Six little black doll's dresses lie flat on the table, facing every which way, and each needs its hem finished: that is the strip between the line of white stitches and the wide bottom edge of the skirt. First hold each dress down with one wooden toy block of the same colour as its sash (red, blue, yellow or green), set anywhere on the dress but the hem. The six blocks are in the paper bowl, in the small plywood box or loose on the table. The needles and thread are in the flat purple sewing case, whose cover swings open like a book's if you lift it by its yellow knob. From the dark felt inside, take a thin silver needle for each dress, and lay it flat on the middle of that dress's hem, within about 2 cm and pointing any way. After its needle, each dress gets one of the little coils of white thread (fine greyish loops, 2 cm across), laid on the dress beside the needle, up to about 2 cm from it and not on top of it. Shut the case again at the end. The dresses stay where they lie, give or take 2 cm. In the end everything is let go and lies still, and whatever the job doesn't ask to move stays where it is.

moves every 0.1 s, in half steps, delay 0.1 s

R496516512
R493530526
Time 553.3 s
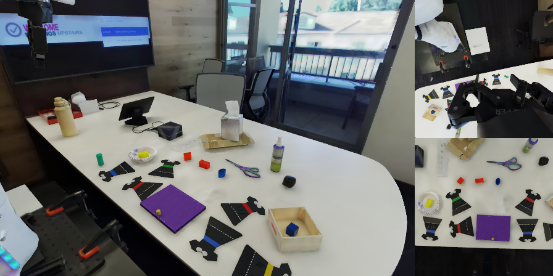C526 R382520413474596496439487578088e364453302

R485564556500500496500
R476592582500500494500
R468620603500502490500
R462634615500502490500
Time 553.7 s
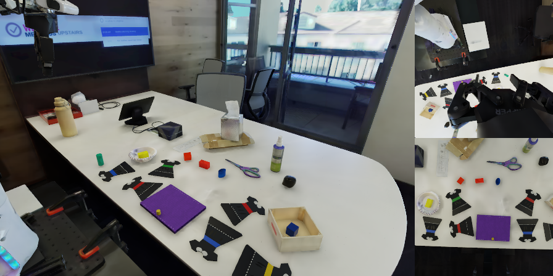C526 R381531422479598497437489577088e366451309

R460640621500504490500
R461642623500504488500
R467640625498504486500
R471640627498504486500
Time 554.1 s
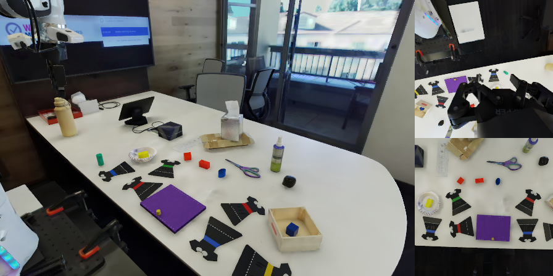C526 R375553438487599499437492577088e373447327

R469636635498504488500
R465636641500504490500
R465632639500506492500
R463630637500506496500
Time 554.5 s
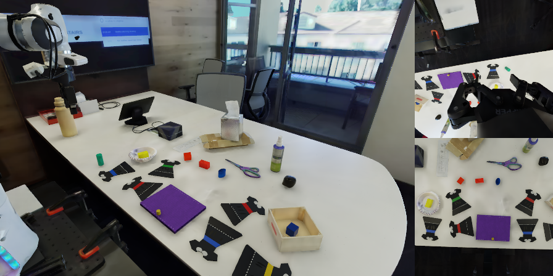C526 R372573455498600500436499577088e384448351

R463616623500506498500
R466604611
R474582591
R480564578500504498500
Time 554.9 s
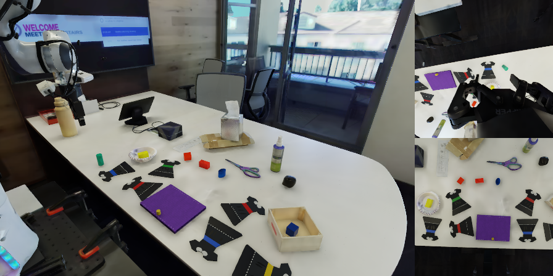C526 R367589469499600500437499577088e394456373

R489538556
R493518538
R497504526
R502496518
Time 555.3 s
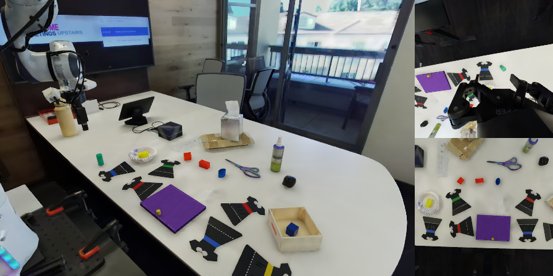C526 R365594474498600499437499578088e396462381

R504494514
R504496512
R504498508
R502500504
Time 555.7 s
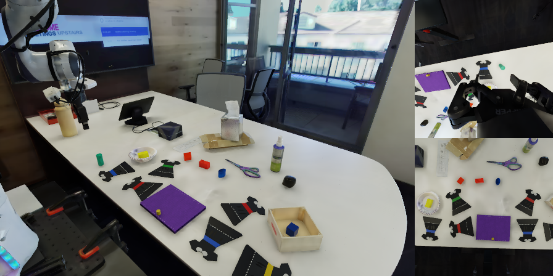C526 R366594475499600501438499578088e396462381

hold
hold
hold
hold
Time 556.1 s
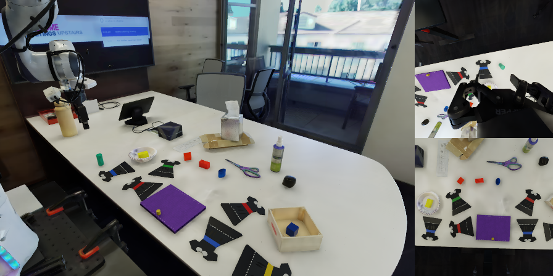C526 R366594476500600500438500578088e396462381

hold
hold
hold
R498516510500500500469
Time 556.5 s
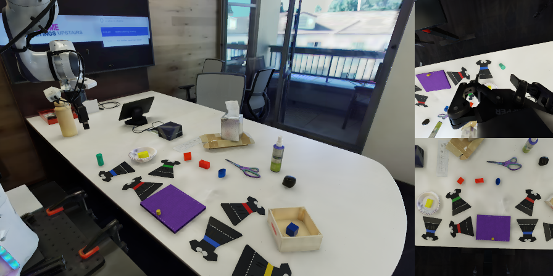C526 R366594476500600500438500578088e396463382

R496532520500500500469
R489568542500500500471
R483600564500500502481
R474632585500500504490
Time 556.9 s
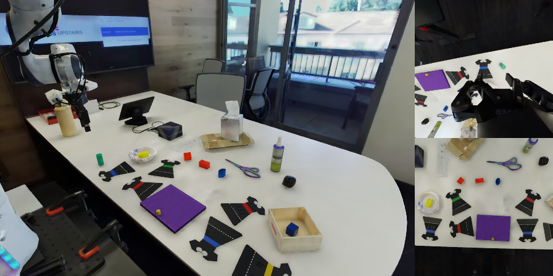C526 R366599479502600499438502578058e396468387

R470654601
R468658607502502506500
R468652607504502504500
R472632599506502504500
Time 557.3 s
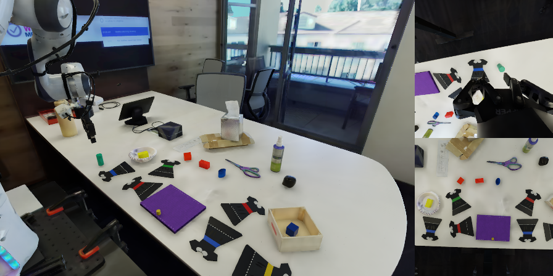C526 R363618488502600497438503578057e394482399

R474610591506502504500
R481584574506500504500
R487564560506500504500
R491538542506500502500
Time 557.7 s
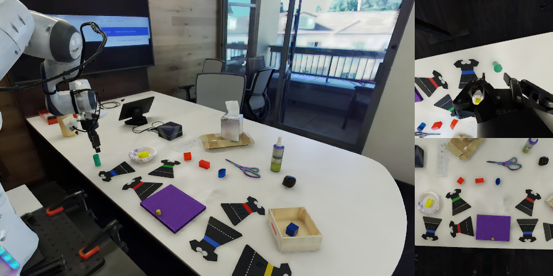C526 R360635498501600498439503579057e391499408

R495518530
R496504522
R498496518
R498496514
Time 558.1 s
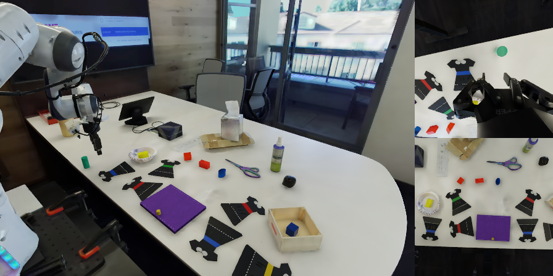C526 R360639501501600499439502579057e390504410

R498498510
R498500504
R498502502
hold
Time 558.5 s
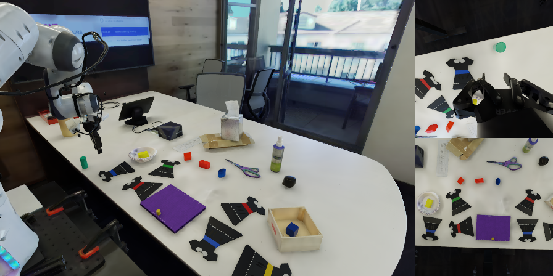C526 R360638502501600500439501579057e390505410

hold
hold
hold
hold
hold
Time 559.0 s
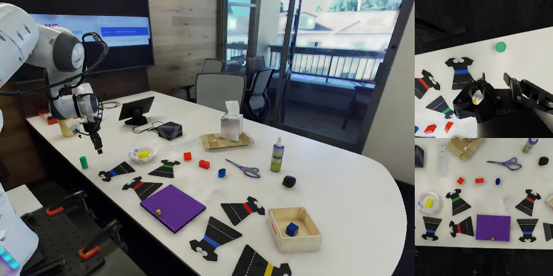C526 R360638502501600500438500579057e390505410

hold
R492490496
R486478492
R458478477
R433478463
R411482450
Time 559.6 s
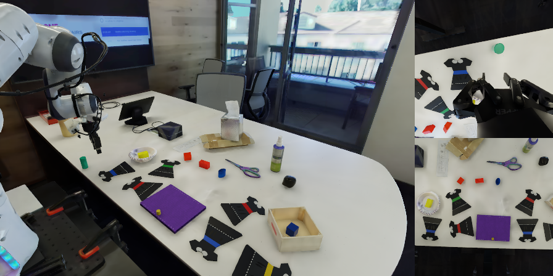C526 R356638502500600501437499578057e388504410

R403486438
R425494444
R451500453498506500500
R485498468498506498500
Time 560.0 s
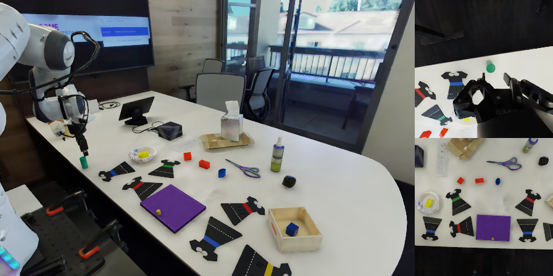C526 R342639497499600501436499577057e383504410

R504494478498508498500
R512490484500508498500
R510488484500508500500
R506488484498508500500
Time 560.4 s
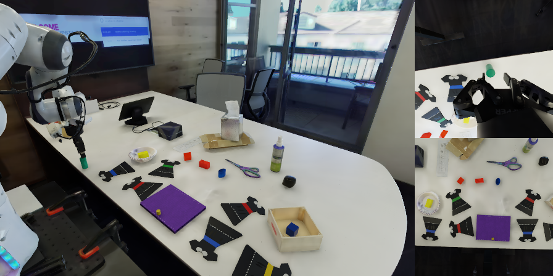C526 R341640496500600500436500577057e381504410

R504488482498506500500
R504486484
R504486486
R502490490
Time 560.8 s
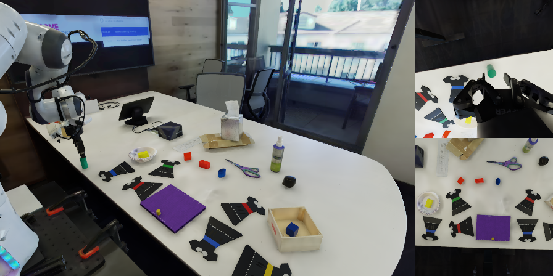C526 R341639494500600500438500578057e382502409

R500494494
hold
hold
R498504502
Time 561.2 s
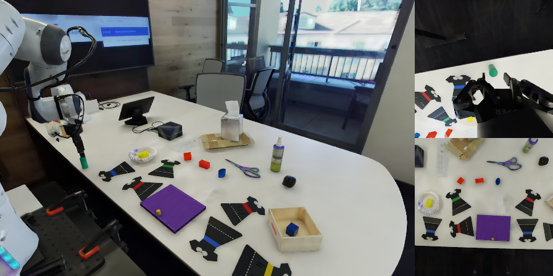C526 R342638493500600500438500578057e382500409

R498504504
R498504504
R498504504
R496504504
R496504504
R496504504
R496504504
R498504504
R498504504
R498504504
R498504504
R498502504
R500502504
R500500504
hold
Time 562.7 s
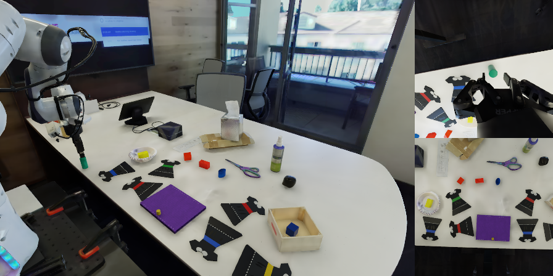C526 R342638493500600500438500578057e382501409

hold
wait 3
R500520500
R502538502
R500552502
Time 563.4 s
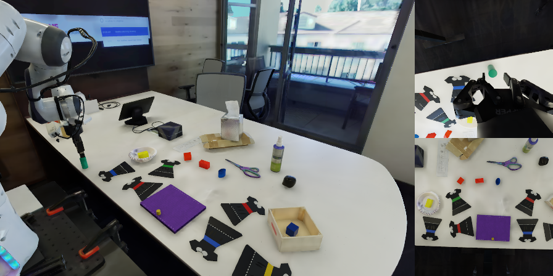C526 R341640493500600499438500579057e382503409

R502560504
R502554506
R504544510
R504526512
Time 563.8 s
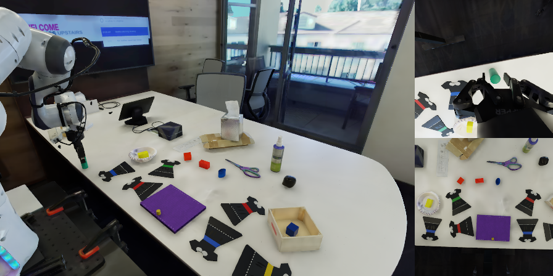C526 R341647492498600498439500579057e382507411

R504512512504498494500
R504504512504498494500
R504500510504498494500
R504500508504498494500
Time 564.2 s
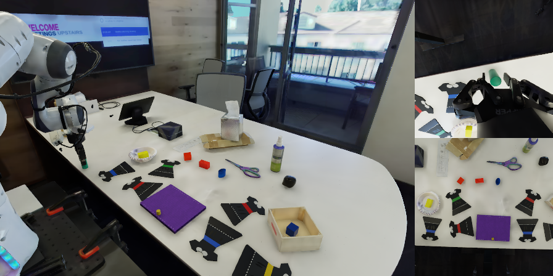C526 R341649493498600498439500579057e382510411

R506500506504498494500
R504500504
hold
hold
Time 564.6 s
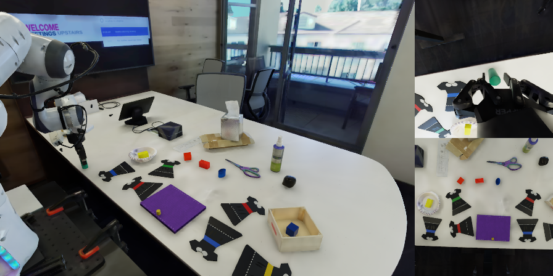C526 R341649494499600500438500578057e380510411

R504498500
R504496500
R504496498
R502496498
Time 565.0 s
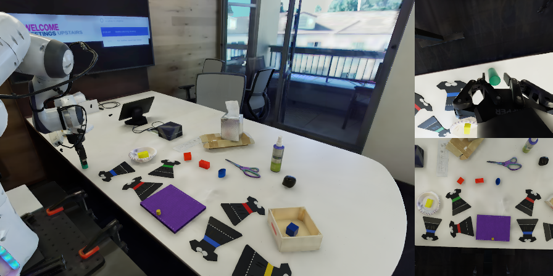C526 R341650494500600500438500578057e380510411

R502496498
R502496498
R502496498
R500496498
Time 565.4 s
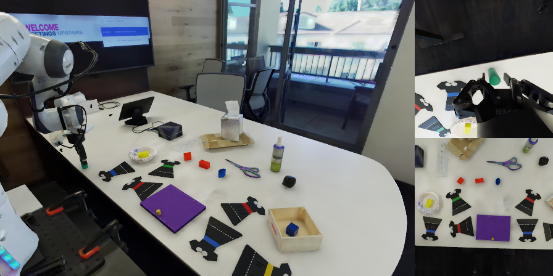C526 R341649494500600500438500579057e380510411

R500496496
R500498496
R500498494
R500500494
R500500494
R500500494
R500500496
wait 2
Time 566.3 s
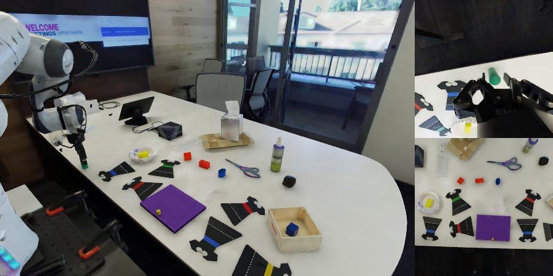C526 R341649494500600500438500579057e380510411

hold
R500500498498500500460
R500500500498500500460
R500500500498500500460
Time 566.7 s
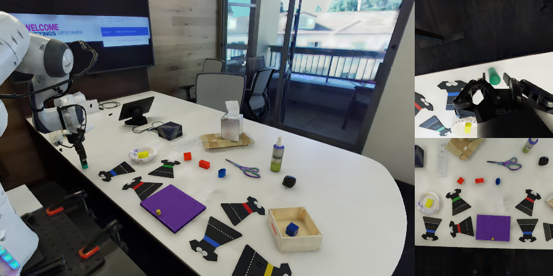C526 R342649494500600500438500579050e380509411

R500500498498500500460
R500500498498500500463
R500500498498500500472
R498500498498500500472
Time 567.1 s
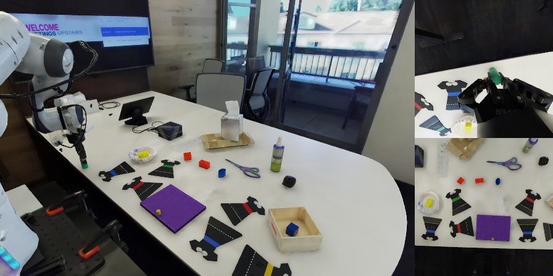C526 R342649494500600500438500579028e380509411

R498500498498500502472
R502478500
R504458502
R536432503
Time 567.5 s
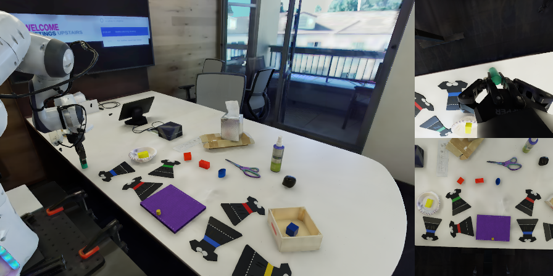C526 R342648494500600500439500579028e381507411

R566412501
R616414500
R654424499
R678448498
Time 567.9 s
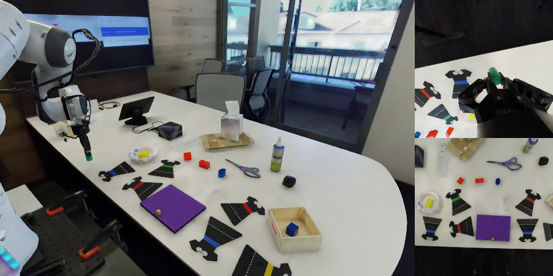C526 R355636497501600501439500580028e388500409

R686468496
R682486496
R676494500500496504490
R670498505
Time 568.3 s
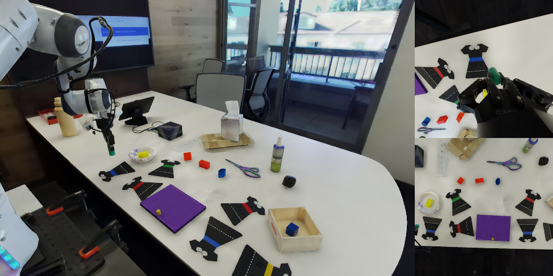C526 R386632498501600499440501580028e401495405

R670498509502494502490
R674500516502494502490
R678502524
R677510530
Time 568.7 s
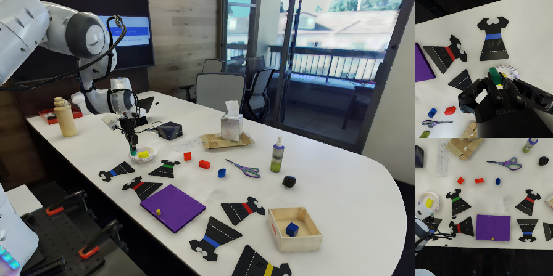C526 R410632497501600499440501580028e412496403

R677524534
R661546535
R645564537
R607582536
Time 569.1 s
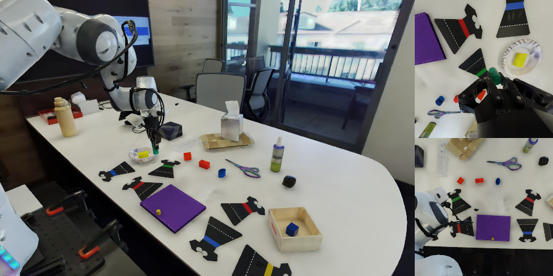C526 R441632498501600499439501580028e422502401

R575592536
R539586535
R517574532
R507556530
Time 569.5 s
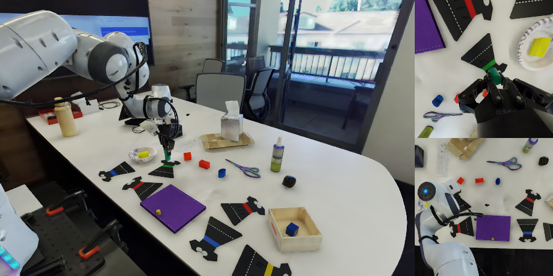C526 R450643499500600499439501580028e426512402

R505542528
R505528526
R508520524
R508516520
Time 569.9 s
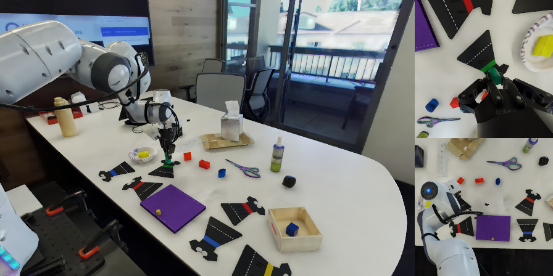C526 R449646500499600499439500580028e426517402

R508514518
R506516516
R506516516
R506514516
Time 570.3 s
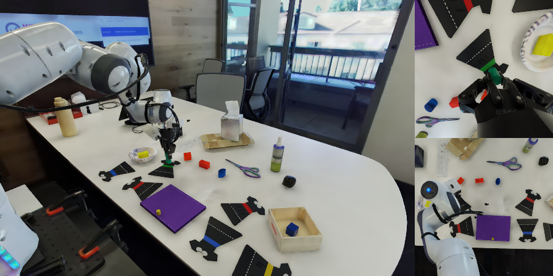C526 R450647500499600499439500579028e425518403

R506508514
R506502510
R506498506
R504500500
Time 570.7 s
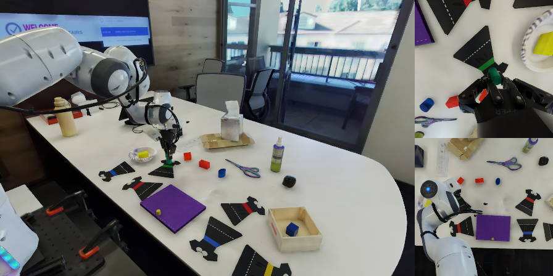C526 R450648502500600500438500578028e424521404

hold
hold
hold
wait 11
R498498498500500500540
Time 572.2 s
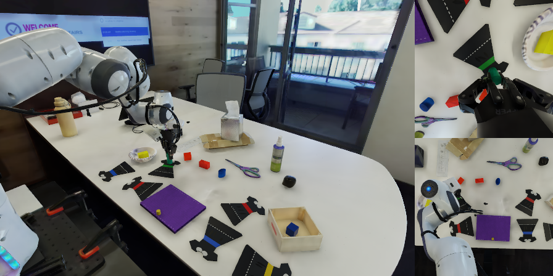C526 R451648502500600500438500578028e424521404

R498498498500500500540
R498478498500500500540
R498456500500500500533
R510434506504484496524
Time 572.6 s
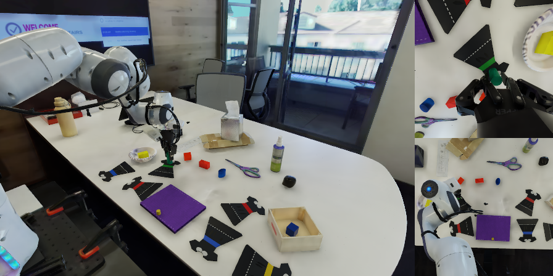C526 R451648502500600500438500578052e424520403

R518420510508466492516
R536432515516438486507
R550448521524416480500
R556472523530404481500
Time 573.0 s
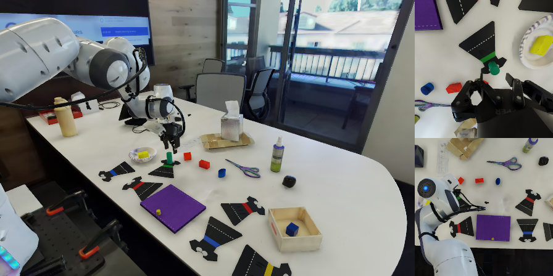C526 R455638505504600507421499561068e427514401

R554486523532398485500
R552494525536396489500
R553496533538394493500
R559506541540396497500
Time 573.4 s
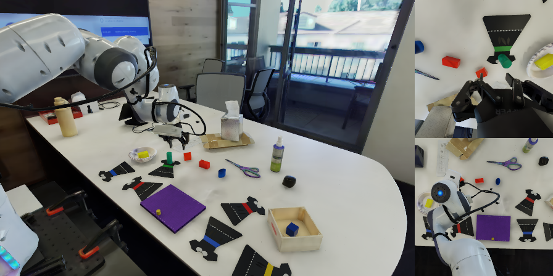C526 R464637507501597523401498513068e436515395

R565514549542400501500
R559530551536430501500
R551546547526458499500
R533544539514480498500
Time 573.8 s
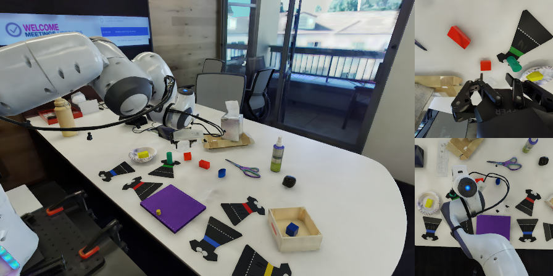C526 R470637509488593534403497475068e445523388

R515532536508492496500
R509514534506496496500
R511502530504498496500
R516498524
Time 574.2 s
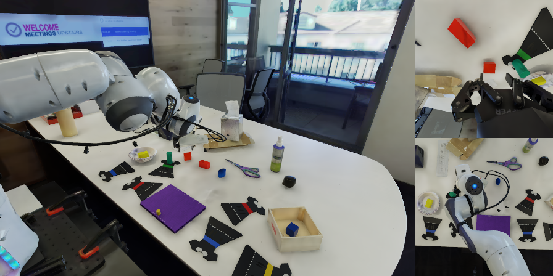C526 R471642511485592537405497469068e445531388

R516500520
R518502516
R516502512
R514500506
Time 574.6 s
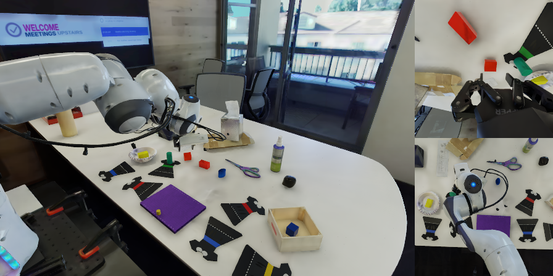C526 R471642513486591538405498468068e444533389

R510498502
R506496500
R502496500
hold
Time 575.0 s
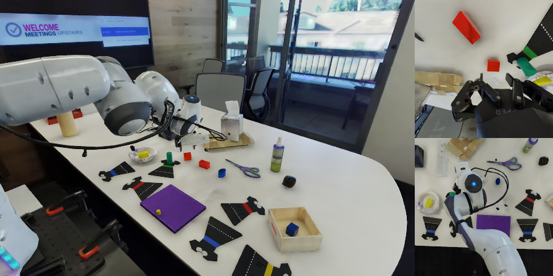C526 R473642514487591538405500469068e444534389

hold
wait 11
R496520500500508500500
R496538504500516500500
R496554504500518498500
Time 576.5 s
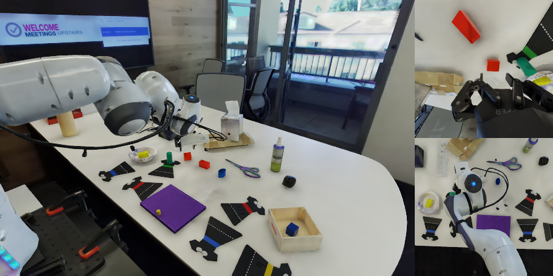C526 R472643513487592538405499469068e443535389

R502564508502516498500
R508556512504512496500
R514546516504512496500
R518528516506510496500
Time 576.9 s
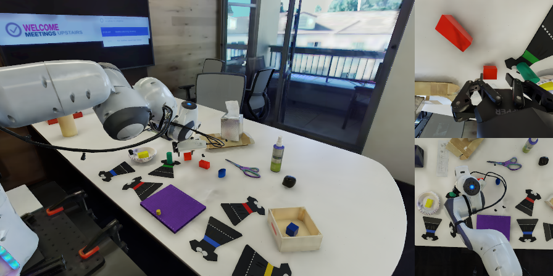C526 R470652512487592537404498472068e442539390

R520514518506510496500
R520506516506508496500
R518502516504508496500
R516502514504508498500
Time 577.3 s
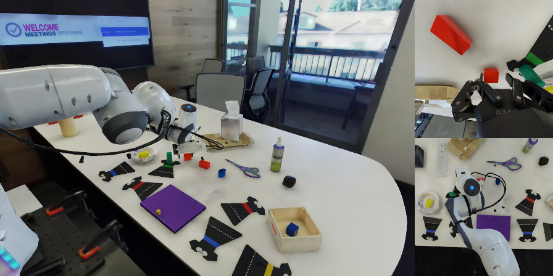C526 R471653513488592537404498473068e440541391

R514504514504508498500
R510506510504508498500
R506506508504506500500
R504504504
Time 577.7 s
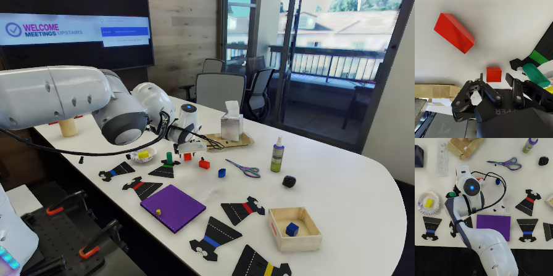C526 R472653514490592539403500475068e439542391

hold
Re496494506
Re498492504
R498498498
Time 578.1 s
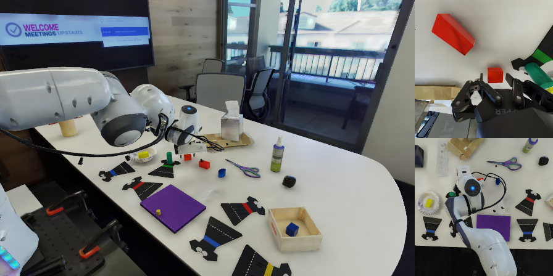C526 R473654514490591540402499478068e439543392

R496494498498494498500
R498494496
R500494496
R500496494
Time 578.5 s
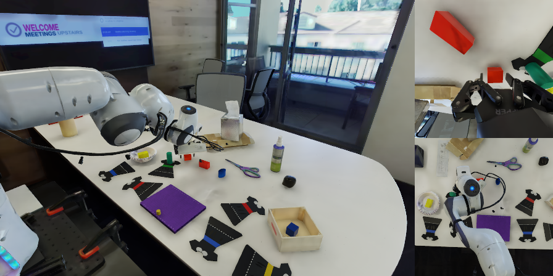C526 R473654515491591540403500477068e438543392

R498498494
R496500494
R492500494
R492502494
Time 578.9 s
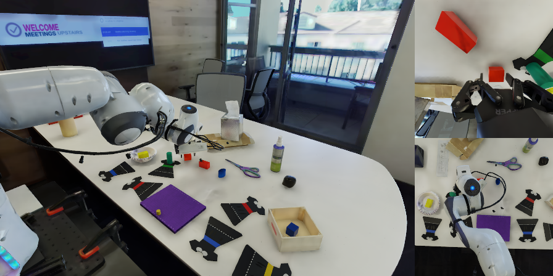C526 R473653515491591540403501476068e438543392

R494500494
R496500496
hold
hold
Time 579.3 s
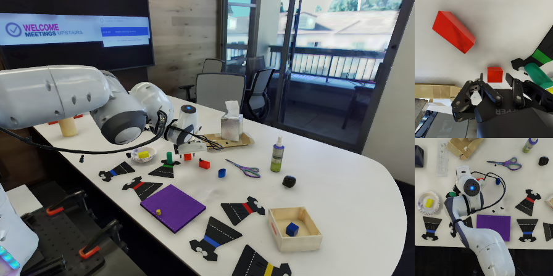C526 R472654515490591539403500476068e438542392

hold
hold
hold
R502500498500502500460
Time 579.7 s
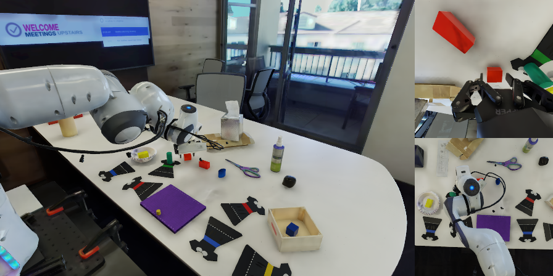C526 R472653514490592539403500476068e438542392

R500500500500502500460
R500500500500502500460
R500500500500502500460
R500500502500502500460
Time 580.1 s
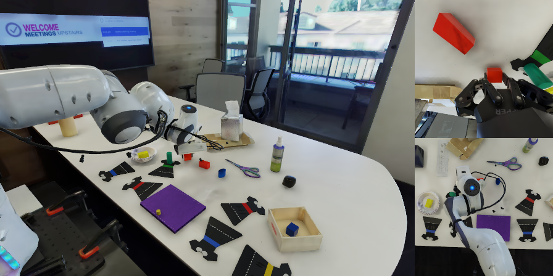C526 R472654514490592539403500476044e438542392

R500500500500502500460
R500500500500502500460
R502500502500500500460
R500478500
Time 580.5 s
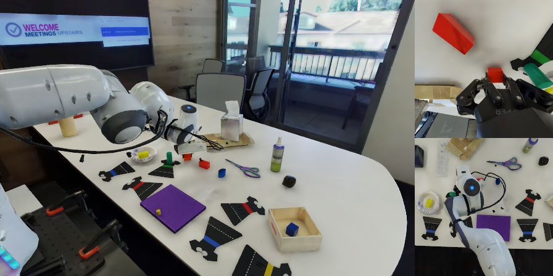C526 R472653514490592539403499476040e439541392

R500458500
R488418488500496500490
R475386473502494500490
R443376441502490498490e545314457
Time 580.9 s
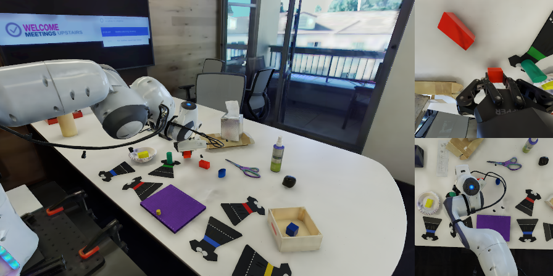C526 R472648514489591539403499476040e440536391

R414378408500486498490e539294443
R383404374498484498490
R353434345494482502490
R330470325494480502490
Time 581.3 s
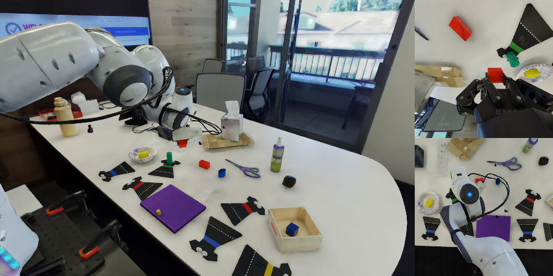C526 R464629506489591541404502471040e446511385

R318492320494478502490
R323500328498478500490
R339494347500478498490
R355502365504480496490
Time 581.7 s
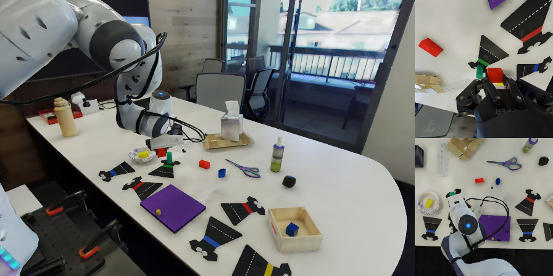C526 R442632482484592536407498463040e445496379

R364514379504480496490
R384538408506482496490
R399558436506484496490
R429564475508486496490
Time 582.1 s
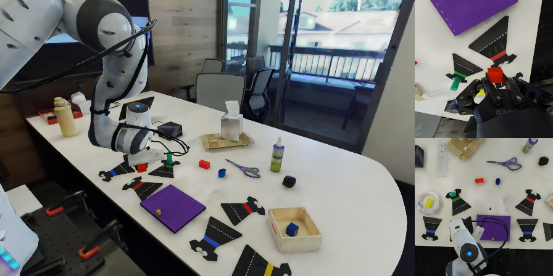C526 R423640459482593533410498457040e441490381

R448568503508488498490
R464558523510490500490
R473550535510492500490
R481540544512494500490
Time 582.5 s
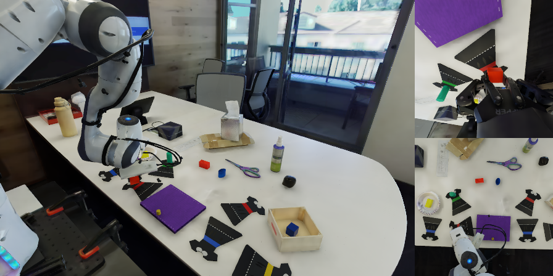C526 R418648453482593531411498455040e437494386

R481532548512492500490
R479522548512492500490
R479514548512492500490
R479510546512492500490
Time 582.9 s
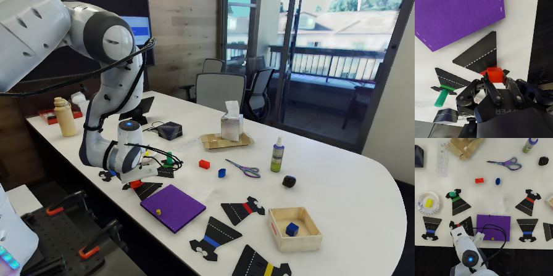C526 R419651453482593532411498455040e438497388

R479506544512492500490
R477506544510492500490
R477506536508492500490
R481506526506492500490
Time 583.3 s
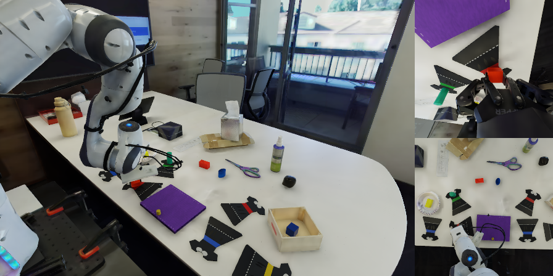C526 R418652457482592534411500454040e437499389

R490504516504494500490
R498500506
hold
R504496496
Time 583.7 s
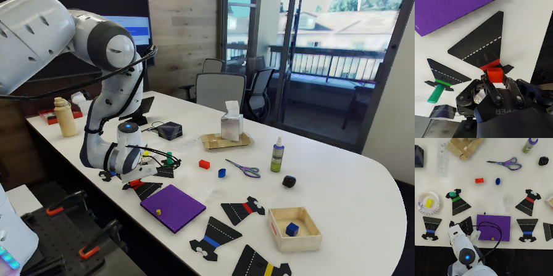C526 R416653459481592535413501452040e437501391

R502496496
R502496496
R500496496
R498496496
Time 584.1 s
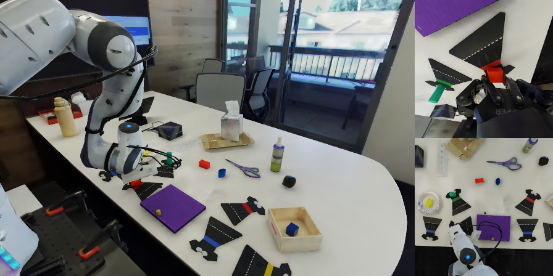C526 R417653459481591536412501452040e437501390

R496496496
R496498494
R496498494
R498498494
R500498494
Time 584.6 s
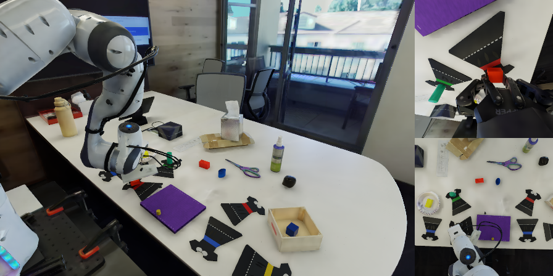C526 R416652459481591536412500452040e437501390

R500498496
R502498498
R502496498
R502496498
R502496498
R502496498500500500540
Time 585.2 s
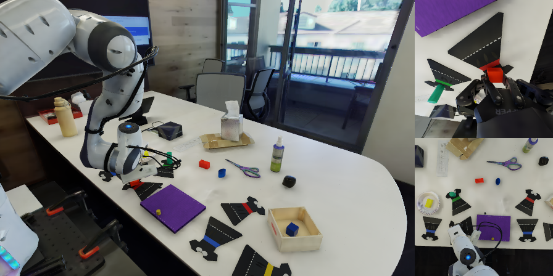C526 R416653459481591536412500452040e438501390

R502496500500500500540
R502478500500500500540
R500458500500500500534
R508434502498504500525
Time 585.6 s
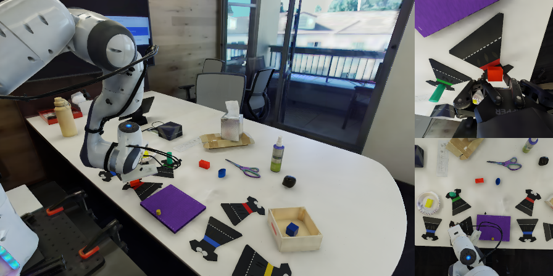C526 R416651459481591536412501452063e438499389

R516416502496508500516
R554416517492520498508
R587422530488532498500
R625442547484548498500
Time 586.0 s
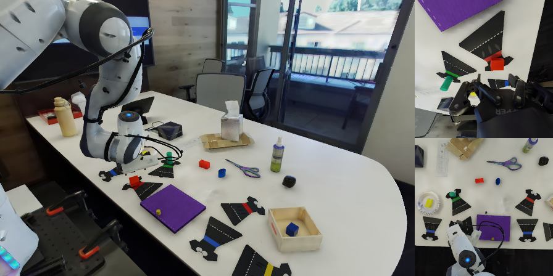C526 R422639462484592537410502457080e437491385

R647458561482560498500
R661478575482570500500
R664492583482576500500
R666506589480580502500
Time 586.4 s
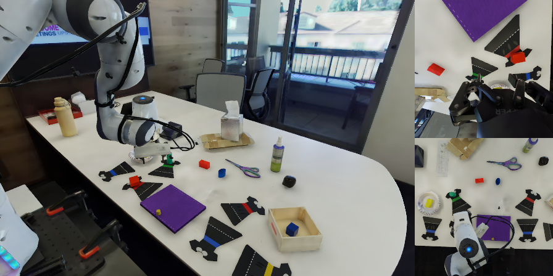C526 R446632469496595532401501486080e435486383

R664514593480582502500
R662524599482580504500
R664536603484576506500
R658554599486568506500
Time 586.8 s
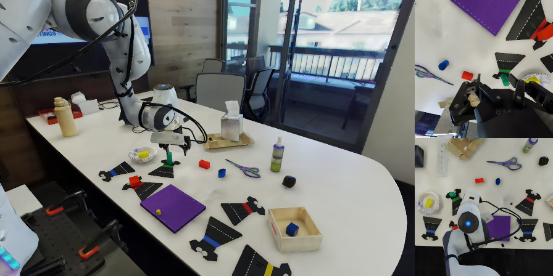C526 R471629479506597522403500524080e432490388

R652568595488560506500
R628584585492548504500
R606596578494538504500
R569600563498526502500
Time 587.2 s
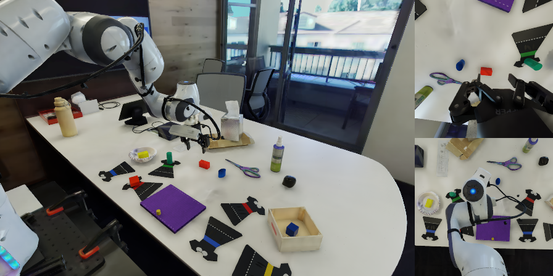C526 R489632486507599514411500546080e434503393

R541598551500518500500
R517578538500512500500
R505556530500508500500
R501534526500506500500
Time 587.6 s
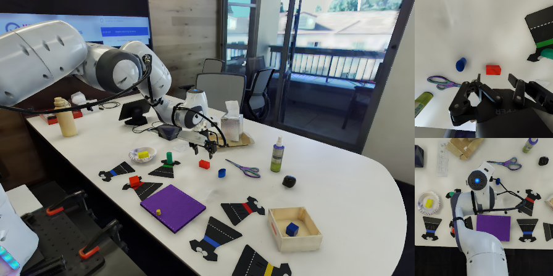C526 R496642491508599513414500551080e436518396

R502524522500506500500
R500520518500506500500
R498522514498506500500
R500522514
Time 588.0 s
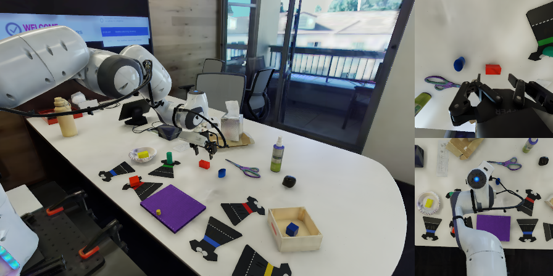C526 R496643492507599513415499552080e435521397

R504512516
R510500514
R512490510
R512488504
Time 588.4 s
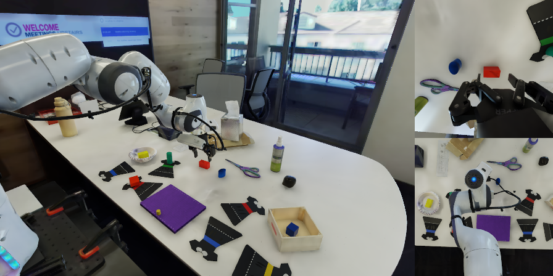C526 R495647493508599512415500553080e434525398

R508490500
R502496498
R498500496
R496502494
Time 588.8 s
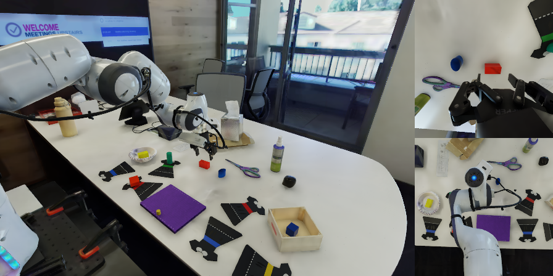C526 R497645494509599513416501554080e434526398

R496502496
R496502496
R496500496
R496500496
R496500496
R496498498
R496498500
R498496500
R498496502
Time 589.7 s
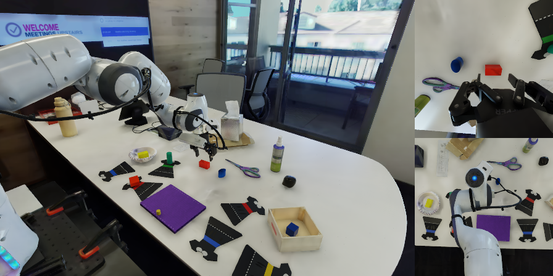C526 R496646494508599512416500554080e434526398

R498494500
R500494500
R500494500
R500496500
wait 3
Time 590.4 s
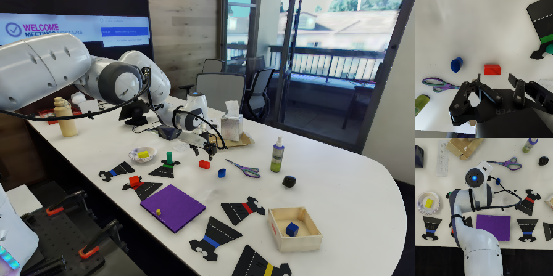C526 R496645493508599512416500554080e434525398

hold
hold
R502516498
R502534498
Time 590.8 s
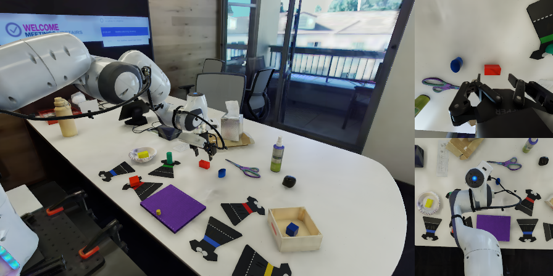C526 R496645493508599513416500554080e434525398

R502546498500502500500
R504556500
R506554506
R510548512
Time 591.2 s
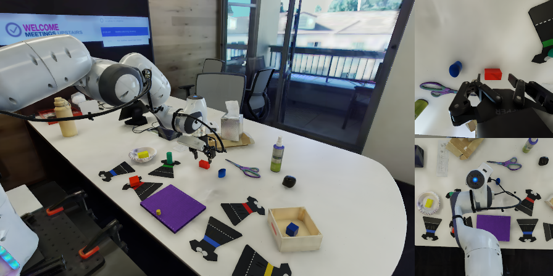C526 R495650491507599511416500554080e434527397

R512534516
R514524518
R514516518
R512512518
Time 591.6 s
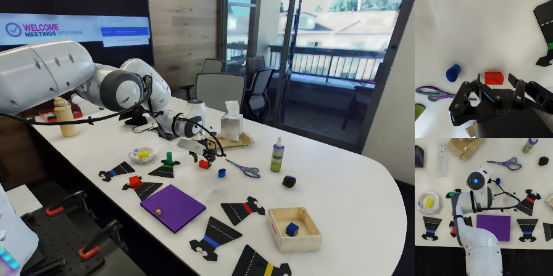C526 R495653491507599511416500554080e434530397

R512512516
R510514514
R510512514
R512502516
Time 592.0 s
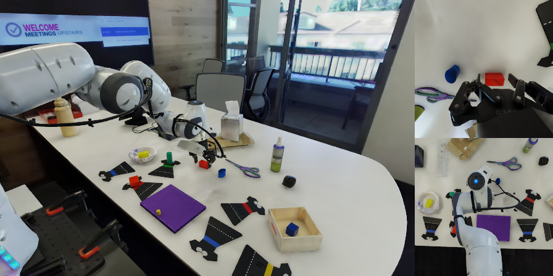C526 R495655491507599511416500554080e434532397

R514488520504500496500
R514480520
R510480514
R504486506
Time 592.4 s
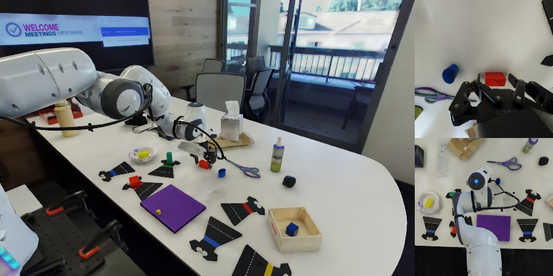C526 R496655493508599513416500554080e434535397

R500496498
R498500494
R498502492
R498502492
R498502494
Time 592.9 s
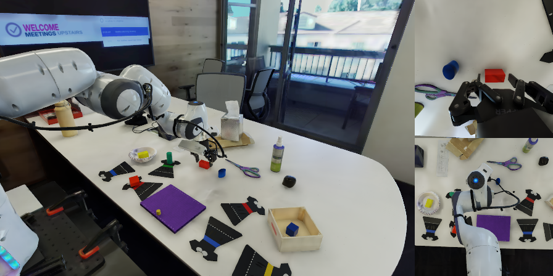C526 R497655494508599514416500554080e434535397

R498500494
R498500496
R500500496
R500500496
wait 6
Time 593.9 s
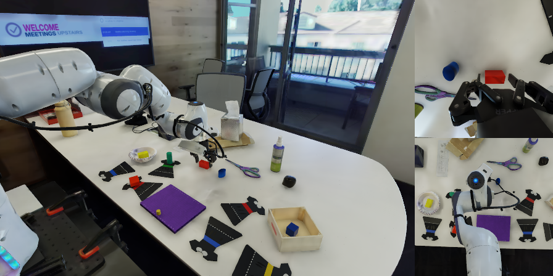C526 R496655493508599513416500554080e434535397

R500498498500500500460
R500498498500500500460
R500498500500500500460
R500496500500500500460
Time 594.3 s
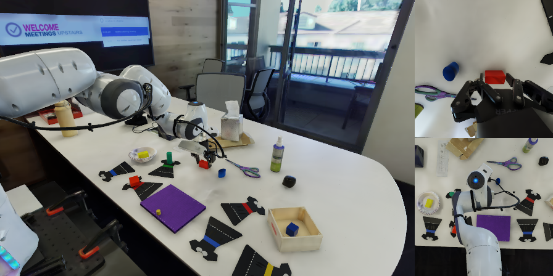C526 R496655493508599513416500554059e434535397

R500496500500500500460
R500496500500500500460
R500498500500500500460
R500496500500500500460
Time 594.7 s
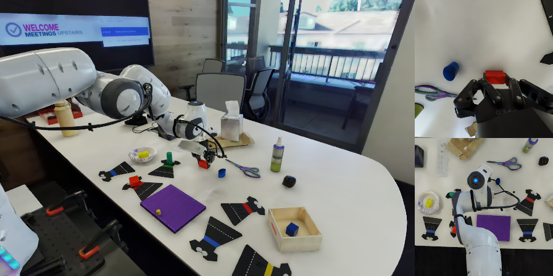C526 R496655493508599513416500554053e434535397

R502474498
R504452494
R523426466
R539410439
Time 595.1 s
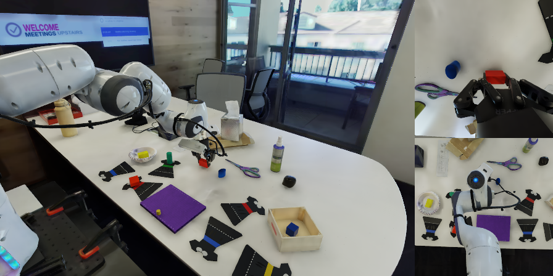C526 R497651493508599512416500554053e435529396

R566416393
R585430356
R593454334
R592472326
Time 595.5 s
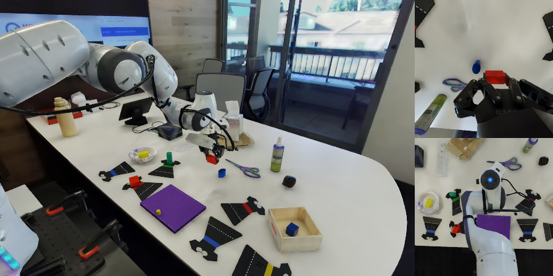C526 R512640475510599511417502556053e442515390

R585486334504494502490
R583492344506494502490
R583500352506494502490
R587506358506494500490
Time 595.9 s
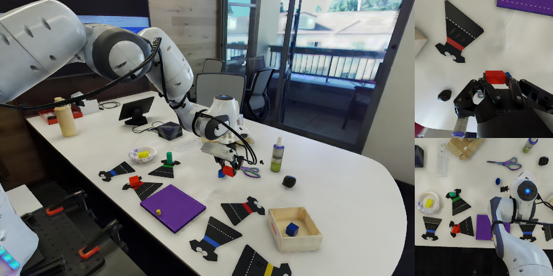C526 R526639450509599510418501557053e450507379

R585520372506492500490
R582532386506492498490
R566550421508494498490
R553568453508494498490
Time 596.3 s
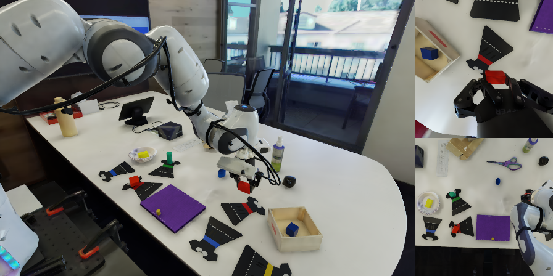C526 R539641425507599509417501556053e457506367

R534574493508494496490
R528570519508494496490
R523558532508496494490
R525544537508496494490
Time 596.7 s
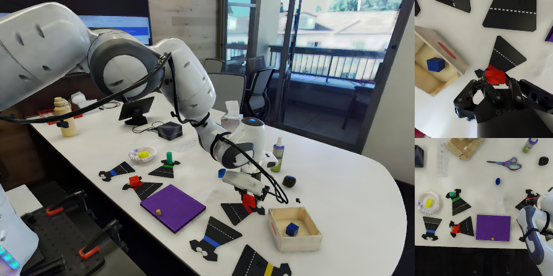C526 R541649417506599509417500556053e460511363

R527530533508496494490
R527520529506496494490
R527516527506496494490
R525514527506496494490
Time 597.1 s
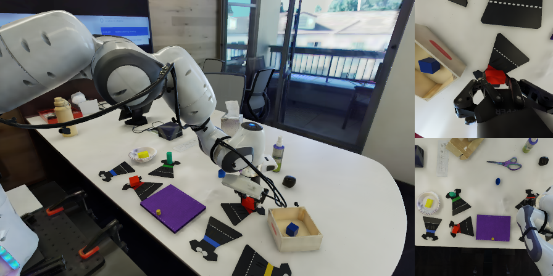C526 R542652418506599510417499556053e461514363

R524514524506496494490
R524514524506496494490
R524512522506498494490
R524508518504498496490
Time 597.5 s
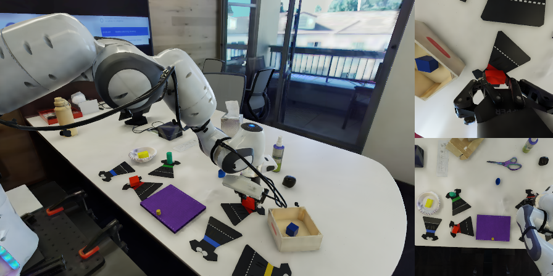C526 R542654420507599511416499555053e461516364

R520500512
R516494506
R508492502
R500494500
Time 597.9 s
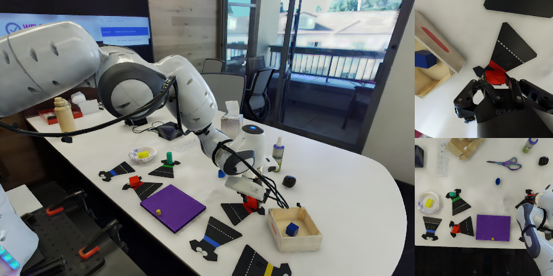C526 R545654422509599513416500554053e461519364

R494496498
R492498498
R492498496
R492498496
R492498496
R494498496
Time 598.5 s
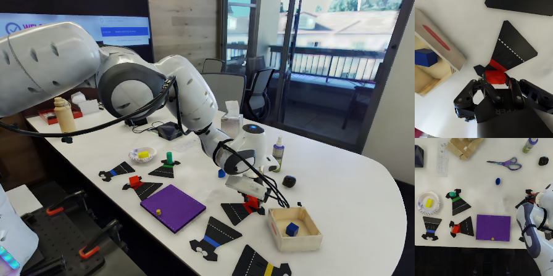C526 R545654422509599513416500554053e461519364

R494498498
R496496498
R496496498
R498496498
R498496498
R498496498
R498496498
R498496498500500500516
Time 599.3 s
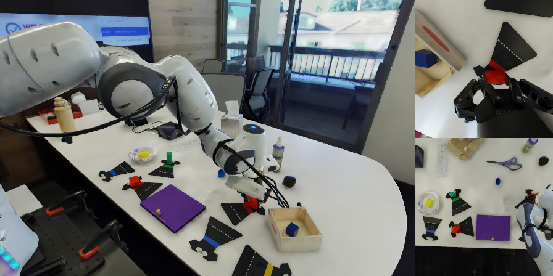C526 R545654422508599512416500554053e461519364

R498494498500500500516
R496476498500500500516
R498456498500500500511
R492420510500504500500
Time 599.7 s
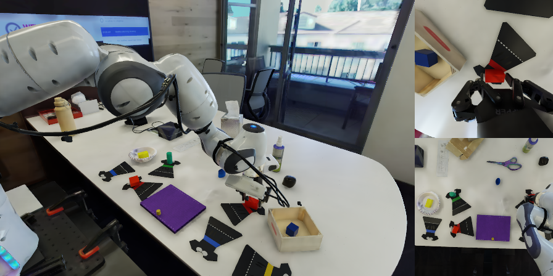C526 R545652422508599512416500554069e460516364

R486390520500508500500
R463386553500512502500
R444392581500518502500
R422422618498522502500
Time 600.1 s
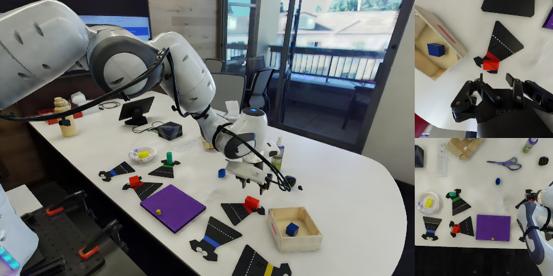C526 R544636428509599514417500556069e457507366

R407452644498526502500
R405484654496528500500
R413504654496530498500
R427526645496528496500
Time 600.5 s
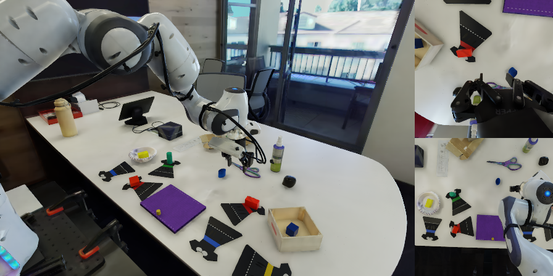C526 R527629452508599513423498564069e450502376

R445540639498526496500
R470566613498522496500
R490588592500518494500
R511594558500514494500
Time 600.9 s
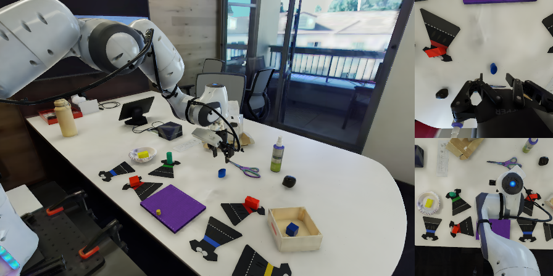C526 R516632468508599511429498570069e444505386

R523592536500512494500
R530566523500510494500
R530542519502508494500
R526522519502506494500
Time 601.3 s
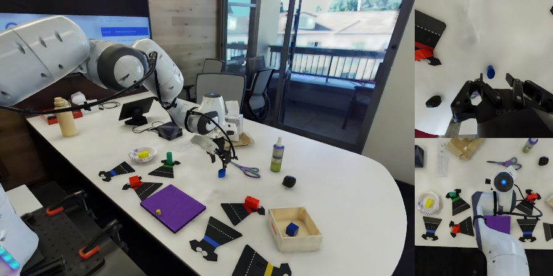C526 R515642472509599510431499572069e443515389

R522514520502506494500
R518512518502506496500
R516516514500506496500
R514514514
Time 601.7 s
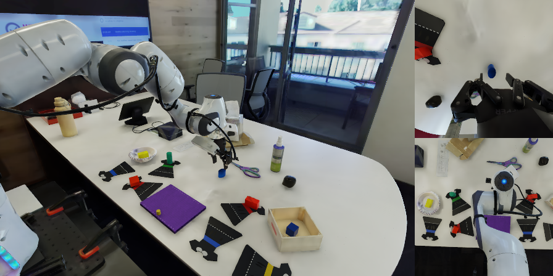C526 R516643472509599510432499573069e443518390

R514508514
R514498514
R512490510
R508490504
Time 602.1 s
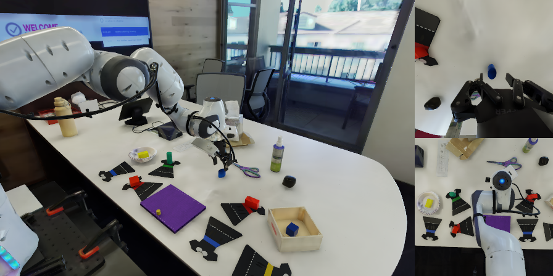C526 R517646474511599510433500574069e442522391

R504492500
R500496496
R498500496
R496500496
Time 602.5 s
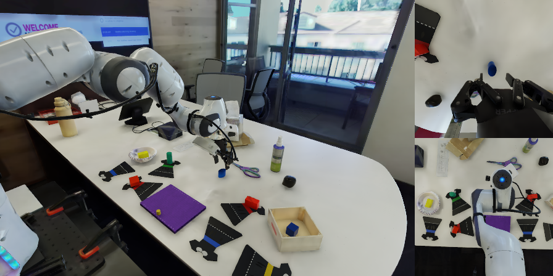C526 R518645474512599510433500575069e442522391

R496500496
R498500496
R498500496
R498500496
R498500496
R498500496
R498500496
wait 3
R498496502
R498496502
R500512500
R500530498
R500542498
R502552500
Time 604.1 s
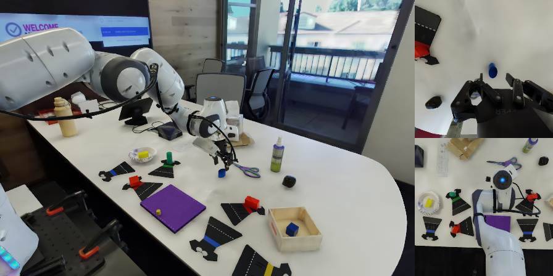C526 R517646473511599509433500575069e443522391

R506550504
R512544510
R516530516506498496500
R518520518506498496500
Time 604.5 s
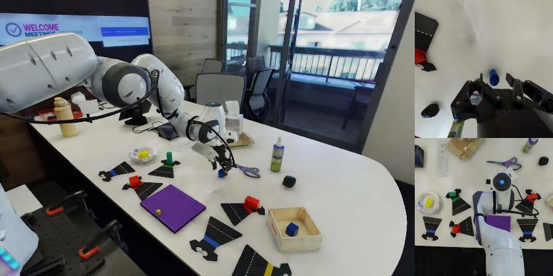C526 R516652471509599508434501575069e443525391

R518514518506496496500
R518510518506496496500
R516510518506496496500
R514510518506496496500
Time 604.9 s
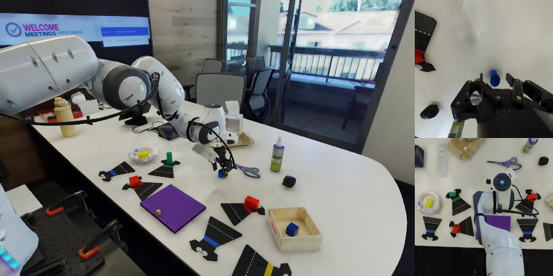C526 R516653471510599508434500575069e443527390

R514510516504496496500
R512506512
R510502510
R506498506
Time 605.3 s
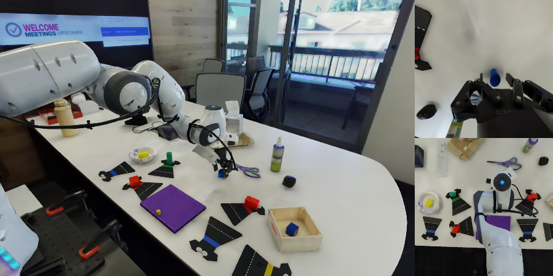C526 R518655473511599510433500574069e443530390

R502496504
R500496500
R498496498
R498498496
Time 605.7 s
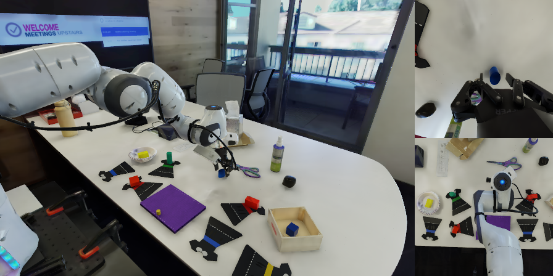C526 R518654474511599511432500574069e443531390

R496498496
R496498496
R496498496
R496498496
R496498496
R496498496
R496498496
R496498496
R496498496
R498498498
R498496498
R500496500
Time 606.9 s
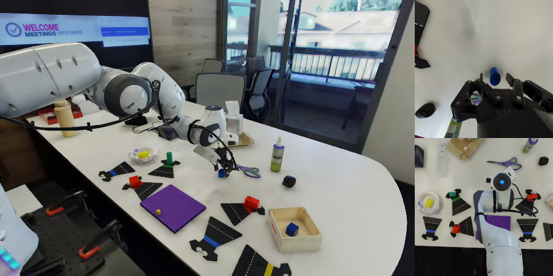C526 R518654474511599510432500573069e443531390

R500496500
hold
hold
hold
R498500498500502500460
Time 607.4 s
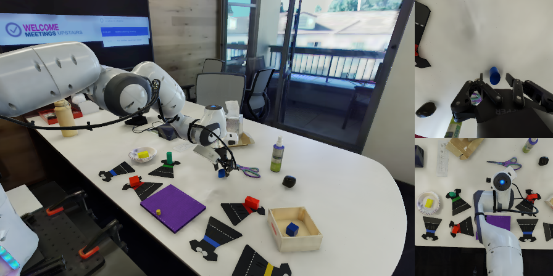C526 R518654474511599510432500573069e443531390

R498500498500502500460
R500500500500502500460
R500500500500502500460
R502500500500502500460
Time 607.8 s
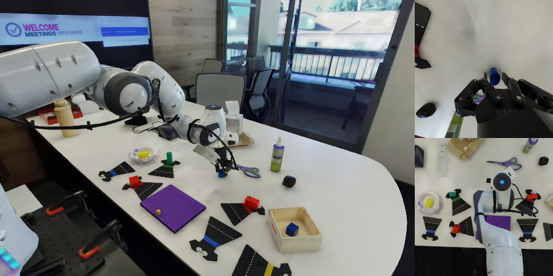C526 R518654473511599510432500574039e443530390

R502500500500500500461
R502500500500500500470
R502500500500500500472
R502500500500500500472
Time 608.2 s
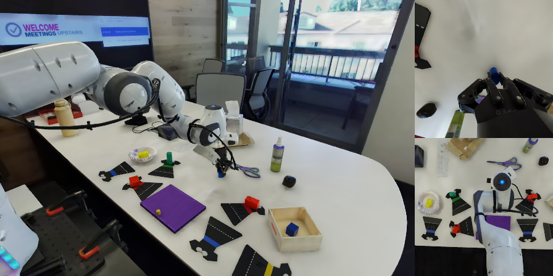C526 R518654473511599510433500574028e443529390

R502500500500500500472
R498482500
R492464500
R456448501
R420440500
R366446501
R326456498
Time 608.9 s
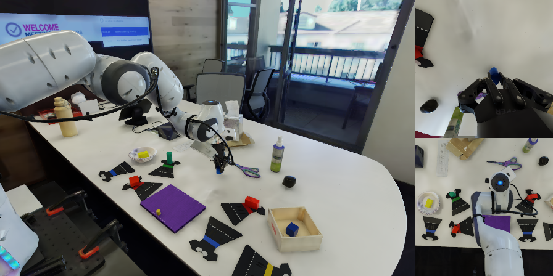C526 R513648475511599511433500574028e441522391

R302468490
R298476482
R304480474
R315482472
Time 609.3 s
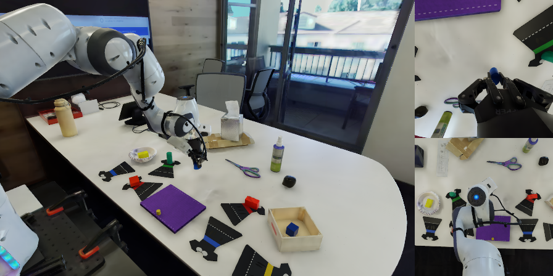C526 R481645478510599511432498573028e430505397

R320482474
R324482478
R326482482
R326482488
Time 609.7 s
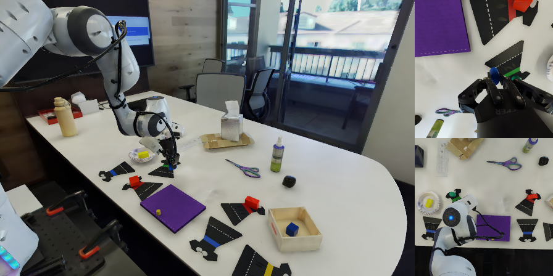C526 R451645477509599510432499573028e415496401

R328484491
R330484495
R332486497
R332486501
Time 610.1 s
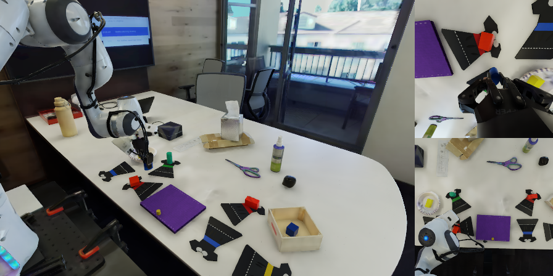C526 R422645476510599509431500573028e398491404

R334490503
R336494505
R352502507
R368510509
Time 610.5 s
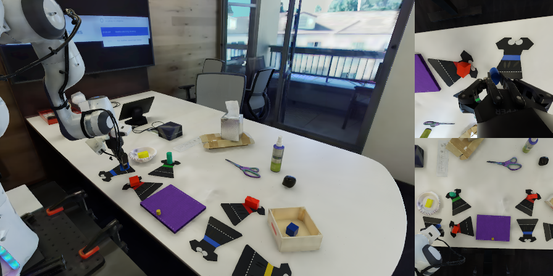C526 R394645476510599509431500573028e382490404

R400522510
R426534510
R466544513
R492548518
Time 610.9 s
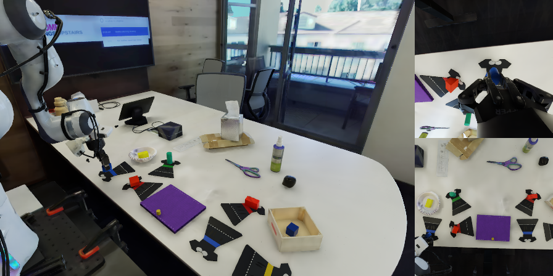C526 R378647474510599509432501573028e372491404

R507544526
R511540530506502498490
R507530530506502498490
R503522530
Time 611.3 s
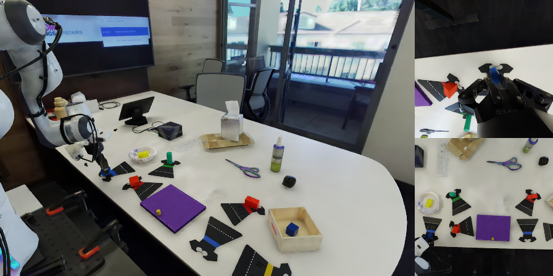C526 R378650473511599508432502573028e370493404

R501516528
R501512528
R501512528
R503512526
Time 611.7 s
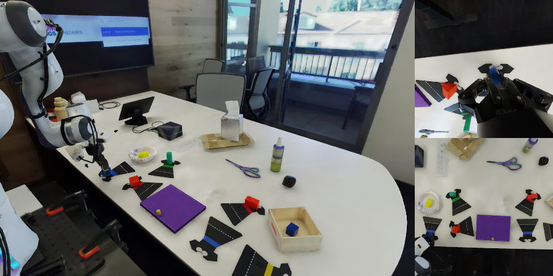C526 R378651474511599509432501574028e370495405

R502512522
R502512516
R500508508
R500504504
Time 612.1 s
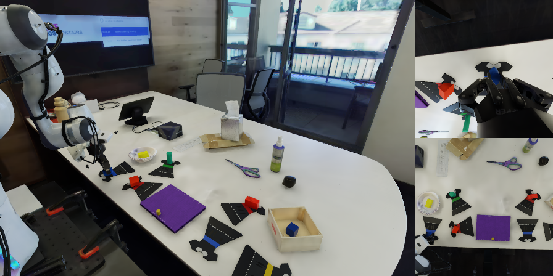C526 R379653477512599510433500574028e369497406

hold
hold
hold
R502498496
R502498496
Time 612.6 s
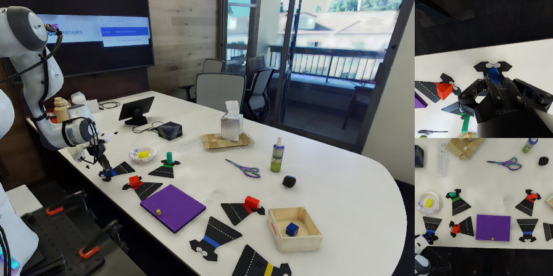C526 R378653478512599511433500574028e369498406

R502498496
hold
hold
hold
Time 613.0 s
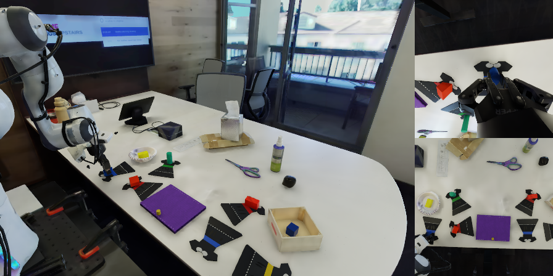C526 R379653477512599511433500574028e369498406

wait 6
R498498498500500500528
R498496498500500500528
R498478498500500500528
R498458498500500500521
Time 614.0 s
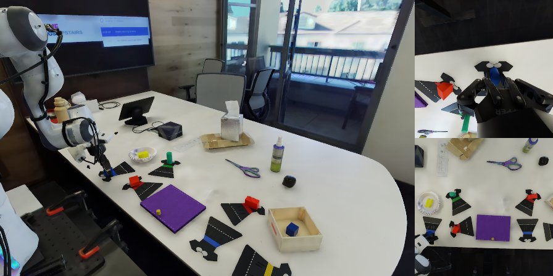C526 R379653477512599510433500574043e369497406

R508442512498502502513
R520430524498504502505
R551436555494508506500
R574446582490514508500
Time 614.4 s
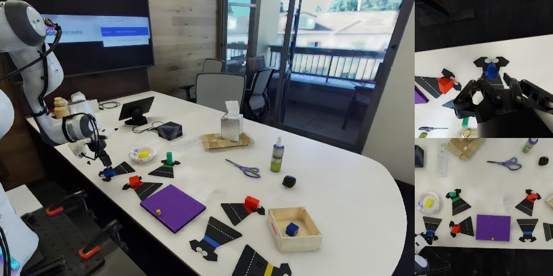C526 R381646481511599511434499575056e372494405

R596464614486520512500
R605480636486522516500
R601498644488522518500
R593518646490520516500
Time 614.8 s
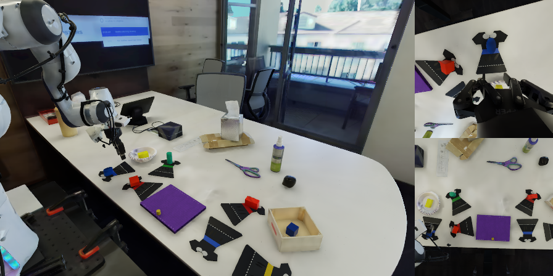C526 R396639493507600505441500581056e382495406

R575532632492516514500
R560540619492512510500
R536546595494508506500
R520546576496504504500
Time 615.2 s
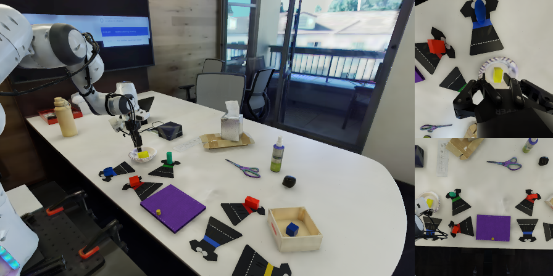C526 R410639509501600501448500585056e393507411

R505538552
R497528536
R494518524
R494508518
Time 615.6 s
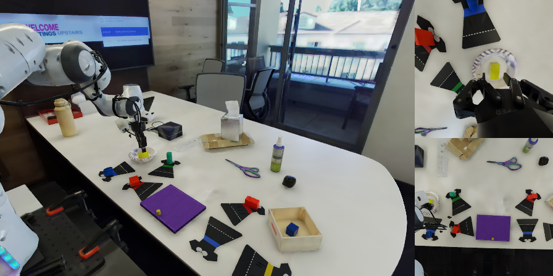C526 R412644515501600501448500586056e395519412

R496504512
R496504510
R498502512
R500498514
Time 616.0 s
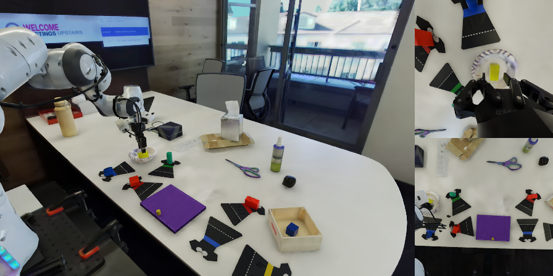C526 R412645515500600499448501586056e395521412

R500494514
R500494510
R500494506
hold
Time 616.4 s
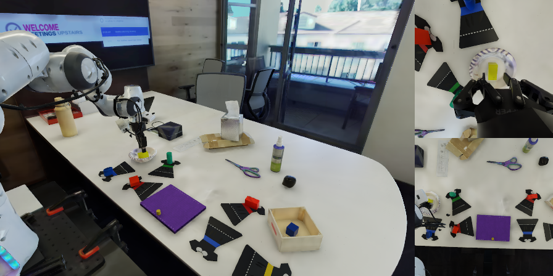C526 R412645517500600499448500586056e395523413

hold
hold
hold
hold
hold
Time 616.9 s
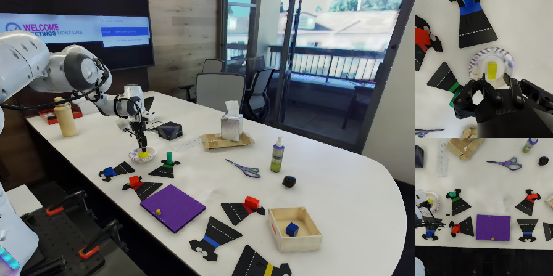C526 R412644517500600500449500586056e395523413

hold
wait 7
R498516496
R498532494
R498544494
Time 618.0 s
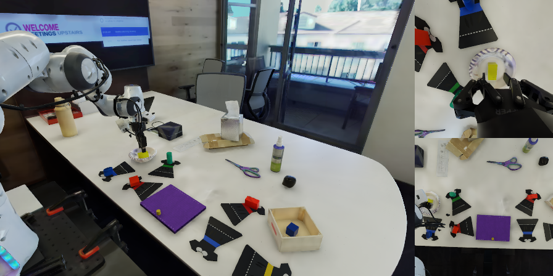C526 R411646516500600499449501586056e395524413

R500550498
R502544508
R504534518506498498500
R506520524508498498500
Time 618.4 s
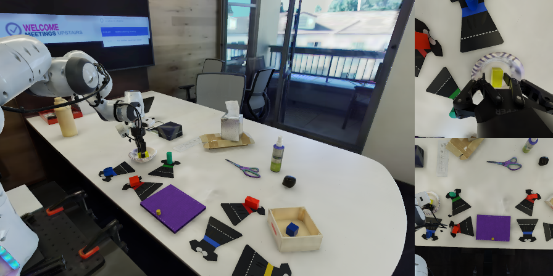C526 R411652513499600496449503586056e395527413

R506512524508498498500
R506506524508500498500
R506502524508500498500
R506502522508500498500
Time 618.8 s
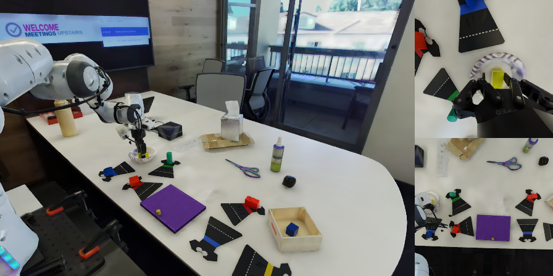C526 R411653514499600497449502586056e395529413

R506502522506500498500
R506504516
R504504512
R504504506
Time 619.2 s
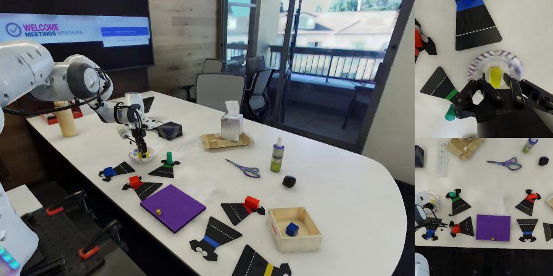C526 R411653516500600499449501586056e395530413

R502502502
hold
hold
hold
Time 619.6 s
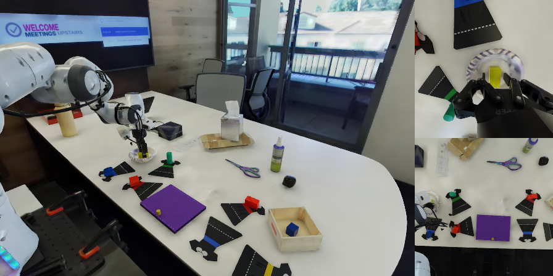C526 R411654516500600500449500586056e395531412

hold
hold
R500498498500498500460
R500498498500500500460
R500498498500500500460
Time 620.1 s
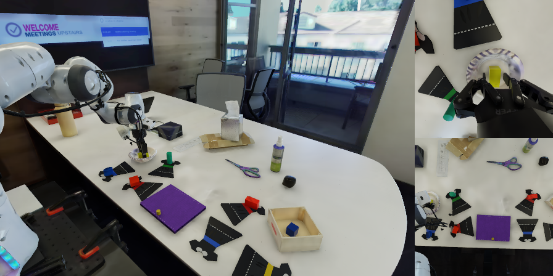C526 R411654517500600500449500586050e395531412

R500498498500500500460
R500498498500500500464
R500498496500500500471
R500498496500500500471
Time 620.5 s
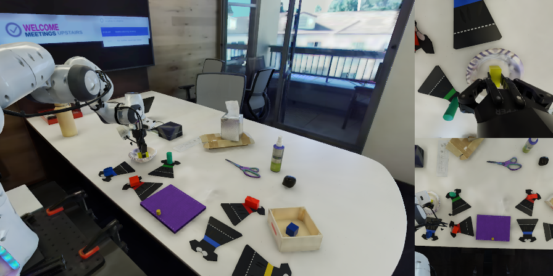C526 R411654517500600500449500586029e395531412

R500498496500500500471
R500476494
R502454492
R519422470
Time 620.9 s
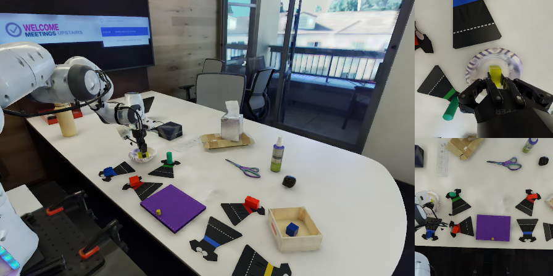C526 R412653517500600501449500586029e396530412

R535396449
R566396403
R591402364494496502490
R609426330494496502490
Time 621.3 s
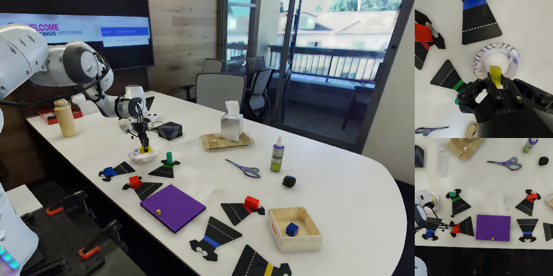C526 R418642514501600502450499587029e398516411

R616446312494494504490
R612464306496494504490
R608474308496494504490
R604478316498494502490
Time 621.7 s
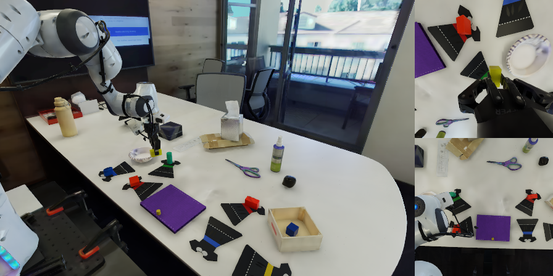C526 R440637488501600500451500587029e408496404

R604478324498494502490
R603478330
R605476334
R609478336
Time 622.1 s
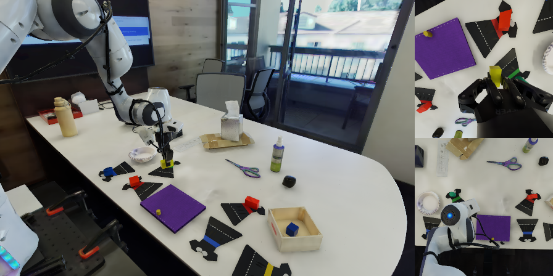C526 R456637466501600499450501587029e417487396

R611478340
R611480342
R611480344
R613480346
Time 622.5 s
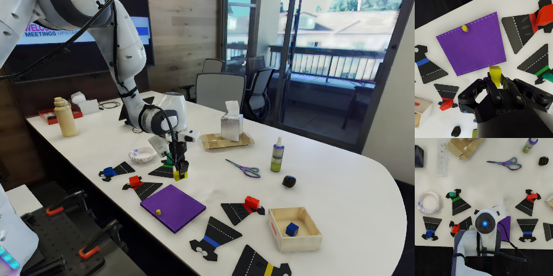C526 R477636438500600499450501587029e429482385

R613482348
R615482350
R617484352
R617486354
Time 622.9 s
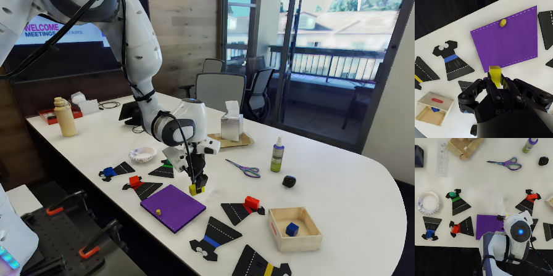C526 R495636415500600499450501587029e439480373

R619486354
R621488356
R625488361e547512429
R629492361e547522431
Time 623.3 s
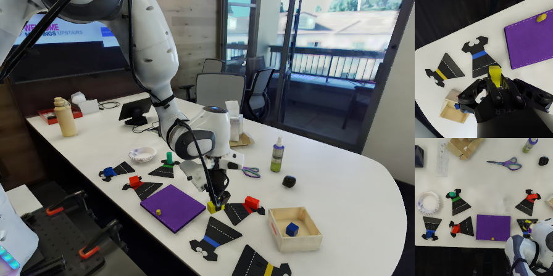C526 R513634391501600499450501587029e447480361

R629500361
R631516361
R633532361
R623556374
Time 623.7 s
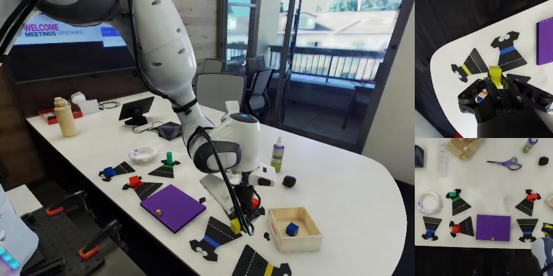C526 R528633371502600499450502586029e452482351

R614574390
R588590424
R567598453
R546588483
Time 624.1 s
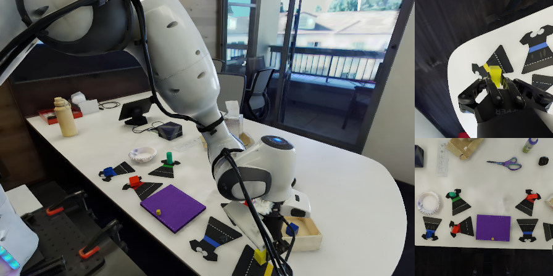C526 R542641353502600499450502586029e460492343

R532572501
R526550509
R524534506
R522520502
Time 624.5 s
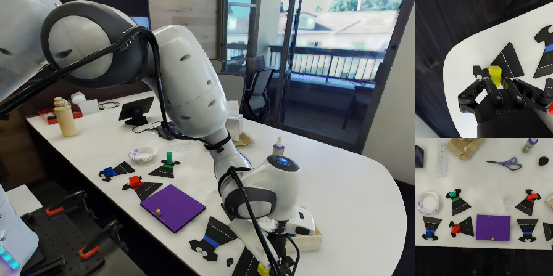C526 R544651352500600499449501586029e464502342

R520512498
R516508498
R514508498
R510508496
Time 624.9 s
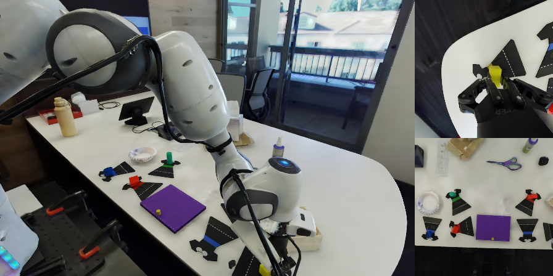C526 R546652353501600499449501586029e464504343

R506506496
R504504494
R502502496
hold
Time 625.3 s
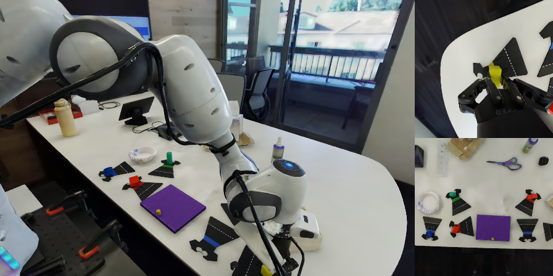C526 R547653352500600500448500586029e465506343

hold
hold
hold
hold
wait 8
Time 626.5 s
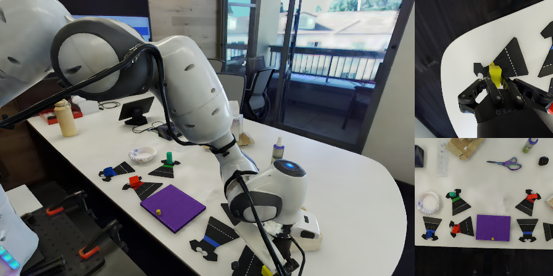C526 R547653352500600500448500586029e465506343

R498498498
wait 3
R496498500500500500528
R496496500500500500528
R496474500500500500528
R498450500500500500522
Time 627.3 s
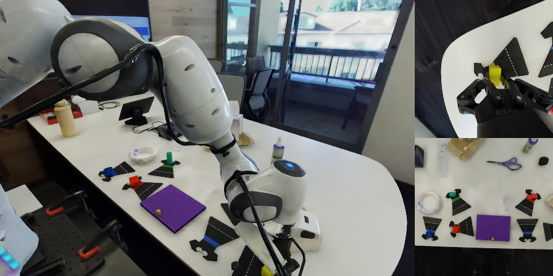C526 R547653352500600500448500586039e464505343

R508414516502498498514
R515386530504494496505
R543390573508486492500
R564406611510482488500
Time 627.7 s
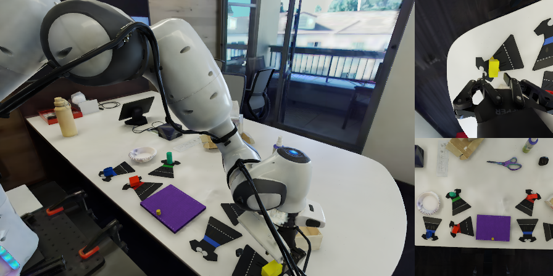C526 R552641355503600501447501585057e463500344

R583444640512478486500
R599480652512476486500
R599512636510478488500
R600536616508482490500
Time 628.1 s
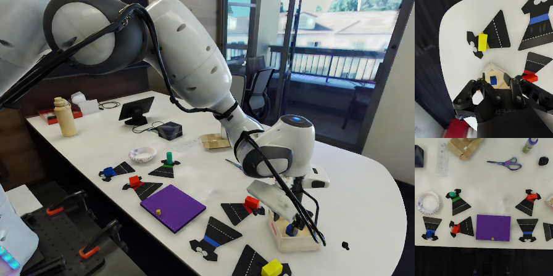C526 R562630377509599507438500579057e462500348

R584558576504488492500
R569568547504492494500
R552556521502496496500
R540540507
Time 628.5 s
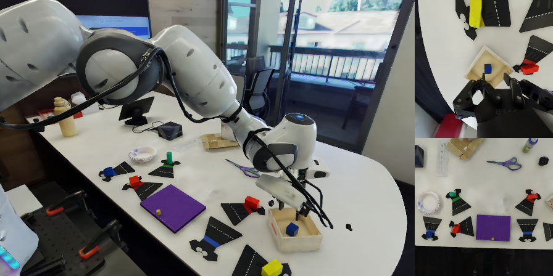C526 R569636388510599510435499576057e464511352

R532522503
R526510501
R522508500
R520508498
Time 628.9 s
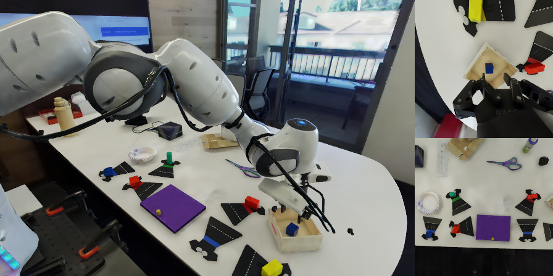C526 R571638388510599510435499576057e465516352

R516510498
R514508498
R510504498
R506498500
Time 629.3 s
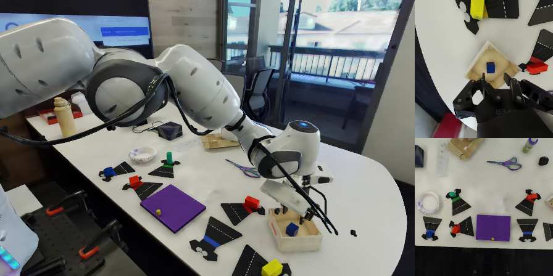C526 R573640388511599510435500576057e465519352

R502496500
R498496502
R496496502
R496498502
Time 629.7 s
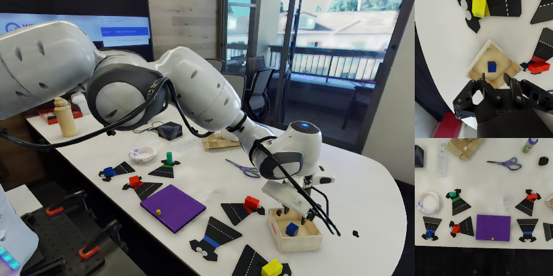C526 R573639388512599510435500576057e465520351

R496498500
R496498498
R496498498
R496498498
R496498498
R496498498
R496498498
R496498498
R496498498
R496498498
R496498498
R498520498500490500500
R502540496500480500500
R502558498500482500500
R508572500502488498500
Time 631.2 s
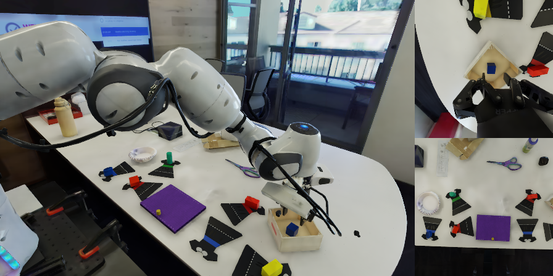C526 R572642387510599510430500571057e465521351

R514568502502494498500
R520560506504496496500
R524540508504498496500
R526524509504500496500
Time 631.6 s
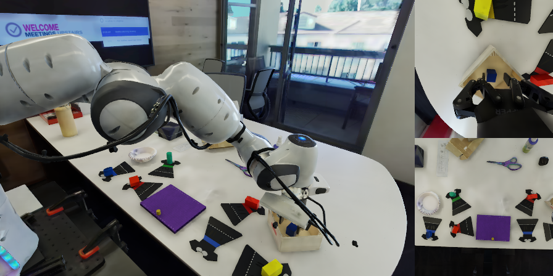C526 R570650387508599510428499569057e466526351

R524514508504500496500
R522510506
R520510506
R518512506
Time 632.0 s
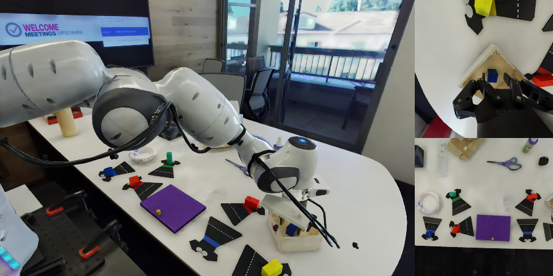C526 R571651387509599510428499569057e465529351

R518508504
R520500504
R522492504
R520486504
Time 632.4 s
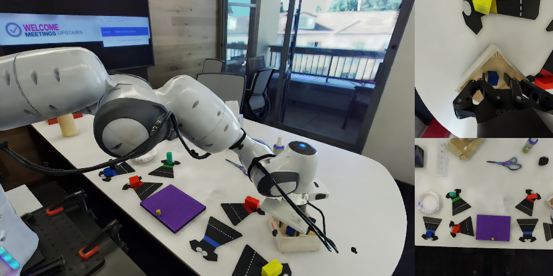C526 R571653387509599511428499569057e465532351

R512486504
R504492502
hold
R494502500
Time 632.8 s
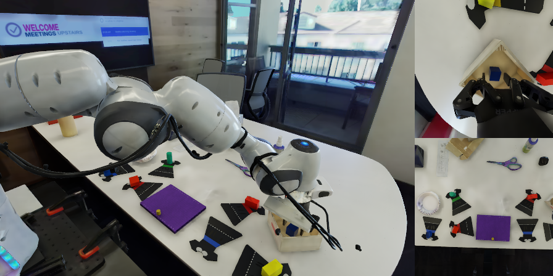C526 R574652388511599512428500569057e465533351

R494502500
R494502500
R496500500
R496500500
R496500500
R496500500
R496500500
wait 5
R500496498
R500496498500500498460
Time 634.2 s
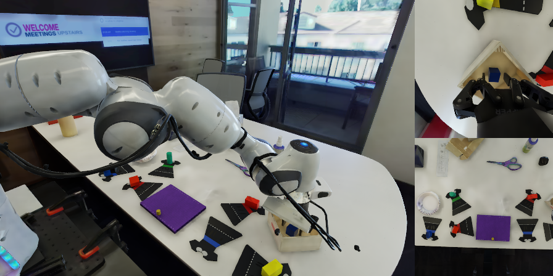C526 R573652388510599512428499569057e465533351

R500496498500500498460
R500496498500500498460
R502496498500500498460
R502496498500500498463
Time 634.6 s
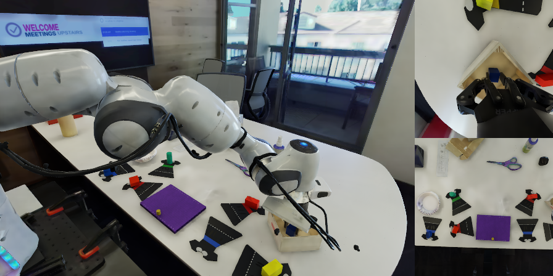C526 R573652388510599512428499569030e465532351

R502498498500500500471
R502500498500500500471
R502500498500500500471
R502480498
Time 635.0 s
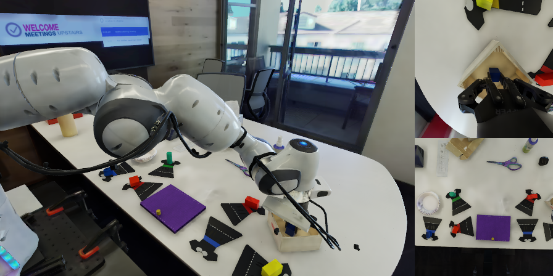C526 R573651388510599512427499569029e465530351

R500458498
R486412496
R470372493
R424356486
R382352482
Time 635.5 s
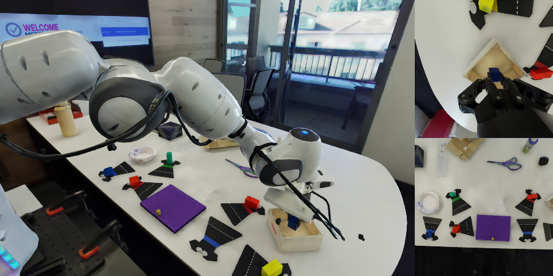C526 R574641388512599512427501569029e465520350

R333380473500502506490
R281418466500502510490
R233478461498504516490
R193530454498504522490
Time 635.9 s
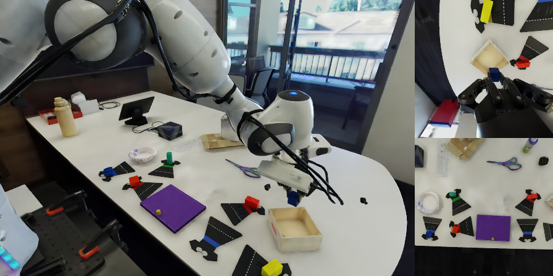C526 R565613386521597513427507568029e457490348

R173572451497504526490
R179584451498506524490
R217588456500506516490
R277574467502508508490
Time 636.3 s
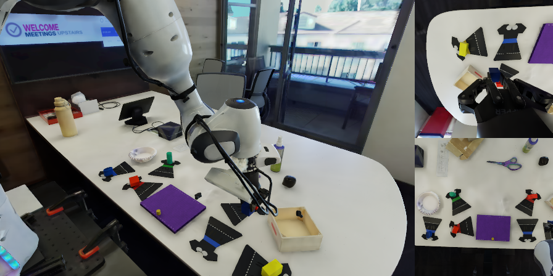C526 R521625379511599511425501566029e449476346

R346578481504508502490
R398590490504508500490
R450596501504508500490
R484604510504508500490
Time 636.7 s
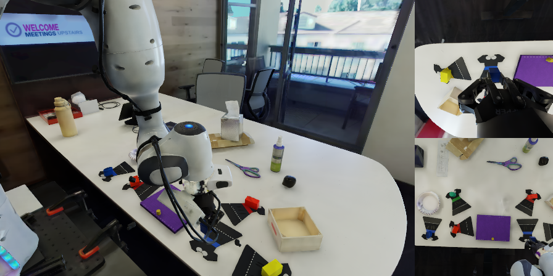C526 R498637374509599510425500566029e449476346

R508590516504508498490
R522576518504508498490
R532558519502508498490
R536546519502506498490
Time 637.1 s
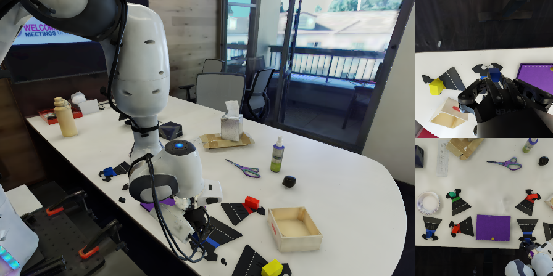C526 R494647374509599511426499567029e454483347

R536532517502506498490
R534524515502506496490
R532520515502506496490
R530518513502506498490
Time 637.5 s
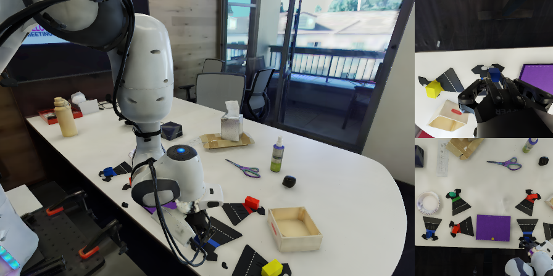C526 R495649375509599511426499567029e456486348

R528518513
R528518513
R526518513
R518514510
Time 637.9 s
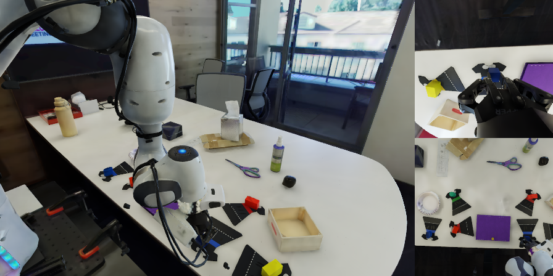C526 R497650375510599512427499568029e456487348

R510508508
R502502506
R498498504
R494494504
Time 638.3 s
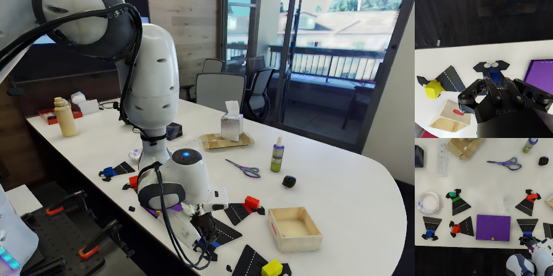C526 R499652376511599512428499569029e457490348

R494496502
R494496500
R496496498
R496496498
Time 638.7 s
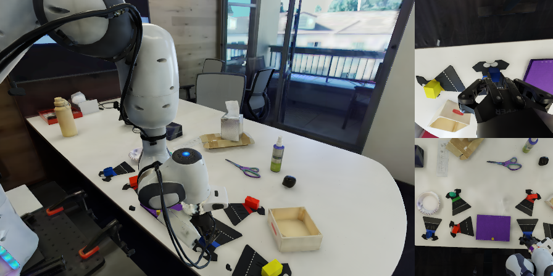C526 R499652377510599512428499569029e457489349

R496496498
R496496498
R496494498
R496494498
R496494498
R498496498
R498496498
R498496498
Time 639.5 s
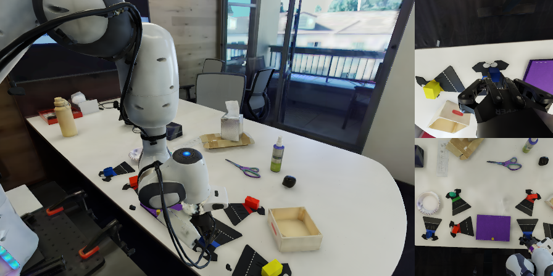C526 R499652377510599512428499569029e457489349

R498496498
R498496498
hold
hold
hold
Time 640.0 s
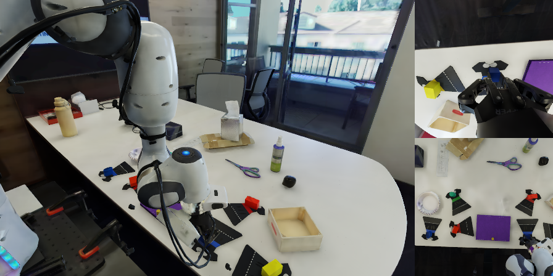C526 R498651376510599512428499569029e457489348

hold
hold
R502500502500500498516
R502500502500500498516
R502478502500502500516
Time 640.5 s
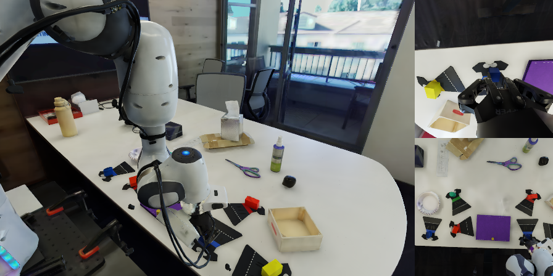C526 R498651376510599512428499569035e456488348

R502456502500504500511
R486418512498526502500
R466388521496548504500
R431386547494574508500
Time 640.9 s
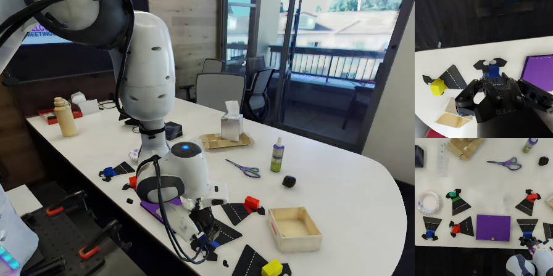C526 R499646377511599511433499574046e453484350

R401394568492590510500
R380422580492602510500
R376448584494608510500
R378474580496612510500
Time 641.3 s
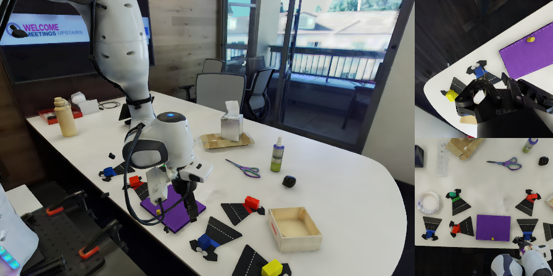C526 R483631389508600503480499598046e434470366

R389492572498614510500
R395512570500612510500
R399526572500610510500
R419550560500594508500
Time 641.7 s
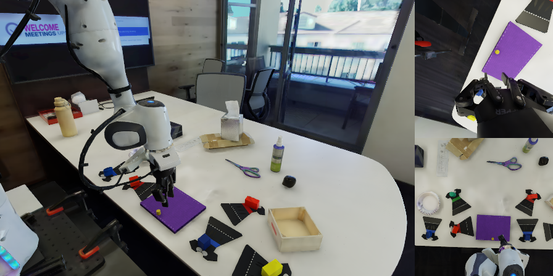C526 R465631401503600500531499595046e418468379

R439572549500576504500
R475584530498550502500
R502588518498530498500
R524570508498516496500
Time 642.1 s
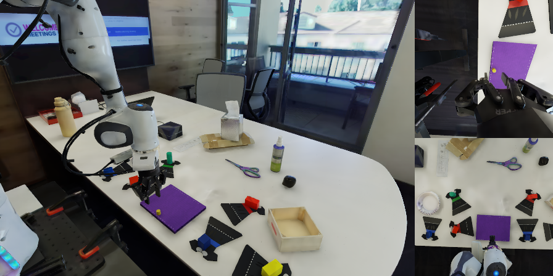C526 R451637408498600501563501578046e413471385

R530550507498508494500
R532532507498504494500
R528522511500502494500
R524516510500502494500
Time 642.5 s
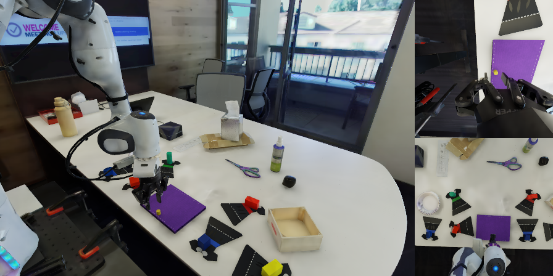C526 R451642407497600500566502575046e417476389

R522516508500502494500
R518516504
R512514502
R506510500
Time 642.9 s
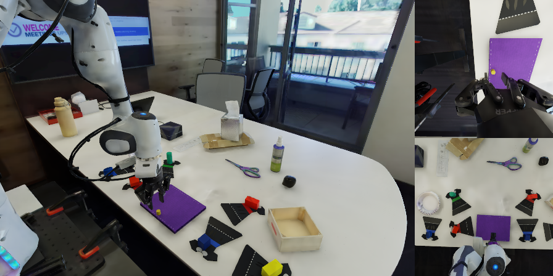C526 R454644408500600500567500575046e418478389

R502504500
hold
R500496502
R500494502
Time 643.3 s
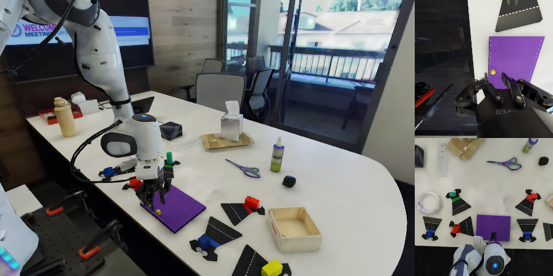C526 R455645409500600500567500574046e418479390

R500494500
R498496500
R498496498
R498496498
R498496498
R498496500
R498496500
R498496500
R498496500
R498496500
R498496500
R498496498
R496496498
R496498496
R496498496
R496500498
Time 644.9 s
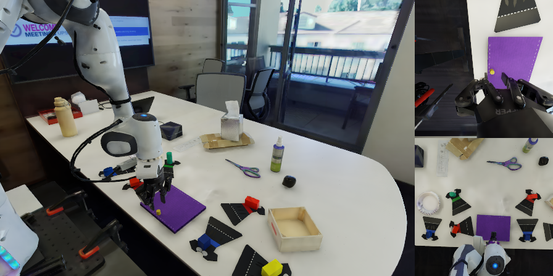C526 R455644409500600500567500574046e418479390

hold
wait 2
R500514500
R498528500
R500540500
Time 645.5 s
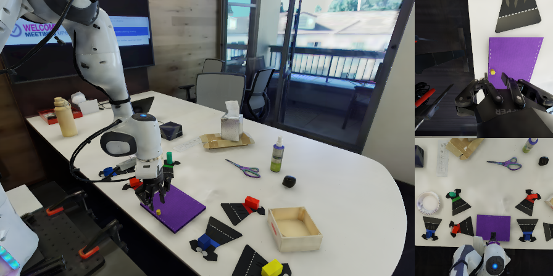C526 R453644409499600500567500574046e419479390

R506548496
R512552496
R516552500
R516544504
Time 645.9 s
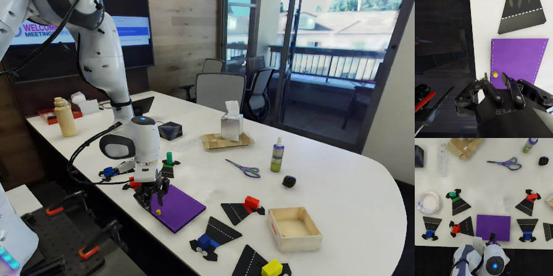C526 R452648408498600500567501574046e422481390

R516534506
R516528506
R516524506
R514522504
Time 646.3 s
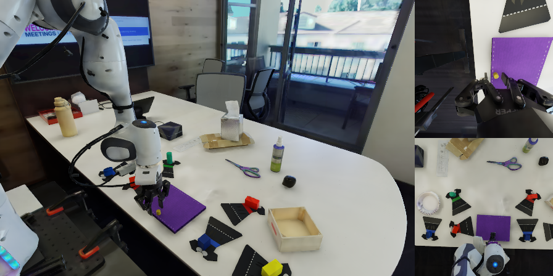C526 R452649408498600500567501574046e423483390

R514522504
R512522502
R508518502
R506510500
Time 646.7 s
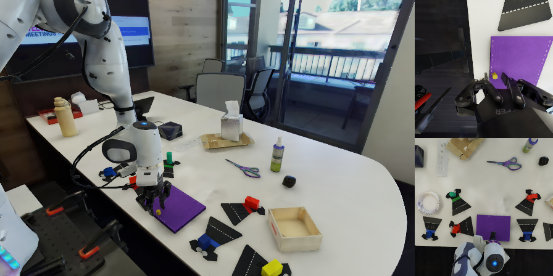C526 R454651408500600500567500574046e424485391

R502504502
R502498502
R500494502
R498494500
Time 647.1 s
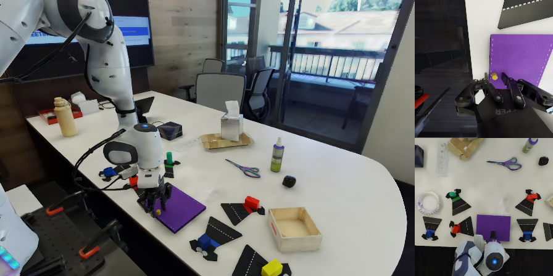C526 R454653409500600500567500574046e424487392

R498494498
R498494498
R498494498
R498494498
R498494498
R498494498
R498494498
R498494498
R498494498
R496496498
R496496498
hold
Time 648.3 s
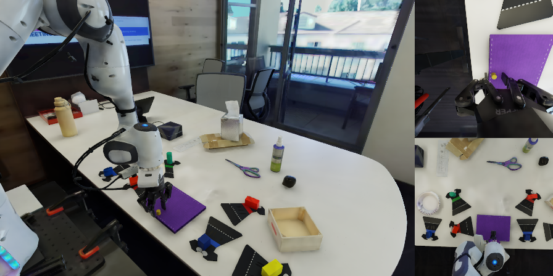C526 R454652409500600500567500574046e424486392

hold
hold
hold
hold
R500502502500500500460
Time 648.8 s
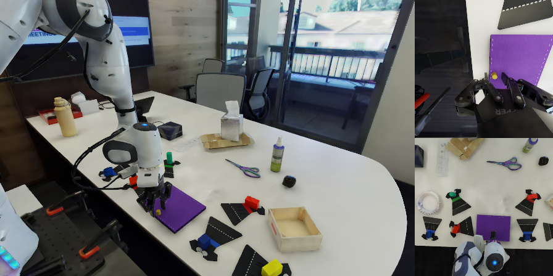C526 R454652408500600500567500574046e424486391

R500502502500500500460
R500502500500500500460
R500502500500500500466
R500502500500500500475
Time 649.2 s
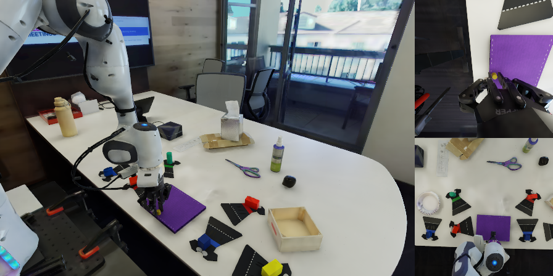C526 R454652408500600500567500575017e424486391

R500502500500500500483
R500502500500500500483
R500502500500500500483
R500488500490500508490
R502472502482500516490
R504452506469500525490
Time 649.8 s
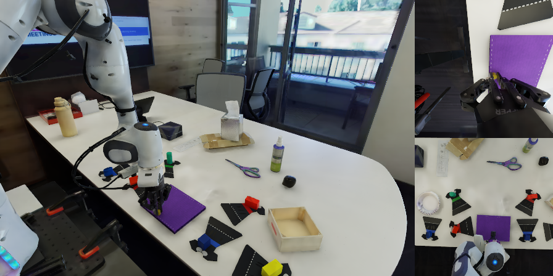C526 R454651408496600498566504575017e420485393

R508436510461500529490
R512430516457502531490
R518430518455502531490
R530432521455504531490
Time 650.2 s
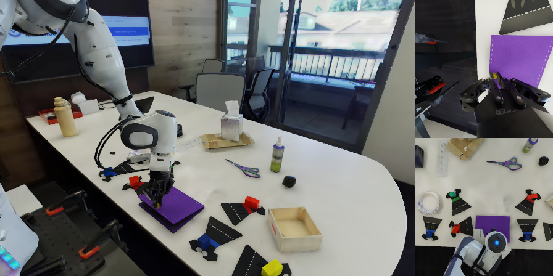C526 R453642410479596480562529573017e409482397

R540436521453504531490
R548444523451502529490
R552454525449502527490
R552470523456500521490
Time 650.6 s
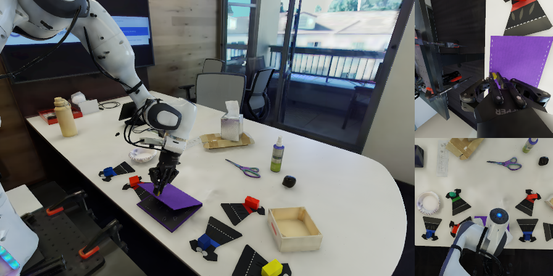C526 R455631414463586466555550567017e410484397

R550482521460500515490
R542496513470498505490
R536504507478498500490
R530506501482498496490
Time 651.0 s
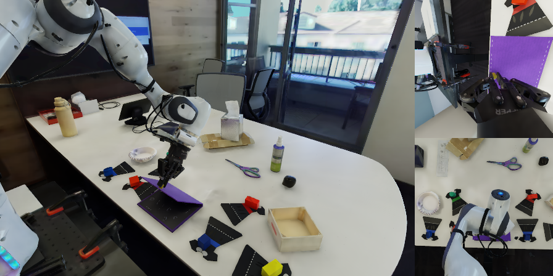C526 R458628417453576455548564560017e415493400

R526504499484498494490
R524500496486498494490
R524498494486500492490
R520500496490500494490
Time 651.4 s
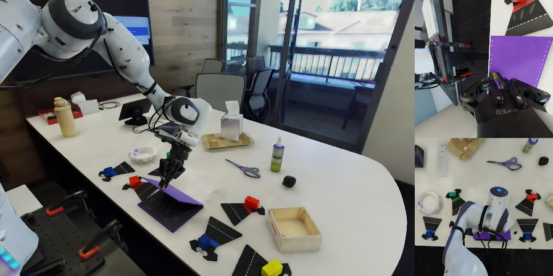C526 R459628417454575452548566558017e416496401

R516502498492500496490
R510502498
R508504498
R504506498
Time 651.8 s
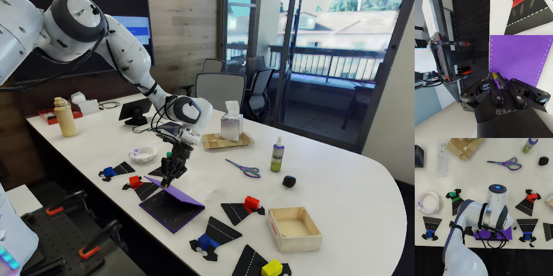C526 R461627417455574450548568555017e416497402

R504506498
R504506498
R504506498502500498540
R504504498502500498540
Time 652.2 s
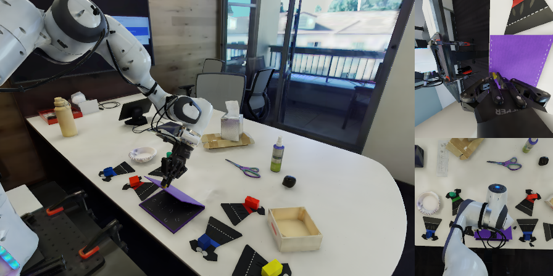C526 R461627417455574449549568555017e416497402

R504504498502500498540
R498502502502500500540
R496514508516500488540
R498526512531500475540
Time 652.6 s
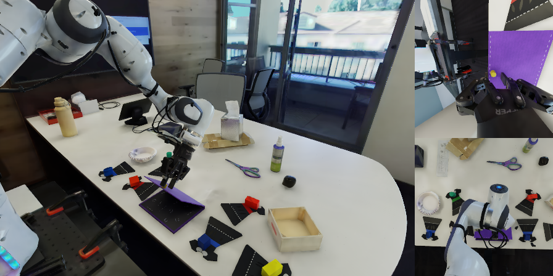C526 R463629416457575450551566556050e416497401

R492534512543500465537
R478528506551500463529
R486524514557500459520
R492518520561500455512
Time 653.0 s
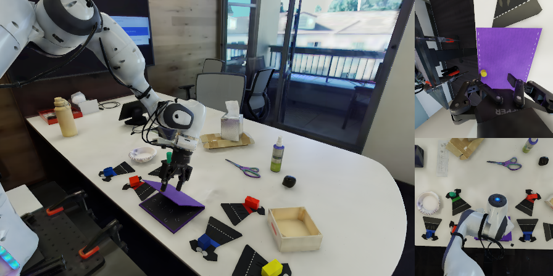C526 R465637417473590465560544566084e412492401

R505490534551500465500
R517462546539500475500
R500500500500500500500
R500500500500500500500
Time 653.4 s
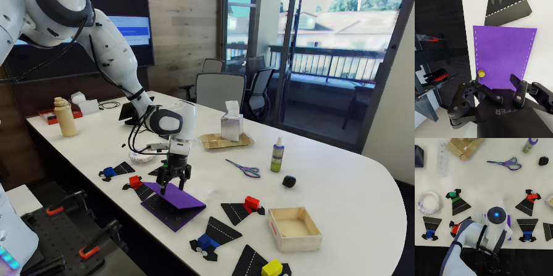C526 R467639419481594473564533570088e410488400

R494502494
R496500496
R494498496
R494496498
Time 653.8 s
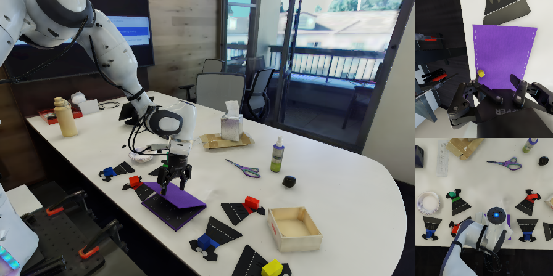C526 R467640419481594472563533570088e410488400

R494496498
R490488494506500500500
R486480488514500498500
R482478484520500492500
R476474480526500491500
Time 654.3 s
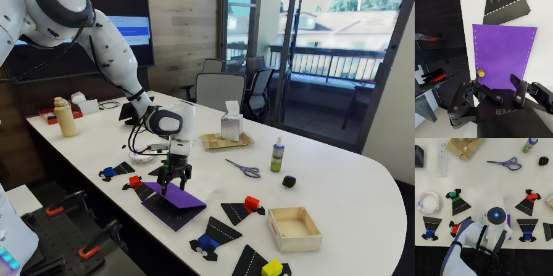C526 R467640418482595473564532570088e410488399

R466476477530498489500
R462480477530498487500
R466492479528498485500
R472500481528498485500
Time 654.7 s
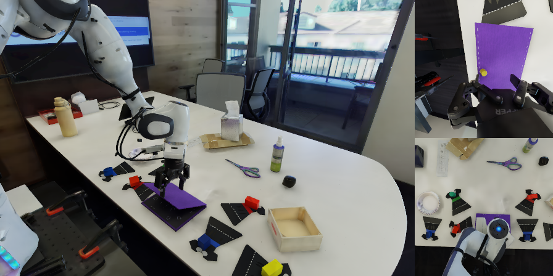C526 R466640417488598484566520573088e410483397

R482512488524496484500
R490518490520496486500
R496516492516496488500
R502518492512498490500
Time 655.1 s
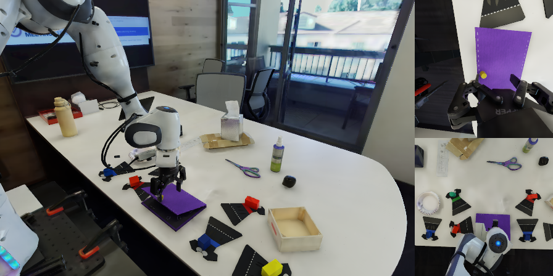C526 R464643418495600495567507574088e413482395

R502512488508498492500
R504506488504498492500
R504500490502496492500
R506496490502496492500
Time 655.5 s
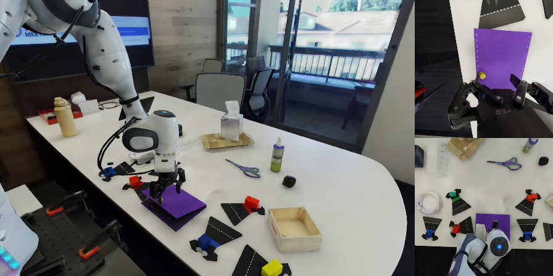C526 R464646417495600498567505574088e416483394

R506496492502496492500
R506496490502496492500
R504496490502496494500
R504496490
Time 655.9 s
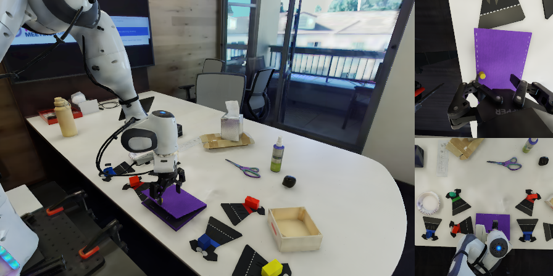C526 R464645417497600499567502575088e416483394

R500496492
R496498494
R494498496
R492498498
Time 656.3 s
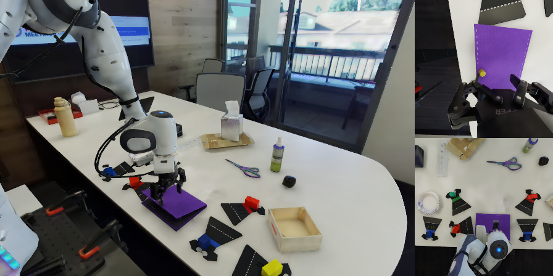C526 R465645416499600499566501575088e416483394

R494498500
R496496502
R498496502
R498496502
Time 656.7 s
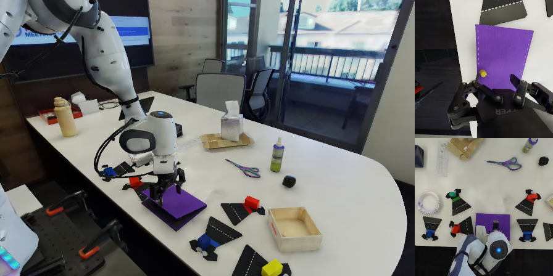C526 R465645416499600499566501575088e416483394

R498496502
R498496502
R498496500
R498496500
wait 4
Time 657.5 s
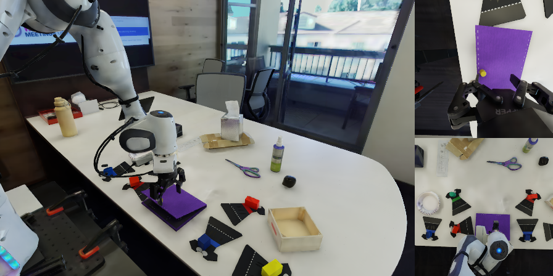C526 R465645416499600499566501575088e416482394

hold
R492492496494500506500
R484484492488500510500
R482478490484500512500
R480476492480502512500
R478480492478502514500
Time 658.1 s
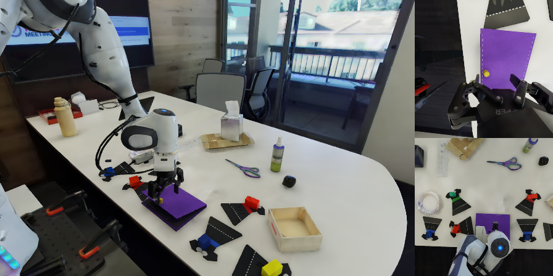C526 R461643415492599495565510576088e413481394

R480484490476502514500
R484492490476502512500
R486498488476502512500
R494506490480502508500
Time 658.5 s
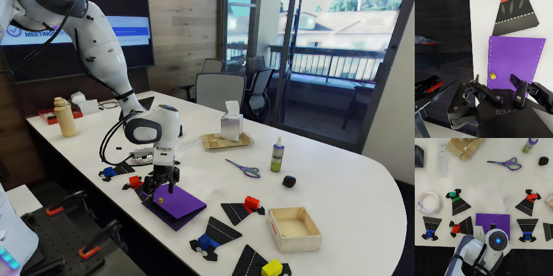C526 R455640413482597485563523574088e409480395

R502514492484502502500
R512516494488502498500
R516518496490502496500
R518516496490500494500
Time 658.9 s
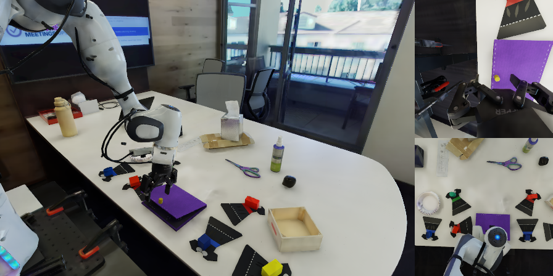C526 R453640412479596483562527573088e409480395

R518516498490500494500
R520514500490500494500
R520514500490500494500
R516514500492502496500
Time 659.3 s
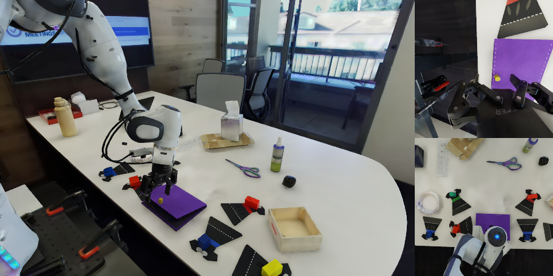C526 R454641412480596481563527573088e408481396

R512512500494502496500
R508508500
R504502500
hold
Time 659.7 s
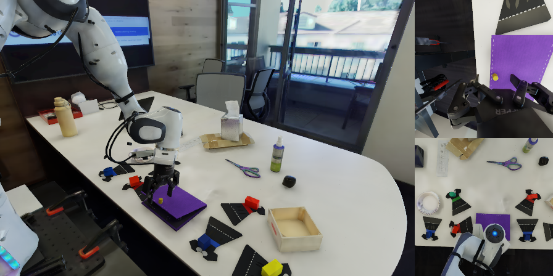C526 R456643412482596478564528572088e408483397

R498494500
R498494500
R496494500
R496496500
R496496500
R496496500
R496496500
R496496500
R496496500
R496496500
R496496500
R496496498
R496498498
R496498498
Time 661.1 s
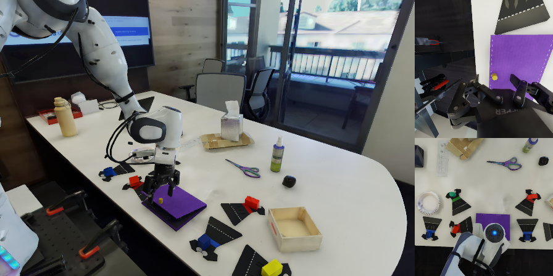C526 R456642412481596479564528572088e408483398

hold
hold
hold
hold
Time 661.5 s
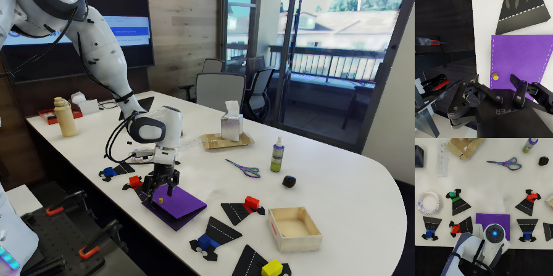C526 R455642412481596479564528572088e408483397

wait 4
R504502500500498500460
R502502500500498500460
R502502500500498500460
R502502500502498500460
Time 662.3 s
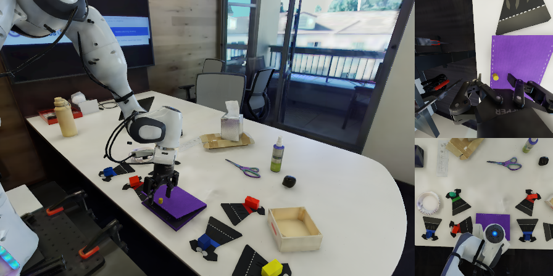C526 R455642412481596479564529572067e408483397

R502502500502500500460
R504500500502498500460
R504500502500498500460
R504500502500498500460
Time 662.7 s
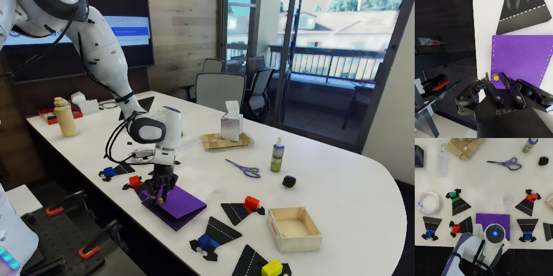C526 R455642412481596479563529572036e408483397

R502500504500500500469
R502500502500500500478
R500500500500500500483
R500500500500500500483
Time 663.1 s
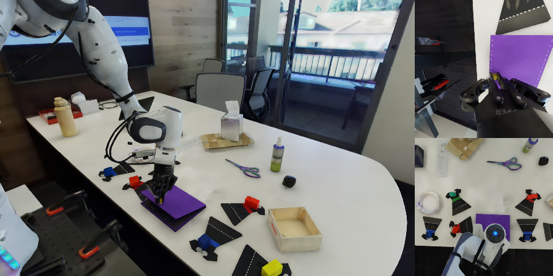C526 R455642412481596479563528572017e408483397

R500500500500500500483
hold
R504490504494500506490
R506480506488500512490
R510470510482500516490
R512466512476504518490
R516466512474504517490
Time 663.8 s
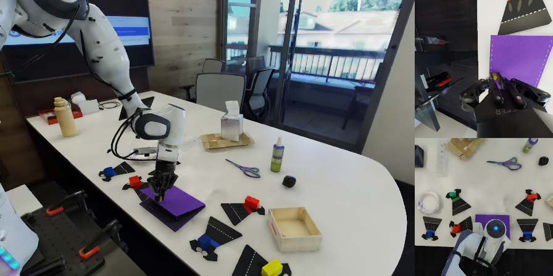C526 R455639412476594474560535572017e409483397

R518470512472506517490
R520476510472504517490
R520482508470504517490
R522484508470504517490
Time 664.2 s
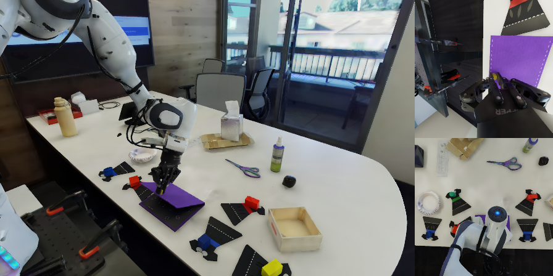C526 R457632414466588465555548568017e411484397

R522486508468504515490
R524486510468504515490
R526488513466504515490
R526488517466502515490
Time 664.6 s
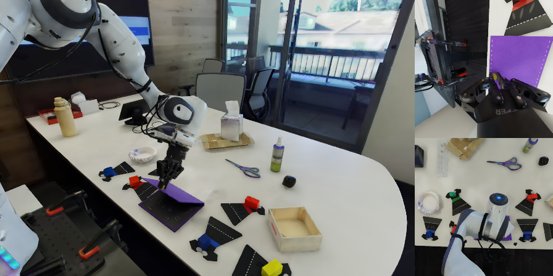C526 R459627416457578455549562561017e416491399

R528490519466502517490
R526496521468502515490
R526500521470502513490
R520508514478500508490
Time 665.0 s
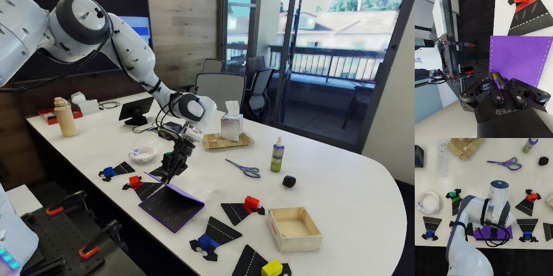C526 R462623418449568447543573553017e421499400

R512512510482500504490
R508514506486500500490
R504510506488500498490
R502510504490500496490
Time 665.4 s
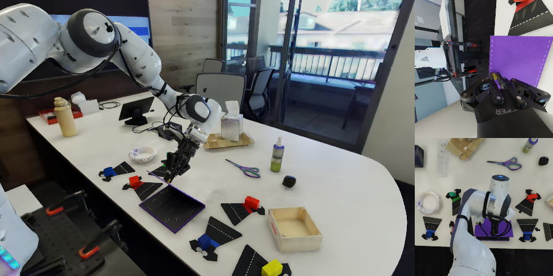C526 R463624419447565445540576551017e424505401

R502508504490500496490
R502508504492500498490
R500506504494500498490
R500506502
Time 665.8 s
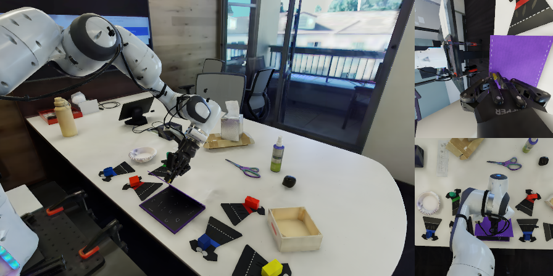C526 R463624419448563442541577548017e424507401

R498504502
R498504502
R498504502
R498504502
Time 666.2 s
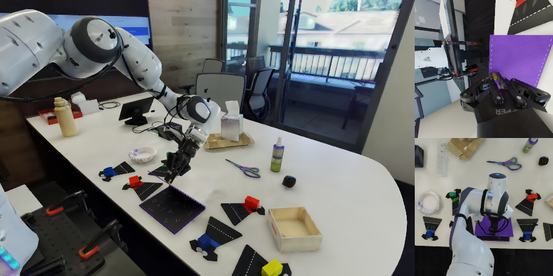C526 R464624419449563441541578547017e424508402

R498504502
R498504502
R498504502
R498504502
R498504502
R498504502
R498504502
R498504502
R498504502502502500540
R498502502502500500540
R498502502502500500540
R500500502502500500540
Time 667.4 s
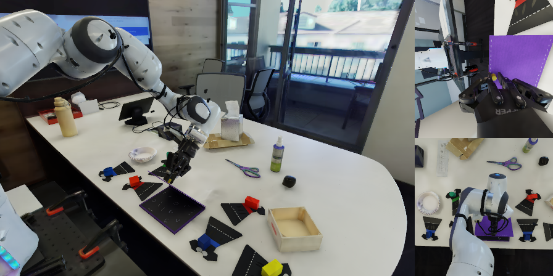C526 R463625419449563442542578547033e424508402

R498492496510500492540
R496486492518498484540
R488486486524498480537
R480478482528498479529
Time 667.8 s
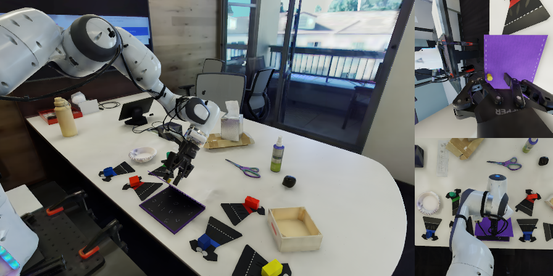C526 R465628421453570446547571552067e422504401

R474482477530496479520
R473488473530496479512
R471494469532494479500
R473500465532494479500
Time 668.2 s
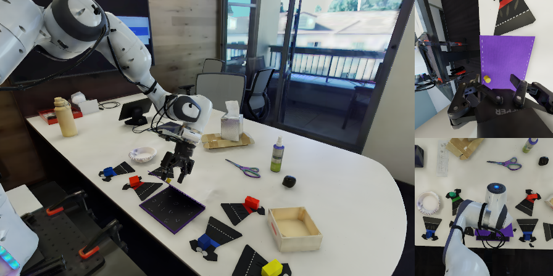C526 R465630422464583457557556561088e416494400

R477500468532494479500
R479498472530494481500
R484494480530494481500
R488494488532492479500
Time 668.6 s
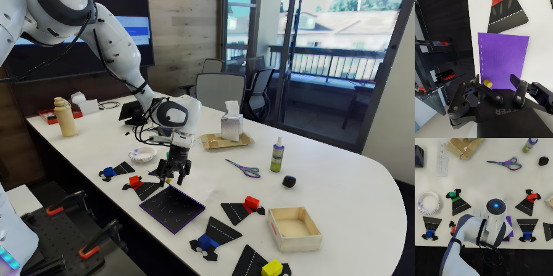C526 R465635421475592471563538567088e412486398

R492494494528492483500
R492492498522490486500
R490488496514490494500
R488484494510490498500
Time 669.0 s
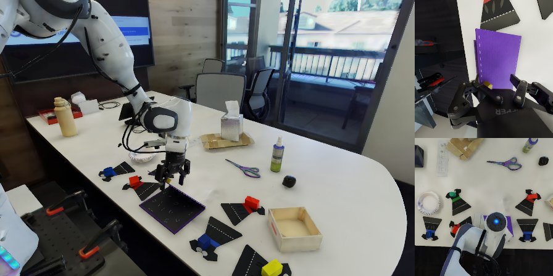C526 R466636422484597481566525571088e410483396

R488482492506492502500
R486480492506492502500
R486480490504492502500
R486482490504490504500
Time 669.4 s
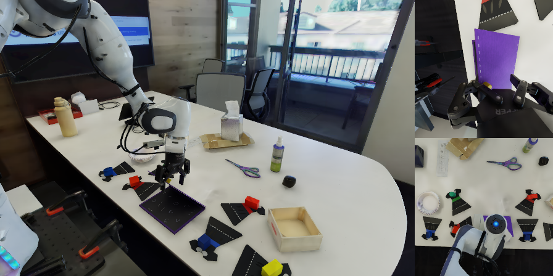C526 R466636422486597482566522571088e410482396

R486482490504492504500
R490486494502494502500
R494492496
hold
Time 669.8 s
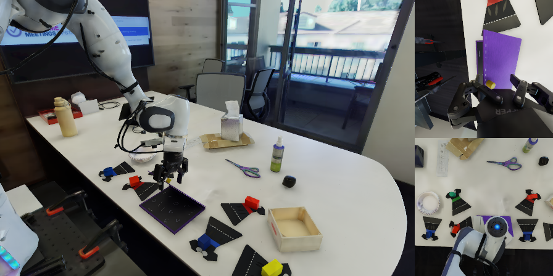C526 R465634421485597484564522574088e409480395

hold
R502506500
R504506500
R504504500
R506504500
R506504500
R506504500
R506504500
R506504500
R506504500
R506504500
R504504502
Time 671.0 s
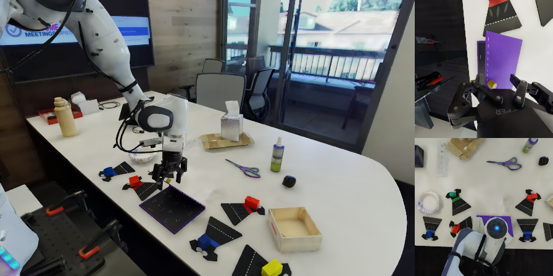C526 R464634420485597483563522574088e409479394

R504502502
R502502504
hold
hold
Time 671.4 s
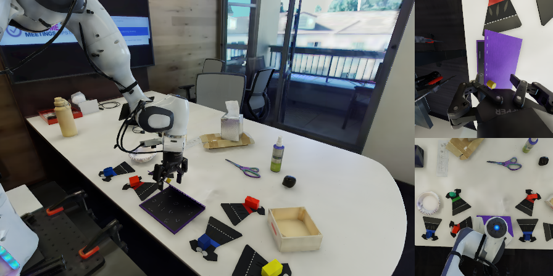C526 R464634421485598483563522574088e409480395

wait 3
R506492508
R514488516
R525474529
R531464537
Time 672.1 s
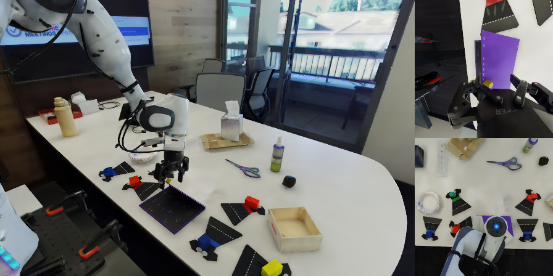C526 R466634423486598484563521574088e409480395

R541456549502500498500
R551452561508500496500
R561456573512500492500
R566458581514500490500
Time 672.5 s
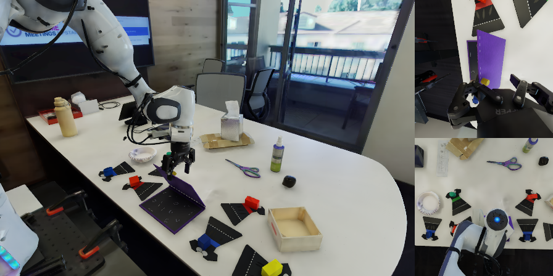C526 R474627432490599488564516575088e410480394

R574470590516502488500
R580484592518502486500
R586506594514502488500
R586526596512502492500
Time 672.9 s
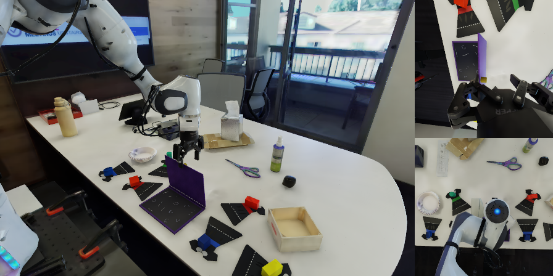C526 R485621445497600496565505576088e412483396

R580546594508502496500
R574560588
R557560569
R543554557
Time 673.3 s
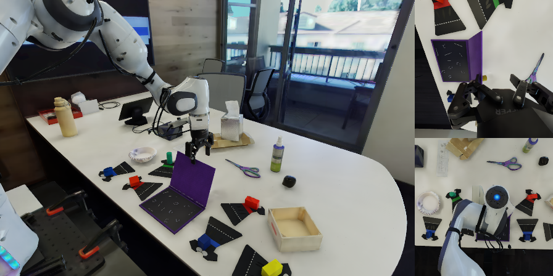C526 R496627456502600498565500576088e416492399

R521516532502500506500
R504478514502500506500
R478436478502502508500
R459404447502502508500
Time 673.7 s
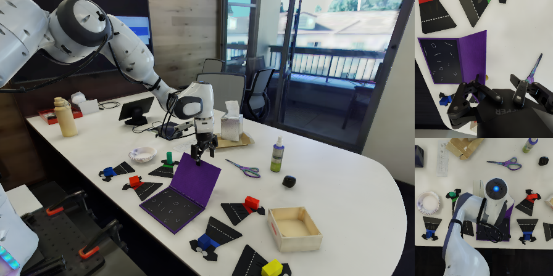C526 R499630460502600499565500576088e419497400

R430408393500502508500
R403422350500500508500
R388448326500498508500
R380468316502496506500
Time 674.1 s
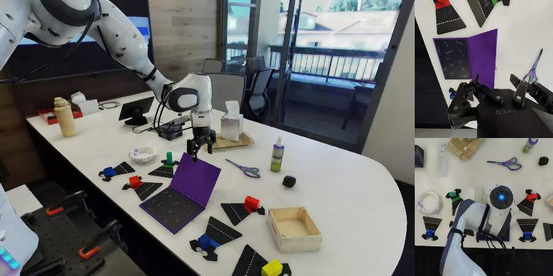C526 R493620446501600498567501574088e415484395

R385476332502494504500
R395478352504494504500
R412476386506494504500
R430474413506494504500
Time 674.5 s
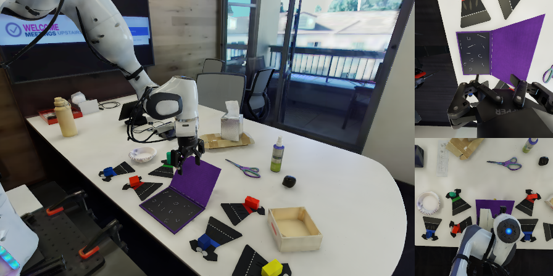C526 R481620424500600496567503574088e411472387

R449474447506494502500
R465476471506494502500
R474480485506494502500
R480482492506494502500
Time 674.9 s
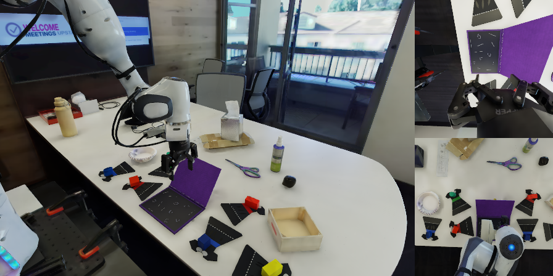C526 R477619418499600497567503574088e409467383

R484484492506494502500
R486484492506494500500
R486486494506496502500
R488488498
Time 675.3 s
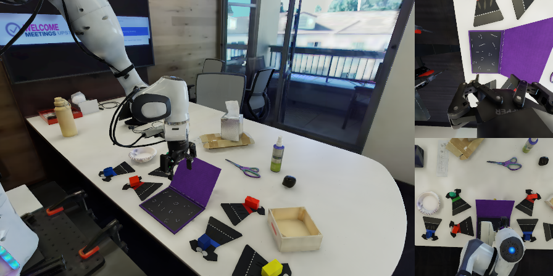C526 R476617417499600498565502576088e409466382

R492494500
hold
hold
R502506502
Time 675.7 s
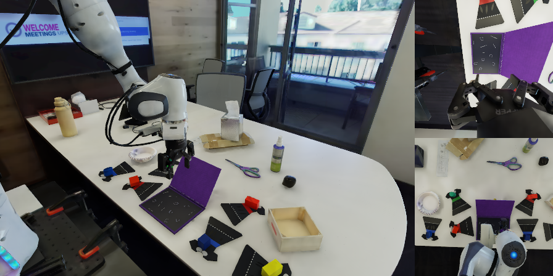C526 R474616417498600500565501576088e409464380

R504506502
R504504502
R504504502
R504504502
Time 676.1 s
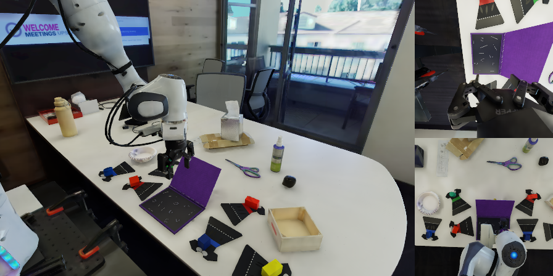C526 R474616417498600500565501576088e409464380

R504504502
R504504502
R504504502
R504504502
R504504502
R504504502
R504504502
R504502502
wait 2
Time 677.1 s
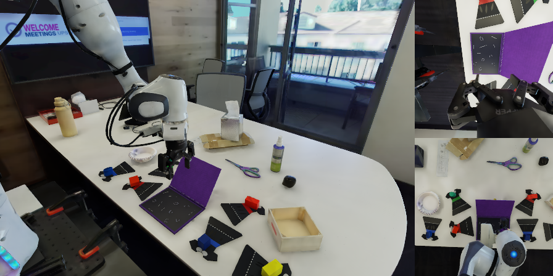C526 R475617417498600500565501576088e409465380

hold
hold
hold
R484512498500500500460
R470524497500500500460
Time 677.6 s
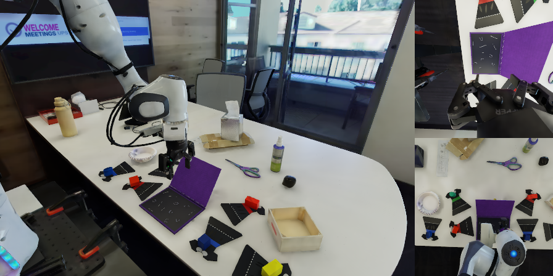C526 R475617417498600499565501576086e409465381

R438550497500500500460
R412574492498498498460
R388596488498498498460
R378608486498496498461
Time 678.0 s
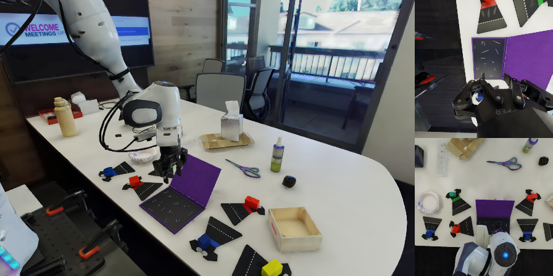C526 R467624419498600500566501575054e409467383

R386610484498496498470
R402606482498496498479
R432594483498496498488
R454584485
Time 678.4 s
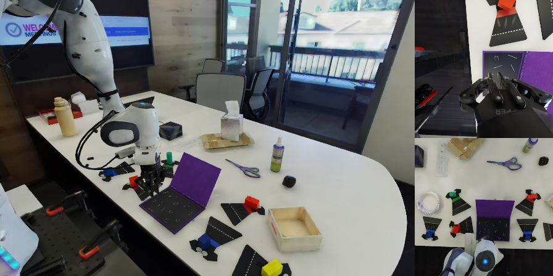C526 R446642418498600499565502576019e411476391

R480566492
R498554500
R508532502
R510516504
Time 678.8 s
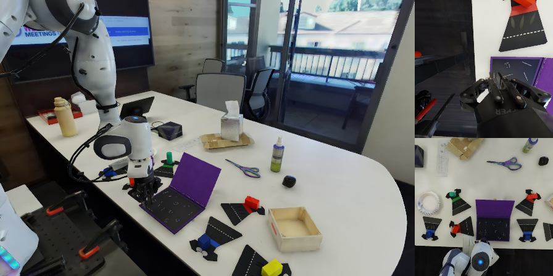C526 R443651416498600498565503576019e415483395

R508506504
R506500504
R504498502
hold
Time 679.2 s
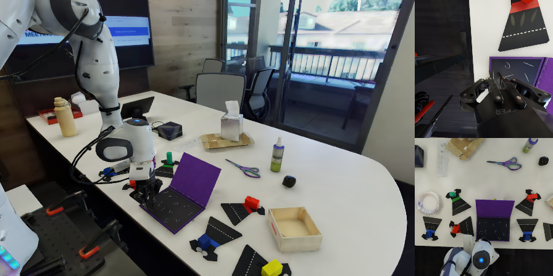C526 R444652417498600499565502576019e417485395

hold
hold
hold
hold
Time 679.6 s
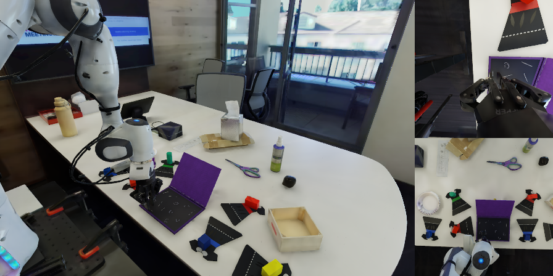C526 R444652417499600499564502577019e417485395

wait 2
R498504502
R498510504500498500500
R498512506
R500516506
R502518506
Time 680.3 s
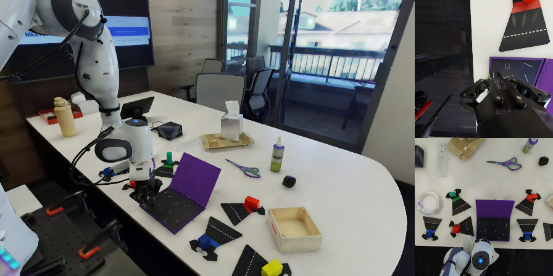C526 R443653417499600499563502577019e417486396

R502516504
R502516502
R502510502
R502508504
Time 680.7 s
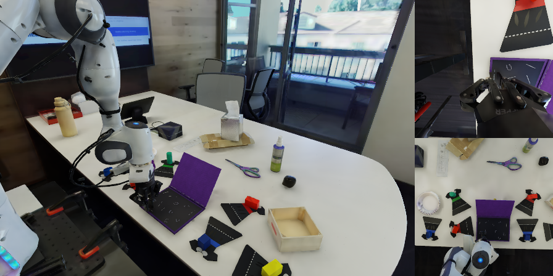C526 R443655416499600499563502577019e418488396

R502504504
R502504506
R502504506
R502504506
R502504506
R502504506
R502504506502498500481
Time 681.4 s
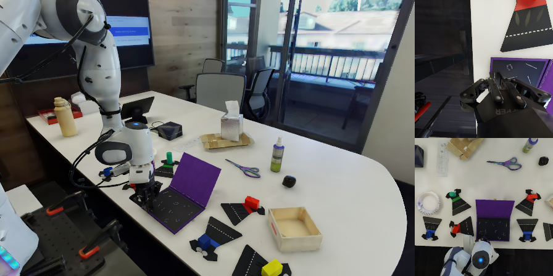C526 R443655416499600499563502577019e418488396

R502504506502498500481
R502504504500498500483
R502504502500500500492
hold
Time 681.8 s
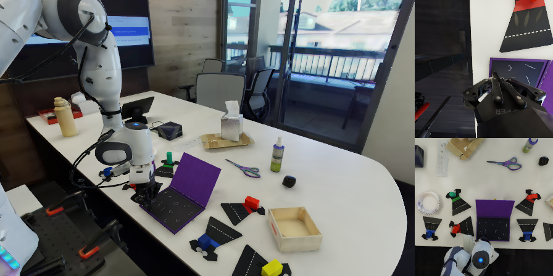C526 R443655417499600499563501578001e419488396

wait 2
R502502500
R506482498
R512460496
R552440483
R589422472
R629420457
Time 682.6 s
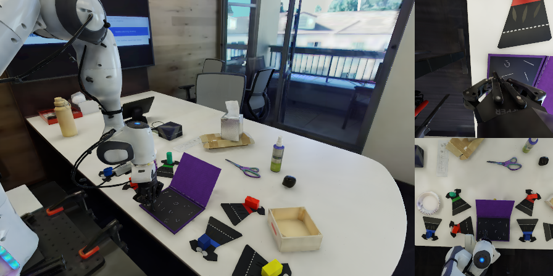C526 R448653416501600499563500578001e419487395

R653428447500498506499
R667446439502498508499
R673462437502498508499
R669480439502498508499
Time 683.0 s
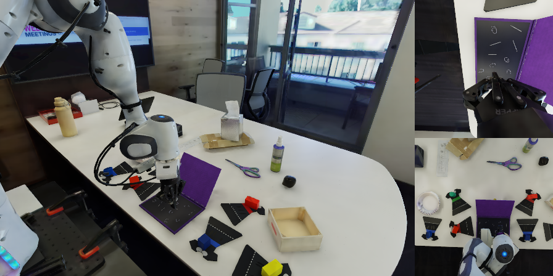C526 R476645407502600499563500578001e426483389

R667492445502498506499
R649510455500498506499
R635524463498498506499
R607540472498496506499
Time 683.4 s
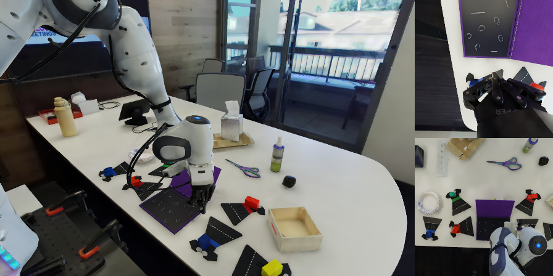C526 R499644398501600500563500578001e435486383

R586550480
R554554489
R530552497
R512540504
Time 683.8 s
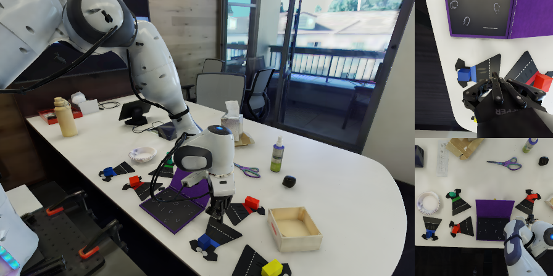C526 R512651394501600499562500578001e443495381

R502526510
R500510510
R500498508
R500492506
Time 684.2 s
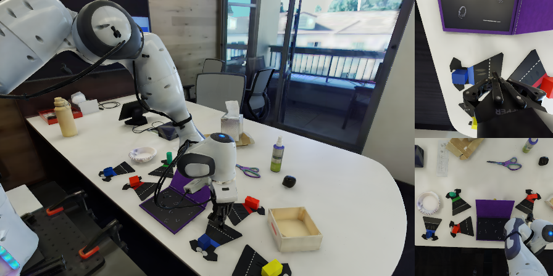C526 R513656394500600498562501579001e445500382

R498490506
R496492504
R496492504
R496492502
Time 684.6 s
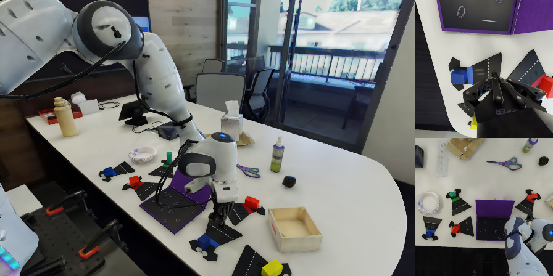C526 R514656395500600499561501579001e445500382

R496492502
R496492502
R494492502
R496492502
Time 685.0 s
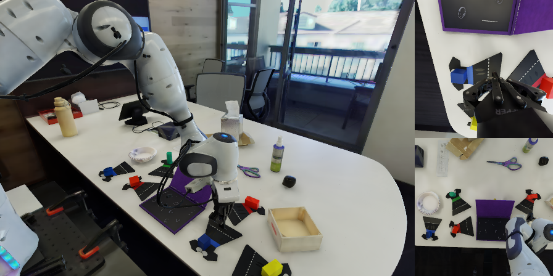C526 R514656395499600499561502579001e445500382

R496494500
R496496498
R494498496
R494498496
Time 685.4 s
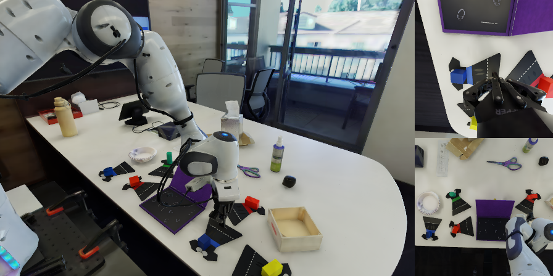C526 R514655395498600499561501579001e445500381

R494500496
R496498498
hold
hold
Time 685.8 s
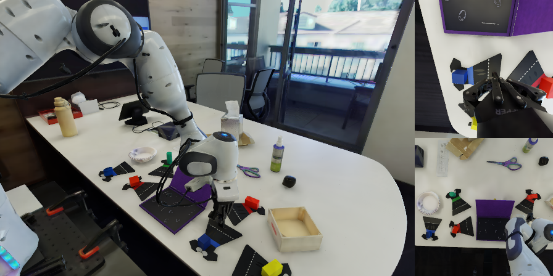C526 R513655395498600499562502579001e445499381

hold
hold
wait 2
R502502500500500498518
R502500500500500498518
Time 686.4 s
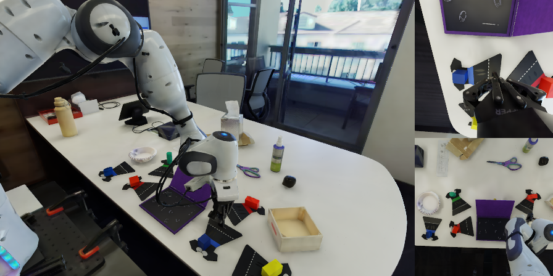C526 R513655395498600499562502579002e445499381

R498480502500498498517
R494460506500496498508
R463442531500488498500
R431432555500480498500
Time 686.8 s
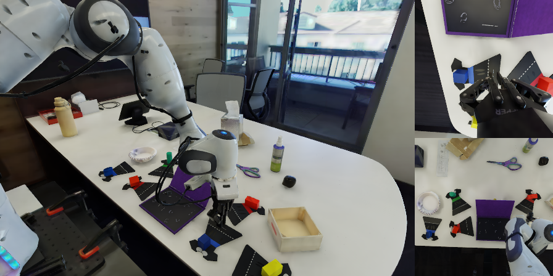C526 R512653396498600499561502579019e444497382

R388440586498466498500
R358452605498454498500
R342472615498446498500
R338486615500444498500
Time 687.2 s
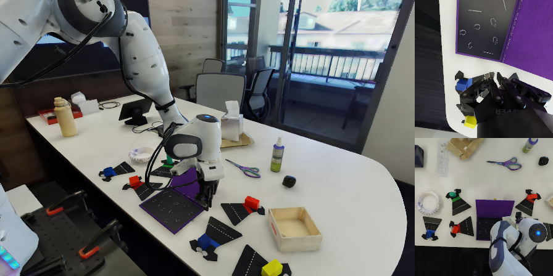C526 R497645410498600499547502588019e435489385

R352500605500446496500
R368508595500450496500
R396520578500460496500
R419530564500470496500
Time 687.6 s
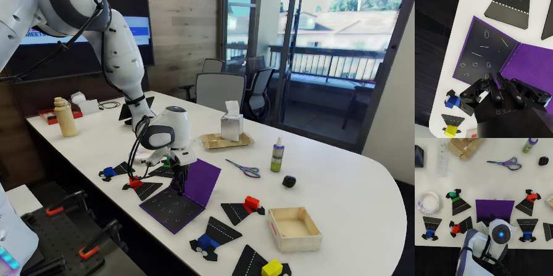C526 R469645430498600499521502598019e422485392

R457540539500482496500
R488552518500490496500
R510548504500496496500
R520540500
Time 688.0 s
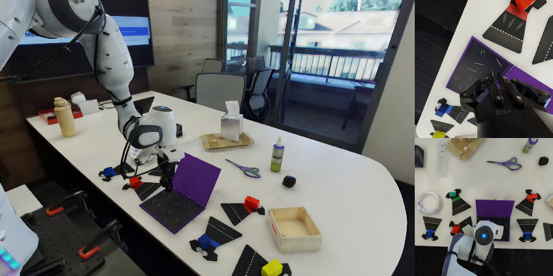C526 R461648434498600499514502599019e418486395

R524530506
R522522512
R520520514
R520520512
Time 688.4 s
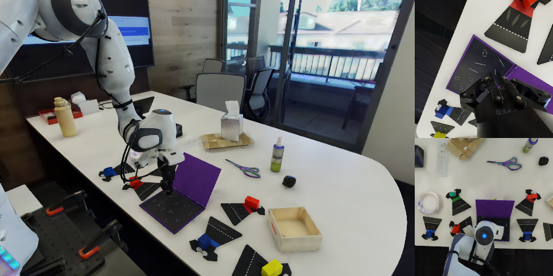C526 R461649433498600498514502599019e419488396

R516518508
R512516504
R506510502
R502504502
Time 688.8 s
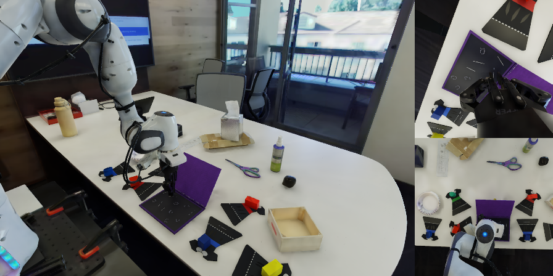C526 R463652434499600499513501599019e420490397

hold
R498494502
R498494500
R498494498
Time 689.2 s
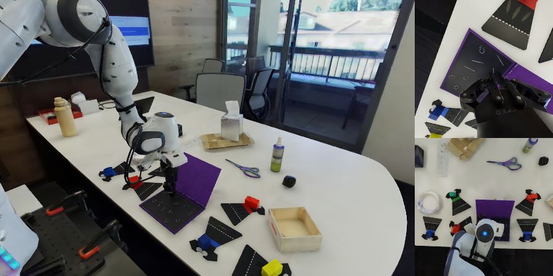C526 R464653435499600499512501599019e420491397

R498494498
R498494498
R498494498
R498494498
R498494498
R496494498
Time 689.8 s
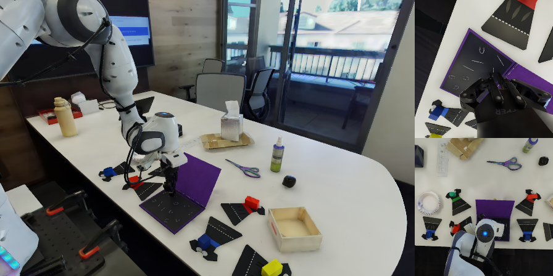C526 R464652435499600499513501599019e420491397

R496494498
R496496498
R496496496
R496498496
R496498496
R496500496
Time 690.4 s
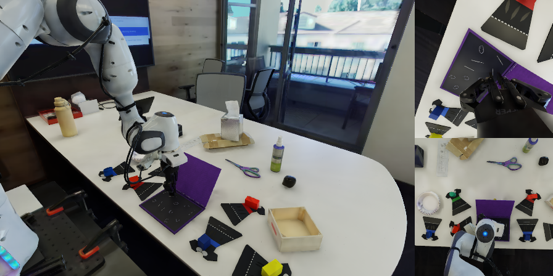C526 R464652435499600499513501599019e420491397

hold
hold
hold
hold
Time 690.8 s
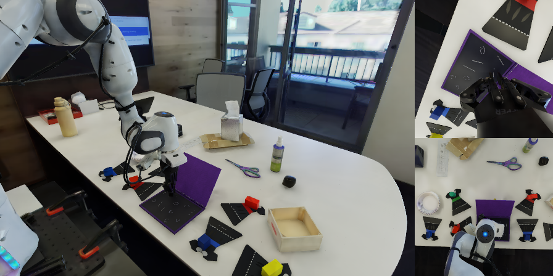C526 R464652435499600499513501599019e420491397

hold
R498506502500496500500
R496510502500494500500
R496514502500492500500
R498518500
R502522500
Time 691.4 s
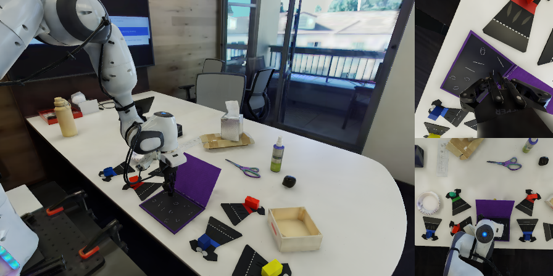C526 R462652435499600499510501600019e420491397

R504524498
R504524496
R506524496
R508522498
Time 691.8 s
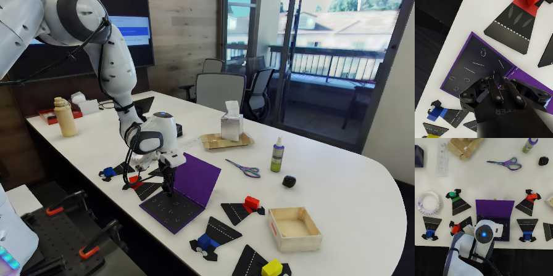C526 R461653435498600499509502600019e420491397

R510520500
R510520500
R510520500
R510518500
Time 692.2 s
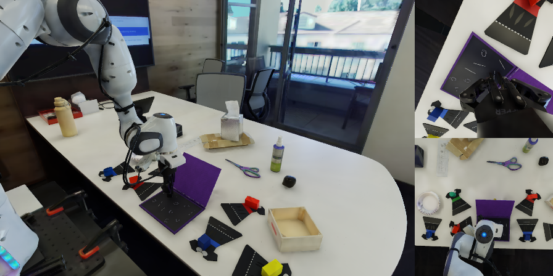C526 R461653434498600499509501600019e420491397

R508514502
R508508506
R506504510
R506502510
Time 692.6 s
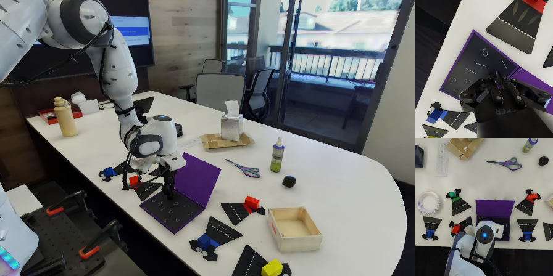C526 R462655433499600499509501600019e421493397

R506502510
R506504510500500498481
R506504510500500498481
R506504508500500500483
R502502502498500500492
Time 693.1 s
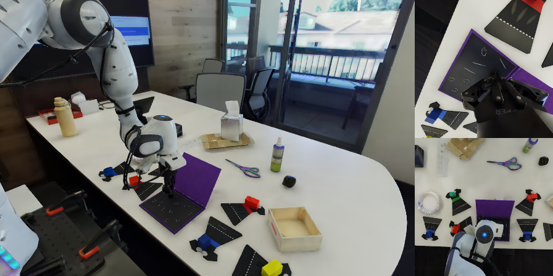C526 R462655435499600499509501600001e421493398

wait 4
R500482500
R498462502
R485440530498506500499
R471420557498508500499
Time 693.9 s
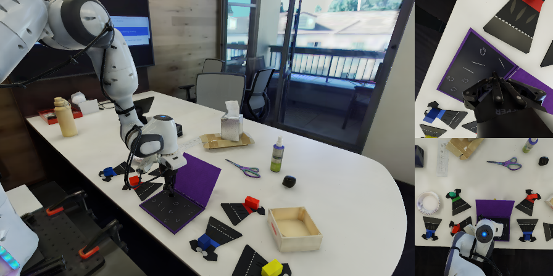C526 R463654436500600500509500600001e419492398

R444420601498514502499
R421428630496518504499
R415452642496520504499
R419474640496520502499
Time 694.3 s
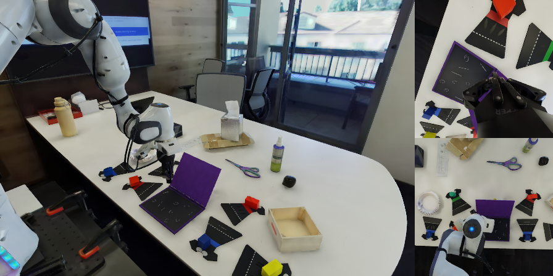C526 R457646451500600501513499599001e411490400

R436500623494518500499
R452522605494516500499
R470542579494514500499
R483556560494512500499
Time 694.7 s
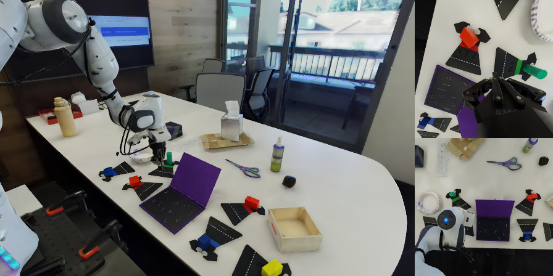C526 R444646473499600502520499598001e402496406

R495554534494508500499
R500548518494506500499
R502532508494506500499
R500518506494506500499
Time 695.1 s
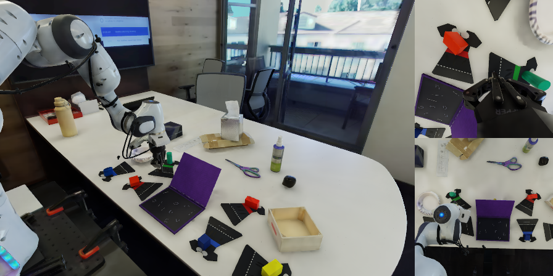C526 R443654477500600501521500598001e401504409

R500502504496506502499
R500494502496504502499
R498492500496504502499
R498492498496504502499
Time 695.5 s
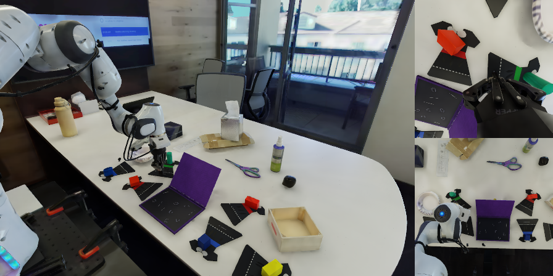C526 R444656478500600501522499598001e401507409

R498492498496504502499
R498492498496504502499
R498492498496504502499
R498494498
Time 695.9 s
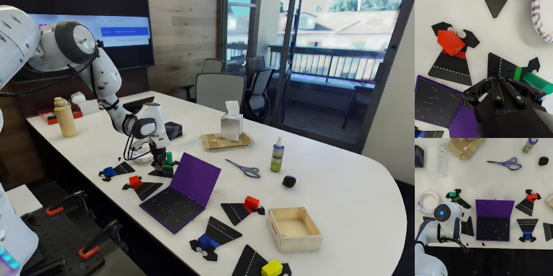C526 R443655478500600500522500597001e401507409

R498494498
R498496498
R498496498
R498496498
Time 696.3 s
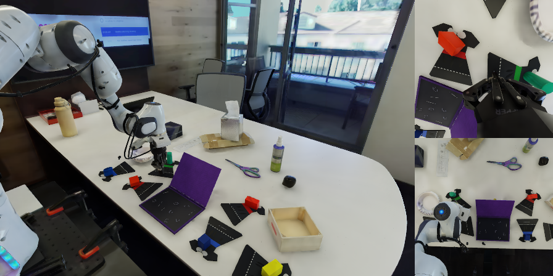C526 R444655478499600499524501597001e401507409

R498496498
R498496498
R498496498
R498496498
R498496498
R498496498
R498498498
R498498498
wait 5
R498498496500500500518
R500498498500500500518
R500478496500498500517
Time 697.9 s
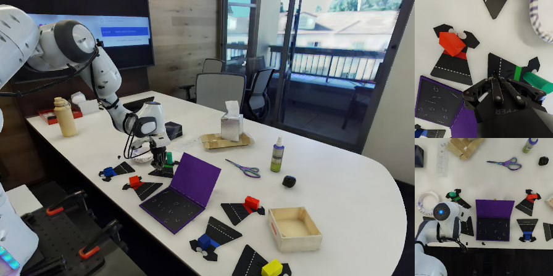C526 R443655477499600499523502597010e401505409

R502460496500494500508
R509442466500476500500
R515430438500462500500
R526442391500434500500
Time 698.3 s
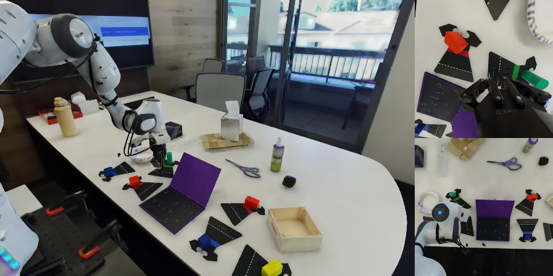C526 R444649475500600498517502599019e402500407

R537454355502414502500
R539478341504408502500
R535494341504410504500
R525512370506428502500
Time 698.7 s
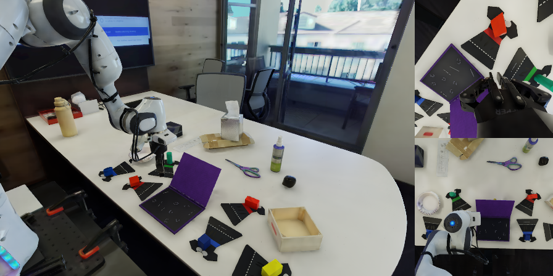C526 R451645452500600495476505597019e408490401

R518526402508442502500
R507534450508462500500
R502538484508476500500
R502528508508486498500
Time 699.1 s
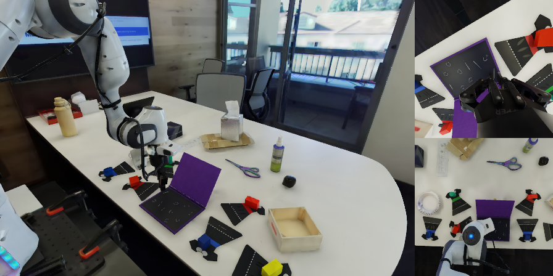C526 R453649437499600495456504590019e416487396

R504522520508490498500
R506518520506492498500
R510516518506494498500
R512516518506494498500
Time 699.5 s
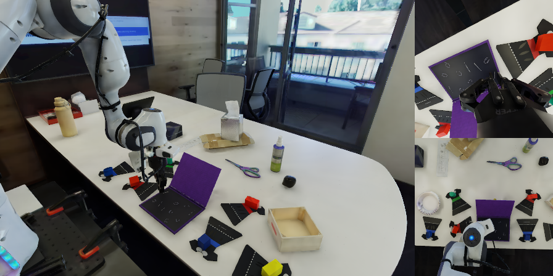C526 R451650438499600496455503589019e417487396

R514516518506494498500
R512516516506496498500
R510514514
R508510510
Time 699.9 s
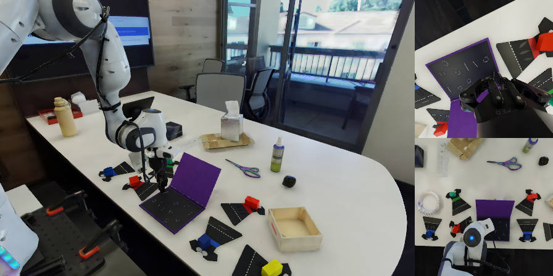C526 R452651439500600498453502588019e418488397

R504506506
R502500504
hold
R498496500
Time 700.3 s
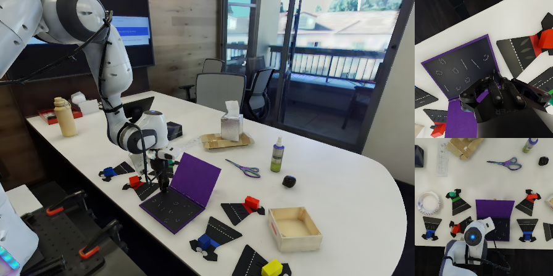C526 R453652440500600499453501588019e419490397

R498496500
R498496498
R498496498
R498496498
R498496498
R498496498
R498496498
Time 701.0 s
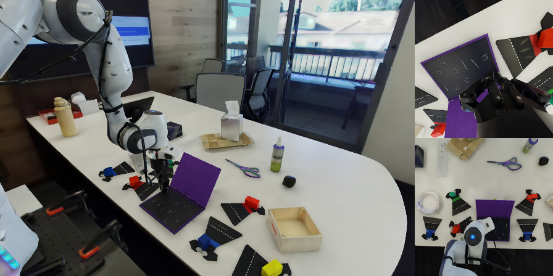C526 R453652440500600499453501588019e419490397

R498496498
R498496498
R498496498
R498496498
R498498498
R498502500500496500500
R500508502
R500510504500494500500
R502516502
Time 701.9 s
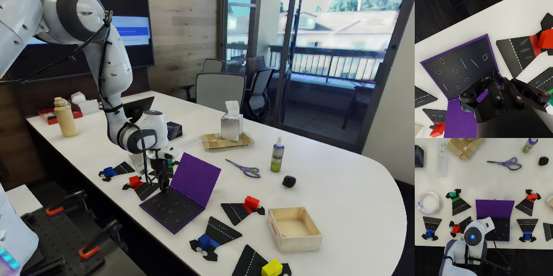C526 R453652440500600499452501588019e419490397

R502520502
R502522500
R502524498
R502524500
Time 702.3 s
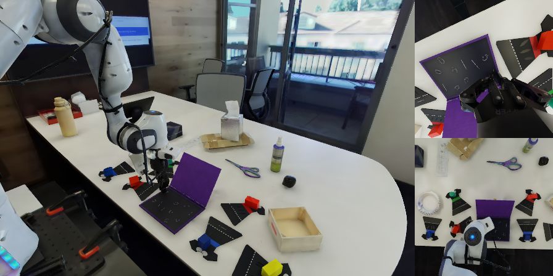C526 R453652440500600499451501587019e419490397

R504522500
R506520502
R506518504
R506518504
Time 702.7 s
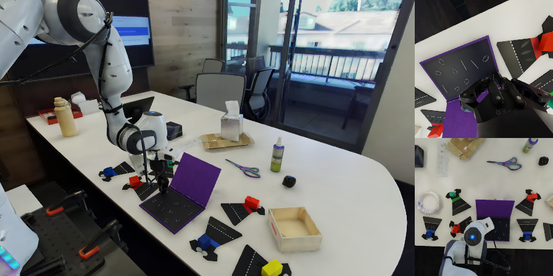C526 R452653440500600498451501587019e419491397

R506518504
R506516504
R506512504
R506508504
R504502504
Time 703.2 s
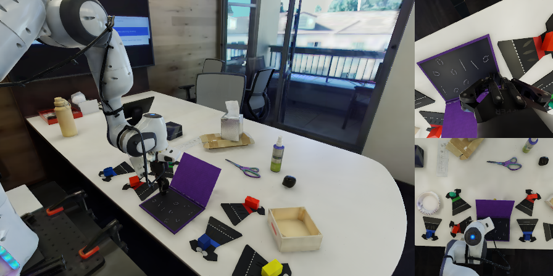C526 R453655440500600499451501587019e419492398

R504502504
R504502504
R504502504500500500481
R504502504500500500481
R504502502500500500483
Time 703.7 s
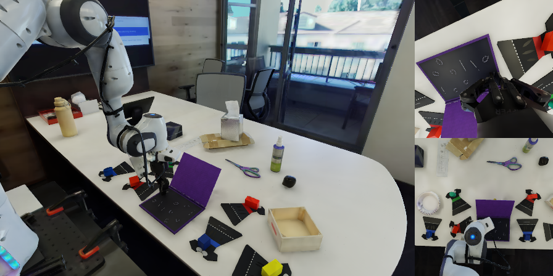C526 R453655440500600499451501587012e419492398

R504502498498500500492
R504502496
R504502496
R504500496
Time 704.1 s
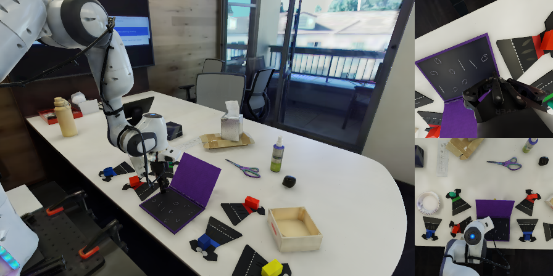C526 R453655441500600499450501587001e420492398

R504500496
R502480496498494500499
R500458496498490500499
R482434502498470500499
R460410507498452500499
R424422510498436500499
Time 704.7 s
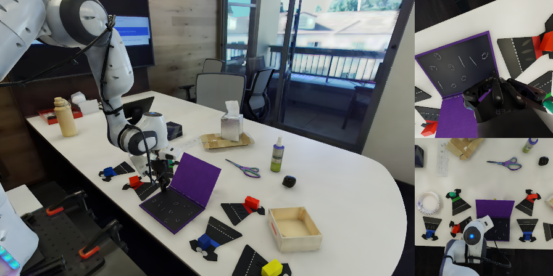C526 R453653442501600500443501582001e419491398

R392444510496428502499
R394486502496436502499
R412520494494446502499
R448534487496466500499
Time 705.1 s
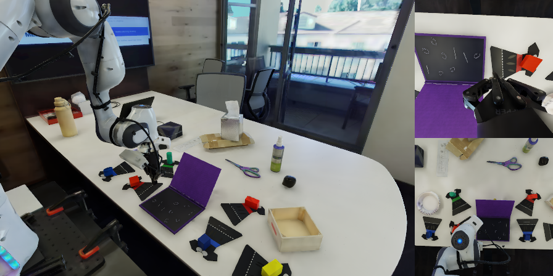C526 R440649447501600499418501557001e415487397

R478538488498482500499
R494532490500492500499
R498522498
R500508502
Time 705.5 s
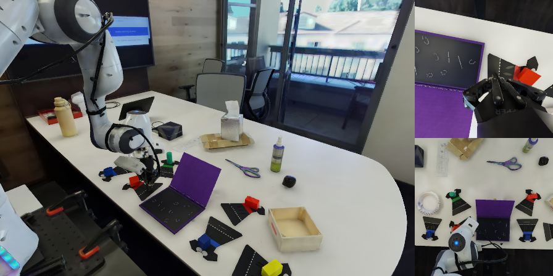C526 R437654445500600498414501551001e414490399

R498500504
R498494504
R496492504
R496492504
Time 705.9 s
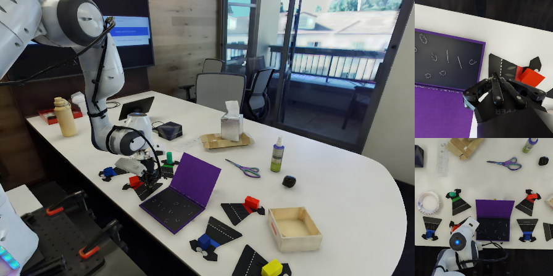C526 R437656445501600498414501551001e415492400

R496494502
R496494502
R496494500
R496494498
R498494498
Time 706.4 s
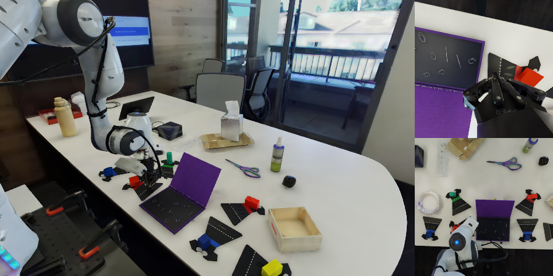C526 R437655446501600499414501550001e415491400

R498494496
R498494496
R498494496
R498494496
R498494496
R498494496
R498496496
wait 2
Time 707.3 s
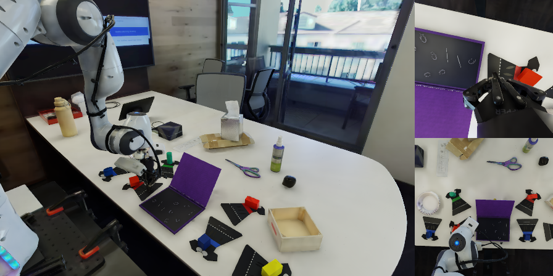C526 R437655445501600499414501550001e415491400

hold
hold
hold
R502500502500500498518
R502500502500500498518
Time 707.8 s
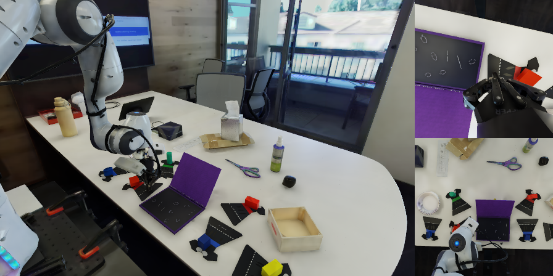C526 R437655445500600499414501550001e415491399

R502482500500500500517
R502464498500500500508
R516444476500502500500
R531428455498506500500
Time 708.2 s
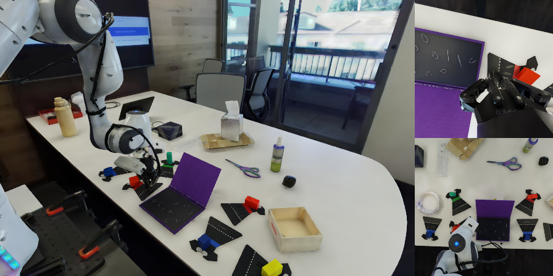C526 R437652445501600500414501550019e415488397

R558436413498510500500
R578450382496512500500
R587474368496512500500
R587494368498512500500
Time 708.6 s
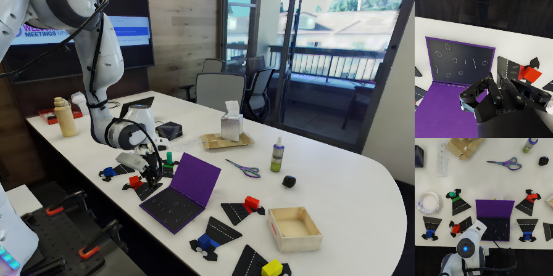C526 R445645435501600499416501554019e418482392

R568518395500510500500
R552534421500506500500
R527544459
R510552486
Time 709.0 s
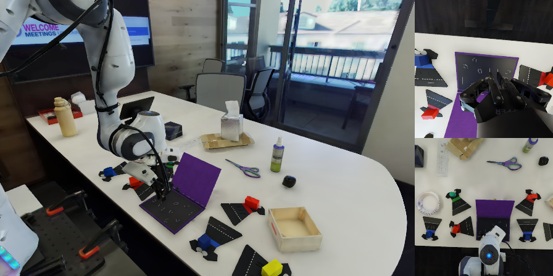C526 R457646416501600498419502559019e428480385

R500544504
R500536512
R506526514
R510520514
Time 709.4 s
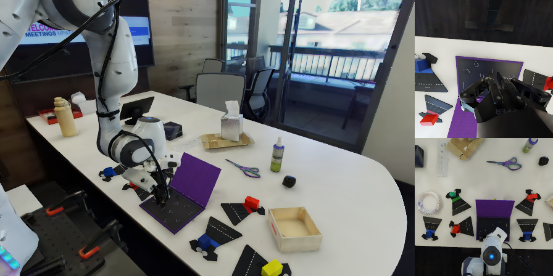C526 R456649415500600498419501559019e430483385

R512518514
R512518512
R510518510
R506514506
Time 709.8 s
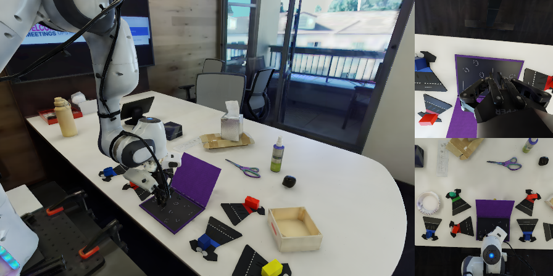C526 R457650416501600499419501559019e430484386

R504510502
hold
hold
R500496500
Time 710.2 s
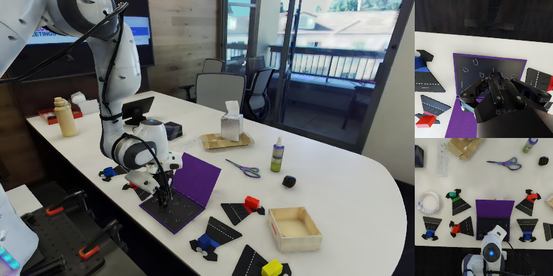C526 R457652417501600499419501558019e431486387

R500494498
R500494498
R500494498
R498494498
R498494498
R498494498
R498494498
R498494498
R498494498
R498496498
R498496496
R498496496
R498498496
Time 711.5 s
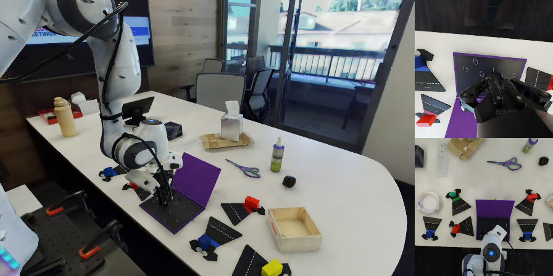C526 R458652417501600499419501558019e431486387

hold
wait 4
R498506498
R498512496
R498514494
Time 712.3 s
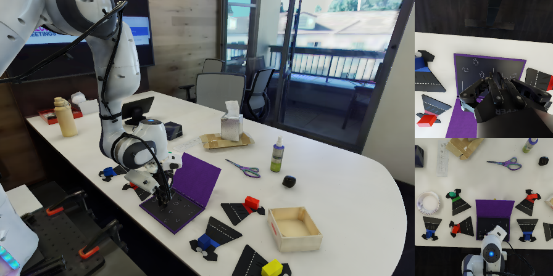C526 R457652417501600499419501559019e430485387

R498518496
R500522498
R500524498
R500526498
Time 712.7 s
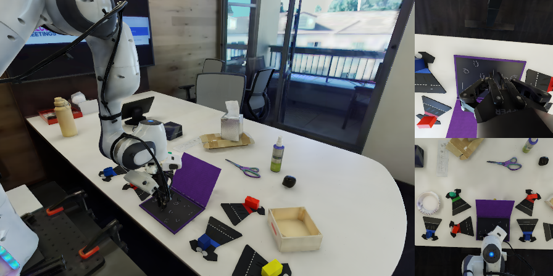C526 R457652416500600498419501559019e430485387

R500526500
R502524500
R502520502
R502518504
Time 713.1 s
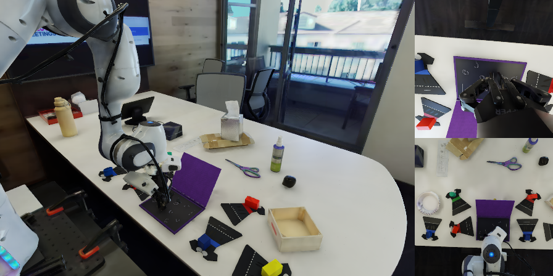C526 R456653415500600498419501559019e431486387

R504518504
R504518504
R502518504
R504514504
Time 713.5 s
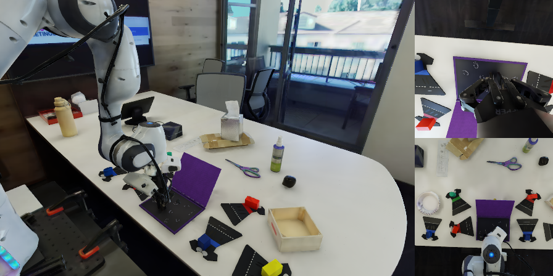C526 R456654415501600498419501559019e431487387

R504510506
R506504506
R504502506
R504502506
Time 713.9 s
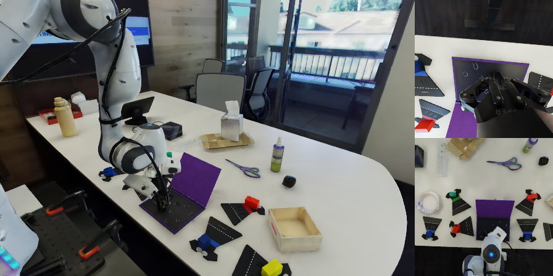C526 R456655415501600498419502559019e431488388

R504502506500498500481
R504502506500498500481
R506502504500498500483
R512502498500500500493
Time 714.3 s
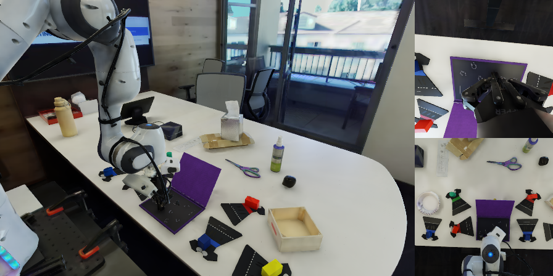C526 R456655416501600499419501558001e431488388

R508500496
R508500496
R508500496
R508500496
R512480492
R514460490
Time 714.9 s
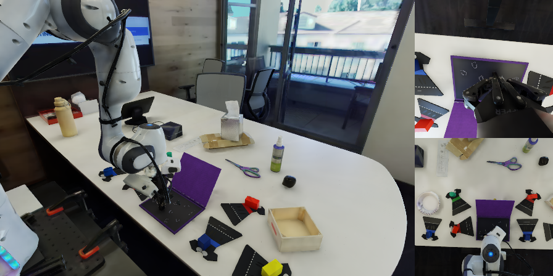C526 R457655416501600499419502559001e432488387

R543440465500496500499
R569424439500494502499
R600424406498492504499
R620430378498490506499
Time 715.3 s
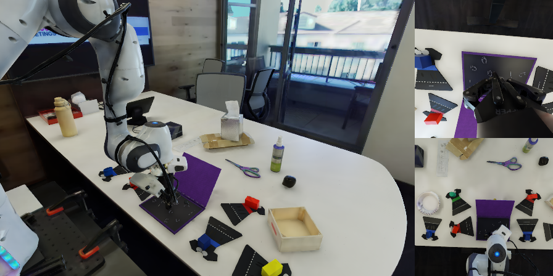C526 R468650411503600500419502559001e436485381

R631444365498488506499
R631458367498486506499
R628472379498484506499
R628480393500484506499
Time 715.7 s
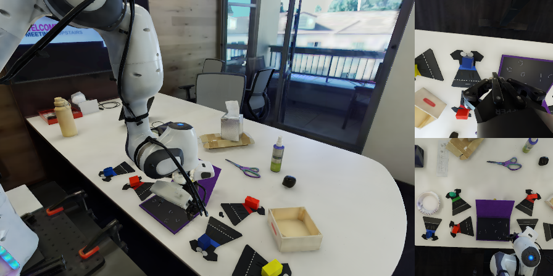C526 R489646391503600499417503556001e445482367

R628488403500484506499
R628500409500484506499
R618514420500486506499
R607528430500488504499
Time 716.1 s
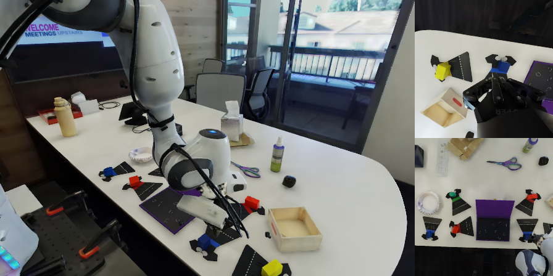C526 R513643370503600499415503552001e454484351

R585542450500490504499
R569550465500490504499
R540554487502492506499
R522552502502492506499
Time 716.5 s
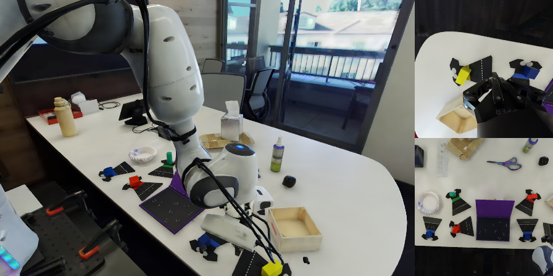C526 R525649361503600498414503550001e459492344

R508540512502494506499
R502526514500494504499
R500510516500494504499
R500500514500494504499
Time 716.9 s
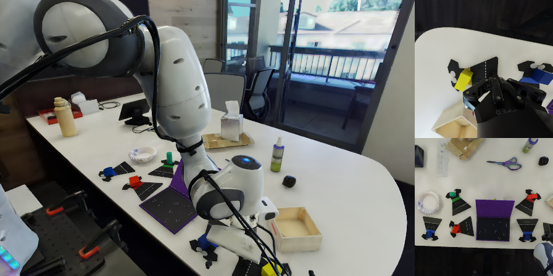C526 R527655360502600499413502550001e462497343

R498494512500494502499
R496494512500494504499
R494494512500494504499
R494494510500494504499
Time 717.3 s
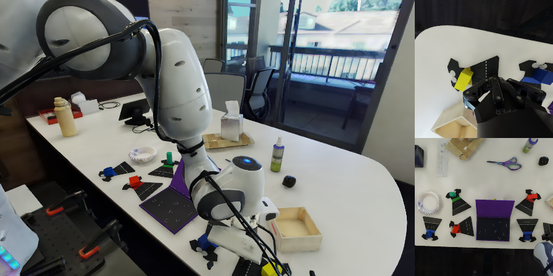C526 R527656361502600499413502549001e462498343

R494494508
R496494504
R498494500
R498496498
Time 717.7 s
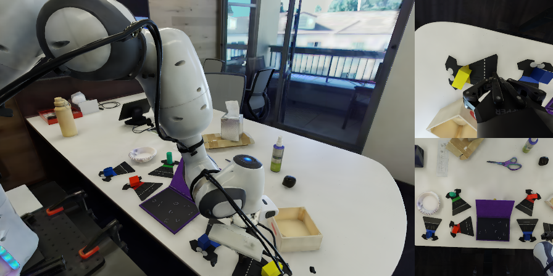C526 R527655362501600499412501548001e462498343

R498496498
R498496500
R498496502
R498496502
R498496500
R498496498
R498496498
R498496498
hold
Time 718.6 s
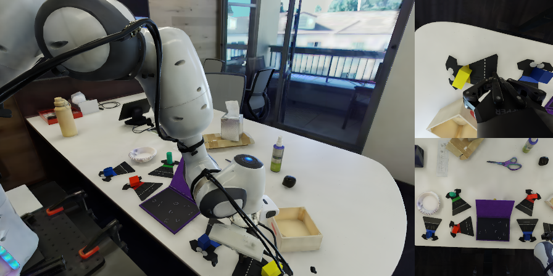C526 R527655362501600499412501547001e462498342

hold
R496500498
R496500500
R496500500
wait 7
R500500500500500498518
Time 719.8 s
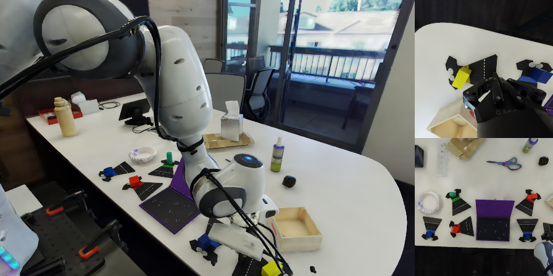C526 R526655362500600499412501547001e462497342

R500500500500500498518
R500480502500500498517
R498460504500500498508
R474440523
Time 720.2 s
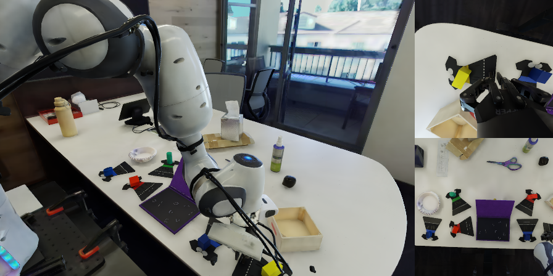C526 R526653362501600499412501547019e461495343

R447424545
R406428576500498500500
R376438602500498500500
R358456617500498500500
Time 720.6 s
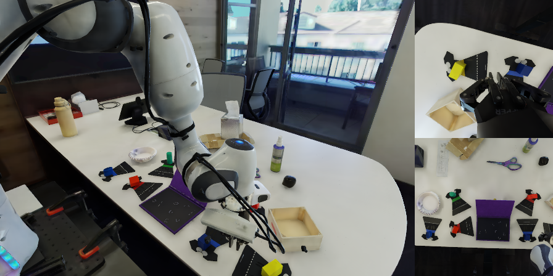C526 R517644371500600499410501544019e456487348

R350470619500498498500
R352480615
R358488609500500496500
R364490607500500496500
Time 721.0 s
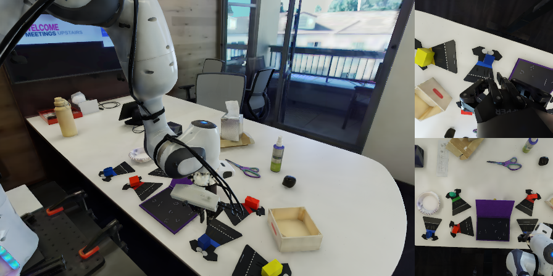C526 R493641391499600499409500540019e447480360

R368492609500498496500
R370496611
R372502613502500496500
R382512606
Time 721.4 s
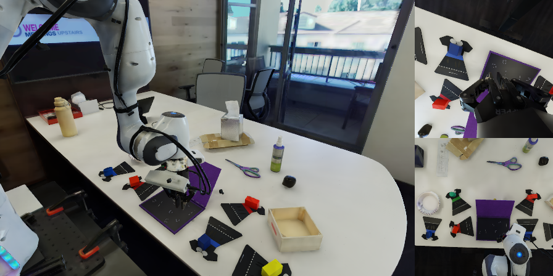C526 R471641408500600498407500536019e437477373

R394520598
R420536578502504496500
R443554563
R473564539502506498500
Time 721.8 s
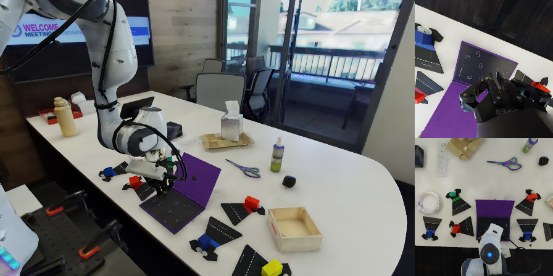C526 R453643421500600498406501534019e428478383

R497570526502506498500
R516558518502508498500
R522544516504508496500
R520530518504508496500
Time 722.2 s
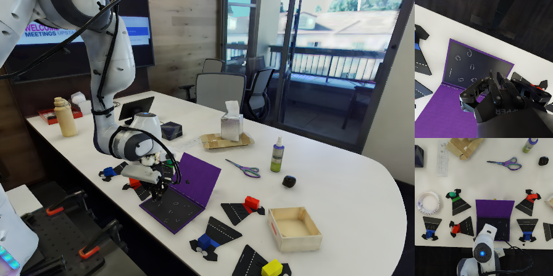C526 R451649422500600498406501534019e427482387

R516522520504506498500
R514518520502506498500
R512518518502506498500
R510518514502506498500
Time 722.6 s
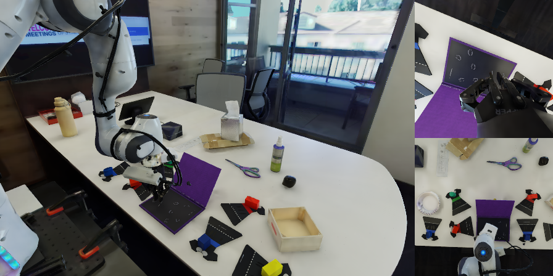C526 R452650423500600498406501535019e428484388

R506516510
R502510506
R502504502
hold
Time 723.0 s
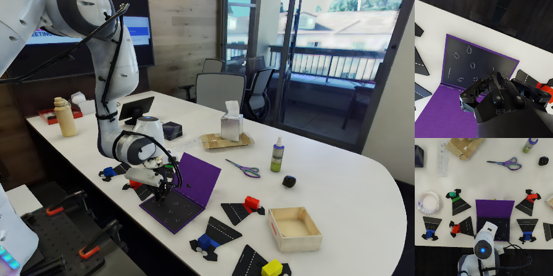C526 R453652425501600499407501537019e428486389

R500496498
R500494498
R498494498
R498494498
R498494498
R498494498
R498496498
R498496498
R498496498
R498496498
R498496498
R498496498
R498496496
R498496496
R498498496
hold
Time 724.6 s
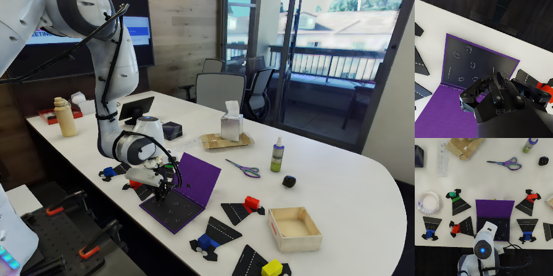C526 R453652425501600499407502537019e428486389

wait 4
R500506498
R500510496500496500500
R500514496
R500518498
R502522500
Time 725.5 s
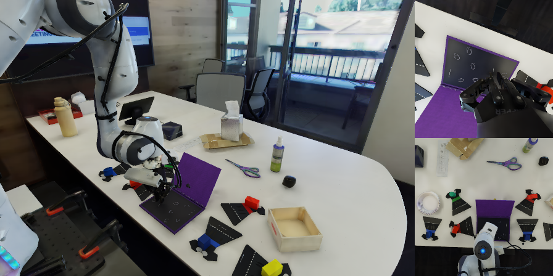C526 R453652424501600499407502537019e428486389

R502524498
R500526498
R500524498
R500522500
R502520502
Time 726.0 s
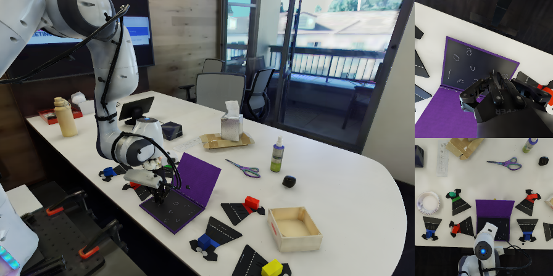C526 R452653423501600499407501537019e428487389

R502518502
R502518502
R502518502
R504514504
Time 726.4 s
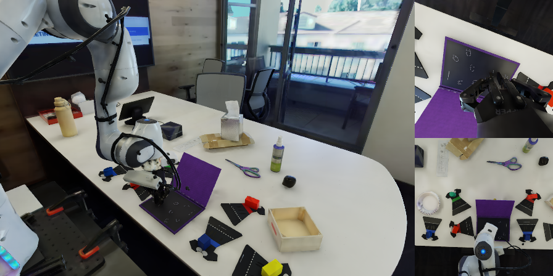C526 R452654423501600499407501537019e428488390

R506510506
R508504506
R506502506
R506502506
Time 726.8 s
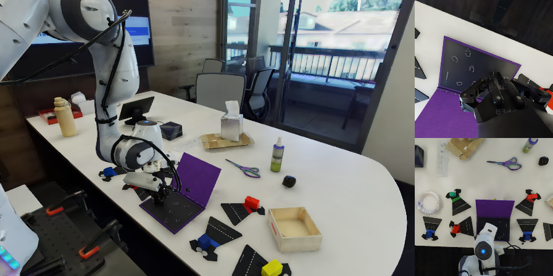C526 R452655423501600499407501536019e429489390

R506502506500500500481
R506502506500500500481
R508502506500500500483
R516502502500502500492
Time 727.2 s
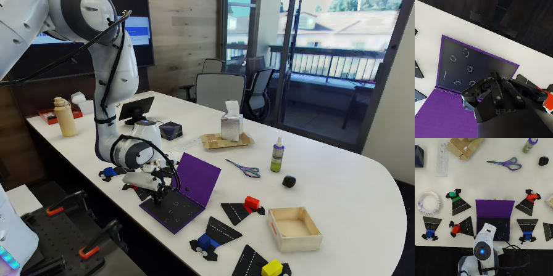C526 R451655424501600499406501534004e428489390

R516500498
R506500496
R500500494
R496500494
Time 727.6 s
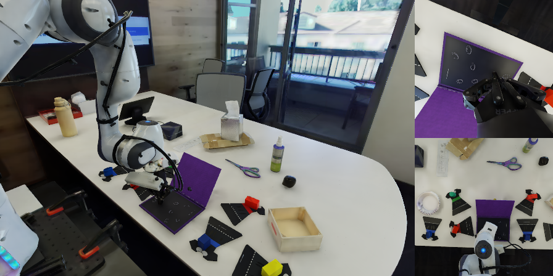C526 R454655424502600500407502536001e429489390

R498480494498498502499
R502460494498494502499
R542440487498484502499
R578422482500476502499
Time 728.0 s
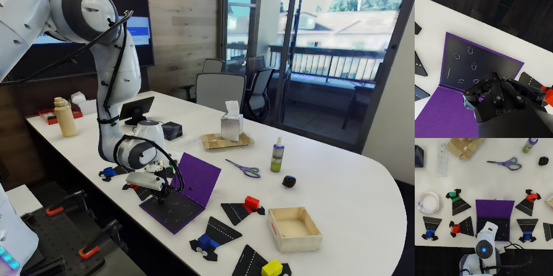C526 R455655424502600499406502534001e430488389

R627422475500462502499
R657430469500450502499
R675448468500440502499
R677466470500436502499
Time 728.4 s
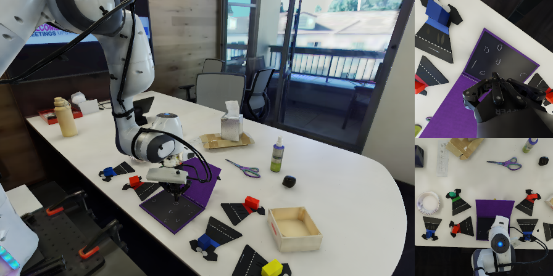C526 R475647419502600499401502515001e438485378

R668484477500436502499
R660500489502438504499
R642520501502446504499
R628532509502454504499
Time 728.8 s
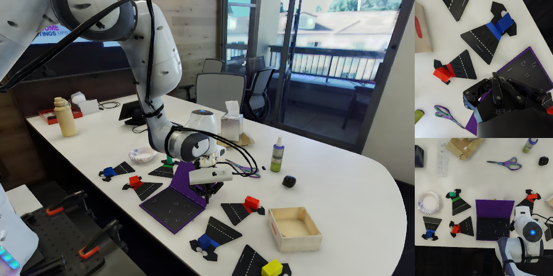C526 R506643410503600498402502481001e451489363

R602546516502464504499
R580554522504472504499
R547556529504482502499
R525554531504488502499
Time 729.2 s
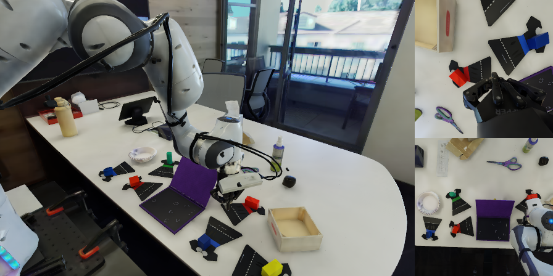C526 R521649407502600499406501467001e458499359

R507540532502492502499
R499526532502494502499
R497510530
R495500528
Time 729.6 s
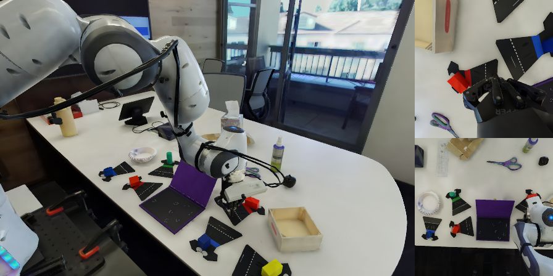C526 R523655408501600499406501465001e460505359

R493494526
R491492526
R492494522
R494496514
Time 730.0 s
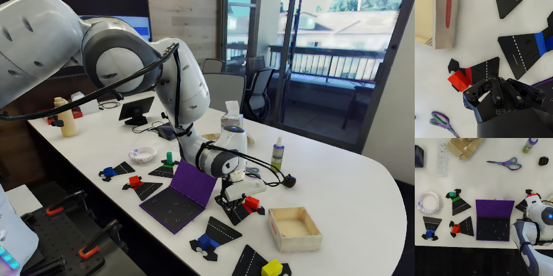C526 R523655410501600500407501464001e461506359

R496498504
hold
hold
hold
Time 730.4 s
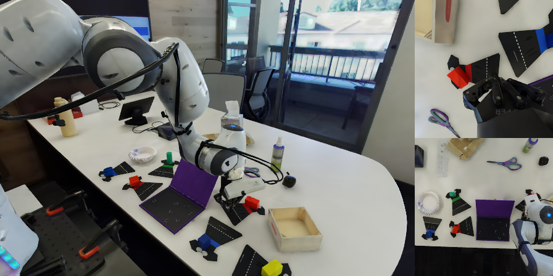C526 R522655412501600500407501463001e460506360

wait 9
R502486498
R504474494500496500499
R506484490
R506494488
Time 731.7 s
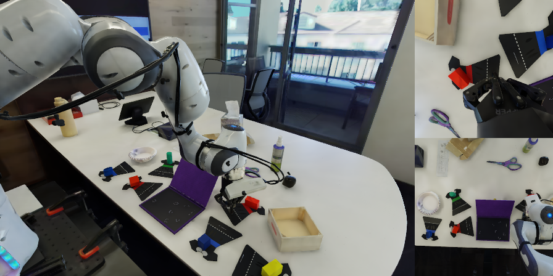C526 R523654411501600500407501463001e460506359

R500502490
R496508496
R494508500
R494508502
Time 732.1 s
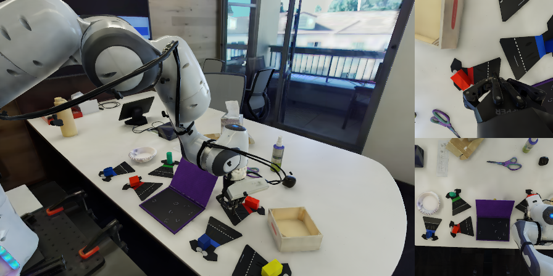C526 R524654409501600500407501462001e461506359

R494506502
R496506502
R496506502
R496506502
R496506502
R496504502
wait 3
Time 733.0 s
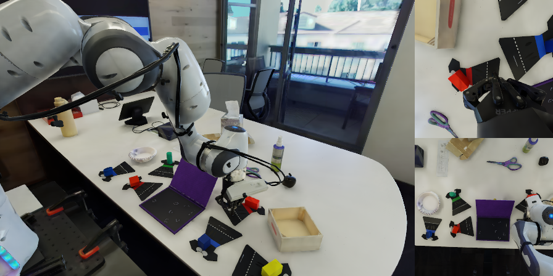C526 R523655409501600500408501462001e461506359

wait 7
R502498500500500500518
R502498500500500500518
R500480500500504500517
R498462500500510500508
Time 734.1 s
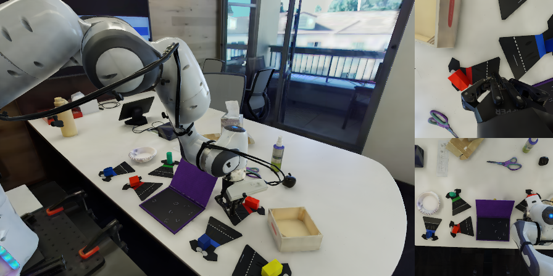C526 R523655410501600500408501462015e461506359

R472442501500532500500
R444424499500556500500
R408430498500580500500
R384440494498594500500
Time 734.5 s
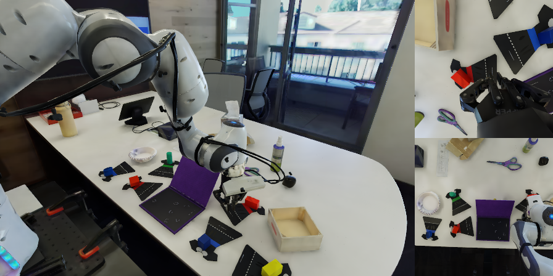C526 R521650411501600501403501476019e459501360

R372456487496604500500
R370468485496608498500
R372480483496608498500
R372488481498606496500
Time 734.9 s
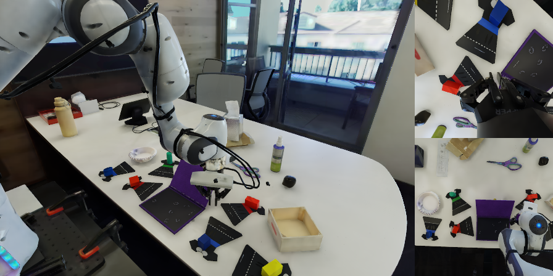C526 R501646413499600500405500531019e450491368

R390502480498588496500
R408514480498572496500
R442520479498548496500
R472524481500530496500
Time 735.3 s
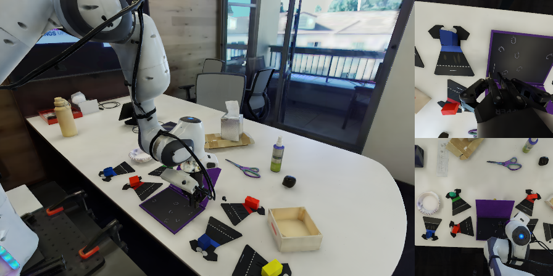C526 R487649413499600499420500560019e444488375

R496516484500518496500
R506510486500514496500
R508506488500512498500
R508502492500510498500
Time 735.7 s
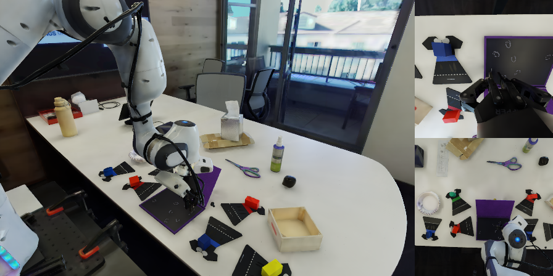C526 R484651412500600498424501565019e443489377

R506502494500508498500
R506502494500508498500
R506502496500508498500
R504502498
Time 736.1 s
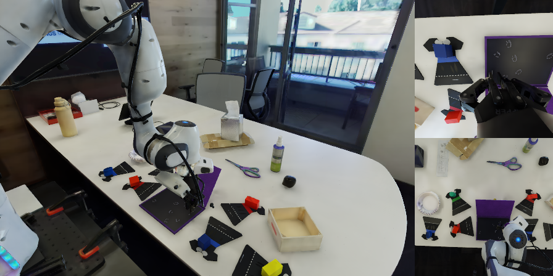C526 R485651411500600498426501568019e443489377

hold
hold
hold
hold
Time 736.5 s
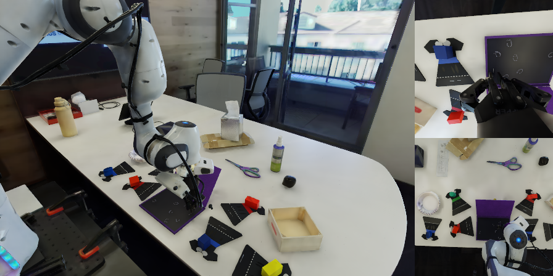C526 R485652411500600498427501569019e443489377

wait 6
R502506500500498500500
R502512500500496500500
R504516500
R504518500
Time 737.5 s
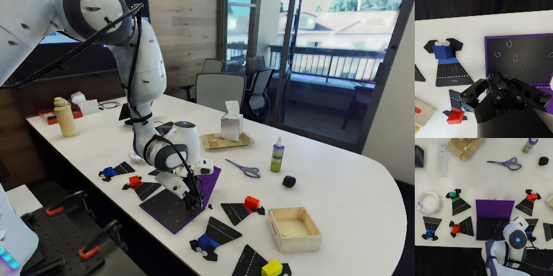C526 R485652411500600498427501569019e443489378

R506520502
R506518502
R504516502
R504510502
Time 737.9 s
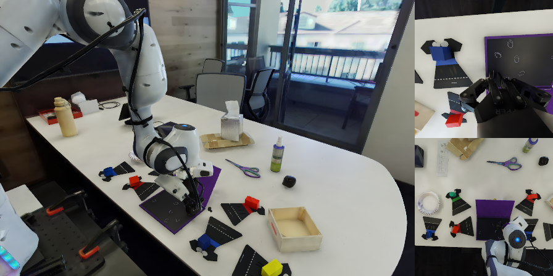C526 R484655411500600498427501569019e443491378

R506506502
R506504502
R506504502
R506504502
R506504502
R506504502
R506504502
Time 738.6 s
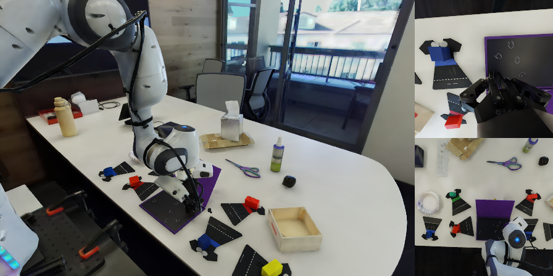C526 R484655411500600498427501568019e444492378

R506504502
R506504502
R506504502
R506504502502498500481
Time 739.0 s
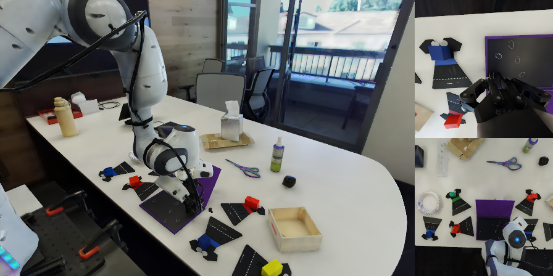C526 R484655411500600498426501568019e444492378

R506504502502498500481
R506504500500498500483
R514504494500500498492
R510502492
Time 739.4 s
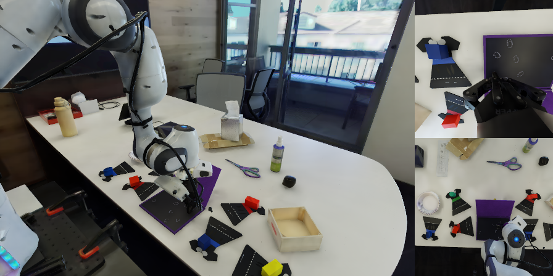C526 R484655412500600499426501567001e444492378

R510502492
R506502494
R502502494
R498482498500496500499
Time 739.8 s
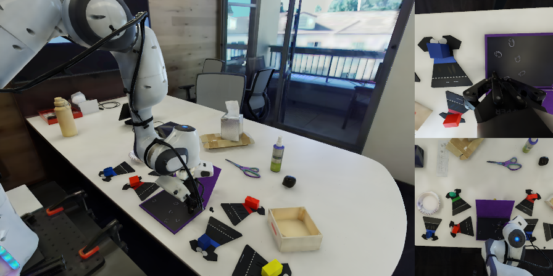C526 R485655412501600499426501567001e444492378

R492460502500494500499
R459440533500482500499
R423422564500472502499
R374422597500456502499
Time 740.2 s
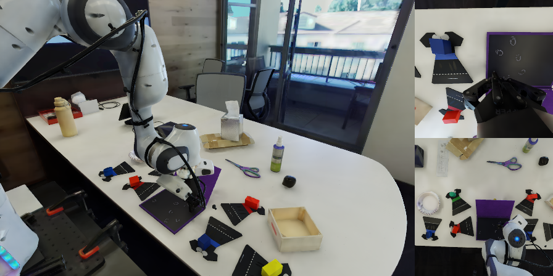C526 R485653415503600500422502562001e441490380

R336428617498446504499
R316444620496434504499
R316456616494428504499
R322466610492422504499
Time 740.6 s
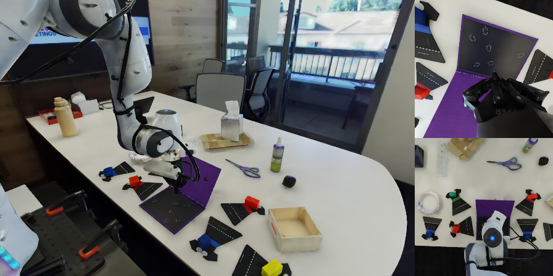C526 R463647437503600502406502534001e431486387

R332470609492420504499
R342474611492418502499
R350476617494416502499
R352482621494418500499
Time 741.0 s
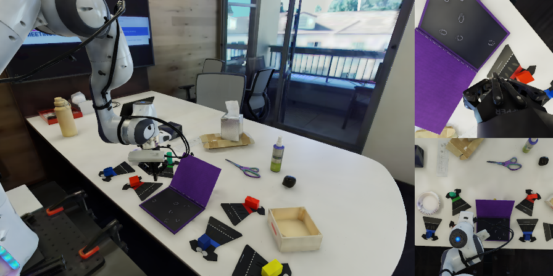C526 R438645456502600502400502492001e420486394

R349490623494418500499
R351500623494424500499
R353508623494430500499
R368518613494442500499
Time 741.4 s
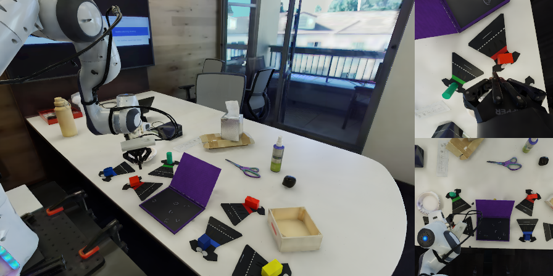C526 R416643475502600502411502454001e412491400

R380526606494450500499
R402536586496462500499
R419544572496470500499
R445548547496482500499
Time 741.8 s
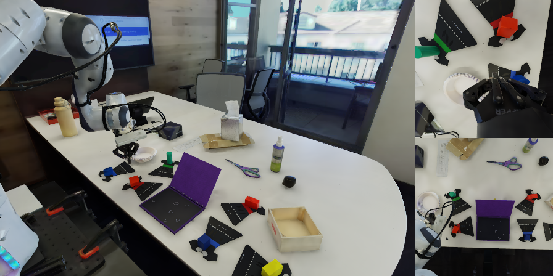C526 R402647488502600502423503437001e407498405

R463548529496490500499
R478536516496494500499
R486522508
R488506506
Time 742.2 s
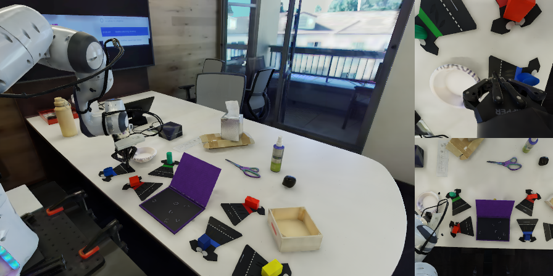C526 R398655492501600502426502433001e405507409

R486494504
R486494502
R484492498
R484492498
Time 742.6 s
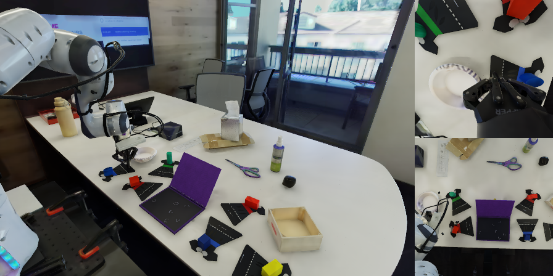C526 R398656493501600503426503433001e405509409

R484492498
R486494498
R492494500
R498494498
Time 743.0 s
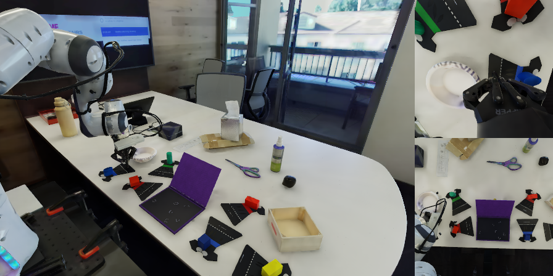C526 R396655493502600501427502432001e404509409

R500496498
R502496498
R502496498
R502496498
R502496498
R502496498
R502496498
R500496498
R500496498
R498496498
R498498496
R498498496
R498500496
R498500496
R498500496
R498500496
R500498496500502502527
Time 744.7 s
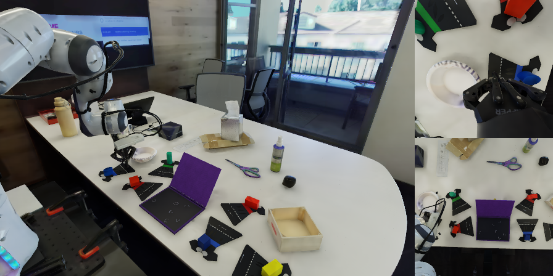C526 R396655493502600501427502432001e404508409

R500498498500502502527
R502476496500502500526
R504456494500502500517
R527436467500504500509
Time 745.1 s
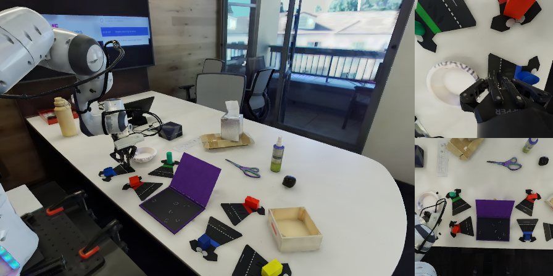C526 R397653493501600501427502432027e405506408

R549422437500508500500
R584430396498512500500
R607440366500516502500
R619458348502520502500
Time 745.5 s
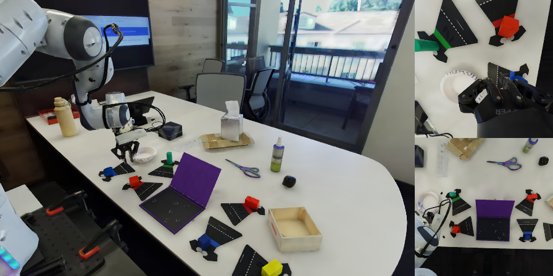C526 R407644482502600499424500436028e410495403

R623472338504520500500
R623482338506518500500
R619486344506518498500
R617488350506518498500
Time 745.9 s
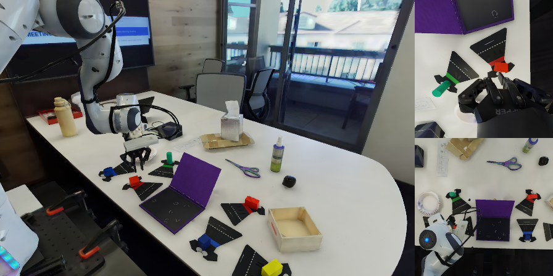C526 R424642461501600498417499445028e418485394

R619486354506518498500
R621486358506518498500
R623486362506516498500
R625492363506516498500
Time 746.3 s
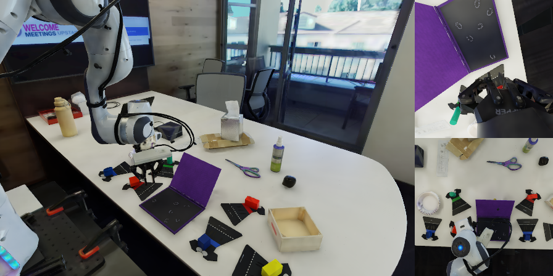C526 R445642433500600497410499457028e428479383

R625496364508514498500
R621506374508512496500
R614516384508510496500
R594532410506506496500
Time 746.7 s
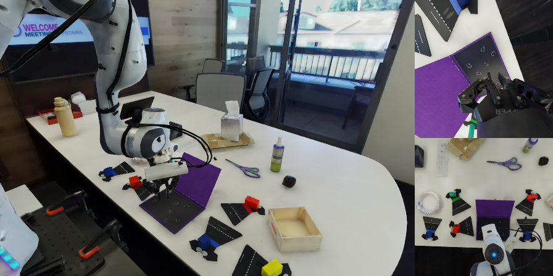C526 R463642411500600497406499466028e437478373

R577546434506502496500
R551558471506498496500
R532566497506496496500
R524554516506496496500
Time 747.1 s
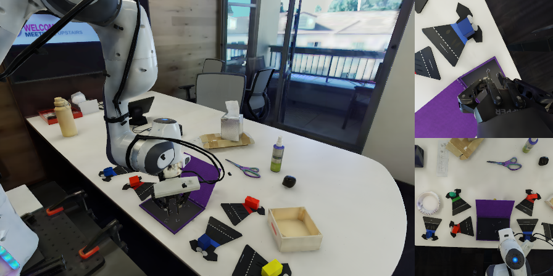C526 R470647399499600497405499469028e443480368

R524542524506494496500
R526528525506494494500
R528520523506494494500
R526516521506494494500
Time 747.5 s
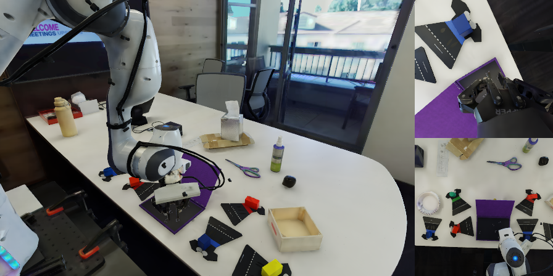C526 R470650400499600498405498469028e445484369

R526516519504494494500
R522516514504496496500
R514514510
R508510506
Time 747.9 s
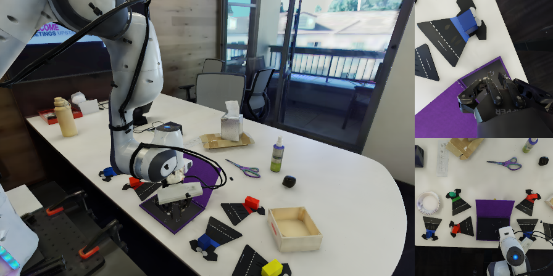C526 R473651402501600500406501467028e445485370

R502504500
hold
R498494498
R498494500
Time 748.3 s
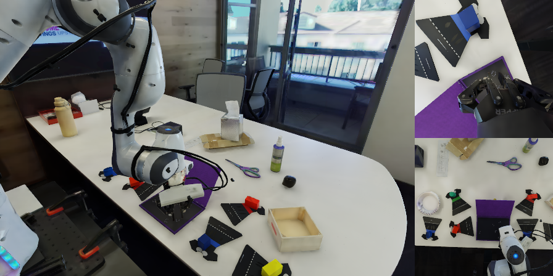C526 R473652402501600500406501467028e446487370

R498494500
R498494500
R498494498
R498494498
R498494498
R498494498
R498494498
R498494498
R498494498
R496496498
R496498498
R496498498
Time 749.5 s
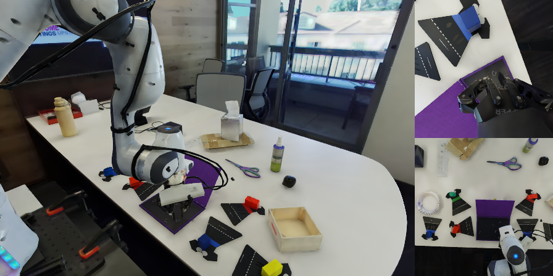C526 R474652402501600501406502467028e446486370

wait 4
R500506498
R502512496
R504516494
R504520494
R504524494
R502526494
R502528494
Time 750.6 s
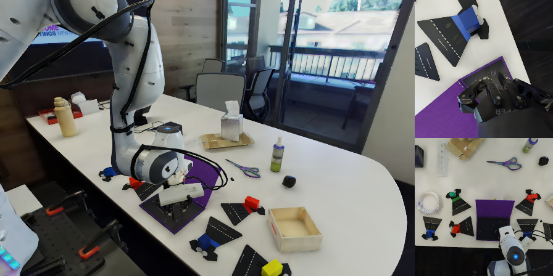C526 R473652402501600500406501467028e446486370

R502526496
R504524498
R506522500
R508520500
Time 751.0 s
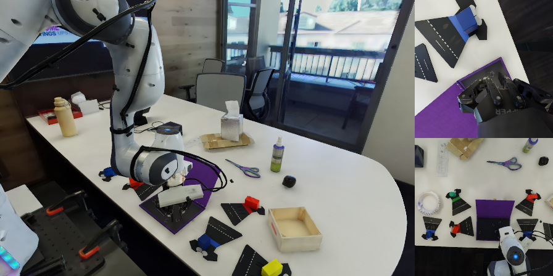C526 R472653401501600500406500467028e446487370

R508520500
R508520502
R508516506
R506510506
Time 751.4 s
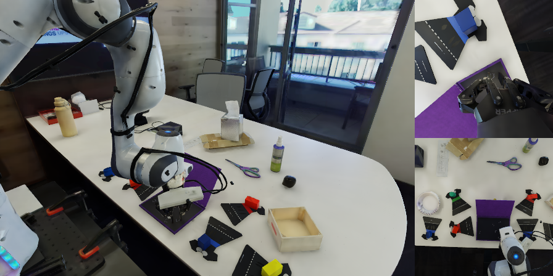C526 R473654400500600500405500467028e447488371

R504506506
R504500504
R504500504
R504500504500500498472
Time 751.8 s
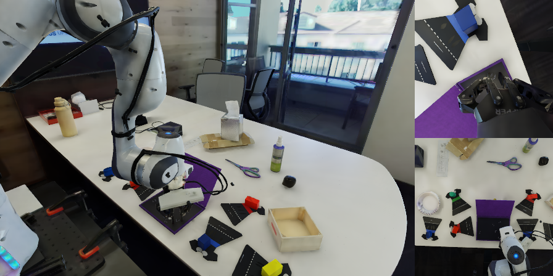C526 R473655400501600500405501467028e447489371

R504502504500500498472
R504502504500502498474
R512502508500502498483
R508502504500502500488
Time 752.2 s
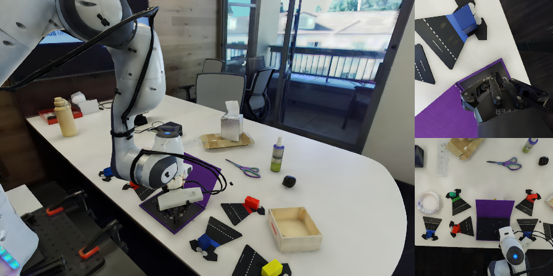C526 R472655400501600500406501467012e447489372

R508502504500502500488
R508502504500502500488
R508502504
R506482506
R504460510
R481436534500498500490
R457412557500496500490
R416408586498492502490
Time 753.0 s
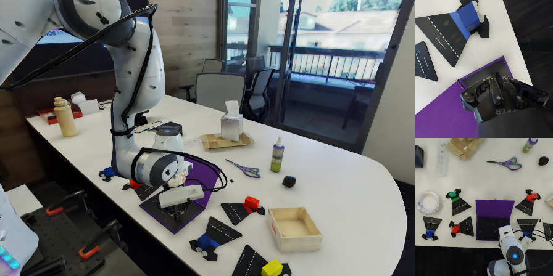C526 R473652405502600502406503465012e444486373

R382412604494490502490
R360430615492488502490
R354446617492488502490
R356462615492486502490
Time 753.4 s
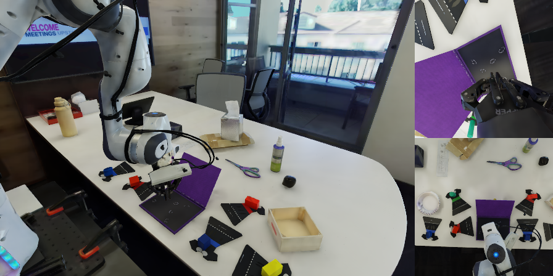C526 R456644425502600503410503456012e434481379

R366472613492486502490
R376478616492486500490
R382482622494486500490
R383488626494486500490
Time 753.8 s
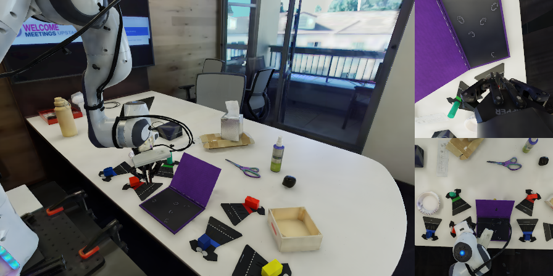C526 R435641445501600503416503446012e423480388

R381494628494486500490
R381502630494486500490
R381508632492488500490
R385516628492490502490
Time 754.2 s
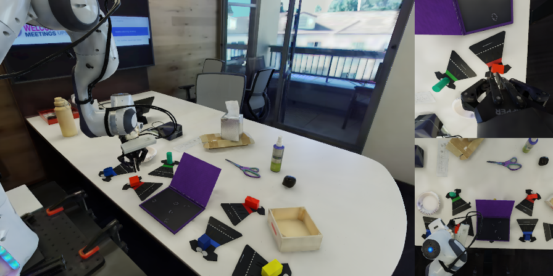C526 R418640463502600503422503438012e414483395

R391522626494492502490
R406534612494494502490
R418544600494496500490
R438554577494500500490
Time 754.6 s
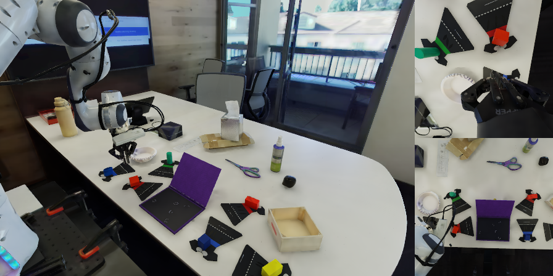C526 R401642481502600503427503432012e407492402

R453562561494502502490
R473558537494504502490
R488552522494506502490
R498534512494506502490
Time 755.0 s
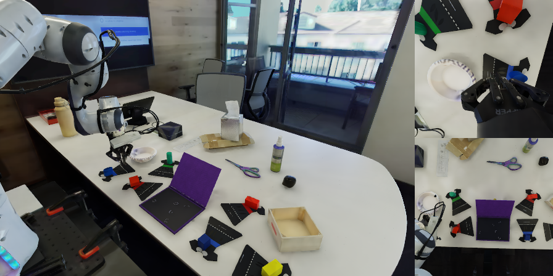C526 R394651489501600503429503430012e403502408

R500520506494506500490
R500504504496506500490
R500496502496504500490
R500494502494504500490
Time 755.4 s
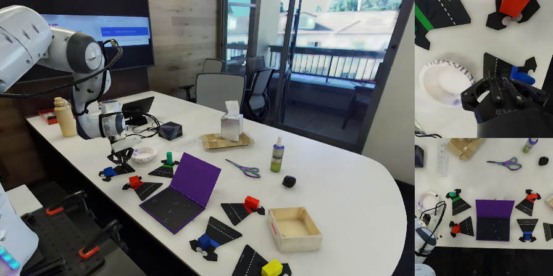C526 R394655491501600503428503430012e403507409

R500494500494504500490
R500494498494504500490
R498494498494504500490
R496494498496504500490
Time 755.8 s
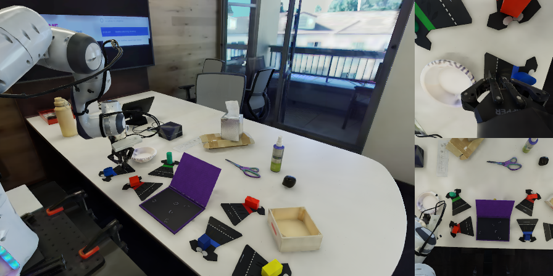C526 R394655491501600502428502430012e403507409

R496494498
R494496498
R496496498
hold
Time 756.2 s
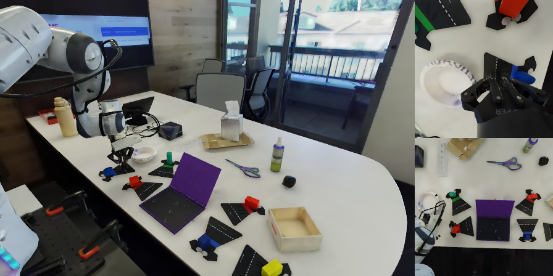C526 R393655491501600501428501431012e403507409

hold
hold
hold
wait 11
R502500496
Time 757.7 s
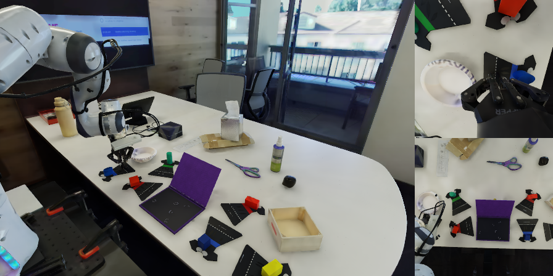C526 R393655491501600501427501432012e403507409

R500500496498500500516
R500500496498500500516
R504478494500502500516
R506456494500504500509
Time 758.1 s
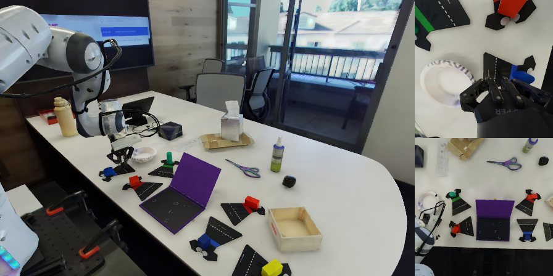C526 R394655491501600500427501432023e403506409

R531434465500514500500
R555420433500524500500
R590426390500538502500
R615438362500548502500
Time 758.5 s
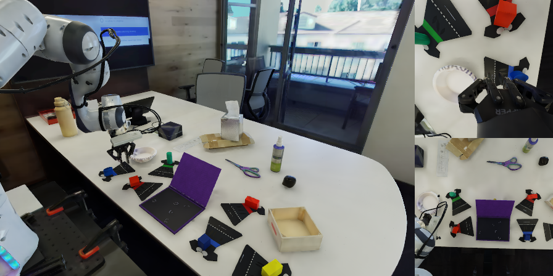C526 R398647487502600500422501437028e405499406

R629458343502558500500
R631472337504564500500
R625482337504568500500
R619486342506570500500
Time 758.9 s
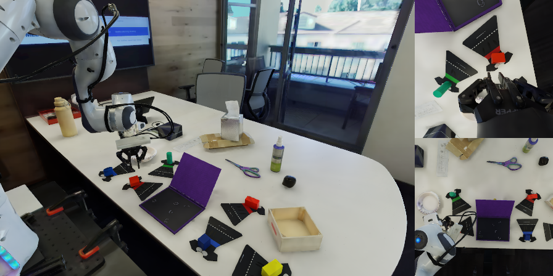C526 R422642462502600497406501467028e413485397

R619486348506572500500
R619486352506572500500
R621488356506568498500
R623492360506566498500
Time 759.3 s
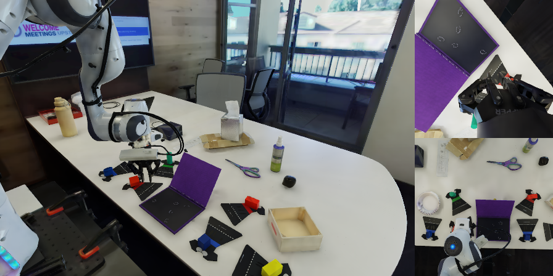C526 R439642441501600497400501499028e420480390

R617504370506558498500
R612512378506550498500
R592530404506538498500
R575544428506530496500
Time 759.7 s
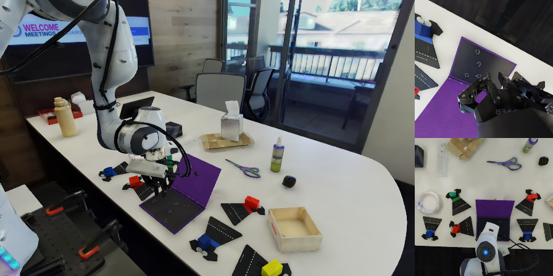C526 R457643419500600496404501529028e429478382

R547554463506516496500
R524564490506508496500
R512552510506502498500
R512538520506500498500
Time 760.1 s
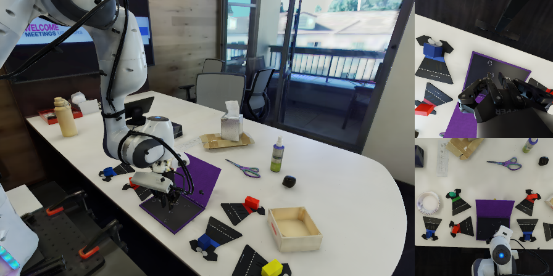C526 R463648409500600496408501539028e435481379

R516526522506500496500
R518518524506500496500
R516516522506500496500
R516516520506498496500
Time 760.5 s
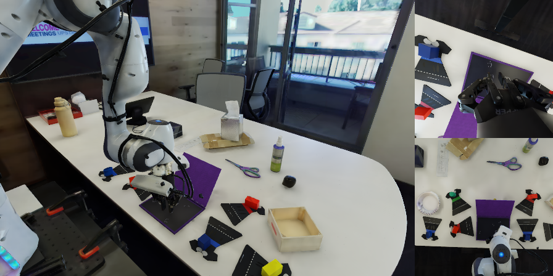C526 R464650410500600497408501539028e436484380

R512516516
R506514510
R502508506
R502502504
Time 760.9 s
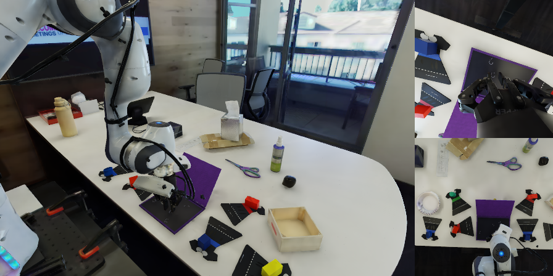C526 R465652411501600499408501539028e437485381

hold
R500496500
R498496498
R498496498
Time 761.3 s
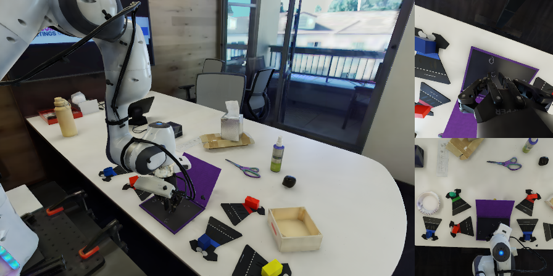C526 R465652412501600499408501539028e437486381

R498496498
R498496498
R498496498
R498496498
R498496496
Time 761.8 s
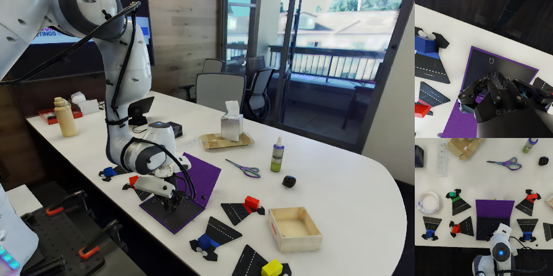C526 R465652412501600499407501538028e437486381

R498496496
R498496496
R498496496
R498496496
R498496496
R498496498
R500496498
R500496498
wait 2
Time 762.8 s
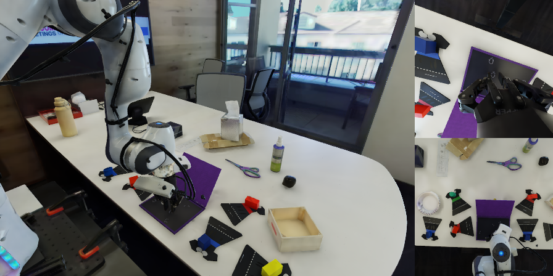C526 R465652412501600499407501538028e437486381

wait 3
R504506502
R506512504500496500500
R506514504
R506518504
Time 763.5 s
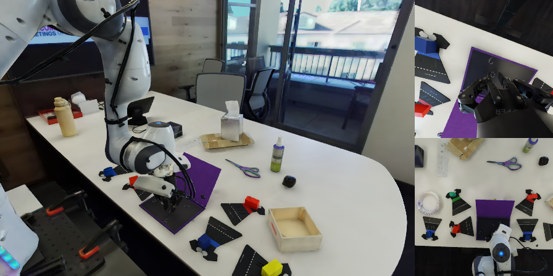C526 R465652412501600499407501537028e437486381

R506524504
R506526504
R504528502
R506526504
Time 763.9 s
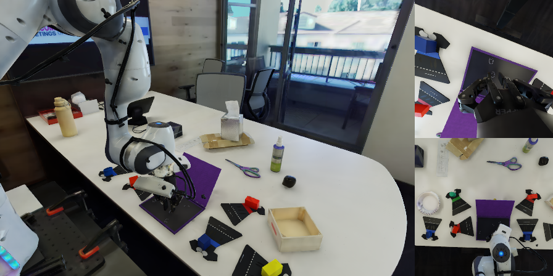C526 R464652411501600499407501537028e437486381

R506524504
R508522506
R508522506
R508522506
R508522506
R510520508
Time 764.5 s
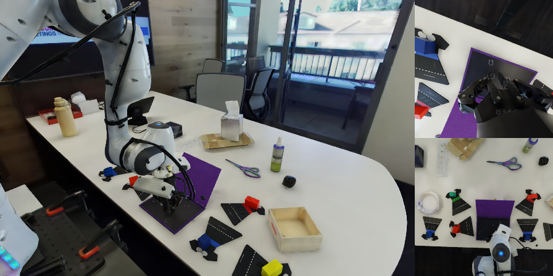C526 R464653411501600499407501537028e437487382

R510516508
R508510506
R504504502
hold
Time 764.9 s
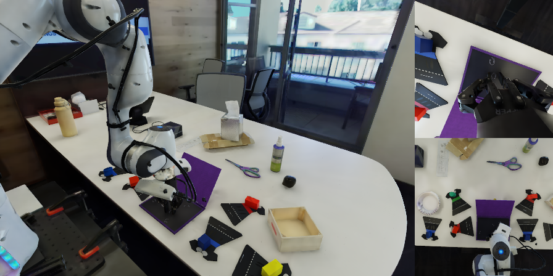C526 R465655412501600499407501536028e438489382

hold
R502502500500500500472
R502502500500500500472
R504502500500500500474
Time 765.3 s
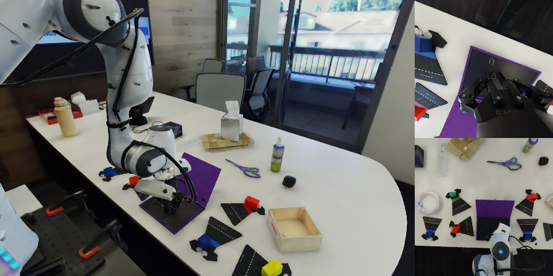C526 R464655412500600499407501536017e438489382

R512502496500500498483
R516502494500502498488
R516502494500502498488
R516502494500502498488
R516500494
R520482492
R524462488
R557442463
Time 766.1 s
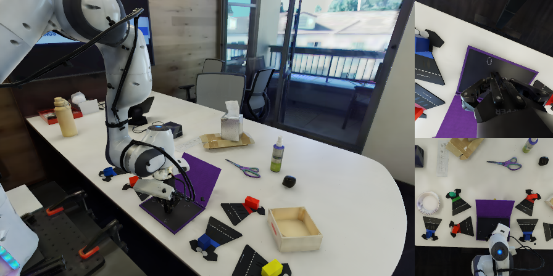C526 R463655413500600499407501536012e438488382

R581424440500504498490
R610424408498506500490
R624430382496508504490
R631444371496508504490
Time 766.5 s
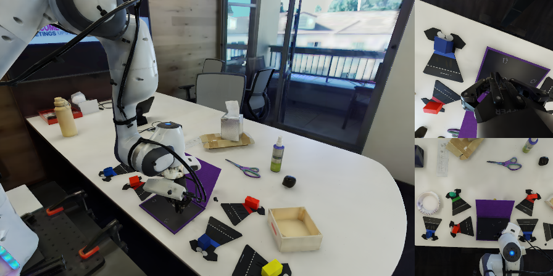C526 R480648403503600500408503539012e443485372

R633458375498508506490
R630472381498506506490
R628480389500506506490
R626490399500506506490
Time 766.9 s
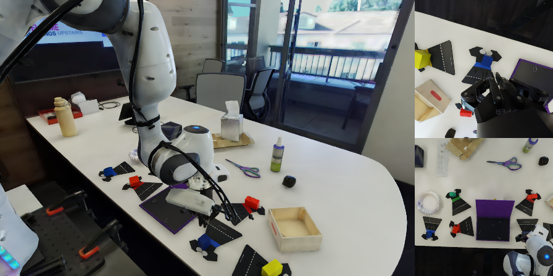C526 R503644382503600499410503544012e451483356

R624502406500506506490
R612518418500504506490
R601528430
R579540450
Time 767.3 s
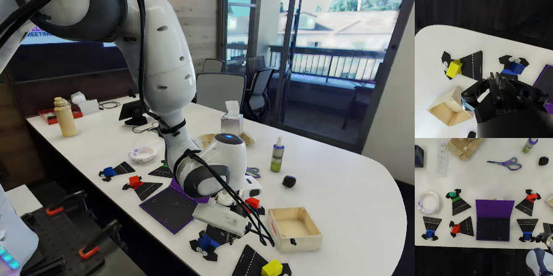C526 R522645366503600499412503547012e457488344

R565548463500502504490
R540548483
R522546496
R510534504
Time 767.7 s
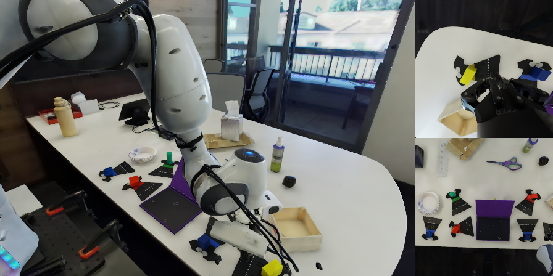C526 R529652360503600499412503548012e461496340

R504522506
R504508506
R504498506
R502492506
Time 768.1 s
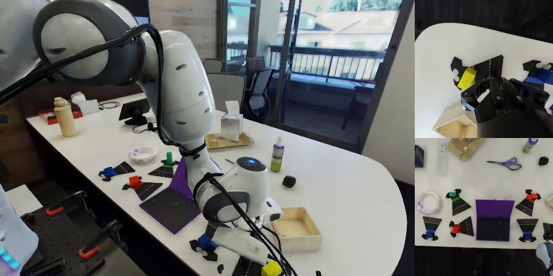C526 R530656360502600499412503548012e463499340

R500490506
R498492506
R498492506
R496492504
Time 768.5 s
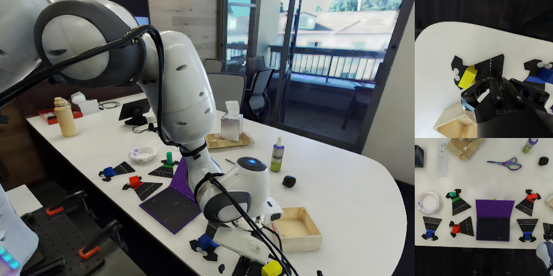C526 R530656361502600499412502548012e463500340

R498492502
R498494498
R498494496
R498494496
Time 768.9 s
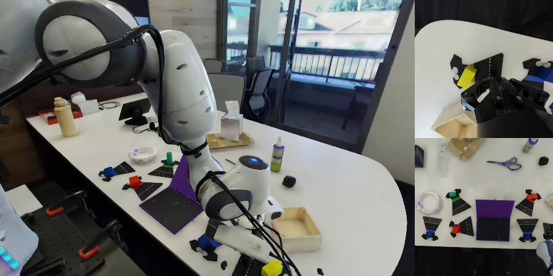C526 R530655361501600499412502547012e463500341

R498494496
R498494498
R498494498
R496496500
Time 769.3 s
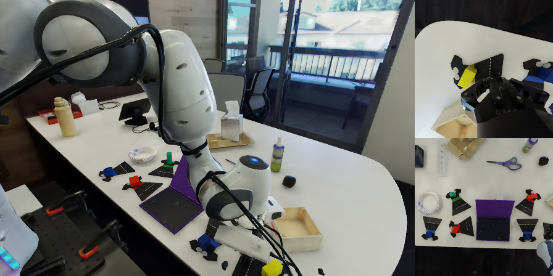C526 R531655361501600499412502547012e463500340

R496498500
R494498500
R494500500
R494500500
R496498500
hold
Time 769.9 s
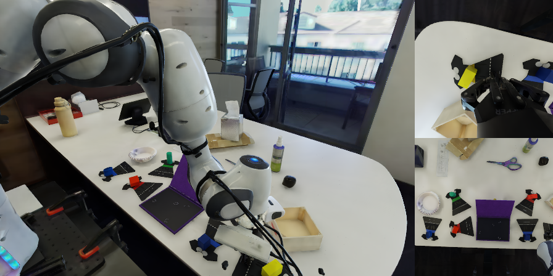C526 R530655361501600499412501547012e463499340

hold
hold
hold
hold
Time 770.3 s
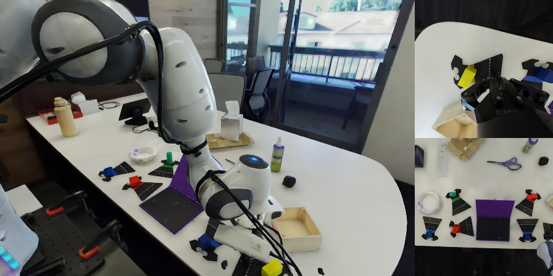C526 R530655361501600499412501547012e463499340

hold
R500502500500500500516
R500500500500500500516
R496480504500500500516
R492462506500500500509
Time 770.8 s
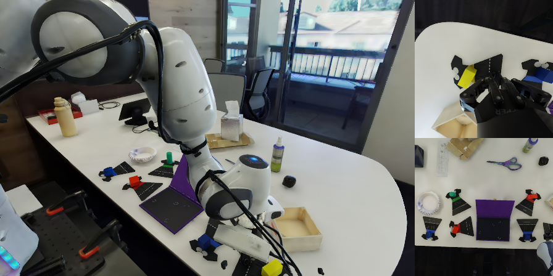C526 R530654361501600499412501547027e462498340

R455446527500496500500
R421436544
R375442569500492500500
R346452587500490498500
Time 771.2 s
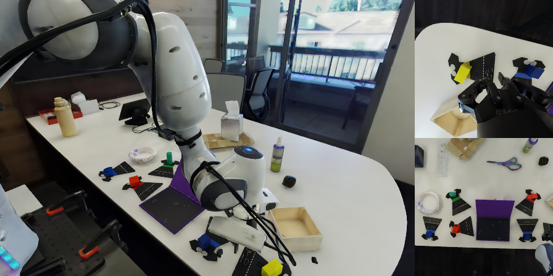C526 R522648366500600499411500545028e459491343

R326466598498486498500
R320476596498486498500
R326484590498486496500
R332488587498486494500
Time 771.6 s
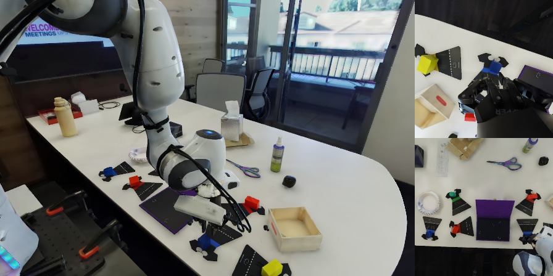C526 R495645383498600500408498538028e451482354

R346496579498488494500
R358502577498490494500
R389512564500494492500
R413520554500496492500
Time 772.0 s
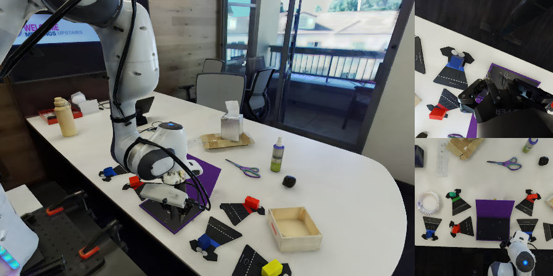C526 R471646395498600499405498532028e443479367

R455532531500500492500
R486542516500502494500
R512538504502502494500
R524532498502504494500
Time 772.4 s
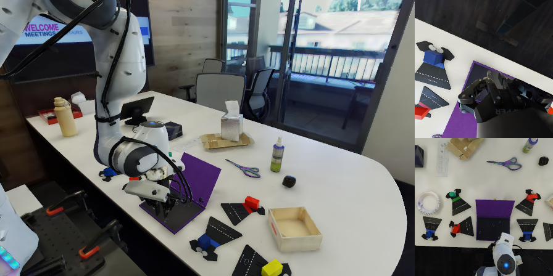C526 R459648401498600498405499530028e438480376

R530524501502504494500
R530518507502502494500
R528516511502502494500
R528516511502502494500
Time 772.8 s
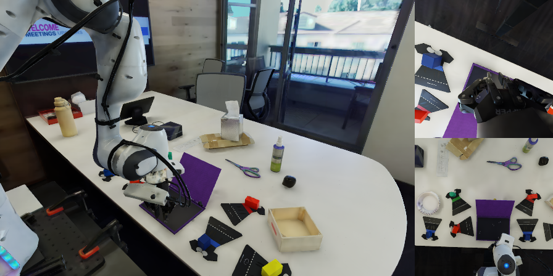C526 R460650400499600498405499531028e438482377

R522516506
R514514504
R506510502
R502504502
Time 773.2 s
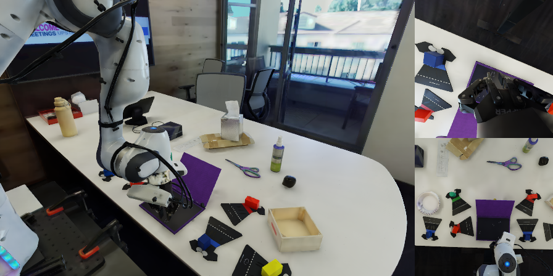C526 R463652401501600499405501532028e439484378

hold
R500496498
R500494498
R500494498
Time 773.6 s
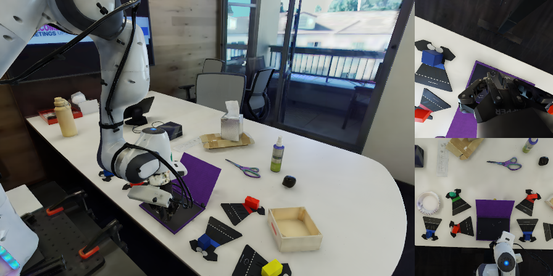C526 R463652401501600499405501531028e439485379

R500494498
R500494498
R500494498
R498494498
R498494498
R498494498
R498494498
R498496498
R498496498
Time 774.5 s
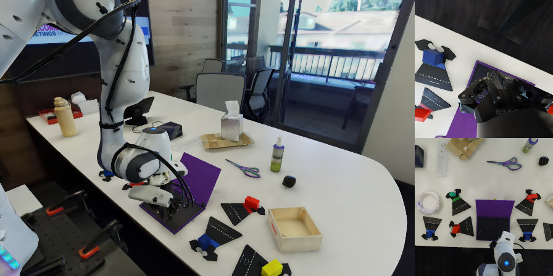C526 R463652401501600499405502531028e439485379

R496498496
R496498496
R496498498
hold
hold
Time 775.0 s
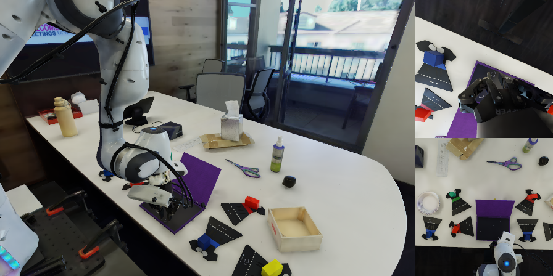C526 R463652401501600499405501531028e439484378

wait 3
R500508502
R502512502
R502516504
R502520504
R502524504
R502528502
R500530500
R502528502
R504526504
R506522506
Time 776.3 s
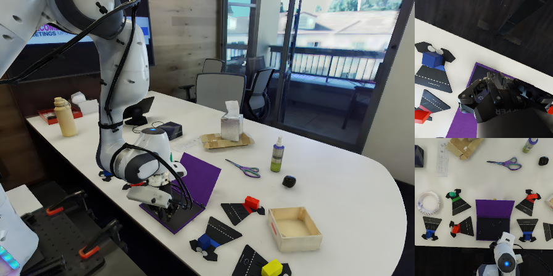C526 R462653400500600498405501531028e439485379

R508522508
R508522508
R508520508
R506516506
R504510504
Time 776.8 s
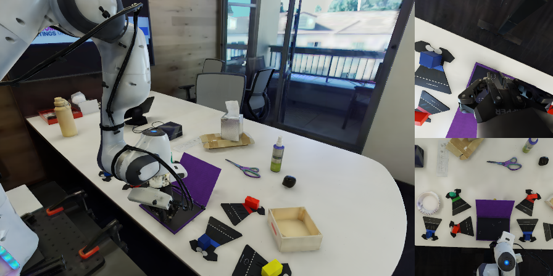C526 R463654400501600498405501531028e439486379

R502504502
hold
hold
R502500502502498500472
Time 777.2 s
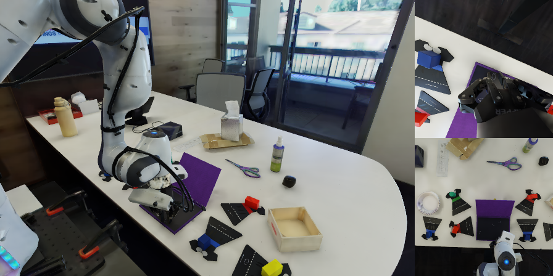C526 R463655401501600499405501531028e440487379

R502502502502498500472
R502502500500500498474
R512502498500500498483
R516500496500502498488
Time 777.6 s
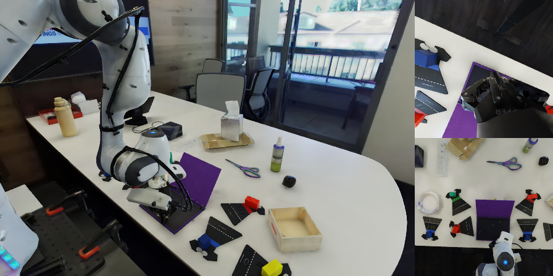C526 R461655401500600499405500530012e440487379

R516500496500502498488
R516500496500502498488
R516500496
R514480500
R512458504
R491438536500508498490
R467418567500512498490
R428420609498518500490
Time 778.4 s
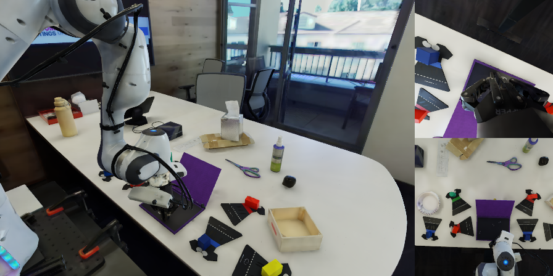C526 R462653404501600501405501531012e438486380

R395428636496522502490
R381450648494524502490
R381468648494526502490
R399490630492524502490
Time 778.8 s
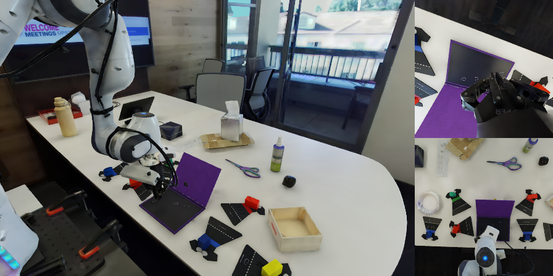C526 R449646425501600502408500539012e426481386

R418504612492524500490
R444526585494520500490
R465546563494516500490
R485556534494512500490
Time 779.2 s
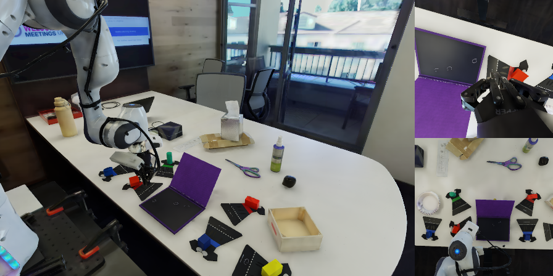C526 R434647445501600502411499546012e414484395

R500556514492510500490
R506542502492508500490
R506526500494506498490
R504510500496506498490
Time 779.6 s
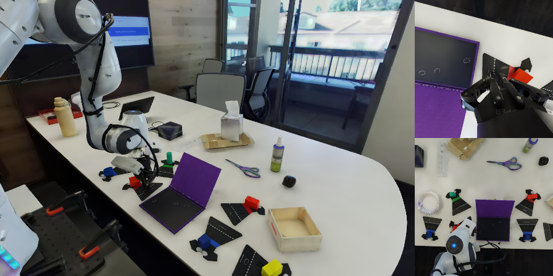C526 R433654447500600501412500548012e414490399

R504500500496506498490
R502494500496506498490
R502492500496506498490
R502494498496506498490
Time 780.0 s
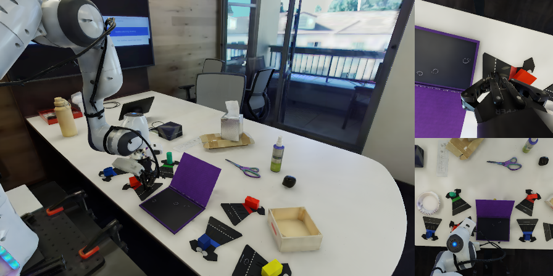C526 R434656447500600501412500548012e414492400

R500494496496506498490
R500494496496504498490
R498494496
R498494496
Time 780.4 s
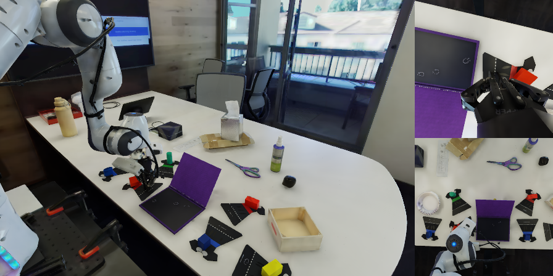C526 R434656447501600500413501550012e413492401

R500494498
R502494498
R502494498
R500494498
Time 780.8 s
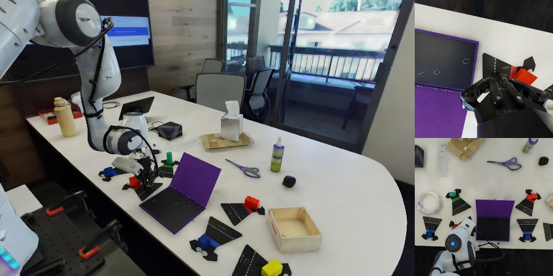C526 R434656447501600499414502550012e412492401

R500494498
R498494498
R498496498
R498498496
R498498496
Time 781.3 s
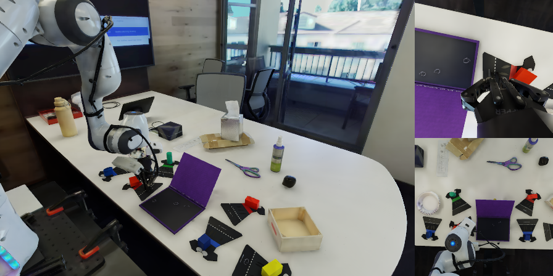C526 R434655448501600499414502550012e412491401

R498500496
R498500496
R498498496
hold
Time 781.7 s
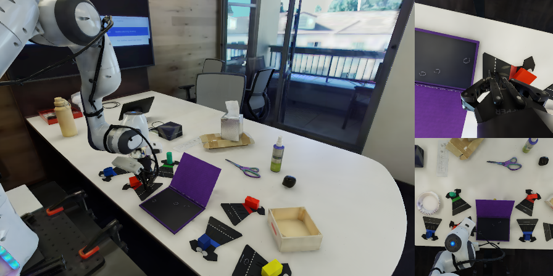C526 R434655447501600499413502550012e412491401

hold
hold
hold
hold
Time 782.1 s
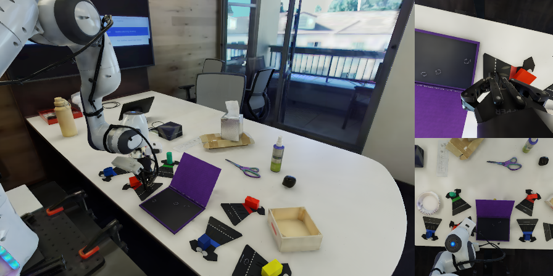C526 R434655447501600499413502550012e412491400

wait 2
R498502502500500500516
R498500502500500500516
R502478500500506500516
R506456496500512500509
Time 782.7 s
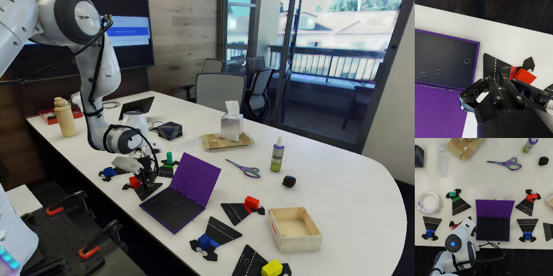C526 R434654447501600499413502550023e412490400

R537438475500538500500
R567426453500560502500
R599440430498586502500
R620456414498604502500
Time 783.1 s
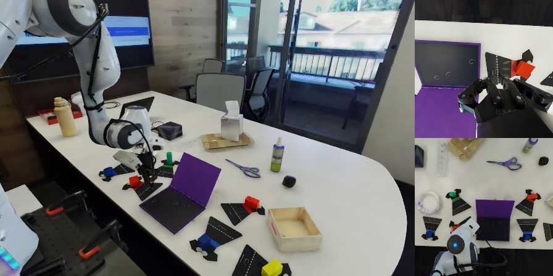C526 R441646443501600500429501570028e415485396

R626480409498612502500
R624498408498614502500
R608522422498594502500
R591538438500576500500
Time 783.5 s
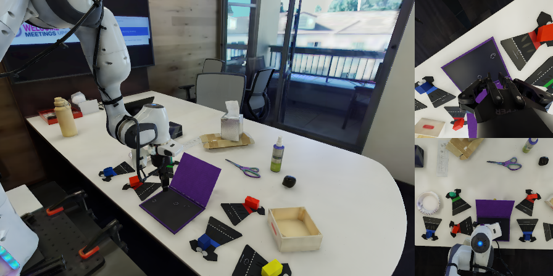C526 R459643431500600499471501596028e420482391

R561552465500548500500
R536564489500528500500
R520558506500514498500
R512546516500508498500
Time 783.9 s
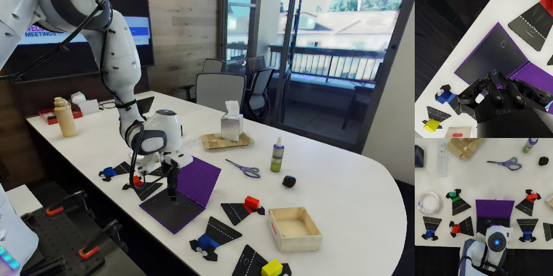C526 R468648422498600498495502600028e426484389

R510532520
R512524520
R512520518
R512518516
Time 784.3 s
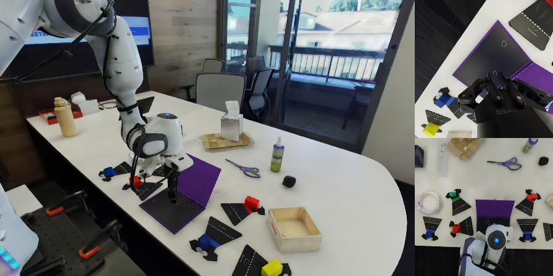C526 R468649423498600498497502600028e427486390

R510518512
R508516506
R508510502
R508504498
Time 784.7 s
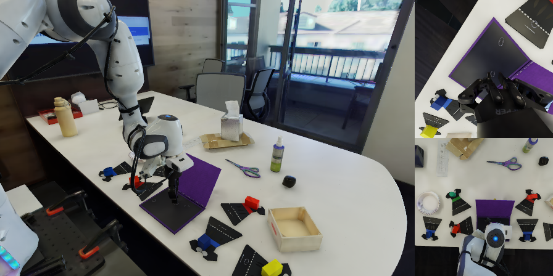C526 R468652425499600498498502600028e427489392

R506498496
R504494496
R502494496
R500494498
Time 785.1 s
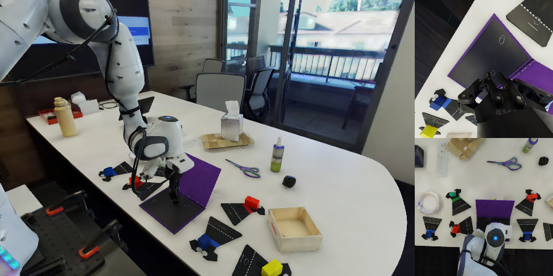C526 R469653425500600498499502600028e427490392

R498494498
R498494498
R498494500
R498494498
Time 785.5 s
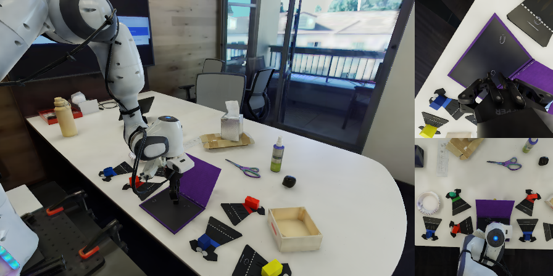C526 R469653425500600498498502600028e427490392

R498494498
R498494498
R498494498
R496496498
R496496498
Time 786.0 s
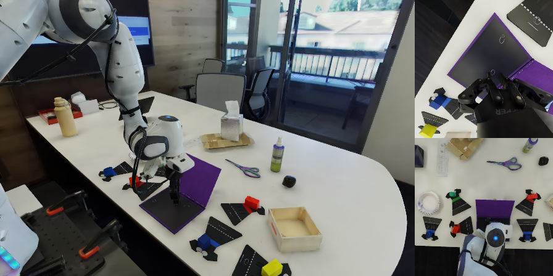C526 R470652425500600498498502600028e427489392

R496498496
R494498496
R496500496
R496500498
hold
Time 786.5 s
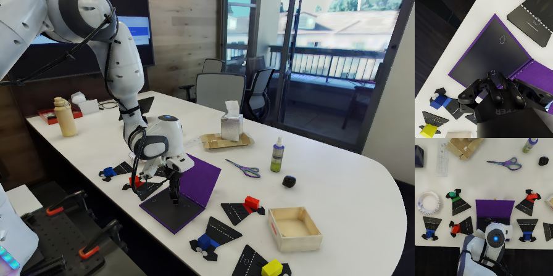C526 R469652424500600498498502600028e427489392

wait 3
R498506500500498500500
R496512498500496500500
R496514498502494500500
R498518500
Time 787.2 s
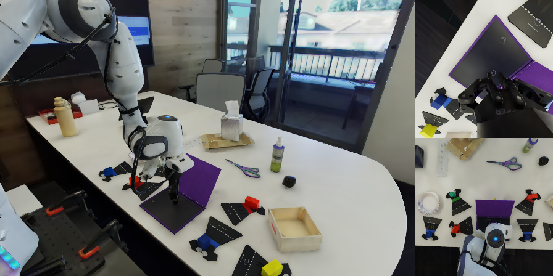C526 R469652424500600498496502600028e427489392

R500522502
R502524502
R502526500
R504524500
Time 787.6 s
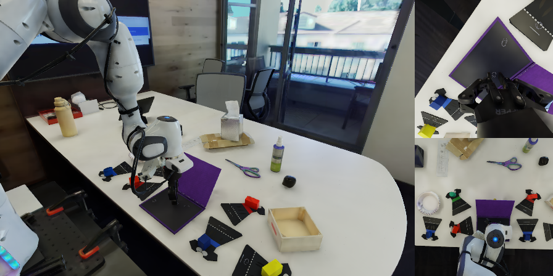C526 R468652424499600498495502600028e427489392

R504522500
R506520502
R506520504
R506520504
R506520504
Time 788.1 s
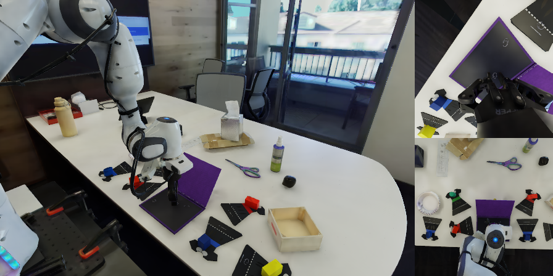C526 R468653423499600498495502600028e427490392

R506518504
R506514504
R506508506
R506504508
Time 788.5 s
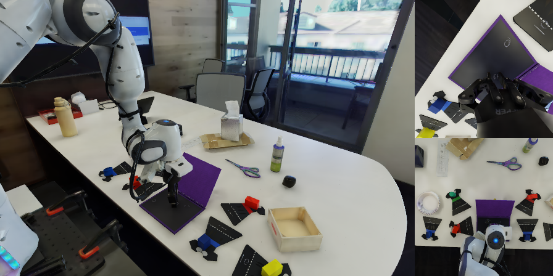C526 R468655423500600499495501600028e428491392

R506502508
R506502508
R506502508500500500472
R506502508500500500472
R504502506500500500474
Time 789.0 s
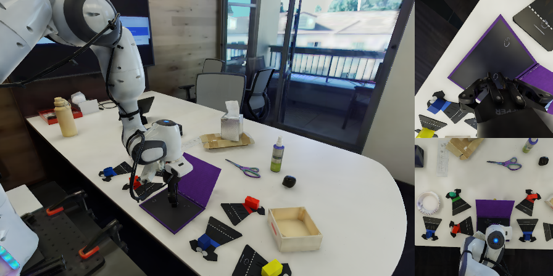C526 R468655423500600499495501600021e429491392

R502504502498500500483
R502502500498500500488
R502502500498500500488
R502502500498500500488
hold
R500484502
R498464506498502500490
R485444536498506500490
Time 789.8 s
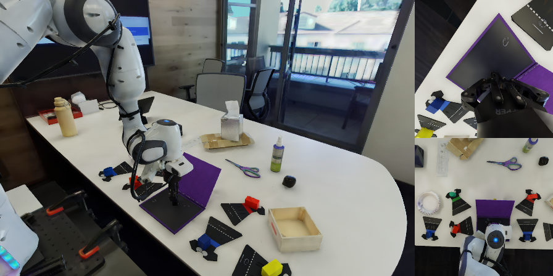C526 R468655424500600499495501600012e428491392

R471424565498510502490
R446422609498518502490
R427428641498524502490
R415446658498528502490
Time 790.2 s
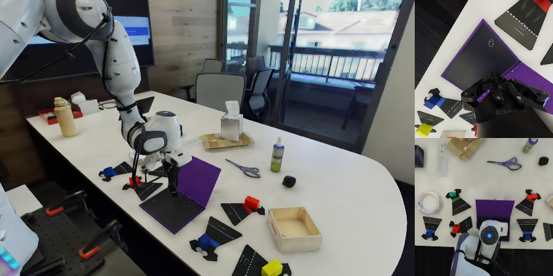C526 R465648437501600499499501600012e420489396

R413464662498532502490
R423484654498532502490
R437502645498532502490
R451522627498528502490
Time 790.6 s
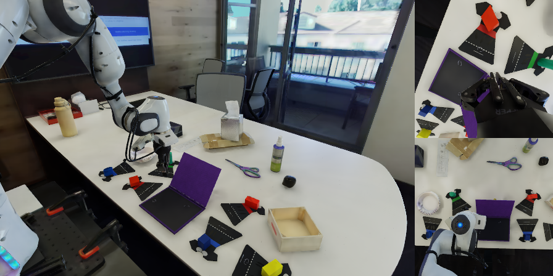C526 R451643463500600500512500599012e407491402

R462534613496524500490
R472544589496518500490
R479552574496516500490
R489550548498512500490
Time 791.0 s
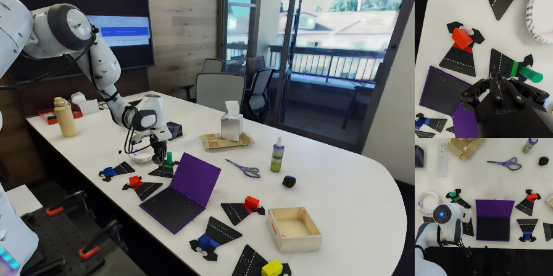C526 R444648477500600500519501598012e402500407

R497546528498510500490
R502532514498508502490
R502518510498508502490
R500504508498508502490
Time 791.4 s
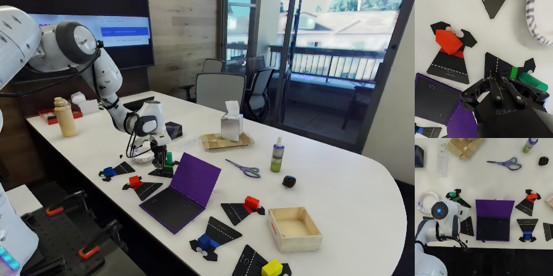C526 R444655480500600499520501598012e401507409

R500496508500508502490
R498496504500508502490
R496496502498508502490
R496496502498508502490
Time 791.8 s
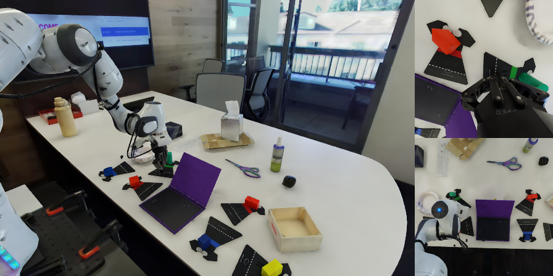C526 R444655481500600499520501598012e402508410

R496496502498508502490
R498494502500506502490
R498494500
R498496500
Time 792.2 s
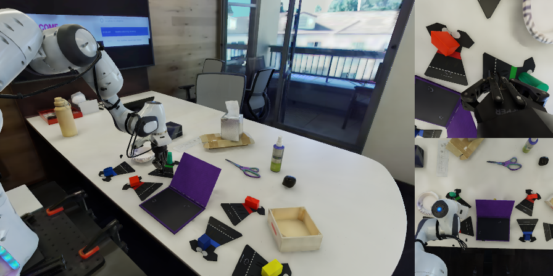C526 R444655481500600499523501597012e402509410

R498496498
R498496498
R498496498
R498496498
R498496498
R498496498
R500496498
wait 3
R498498498
R498498498
R498498498
R498498498
R498498498
R498498498
R498500496
R498500496
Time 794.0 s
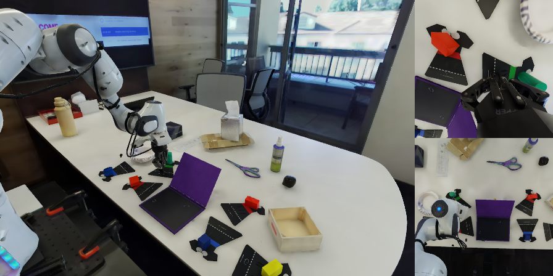C526 R444655481500600499524501597012e401508410

hold
hold
hold
hold
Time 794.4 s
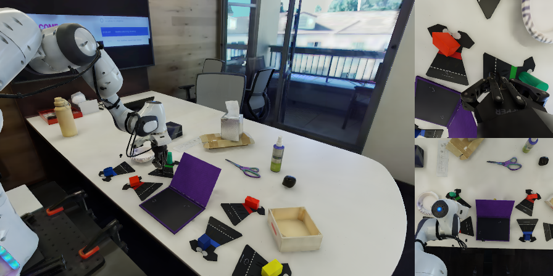C526 R444655481499600499524501597012e401508410

hold
R500500502500498500516
R500500502500498500516
R500480500500498500516
R502462500500498500509
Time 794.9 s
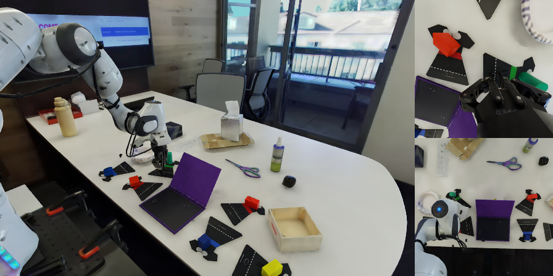C526 R444654481499600499524501597027e401507409

R512430482
R523404462
R546398417
R562402381496494500500
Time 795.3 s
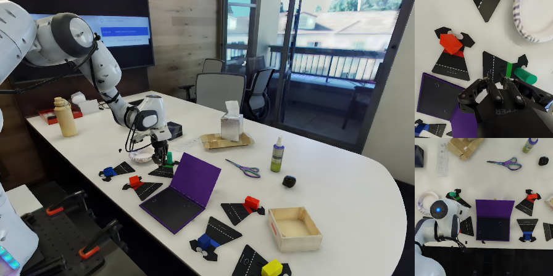C526 R447644479500600500525500597028e402499406

R577426350496492502500
R585448334498492502500
R591470330500492500500
R593486332502492498500
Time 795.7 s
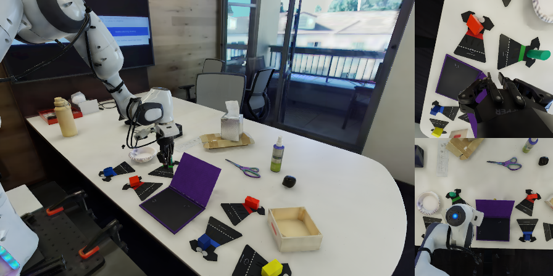C526 R459636456498600497523503597028e408486399

R589502342504492498500
R585512350506492498500
R575532371506492498500
R568548389506492498500
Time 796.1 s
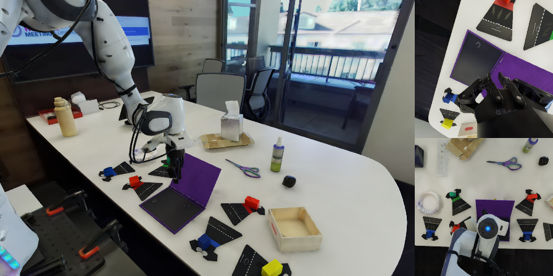C526 R473638431498600496521504598028e418482392

R551562427506494498500
R539576457504494496500
R528578485504494496500
R520576504504496494500
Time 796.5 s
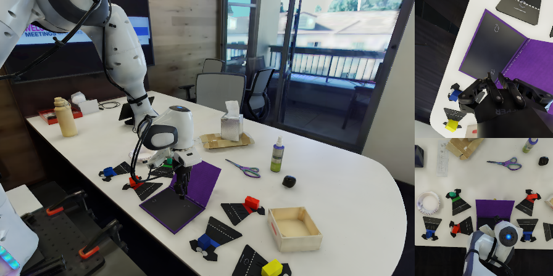C526 R477645418497600497520504598028e426484389

R520556516504496494500
R524540522504496494500
R526526521504496494500
R528518519504498496500
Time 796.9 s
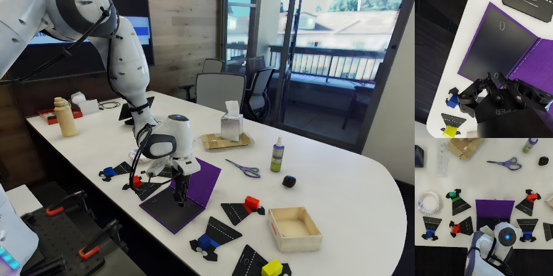C526 R476650418497600497519504598028e429488390

R528516517504498496500
R526516515504498496500
R522516512
R516516508
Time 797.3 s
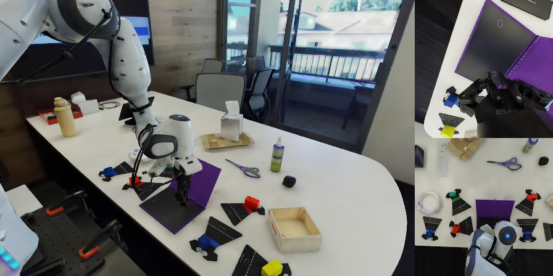C526 R479650420498600498519502598028e429489390

R508510504
R502504502
hold
R498496502
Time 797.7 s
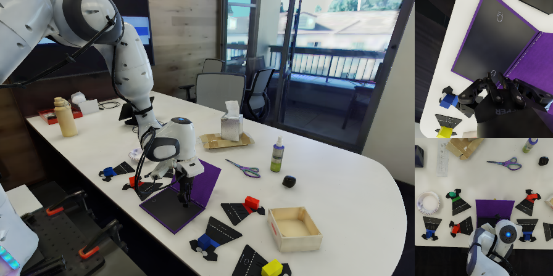C526 R480652420499600498519502598028e430491391

R498494500
R498494498
R498496498
R498496498
R498496498
R498496498
R498496498
R498496498
R498496498
R498496498
R498496498
R498496498
R498496498
R498496498
R496498496
R496498496
R498498498
hold
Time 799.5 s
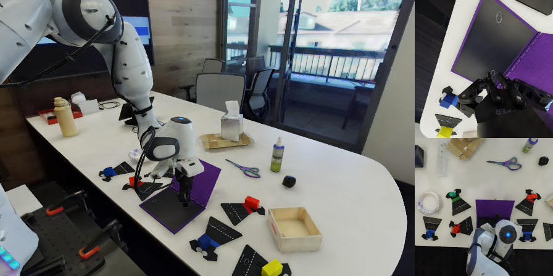C526 R480652420499600499519501598028e430491390

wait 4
R500508500
R500514500
R500514502
R500518502
R502524502
R500526500
R498528500
R500526502
R502524504
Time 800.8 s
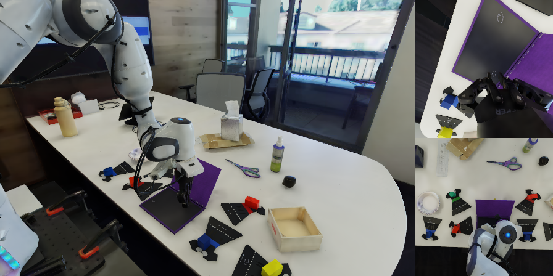C526 R479653420499600498519502598028e430491391

R504520504
R506520506
R506520506
R506518506
R508514506
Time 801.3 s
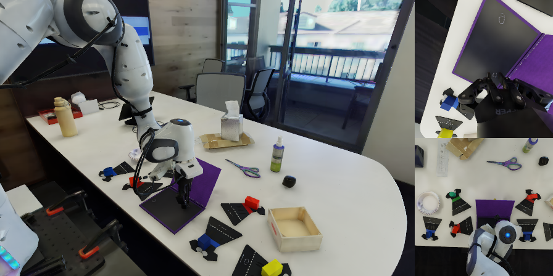C526 R479654419498600498519502598028e431492391

R508510506
R506504506
R504502504
R504502504
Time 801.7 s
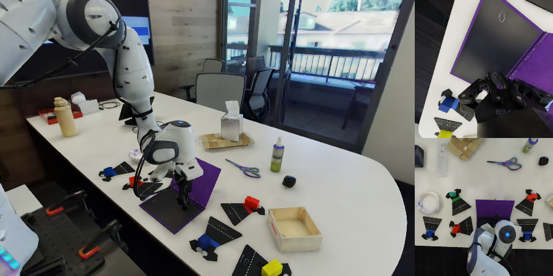C526 R479655420499600498519502598028e431493391

R504502504500500498472
R504502504500500498472
R504502504500500498474
R502502498500500500483
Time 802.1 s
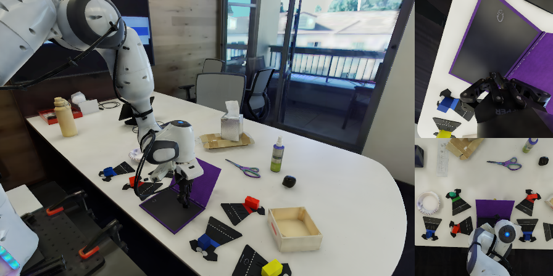C526 R480655421499600499519501598012e431493391

R500502494500500500488
R500502494500500500488
R500502494498500500488
R500502494
R504478492498502500490
R506456490498506500490
R535434463498518500490
R559412439500530500490
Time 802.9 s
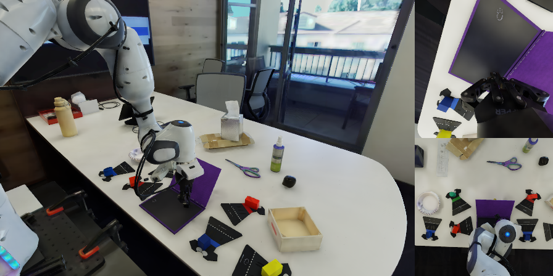C526 R482654419501600499521501598012e432492390

R584416410500546502490
R596428388500558506490
R596456384500560508490
R590480394502556508490
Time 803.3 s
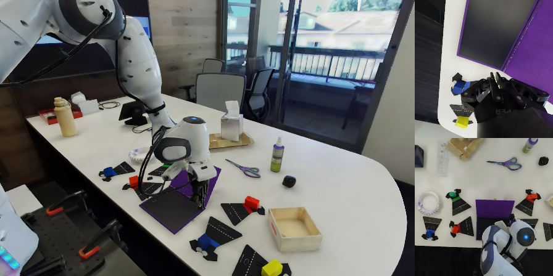C526 R499647404503600498543501590012e436490385

R570508425502544508490
R553530453502536508490
R528544483502524506490
R512550502500514506490
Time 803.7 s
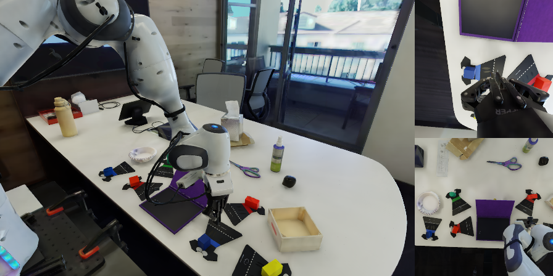C526 R510649390501600499559501581012e443492379

R500540516500508504490
R498526524502506504490
R498510524502506502490
R502496520502506502490
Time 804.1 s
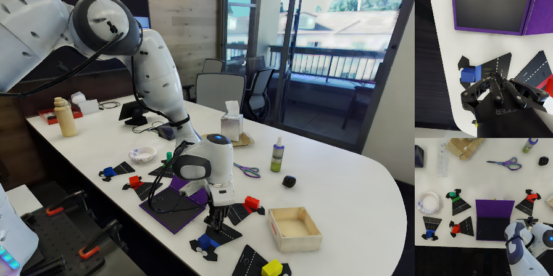C526 R510656390499600498559502581012e445497380

R502490516502506502490
R502490516502506502490
R500490514502506502490
R498492514502506502490
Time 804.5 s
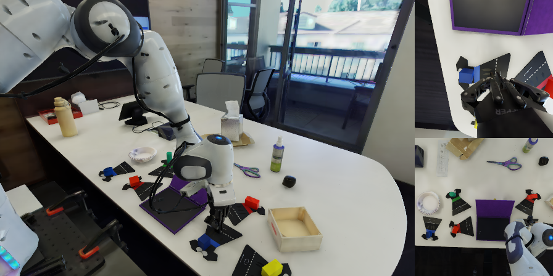C526 R511656391500600498560501580012e446498380

R496492512502506502490
R494492508
R494494504
R496492502
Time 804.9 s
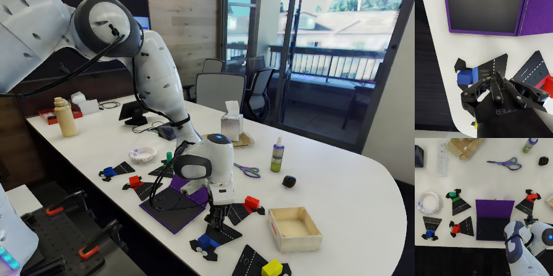C526 R511656392500600499562501579012e446498380

R496492500
R498492500
R498492500
R498494498
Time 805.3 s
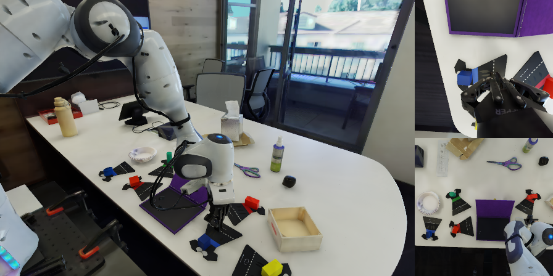C526 R510655392499600499562501578012e446498380

R498496498
R498498496
R496498494
R496500494
R496500496
R496500496
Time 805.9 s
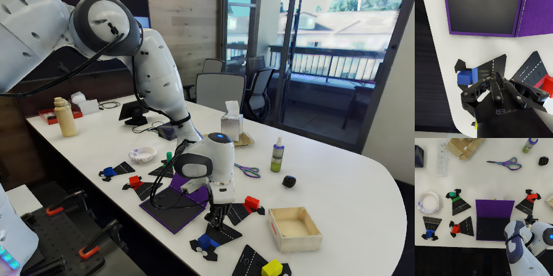C526 R510655392499600499562501578012e445497380

hold
hold
hold
hold
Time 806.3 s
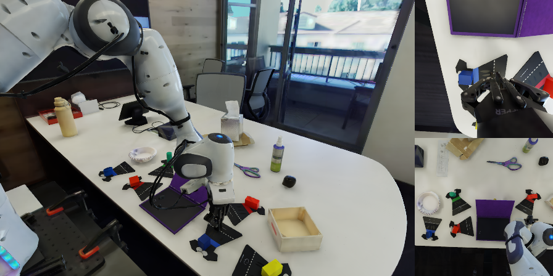C526 R510655392499600499562502578012e445497380

hold
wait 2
R502500500500500500516
R502498500500500500516
R498480502500498500516
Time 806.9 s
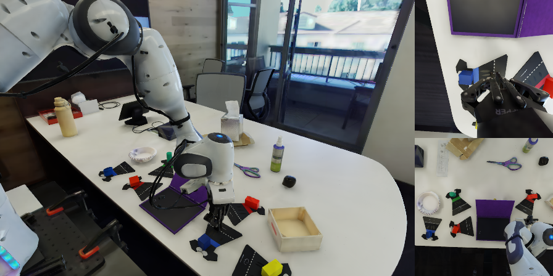C526 R510655392499600499562502579016e445497380

R494460504500496500509
R460444523500490500500
R425434538500484500500
R377442564498472500500
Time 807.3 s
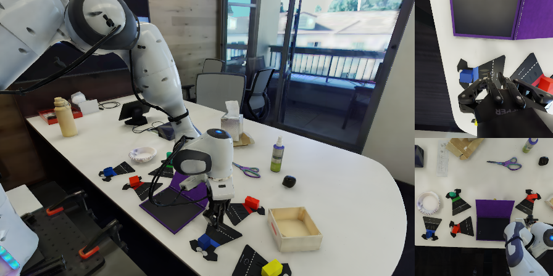C526 R507649394499600500559501580028e442492380

R344452579498462500500
R326468586498454498500
R322480584500450496500
R326490580500448496500
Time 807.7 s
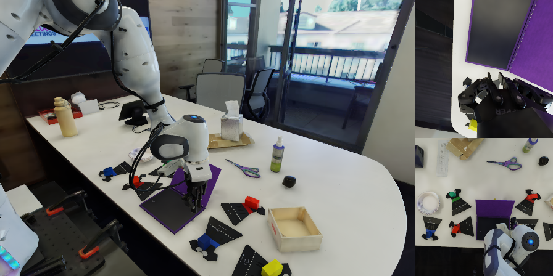C526 R487645407497600499545502589028e433484384

R334494577500448496500
R351502571500454496500
R363506567500460496500
R389518558500468496500
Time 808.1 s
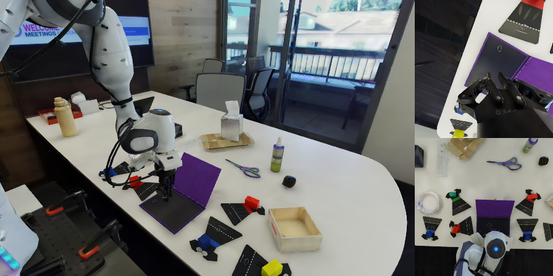C526 R456645422497600498519502598028e420481390

R411528548500476496500
R451538531500488496500
R482550516500496494500
R506546506
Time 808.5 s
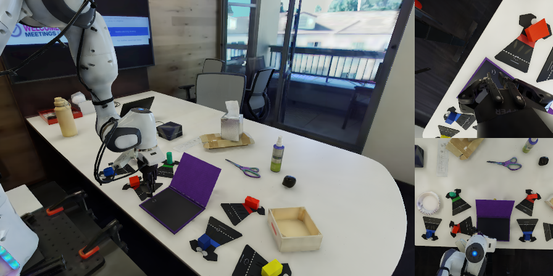C526 R443646427497600498509502600028e414481394

R514540504
R516530510
R516524514
R516520516
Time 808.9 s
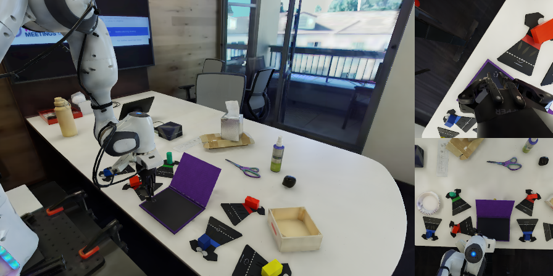C526 R443649426498600497508503600028e414484396

R516520514
R512518510
R508516506
R506510502
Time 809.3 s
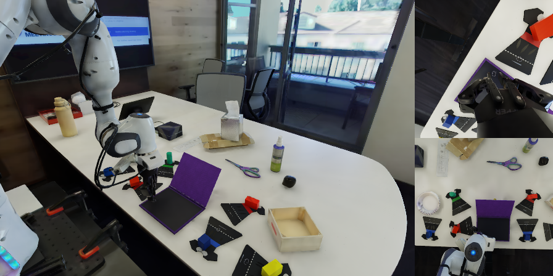C526 R444651428499600498509502600028e414485396

R502504500
hold
R500494500
R500494500
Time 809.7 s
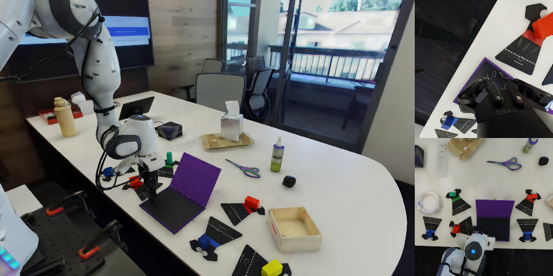C526 R445652428500600498509502600028e414487397

R498494500
R498494498
R498494498
R498494498
R498494498
R498494498
R498494498
R498494498
R498494498
R496496496
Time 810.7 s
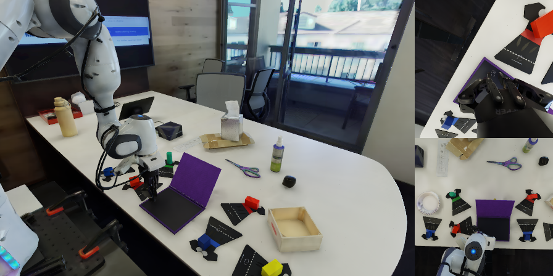C526 R445652429500600499510501599028e414487397

R496498496
R496498494
R498500496
hold
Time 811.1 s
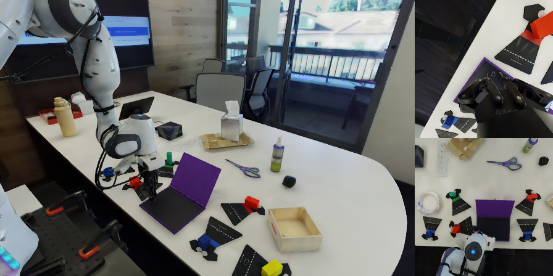C526 R445652428500600498510502600028e414486397

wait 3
R500506500
R500512502
R498514504
R498518504
R498524504
R498526502
R498528500
R498526502
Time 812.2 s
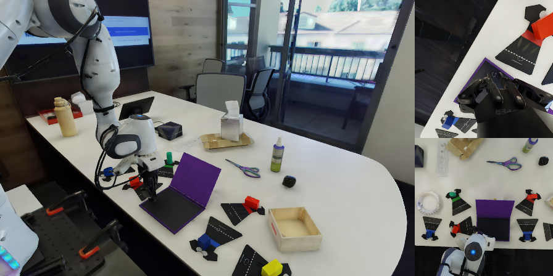C526 R444652428500600498509502600028e414486397

R498524504
R500522506
R500522508
R500522508
R502520508
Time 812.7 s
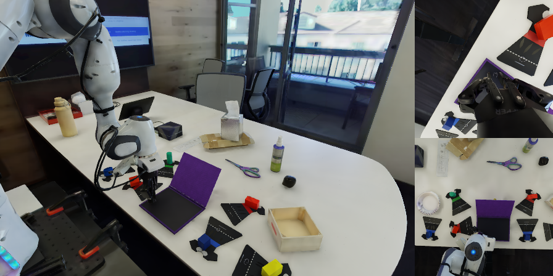C526 R444653427499600497509503600028e414487398

R504516510
R506510508
R506504506
R506502504
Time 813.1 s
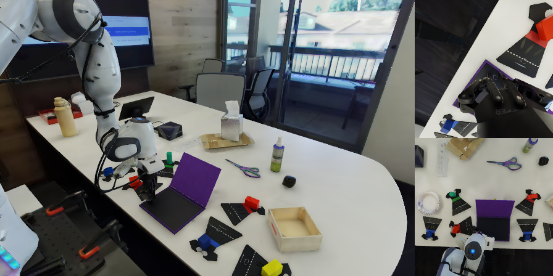C526 R444655428500600498509502600028e415489398

R506502504
R506502504
R506502504502502500472
R506502504502502500472
R506502502502502500474
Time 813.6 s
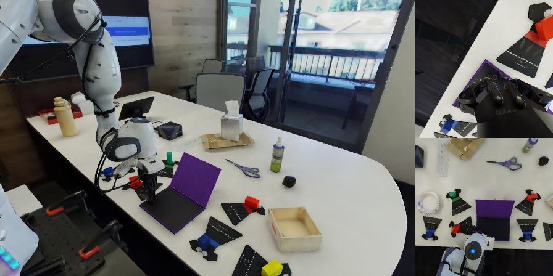C526 R444655429499600499510502600017e415489398

R504502496500500500483
R504502494500500500488
R504502492500500500488
R504502494500500500488
R504502494
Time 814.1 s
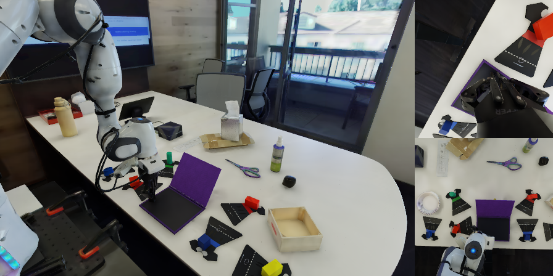C526 R444655429499600499510501600012e416489398

R508482492498494500490
R514462490498488500490
R554442483498464498490
R593424474498444500490
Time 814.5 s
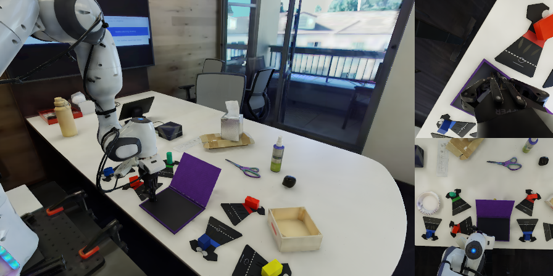C526 R446654429500600499504501600012e418488396

R625424465498418502490
R641430455496402504490
R645446451496392504490
R639460453496388504490
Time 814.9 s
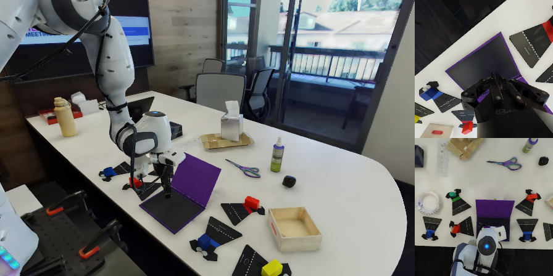C526 R467647425502600500459501591012e426485389

R627472461496386504490
R617480470496384504490
R617486476494384504490
R620494478494384504490
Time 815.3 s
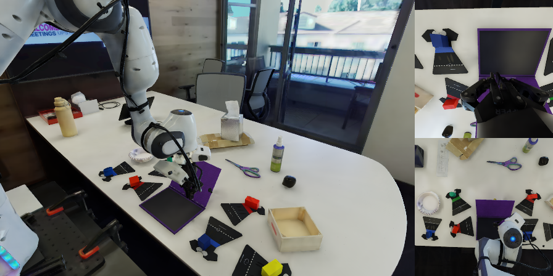C526 R488643418502600501415501553012e440485377

R629504477494384502490
R639512475496384502490
R639522473496394502490
R637530475494406502490
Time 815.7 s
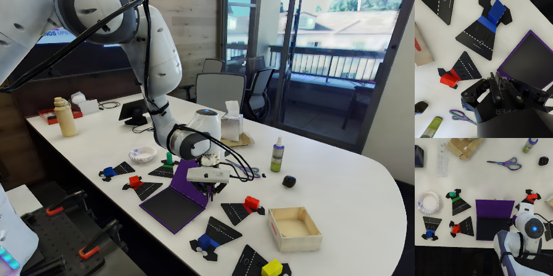C526 R509643414502600502400502498012e451490366

R614542482494426500490
R594550490494442500490
R558556501494462500490
R534554507494476502490
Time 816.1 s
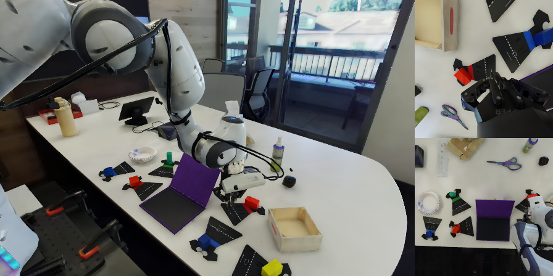C526 R524649410502600503406503467012e458500360

R516542508494486502490
R508528506494492502490
R504512502494494500490
R504502500492494500490
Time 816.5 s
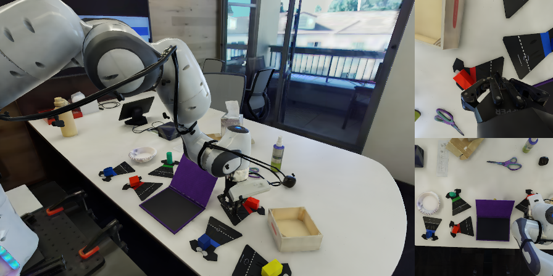C526 R526655411501600503407502464012e461507359

R502496498492494500490
R500494498492496500490
R498494498492496500490
R498496498492496500490
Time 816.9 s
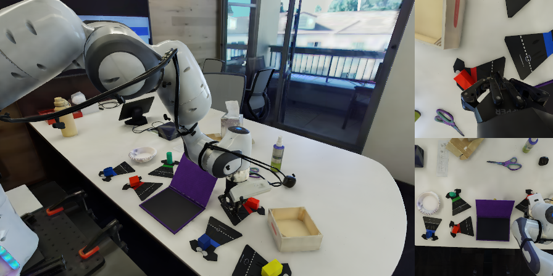C526 R527655411501600503407502463012e461508360

R498496498494496500490
R498496500
hold
hold
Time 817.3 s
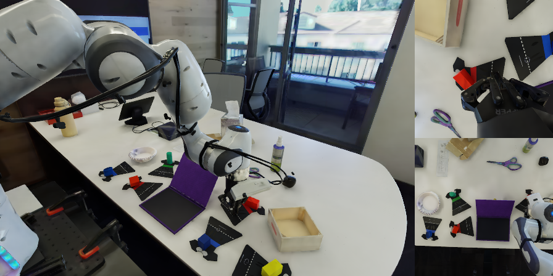C526 R526655411501600501408501461012e461508360

hold
hold
R500498496
R500498496
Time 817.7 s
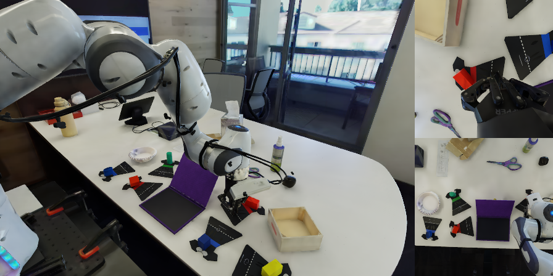C526 R526655411501600500408501461012e461508360

R500498496
R500498496
R500498496
R500498496
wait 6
R498496500500500500516
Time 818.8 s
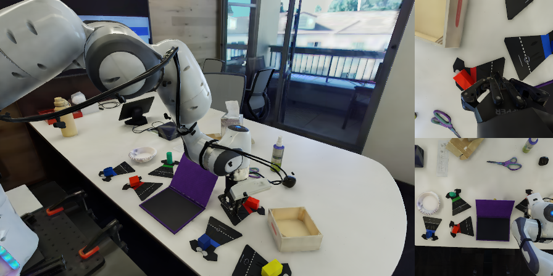C526 R526655411501600500408501462012e461508360

R498496500500500500516
R498480500500500500516
R498466500500500500509
R504442512500494502500
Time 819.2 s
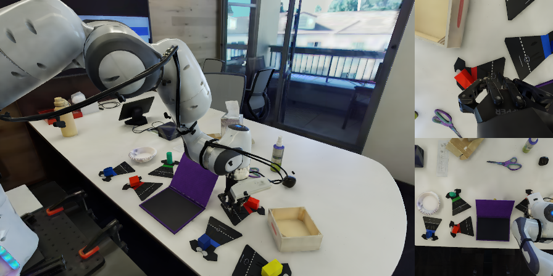C526 R527653411502600500408502461028e460506360

R510424524500488502500
R521412548500474502500
R531406569500460502500
R536418589502454504500
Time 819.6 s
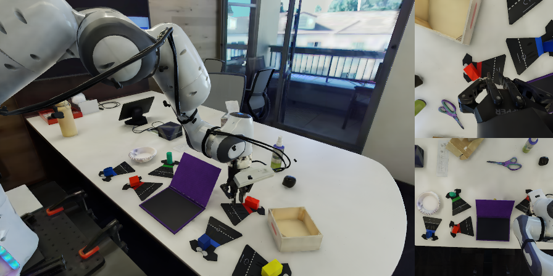C526 R530641416502600499411502454028e459502360

R540434601502454504500
R538458609502456502500
R536478617502456502500
R516500614504464502500
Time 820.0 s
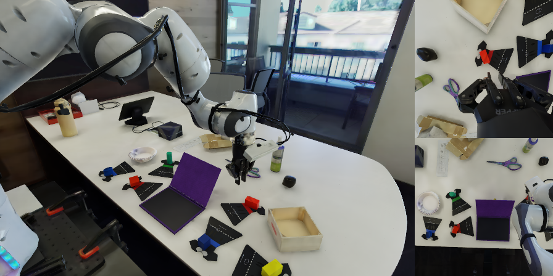C526 R534628430502600498423501436028e457501364

R500514610504470502500
R472522603504478504500
R450522603504482504500
R426520593506486504500
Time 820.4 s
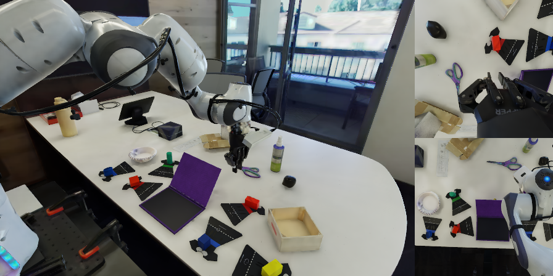C526 R529628445502600498431500428028e455505370

R412516580504490502500
R405512550504494502500
R402510522
R404486482
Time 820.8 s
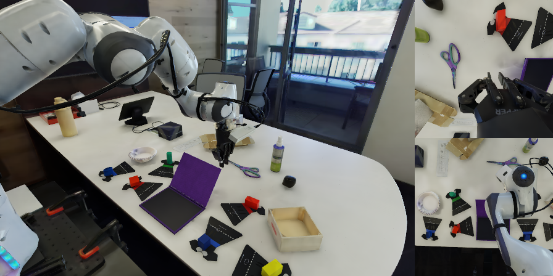C526 R517630455501600498435499424028e452504375

R407464448
R410444420
R410432402
R404438392
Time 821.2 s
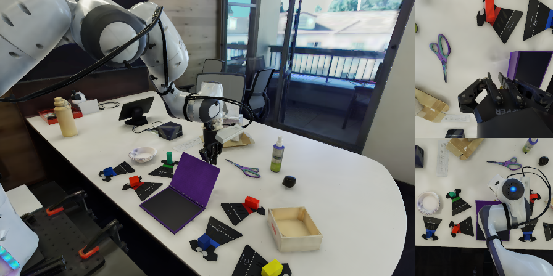C526 R503626448501600499435500424028e448491371

R398448388
R394468388
R392486390
R394506396
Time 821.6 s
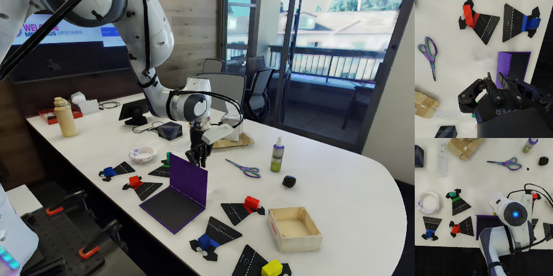C526 R490621432501600498435499424028e443477363

R398522400506502498500
R410542408506502498500
R418558416506502498500
R431572431506500498500
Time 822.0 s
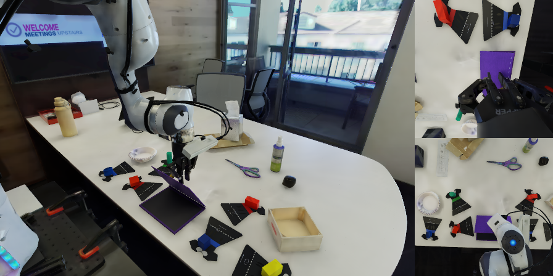C526 R478626418500600498435499424028e440471360

R441582447506500498500
R455588469506500498500
R466594485506500500500
R478592498506500500500
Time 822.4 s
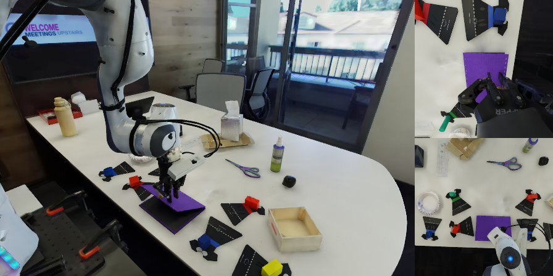C526 R468639406501600498434499424028e440475364

R488586506508500500500
R500572514508500498500
R508562520506500498500
R512546522506500498500
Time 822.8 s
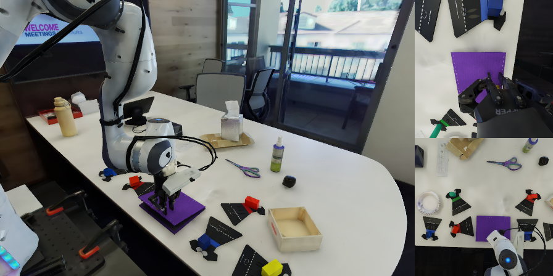C526 R465648403500600498434499425028e442481370

R512536524506498498500
R512530524506498498500
R510526522506500498500
R510524522508500498500
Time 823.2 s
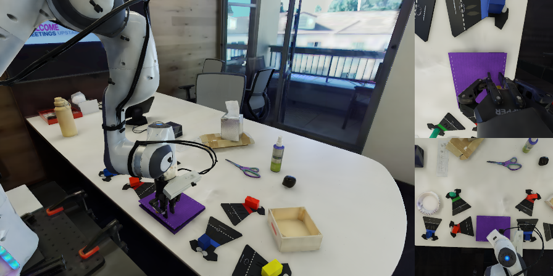C526 R465651404501600497434499425028e443484372

R508520522508500498500
R508520522506500500500
R508518522506500500500
R508518522506500500500
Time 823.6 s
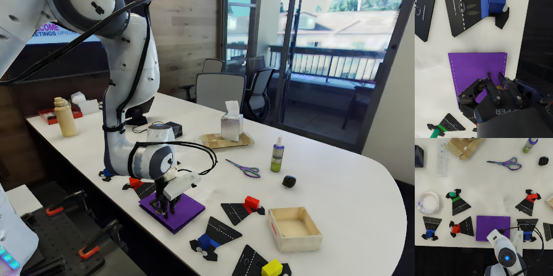C526 R466651404501600498434499425028e443485373

R506516520
R502512514
R500508510
R498502506
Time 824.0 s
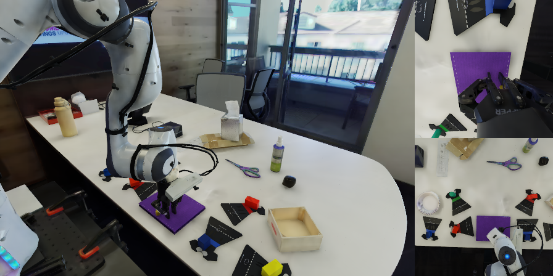C526 R467653406501600500434501425028e444487373

hold
hold
hold
hold
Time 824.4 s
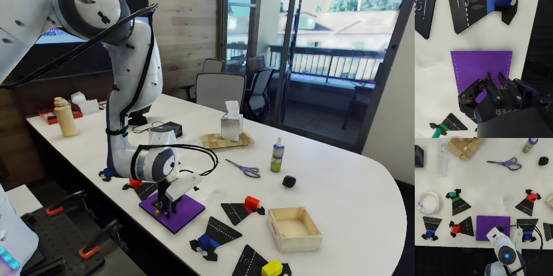C526 R467653407501600501434501425028e445487373

hold
hold
hold
R500478496500500500532
R500458496500502500532
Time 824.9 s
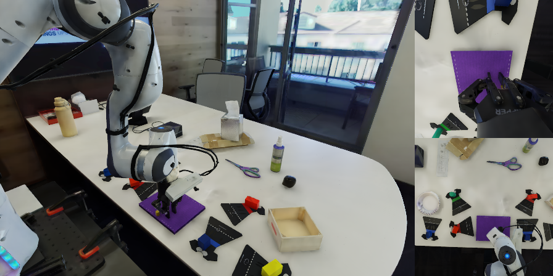C526 R466653407501600501434501425029e445487373

R504412502500526500530
R510370504498550500521
R516340508494576500513
R516326510492592500500
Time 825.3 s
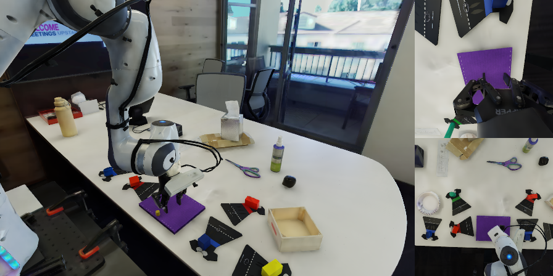C526 R470643411501600504420503440060e442480368

R514330512492600502500
R508342514492604504500
R508356516494606504500
R512366518494608504500
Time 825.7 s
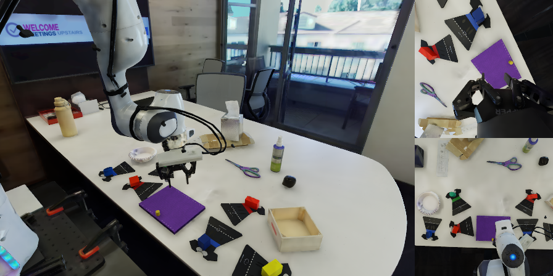C526 R476621417503600502401503488060e432466362

R515368526494606504500
R521368538496604504500
R523376542496590504500
R523388540496576506500
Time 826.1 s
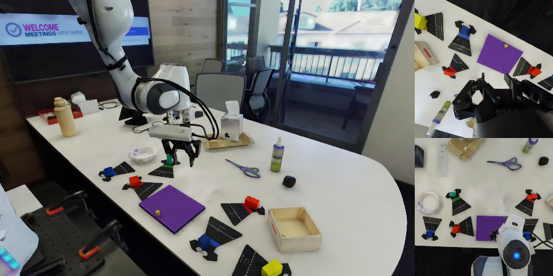C526 R481604423503600501408503540060e424459359

R515410530496556506500
R510430522496540506500
R498456510496524506500
R488474502496514506500
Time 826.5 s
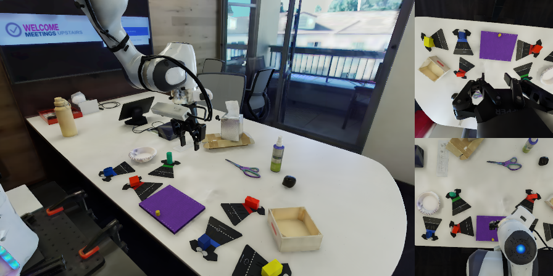C526 R486593428504600500420503560060e420457359

R480484498498508508500
R478488496498504508500
R480488496498502508500
R480488494496502506500
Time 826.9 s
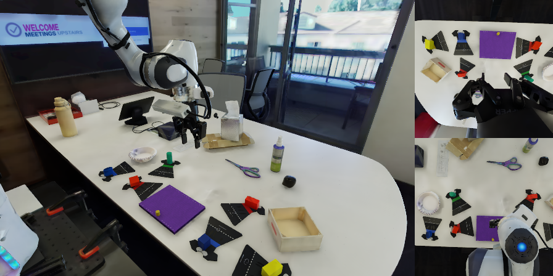C526 R486592429503600500422502562060e420457359

R484488496
R488488498
R494490498
R498496498
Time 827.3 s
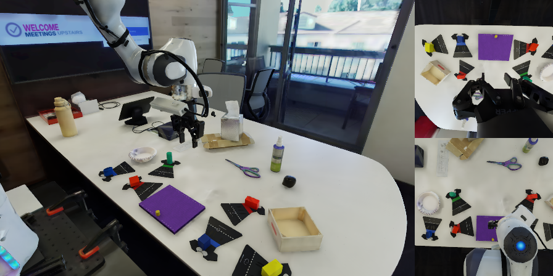C526 R484591429501600499423502563060e418456359

hold
R500504496
R500504498
R498504498
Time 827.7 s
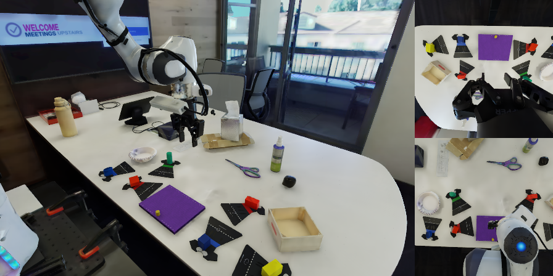C526 R484590428501600498423502563060e418456359

R498504498
R498504498
R498504500
hold
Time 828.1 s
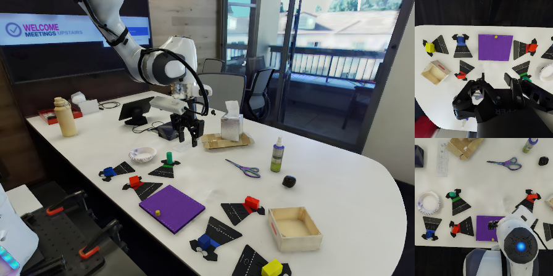C526 R484591428501600498422502563060e418456359

hold
hold
hold
hold
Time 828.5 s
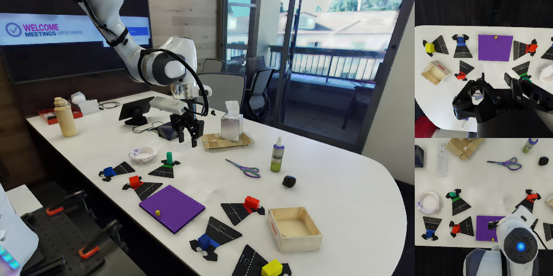C526 R484591428501600498422502563060e418456359

hold
hold
hold
hold
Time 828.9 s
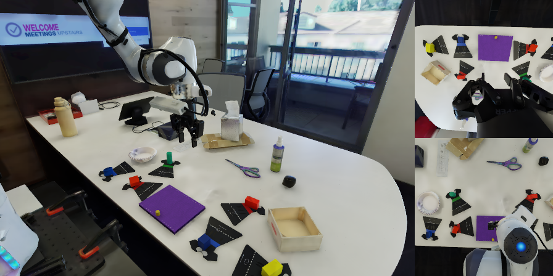C526 R484591428501600498422502563060e418456359

hold
hold
hold
hold
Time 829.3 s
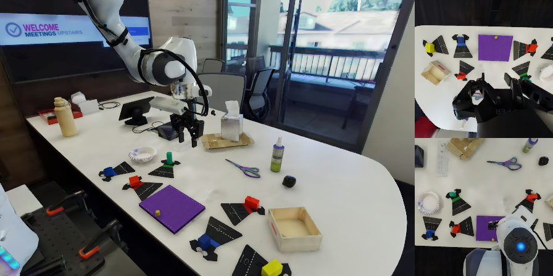C526 R484591428501600498422502563060e418456359

done
